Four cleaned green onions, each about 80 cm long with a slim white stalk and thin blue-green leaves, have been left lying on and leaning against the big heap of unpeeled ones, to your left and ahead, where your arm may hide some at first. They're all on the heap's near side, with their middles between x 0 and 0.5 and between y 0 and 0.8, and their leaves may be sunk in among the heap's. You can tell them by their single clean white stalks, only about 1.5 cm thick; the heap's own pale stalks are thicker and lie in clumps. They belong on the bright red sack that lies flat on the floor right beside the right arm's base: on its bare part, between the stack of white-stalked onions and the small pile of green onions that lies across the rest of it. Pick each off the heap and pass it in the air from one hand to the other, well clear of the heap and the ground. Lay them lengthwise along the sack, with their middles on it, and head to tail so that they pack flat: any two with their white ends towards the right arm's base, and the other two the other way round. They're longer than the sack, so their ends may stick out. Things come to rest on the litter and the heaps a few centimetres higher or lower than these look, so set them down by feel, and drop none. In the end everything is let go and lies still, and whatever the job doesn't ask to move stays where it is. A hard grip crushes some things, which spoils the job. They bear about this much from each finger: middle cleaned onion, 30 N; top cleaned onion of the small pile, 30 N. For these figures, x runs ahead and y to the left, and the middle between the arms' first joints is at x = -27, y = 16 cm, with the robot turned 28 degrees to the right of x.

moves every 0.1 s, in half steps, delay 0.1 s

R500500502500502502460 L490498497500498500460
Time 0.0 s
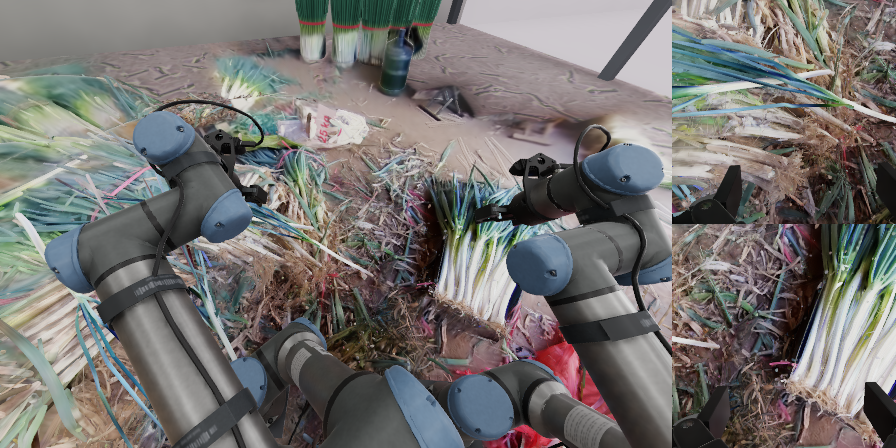C549 R604621361502589546600500496088 L444619373504588548600500491087

R501498504501502504460 L481496497500494500460
R501496508503508510460 L450488489498484502460
R502494512504512514460 L427482484499476504466
R503494520507518521475 L387476474497466507481
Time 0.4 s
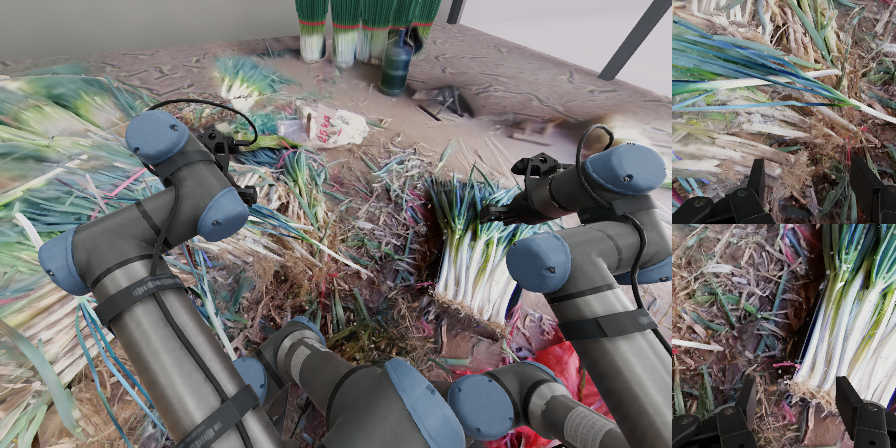C549 R604621362500588547600503494051 L438618371501588547600501497053

R505496522506520525484 L369474470497460507493
R506492525508522527494 L352470466497456508500
R505492523508524527500 L350468467497456508500
R504492526508524527500 L348468467497456508500
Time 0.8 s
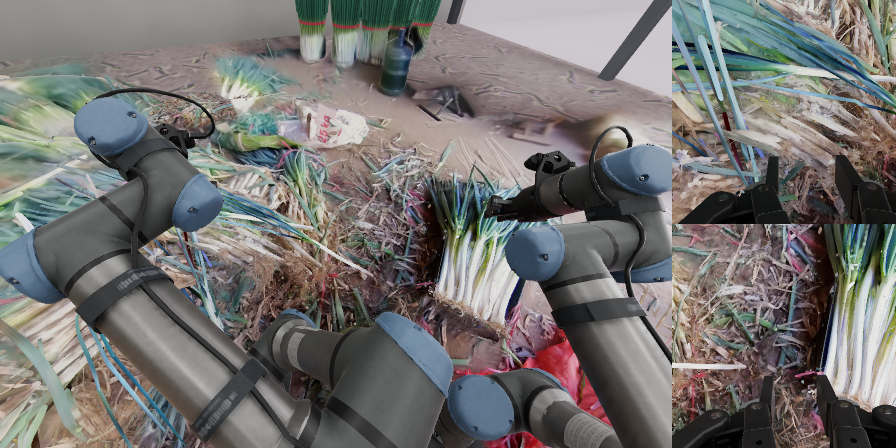C549 R605619366492585552596521480030 L411613365483589543597506525040

R505494523508524529500 L350468467497454508500
R506492525508522529500 L354478464497454508500
R506492525508522529500 L357484460497454508500
R506492525508522529500 L366510450497456507500
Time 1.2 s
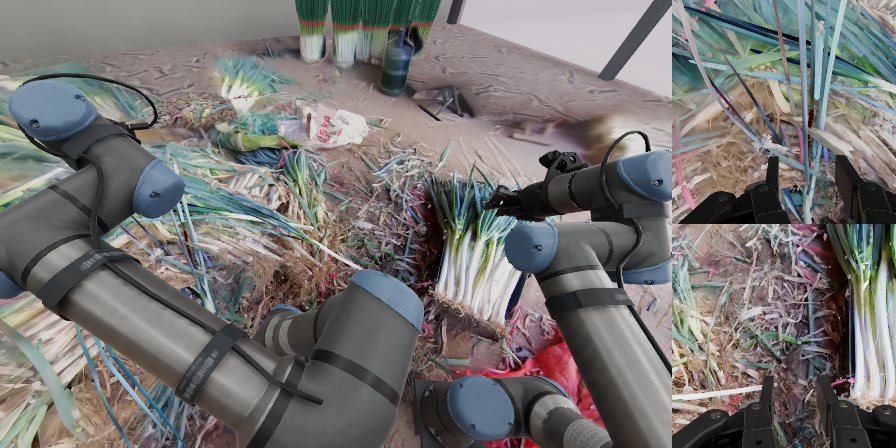C549 R606618371485580558586539468030 L385608359467588534585512551040

R506494525508524529500 L375530443499456508500
R506494525508524527500 L389564433499456506500
R506494525506524527500 L397580428497456508500
R505492523506522527500 L404592423497456507500
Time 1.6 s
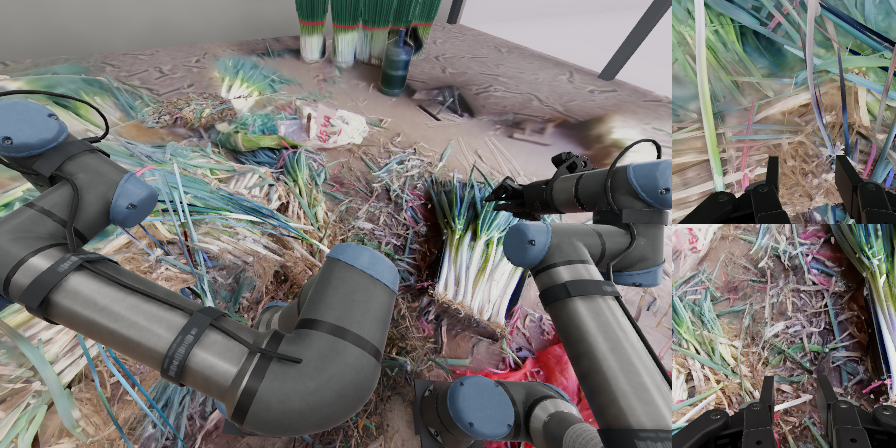C549 R606616375481574565573555459030 L363617347455587523567516572040

R505492523508522529500 L406592422497458507500
R505494522507520523500 L420580433499464504500
R505496518505516522500 L432568445497470505500
R502498512502510514500 L456544464499480504500
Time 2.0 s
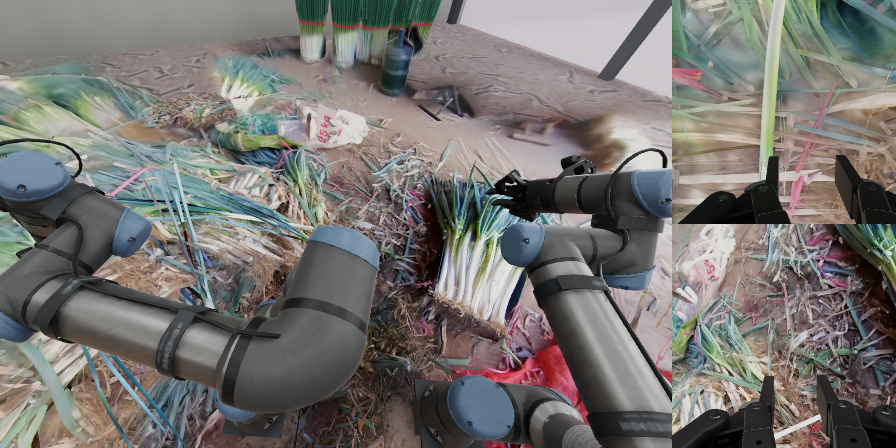C549 R607615379478568570557567453030 L348632335448585510548520585040

R501498508501506510500 L472530476498488502500
L489510491
L495504497
hold
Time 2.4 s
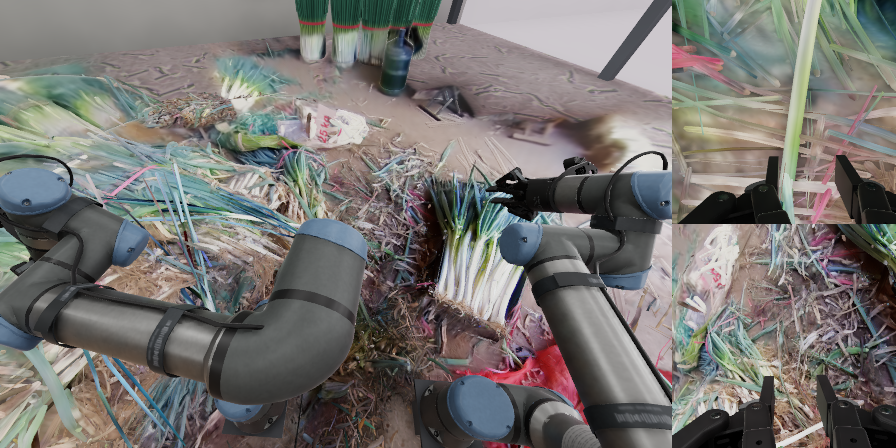C549 R607614380477566571553570452030 L345635332447585506543521588040

hold
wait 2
L496506499502504500487
L492512497504508497487
L480530491507518495487
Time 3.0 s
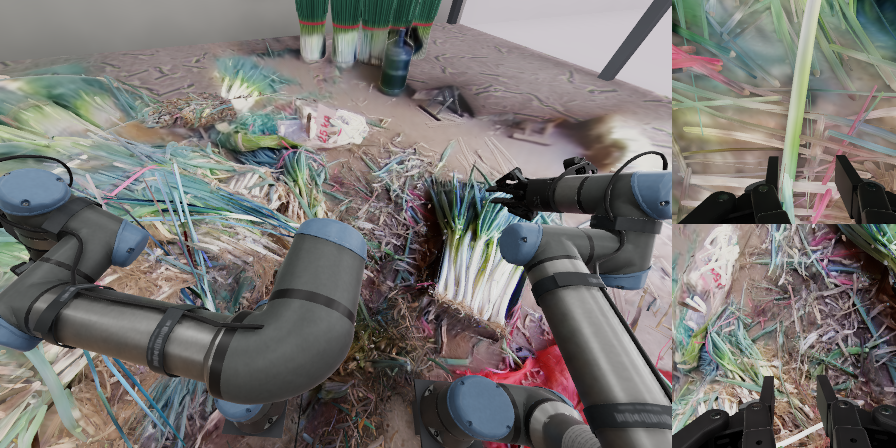C549 R607614380477566571553570452030 L344636332447585507544520587034

L474542488511524492500
L470554488511524494500
L471552494507518495500
L476544501504510497500
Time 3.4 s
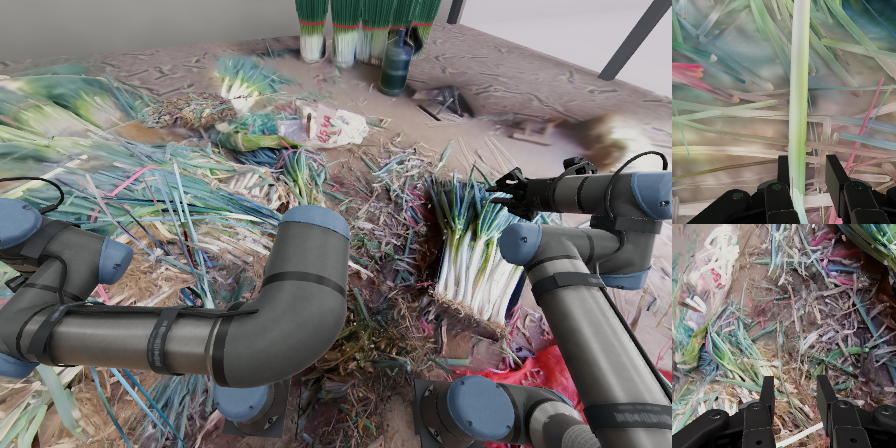C549 R607614380477566571553570452030 L339644330452586520557513581027

L478536505
L487524506
L492518503
L498508502
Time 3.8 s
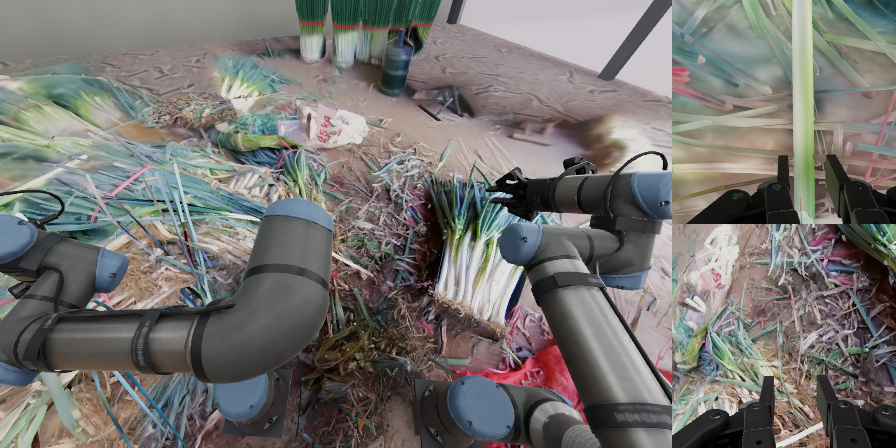C549 R607614380477566571553570452030 L336649331453586522559512580027

L500504502
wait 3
L498502500
L498504500
L498504500
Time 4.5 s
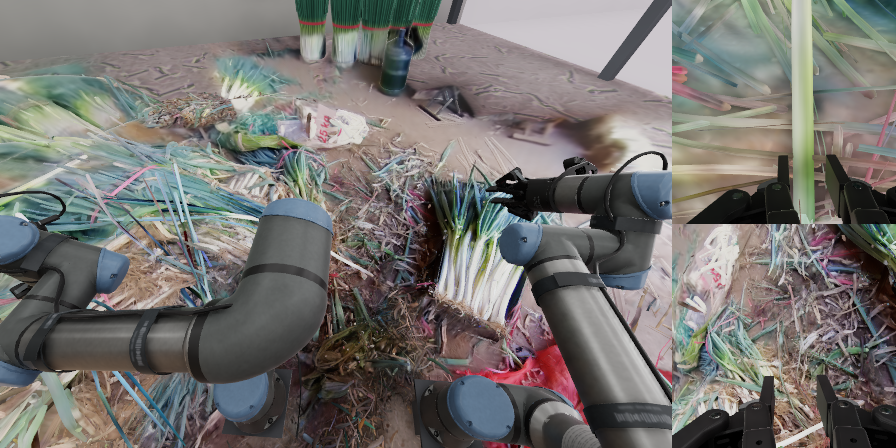C549 R607614380477566571553570452030 L336650331453586522559512580027

L498504500
L498504502
L498506502
L498506502
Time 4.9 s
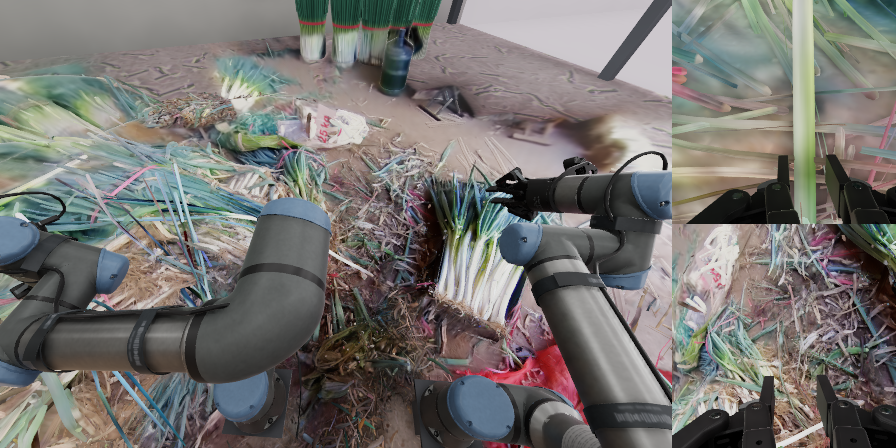C549 R607614380477566571553570452030 L336650331453586522559512580027

L498506500
hold
hold
hold
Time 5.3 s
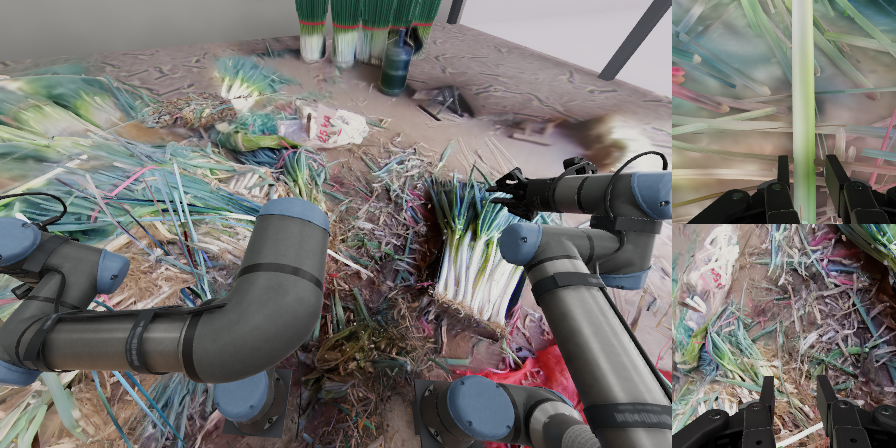C549 R607614380477566571553570452030 L335651331453586522559512580027

L500502500
hold
L498502500
hold
L498502500
hold
L500502500
L500502500
L500502500
L498502500
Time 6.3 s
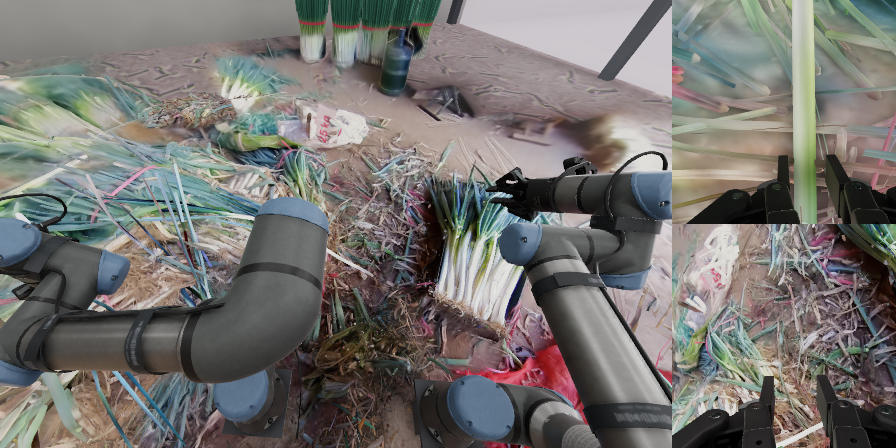C549 R607614380477566571553570452030 L335651331453586522559512580027

hold
L498502502
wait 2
L500502500
L498502500
hold
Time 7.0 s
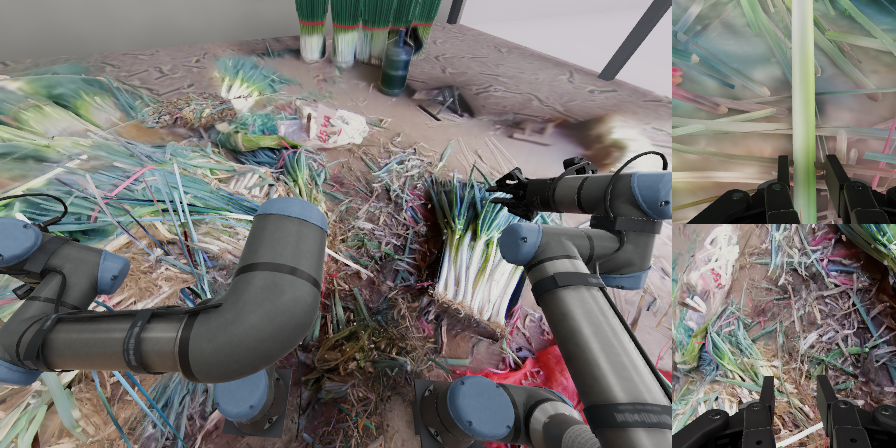C549 R607614380477566571553570452030 L335652332453586522559512580027

L498502500
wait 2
L500502500
hold
L498502500
L500504500
hold
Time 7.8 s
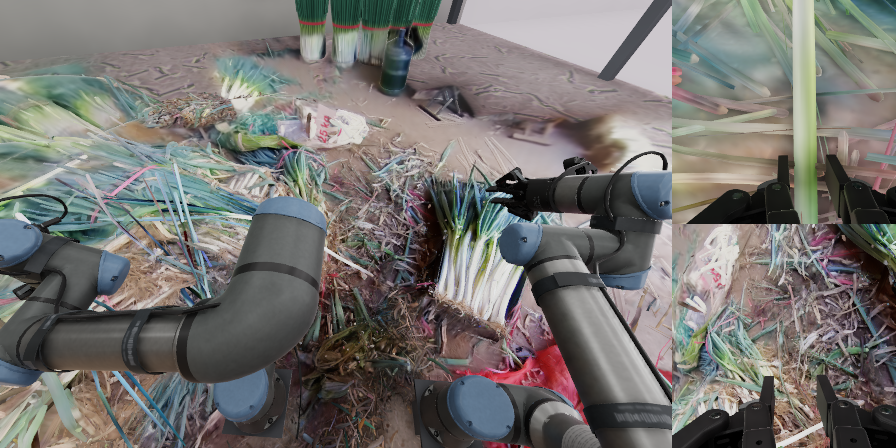C549 R607614380477566571553570452030 L335652332453586522559512580027

L500502500
hold
L498502500
hold
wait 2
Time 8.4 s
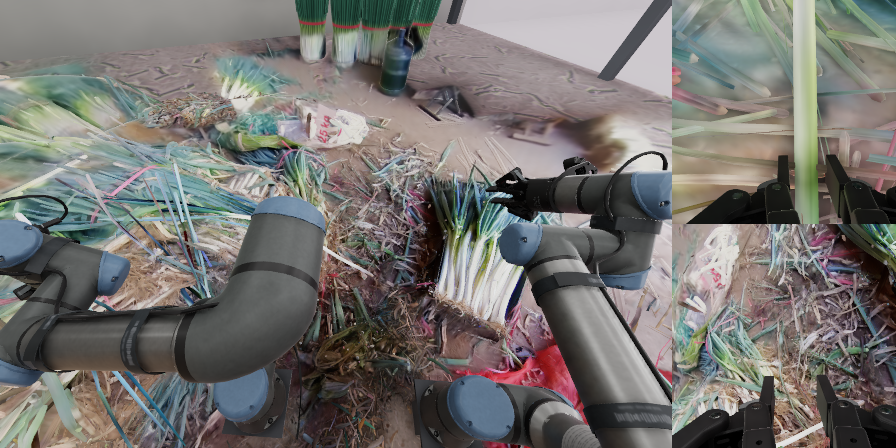C549 R607614380477566571553570452030 L334653332453586522559512580027

L500502502
L498502502
L498502500
L498502500
hold
hold
L500502500
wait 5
L498502500
hold
hold
hold
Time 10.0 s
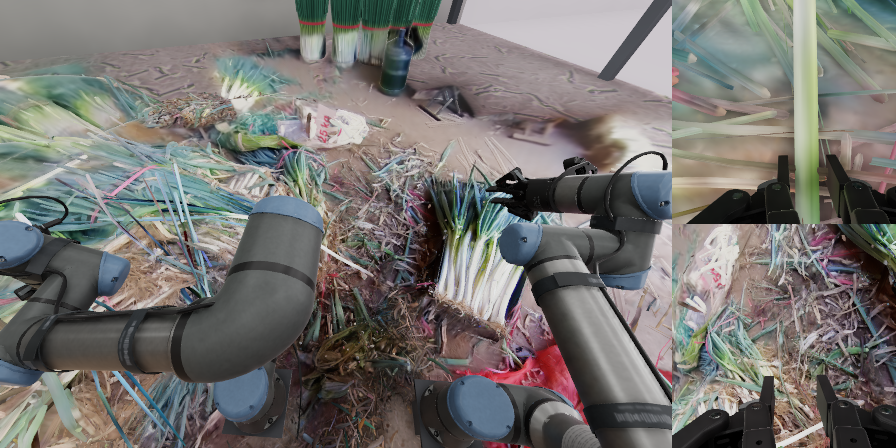C549 R607614380477566571553570452030 L334654332453586522559512580027

L500502500
hold
hold
L498502500
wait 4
L502498500
L504498499
hold
hold
hold
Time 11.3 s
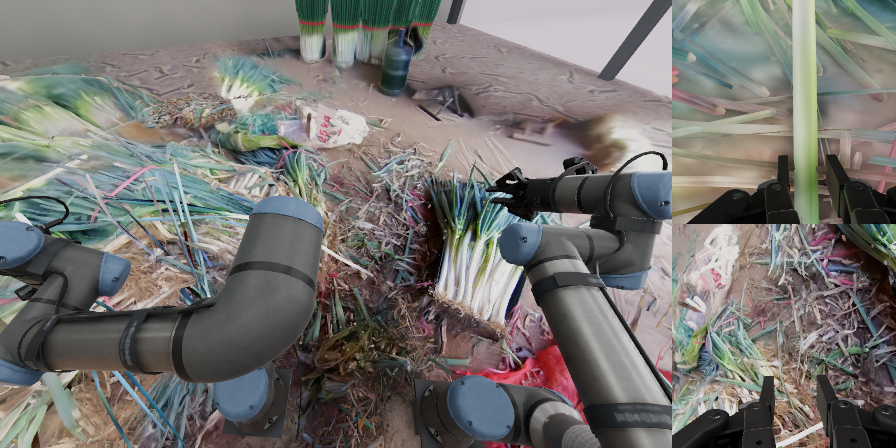C549 R607614380477566571553570452030 L334654332453586522559512580027

hold
L500498498
L502498498
L500498498500500500487
L500498500500500500487
L498500500500500500488
hold
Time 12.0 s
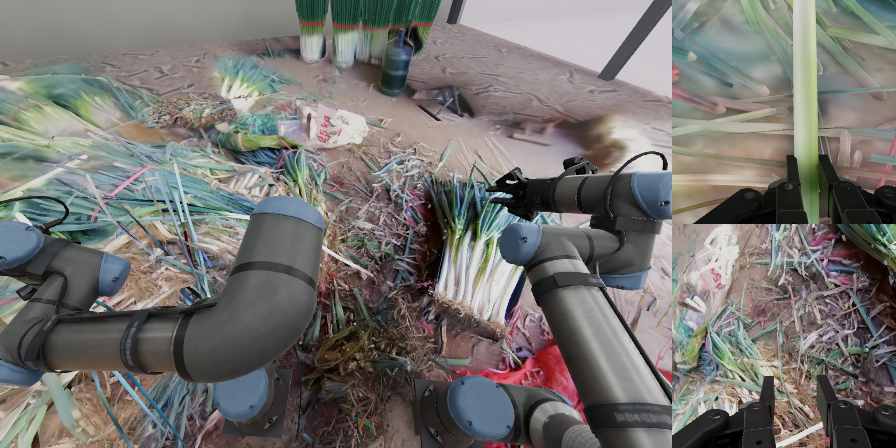C549 R607614380477566571553570452030 L334653332454586522559512580015

hold
hold
hold
hold
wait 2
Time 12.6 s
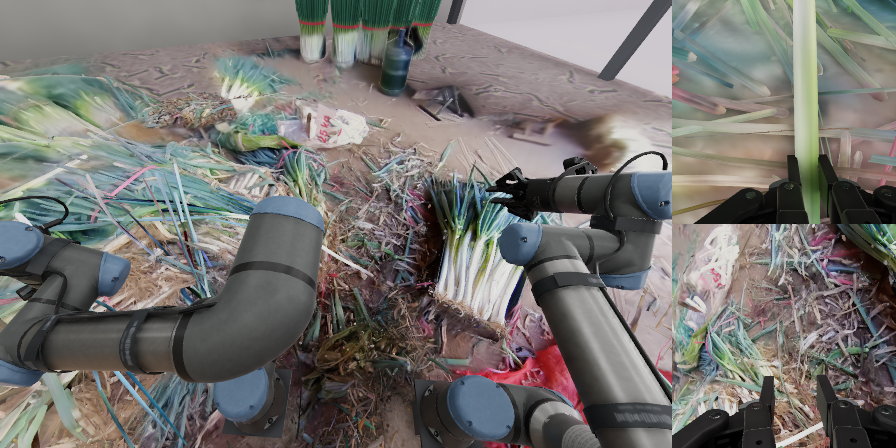C549 R607614380477566571553570452030 L334653332453586522559512580015

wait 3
L502500500500500500510
L502498500500500500510
L502498500500500500510
hold
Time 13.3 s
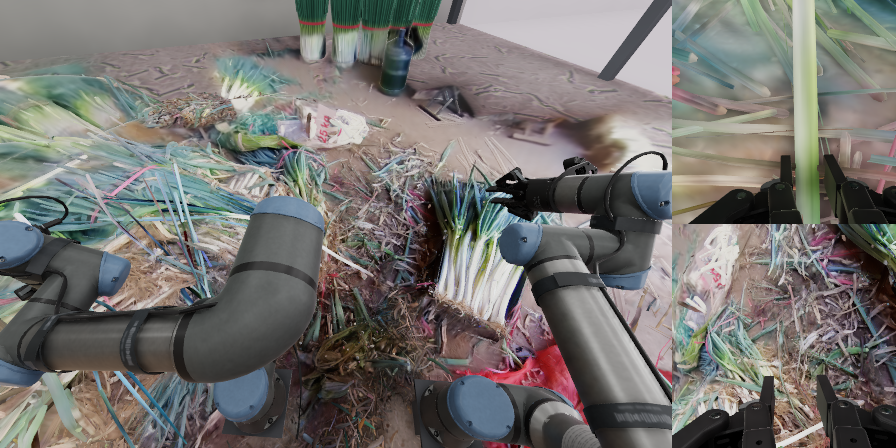C549 R607614380477566571553570452030 L334653332453586522559512580025

L500500500500500500489
L500500500500500500489
L500500500500500500489
hold
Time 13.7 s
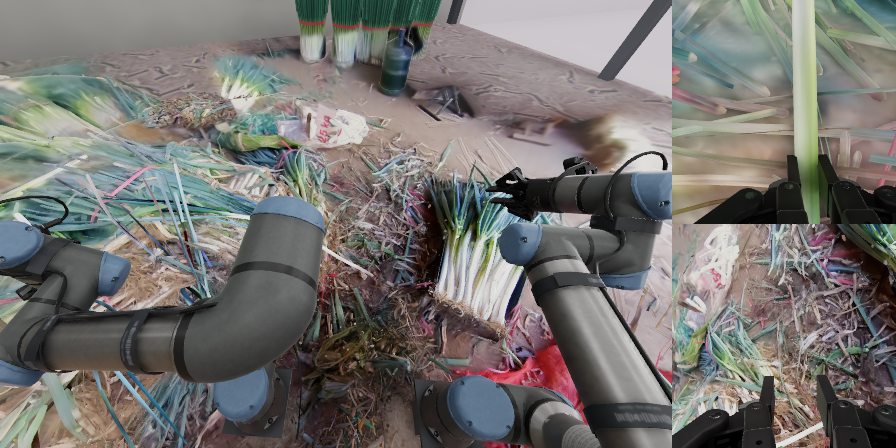C549 R607614380477566571553570452030 L334653332453586522559512580014

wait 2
L500496500
R500500500502502502500 L498492500498500500500
R499502504503506506500 L496476503492498503500
R499502506503508510500 L495464505488498504500
R497500510502510514500 L494436513483498506500
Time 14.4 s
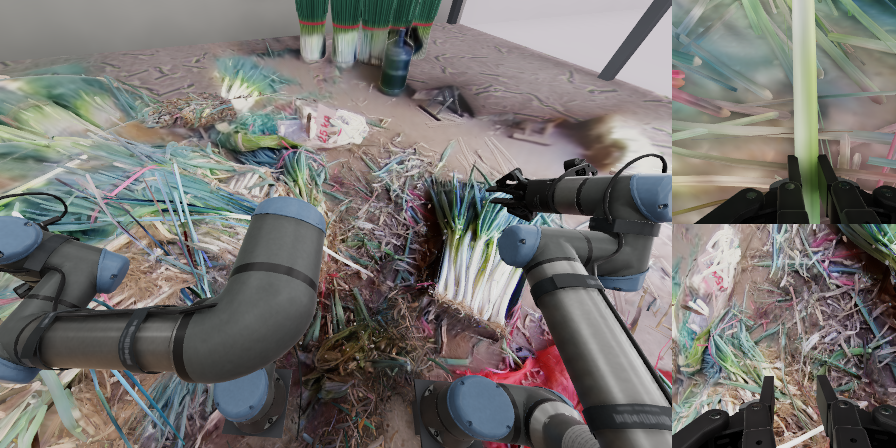C549 R608615381477565573551572452030 L334651332453586519558514580014

R498500512505510518500 L495416519477500507500
R496500515505512520500 L498382531471504510500
R498502514505512520500 L503362536467506511500
R496502513505514520500 L511340547465510513500
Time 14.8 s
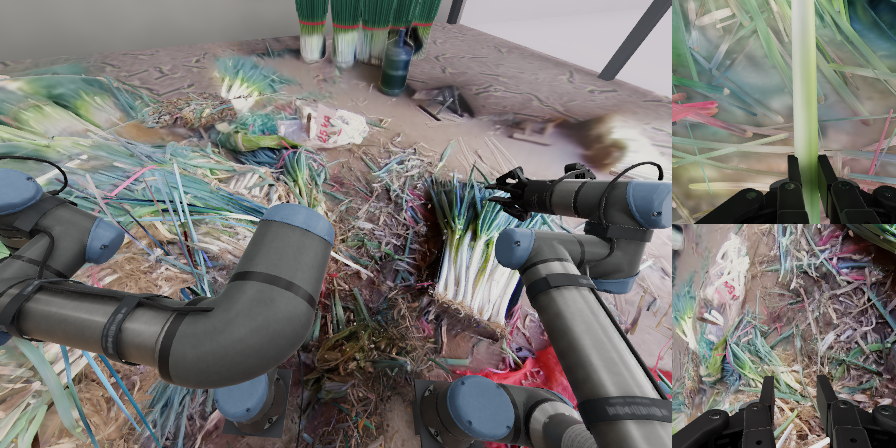C549 R607614383476560576538578451030 L334630336448585505558531575014

R496502513505514520500 L518334554464512515500
R496502513505514522500 L538344567466520515500
R498500514505512520500 L551356576468524515500
R496502515505512520500 L578388592474532514500
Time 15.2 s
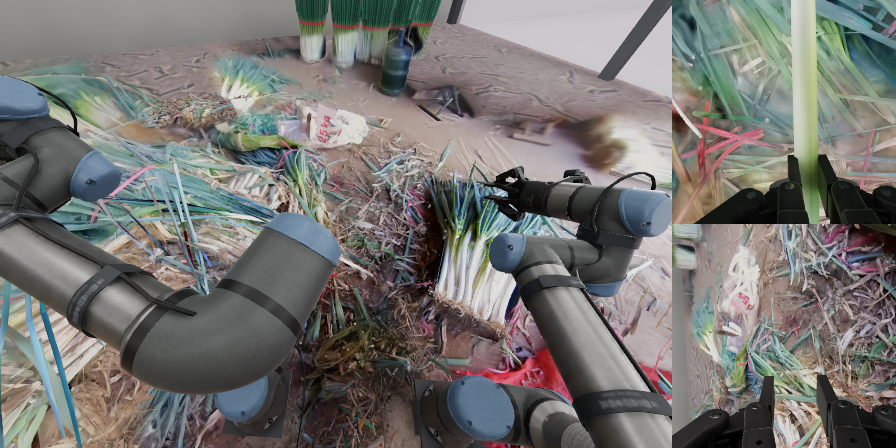C549 R607615386475554580523584450030 L340602348440580493562552559014

R496500515505512520500 L593408600478536515500
R496502515505512522500 L619444614484546514500
R498502514505512520500 L634458620488550516500
R498502512505514520500 L647478629490554514500
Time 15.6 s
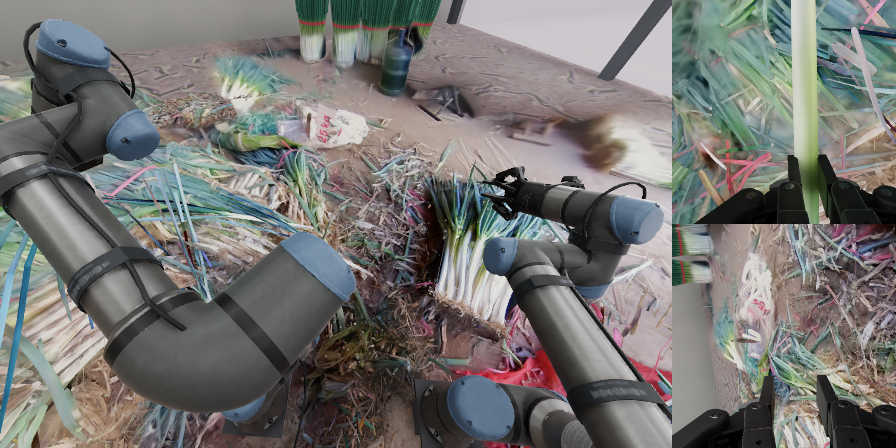C549 R606615388475549583510587452030 L356589365432574499568562539014

R496500513505514520500 L650484630490554514500
R496500513505514520500 L653490628490554514500
R496500515505512520500 L655494626492556513500
R496502515505512520500 L661506613494556513500
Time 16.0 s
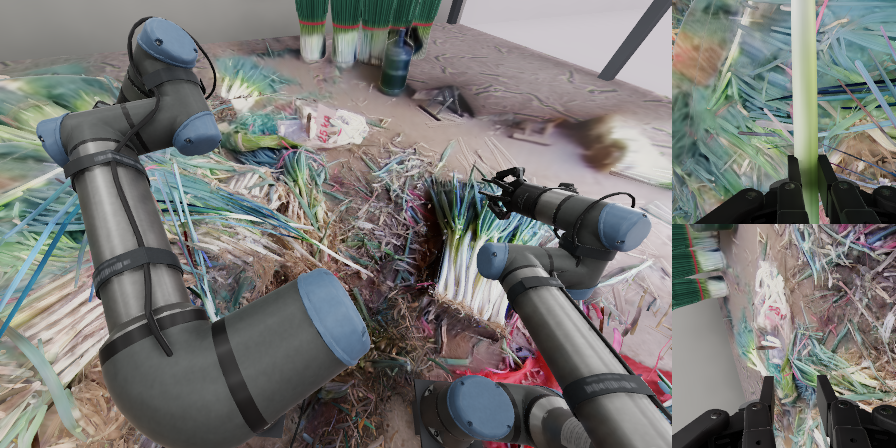C549 R606615390477543587493589455030 L387586391429568522570571507014

R496502515505512520500 L664514602496558513500
R493504511505512518500 L673532583498558512500
R491506509504510516500 L676538570499558510500
R485510506501506510500 L683552555501558510500
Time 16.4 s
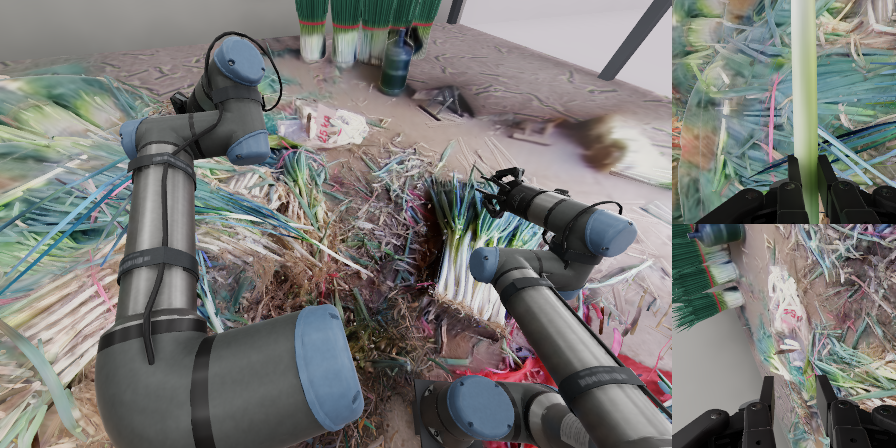C549 R605615392479538590481589458030 L414589406435563542564575484014

R480514505501504506500 L684556547503558508500
R474516502 L689564540503560508500
R472516500 L689564538503560508500
R471516498 L691566536503562510500
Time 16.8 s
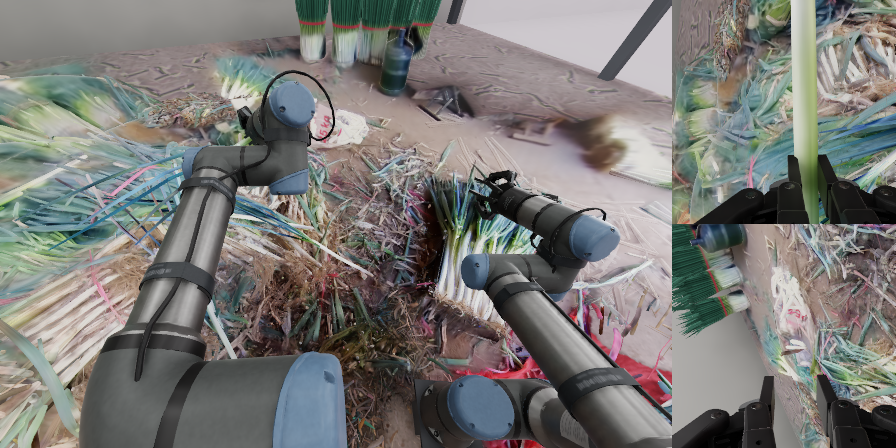C549 R601618393480537591477588459030 L452601416455559567548579462014

R471516498 L691568534505560509500
R471518498 L691568523505562507500
R471516498 L692566513505562505500
R471518498 L691564497505564503500
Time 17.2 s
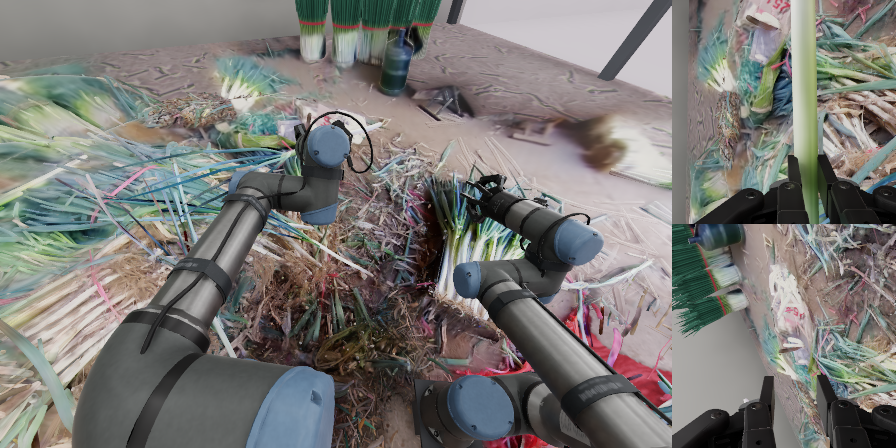C549 R596621393480537591477588459030 L482611420478555580529582451014

R471516498 L690564489507564503500
R471518498 L691566477508564503500
R473516498 L692566469508564503500
R471518498 L691564463506564501500
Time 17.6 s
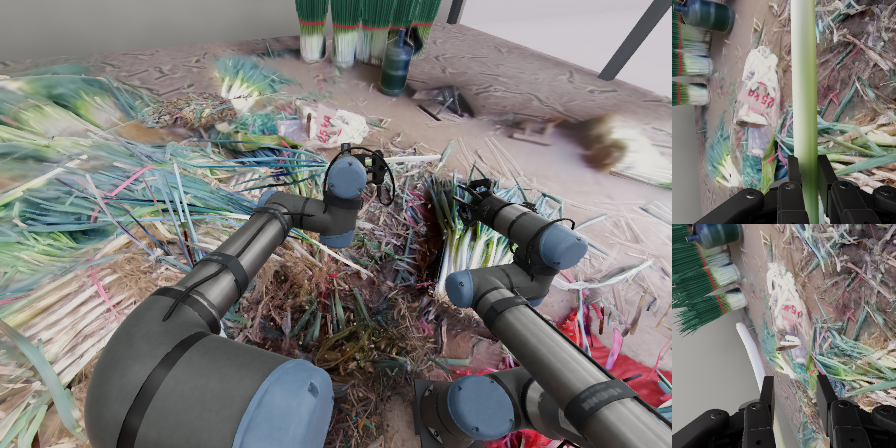C549 R591624393480537591477588459030 L521624417515551585504585448014

R472516500 L688562461506566501500
R472518500 L671556464506560501500
R473516498 L655554466506554501500
R471518498 L619542473504540499500
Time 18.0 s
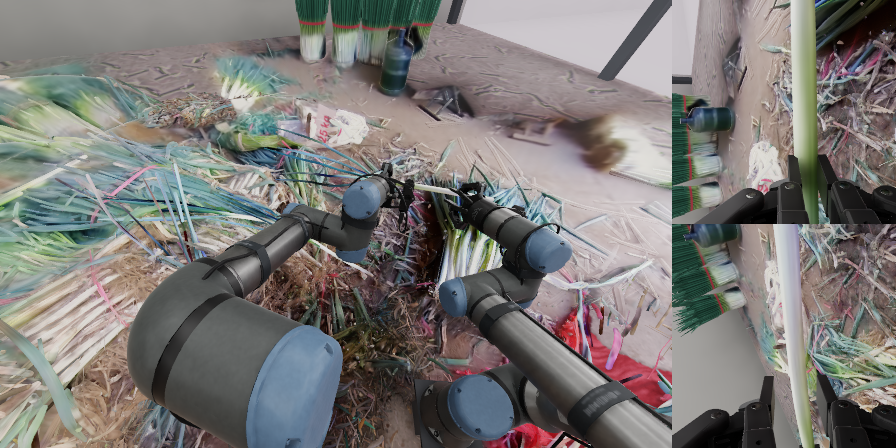C549 R586628393480537591477588459030 L553634410546548575484587454014

R471516498 L596532480504532499500
R472518500 L559518488502520500500
R473518498 L539512492502514500500
R476514499 L516504498
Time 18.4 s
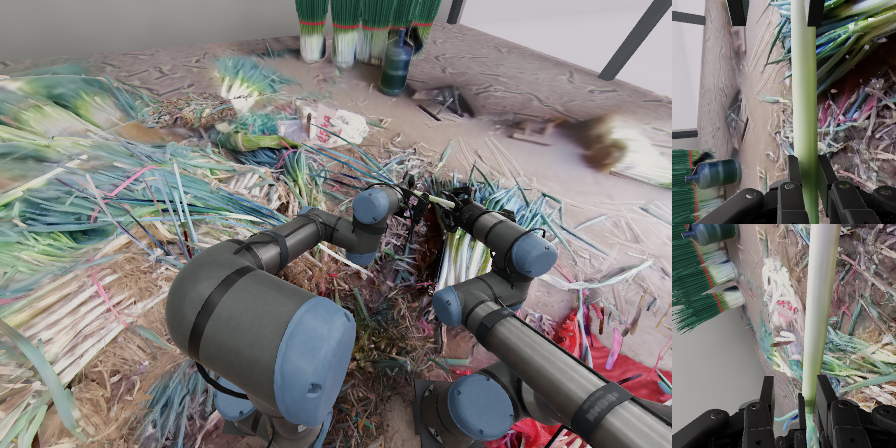C549 R582630392480537591477588459030 L566639408557547568478588458014

R480512499 L508502499
R486508500
R492506499
R496502499
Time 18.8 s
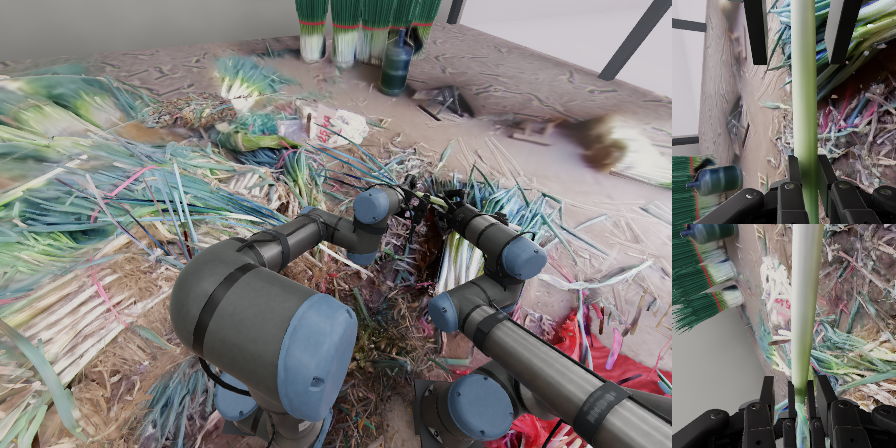C549 R578632392480537591477588459030 L567639408558547567477588458014

hold
hold
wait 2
R497502505492504501500 L500500500509500495500
R495504509484508502500 L500498500517500490500
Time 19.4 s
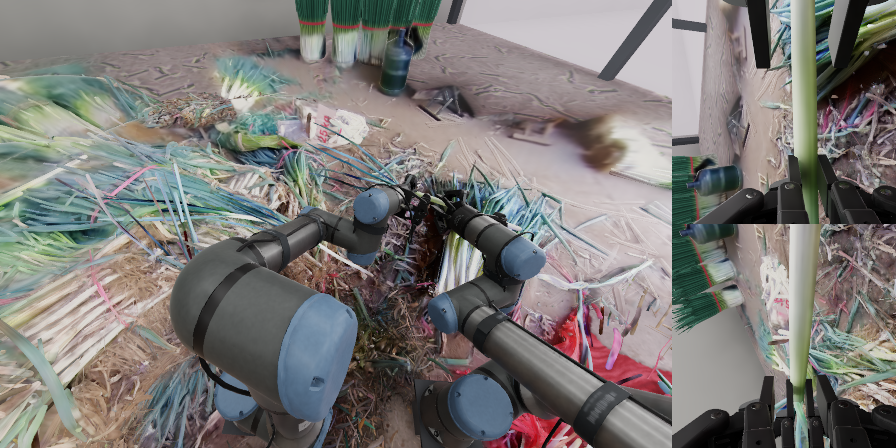C549 R578633392480538590477588458030 L567639408558545567478589460014

R491506520468520504500 L500502500537498479500
R490512528458526506500 L498500500550498469500
R489516536464526503500 L498504500546498471500
R493522539477520497500 L498504498531500479500
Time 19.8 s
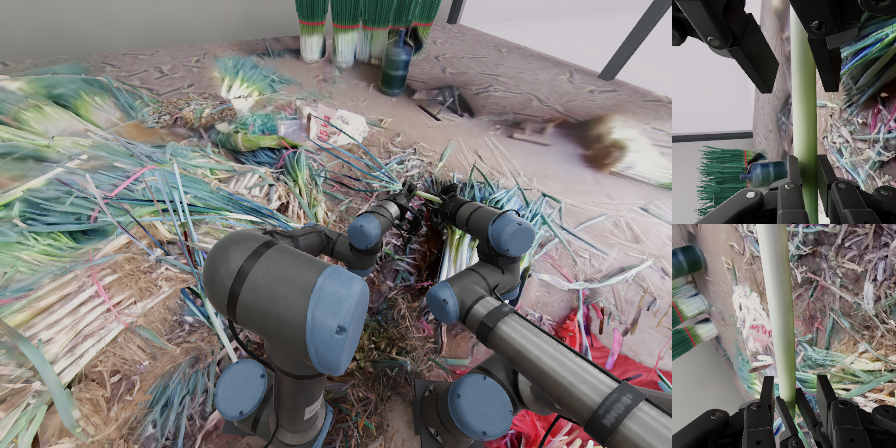C549 R577635397491557582467576444030 L567638408563515576494599486014

R495528539489514493500 L498504500513500492500
R496526541493512493500 L498504500506500497500
R496520531497508494500
R497512523499504496500
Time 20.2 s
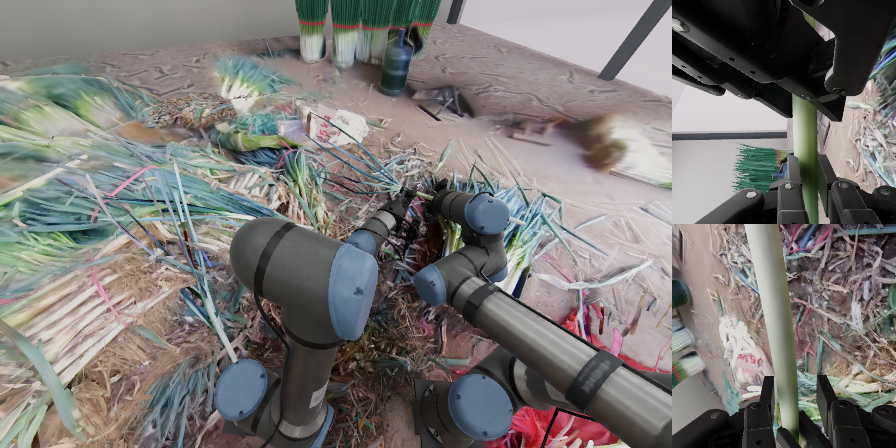C549 R576640402499561579466574442030 L567639408563508577497600492014

R499502510
R499500506
R500496502
hold
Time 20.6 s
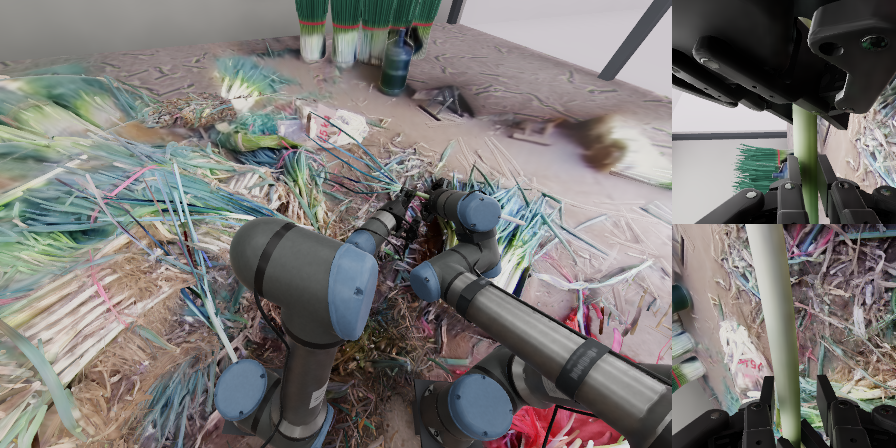C549 R576641404500562579466574442030 L567639408563508577497600492014

hold
R500494502500498498500
R503490506499496496500
R503492504
R503496504
R500500500500500500485
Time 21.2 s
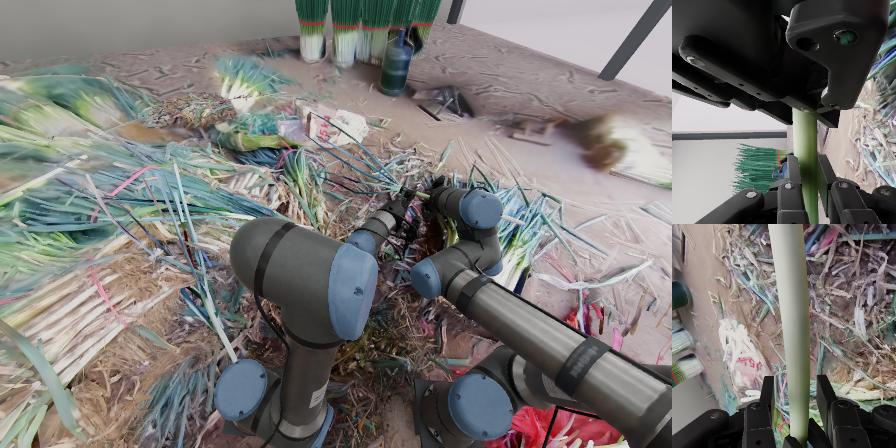C549 R576640405500562579469575441030 L567639408563508577497600492014

R500500502500502500485
R500500500500500500486
hold
hold
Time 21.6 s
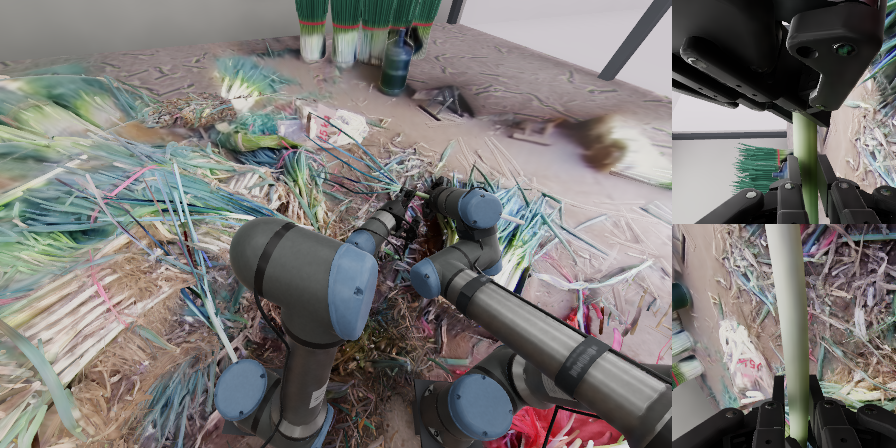C549 R576640405500562579469575441016 L567639408563508577497600492014

hold
hold
R500500500500502500511
R500500500500500500511
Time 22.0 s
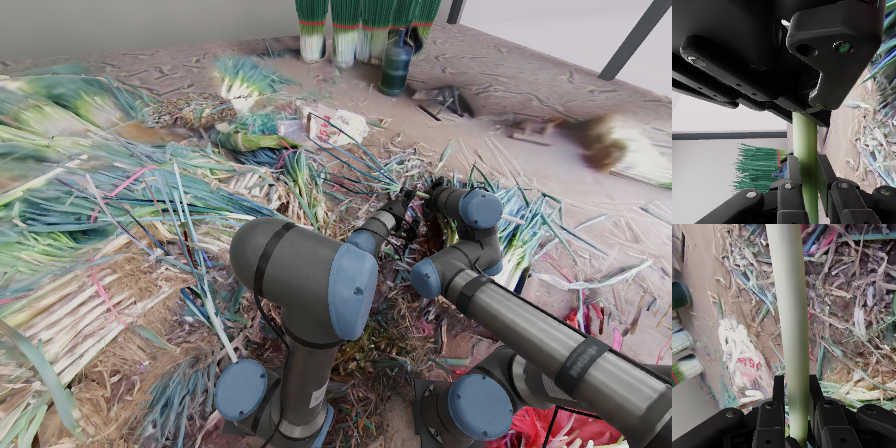C549 R576640405500562579469575441016 L567639408563508577497600492014

R500500500500500500511
hold
R500500500500500500489
R500500500500500500489
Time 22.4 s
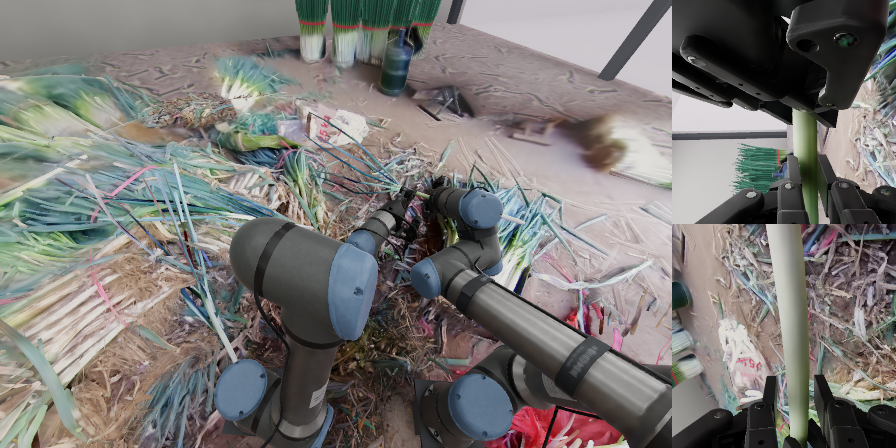C549 R576640405500562579469575441027 L567639408563508577497600492014

R500500500500500500490
hold
hold
hold
L500500500500500500526
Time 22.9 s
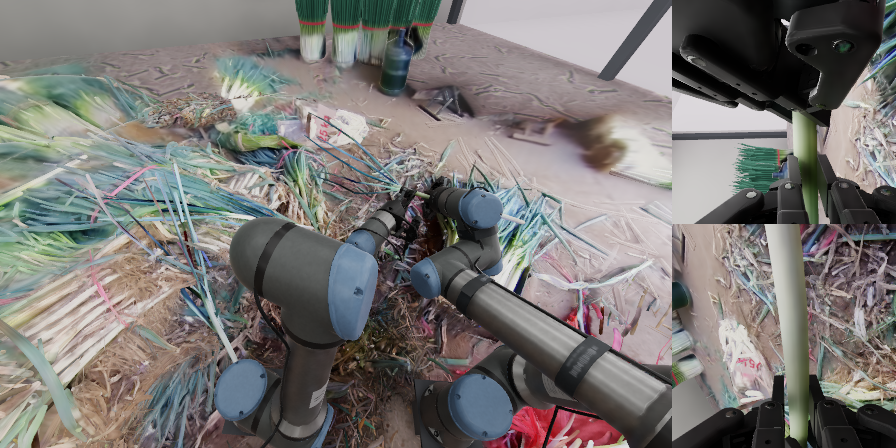C549 R576640405500562579469575441017 L567639408563508577497600492014

L500500500500500500526
L500500500500500500526
L500500498500500500515
L495498491
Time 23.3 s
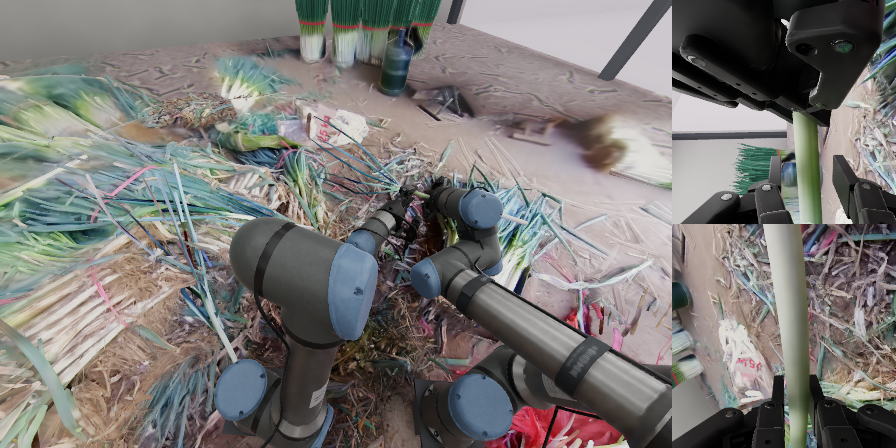C549 R576640405500562579469575441017 L567639408563508577497600492040

L488498484
R509500505504504497500 L465496465
R517498508507506493500 L445496451498498502500
R547498516516514486500 L415498457495496509500
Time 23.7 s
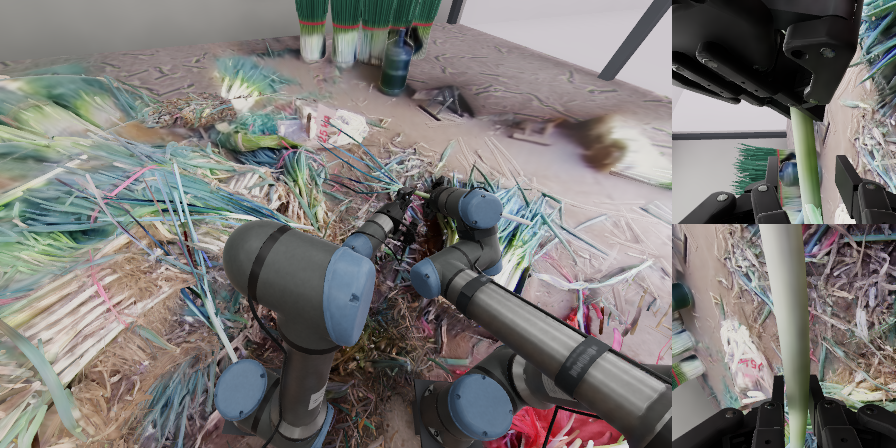C549 R578639406503560580468576444017 L562638402563509577497600491040

R572496520522520481500 L401500474492492515500
R609500513524536481500 L384508522488488526500
R630502504522544481500 L379512556485486534500
R647510481516554488500 L371518591482484541500
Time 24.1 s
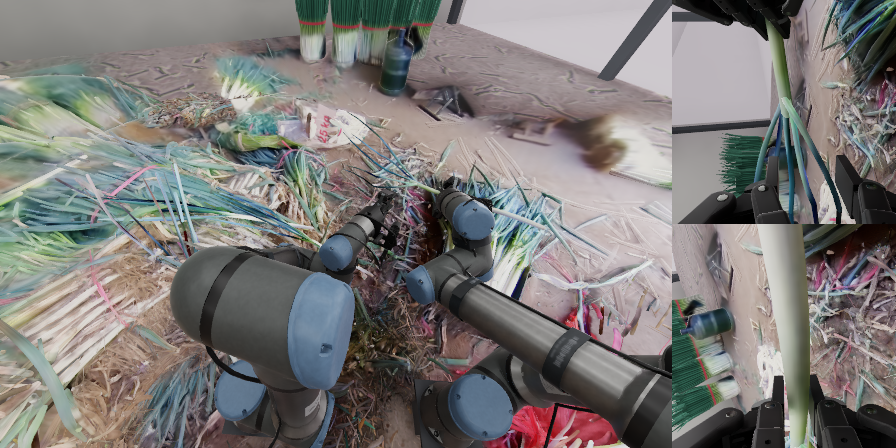C549 R591639408521549585469586458017 L545639401557520579486598485040

R651514467511558492500 L373516599480484543500
R655516452508560499500 L369516599478484544500
R656516448506560501500 L365514590478484544500
R656518448506560501500 L357512561474488542500
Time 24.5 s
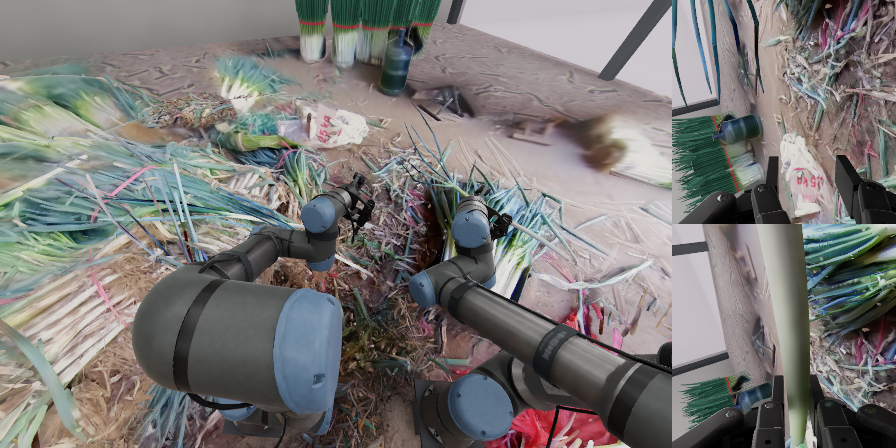C549 R622641401555541573461590480017 L519643420538547579460586468040

R654518446506562501500 L352508539471490538500
R652516448506562501500 L342502508465496535500
R652514446506562501500 L338500495462496534500
R648518445506560501500 L339494474460500532500
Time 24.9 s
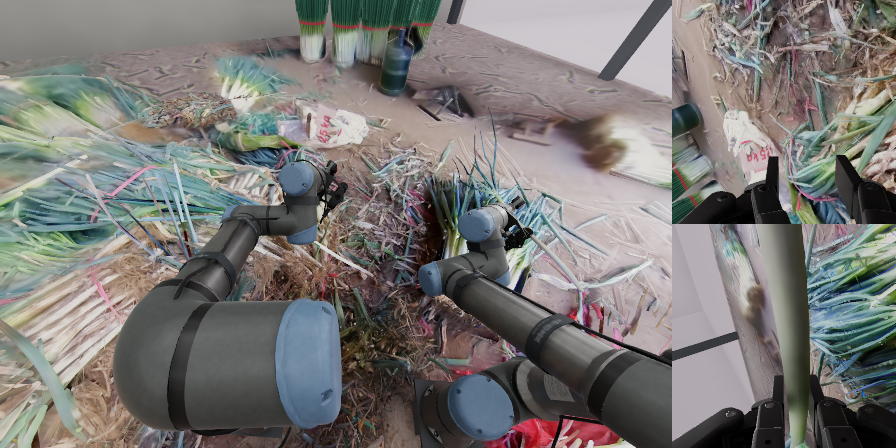C549 R650644391579539548456590500017 L491644424521570568444566450040

R643522441506558501500 L344492466460500530500
R623540428507554503500 L360486439461504524500
R606552418505550503500 L373480419460506520500
R577574402504546501500 L394472390459508512500
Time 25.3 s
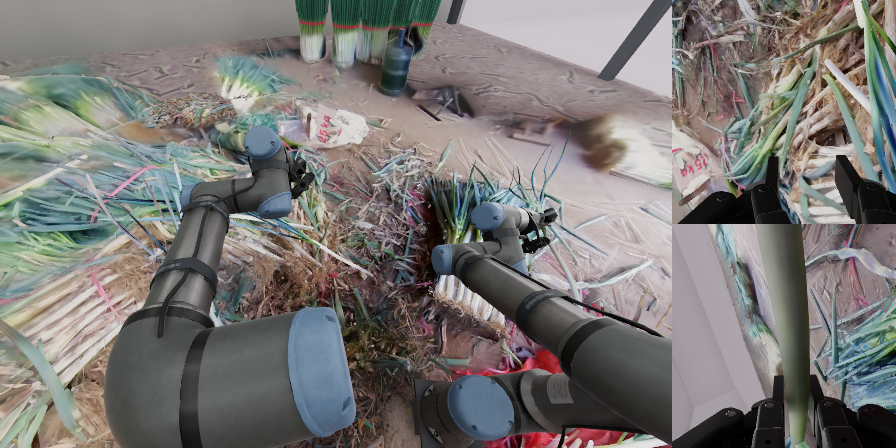C549 R673650379590539519457589519017 L465642414510587548434541437040

R564586394502542502500 L406466376456510506500
R550598384502540502500 L414466363460510504500
R548600382501538504500 L414466363462512503500
R546602380501538504500 L405476370473516506500
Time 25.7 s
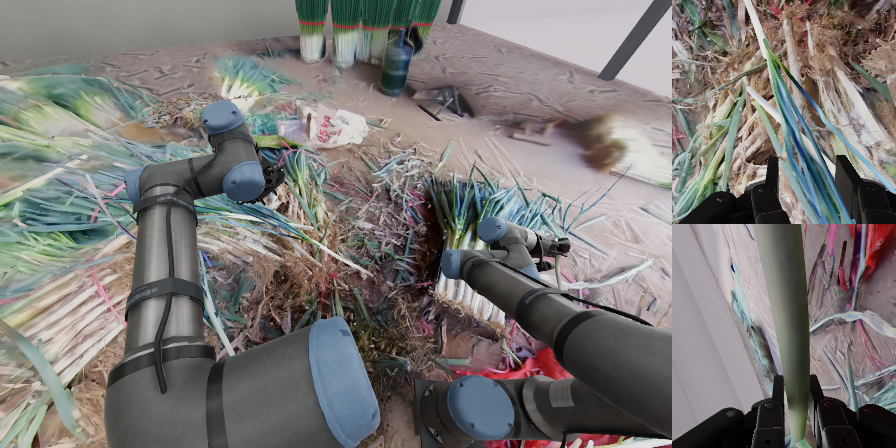C549 R682664362592540499462588529017 L451637393509596526429524434040

R546600380503538504500 L398484377482522505500
R545600378503538504500 L386504391501530506500
R544602381503538504500 L379514398513536506500
R543602379501536504500 L374528407523538507500
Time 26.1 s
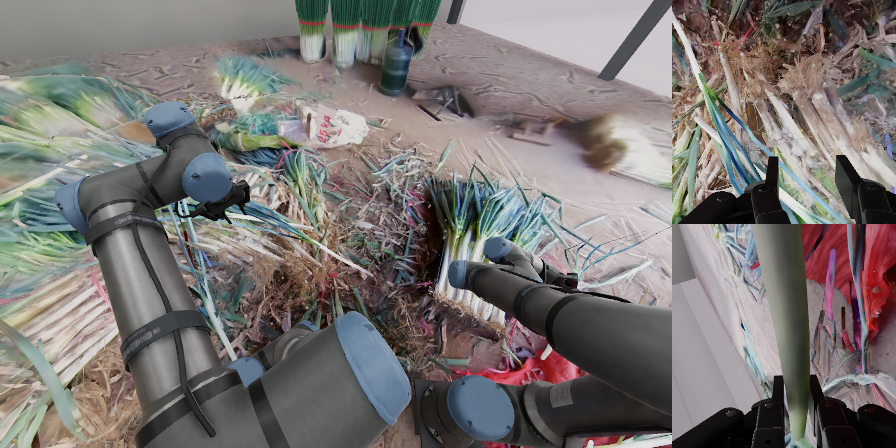C549 R691684338587543476469586540017 L429636369508598518417516447040

R544602381501538504500 L374532407527540506500
R544600381501536504500 L388552407525534505500
R542598385501538504500 L404564405523530505500
R536584400502532502500 L429590401516520502500
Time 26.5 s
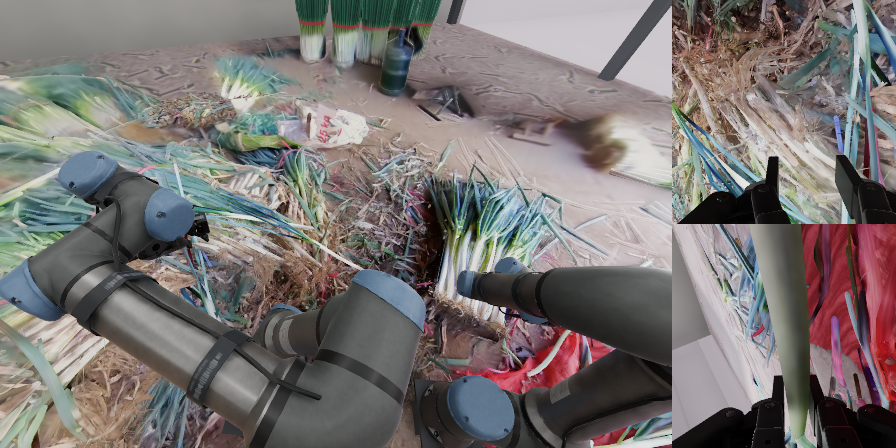C549 R699702317578545457477585547017 L408644352510595531407520469040

R530572415502528502500 L445602399512516500500
R521546447502516502500 L463620408508512499500
R513530464500510502500 L470628417506510499500
R506512487 L482638444504506499500
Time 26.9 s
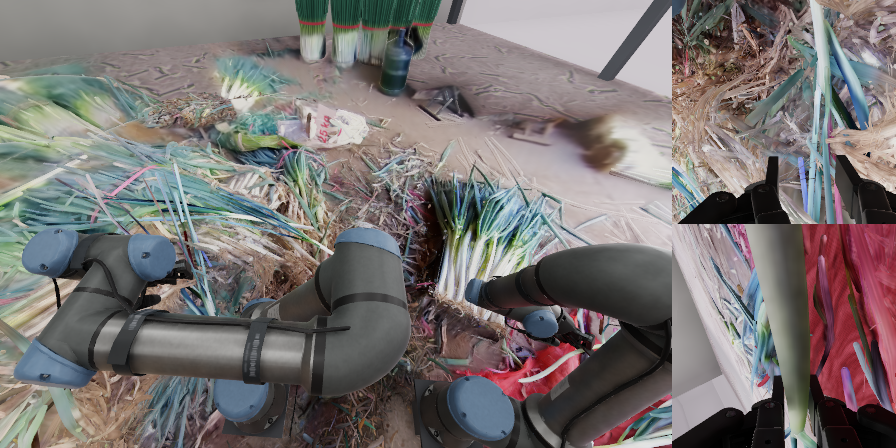C549 R704712305572546448483584551017 L400664336513592536405521479040

R501506492 L486642462504502499500
R500502500 L496628488
L498614498
L501574506
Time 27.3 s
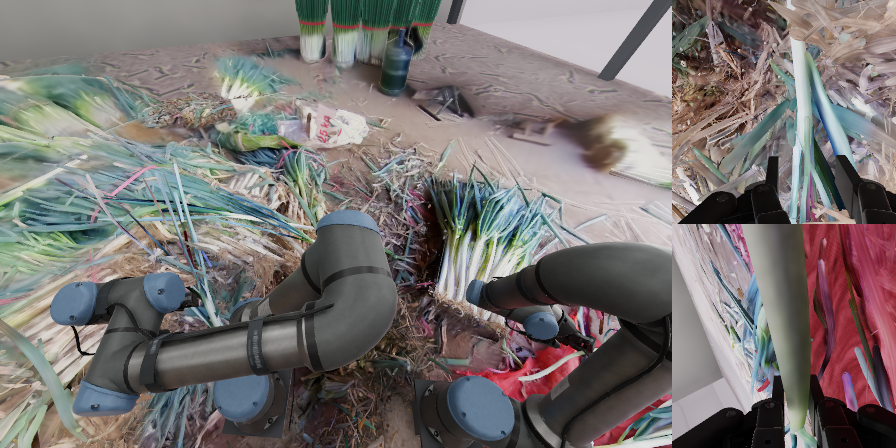C549 R704713304571546447483584551017 L398688331513592537404522481040

L503550504
L500518502
L502510500
hold
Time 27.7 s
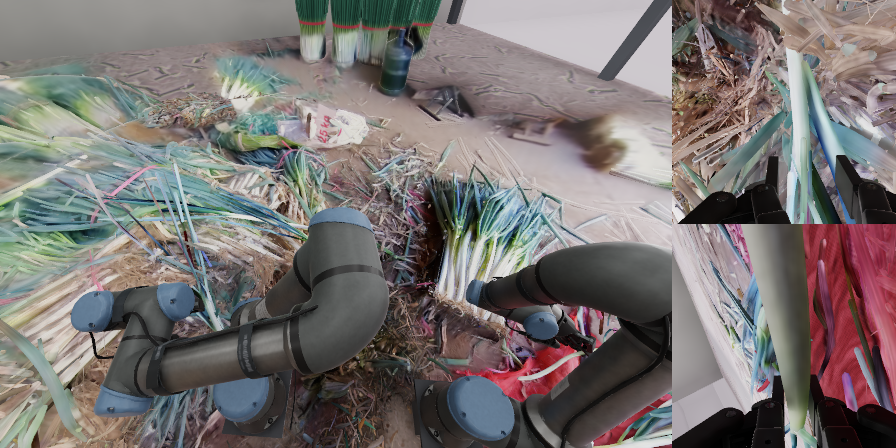C549 R704713304571546447483584551017 L399694332513592537404522481040

hold
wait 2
R497506496502500502500 L500502502498498500487
R495512495505500503500 L501502504496496503487
R488534486513498508500 L503508510489490506487
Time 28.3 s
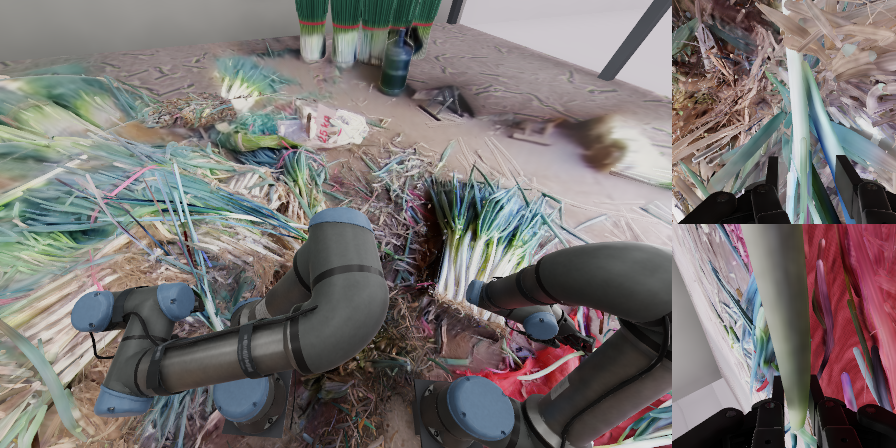C549 R703714304571547448483584552017 L399694332513592537404521479028

R483552480520496511500 L506510511483486506500
R476570473526496514500 L510514517479480507500
R474576473529496516500 L508514517477480509500
R474574475529496516500 L508518515481482507500
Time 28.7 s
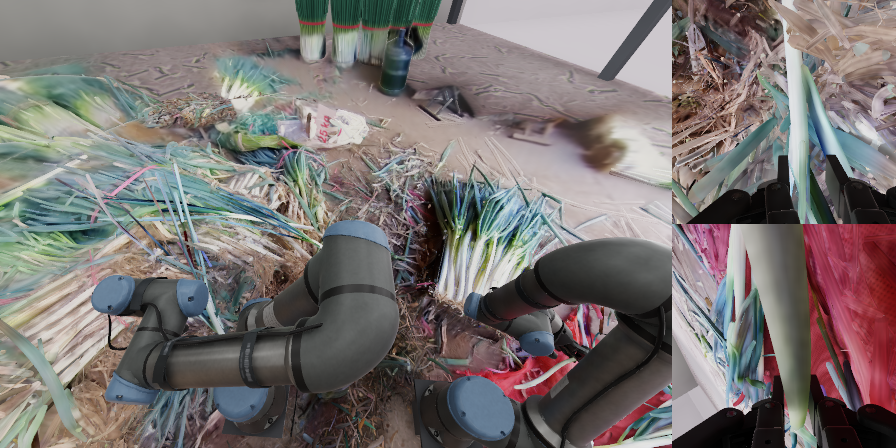C549 R700725301568560457475573563017 L400696334505596526407514467027

R477570477527494516500 L506520513487488506500
R481558482524496513500 L503524508494494503500
R486554484522496513500 L501524508
R488548490520496511500 L501524504
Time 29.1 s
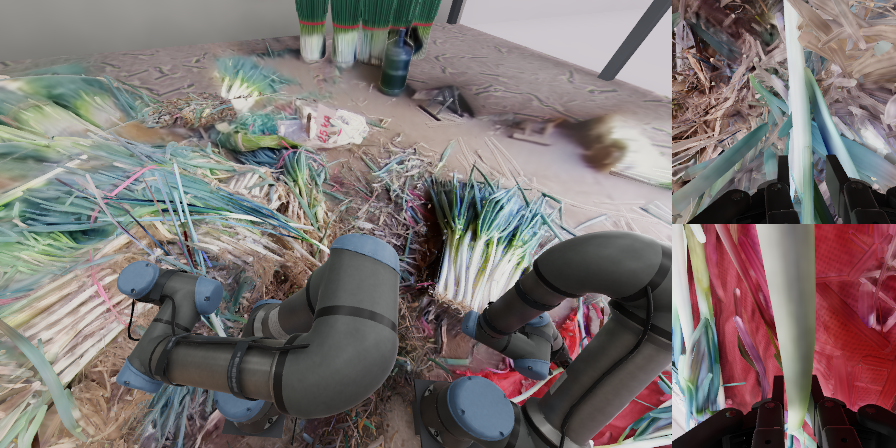C549 R697736298563572470467559574017 L401700336501598521408509461027

R488546488520496511500 L501524506
R488542490518496510500 L501524506
R490538489516498510500 L501524506
R493528493511498507500 L501522504
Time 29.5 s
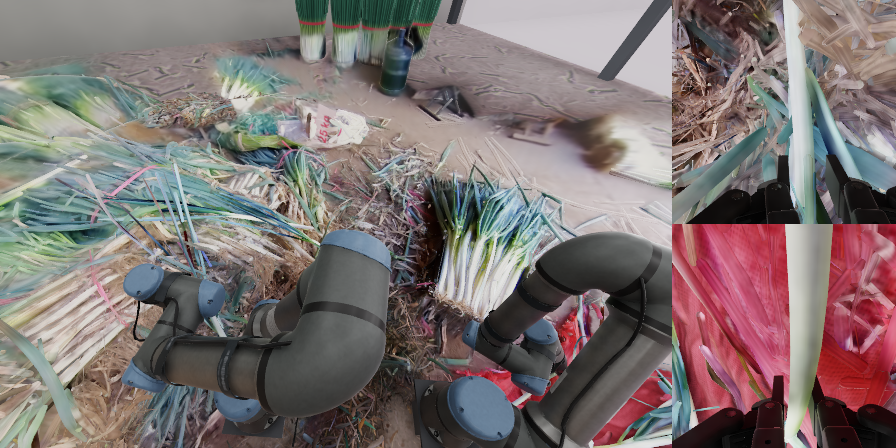C549 R695744296559579481462548579017 L401704337501598521408509462027

R493516495507500505500 L501520504
R496506499502500502514 L500514502
R497502496500500502514 L500510502
R500500498500500500513
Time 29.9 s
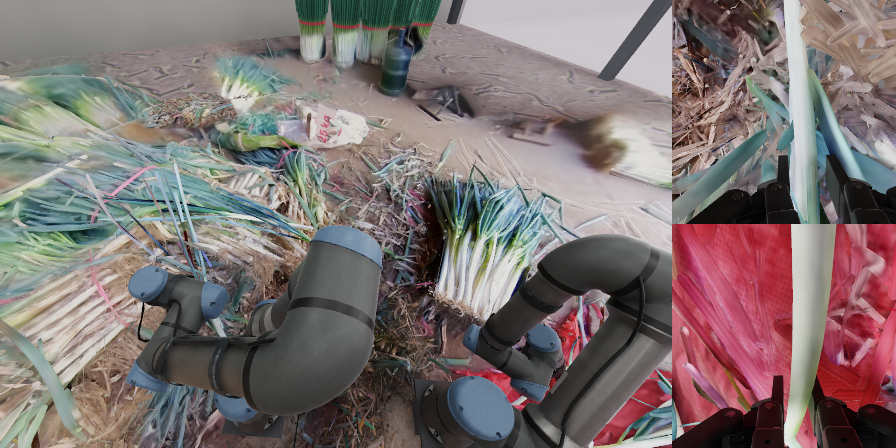C549 R694746296557580483461545580029 L401707338501598521408509462027

hold
hold
hold
hold
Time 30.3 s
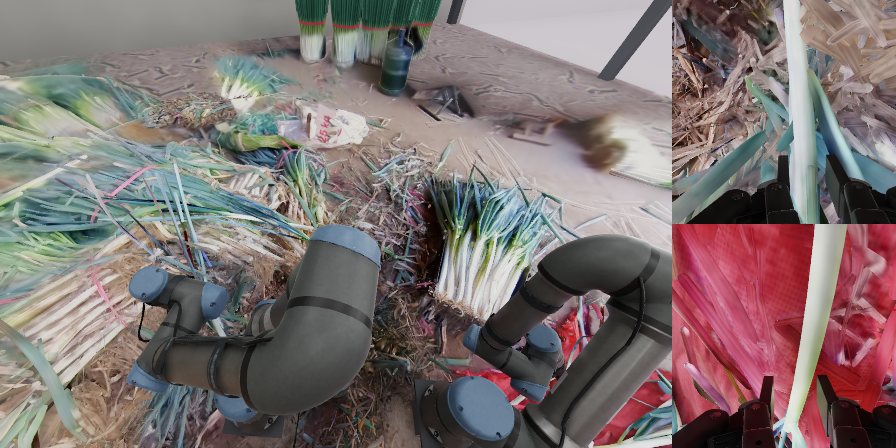C549 R694746296557580483461545580031 L401708338501598521408509462027

L500502500
L500504502
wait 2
L500504500
L500506500
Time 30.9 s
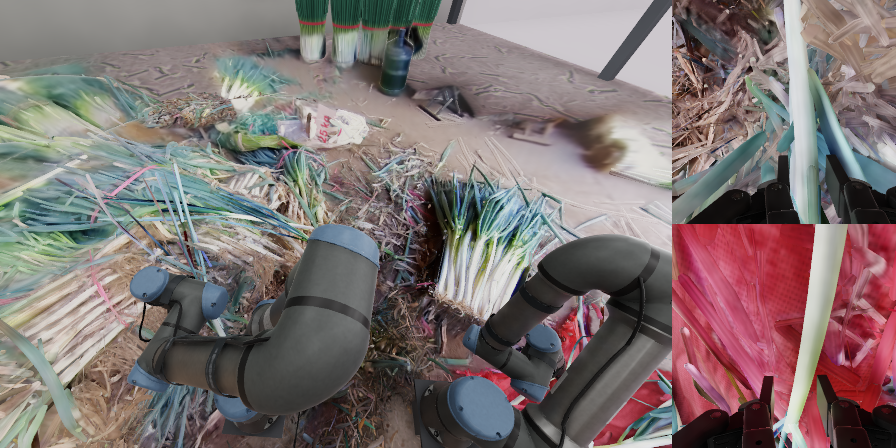C549 R694746296557580483461545580031 L401708338501598521408509462027

L500506500
hold
L500504502
L500504502
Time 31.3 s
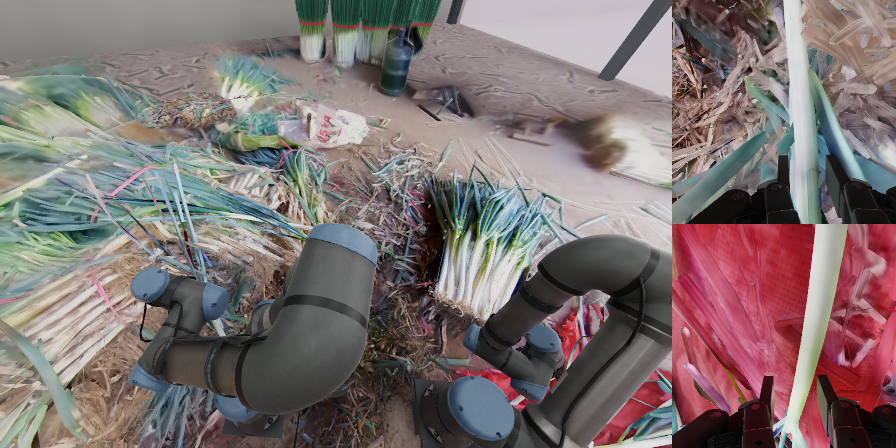C549 R694746296557580483461545580031 L401709338501598521408509462027

L500504502
L500502500
hold
L500502500
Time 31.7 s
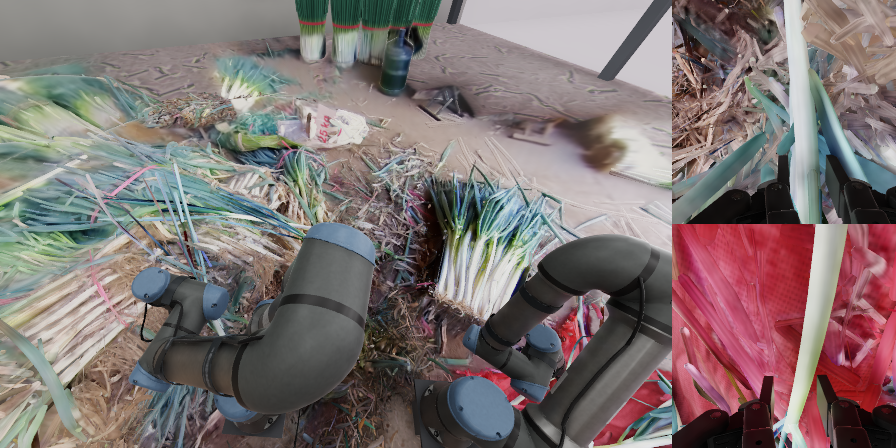C549 R694746296557580483461545580031 L401709338501598521408509462027

L500502500
L500504500
hold
hold
hold
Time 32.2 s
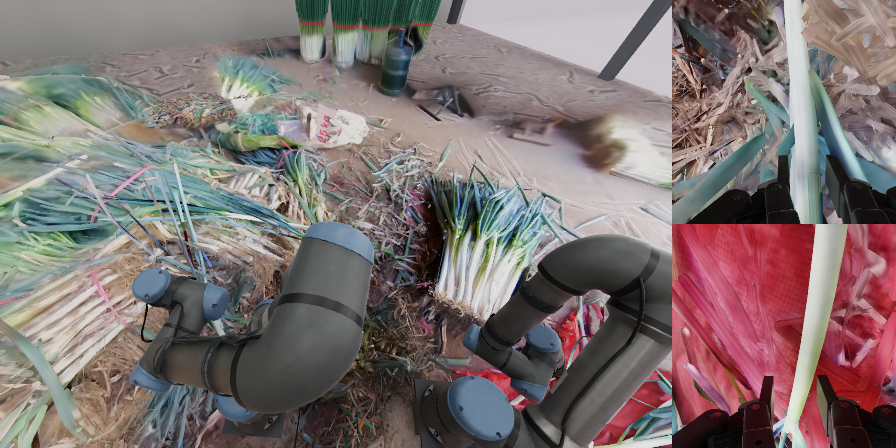C549 R694746296557580483461545580031 L401710338501598521408509462027

L500502500
hold
L500502502
L500502502
hold
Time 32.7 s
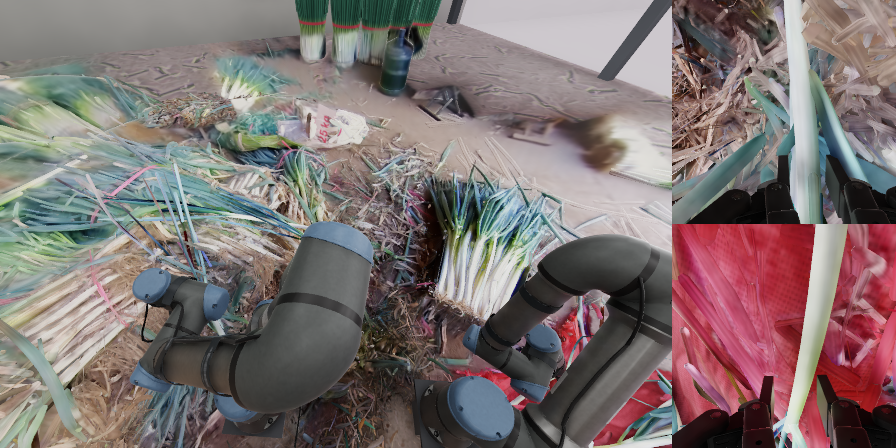C549 R694746296557580483461545580031 L401710338501598521408509462027

hold
L500502500
hold
L500504500
hold
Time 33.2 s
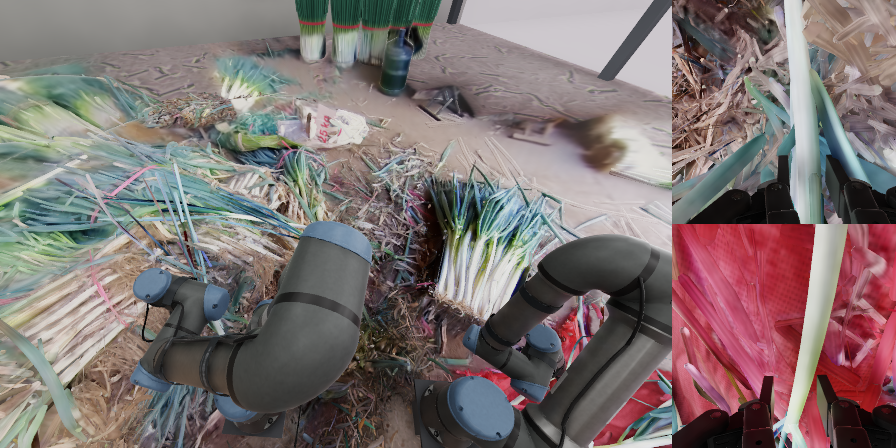C549 R694746296557580483461545580031 L401711338501598521408509462027

hold
hold
L500502500
hold
hold
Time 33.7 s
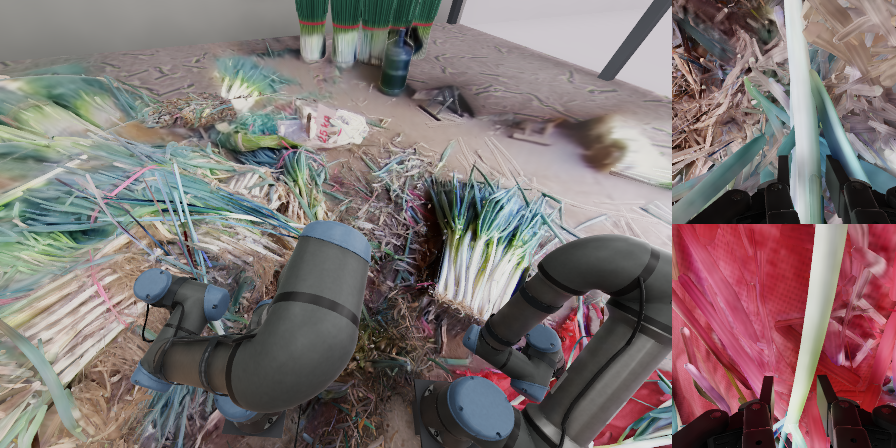C549 R694746296557580483461545580031 L401711338501598521408509462027

L500502500
hold
L500502502
L500502502
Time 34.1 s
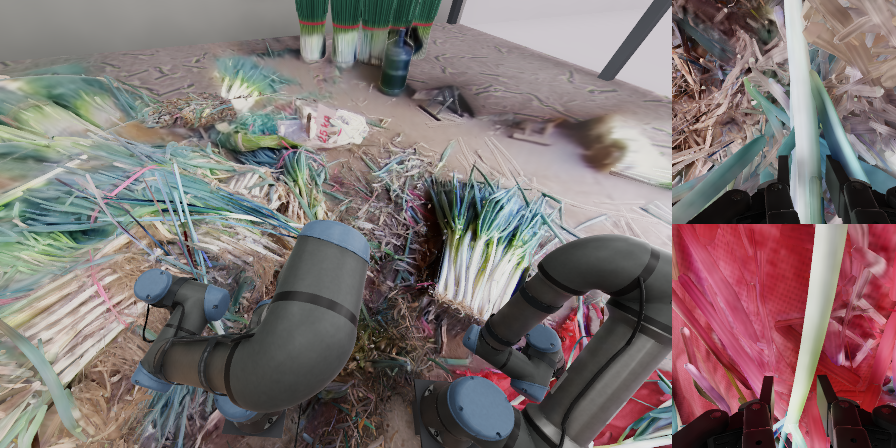C549 R694746296557580483461545580031 L401711338501598521408509462027

hold
hold
L500502500
hold
L500502500
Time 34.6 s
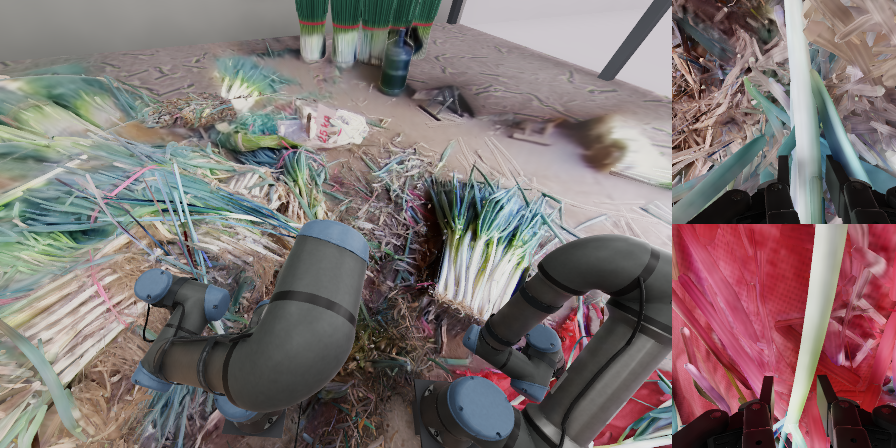C549 R694746296557580483461545580031 L401712339501598521408509462027

L500502500
hold
L500502500
L500502500
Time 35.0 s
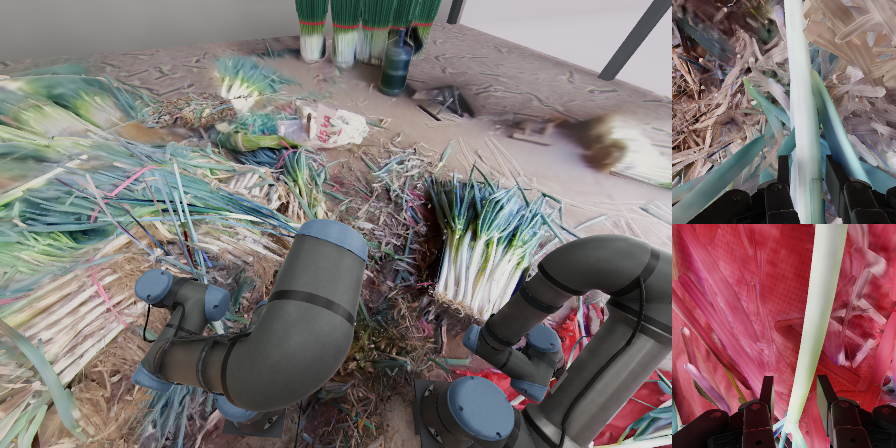C549 R694746296557580483461545580031 L401712339501598521408509462027

L500502500
L500502500
L500502502
hold
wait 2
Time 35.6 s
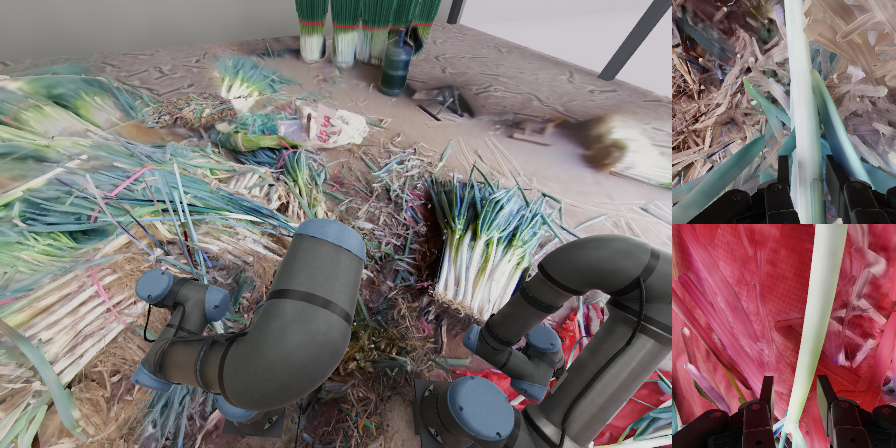C549 R694746296557580483461545580031 L401712339501598521408509462027

hold
L500502500
hold
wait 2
L500502500
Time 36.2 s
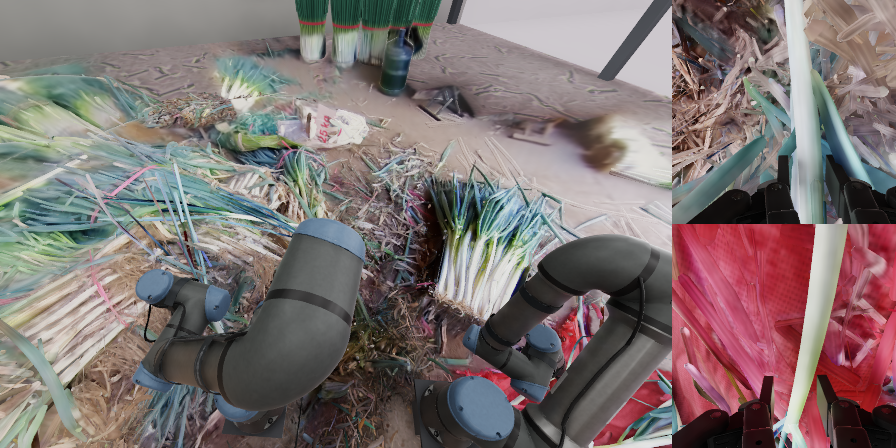C549 R694746296557580483461545580031 L401712339501598521408509462027

hold
hold
L500502500
hold
L500502500
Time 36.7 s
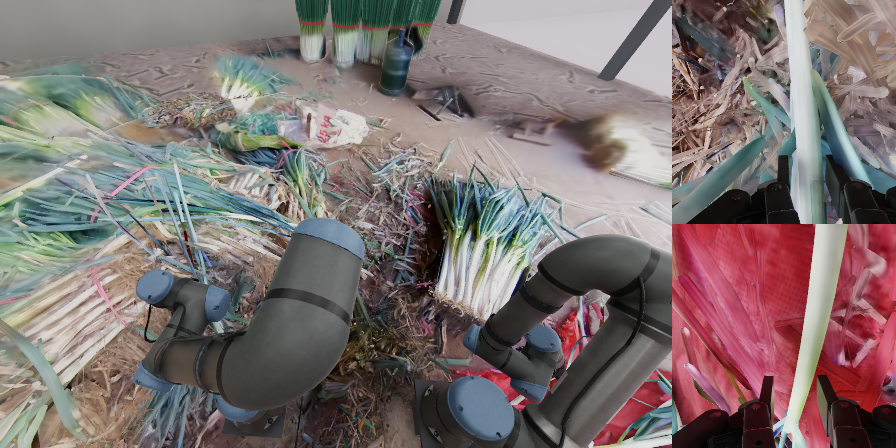C549 R694746296557580483461545580031 L401713339501598521408509462027

L500502500
hold
L500504500
L500502502
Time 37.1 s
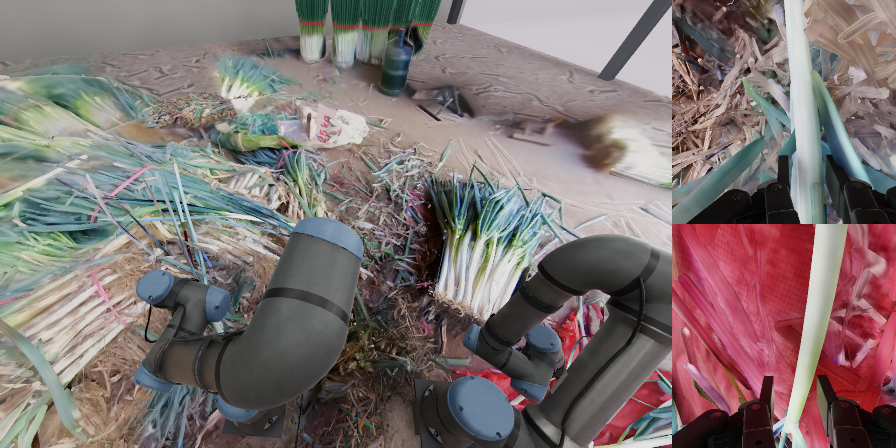C549 R694746296557580483461545580031 L401713339501598521408509462027

L500502502
L500502502
hold
hold
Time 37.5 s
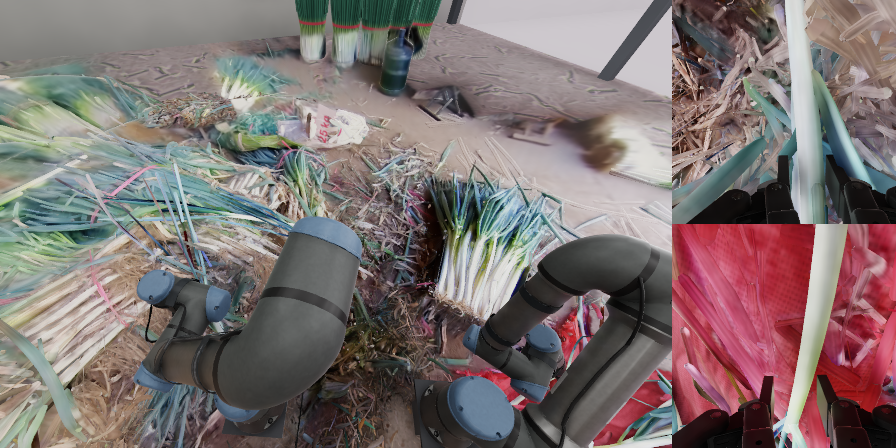C549 R694746296557580483461545580031 L401713339501598521408509461027

hold
L500502500
hold
L500504500
hold
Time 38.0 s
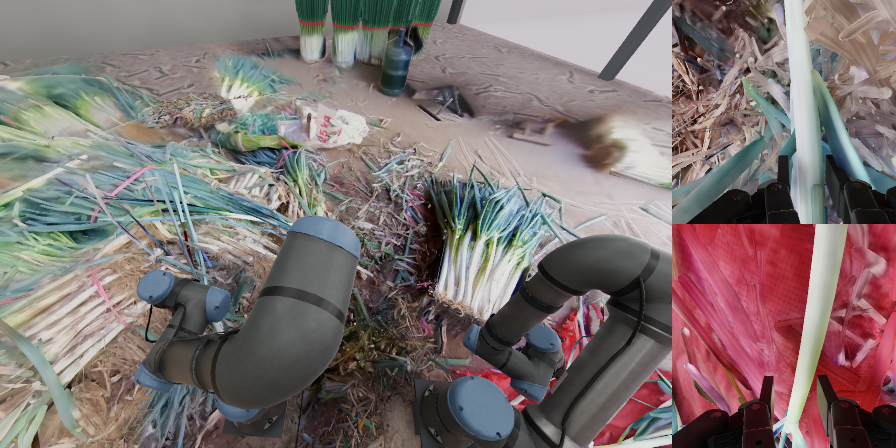C549 R694746296557580483461545580031 L401714339501598521408509461027

hold
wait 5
L500502502
hold
hold
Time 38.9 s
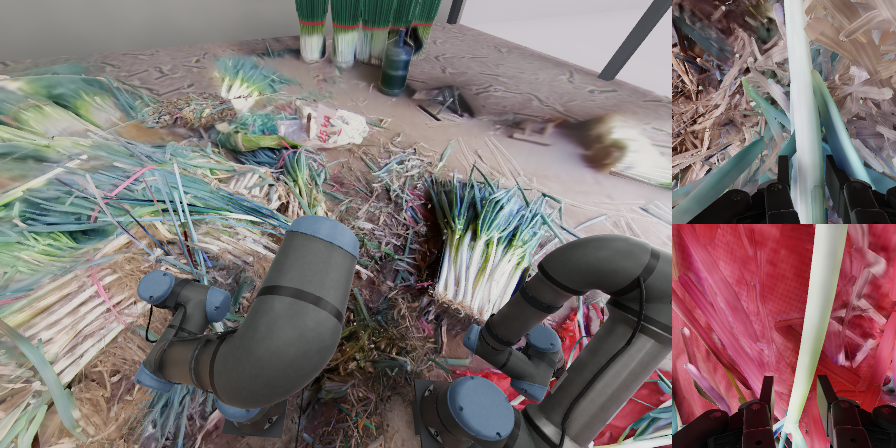C549 R694746296557580483461545580031 L401714339501598521408509462027

L498500500
hold
L498500502
hold
L498500502
hold
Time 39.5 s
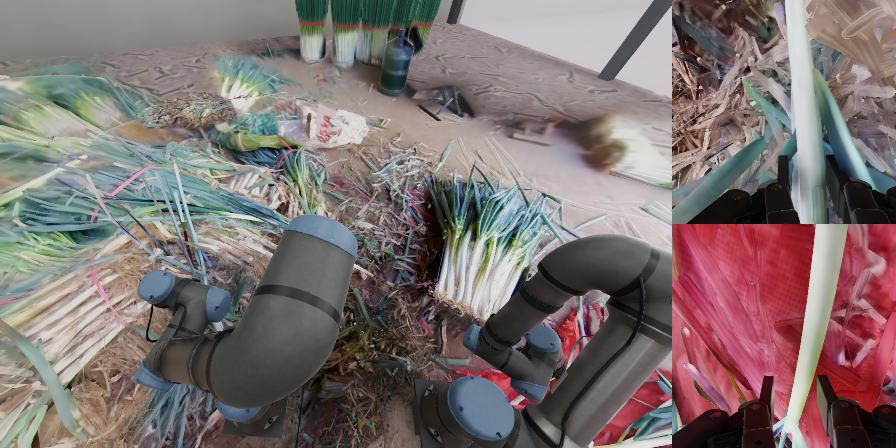C549 R694746296557580483461545580031 L401714339501598521408509461027

L498502502
hold
hold
hold
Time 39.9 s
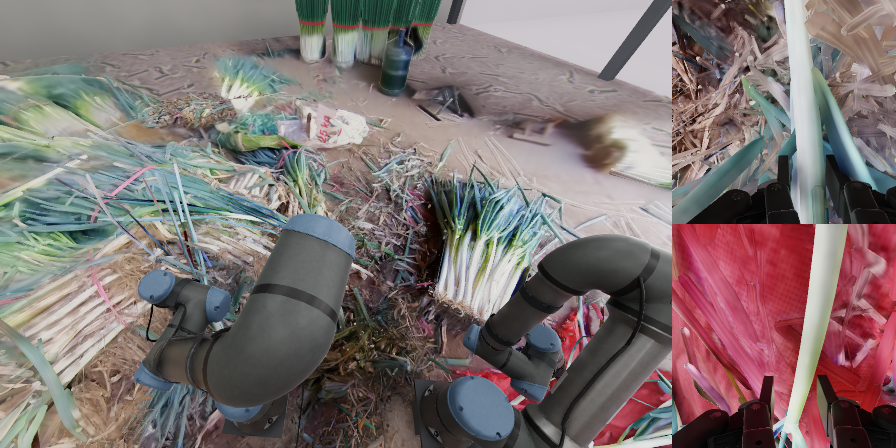C549 R694746296557580483461545580031 L401715340501598521408509462027

L500502502
hold
hold
hold
hold
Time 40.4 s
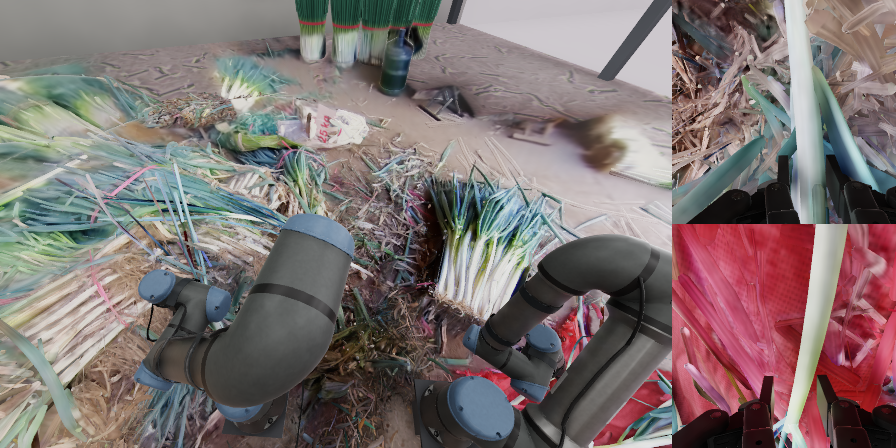C549 R694746296557580483461545580031 L401715340501598521408509462027

hold
L500500500500498498489
L500500500500498498489
L500500500500500500489
hold
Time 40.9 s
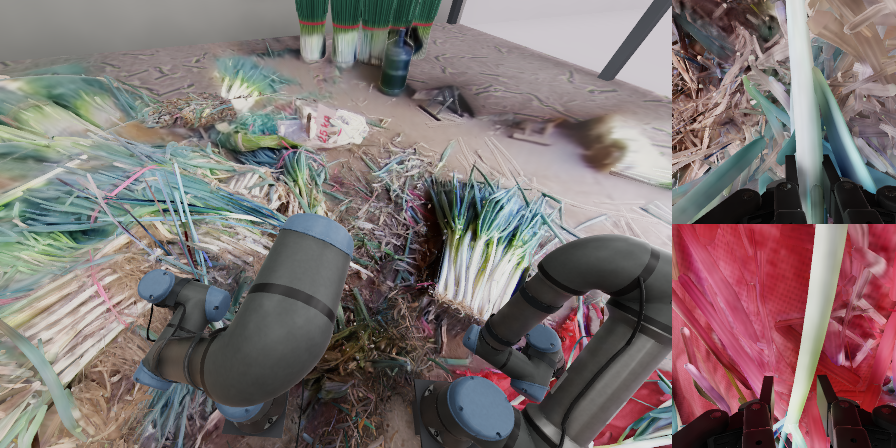C549 R694746296557580483461545580031 L401715340501598521408510461016

hold
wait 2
R498498500 L500498500
R496494501 L500494500
R488482504 L502482502
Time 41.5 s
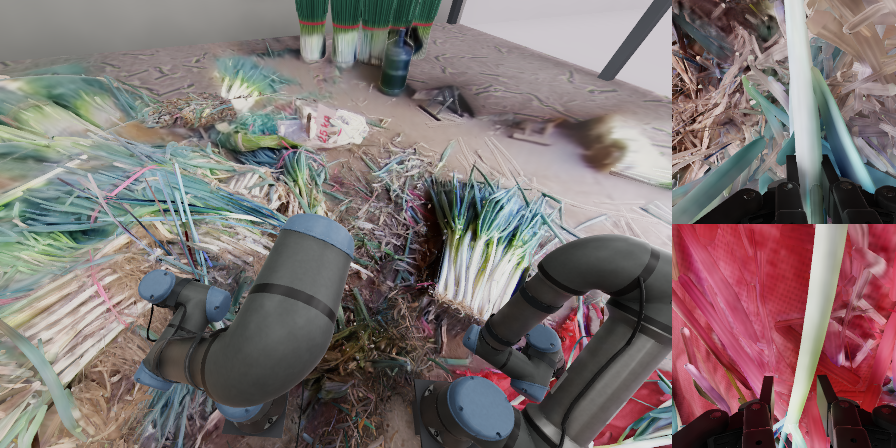C549 R694746296557580483461545580031 L401715340501598521408509461016

R483472506 L502474502
R480452513 L505456505
R480438517 L505444507
R488412530 L504418516500504498500
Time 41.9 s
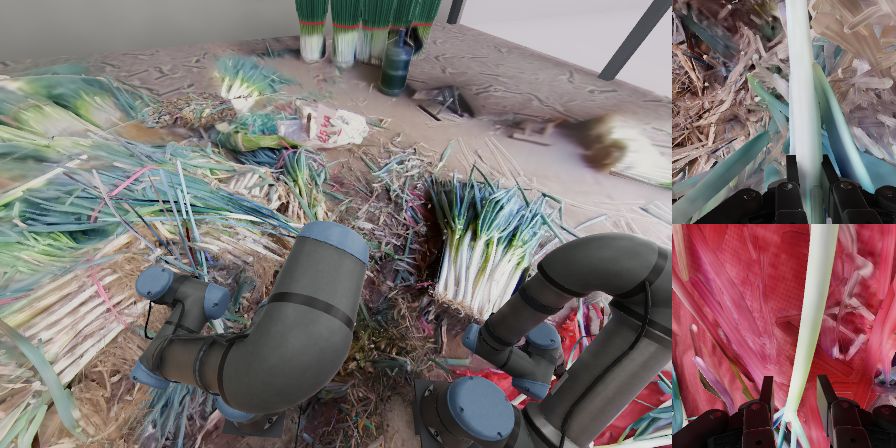C549 R690739297557581483460545580031 L402708341501598521408509461016

R497400535 L503404522501506496500
R508382545 L501382534501508494500
R515376548 L502374542503510493500
R518368554 L503364552501512490500
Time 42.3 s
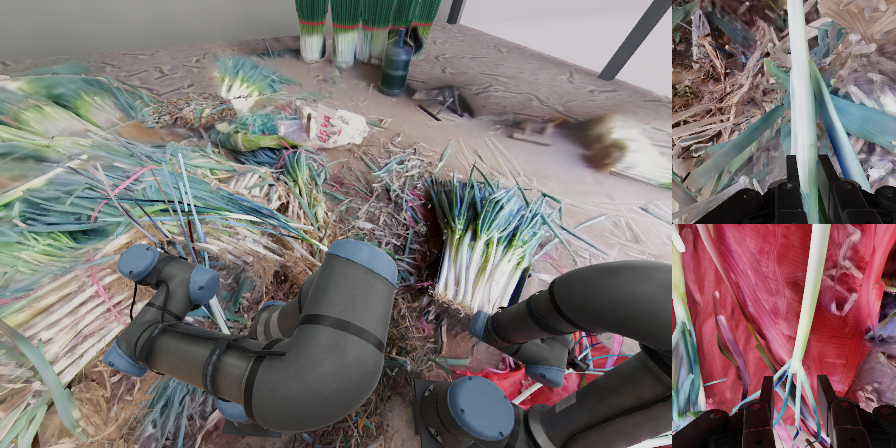C549 R691719304557581483460545580031 L402688346506598521407513465016

R517368552 L504362558503514490500
R514370553502498498500 L515366566500514486500
R510372553502496498500 L526372571500514484500
R492382558499486494500 L547382576497514480500
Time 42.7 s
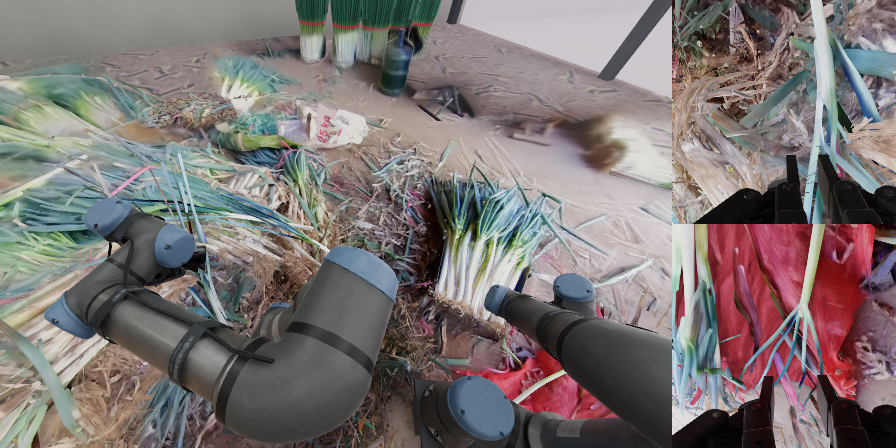C549 R693696314557580484460545580031 L405664357516597520406521474016

R476390562499480492500 L558388581497514480500
R447406568496466486500 L575400588495514477500
R431414572496458484500 L582404591494516475500
R414422575495448480500 L592414592494514473500
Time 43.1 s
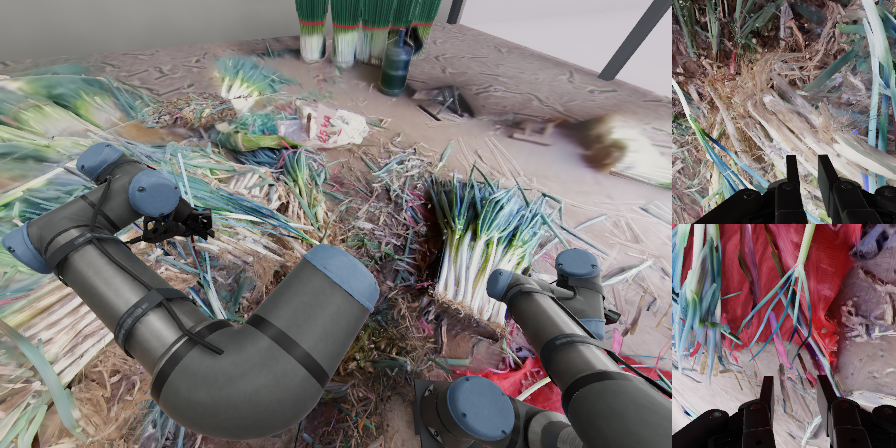C549 R685678326565576493449550570031 L417645372531594515408534481016

R409426573495446480500 L597418589494514475500
R405428574495444478500 L607436586494508473500
R405428574493446479500 L612446581494506473500
R405428574495446478500 L624466573494502471500
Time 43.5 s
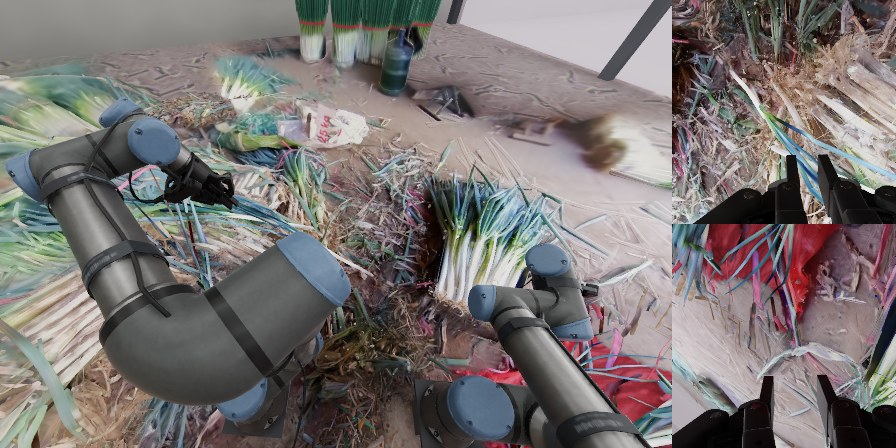C549 R669665339573567515436559548031 L436632388548587510414549485016

R406428576495446480500 L633476568492500471500
R404428576495444480500 L642494561492496469500
R404428576493446479500 L646502558492492469500
R404424576495446478500 L649508556494492469500
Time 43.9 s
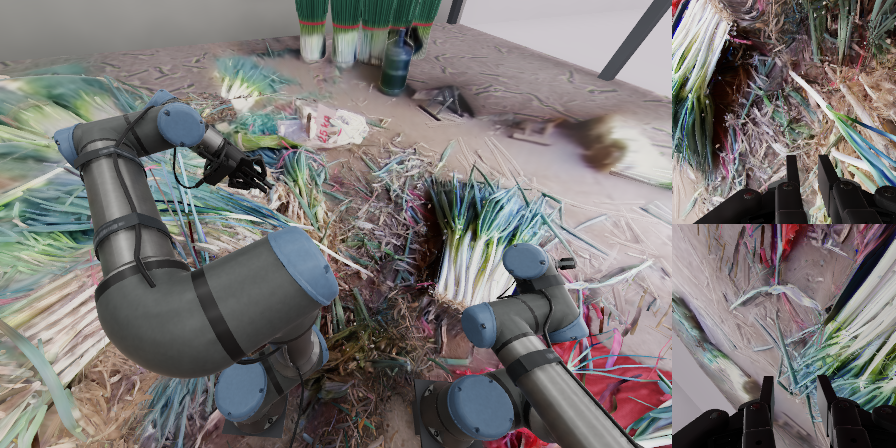C549 R653654351572560535431568526031 L457629398561579507423562482016

R404424576495446478500 L651510555492492469500
R403426574495444480500 L652512549492492469500
R403426574495444480500 L652512545492490471500
R403426574495446480500 L652514533494488473500
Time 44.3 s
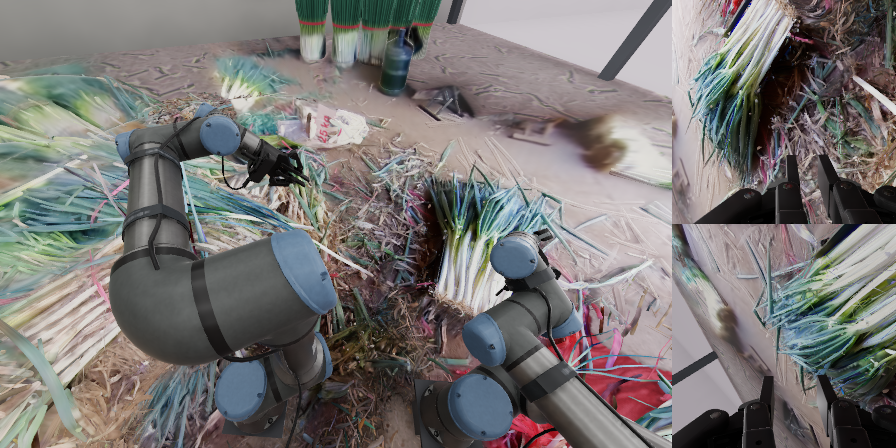C549 R634639366562552559438578497031 L488631409577564507440575474016

R403424574495446480500 L653514525494488475500
R401426575495446478500 L655516510497488478500
R401426575495446478500 L658514502497486480500
R401432573493448481500 L658516490497484482500
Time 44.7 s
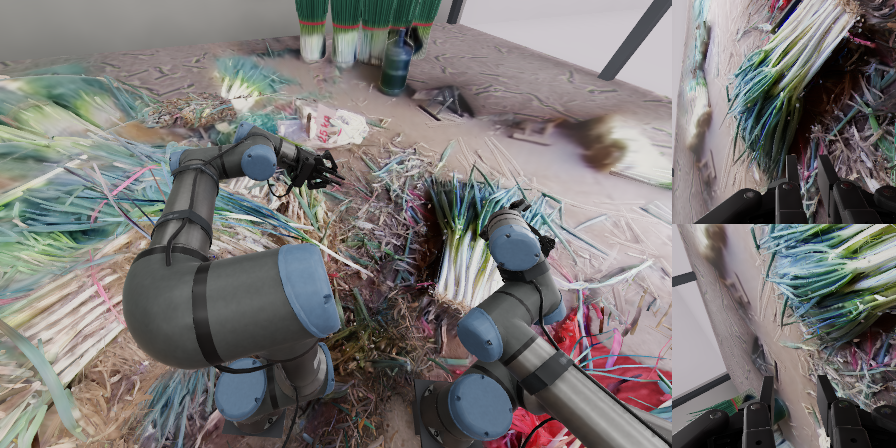C549 R618627378547547574451584478031 L512633412584554512452582468016

R403434570493448481500 L657516484498484484500
R407454558496456484500 L655516480498486486500
R413470545498466486500 L655518480498484486500
R419500526499480494500 L641516480498486486500
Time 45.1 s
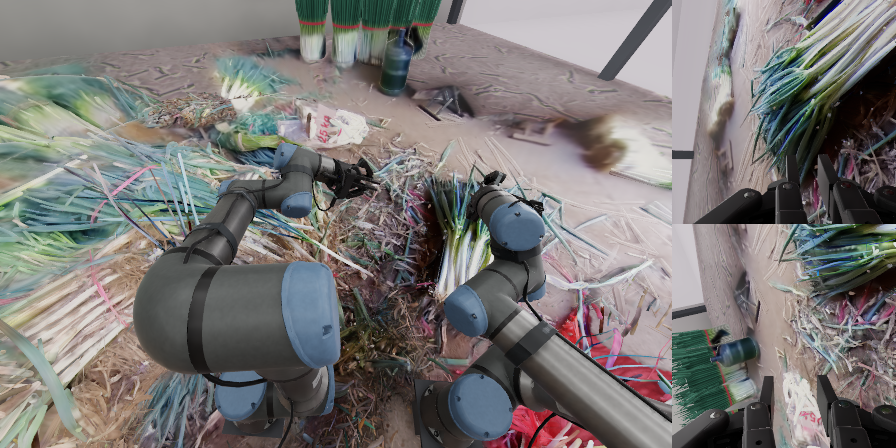C549 R599617391527546585472588462031 L544636410587544521465586463016

R423516515499488496500 L627516482498486488500
R428536502 L597512488499490490500
R429544500 L579512491499492492500
R431546496 L550508493499496496500
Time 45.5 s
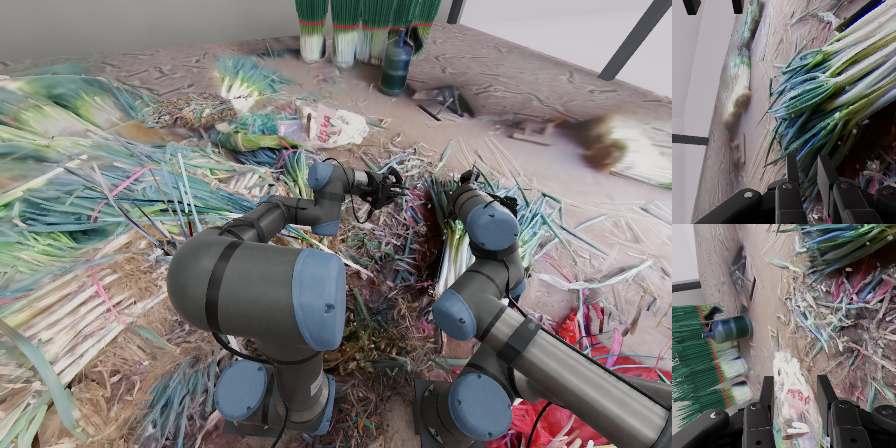C549 R586622392523545586475588460031 L564638407588538527474588460016

R431544498 L532504496
R441538496 L512500498
R449534499 L506500499
R469522498
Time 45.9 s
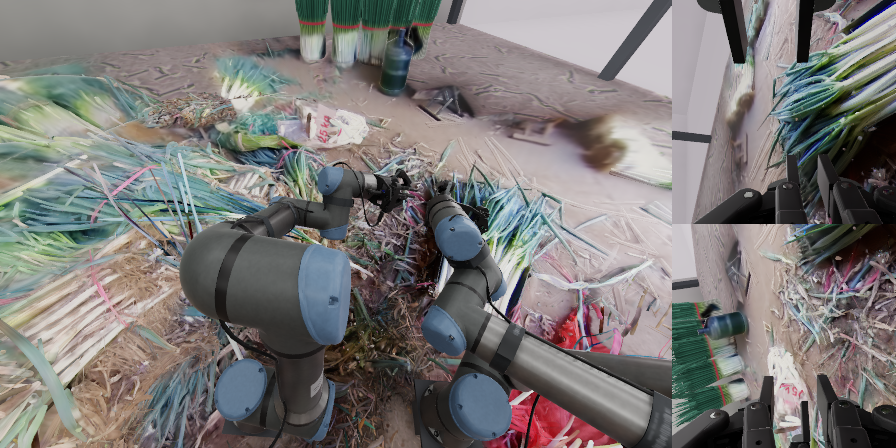C549 R574629392523545586475588460031 L568639407588538528475588460016

R480514499
R494506499
R496502501
hold
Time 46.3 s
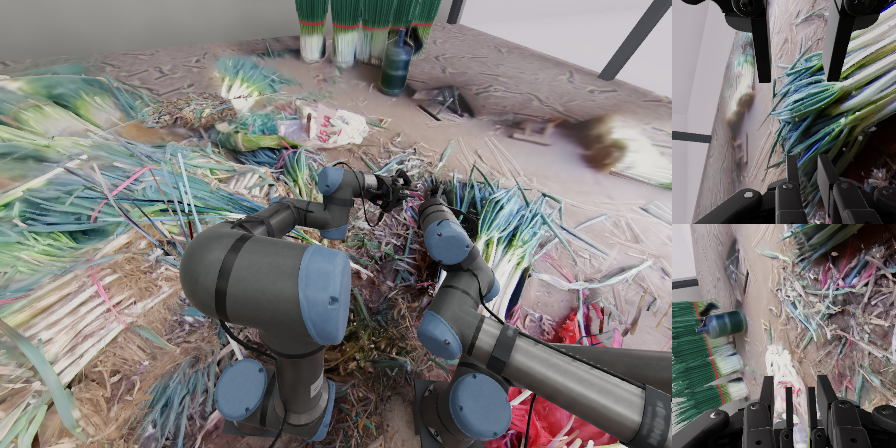C549 R572631392523545586475588460031 L568639406588538528475588460016

hold
hold
hold
L490498499500498500514
L482494499500498500514
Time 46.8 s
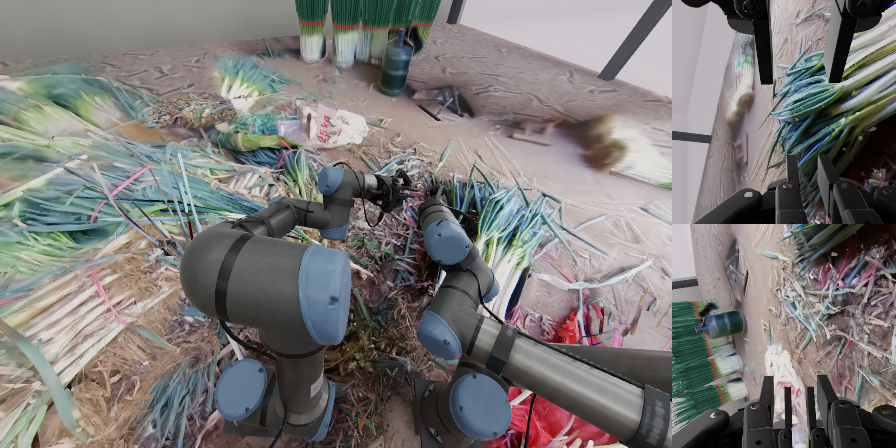C549 R572631392523545586476588460031 L568639406588538528475588460016

L450492503501496504514
L427490510499494510500
L389494526501488520500
L370498539500484526500
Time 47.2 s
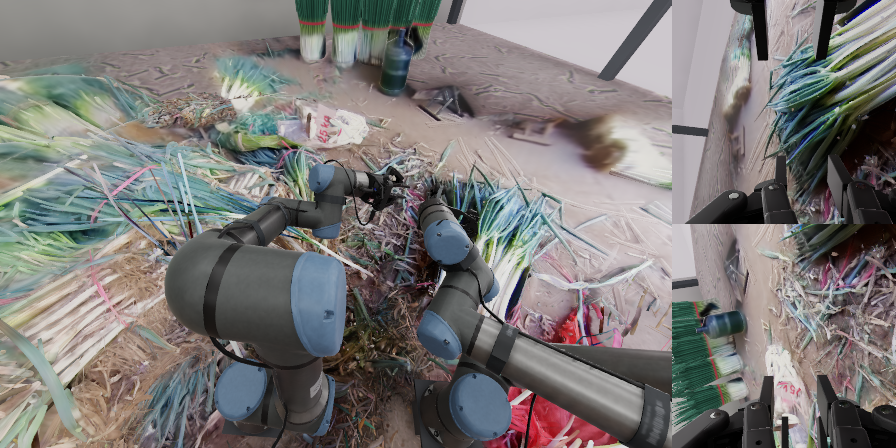C549 R572631392523545586475588460031 L556637408585543531471586458030

L354506555501482532500
L353508561501480534500
L350508556499482536500
L347508544497482537500
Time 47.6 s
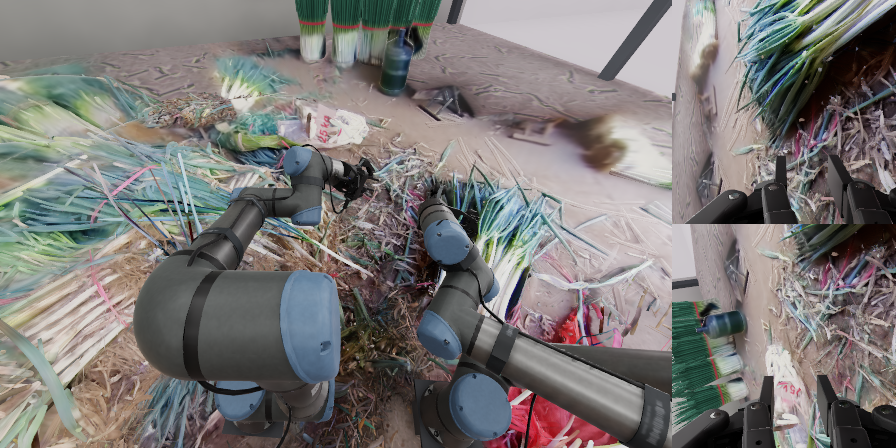C549 R572631392523545586475588460031 L530639418570560540459579454030

L345506520493486537500
L343504504491488538500
L342502480487492538500
L340502470485492536500
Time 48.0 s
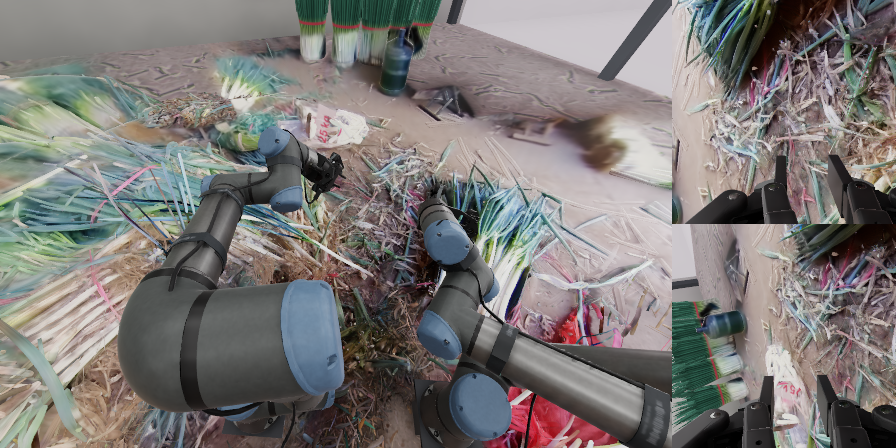C549 R572631392523545586475588460031 L501641420550576541446564446030

L346500453483494535500
L349496447482496533500
L362490427478500531500
L371488413476502530500
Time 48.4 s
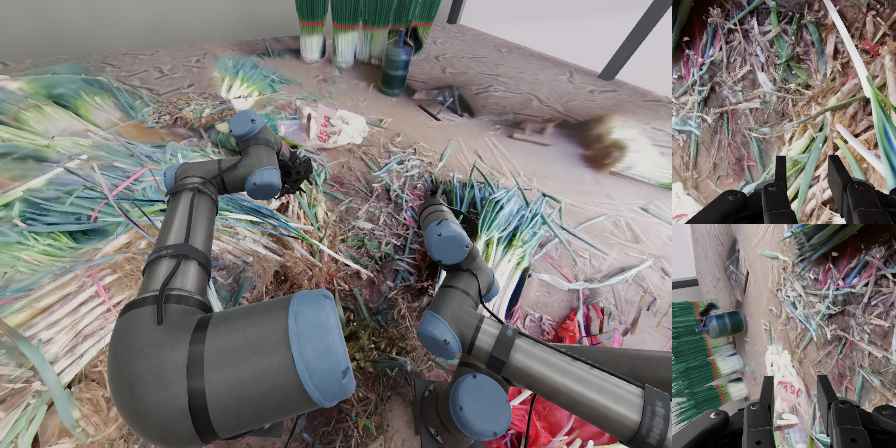C549 R572631392523545586475588460031 L474641410531589532435545438030

L382484393473504526500
L387482387473506524500
L390480380475508522500
L388484382477510521500
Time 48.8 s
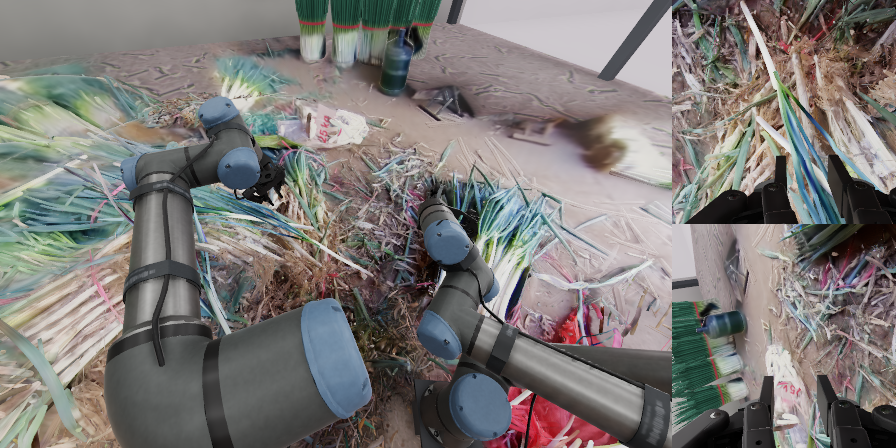C549 R572631392523545586475588460031 L456638393519597517428526435030

L383494389489514520500
L380502396497520519500
L377516400510526515500
L375522405518530512500
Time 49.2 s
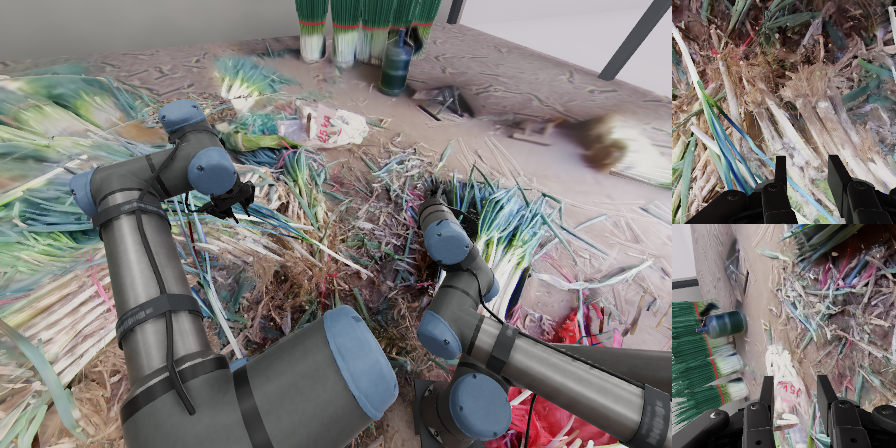C549 R572631392523545586475588460031 L432638371507599510418511443030

L380536410523532509500
L387544413521532509500
L405568414517526506500
L419586414515522504500
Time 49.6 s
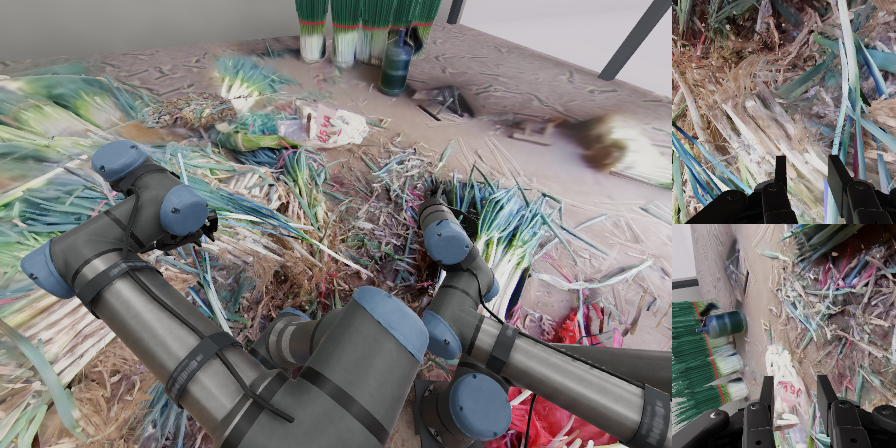C549 R572631392523545586475588460031 L411646355505597522408513462030

L445610423510514501500
L458622429508512501500
L477632449506506501500
L483632462504506501500
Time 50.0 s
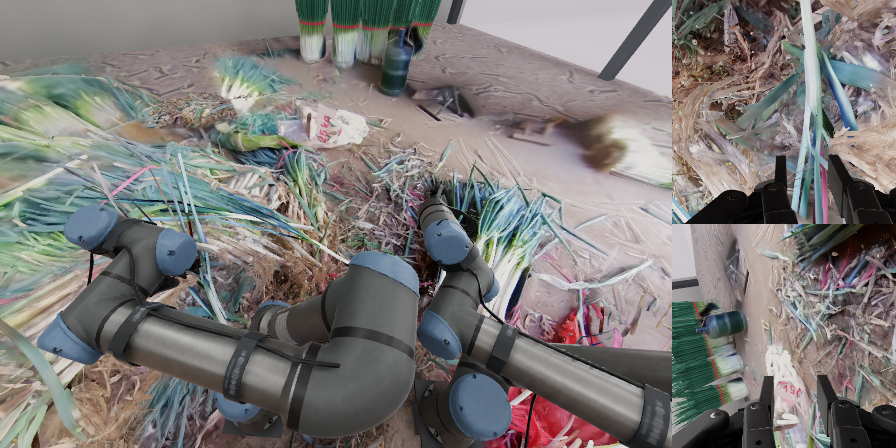C549 R572631392523545586475588460031 L403664343506596527406514469030

L494628487
L498622500
L504610512
L506598515
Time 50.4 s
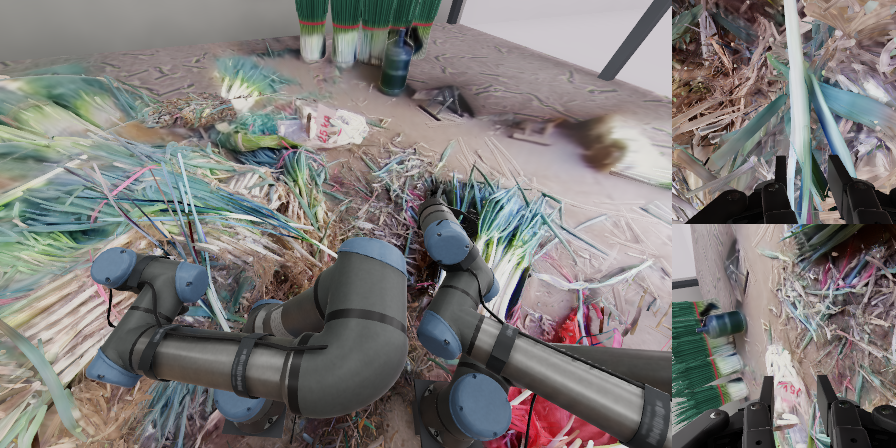C549 R572631392523545586475588460031 L401687341506596528405514472030

L506576517
L506560515
L503536510
L503524506
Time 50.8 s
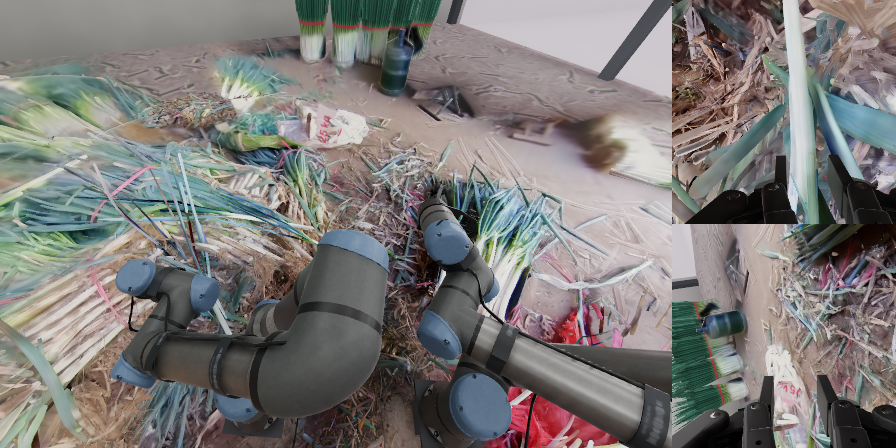C549 R572631392523545586475588460031 L402701344506596528405514471030

L503510504
L502506502
hold
hold
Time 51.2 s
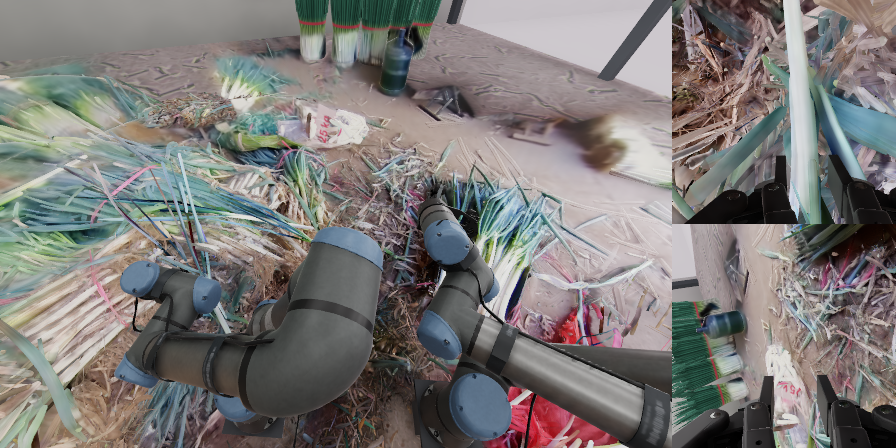C549 R572631392523545586475588460031 L402702344506596528405514471030

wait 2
L500504500
L500506502
L500506502
L500506502
L500504502
L500506502
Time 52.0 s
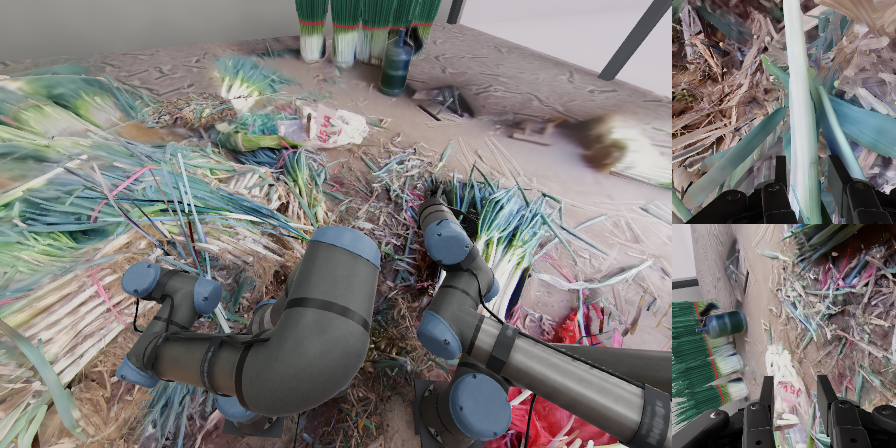C549 R572631392523545586475588460031 L402703344506596528405514471030

L500504502
L500506502
L500506502
L500506502
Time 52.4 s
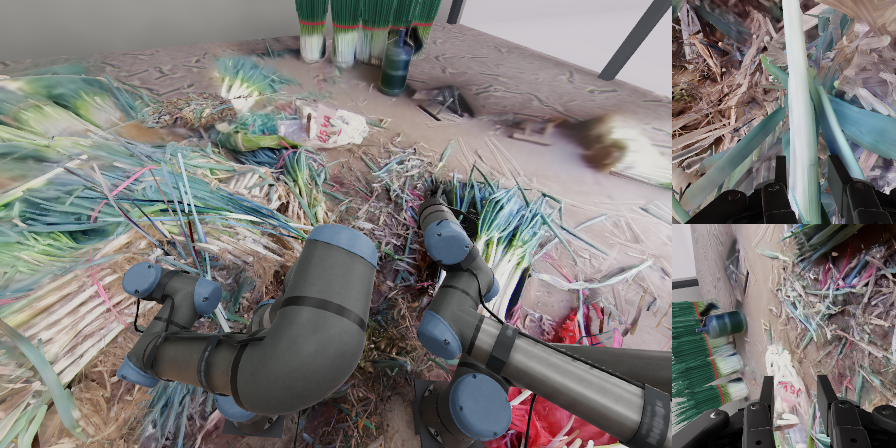C549 R572631392523545586475588460031 L402704345506596528405514471030

hold
L500504502
L502504502
L502506502
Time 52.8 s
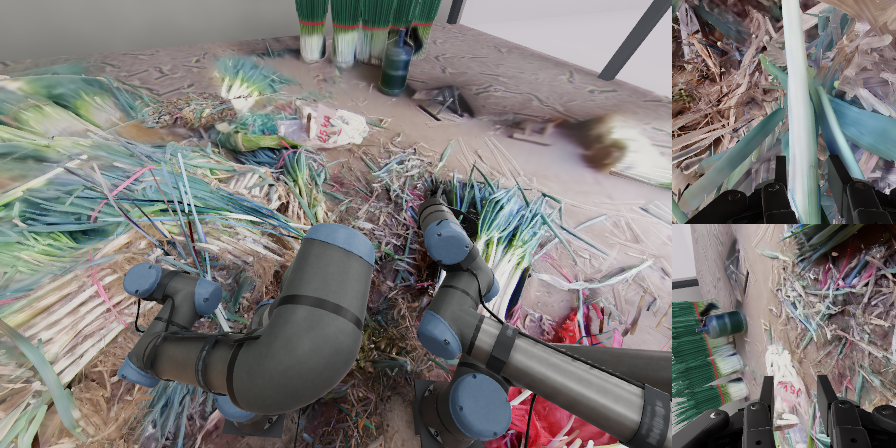C549 R572631392523545586475588460031 L402705345506596528405514471030

L500504502502498500500
L500504502
L500504502
L500504500
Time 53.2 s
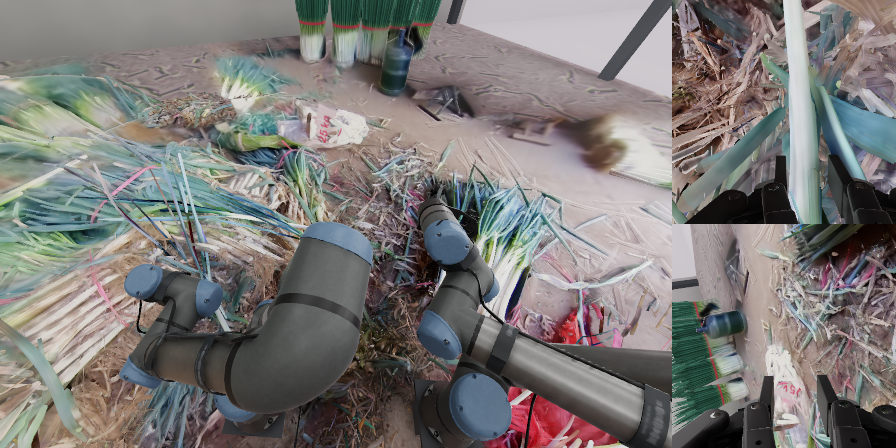C549 R572631392523545586475588460031 L402706345506596529405515471030

L500506502
L500504502
L500504502
L500504500
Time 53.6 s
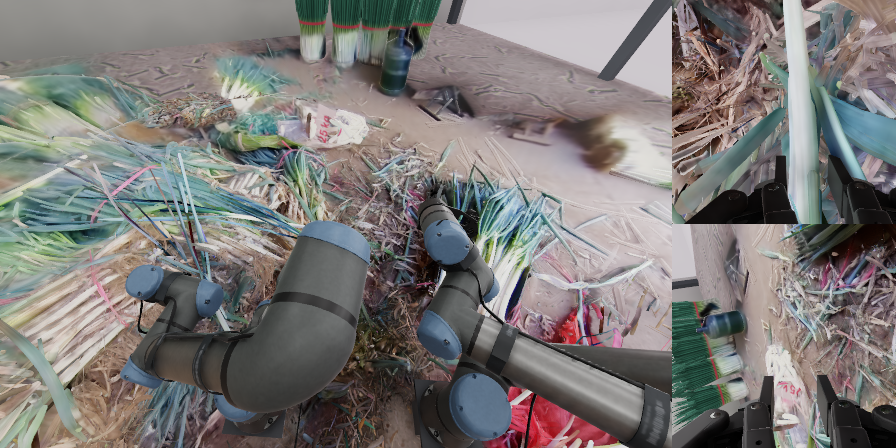C549 R572631392523545586475588460031 L402706345506596529405515471030

L500504500
L500504500
L500504502
hold
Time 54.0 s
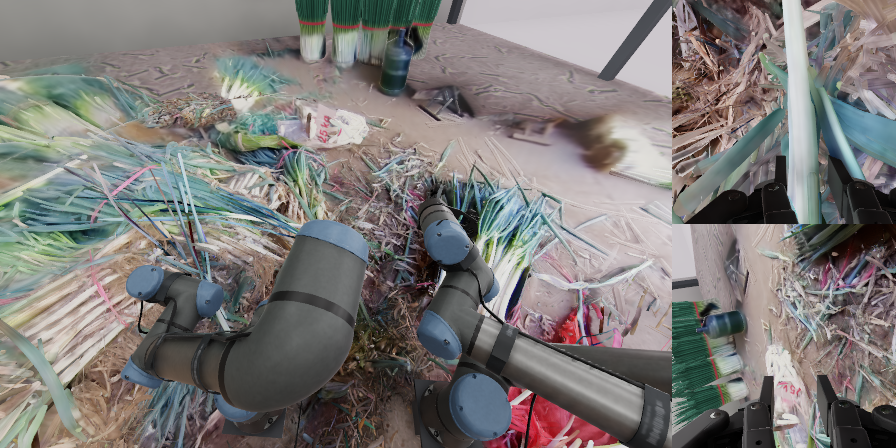C549 R572631392523545586475588460031 L401707345506596529405515471030

hold
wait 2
L500502500
L500502500
L500502500
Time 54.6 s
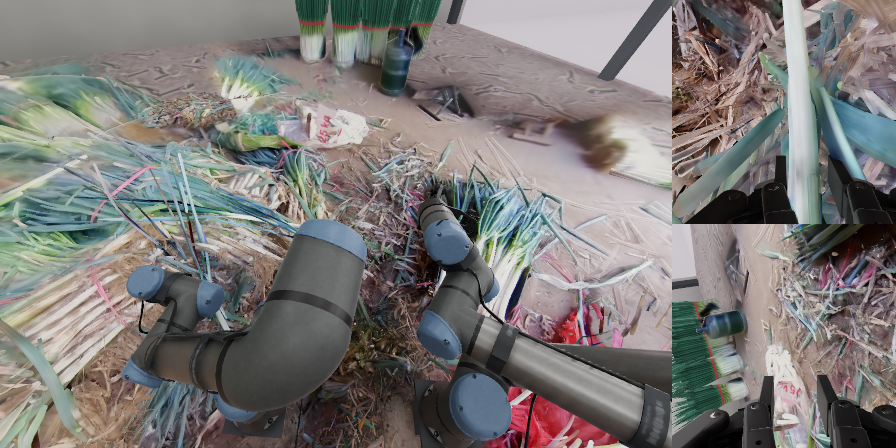C549 R572631392523545586475588460031 L402707346506596529406515471030

L500502500
hold
L500502502
hold
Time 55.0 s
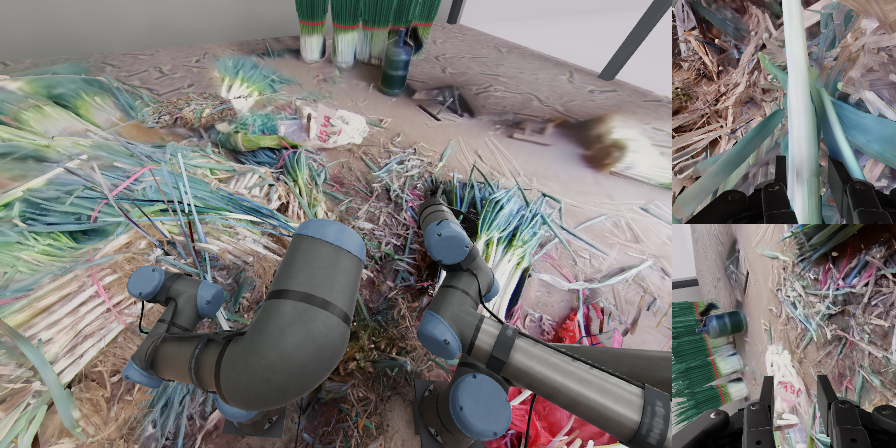C549 R572631392523545586475588460031 L402708346506596529405515471030

L500502502
L500502500
hold
L500502500
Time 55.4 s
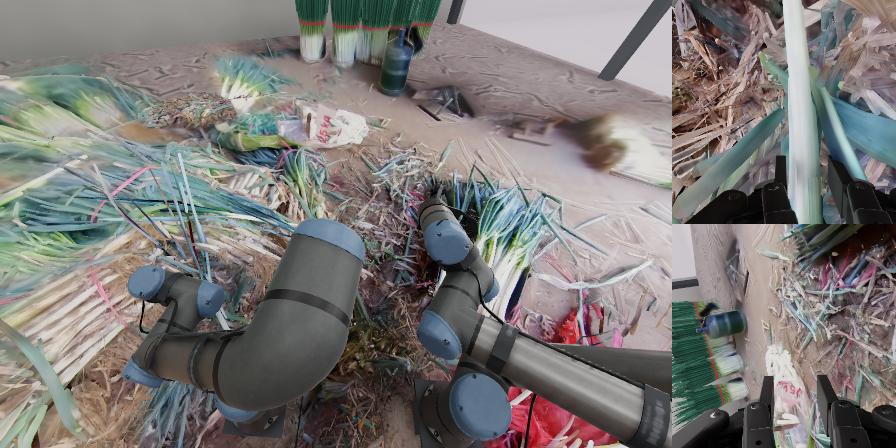C549 R572631392523545586475588460031 L402708346506596529405515471030

hold
L500502500
L500502500
L500504500
hold
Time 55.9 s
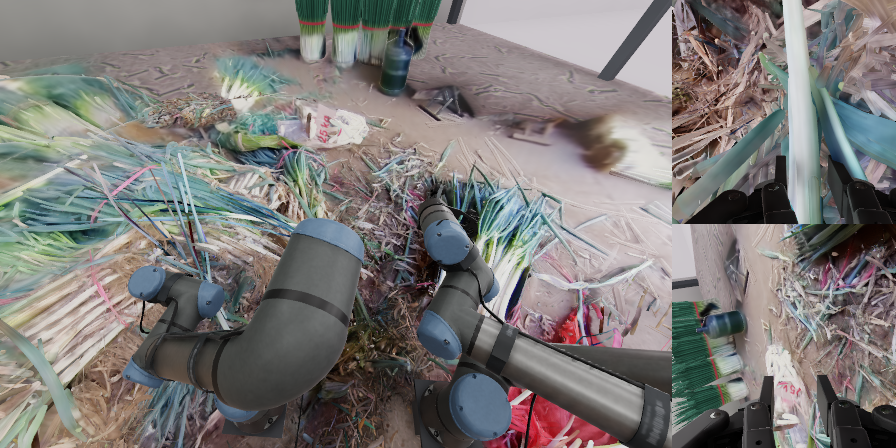C549 R572631392523545586475588460031 L402708346506596529405515471030

hold
L500502502
hold
hold
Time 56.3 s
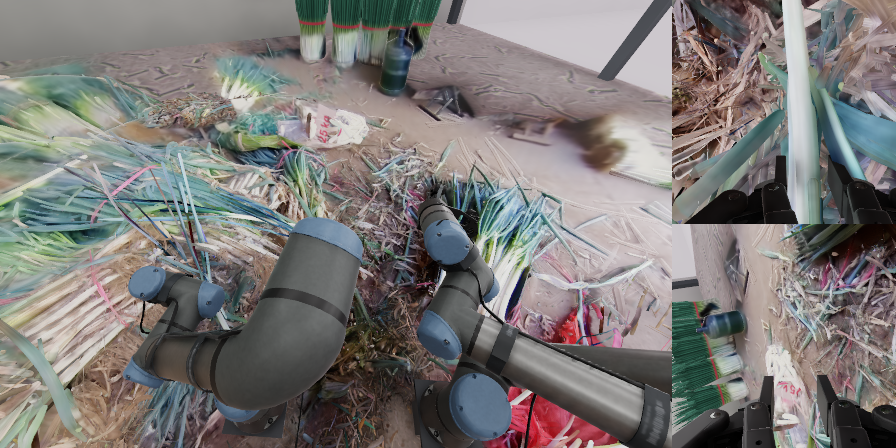C549 R572631392523545586475588460031 L402709346506596529406515471030

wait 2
L500502500
hold
L500502500
L500502500
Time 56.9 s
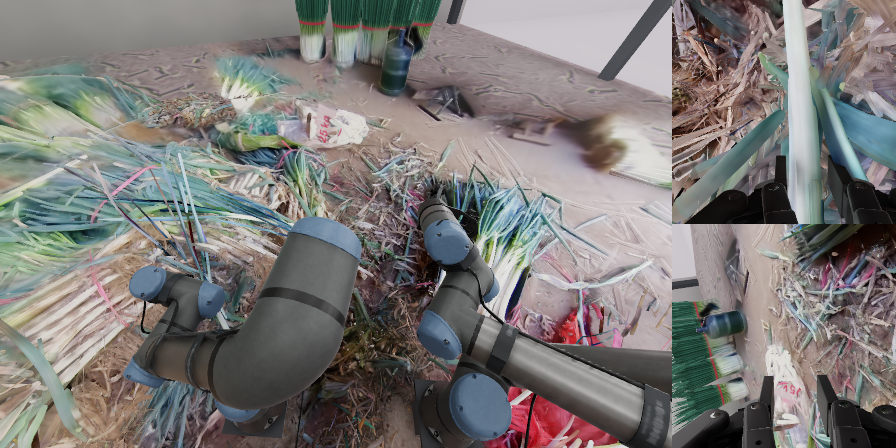C549 R572631392523545586475588460031 L402709346506596529406515471030

hold
L500502502
hold
L500502502
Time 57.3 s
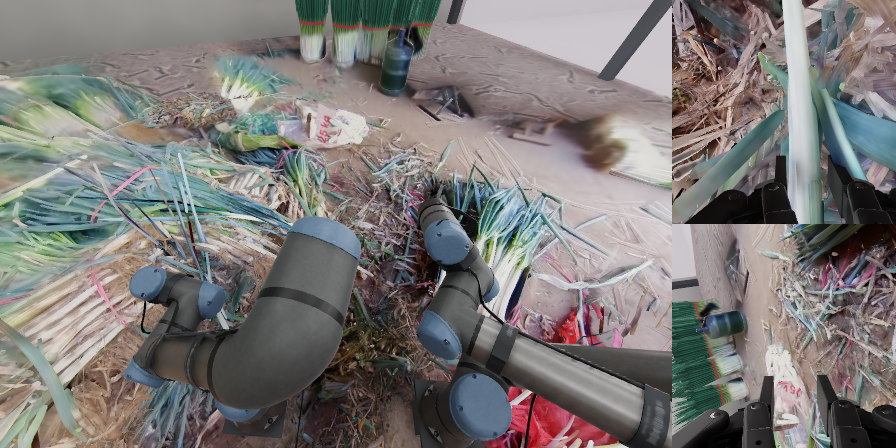C549 R572631392523545586475588460031 L402709346506596529405515471030

L500502500
hold
hold
hold
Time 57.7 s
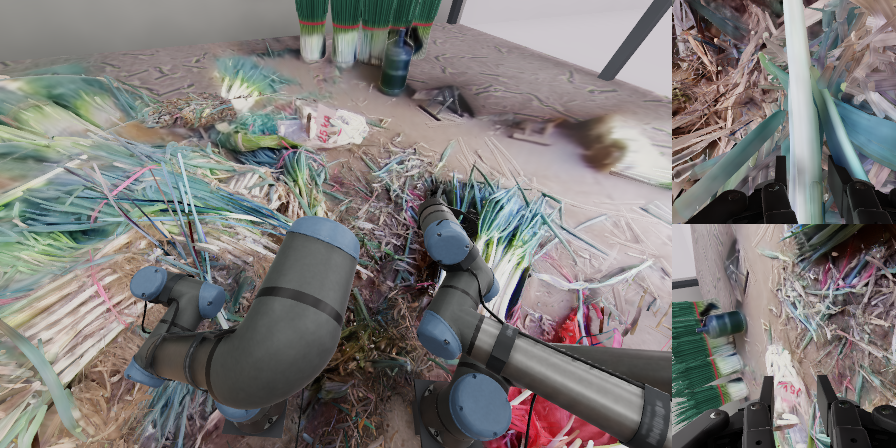C549 R572631392523545586475588460031 L402710346506596529405515471030

hold
hold
L500502500
hold
hold
L500502500
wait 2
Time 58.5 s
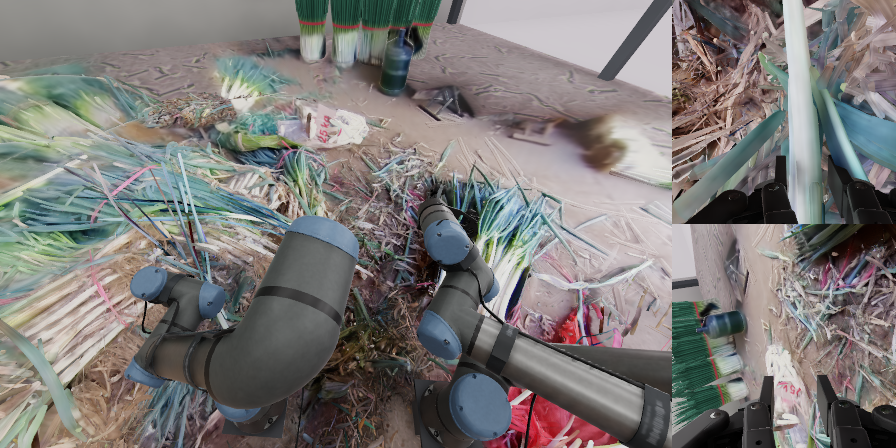C549 R572631392523545586475588460031 L402710346506596529405515471030

L500502502
hold
hold
hold
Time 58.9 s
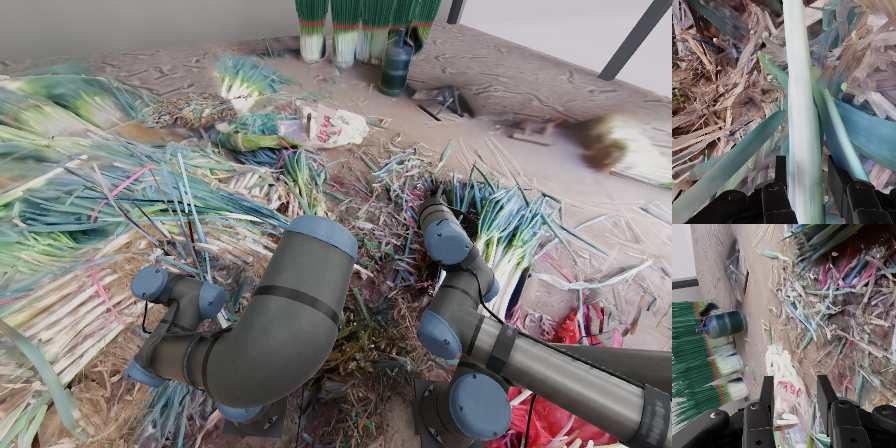C549 R572631392523545586475588460031 L402710346506596529406515471030

L500502500
hold
L500502500
L500502500
hold
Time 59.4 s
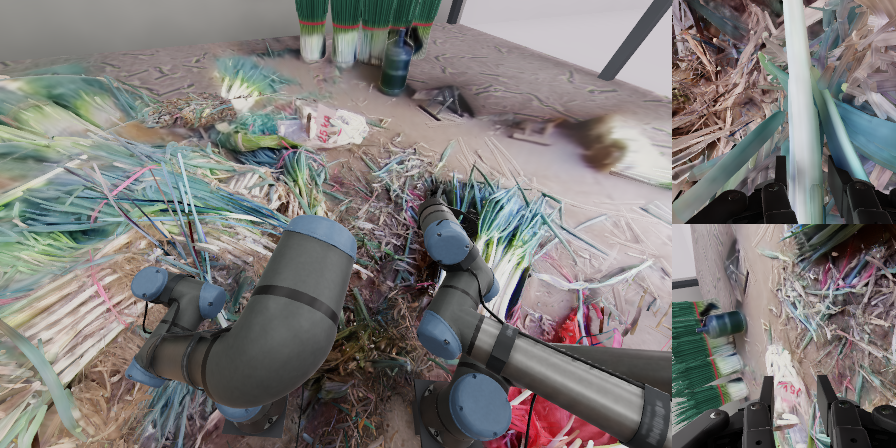C549 R572631392523545586475588460031 L402710346506596529406515471030

L500502502
L500502502
hold
L500502500
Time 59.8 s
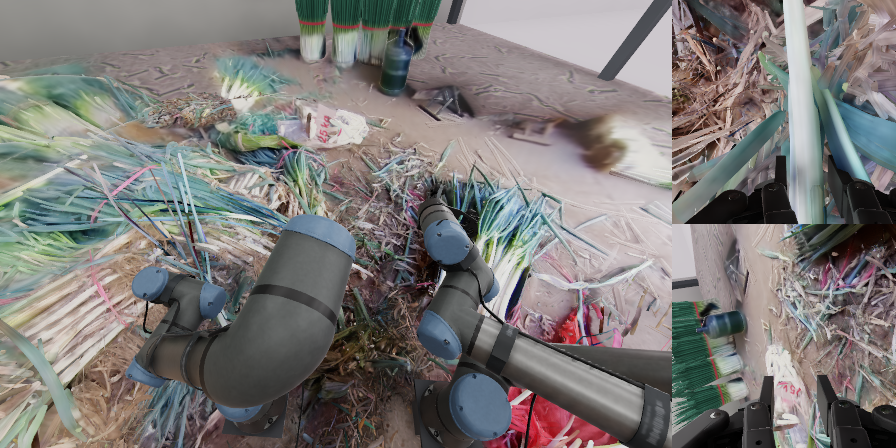C549 R572631392523545586475588460031 L402711347506596529405515471030

hold
L500502500
L500502500
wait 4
L500502500500500500485
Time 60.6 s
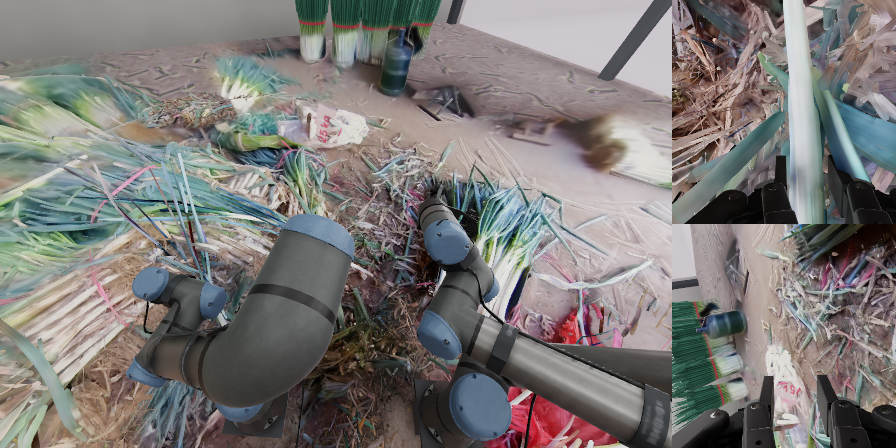C549 R572631392523545586475588460031 L402711347506596529405515471030

L500502500500500500485
L500500500500500500485
hold
hold
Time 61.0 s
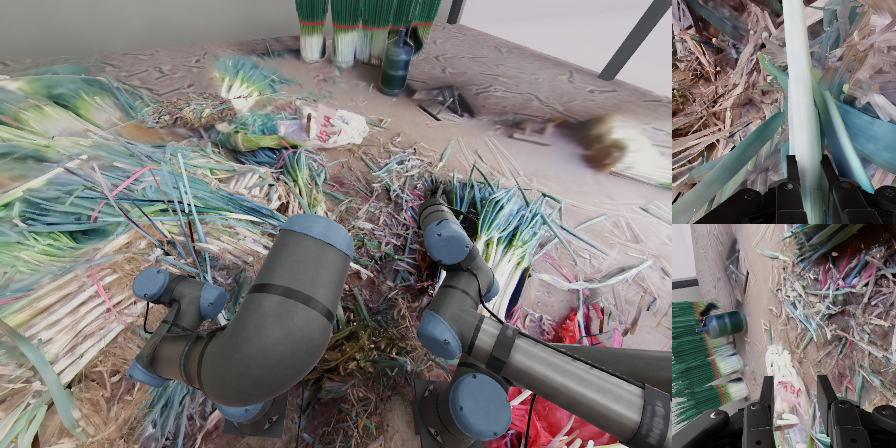C549 R572631392523545586475588460031 L402711347506596528405515471016

hold
hold
L500496500
L500492500
L502480500
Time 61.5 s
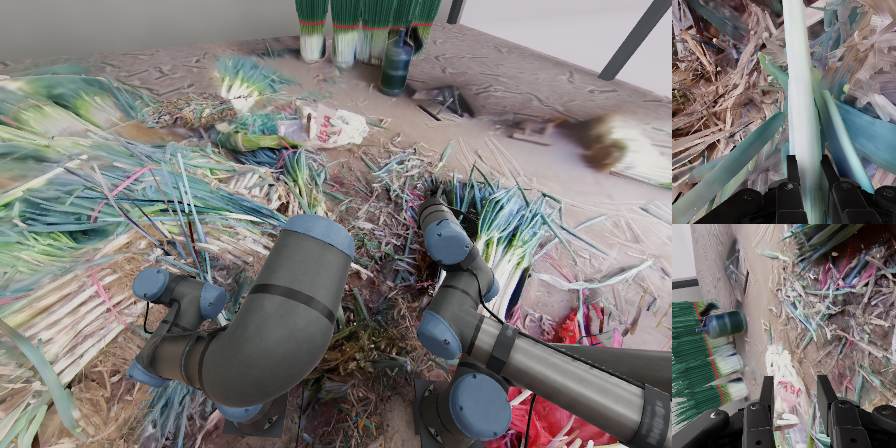C549 R572631392523545586475588460031 L402711347506596528406515471016

L504470501
L505454503
L507446505
L505432507
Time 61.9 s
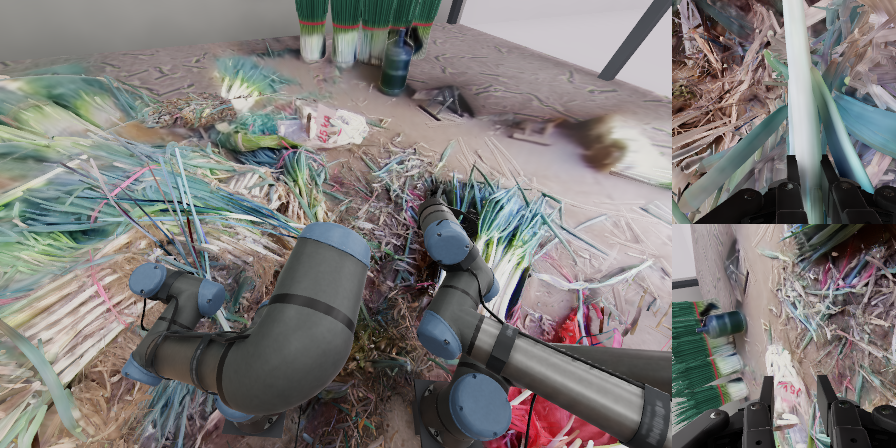C549 R572631392523545586475588460031 L403704347506596529406515471016

L506424511
L502422514
L504428514
L501450508
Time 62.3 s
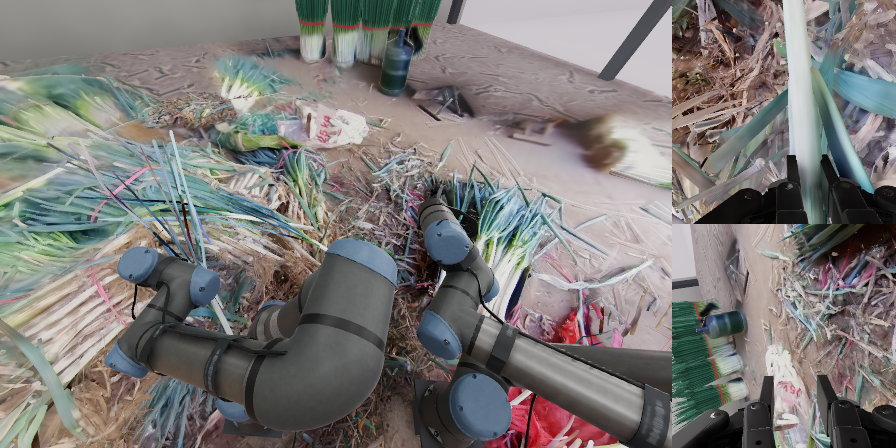C549 R572631392523545586475588460031 L404690349506596529406515471016

L503468506
L500488502
L500494502
hold
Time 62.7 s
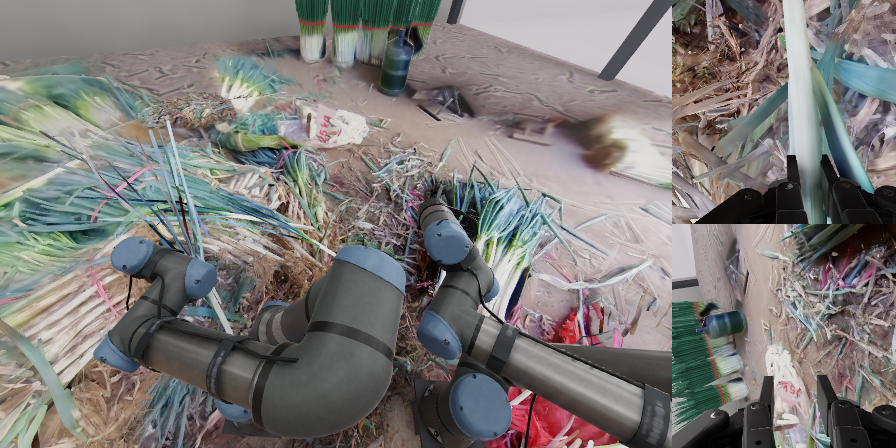C549 R572631392523545586475588460031 L404686350506596529406515471016

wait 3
L500494502
L503490504
L503474510500504498500
L504464516499506496500
L504442526499508492500
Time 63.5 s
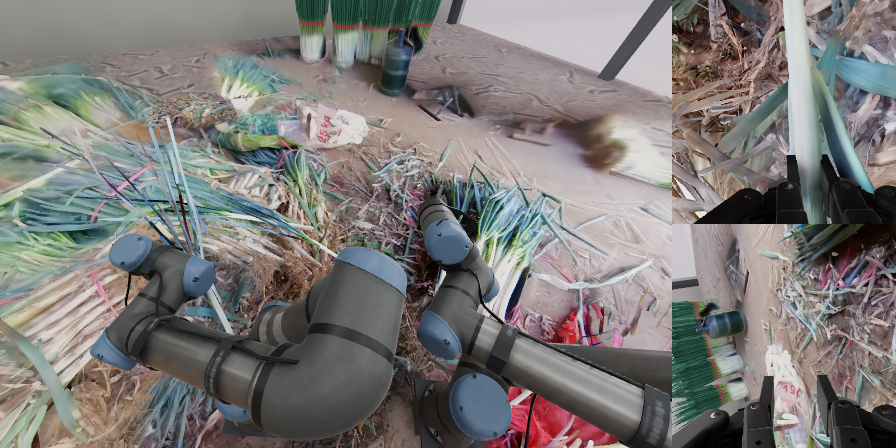C549 R572631392523545586475588460031 L404684351507596528405515472016

L506430531499508490500
L512410543498510488500
L519402548496512488500
L533398560496512484500
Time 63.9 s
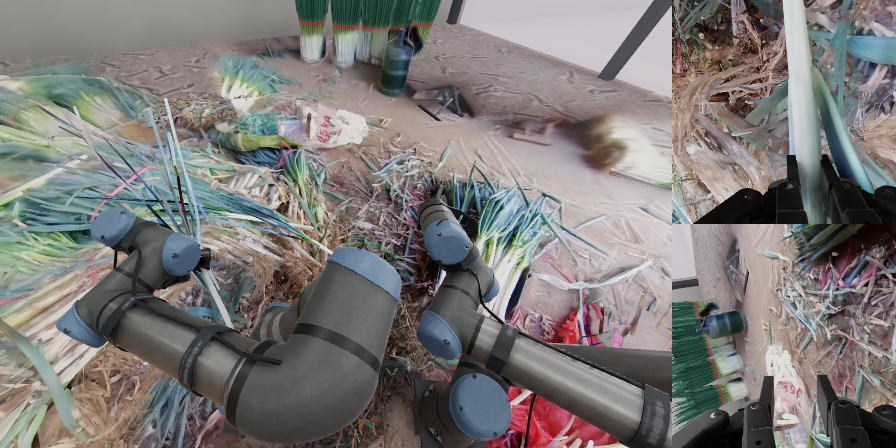C549 R572631392523545586475588460031 L406670357514595527405521477016

L546400566494512483500
L564404578493512479500
L574404582493512479500
L587410587492512475500
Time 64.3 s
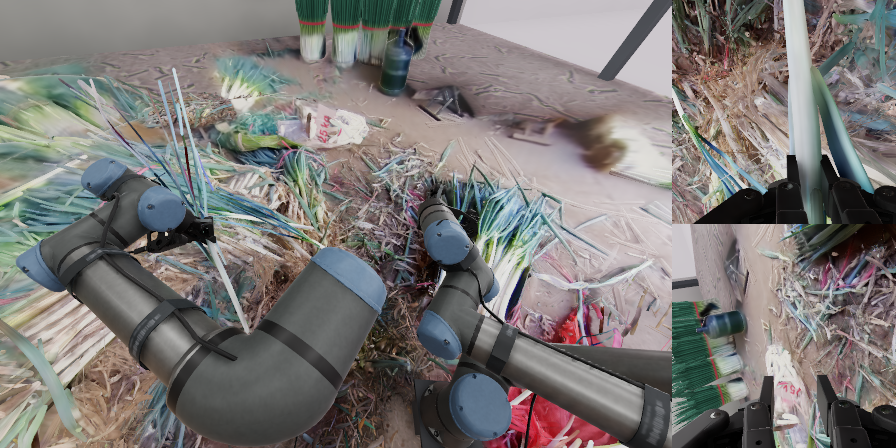C549 R572631392523545586475588460031 L416650371529594520407532484016

L595412590490510475500
L605426588490508473500
L613434585490506473500
L622454578492502471500
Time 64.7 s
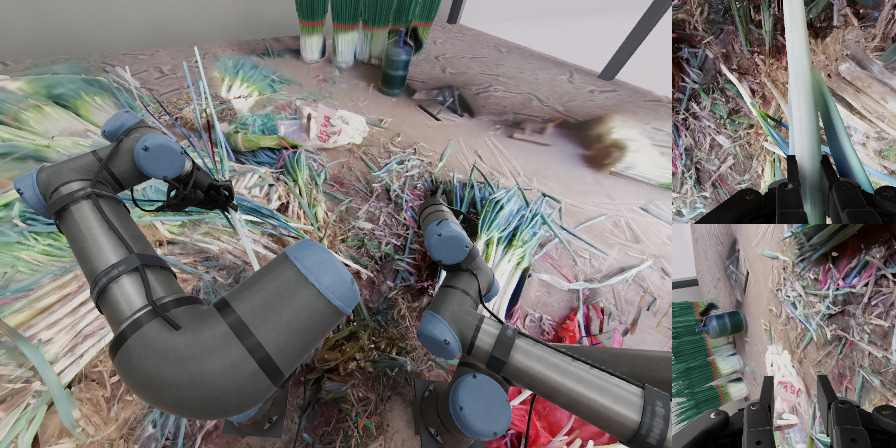C549 R572631392523545586475588460031 L434635387545588513412546487016

L630464577492498471500
L639484569492494471500
L645492566492492471500
L650502562492490471500
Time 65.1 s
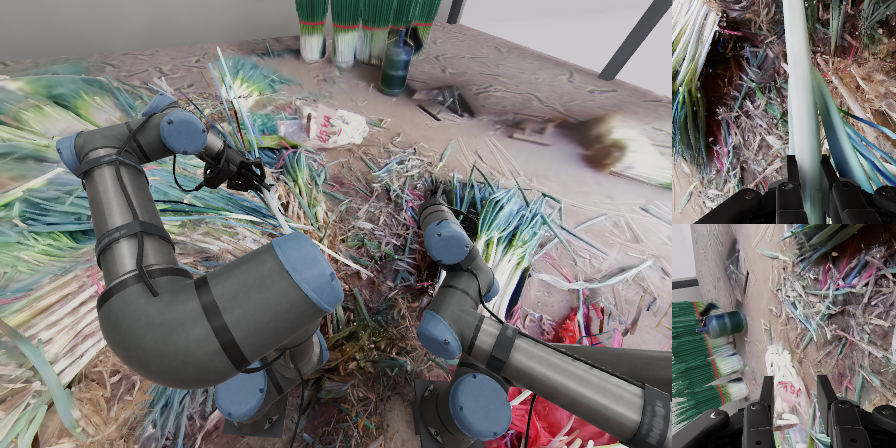C549 R572631392523545586475588460031 L459631400560579510423561482016

L652504561492490469500
L653508555492490471500
L652508549492490471500
L655510537492488473500
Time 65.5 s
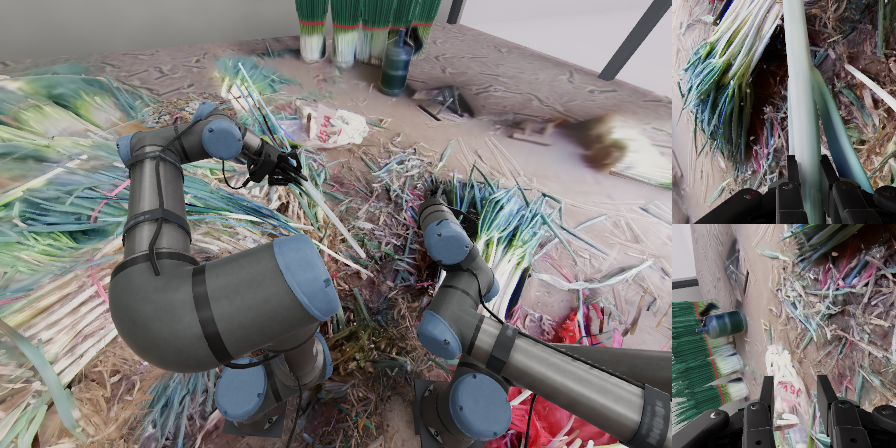C549 R572631392523545586475588460031 L487631411573568511436573474016

L657510526494486473500
L659514510495486477500
L659514498497486478500
L660514486497486480500
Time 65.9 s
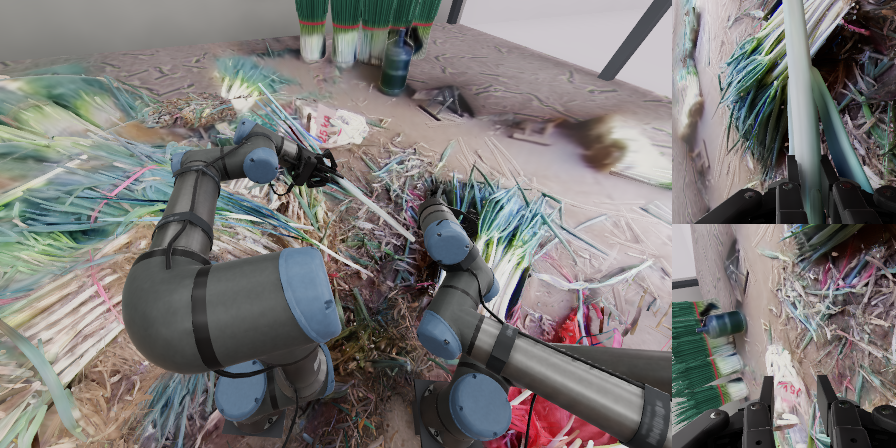C549 R572631392523545586475588460031 L515634414581556516451581467016

L660514477499484482500
L658516474499484482500
L656518474499484482500
L642518478497486482500
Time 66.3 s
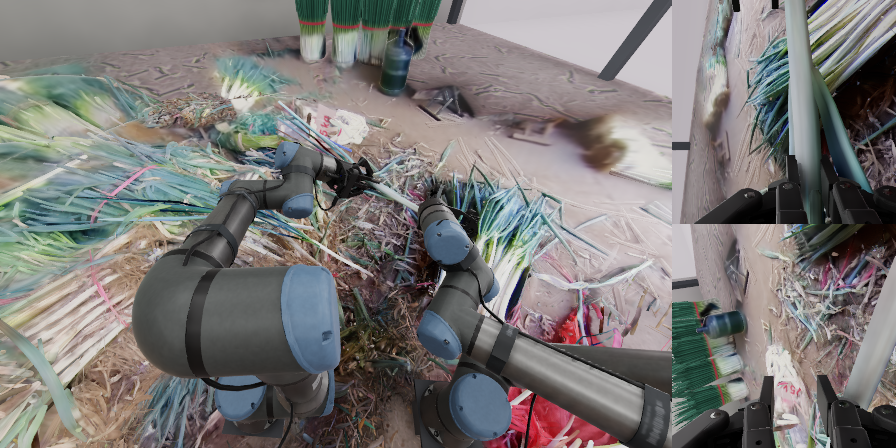C549 R572631392523545586475588460031 L544636411585546525464586463016

L630514478498488484500
L602510481498492488500
L583508484499492490500
L550508493499494496500
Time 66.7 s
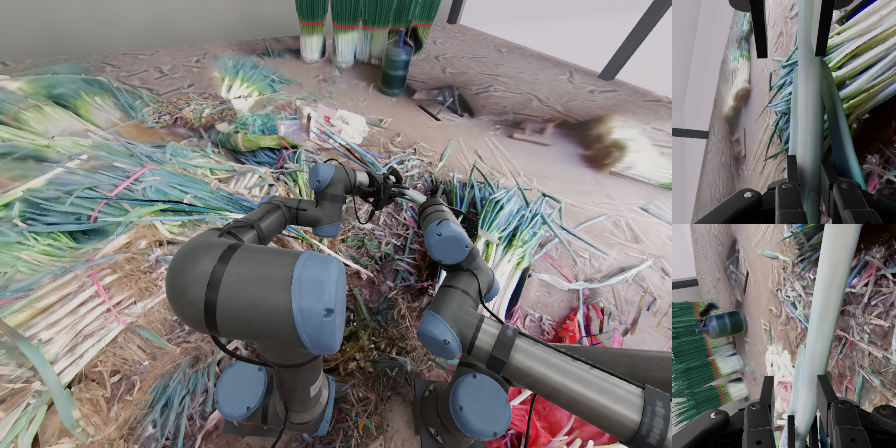C549 R572631392523545586475588460031 L564638407587540530474588460016

L532504496
L512502498
L506500499
hold
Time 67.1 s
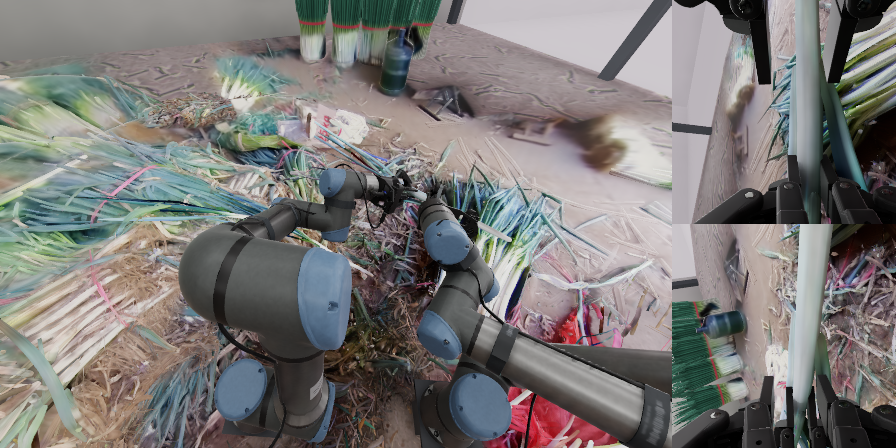C549 R572631392523545586475588460031 L568639407587539531475588460015

hold
hold
hold
hold
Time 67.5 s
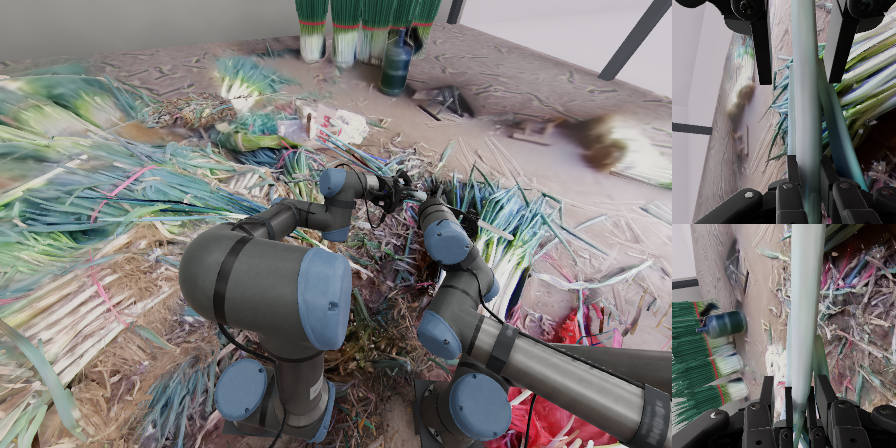C549 R572631392523545586475588460031 L568639407587539531475588460015

hold
hold
hold
hold
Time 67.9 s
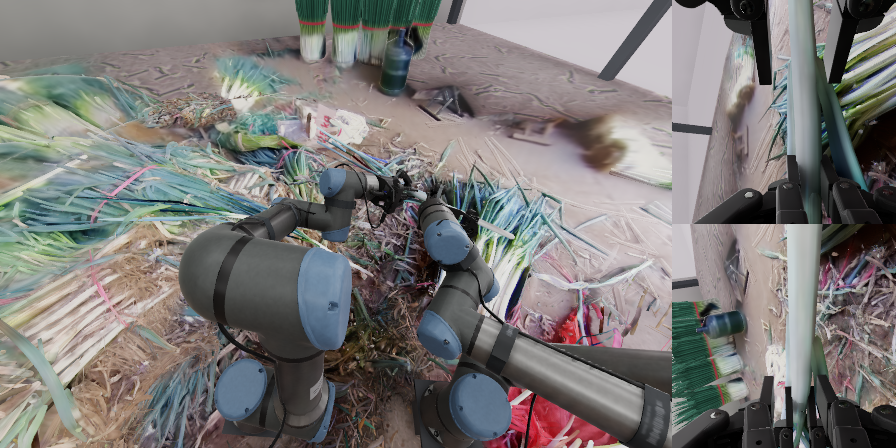C549 R572631392523545586475588460031 L568639407587539531475588460016

R501508508
R502516516500502498500
R507530533
R510536545498504498500
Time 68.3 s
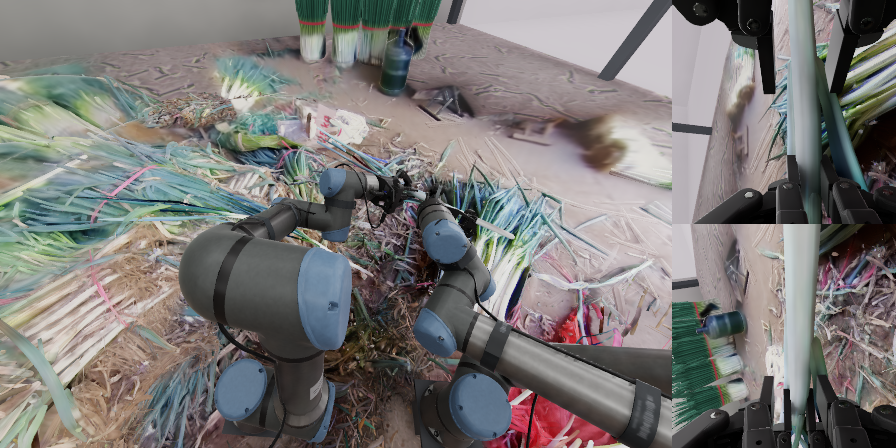C549 R572633394524545586476589460031 L568639407587539531475588460016

R513536549
R512528545
R508516531
R507510523
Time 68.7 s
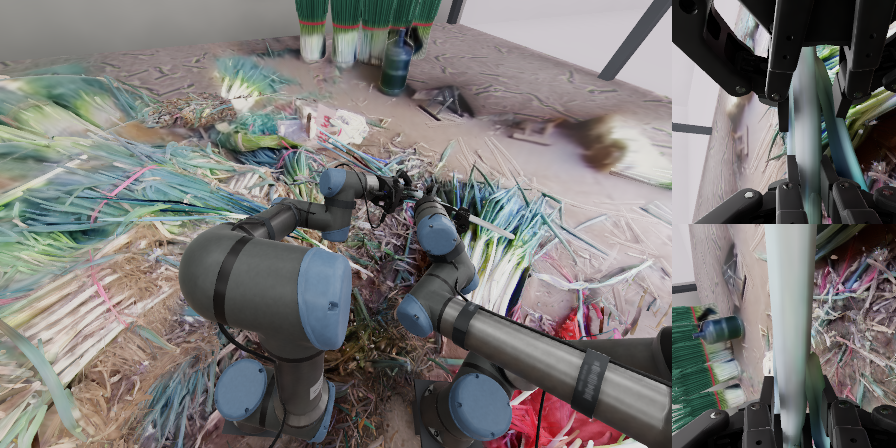C549 R574639402525546585476588460031 L568639407587539531475588460016

R503502510500500500487
R503500506500500500487
R500498500500500502488
hold
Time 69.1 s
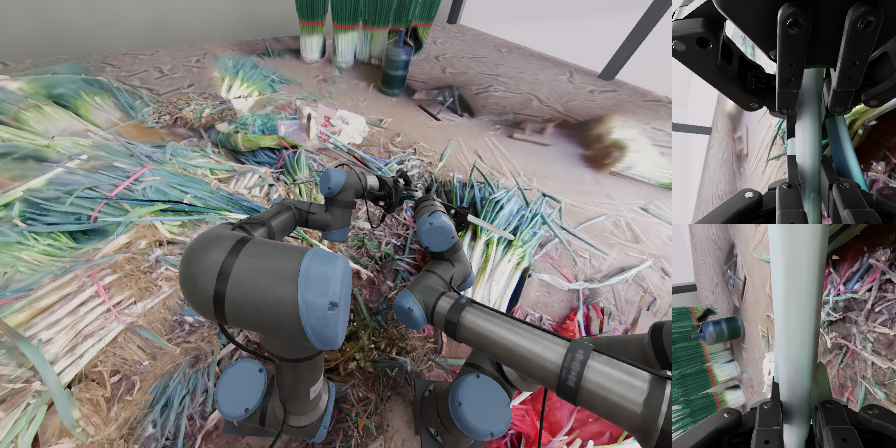C549 R575639404525546585476588460018 L568639407587539531475588460016

hold
hold
hold
R500498500500500500510
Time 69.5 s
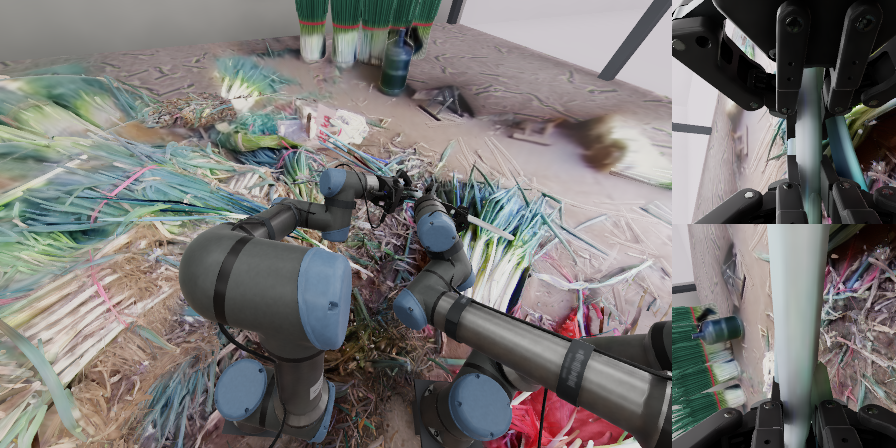C549 R574639404525546585475588460018 L568639407587539531475588460015

R500498500500500500510
R500498500500500500510
R500498502
R500498502502500500489
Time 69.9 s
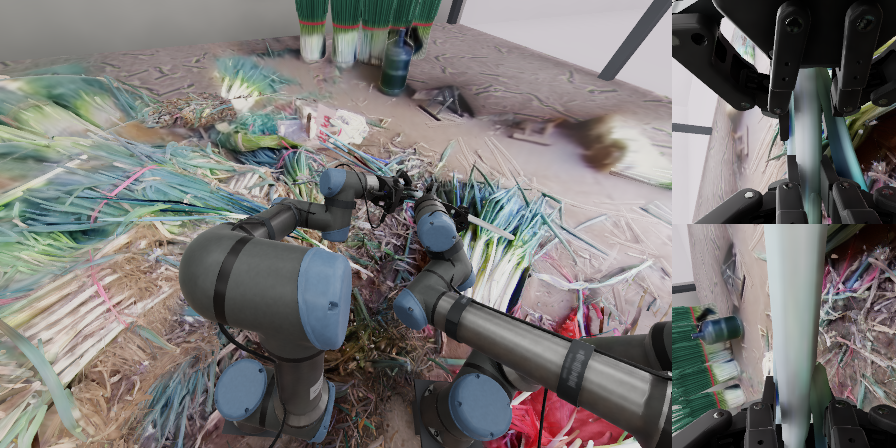C549 R574639404525546585475588459028 L568639407587539531475588460015

R500500500502500500489
R500500500500500500489
hold
hold
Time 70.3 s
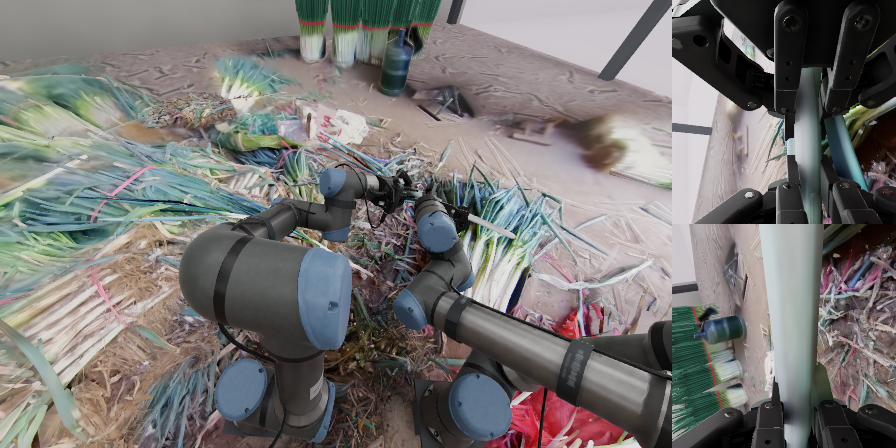C549 R575639404525546585475588460017 L568639407587539531475588460016

hold
hold
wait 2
L500500500500500498525
L500500500500500498525
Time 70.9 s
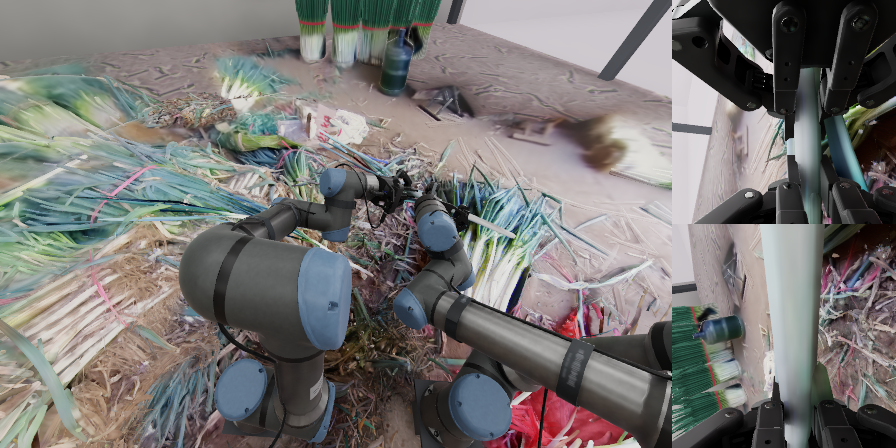C549 R575639404525546585475588460017 L568639407587539531475588460015

L500500498500500498524
L498506500498500500514
L490500497
L481494495
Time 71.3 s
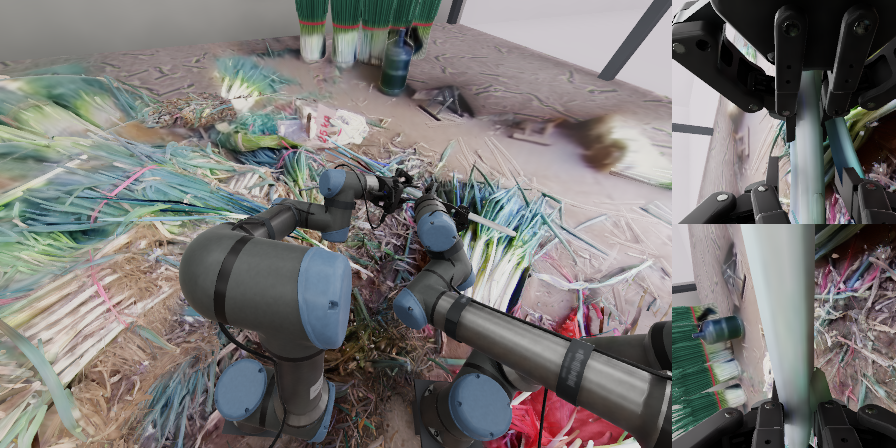C549 R575639404525546585475588460017 L568639406587538531476588460040

R510500503502502498500 L454482486
R519500507503506495500 L430476480500498502500
R553500515509516493500 L399486488495494509500
R575500520513522490500 L386500496492488515500
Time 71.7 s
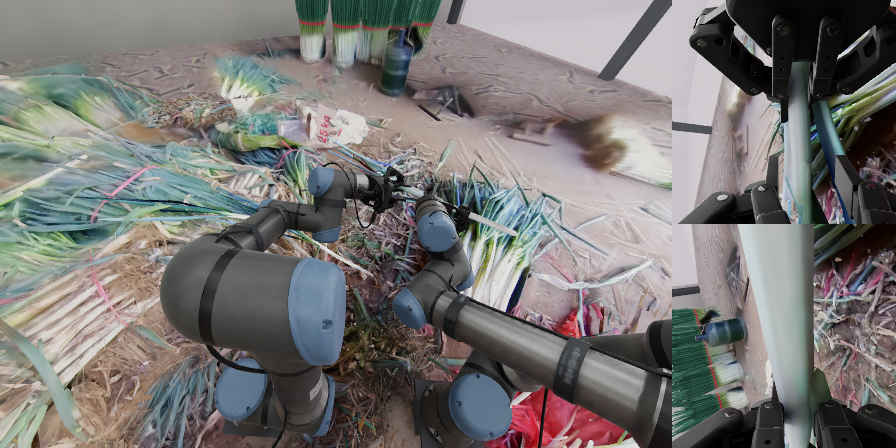C549 R578639405529544585476589462017 L556636404586540532474587458040

R615506512514532488500 L378536521487482524500
R634510503513536490500 L380560535484476531500
R653516482509542495500 L379586545479474537500
R655518468506542499500 L375590542477472540500
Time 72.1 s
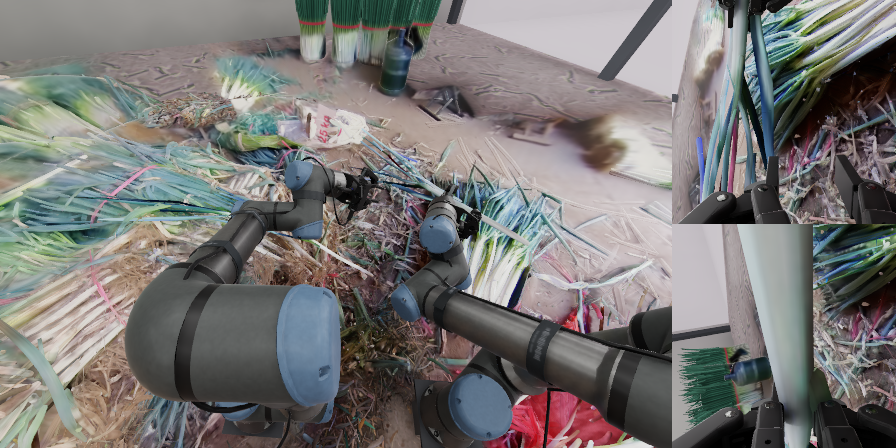C549 R600641406549535580475593475017 L534645409572558537466577446040

R655520454504542499500 L369592529474474542500
R655520452504540501500 L365590517472476542500
R655522452506540501500 L362582497470480543500
R655522452506540501500 L361578485470480543500
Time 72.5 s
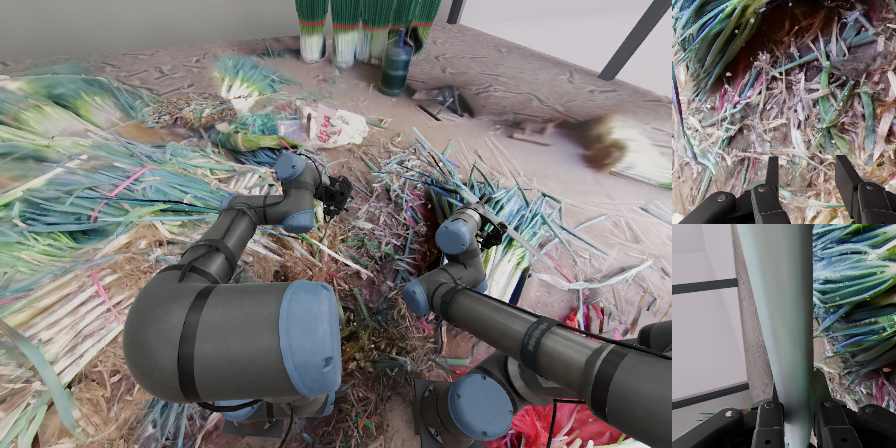C549 R628645398568533566469594485017 L510662412548581534458555428040

R655522452504542501500 L365576473469482541500
R655522452504542501500 L370576470469484539500
R650522448504540501500 L402588476476490530500
R646526445506540501500 L429600486481492523500
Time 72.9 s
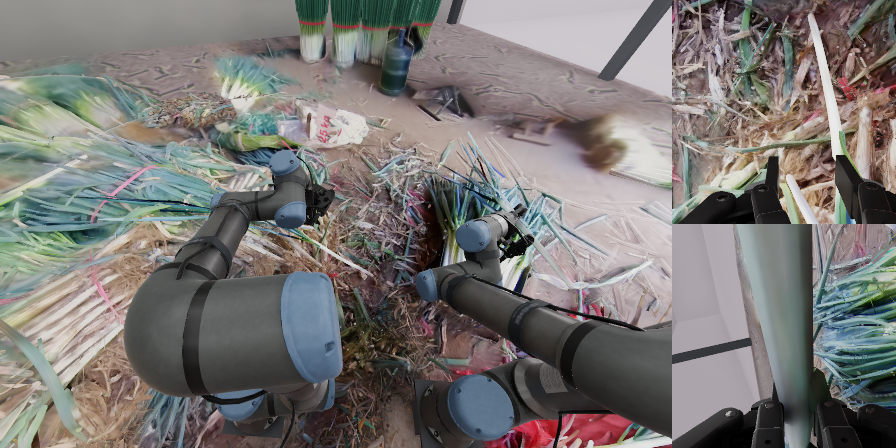C549 R656649389582532547466594496017 L487677407523595520455529416040

R625536428505538503500 L469604498490496514500
R609546416505538503500 L491596505493496507500
R582562393502536502500 L507568509
R568572383502536502500 L507546507
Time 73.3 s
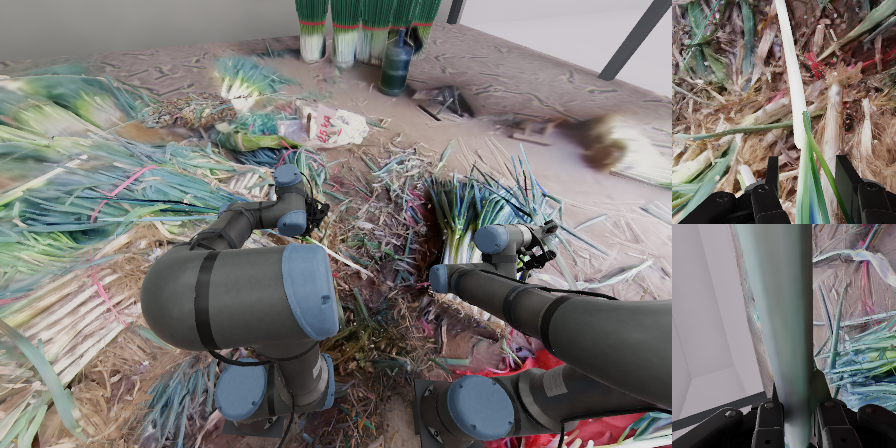C549 R675656377590533530464593505017 L483692407517597516455522413040

R554580371500536502500 L505518503
R552580369501536504500 L502508500
R550580368503536504500
R550578370503534504500
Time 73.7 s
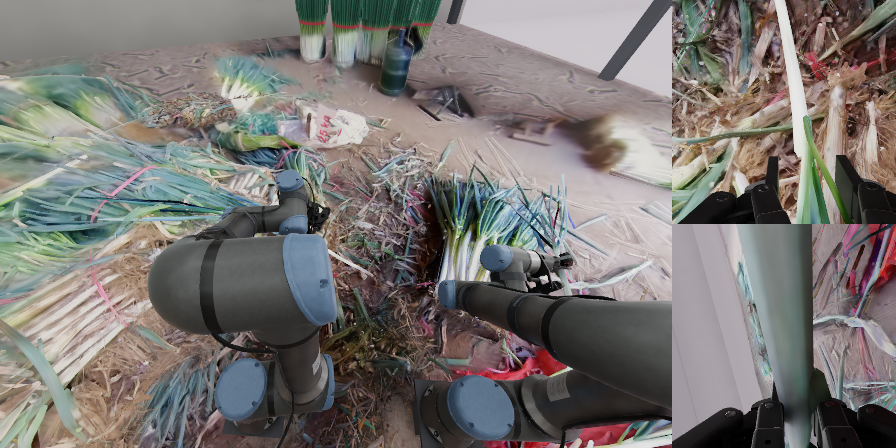C549 R686672351594535506465592515017 L483696408517597516455522413040

R550580368502534502500
R550580368500534502500
R550582368500534502500
R550582370501534504500
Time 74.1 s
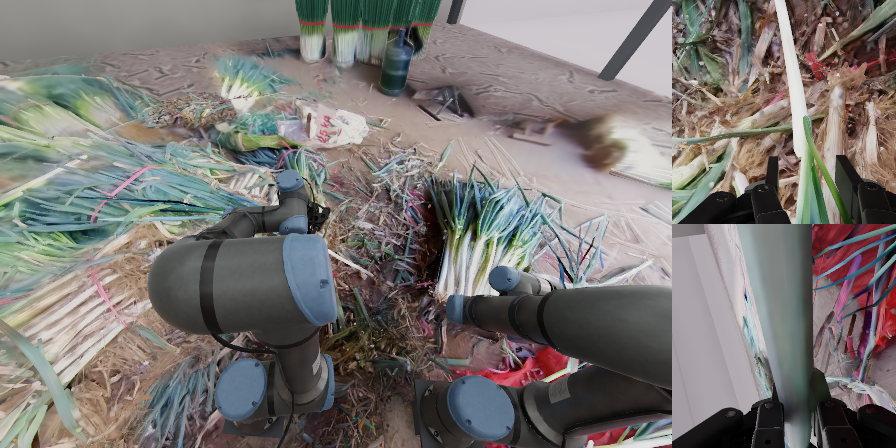C549 R695687327592536486468592523017 L483696408517597516456522413040

R550584368501534504500
R550582368503536504500
R548580370502534502500
R547578374502534502500
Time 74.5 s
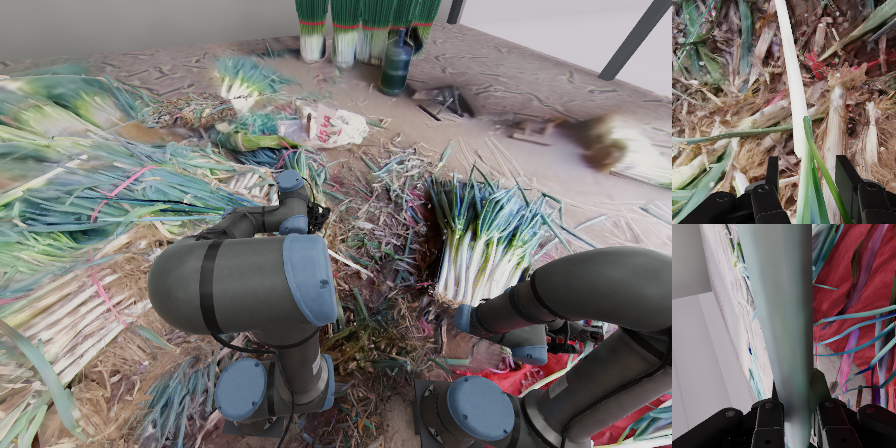C549 R704702303586538467471591530017 L483696408517597516456522413040

R539568391500528502500
R535558408501526504500
R522538442500516502500
R517524463500510502500
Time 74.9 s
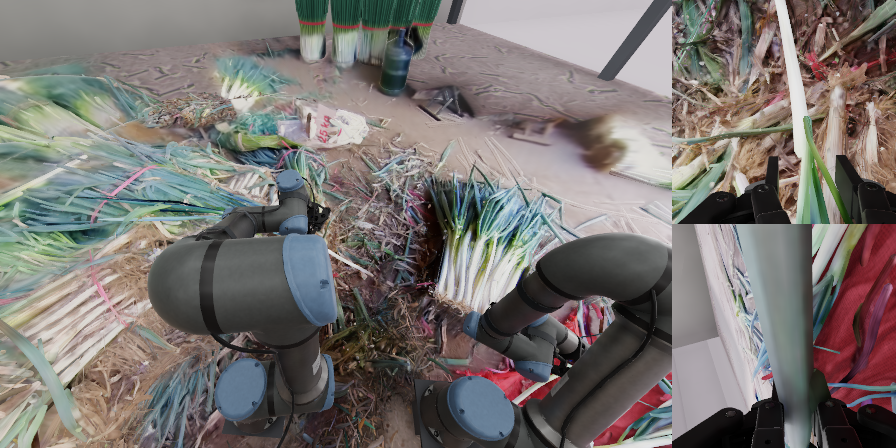C549 R711713286579540454475590535017 L483696408517597516456522413040

R506508487
R505502493
hold
hold
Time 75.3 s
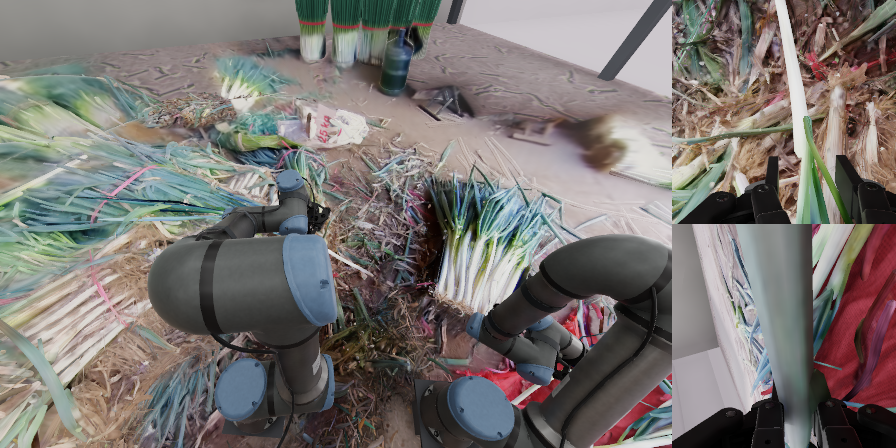C549 R711714284578540453475590535017 L483696408517597516456522413040

hold
R498506498504502501500 L500506502
R495512497509502505500 L502512502
R488532490522506513500 L505532505
R486546486531508520500 L505548507
R479560481540510527500 L505558509500500498500
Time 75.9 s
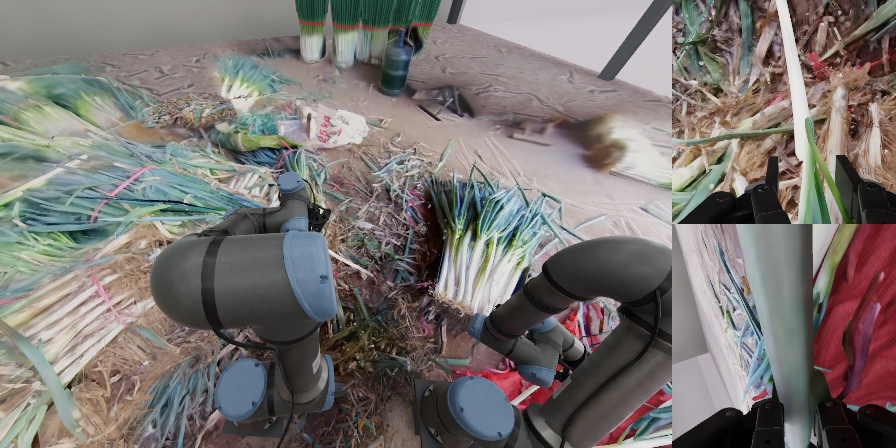C549 R710718283575548455471586543017 L484699408517597516456522413040

R479564481542510528500 L507558507
R479560483540508527500 L507548505
R484554486536508523500 L505540505
R489544491529506518500 L505530503
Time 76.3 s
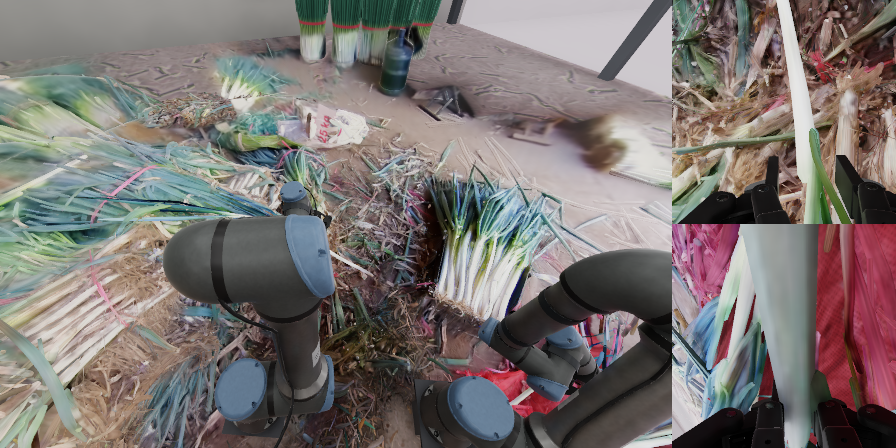C549 R706730280561572467460564566017 L485709410518597516456523413040

R489542491525506517500 L505528503
R489542491522506515500 L505526503
R491542491522506515500 L505528503
R493538493520504513500 L505526503
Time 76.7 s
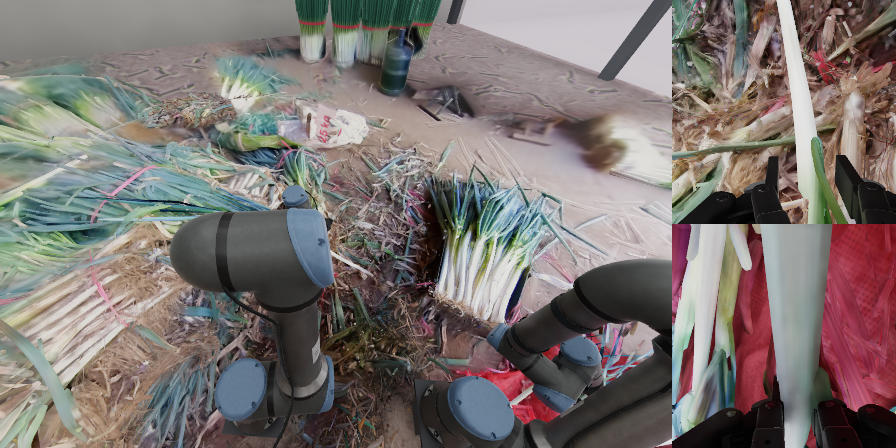C549 R704737278552582477458549576017 L486714411518597516456523413040

R493534495518504512500 L502524502
R493524497511502509500 L502516502
R495516497509502505500 L500512500
R498506498503500504513 L500506500498500498464
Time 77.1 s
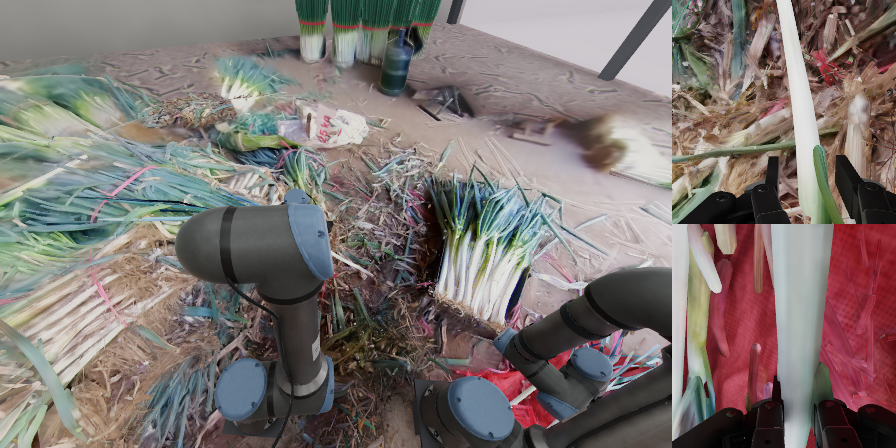C549 R703742277547587483456539581017 L487717411518597516456523413040

R500504498502502502514 L500504500498500498464
R500500500500500500513 L500502500498500500464
L498500502500500500478
L498500502500500500480
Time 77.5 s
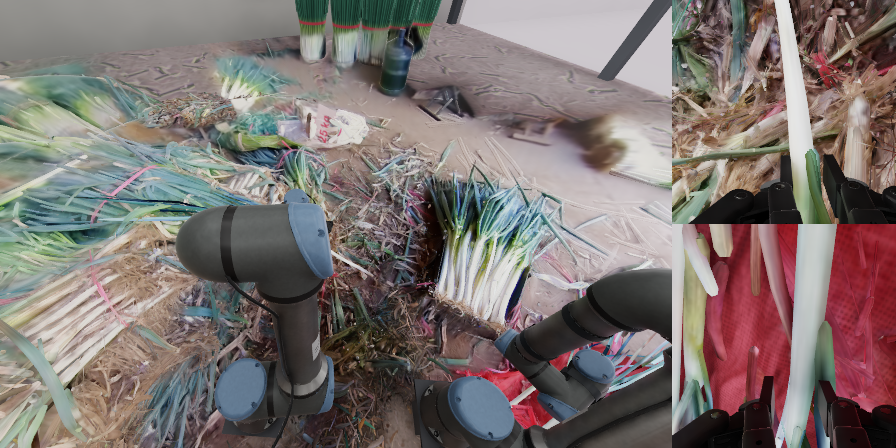C549 R703742277547587484457538582031 L487717411519597515456522413023

L498500502500500500481
L500502500500500500481
hold
hold
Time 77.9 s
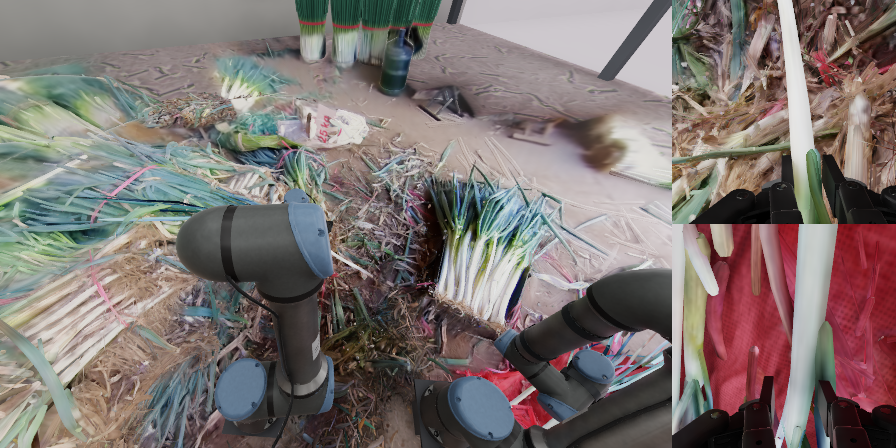C549 R703742277547587484456538581031 L487717411519597516456522413022

hold
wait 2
R498496500 L500496498
R496492501 L500492500
R489474506 L502480498
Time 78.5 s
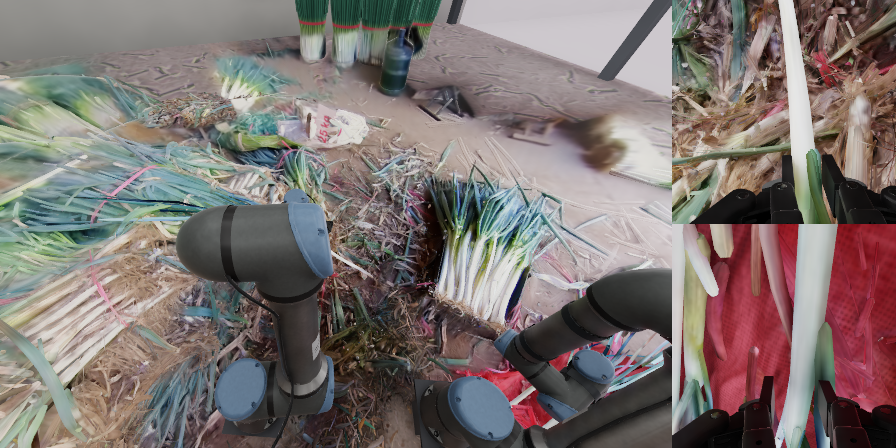C549 R703742277547587484456539581031 L487717411519597515456522413021

R485458510 L504470501
R485426522 L508452501502500502484
R488406530 L510444501502500502484
R499374547 L514426500502500500484
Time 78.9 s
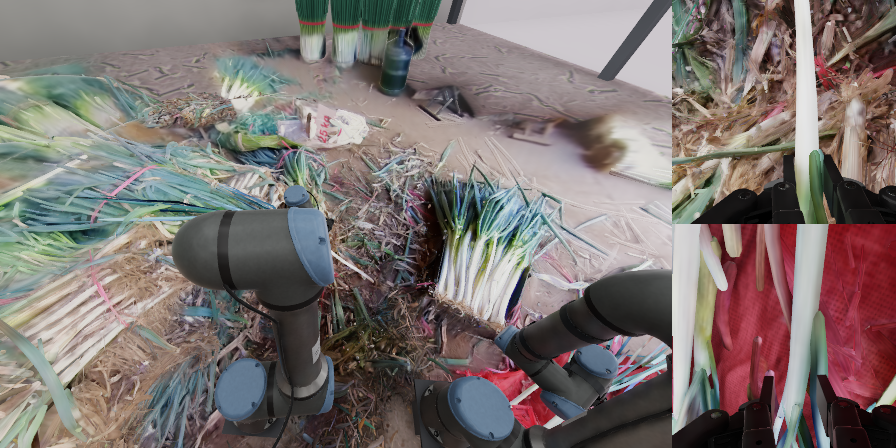C549 R700731280547587484456539581031 L488711410518597515456522413020

R506358556 L516418498
R516340568 L524402497
R516338570 L525396494
R502344574500490502500 L527388494
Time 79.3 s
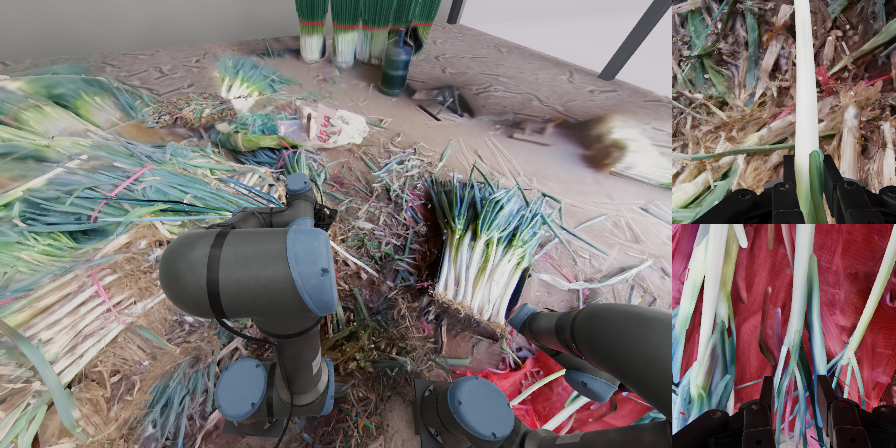C549 R701708290547587484456539581031 L491697409519597515456522413020

R489352576501482504500 L527388494
R453370583501462508500 L533390493
R432382588502450512500 L535392491
R402398593502432514500 L549404487499502496490
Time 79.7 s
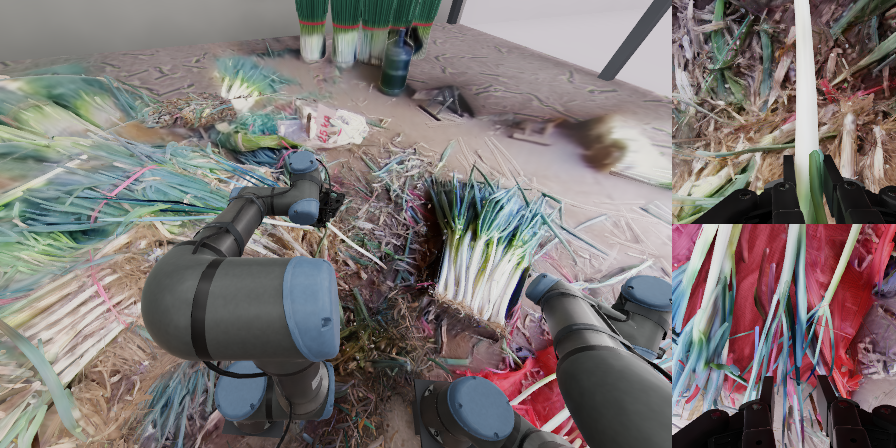C549 R695680306545589493439536571031 L497676407519597515456522413020

R390404594502426516500 L560414483499502492490
R380410596502422516500 L582434478498502486490
R380408596503422518500 L591444475500500484490
R380408596503422518500 L601452474499502482490
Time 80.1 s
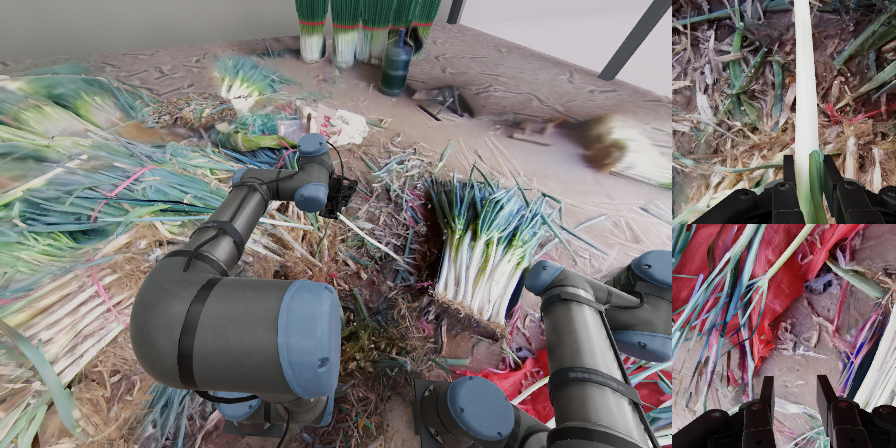C549 R677666321536593511413529540031 L508664404524596513456523413020

R378408594503420518500 L603452473499502480490
R378410594503422518500 L605452471497502480490
R380410592503422518500 L603454471497502480490
R380410592503422518500 L603452471497502480490
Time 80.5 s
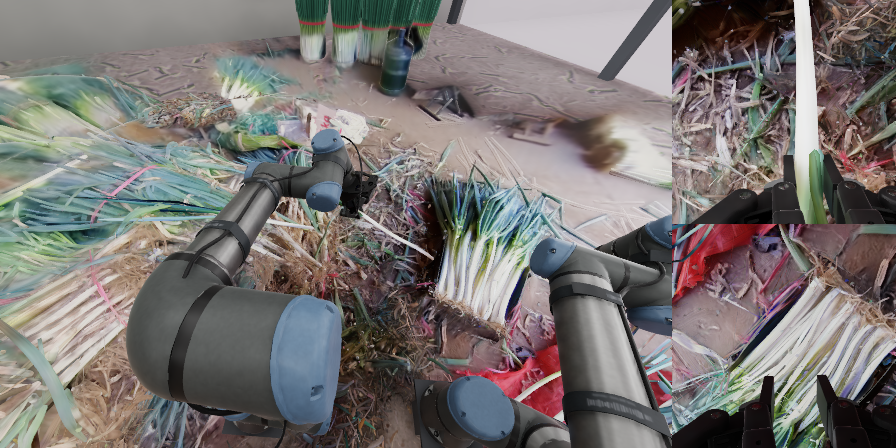C549 R655650338515596525402518493031 L526657399536593511458527413020

R378410592502420516500 L603456471497502480490
R378410592502420516500 L605454471497502480490
R378410592502422516500 L605456471499502482490
R380410592501422518500 L603454473499502482490
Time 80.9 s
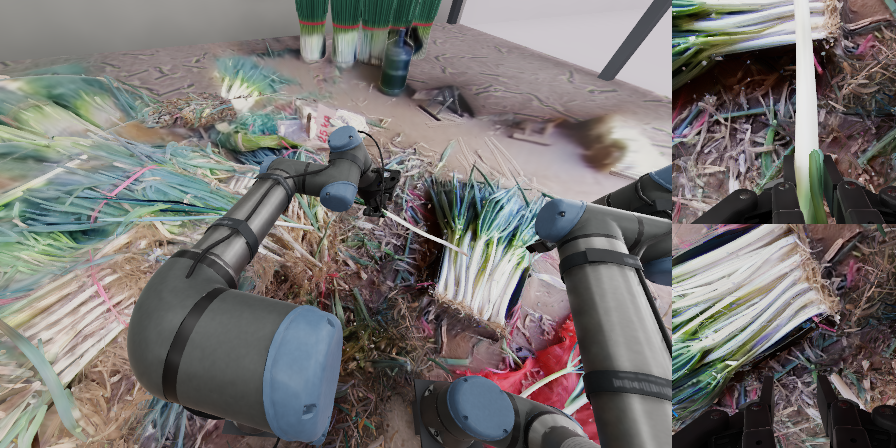C549 R630632357489596527420507441031 L547648393549587509461530413020

R377412590501422518500 L601456474497502482490
R377430584502430516500 L588462477497502482490
R371450577502440514500 L574468479498502486490
R368492563501458510500 L547478487501500490490
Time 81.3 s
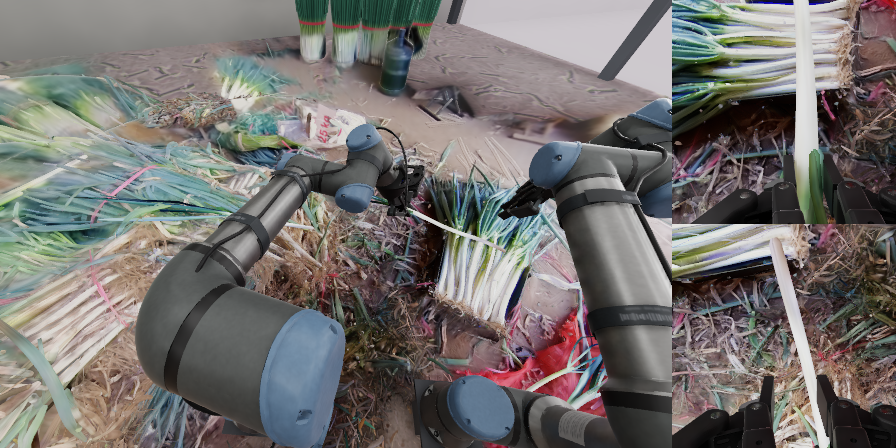C549 R611620371470593519449501414031 L562643388557582507463533413020

R364520554501470506500 L531484492
R380546535501486504500 L514490498
R397550527 L508494497
R433540513 L500494502
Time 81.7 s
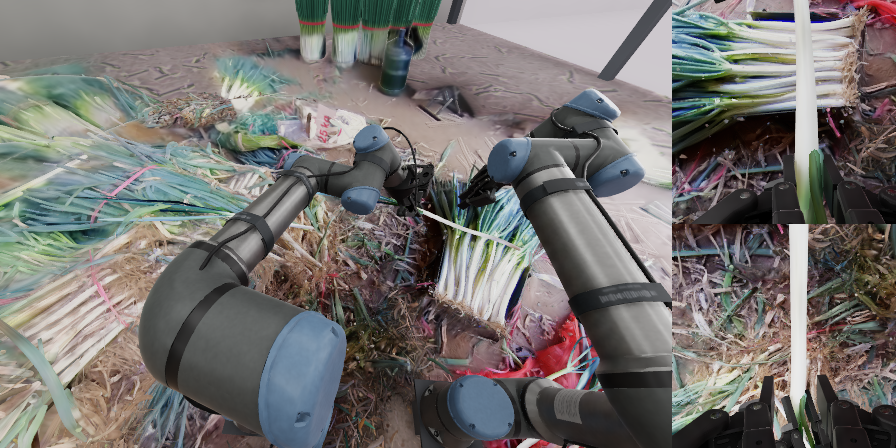C549 R586625380463592513465500406031 L567640387559580507464534413020

R457524508
R484508502
R494502501 L500496500
L500496500
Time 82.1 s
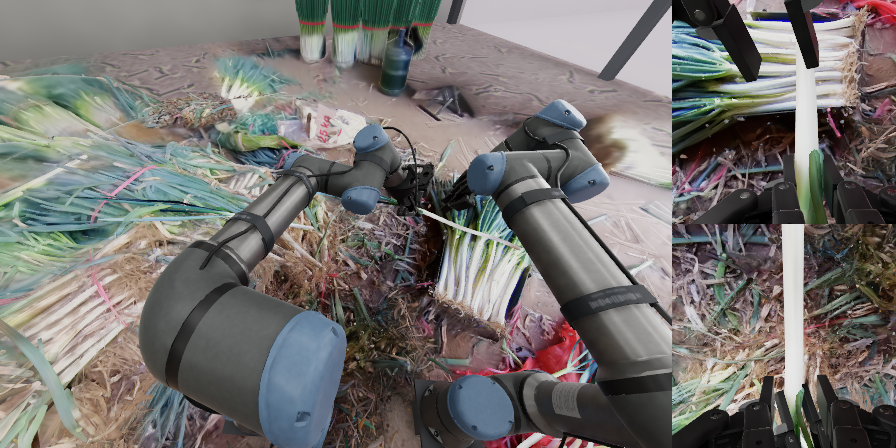C549 R580628381463592513465500406031 L567640387559580507464534413020

hold
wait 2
R494508501
R488518504
R479536507500502500500
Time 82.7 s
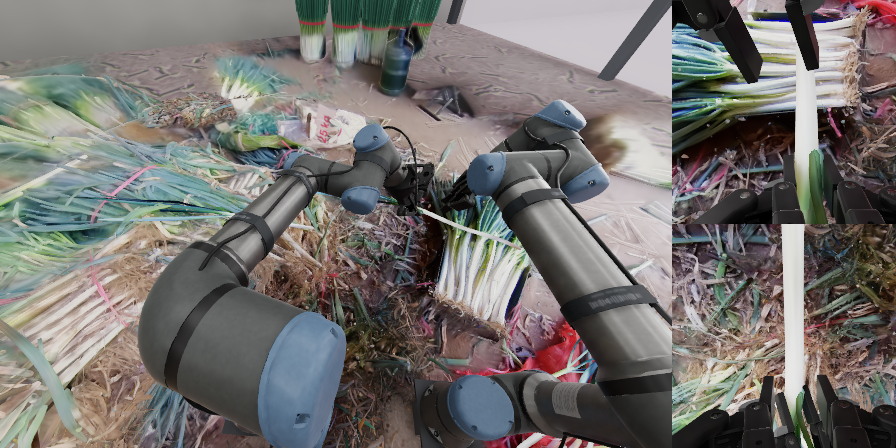C549 R579629382463592514465500406031 L567640387559580507464534413020

R475548508
R475554508
R479548507
R487534506
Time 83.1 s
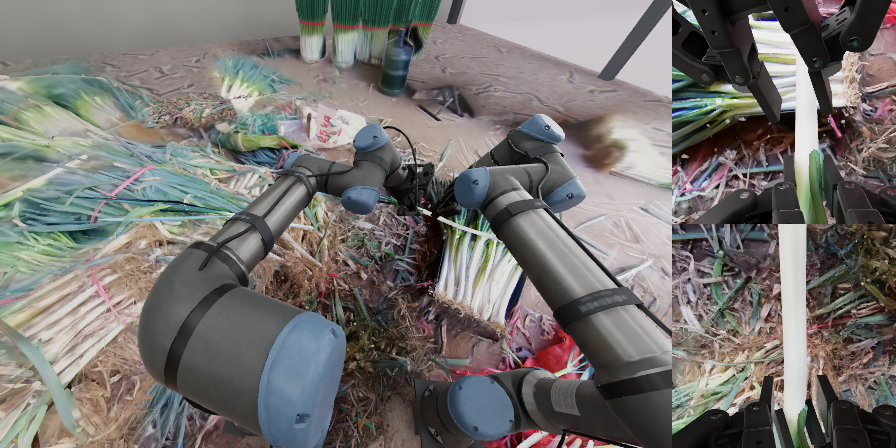C549 R575638383463592514464500407031 L567640387559580507464534413020

R490524503
R494512501500500500474
R496508501500500500474
R498502500500500500475
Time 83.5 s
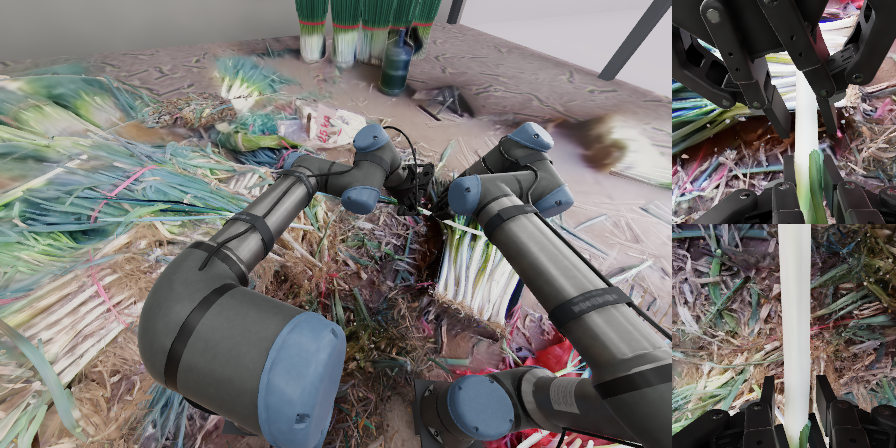C549 R574640384463592514464500407022 L567640387559580507464534413020

R498502498500500500490
R498502498500500500491
R498502498500500500491
hold
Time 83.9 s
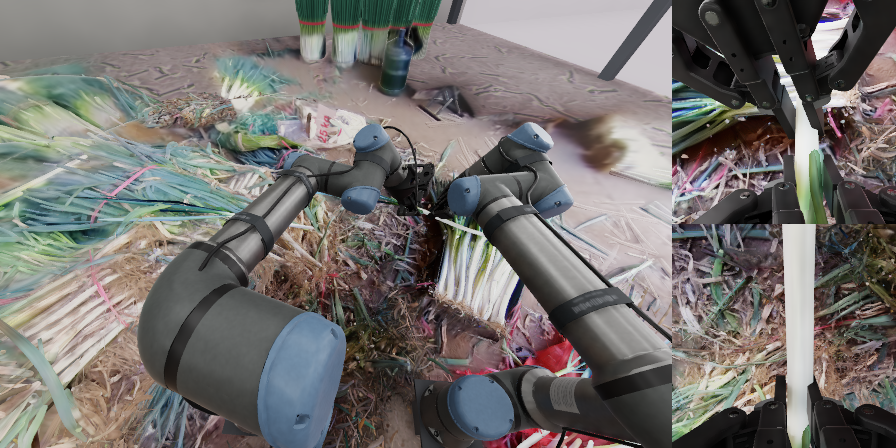C549 R574640384464592515464501407014 L567640387559580507464534413020

hold
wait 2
L500500502500500498520
L500500502500500498520
L500500502500500500520
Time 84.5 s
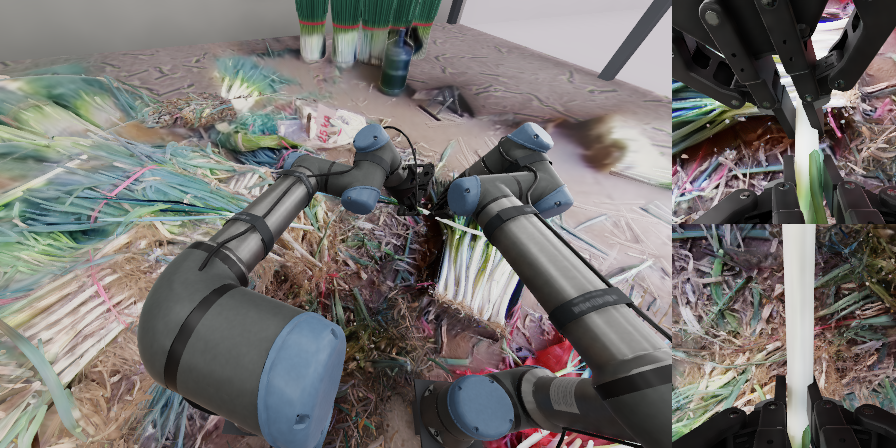C549 R574640384464592515464501407014 L567640387560580507464534413023

L500502500500500500513
L494494499
L490486497
R510502497 L465462497
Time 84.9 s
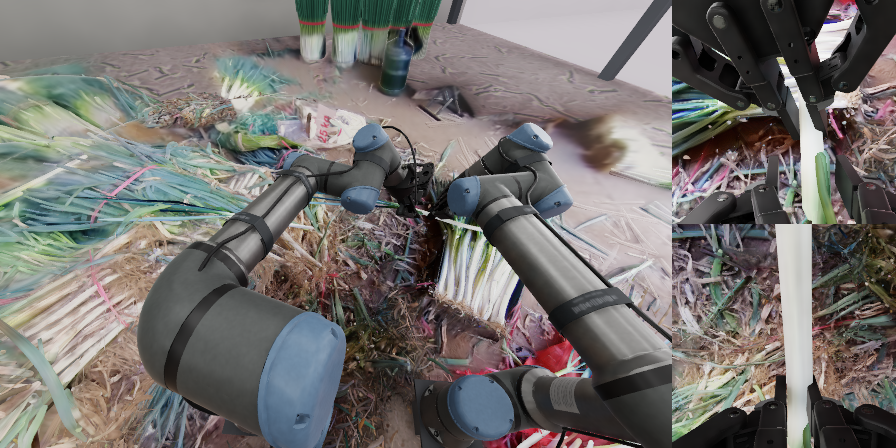C549 R574641384464592515464500407014 L567639387560580507464534413040

R520504495 L447440497498500502500
R553510488 L414430506499496504500
R576516483 L394434511499492504500
R616524476 L366460525499486506500
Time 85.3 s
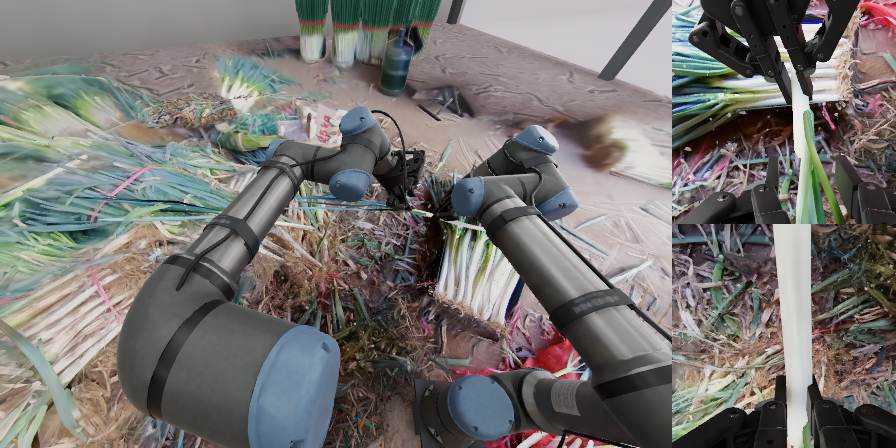C549 R582642382464592514464500407014 L553628387558581507465533412040

R634528473498498500490 L355478533497482508500
R652534472498494500490 L344500542496480513500
R652534476498492502490 L343508544494478513500
R655536480498490502490 L341512547494478513500
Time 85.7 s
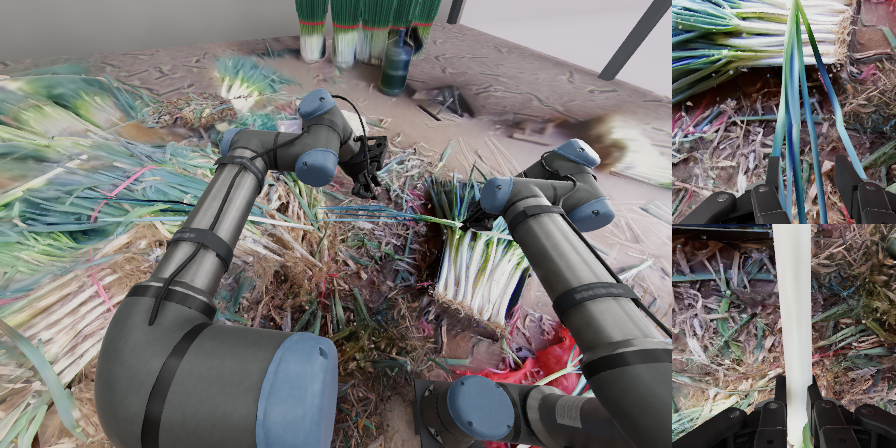C549 R607648377463592512467499406014 L526626394552585512474529408040

R655536482498490502490 L341512547496478513500
R655536482498488502490 L343512544496480513500
R655536480499488504490 L341512545496478513500
R655536482499488504490 L342516543494478513500
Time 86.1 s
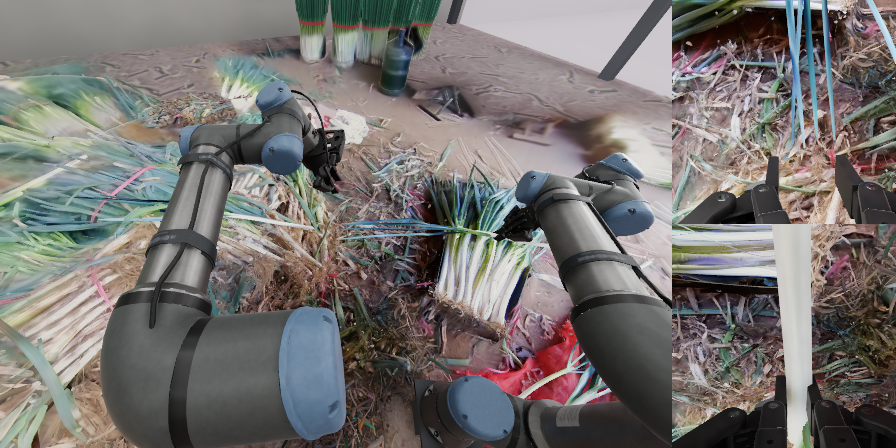C549 R635655373460591508474497404014 L498628402543589516485524404040

R657538482498488502490 L342522541496478513500
R657538482498488502490 L347536534495480511500
R657538480498488502490 L348548528495480511500
R655538480498490502490 L353568517493482511500
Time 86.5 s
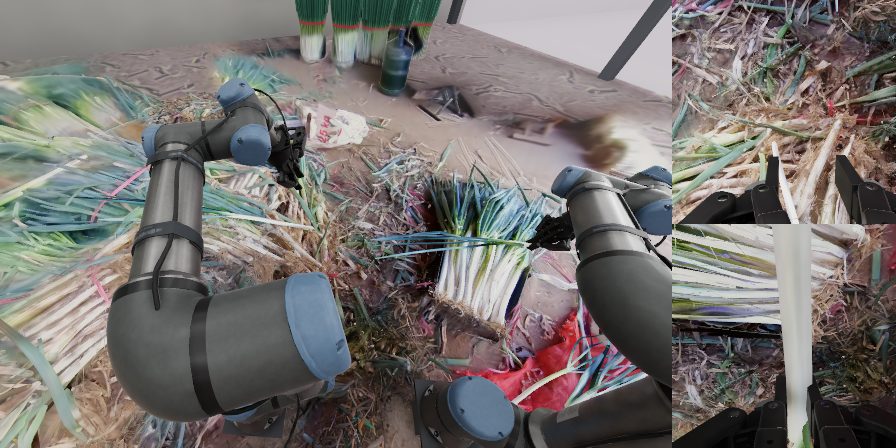C549 R663662370458591504481496402014 L470634409534592518496521402040

R657538480498488502490 L354576513495482511500
R657538480496488503490 L356584508495482511500
R657538480496488503490 L356584508495482511500
R652540476498488502490 L358582508495482509500
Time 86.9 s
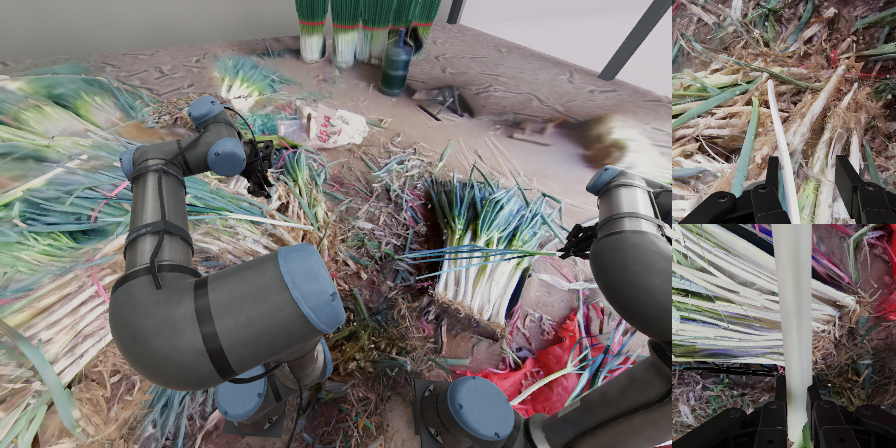C549 R687667367456590500488494401014 L447646411526595519505518402040

R650542473498488502490 L360582508495482509500
R631548453500486502490 L380570507497484508500
R614552437500486502490 L400562506497488508500
R586562405504484501490 L436538503497492505500
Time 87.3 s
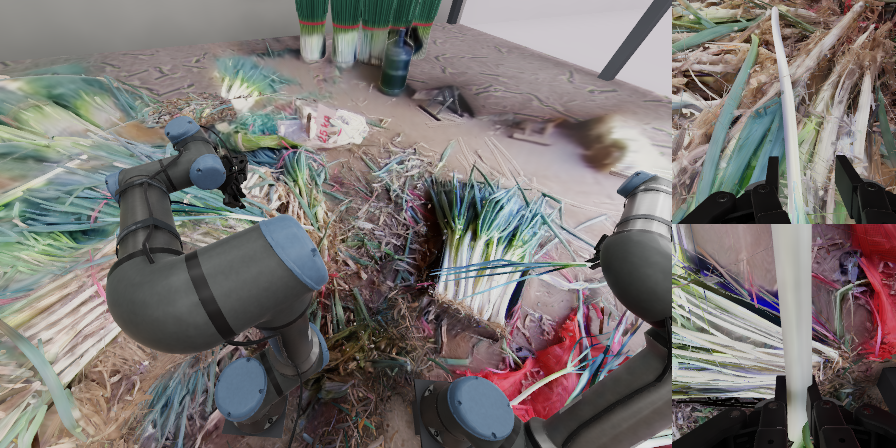C549 R713675360455589496496493400014 L423660412519596519514517402040

R569566389506484501490 L458526502
R550574370508482501490 L482510501
R546572366508482501490 L490506501
R543576363508480501490 L498500500
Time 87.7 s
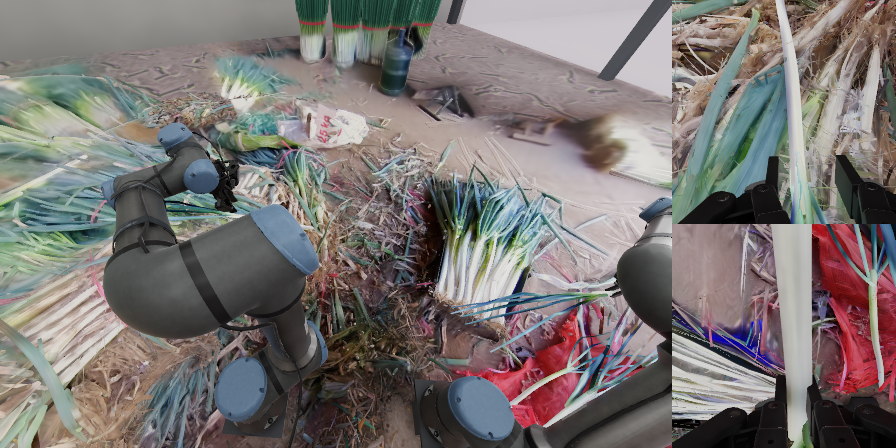C549 R726689337455589495508498400013 L416664413517597518517516403040

R543574363510482501490
R541576363510482501490
R541576361508482503490
R541576363508480501490
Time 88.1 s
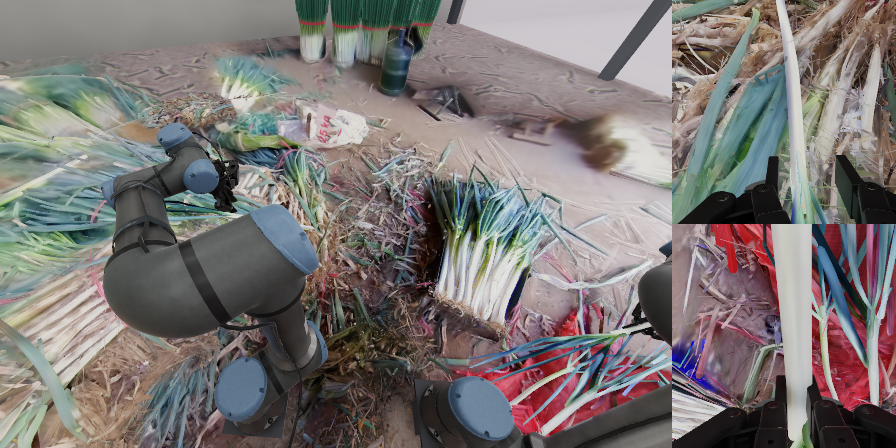C549 R733702312455589495520504402013 L416664413517597518517516403040

R541576365508482501490
R534564384508484501490
R529556403506488501490
R519536437504492501490
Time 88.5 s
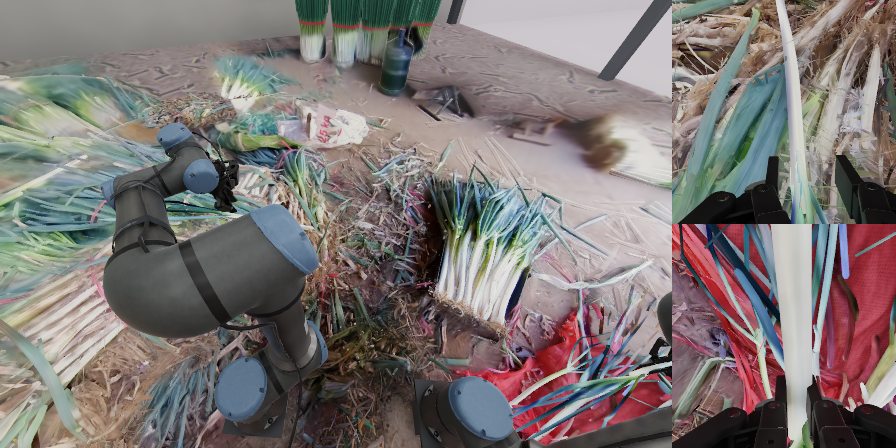C549 R739714291455589495530509405013 L416664413517597518517515403040

R516522459502494500490
R506510483
R503504492
hold
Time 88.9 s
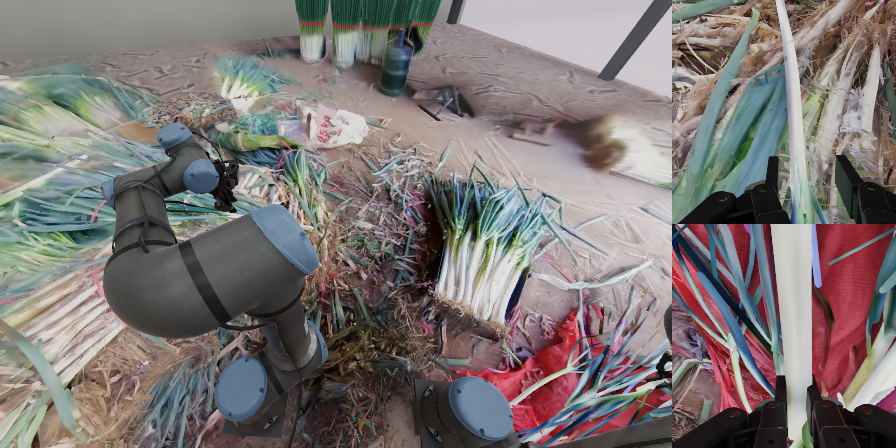C549 R741716286455589494532510406013 L416664413517597518517516403040

hold
hold
R501508496498502502490 L500506500502500502487
R499516494 L502510502504500501487
R498538488493504509490 L507526503508504503487
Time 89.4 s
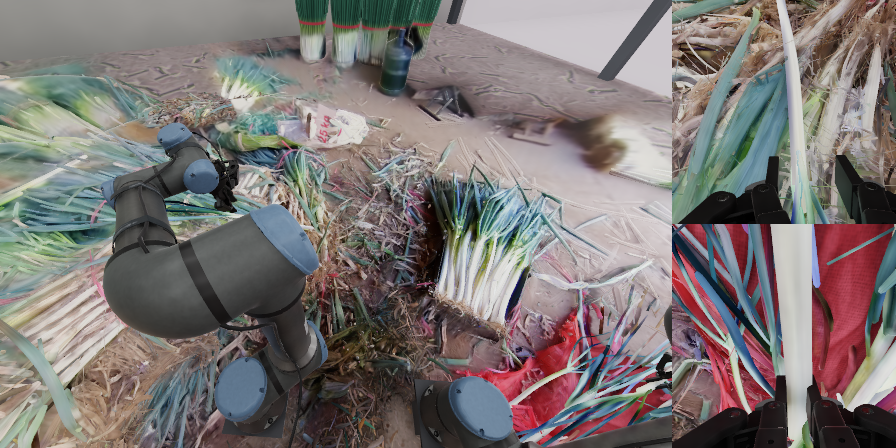C549 R741718285454589494531510406013 L415665413516597520516517403028

R498556484490504514490 L511536505510506503500
R497576478486506518490 L511548507513508504500
R497580476488504518490 L513550508515506504500
R495576480490504514490 L511548509513506504500
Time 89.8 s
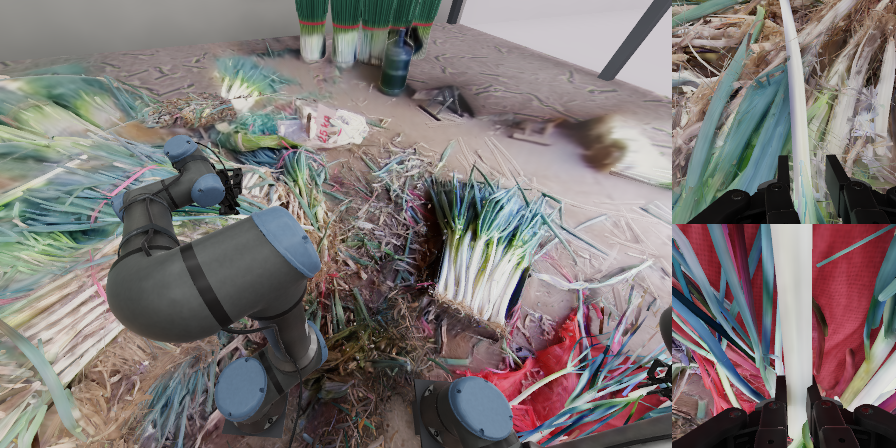C549 R740729282446584490528506404013 L417672414515595526512525404027

R498568486493502511490 L511544509508504503500
R499554494497502505490 L509536509
R502544498 L509534507
R500528500 L507528507
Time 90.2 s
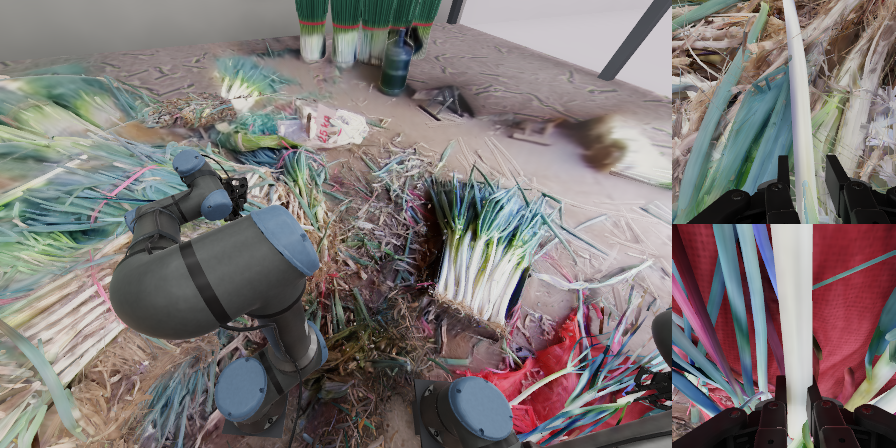C549 R740740280442581488527505404014 L418678415514594530510529405027

R498520500 L507526507
R498510500500500500517 L505520505
R498506500500500500517 L504516501
R498502500500500500517 L502508500
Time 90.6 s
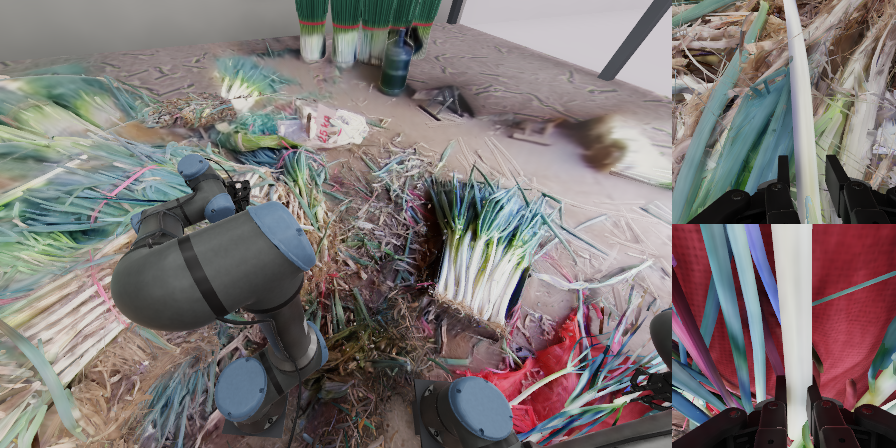C549 R740742280442581488527505404018 L419681416514594530510529405027

R500500500500500500508 L502506500
L502504500
L502504500
L502504500
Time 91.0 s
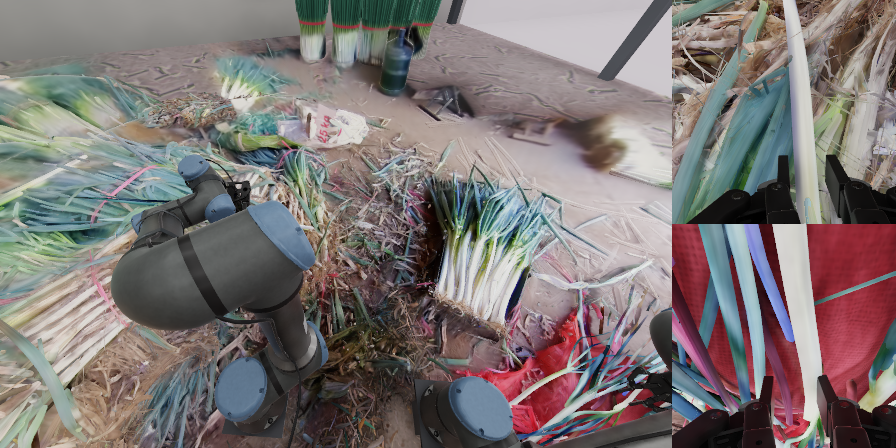C549 R740742280442581488527505404031 L419682416514594530510528405027

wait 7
L502502500
hold
L500502502
L500500500
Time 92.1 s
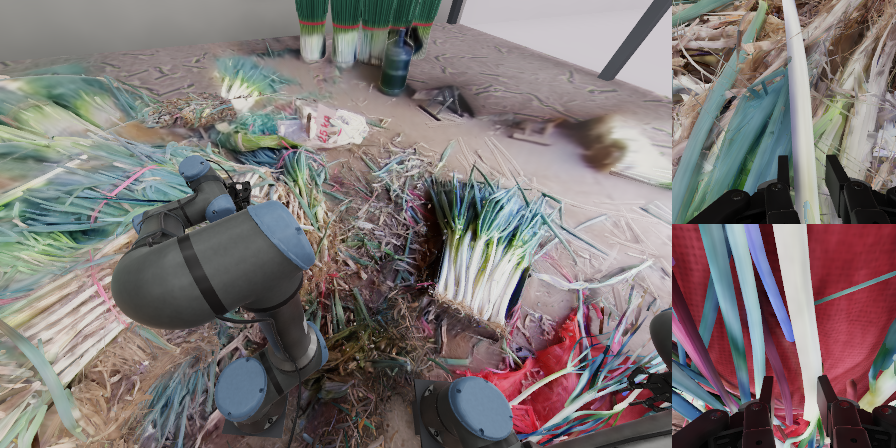C549 R740742280442581488527505404031 L419682416514595530510528405027

hold
L500498498
hold
L499496496
L498496498
L498496498
hold
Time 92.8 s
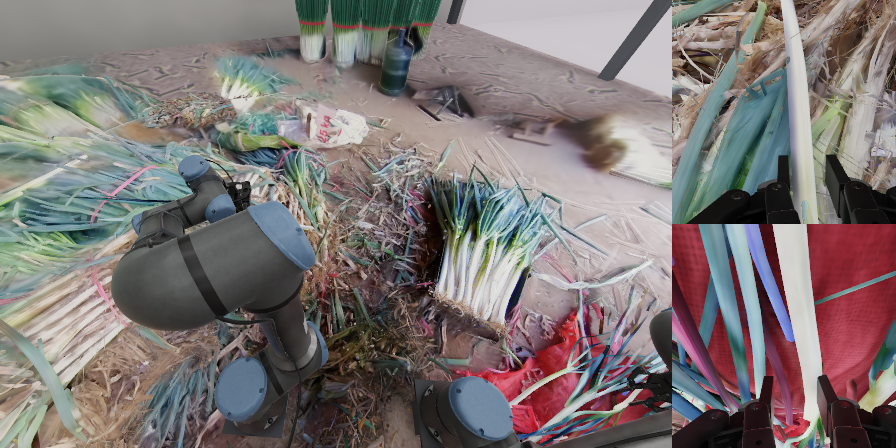C549 R740742280442581488527505404031 L419682416514595529510528405027

hold
L498496500
L500494498
L500494500500500500477
L500498500500500500477
L500500500500500500477
L500502500500500500489
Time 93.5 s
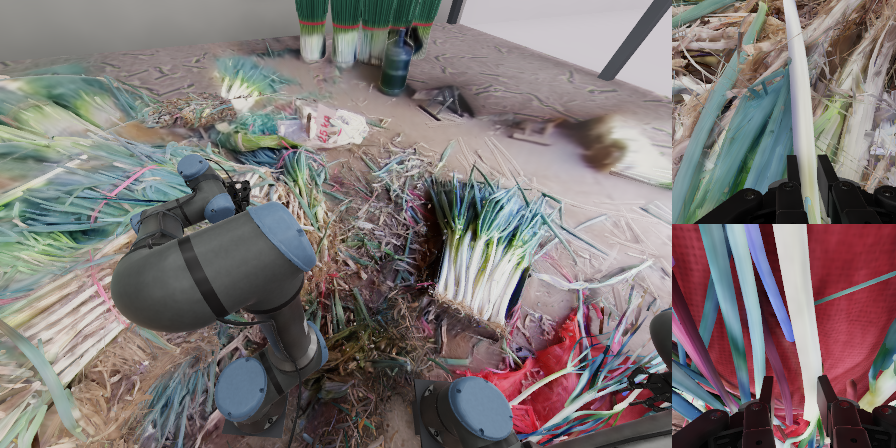C549 R740742280442581488527505404031 L419681416514594530510528405015

L500502500500500500489
L500502500500500500490
R504496501 L500498498
R508490501 L502494498
R517470504 L505478493
R521454505 L507464493
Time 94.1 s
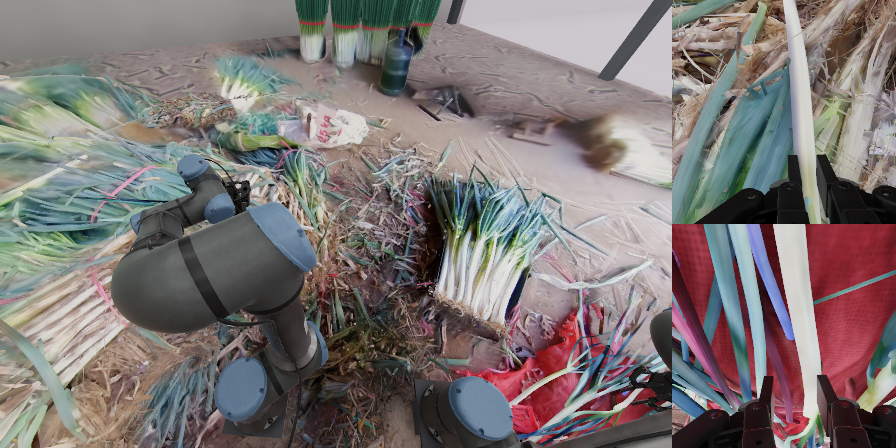C549 R741740281443581488527505404031 L419680415514595529510528405014

R519438507 L509452491
R513432508 L509454493
R505444505 L507464495
R503460506 L506476497
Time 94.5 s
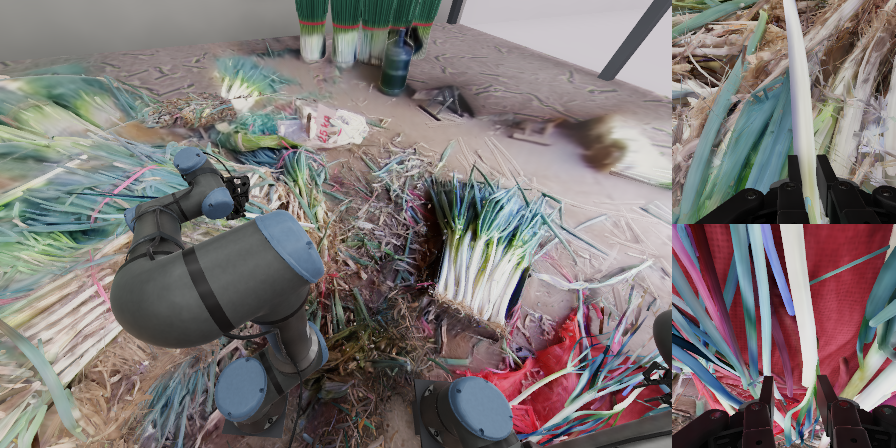C549 R744730282442581488527505404031 L421674414514595529510528405014

R500482502 L502488500
R500490502 L502492500
R502496502 L500496502
hold
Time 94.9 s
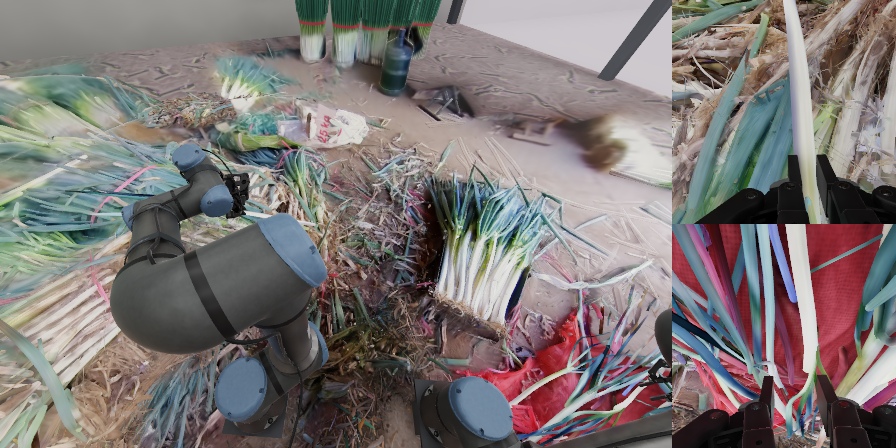C549 R744727282442581488527505404031 L421672413514595529510528405014

hold
hold
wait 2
R495490505 L502494500502500502490
R491480507 L504490499504502501490
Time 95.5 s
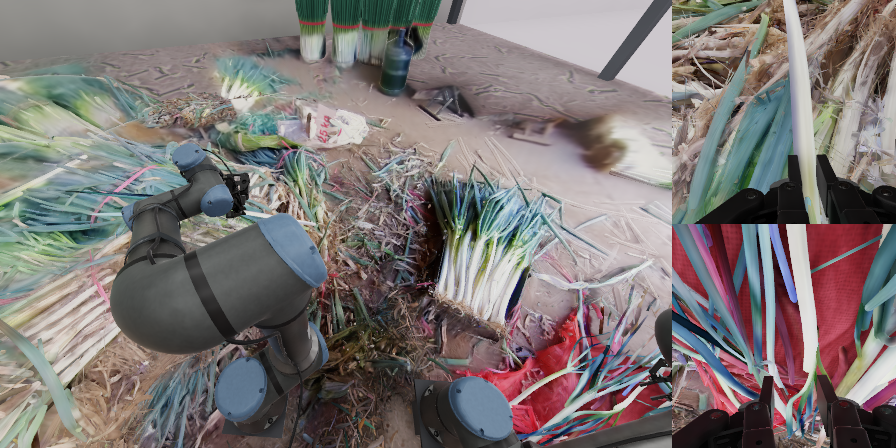C549 R744726282442581488527505404031 L421671414514594530510529405014

R481444521 L510476497510506503490
R474418530 L513466494517508504490
R460378546 L527444490525512505490
R451358551 L539434488529514506490
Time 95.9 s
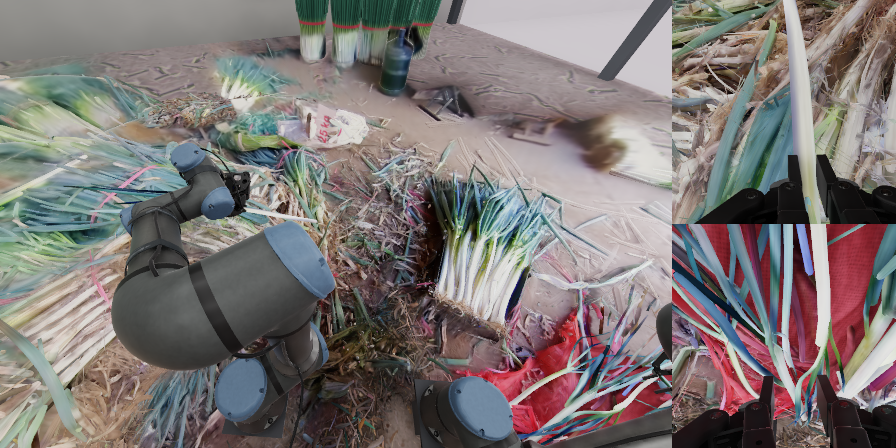C549 R740713287442581488527505404031 L424665413513592538505538408014

R438348561502502500500 L563418485531518506490
R429356567504506499500 L577414485533518505490
R410376575512512498500 L601416486529520502490
R394390580518514495500 L615424488524522501490
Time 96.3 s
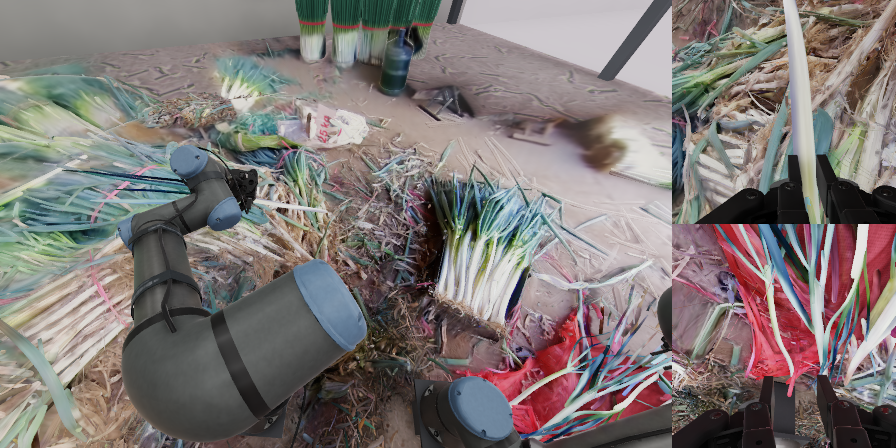C549 R729690298442581491525506403031 L434652411515584552495553416014

R375412586523520493500 L632442491516522498490
R367422589525522492500 L640454492511520494490
R360430593527526494500 L647468495505520491490
R360428593527524494500 L651472497501520490490
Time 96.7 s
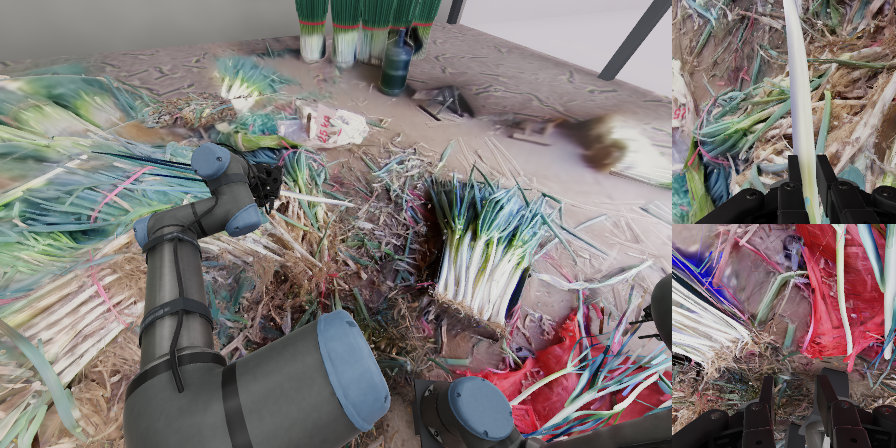C549 R704672315446583512511522403031 L461640409525577558485562423014

R360428595527526492500 L651476499501520490490
R360428593529526492500 L651478497501520490490
R360428593529526492500 L651482495501520492490
R360430593529524492500 L650486493499520490490
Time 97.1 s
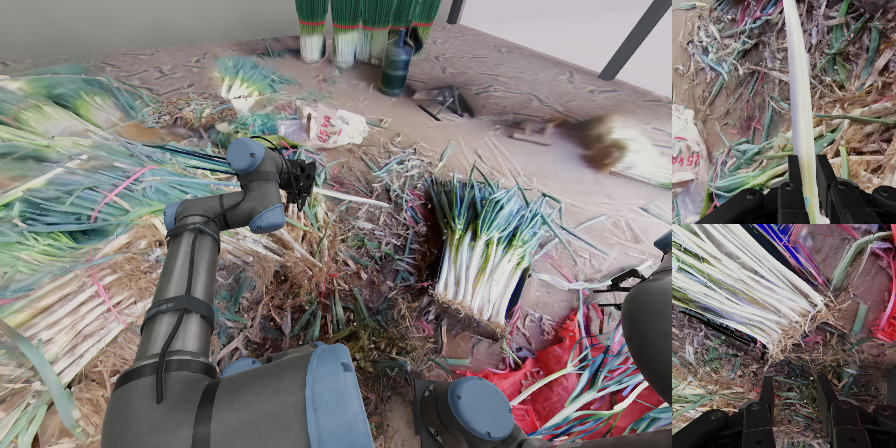C549 R678659332454581536497539408031 L489636409537575554479564426014

R360430593527524492500 L652496491499520490490
R360430593527524492500 L652502489498520488490
R360428593527526494500 L653508484498522488490
R360428593529526494500 L651510485496522488490
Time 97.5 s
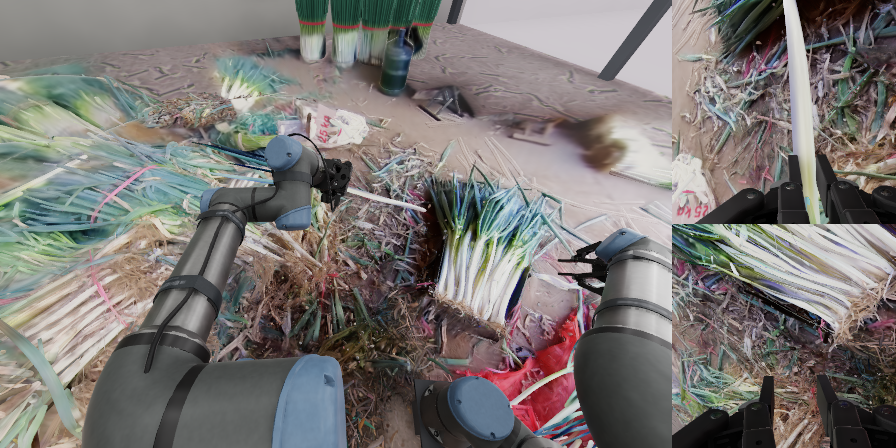C549 R653646350465575556486555417031 L517635407549573548474565428014

R359428591529526494500 L651512483496522488490
R359430591527524492500 L651512485496520488490
R359430591527524492500 L649512483498520488490
R360430593527526494500 L647512483498520488490
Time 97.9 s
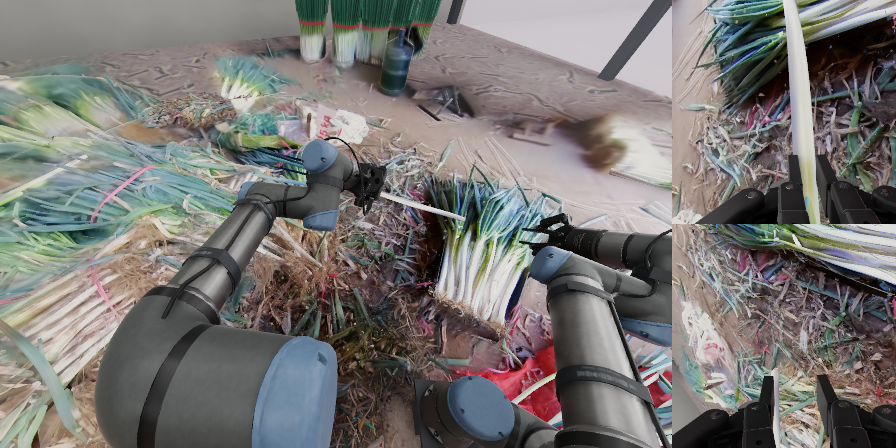C549 R627633366479565573477569432031 L544637404560570540469566431014

R358446585525524494500 L627510486499518490490
R358462581523520495500 L609508489497514492490
R358502565516514496500 L570506492497508494490
R359528556512510498500 L546504494497506496490
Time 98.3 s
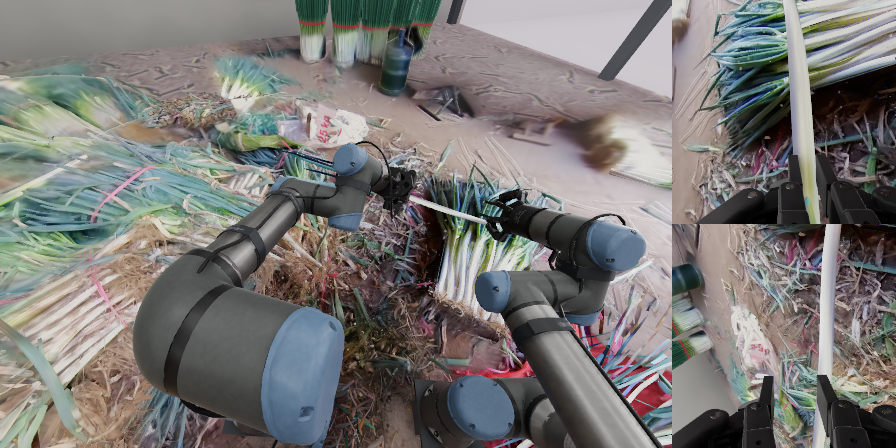C549 R605625380491555583471578445031 L563639401566567533467566433014

R376552538504504499500 L516504498
R393554529 L508502501
R432542516
R455528510
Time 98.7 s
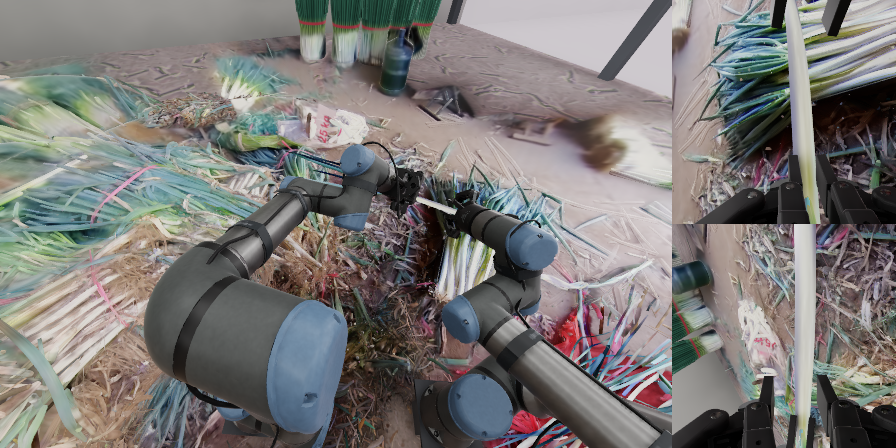C549 R583633387493552585470580448031 L567639401568566532466566433014

R484512504
R492508501
hold
hold
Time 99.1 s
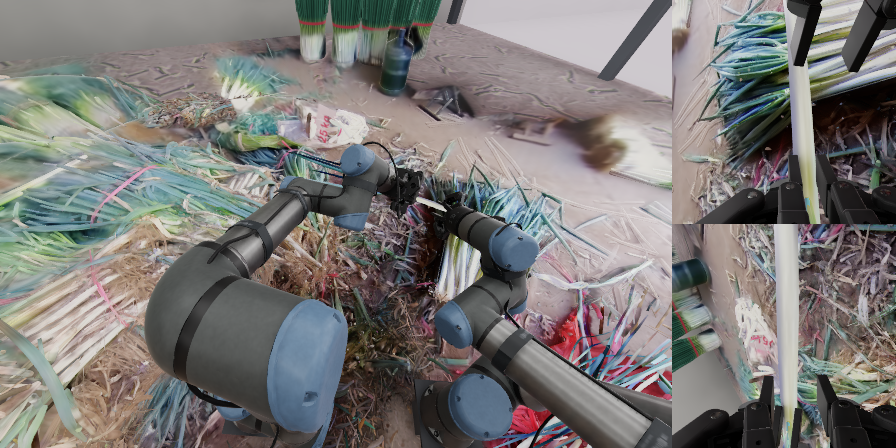C549 R579636387493552585470580448031 L567639401568566532466566433014

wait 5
R500504512
R499508522
R498516541500500498500
R495518549
R495522553
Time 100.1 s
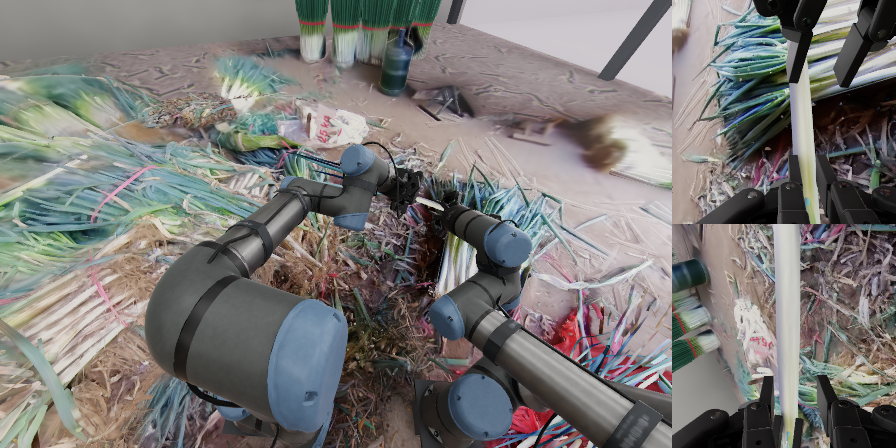C549 R579638392494553585471580448031 L567639401568566532466566433014

R497522547
R499516533
R497510521
R497500508502498500474
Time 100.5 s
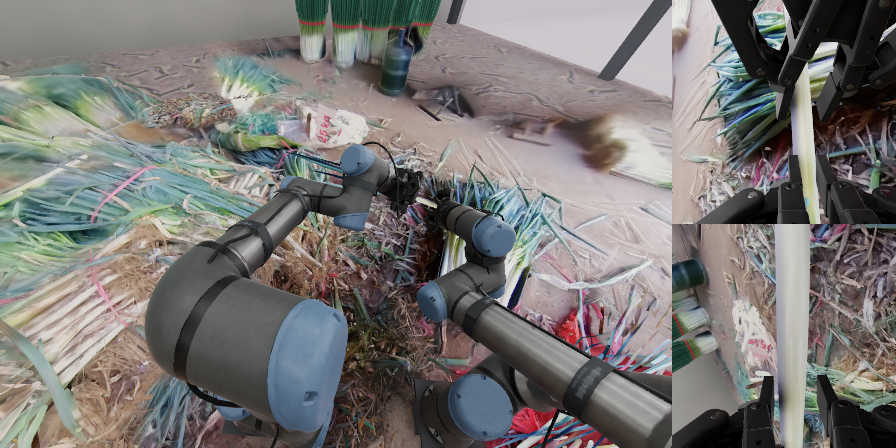C549 R578643400494553585471580448031 L567639401568566532466566433014

R499498506502498500474
R500496502500500500475
R500498502500500500488
R500498500500500500489
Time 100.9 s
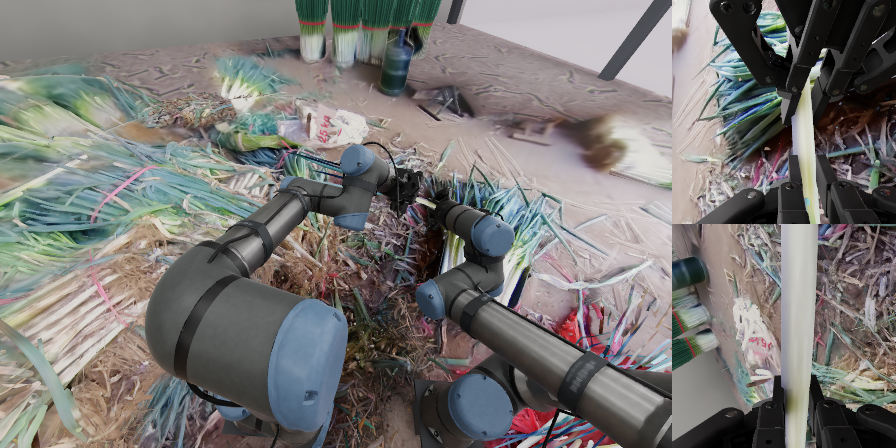C549 R578643400494553585472580448016 L567639401568567531466566433014

R500496502500500500489
hold
hold
hold
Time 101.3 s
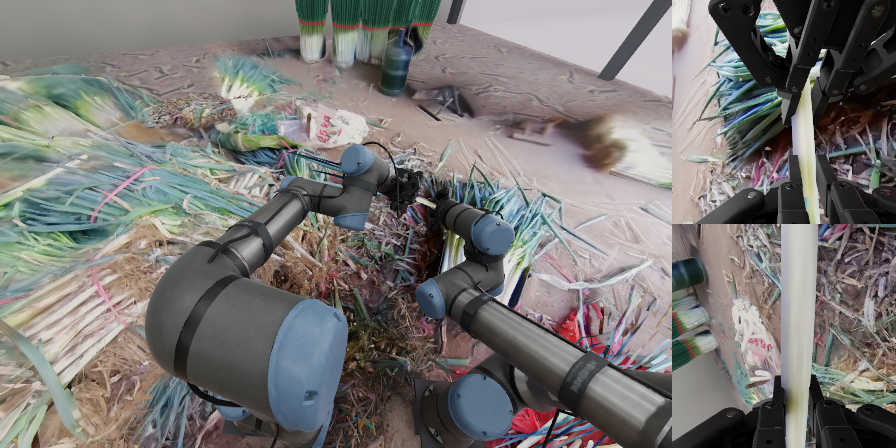C549 R578642400494553585472580448016 L567639401568566532466566433014

hold
L500500498500500500527
L500500498500500500527
L500500498500500500527
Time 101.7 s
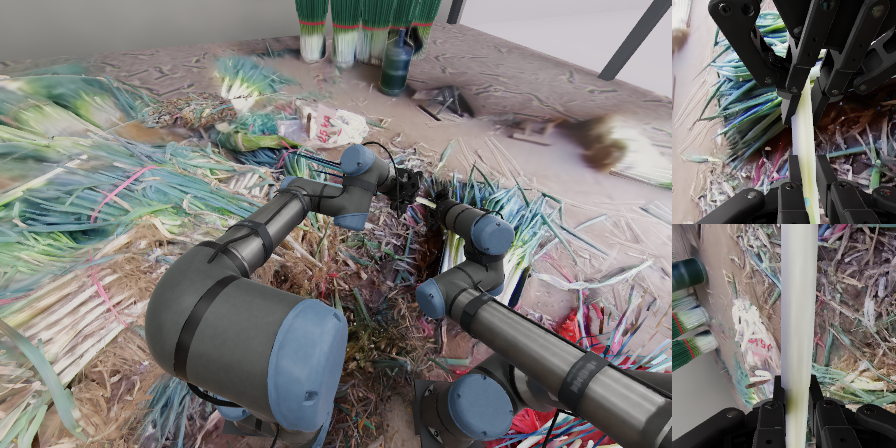C549 R578642400494553585472580448016 L567639401568566532466566433018

L500502500500500500518
L493496497500500500506
L487490494
R510502497 L466470485
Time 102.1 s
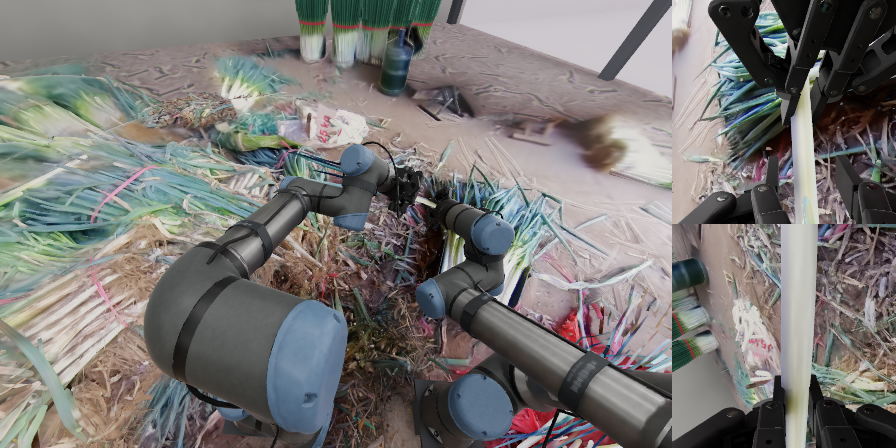C549 R578642400494553585472580448016 L566638400568566532466567433040

R520504495 L451454479
R553512486 L425430470
R578518481 L411422468
R617528473500498500490 L397414470
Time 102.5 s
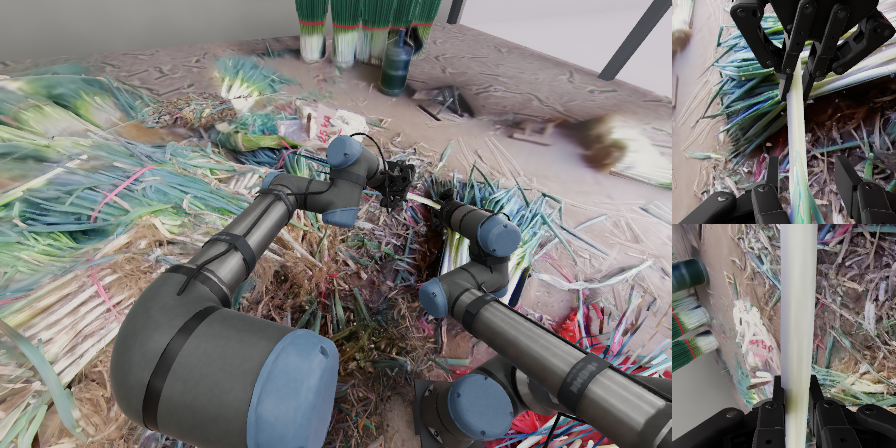C549 R586644399493553585472580448016 L554627396568566532466566433040

R636530473 L395418474
R653536470496492501490 L406426481
R653536470494490503490 L419438485
R656534472492484503490 L448460491
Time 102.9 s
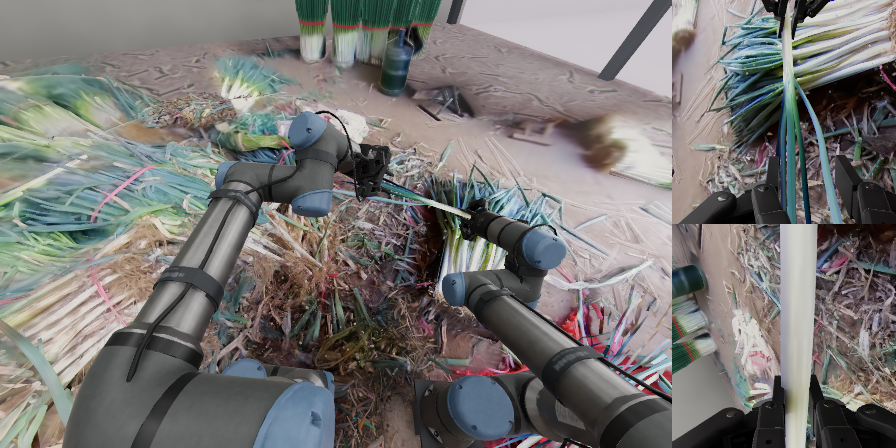C549 R611649394489554584473579445016 L537614391568566531466566433040

R654534474494484503490 L467474495
R656534476492482501490 L488490498
R656536476492484503490 L492494501
R656534476492484503490
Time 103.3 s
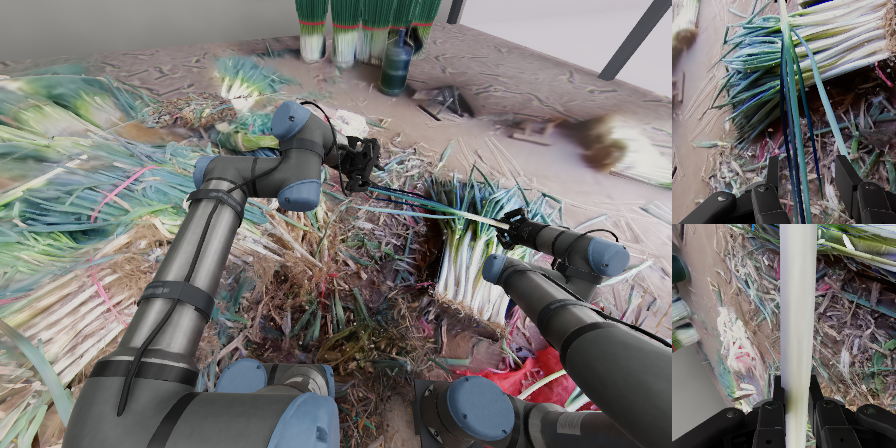C549 R636654390481557580478577440016 L533611391568566532466566433040

R656536474492484503490
R656534474492482503490
R656536474492482503490
R654534476492482503490
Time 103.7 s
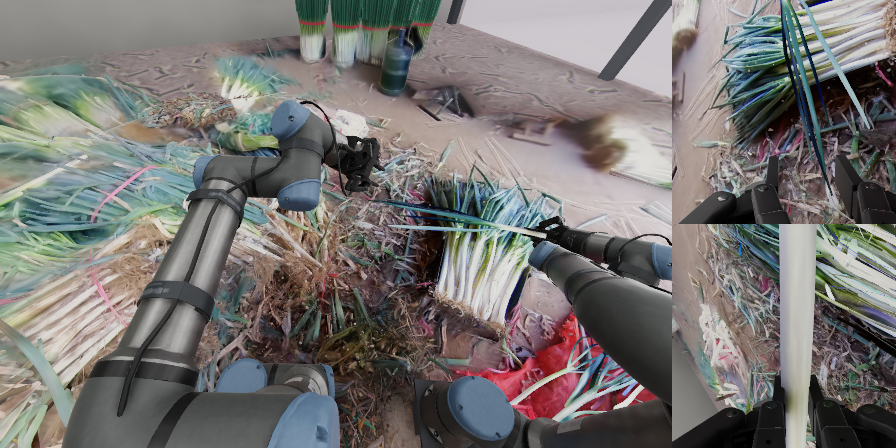C549 R668661385470561574484573434016 L533611391568566532466567433040

R654536474492482501490
R654534474492482503490
R656536474494482503490
R654536474492484503490
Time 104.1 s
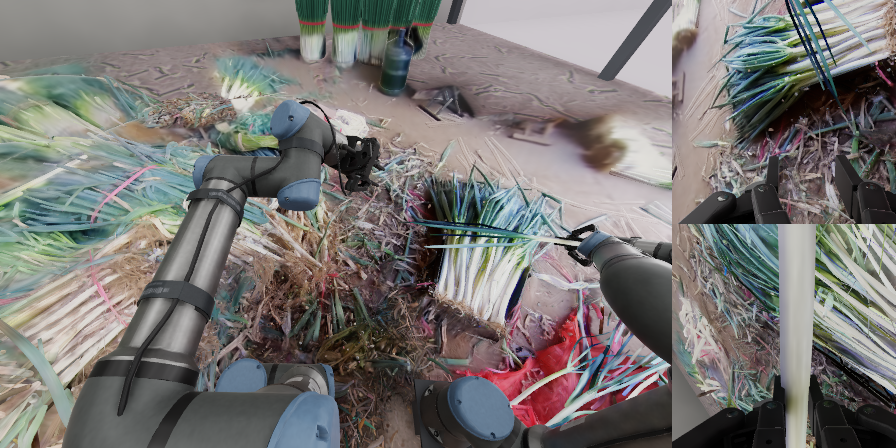C549 R696667380461563567491570429016 L533611391568566532466566433040

R654536474492484503490
R640542464490482501490
R629550454492480501490
R593566428490478499490
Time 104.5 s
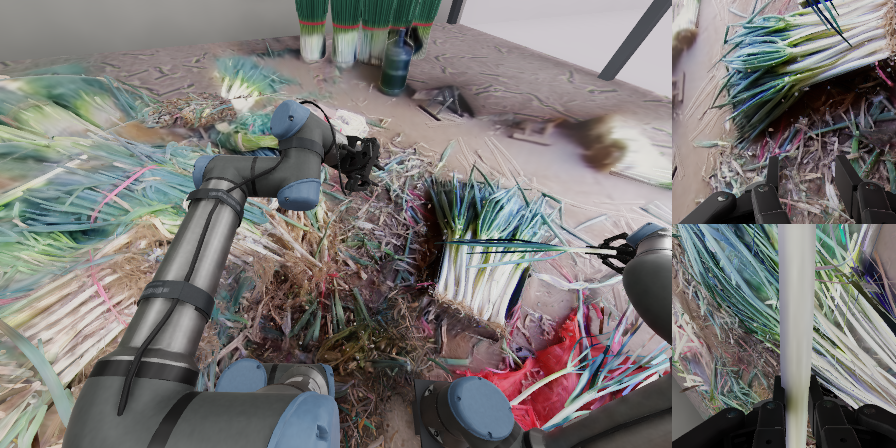C549 R722674374454566559499566425016 L533611391568566532466566433040

R572574409488476498490
R539588387485474496490
R527594377485474494490
R514600369485474496490
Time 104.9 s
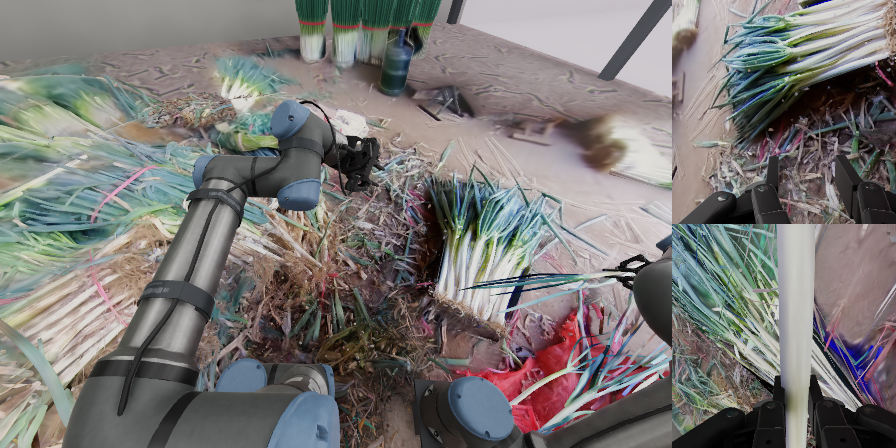C549 R732688356447572545512559420016 L533611391568566532466566433040

R515598367485472494490
R514596369485472494490
R514596371485472494490
R510584387485478496490
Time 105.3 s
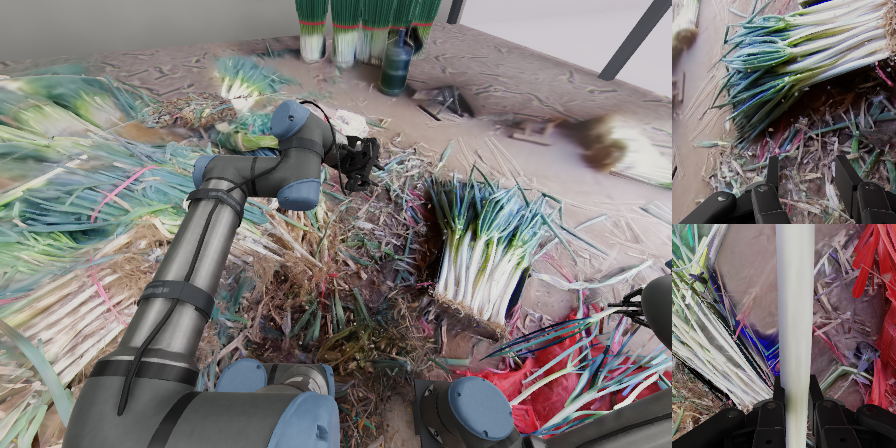C549 R734703335444577531527552419016 L533611391568566532466566433040

R509574404488480498490
R505546439492488499490
R502534459496492501490
R500512484
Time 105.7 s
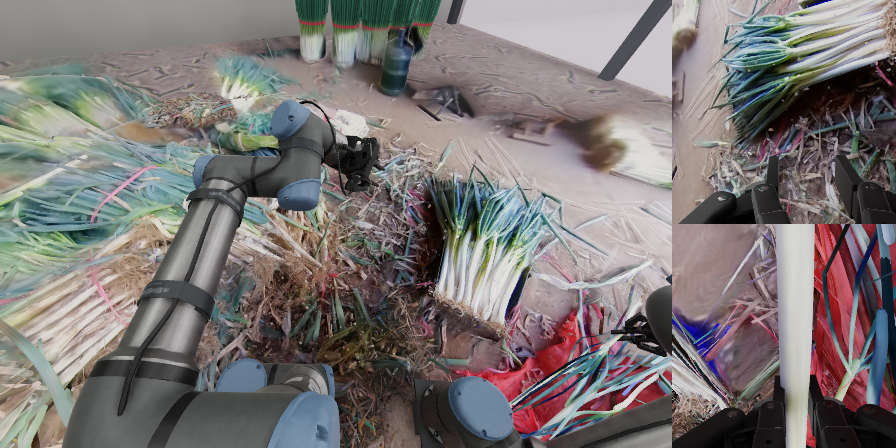C549 R736715319443580519537546419016 L533611391568566532466566433040

R499508492
R497504496
R498504498
R498504498
R498504498
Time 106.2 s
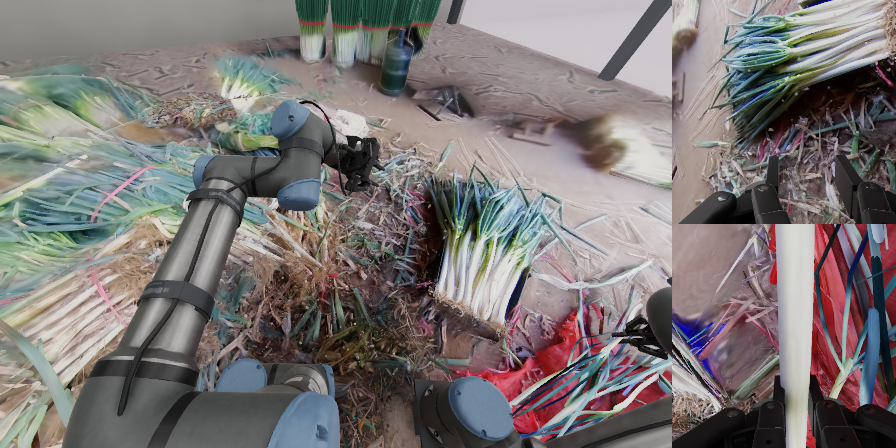C549 R736716319443580519537546419016 L533611391568566532466566433040

hold
hold
hold
hold
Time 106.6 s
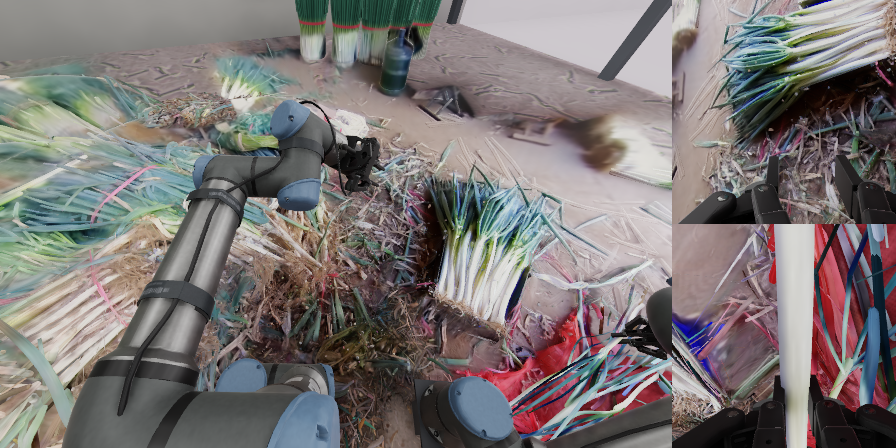C549 R736716318442580518537546419016 L533611391568566532466566433040

hold
hold
hold
hold
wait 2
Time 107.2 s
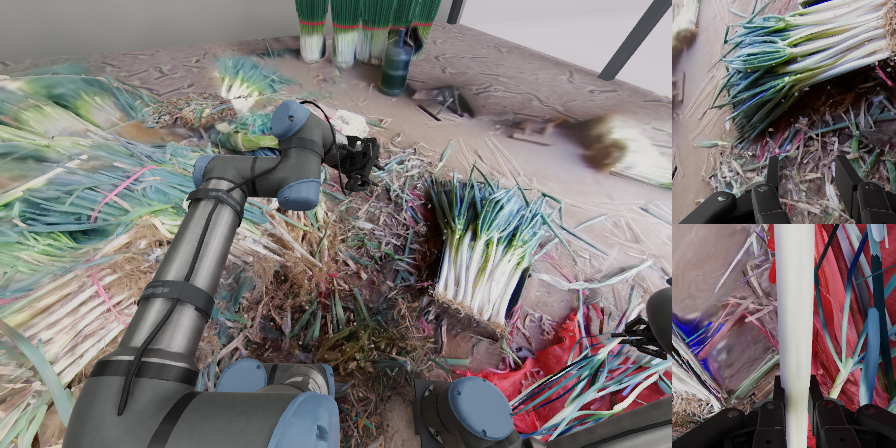C549 R736716318442580518537546419016 L533611391568566532466566433040

hold
hold
hold
hold
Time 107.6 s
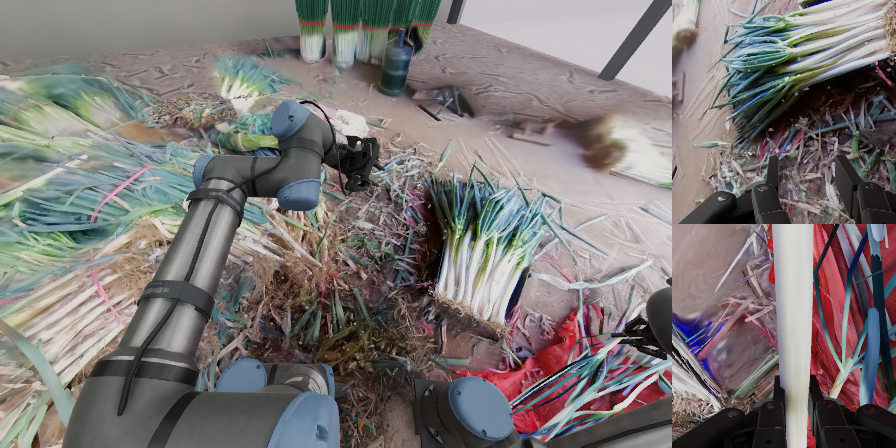C549 R736716318442580518537546419016 L533611391568566532466567433040

hold
hold
hold
hold
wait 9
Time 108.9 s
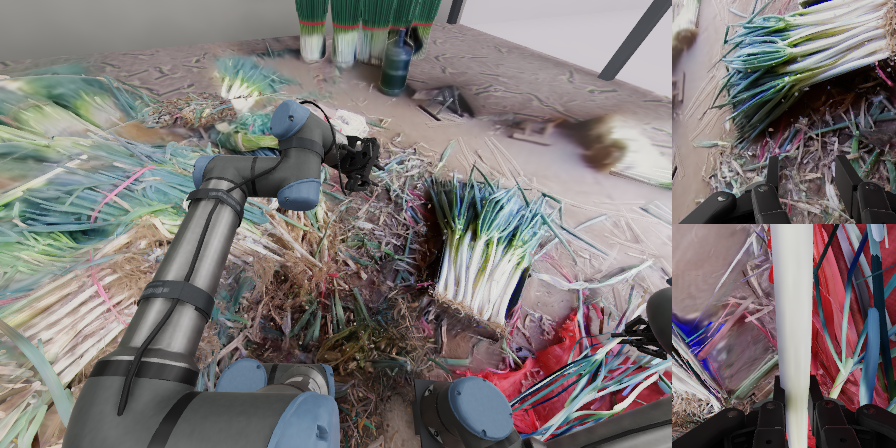C549 R736716318442580518537546419016 L533611391568566532466567433040

hold
hold
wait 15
R498508498493500497490
R495514497487498496490
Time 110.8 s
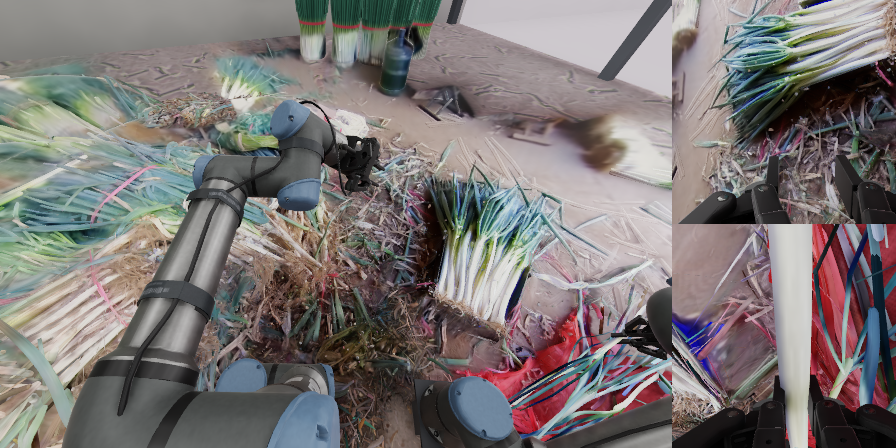C549 R736716318443580518537545419016 L533611391568566532466567433040

R487538494468498488490
R483550492453496484490
R474572490438496478490
R474576488434496477490
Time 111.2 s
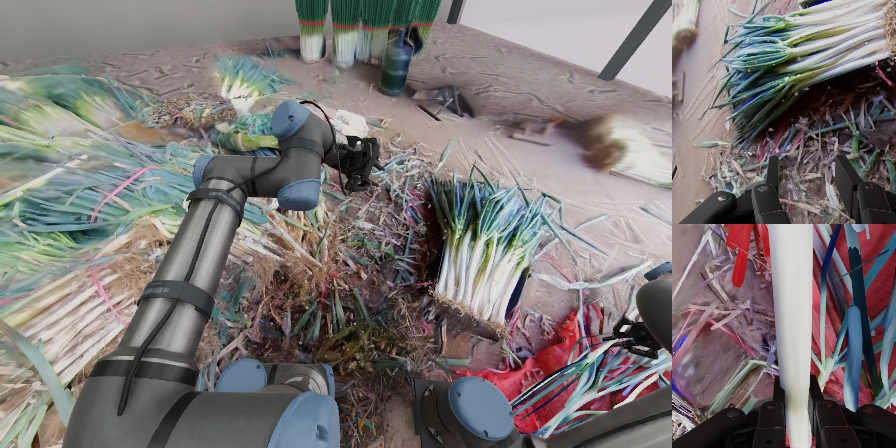C549 R733726316449586495542519411016 L533611391568566532466567433040

R476576489445496480490
R483568492457498484490
R490558497479498493490
R496548501489500495490
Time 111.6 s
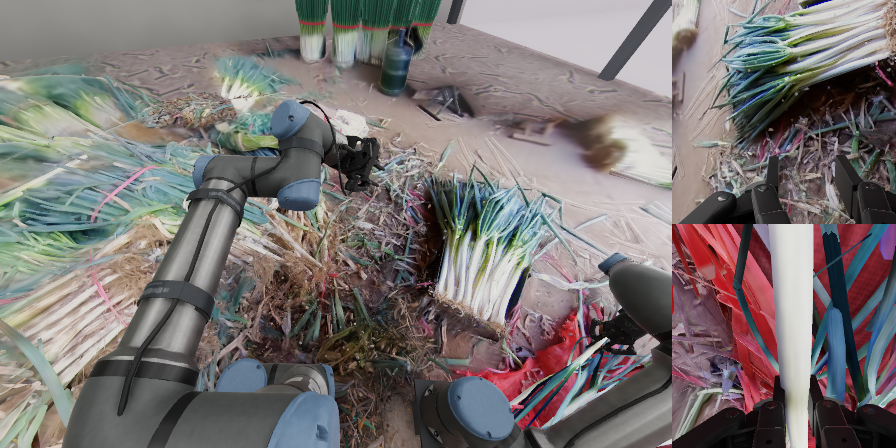C549 R729739315459586468543488411016 L533611391568566532466567433040

R500530500
R500520500
R498508500500500500515
R498504502500500500515
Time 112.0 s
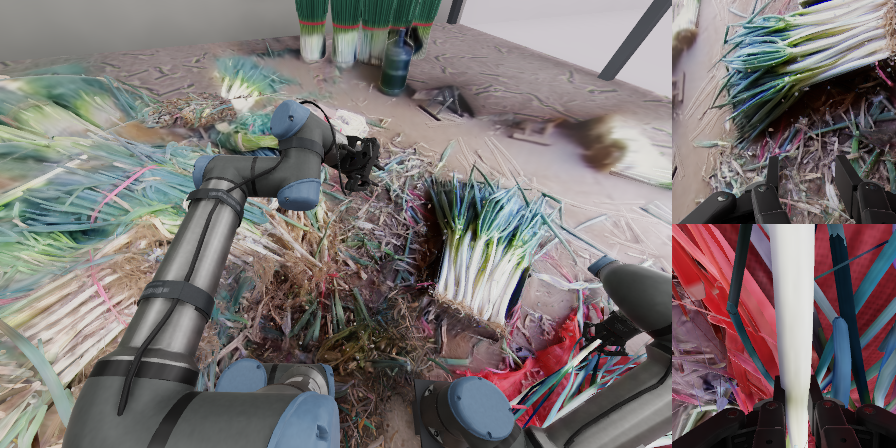C549 R729743314460586468543487411015 L533611391568566532466567433040

R498502502500500500515
R500500502500500500506
hold
hold
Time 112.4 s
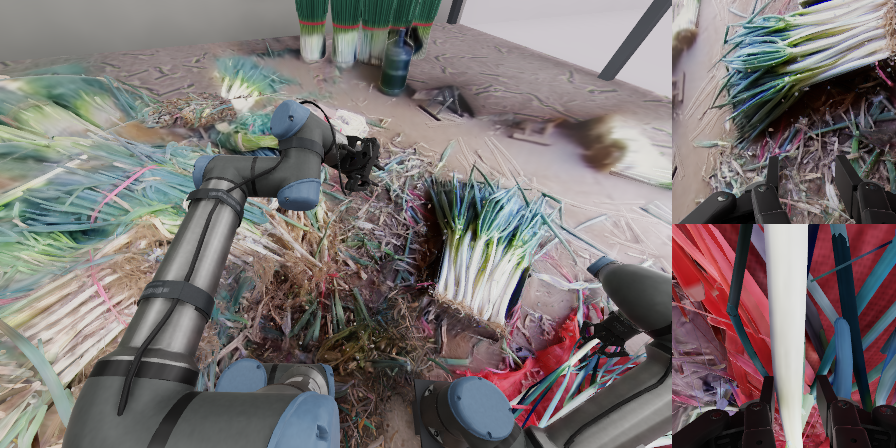C549 R729743314459586468543487411030 L533611391568566532466567433040

R503496504
R505492503
R509480507
R512470510
R517442518
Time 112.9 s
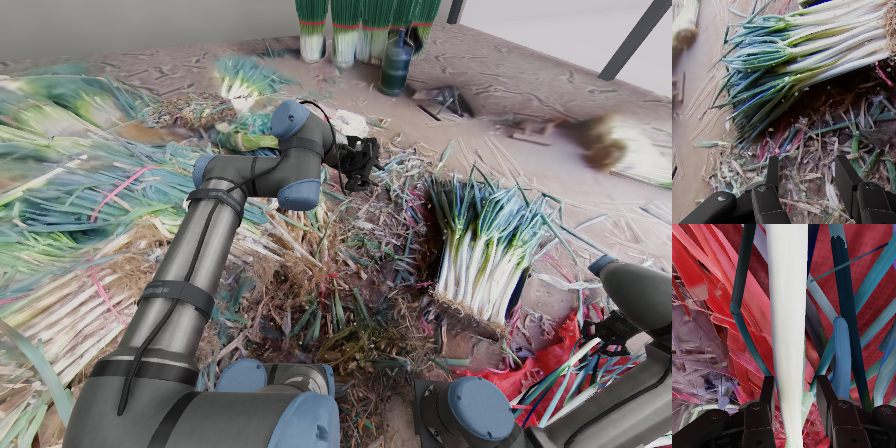C549 R730742315459585468543487411030 L533611391568566532466567433040

R517420522
R514386524
R508370525
R504350528
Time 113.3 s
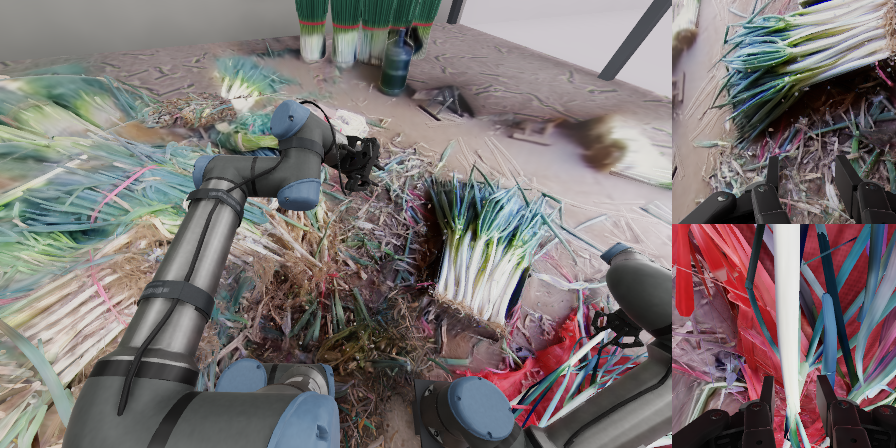C549 R732724319459585468543487411030 L533611391568566532466567433040

R504344530
R502340530
R502340528
R500342528
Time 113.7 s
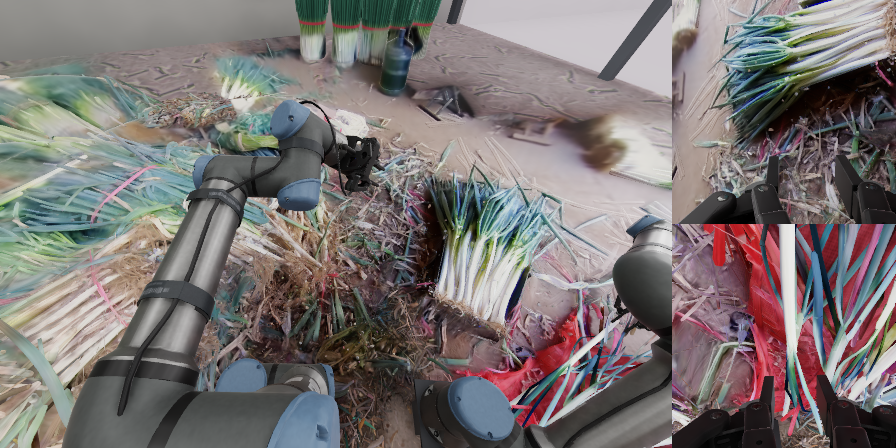C549 R732696325459585468543487411030 L533611391568566532466567433040

R502342528
R501364524
R501384520
R500430512
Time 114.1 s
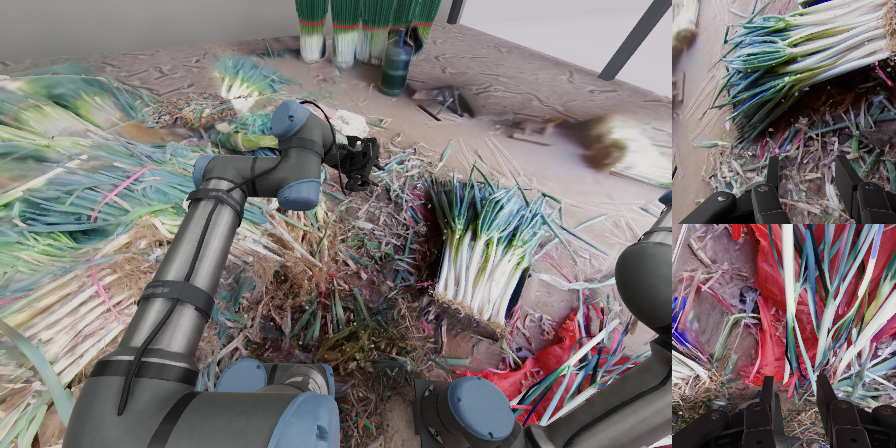C549 R733671329459586468543487411030 L533611391568566532466567433040

R499454508
R500484502
R500492502
hold
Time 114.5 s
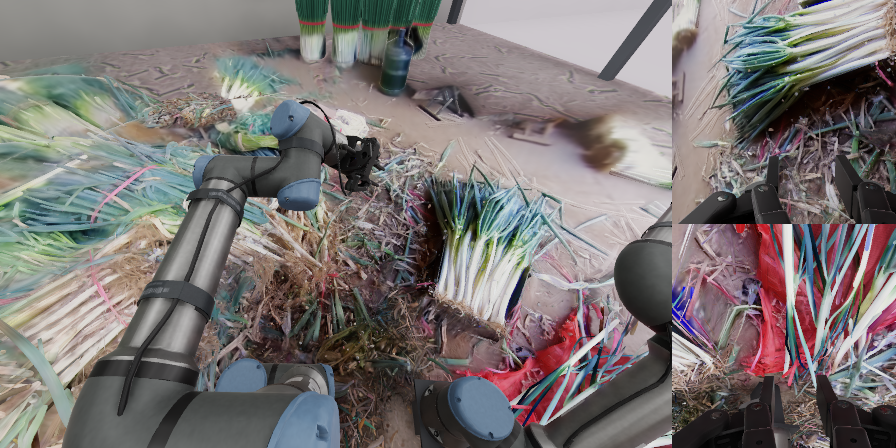C549 R733665330459586468543487411030 L533611391568566532466567433040

hold
hold
hold
hold
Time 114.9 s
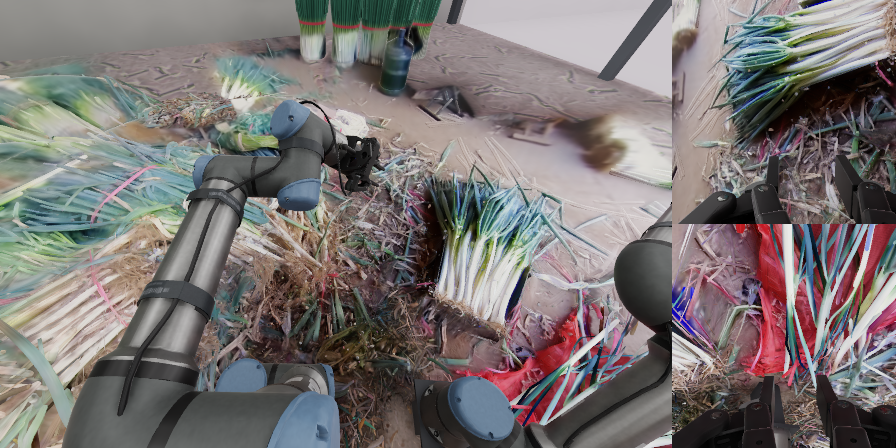C549 R733665330459586468543487411030 L533611391568566532466567433040

hold
hold
hold
hold
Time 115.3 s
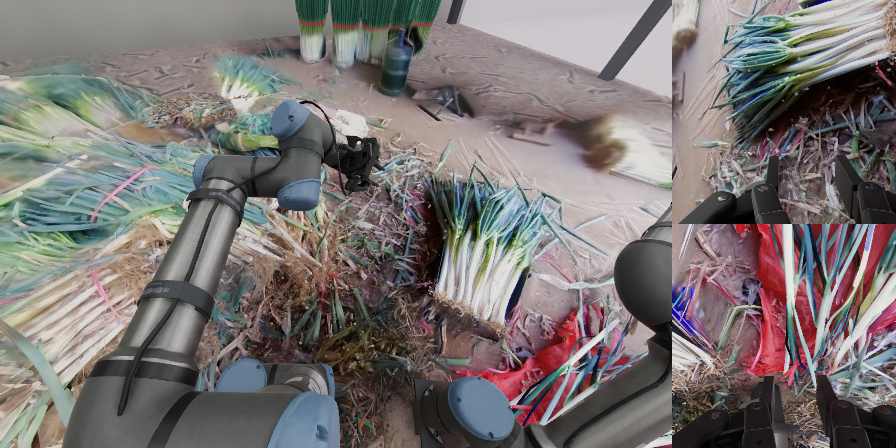C549 R733665330459586468543487411030 L533611391568566532466567433040

hold
hold
hold
hold
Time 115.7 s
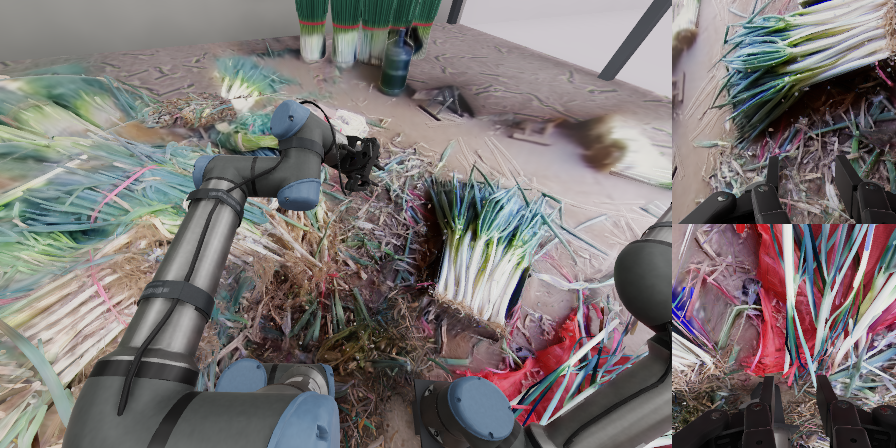C549 R733665330459586468543487411030 L533611391568566532466567433040

done
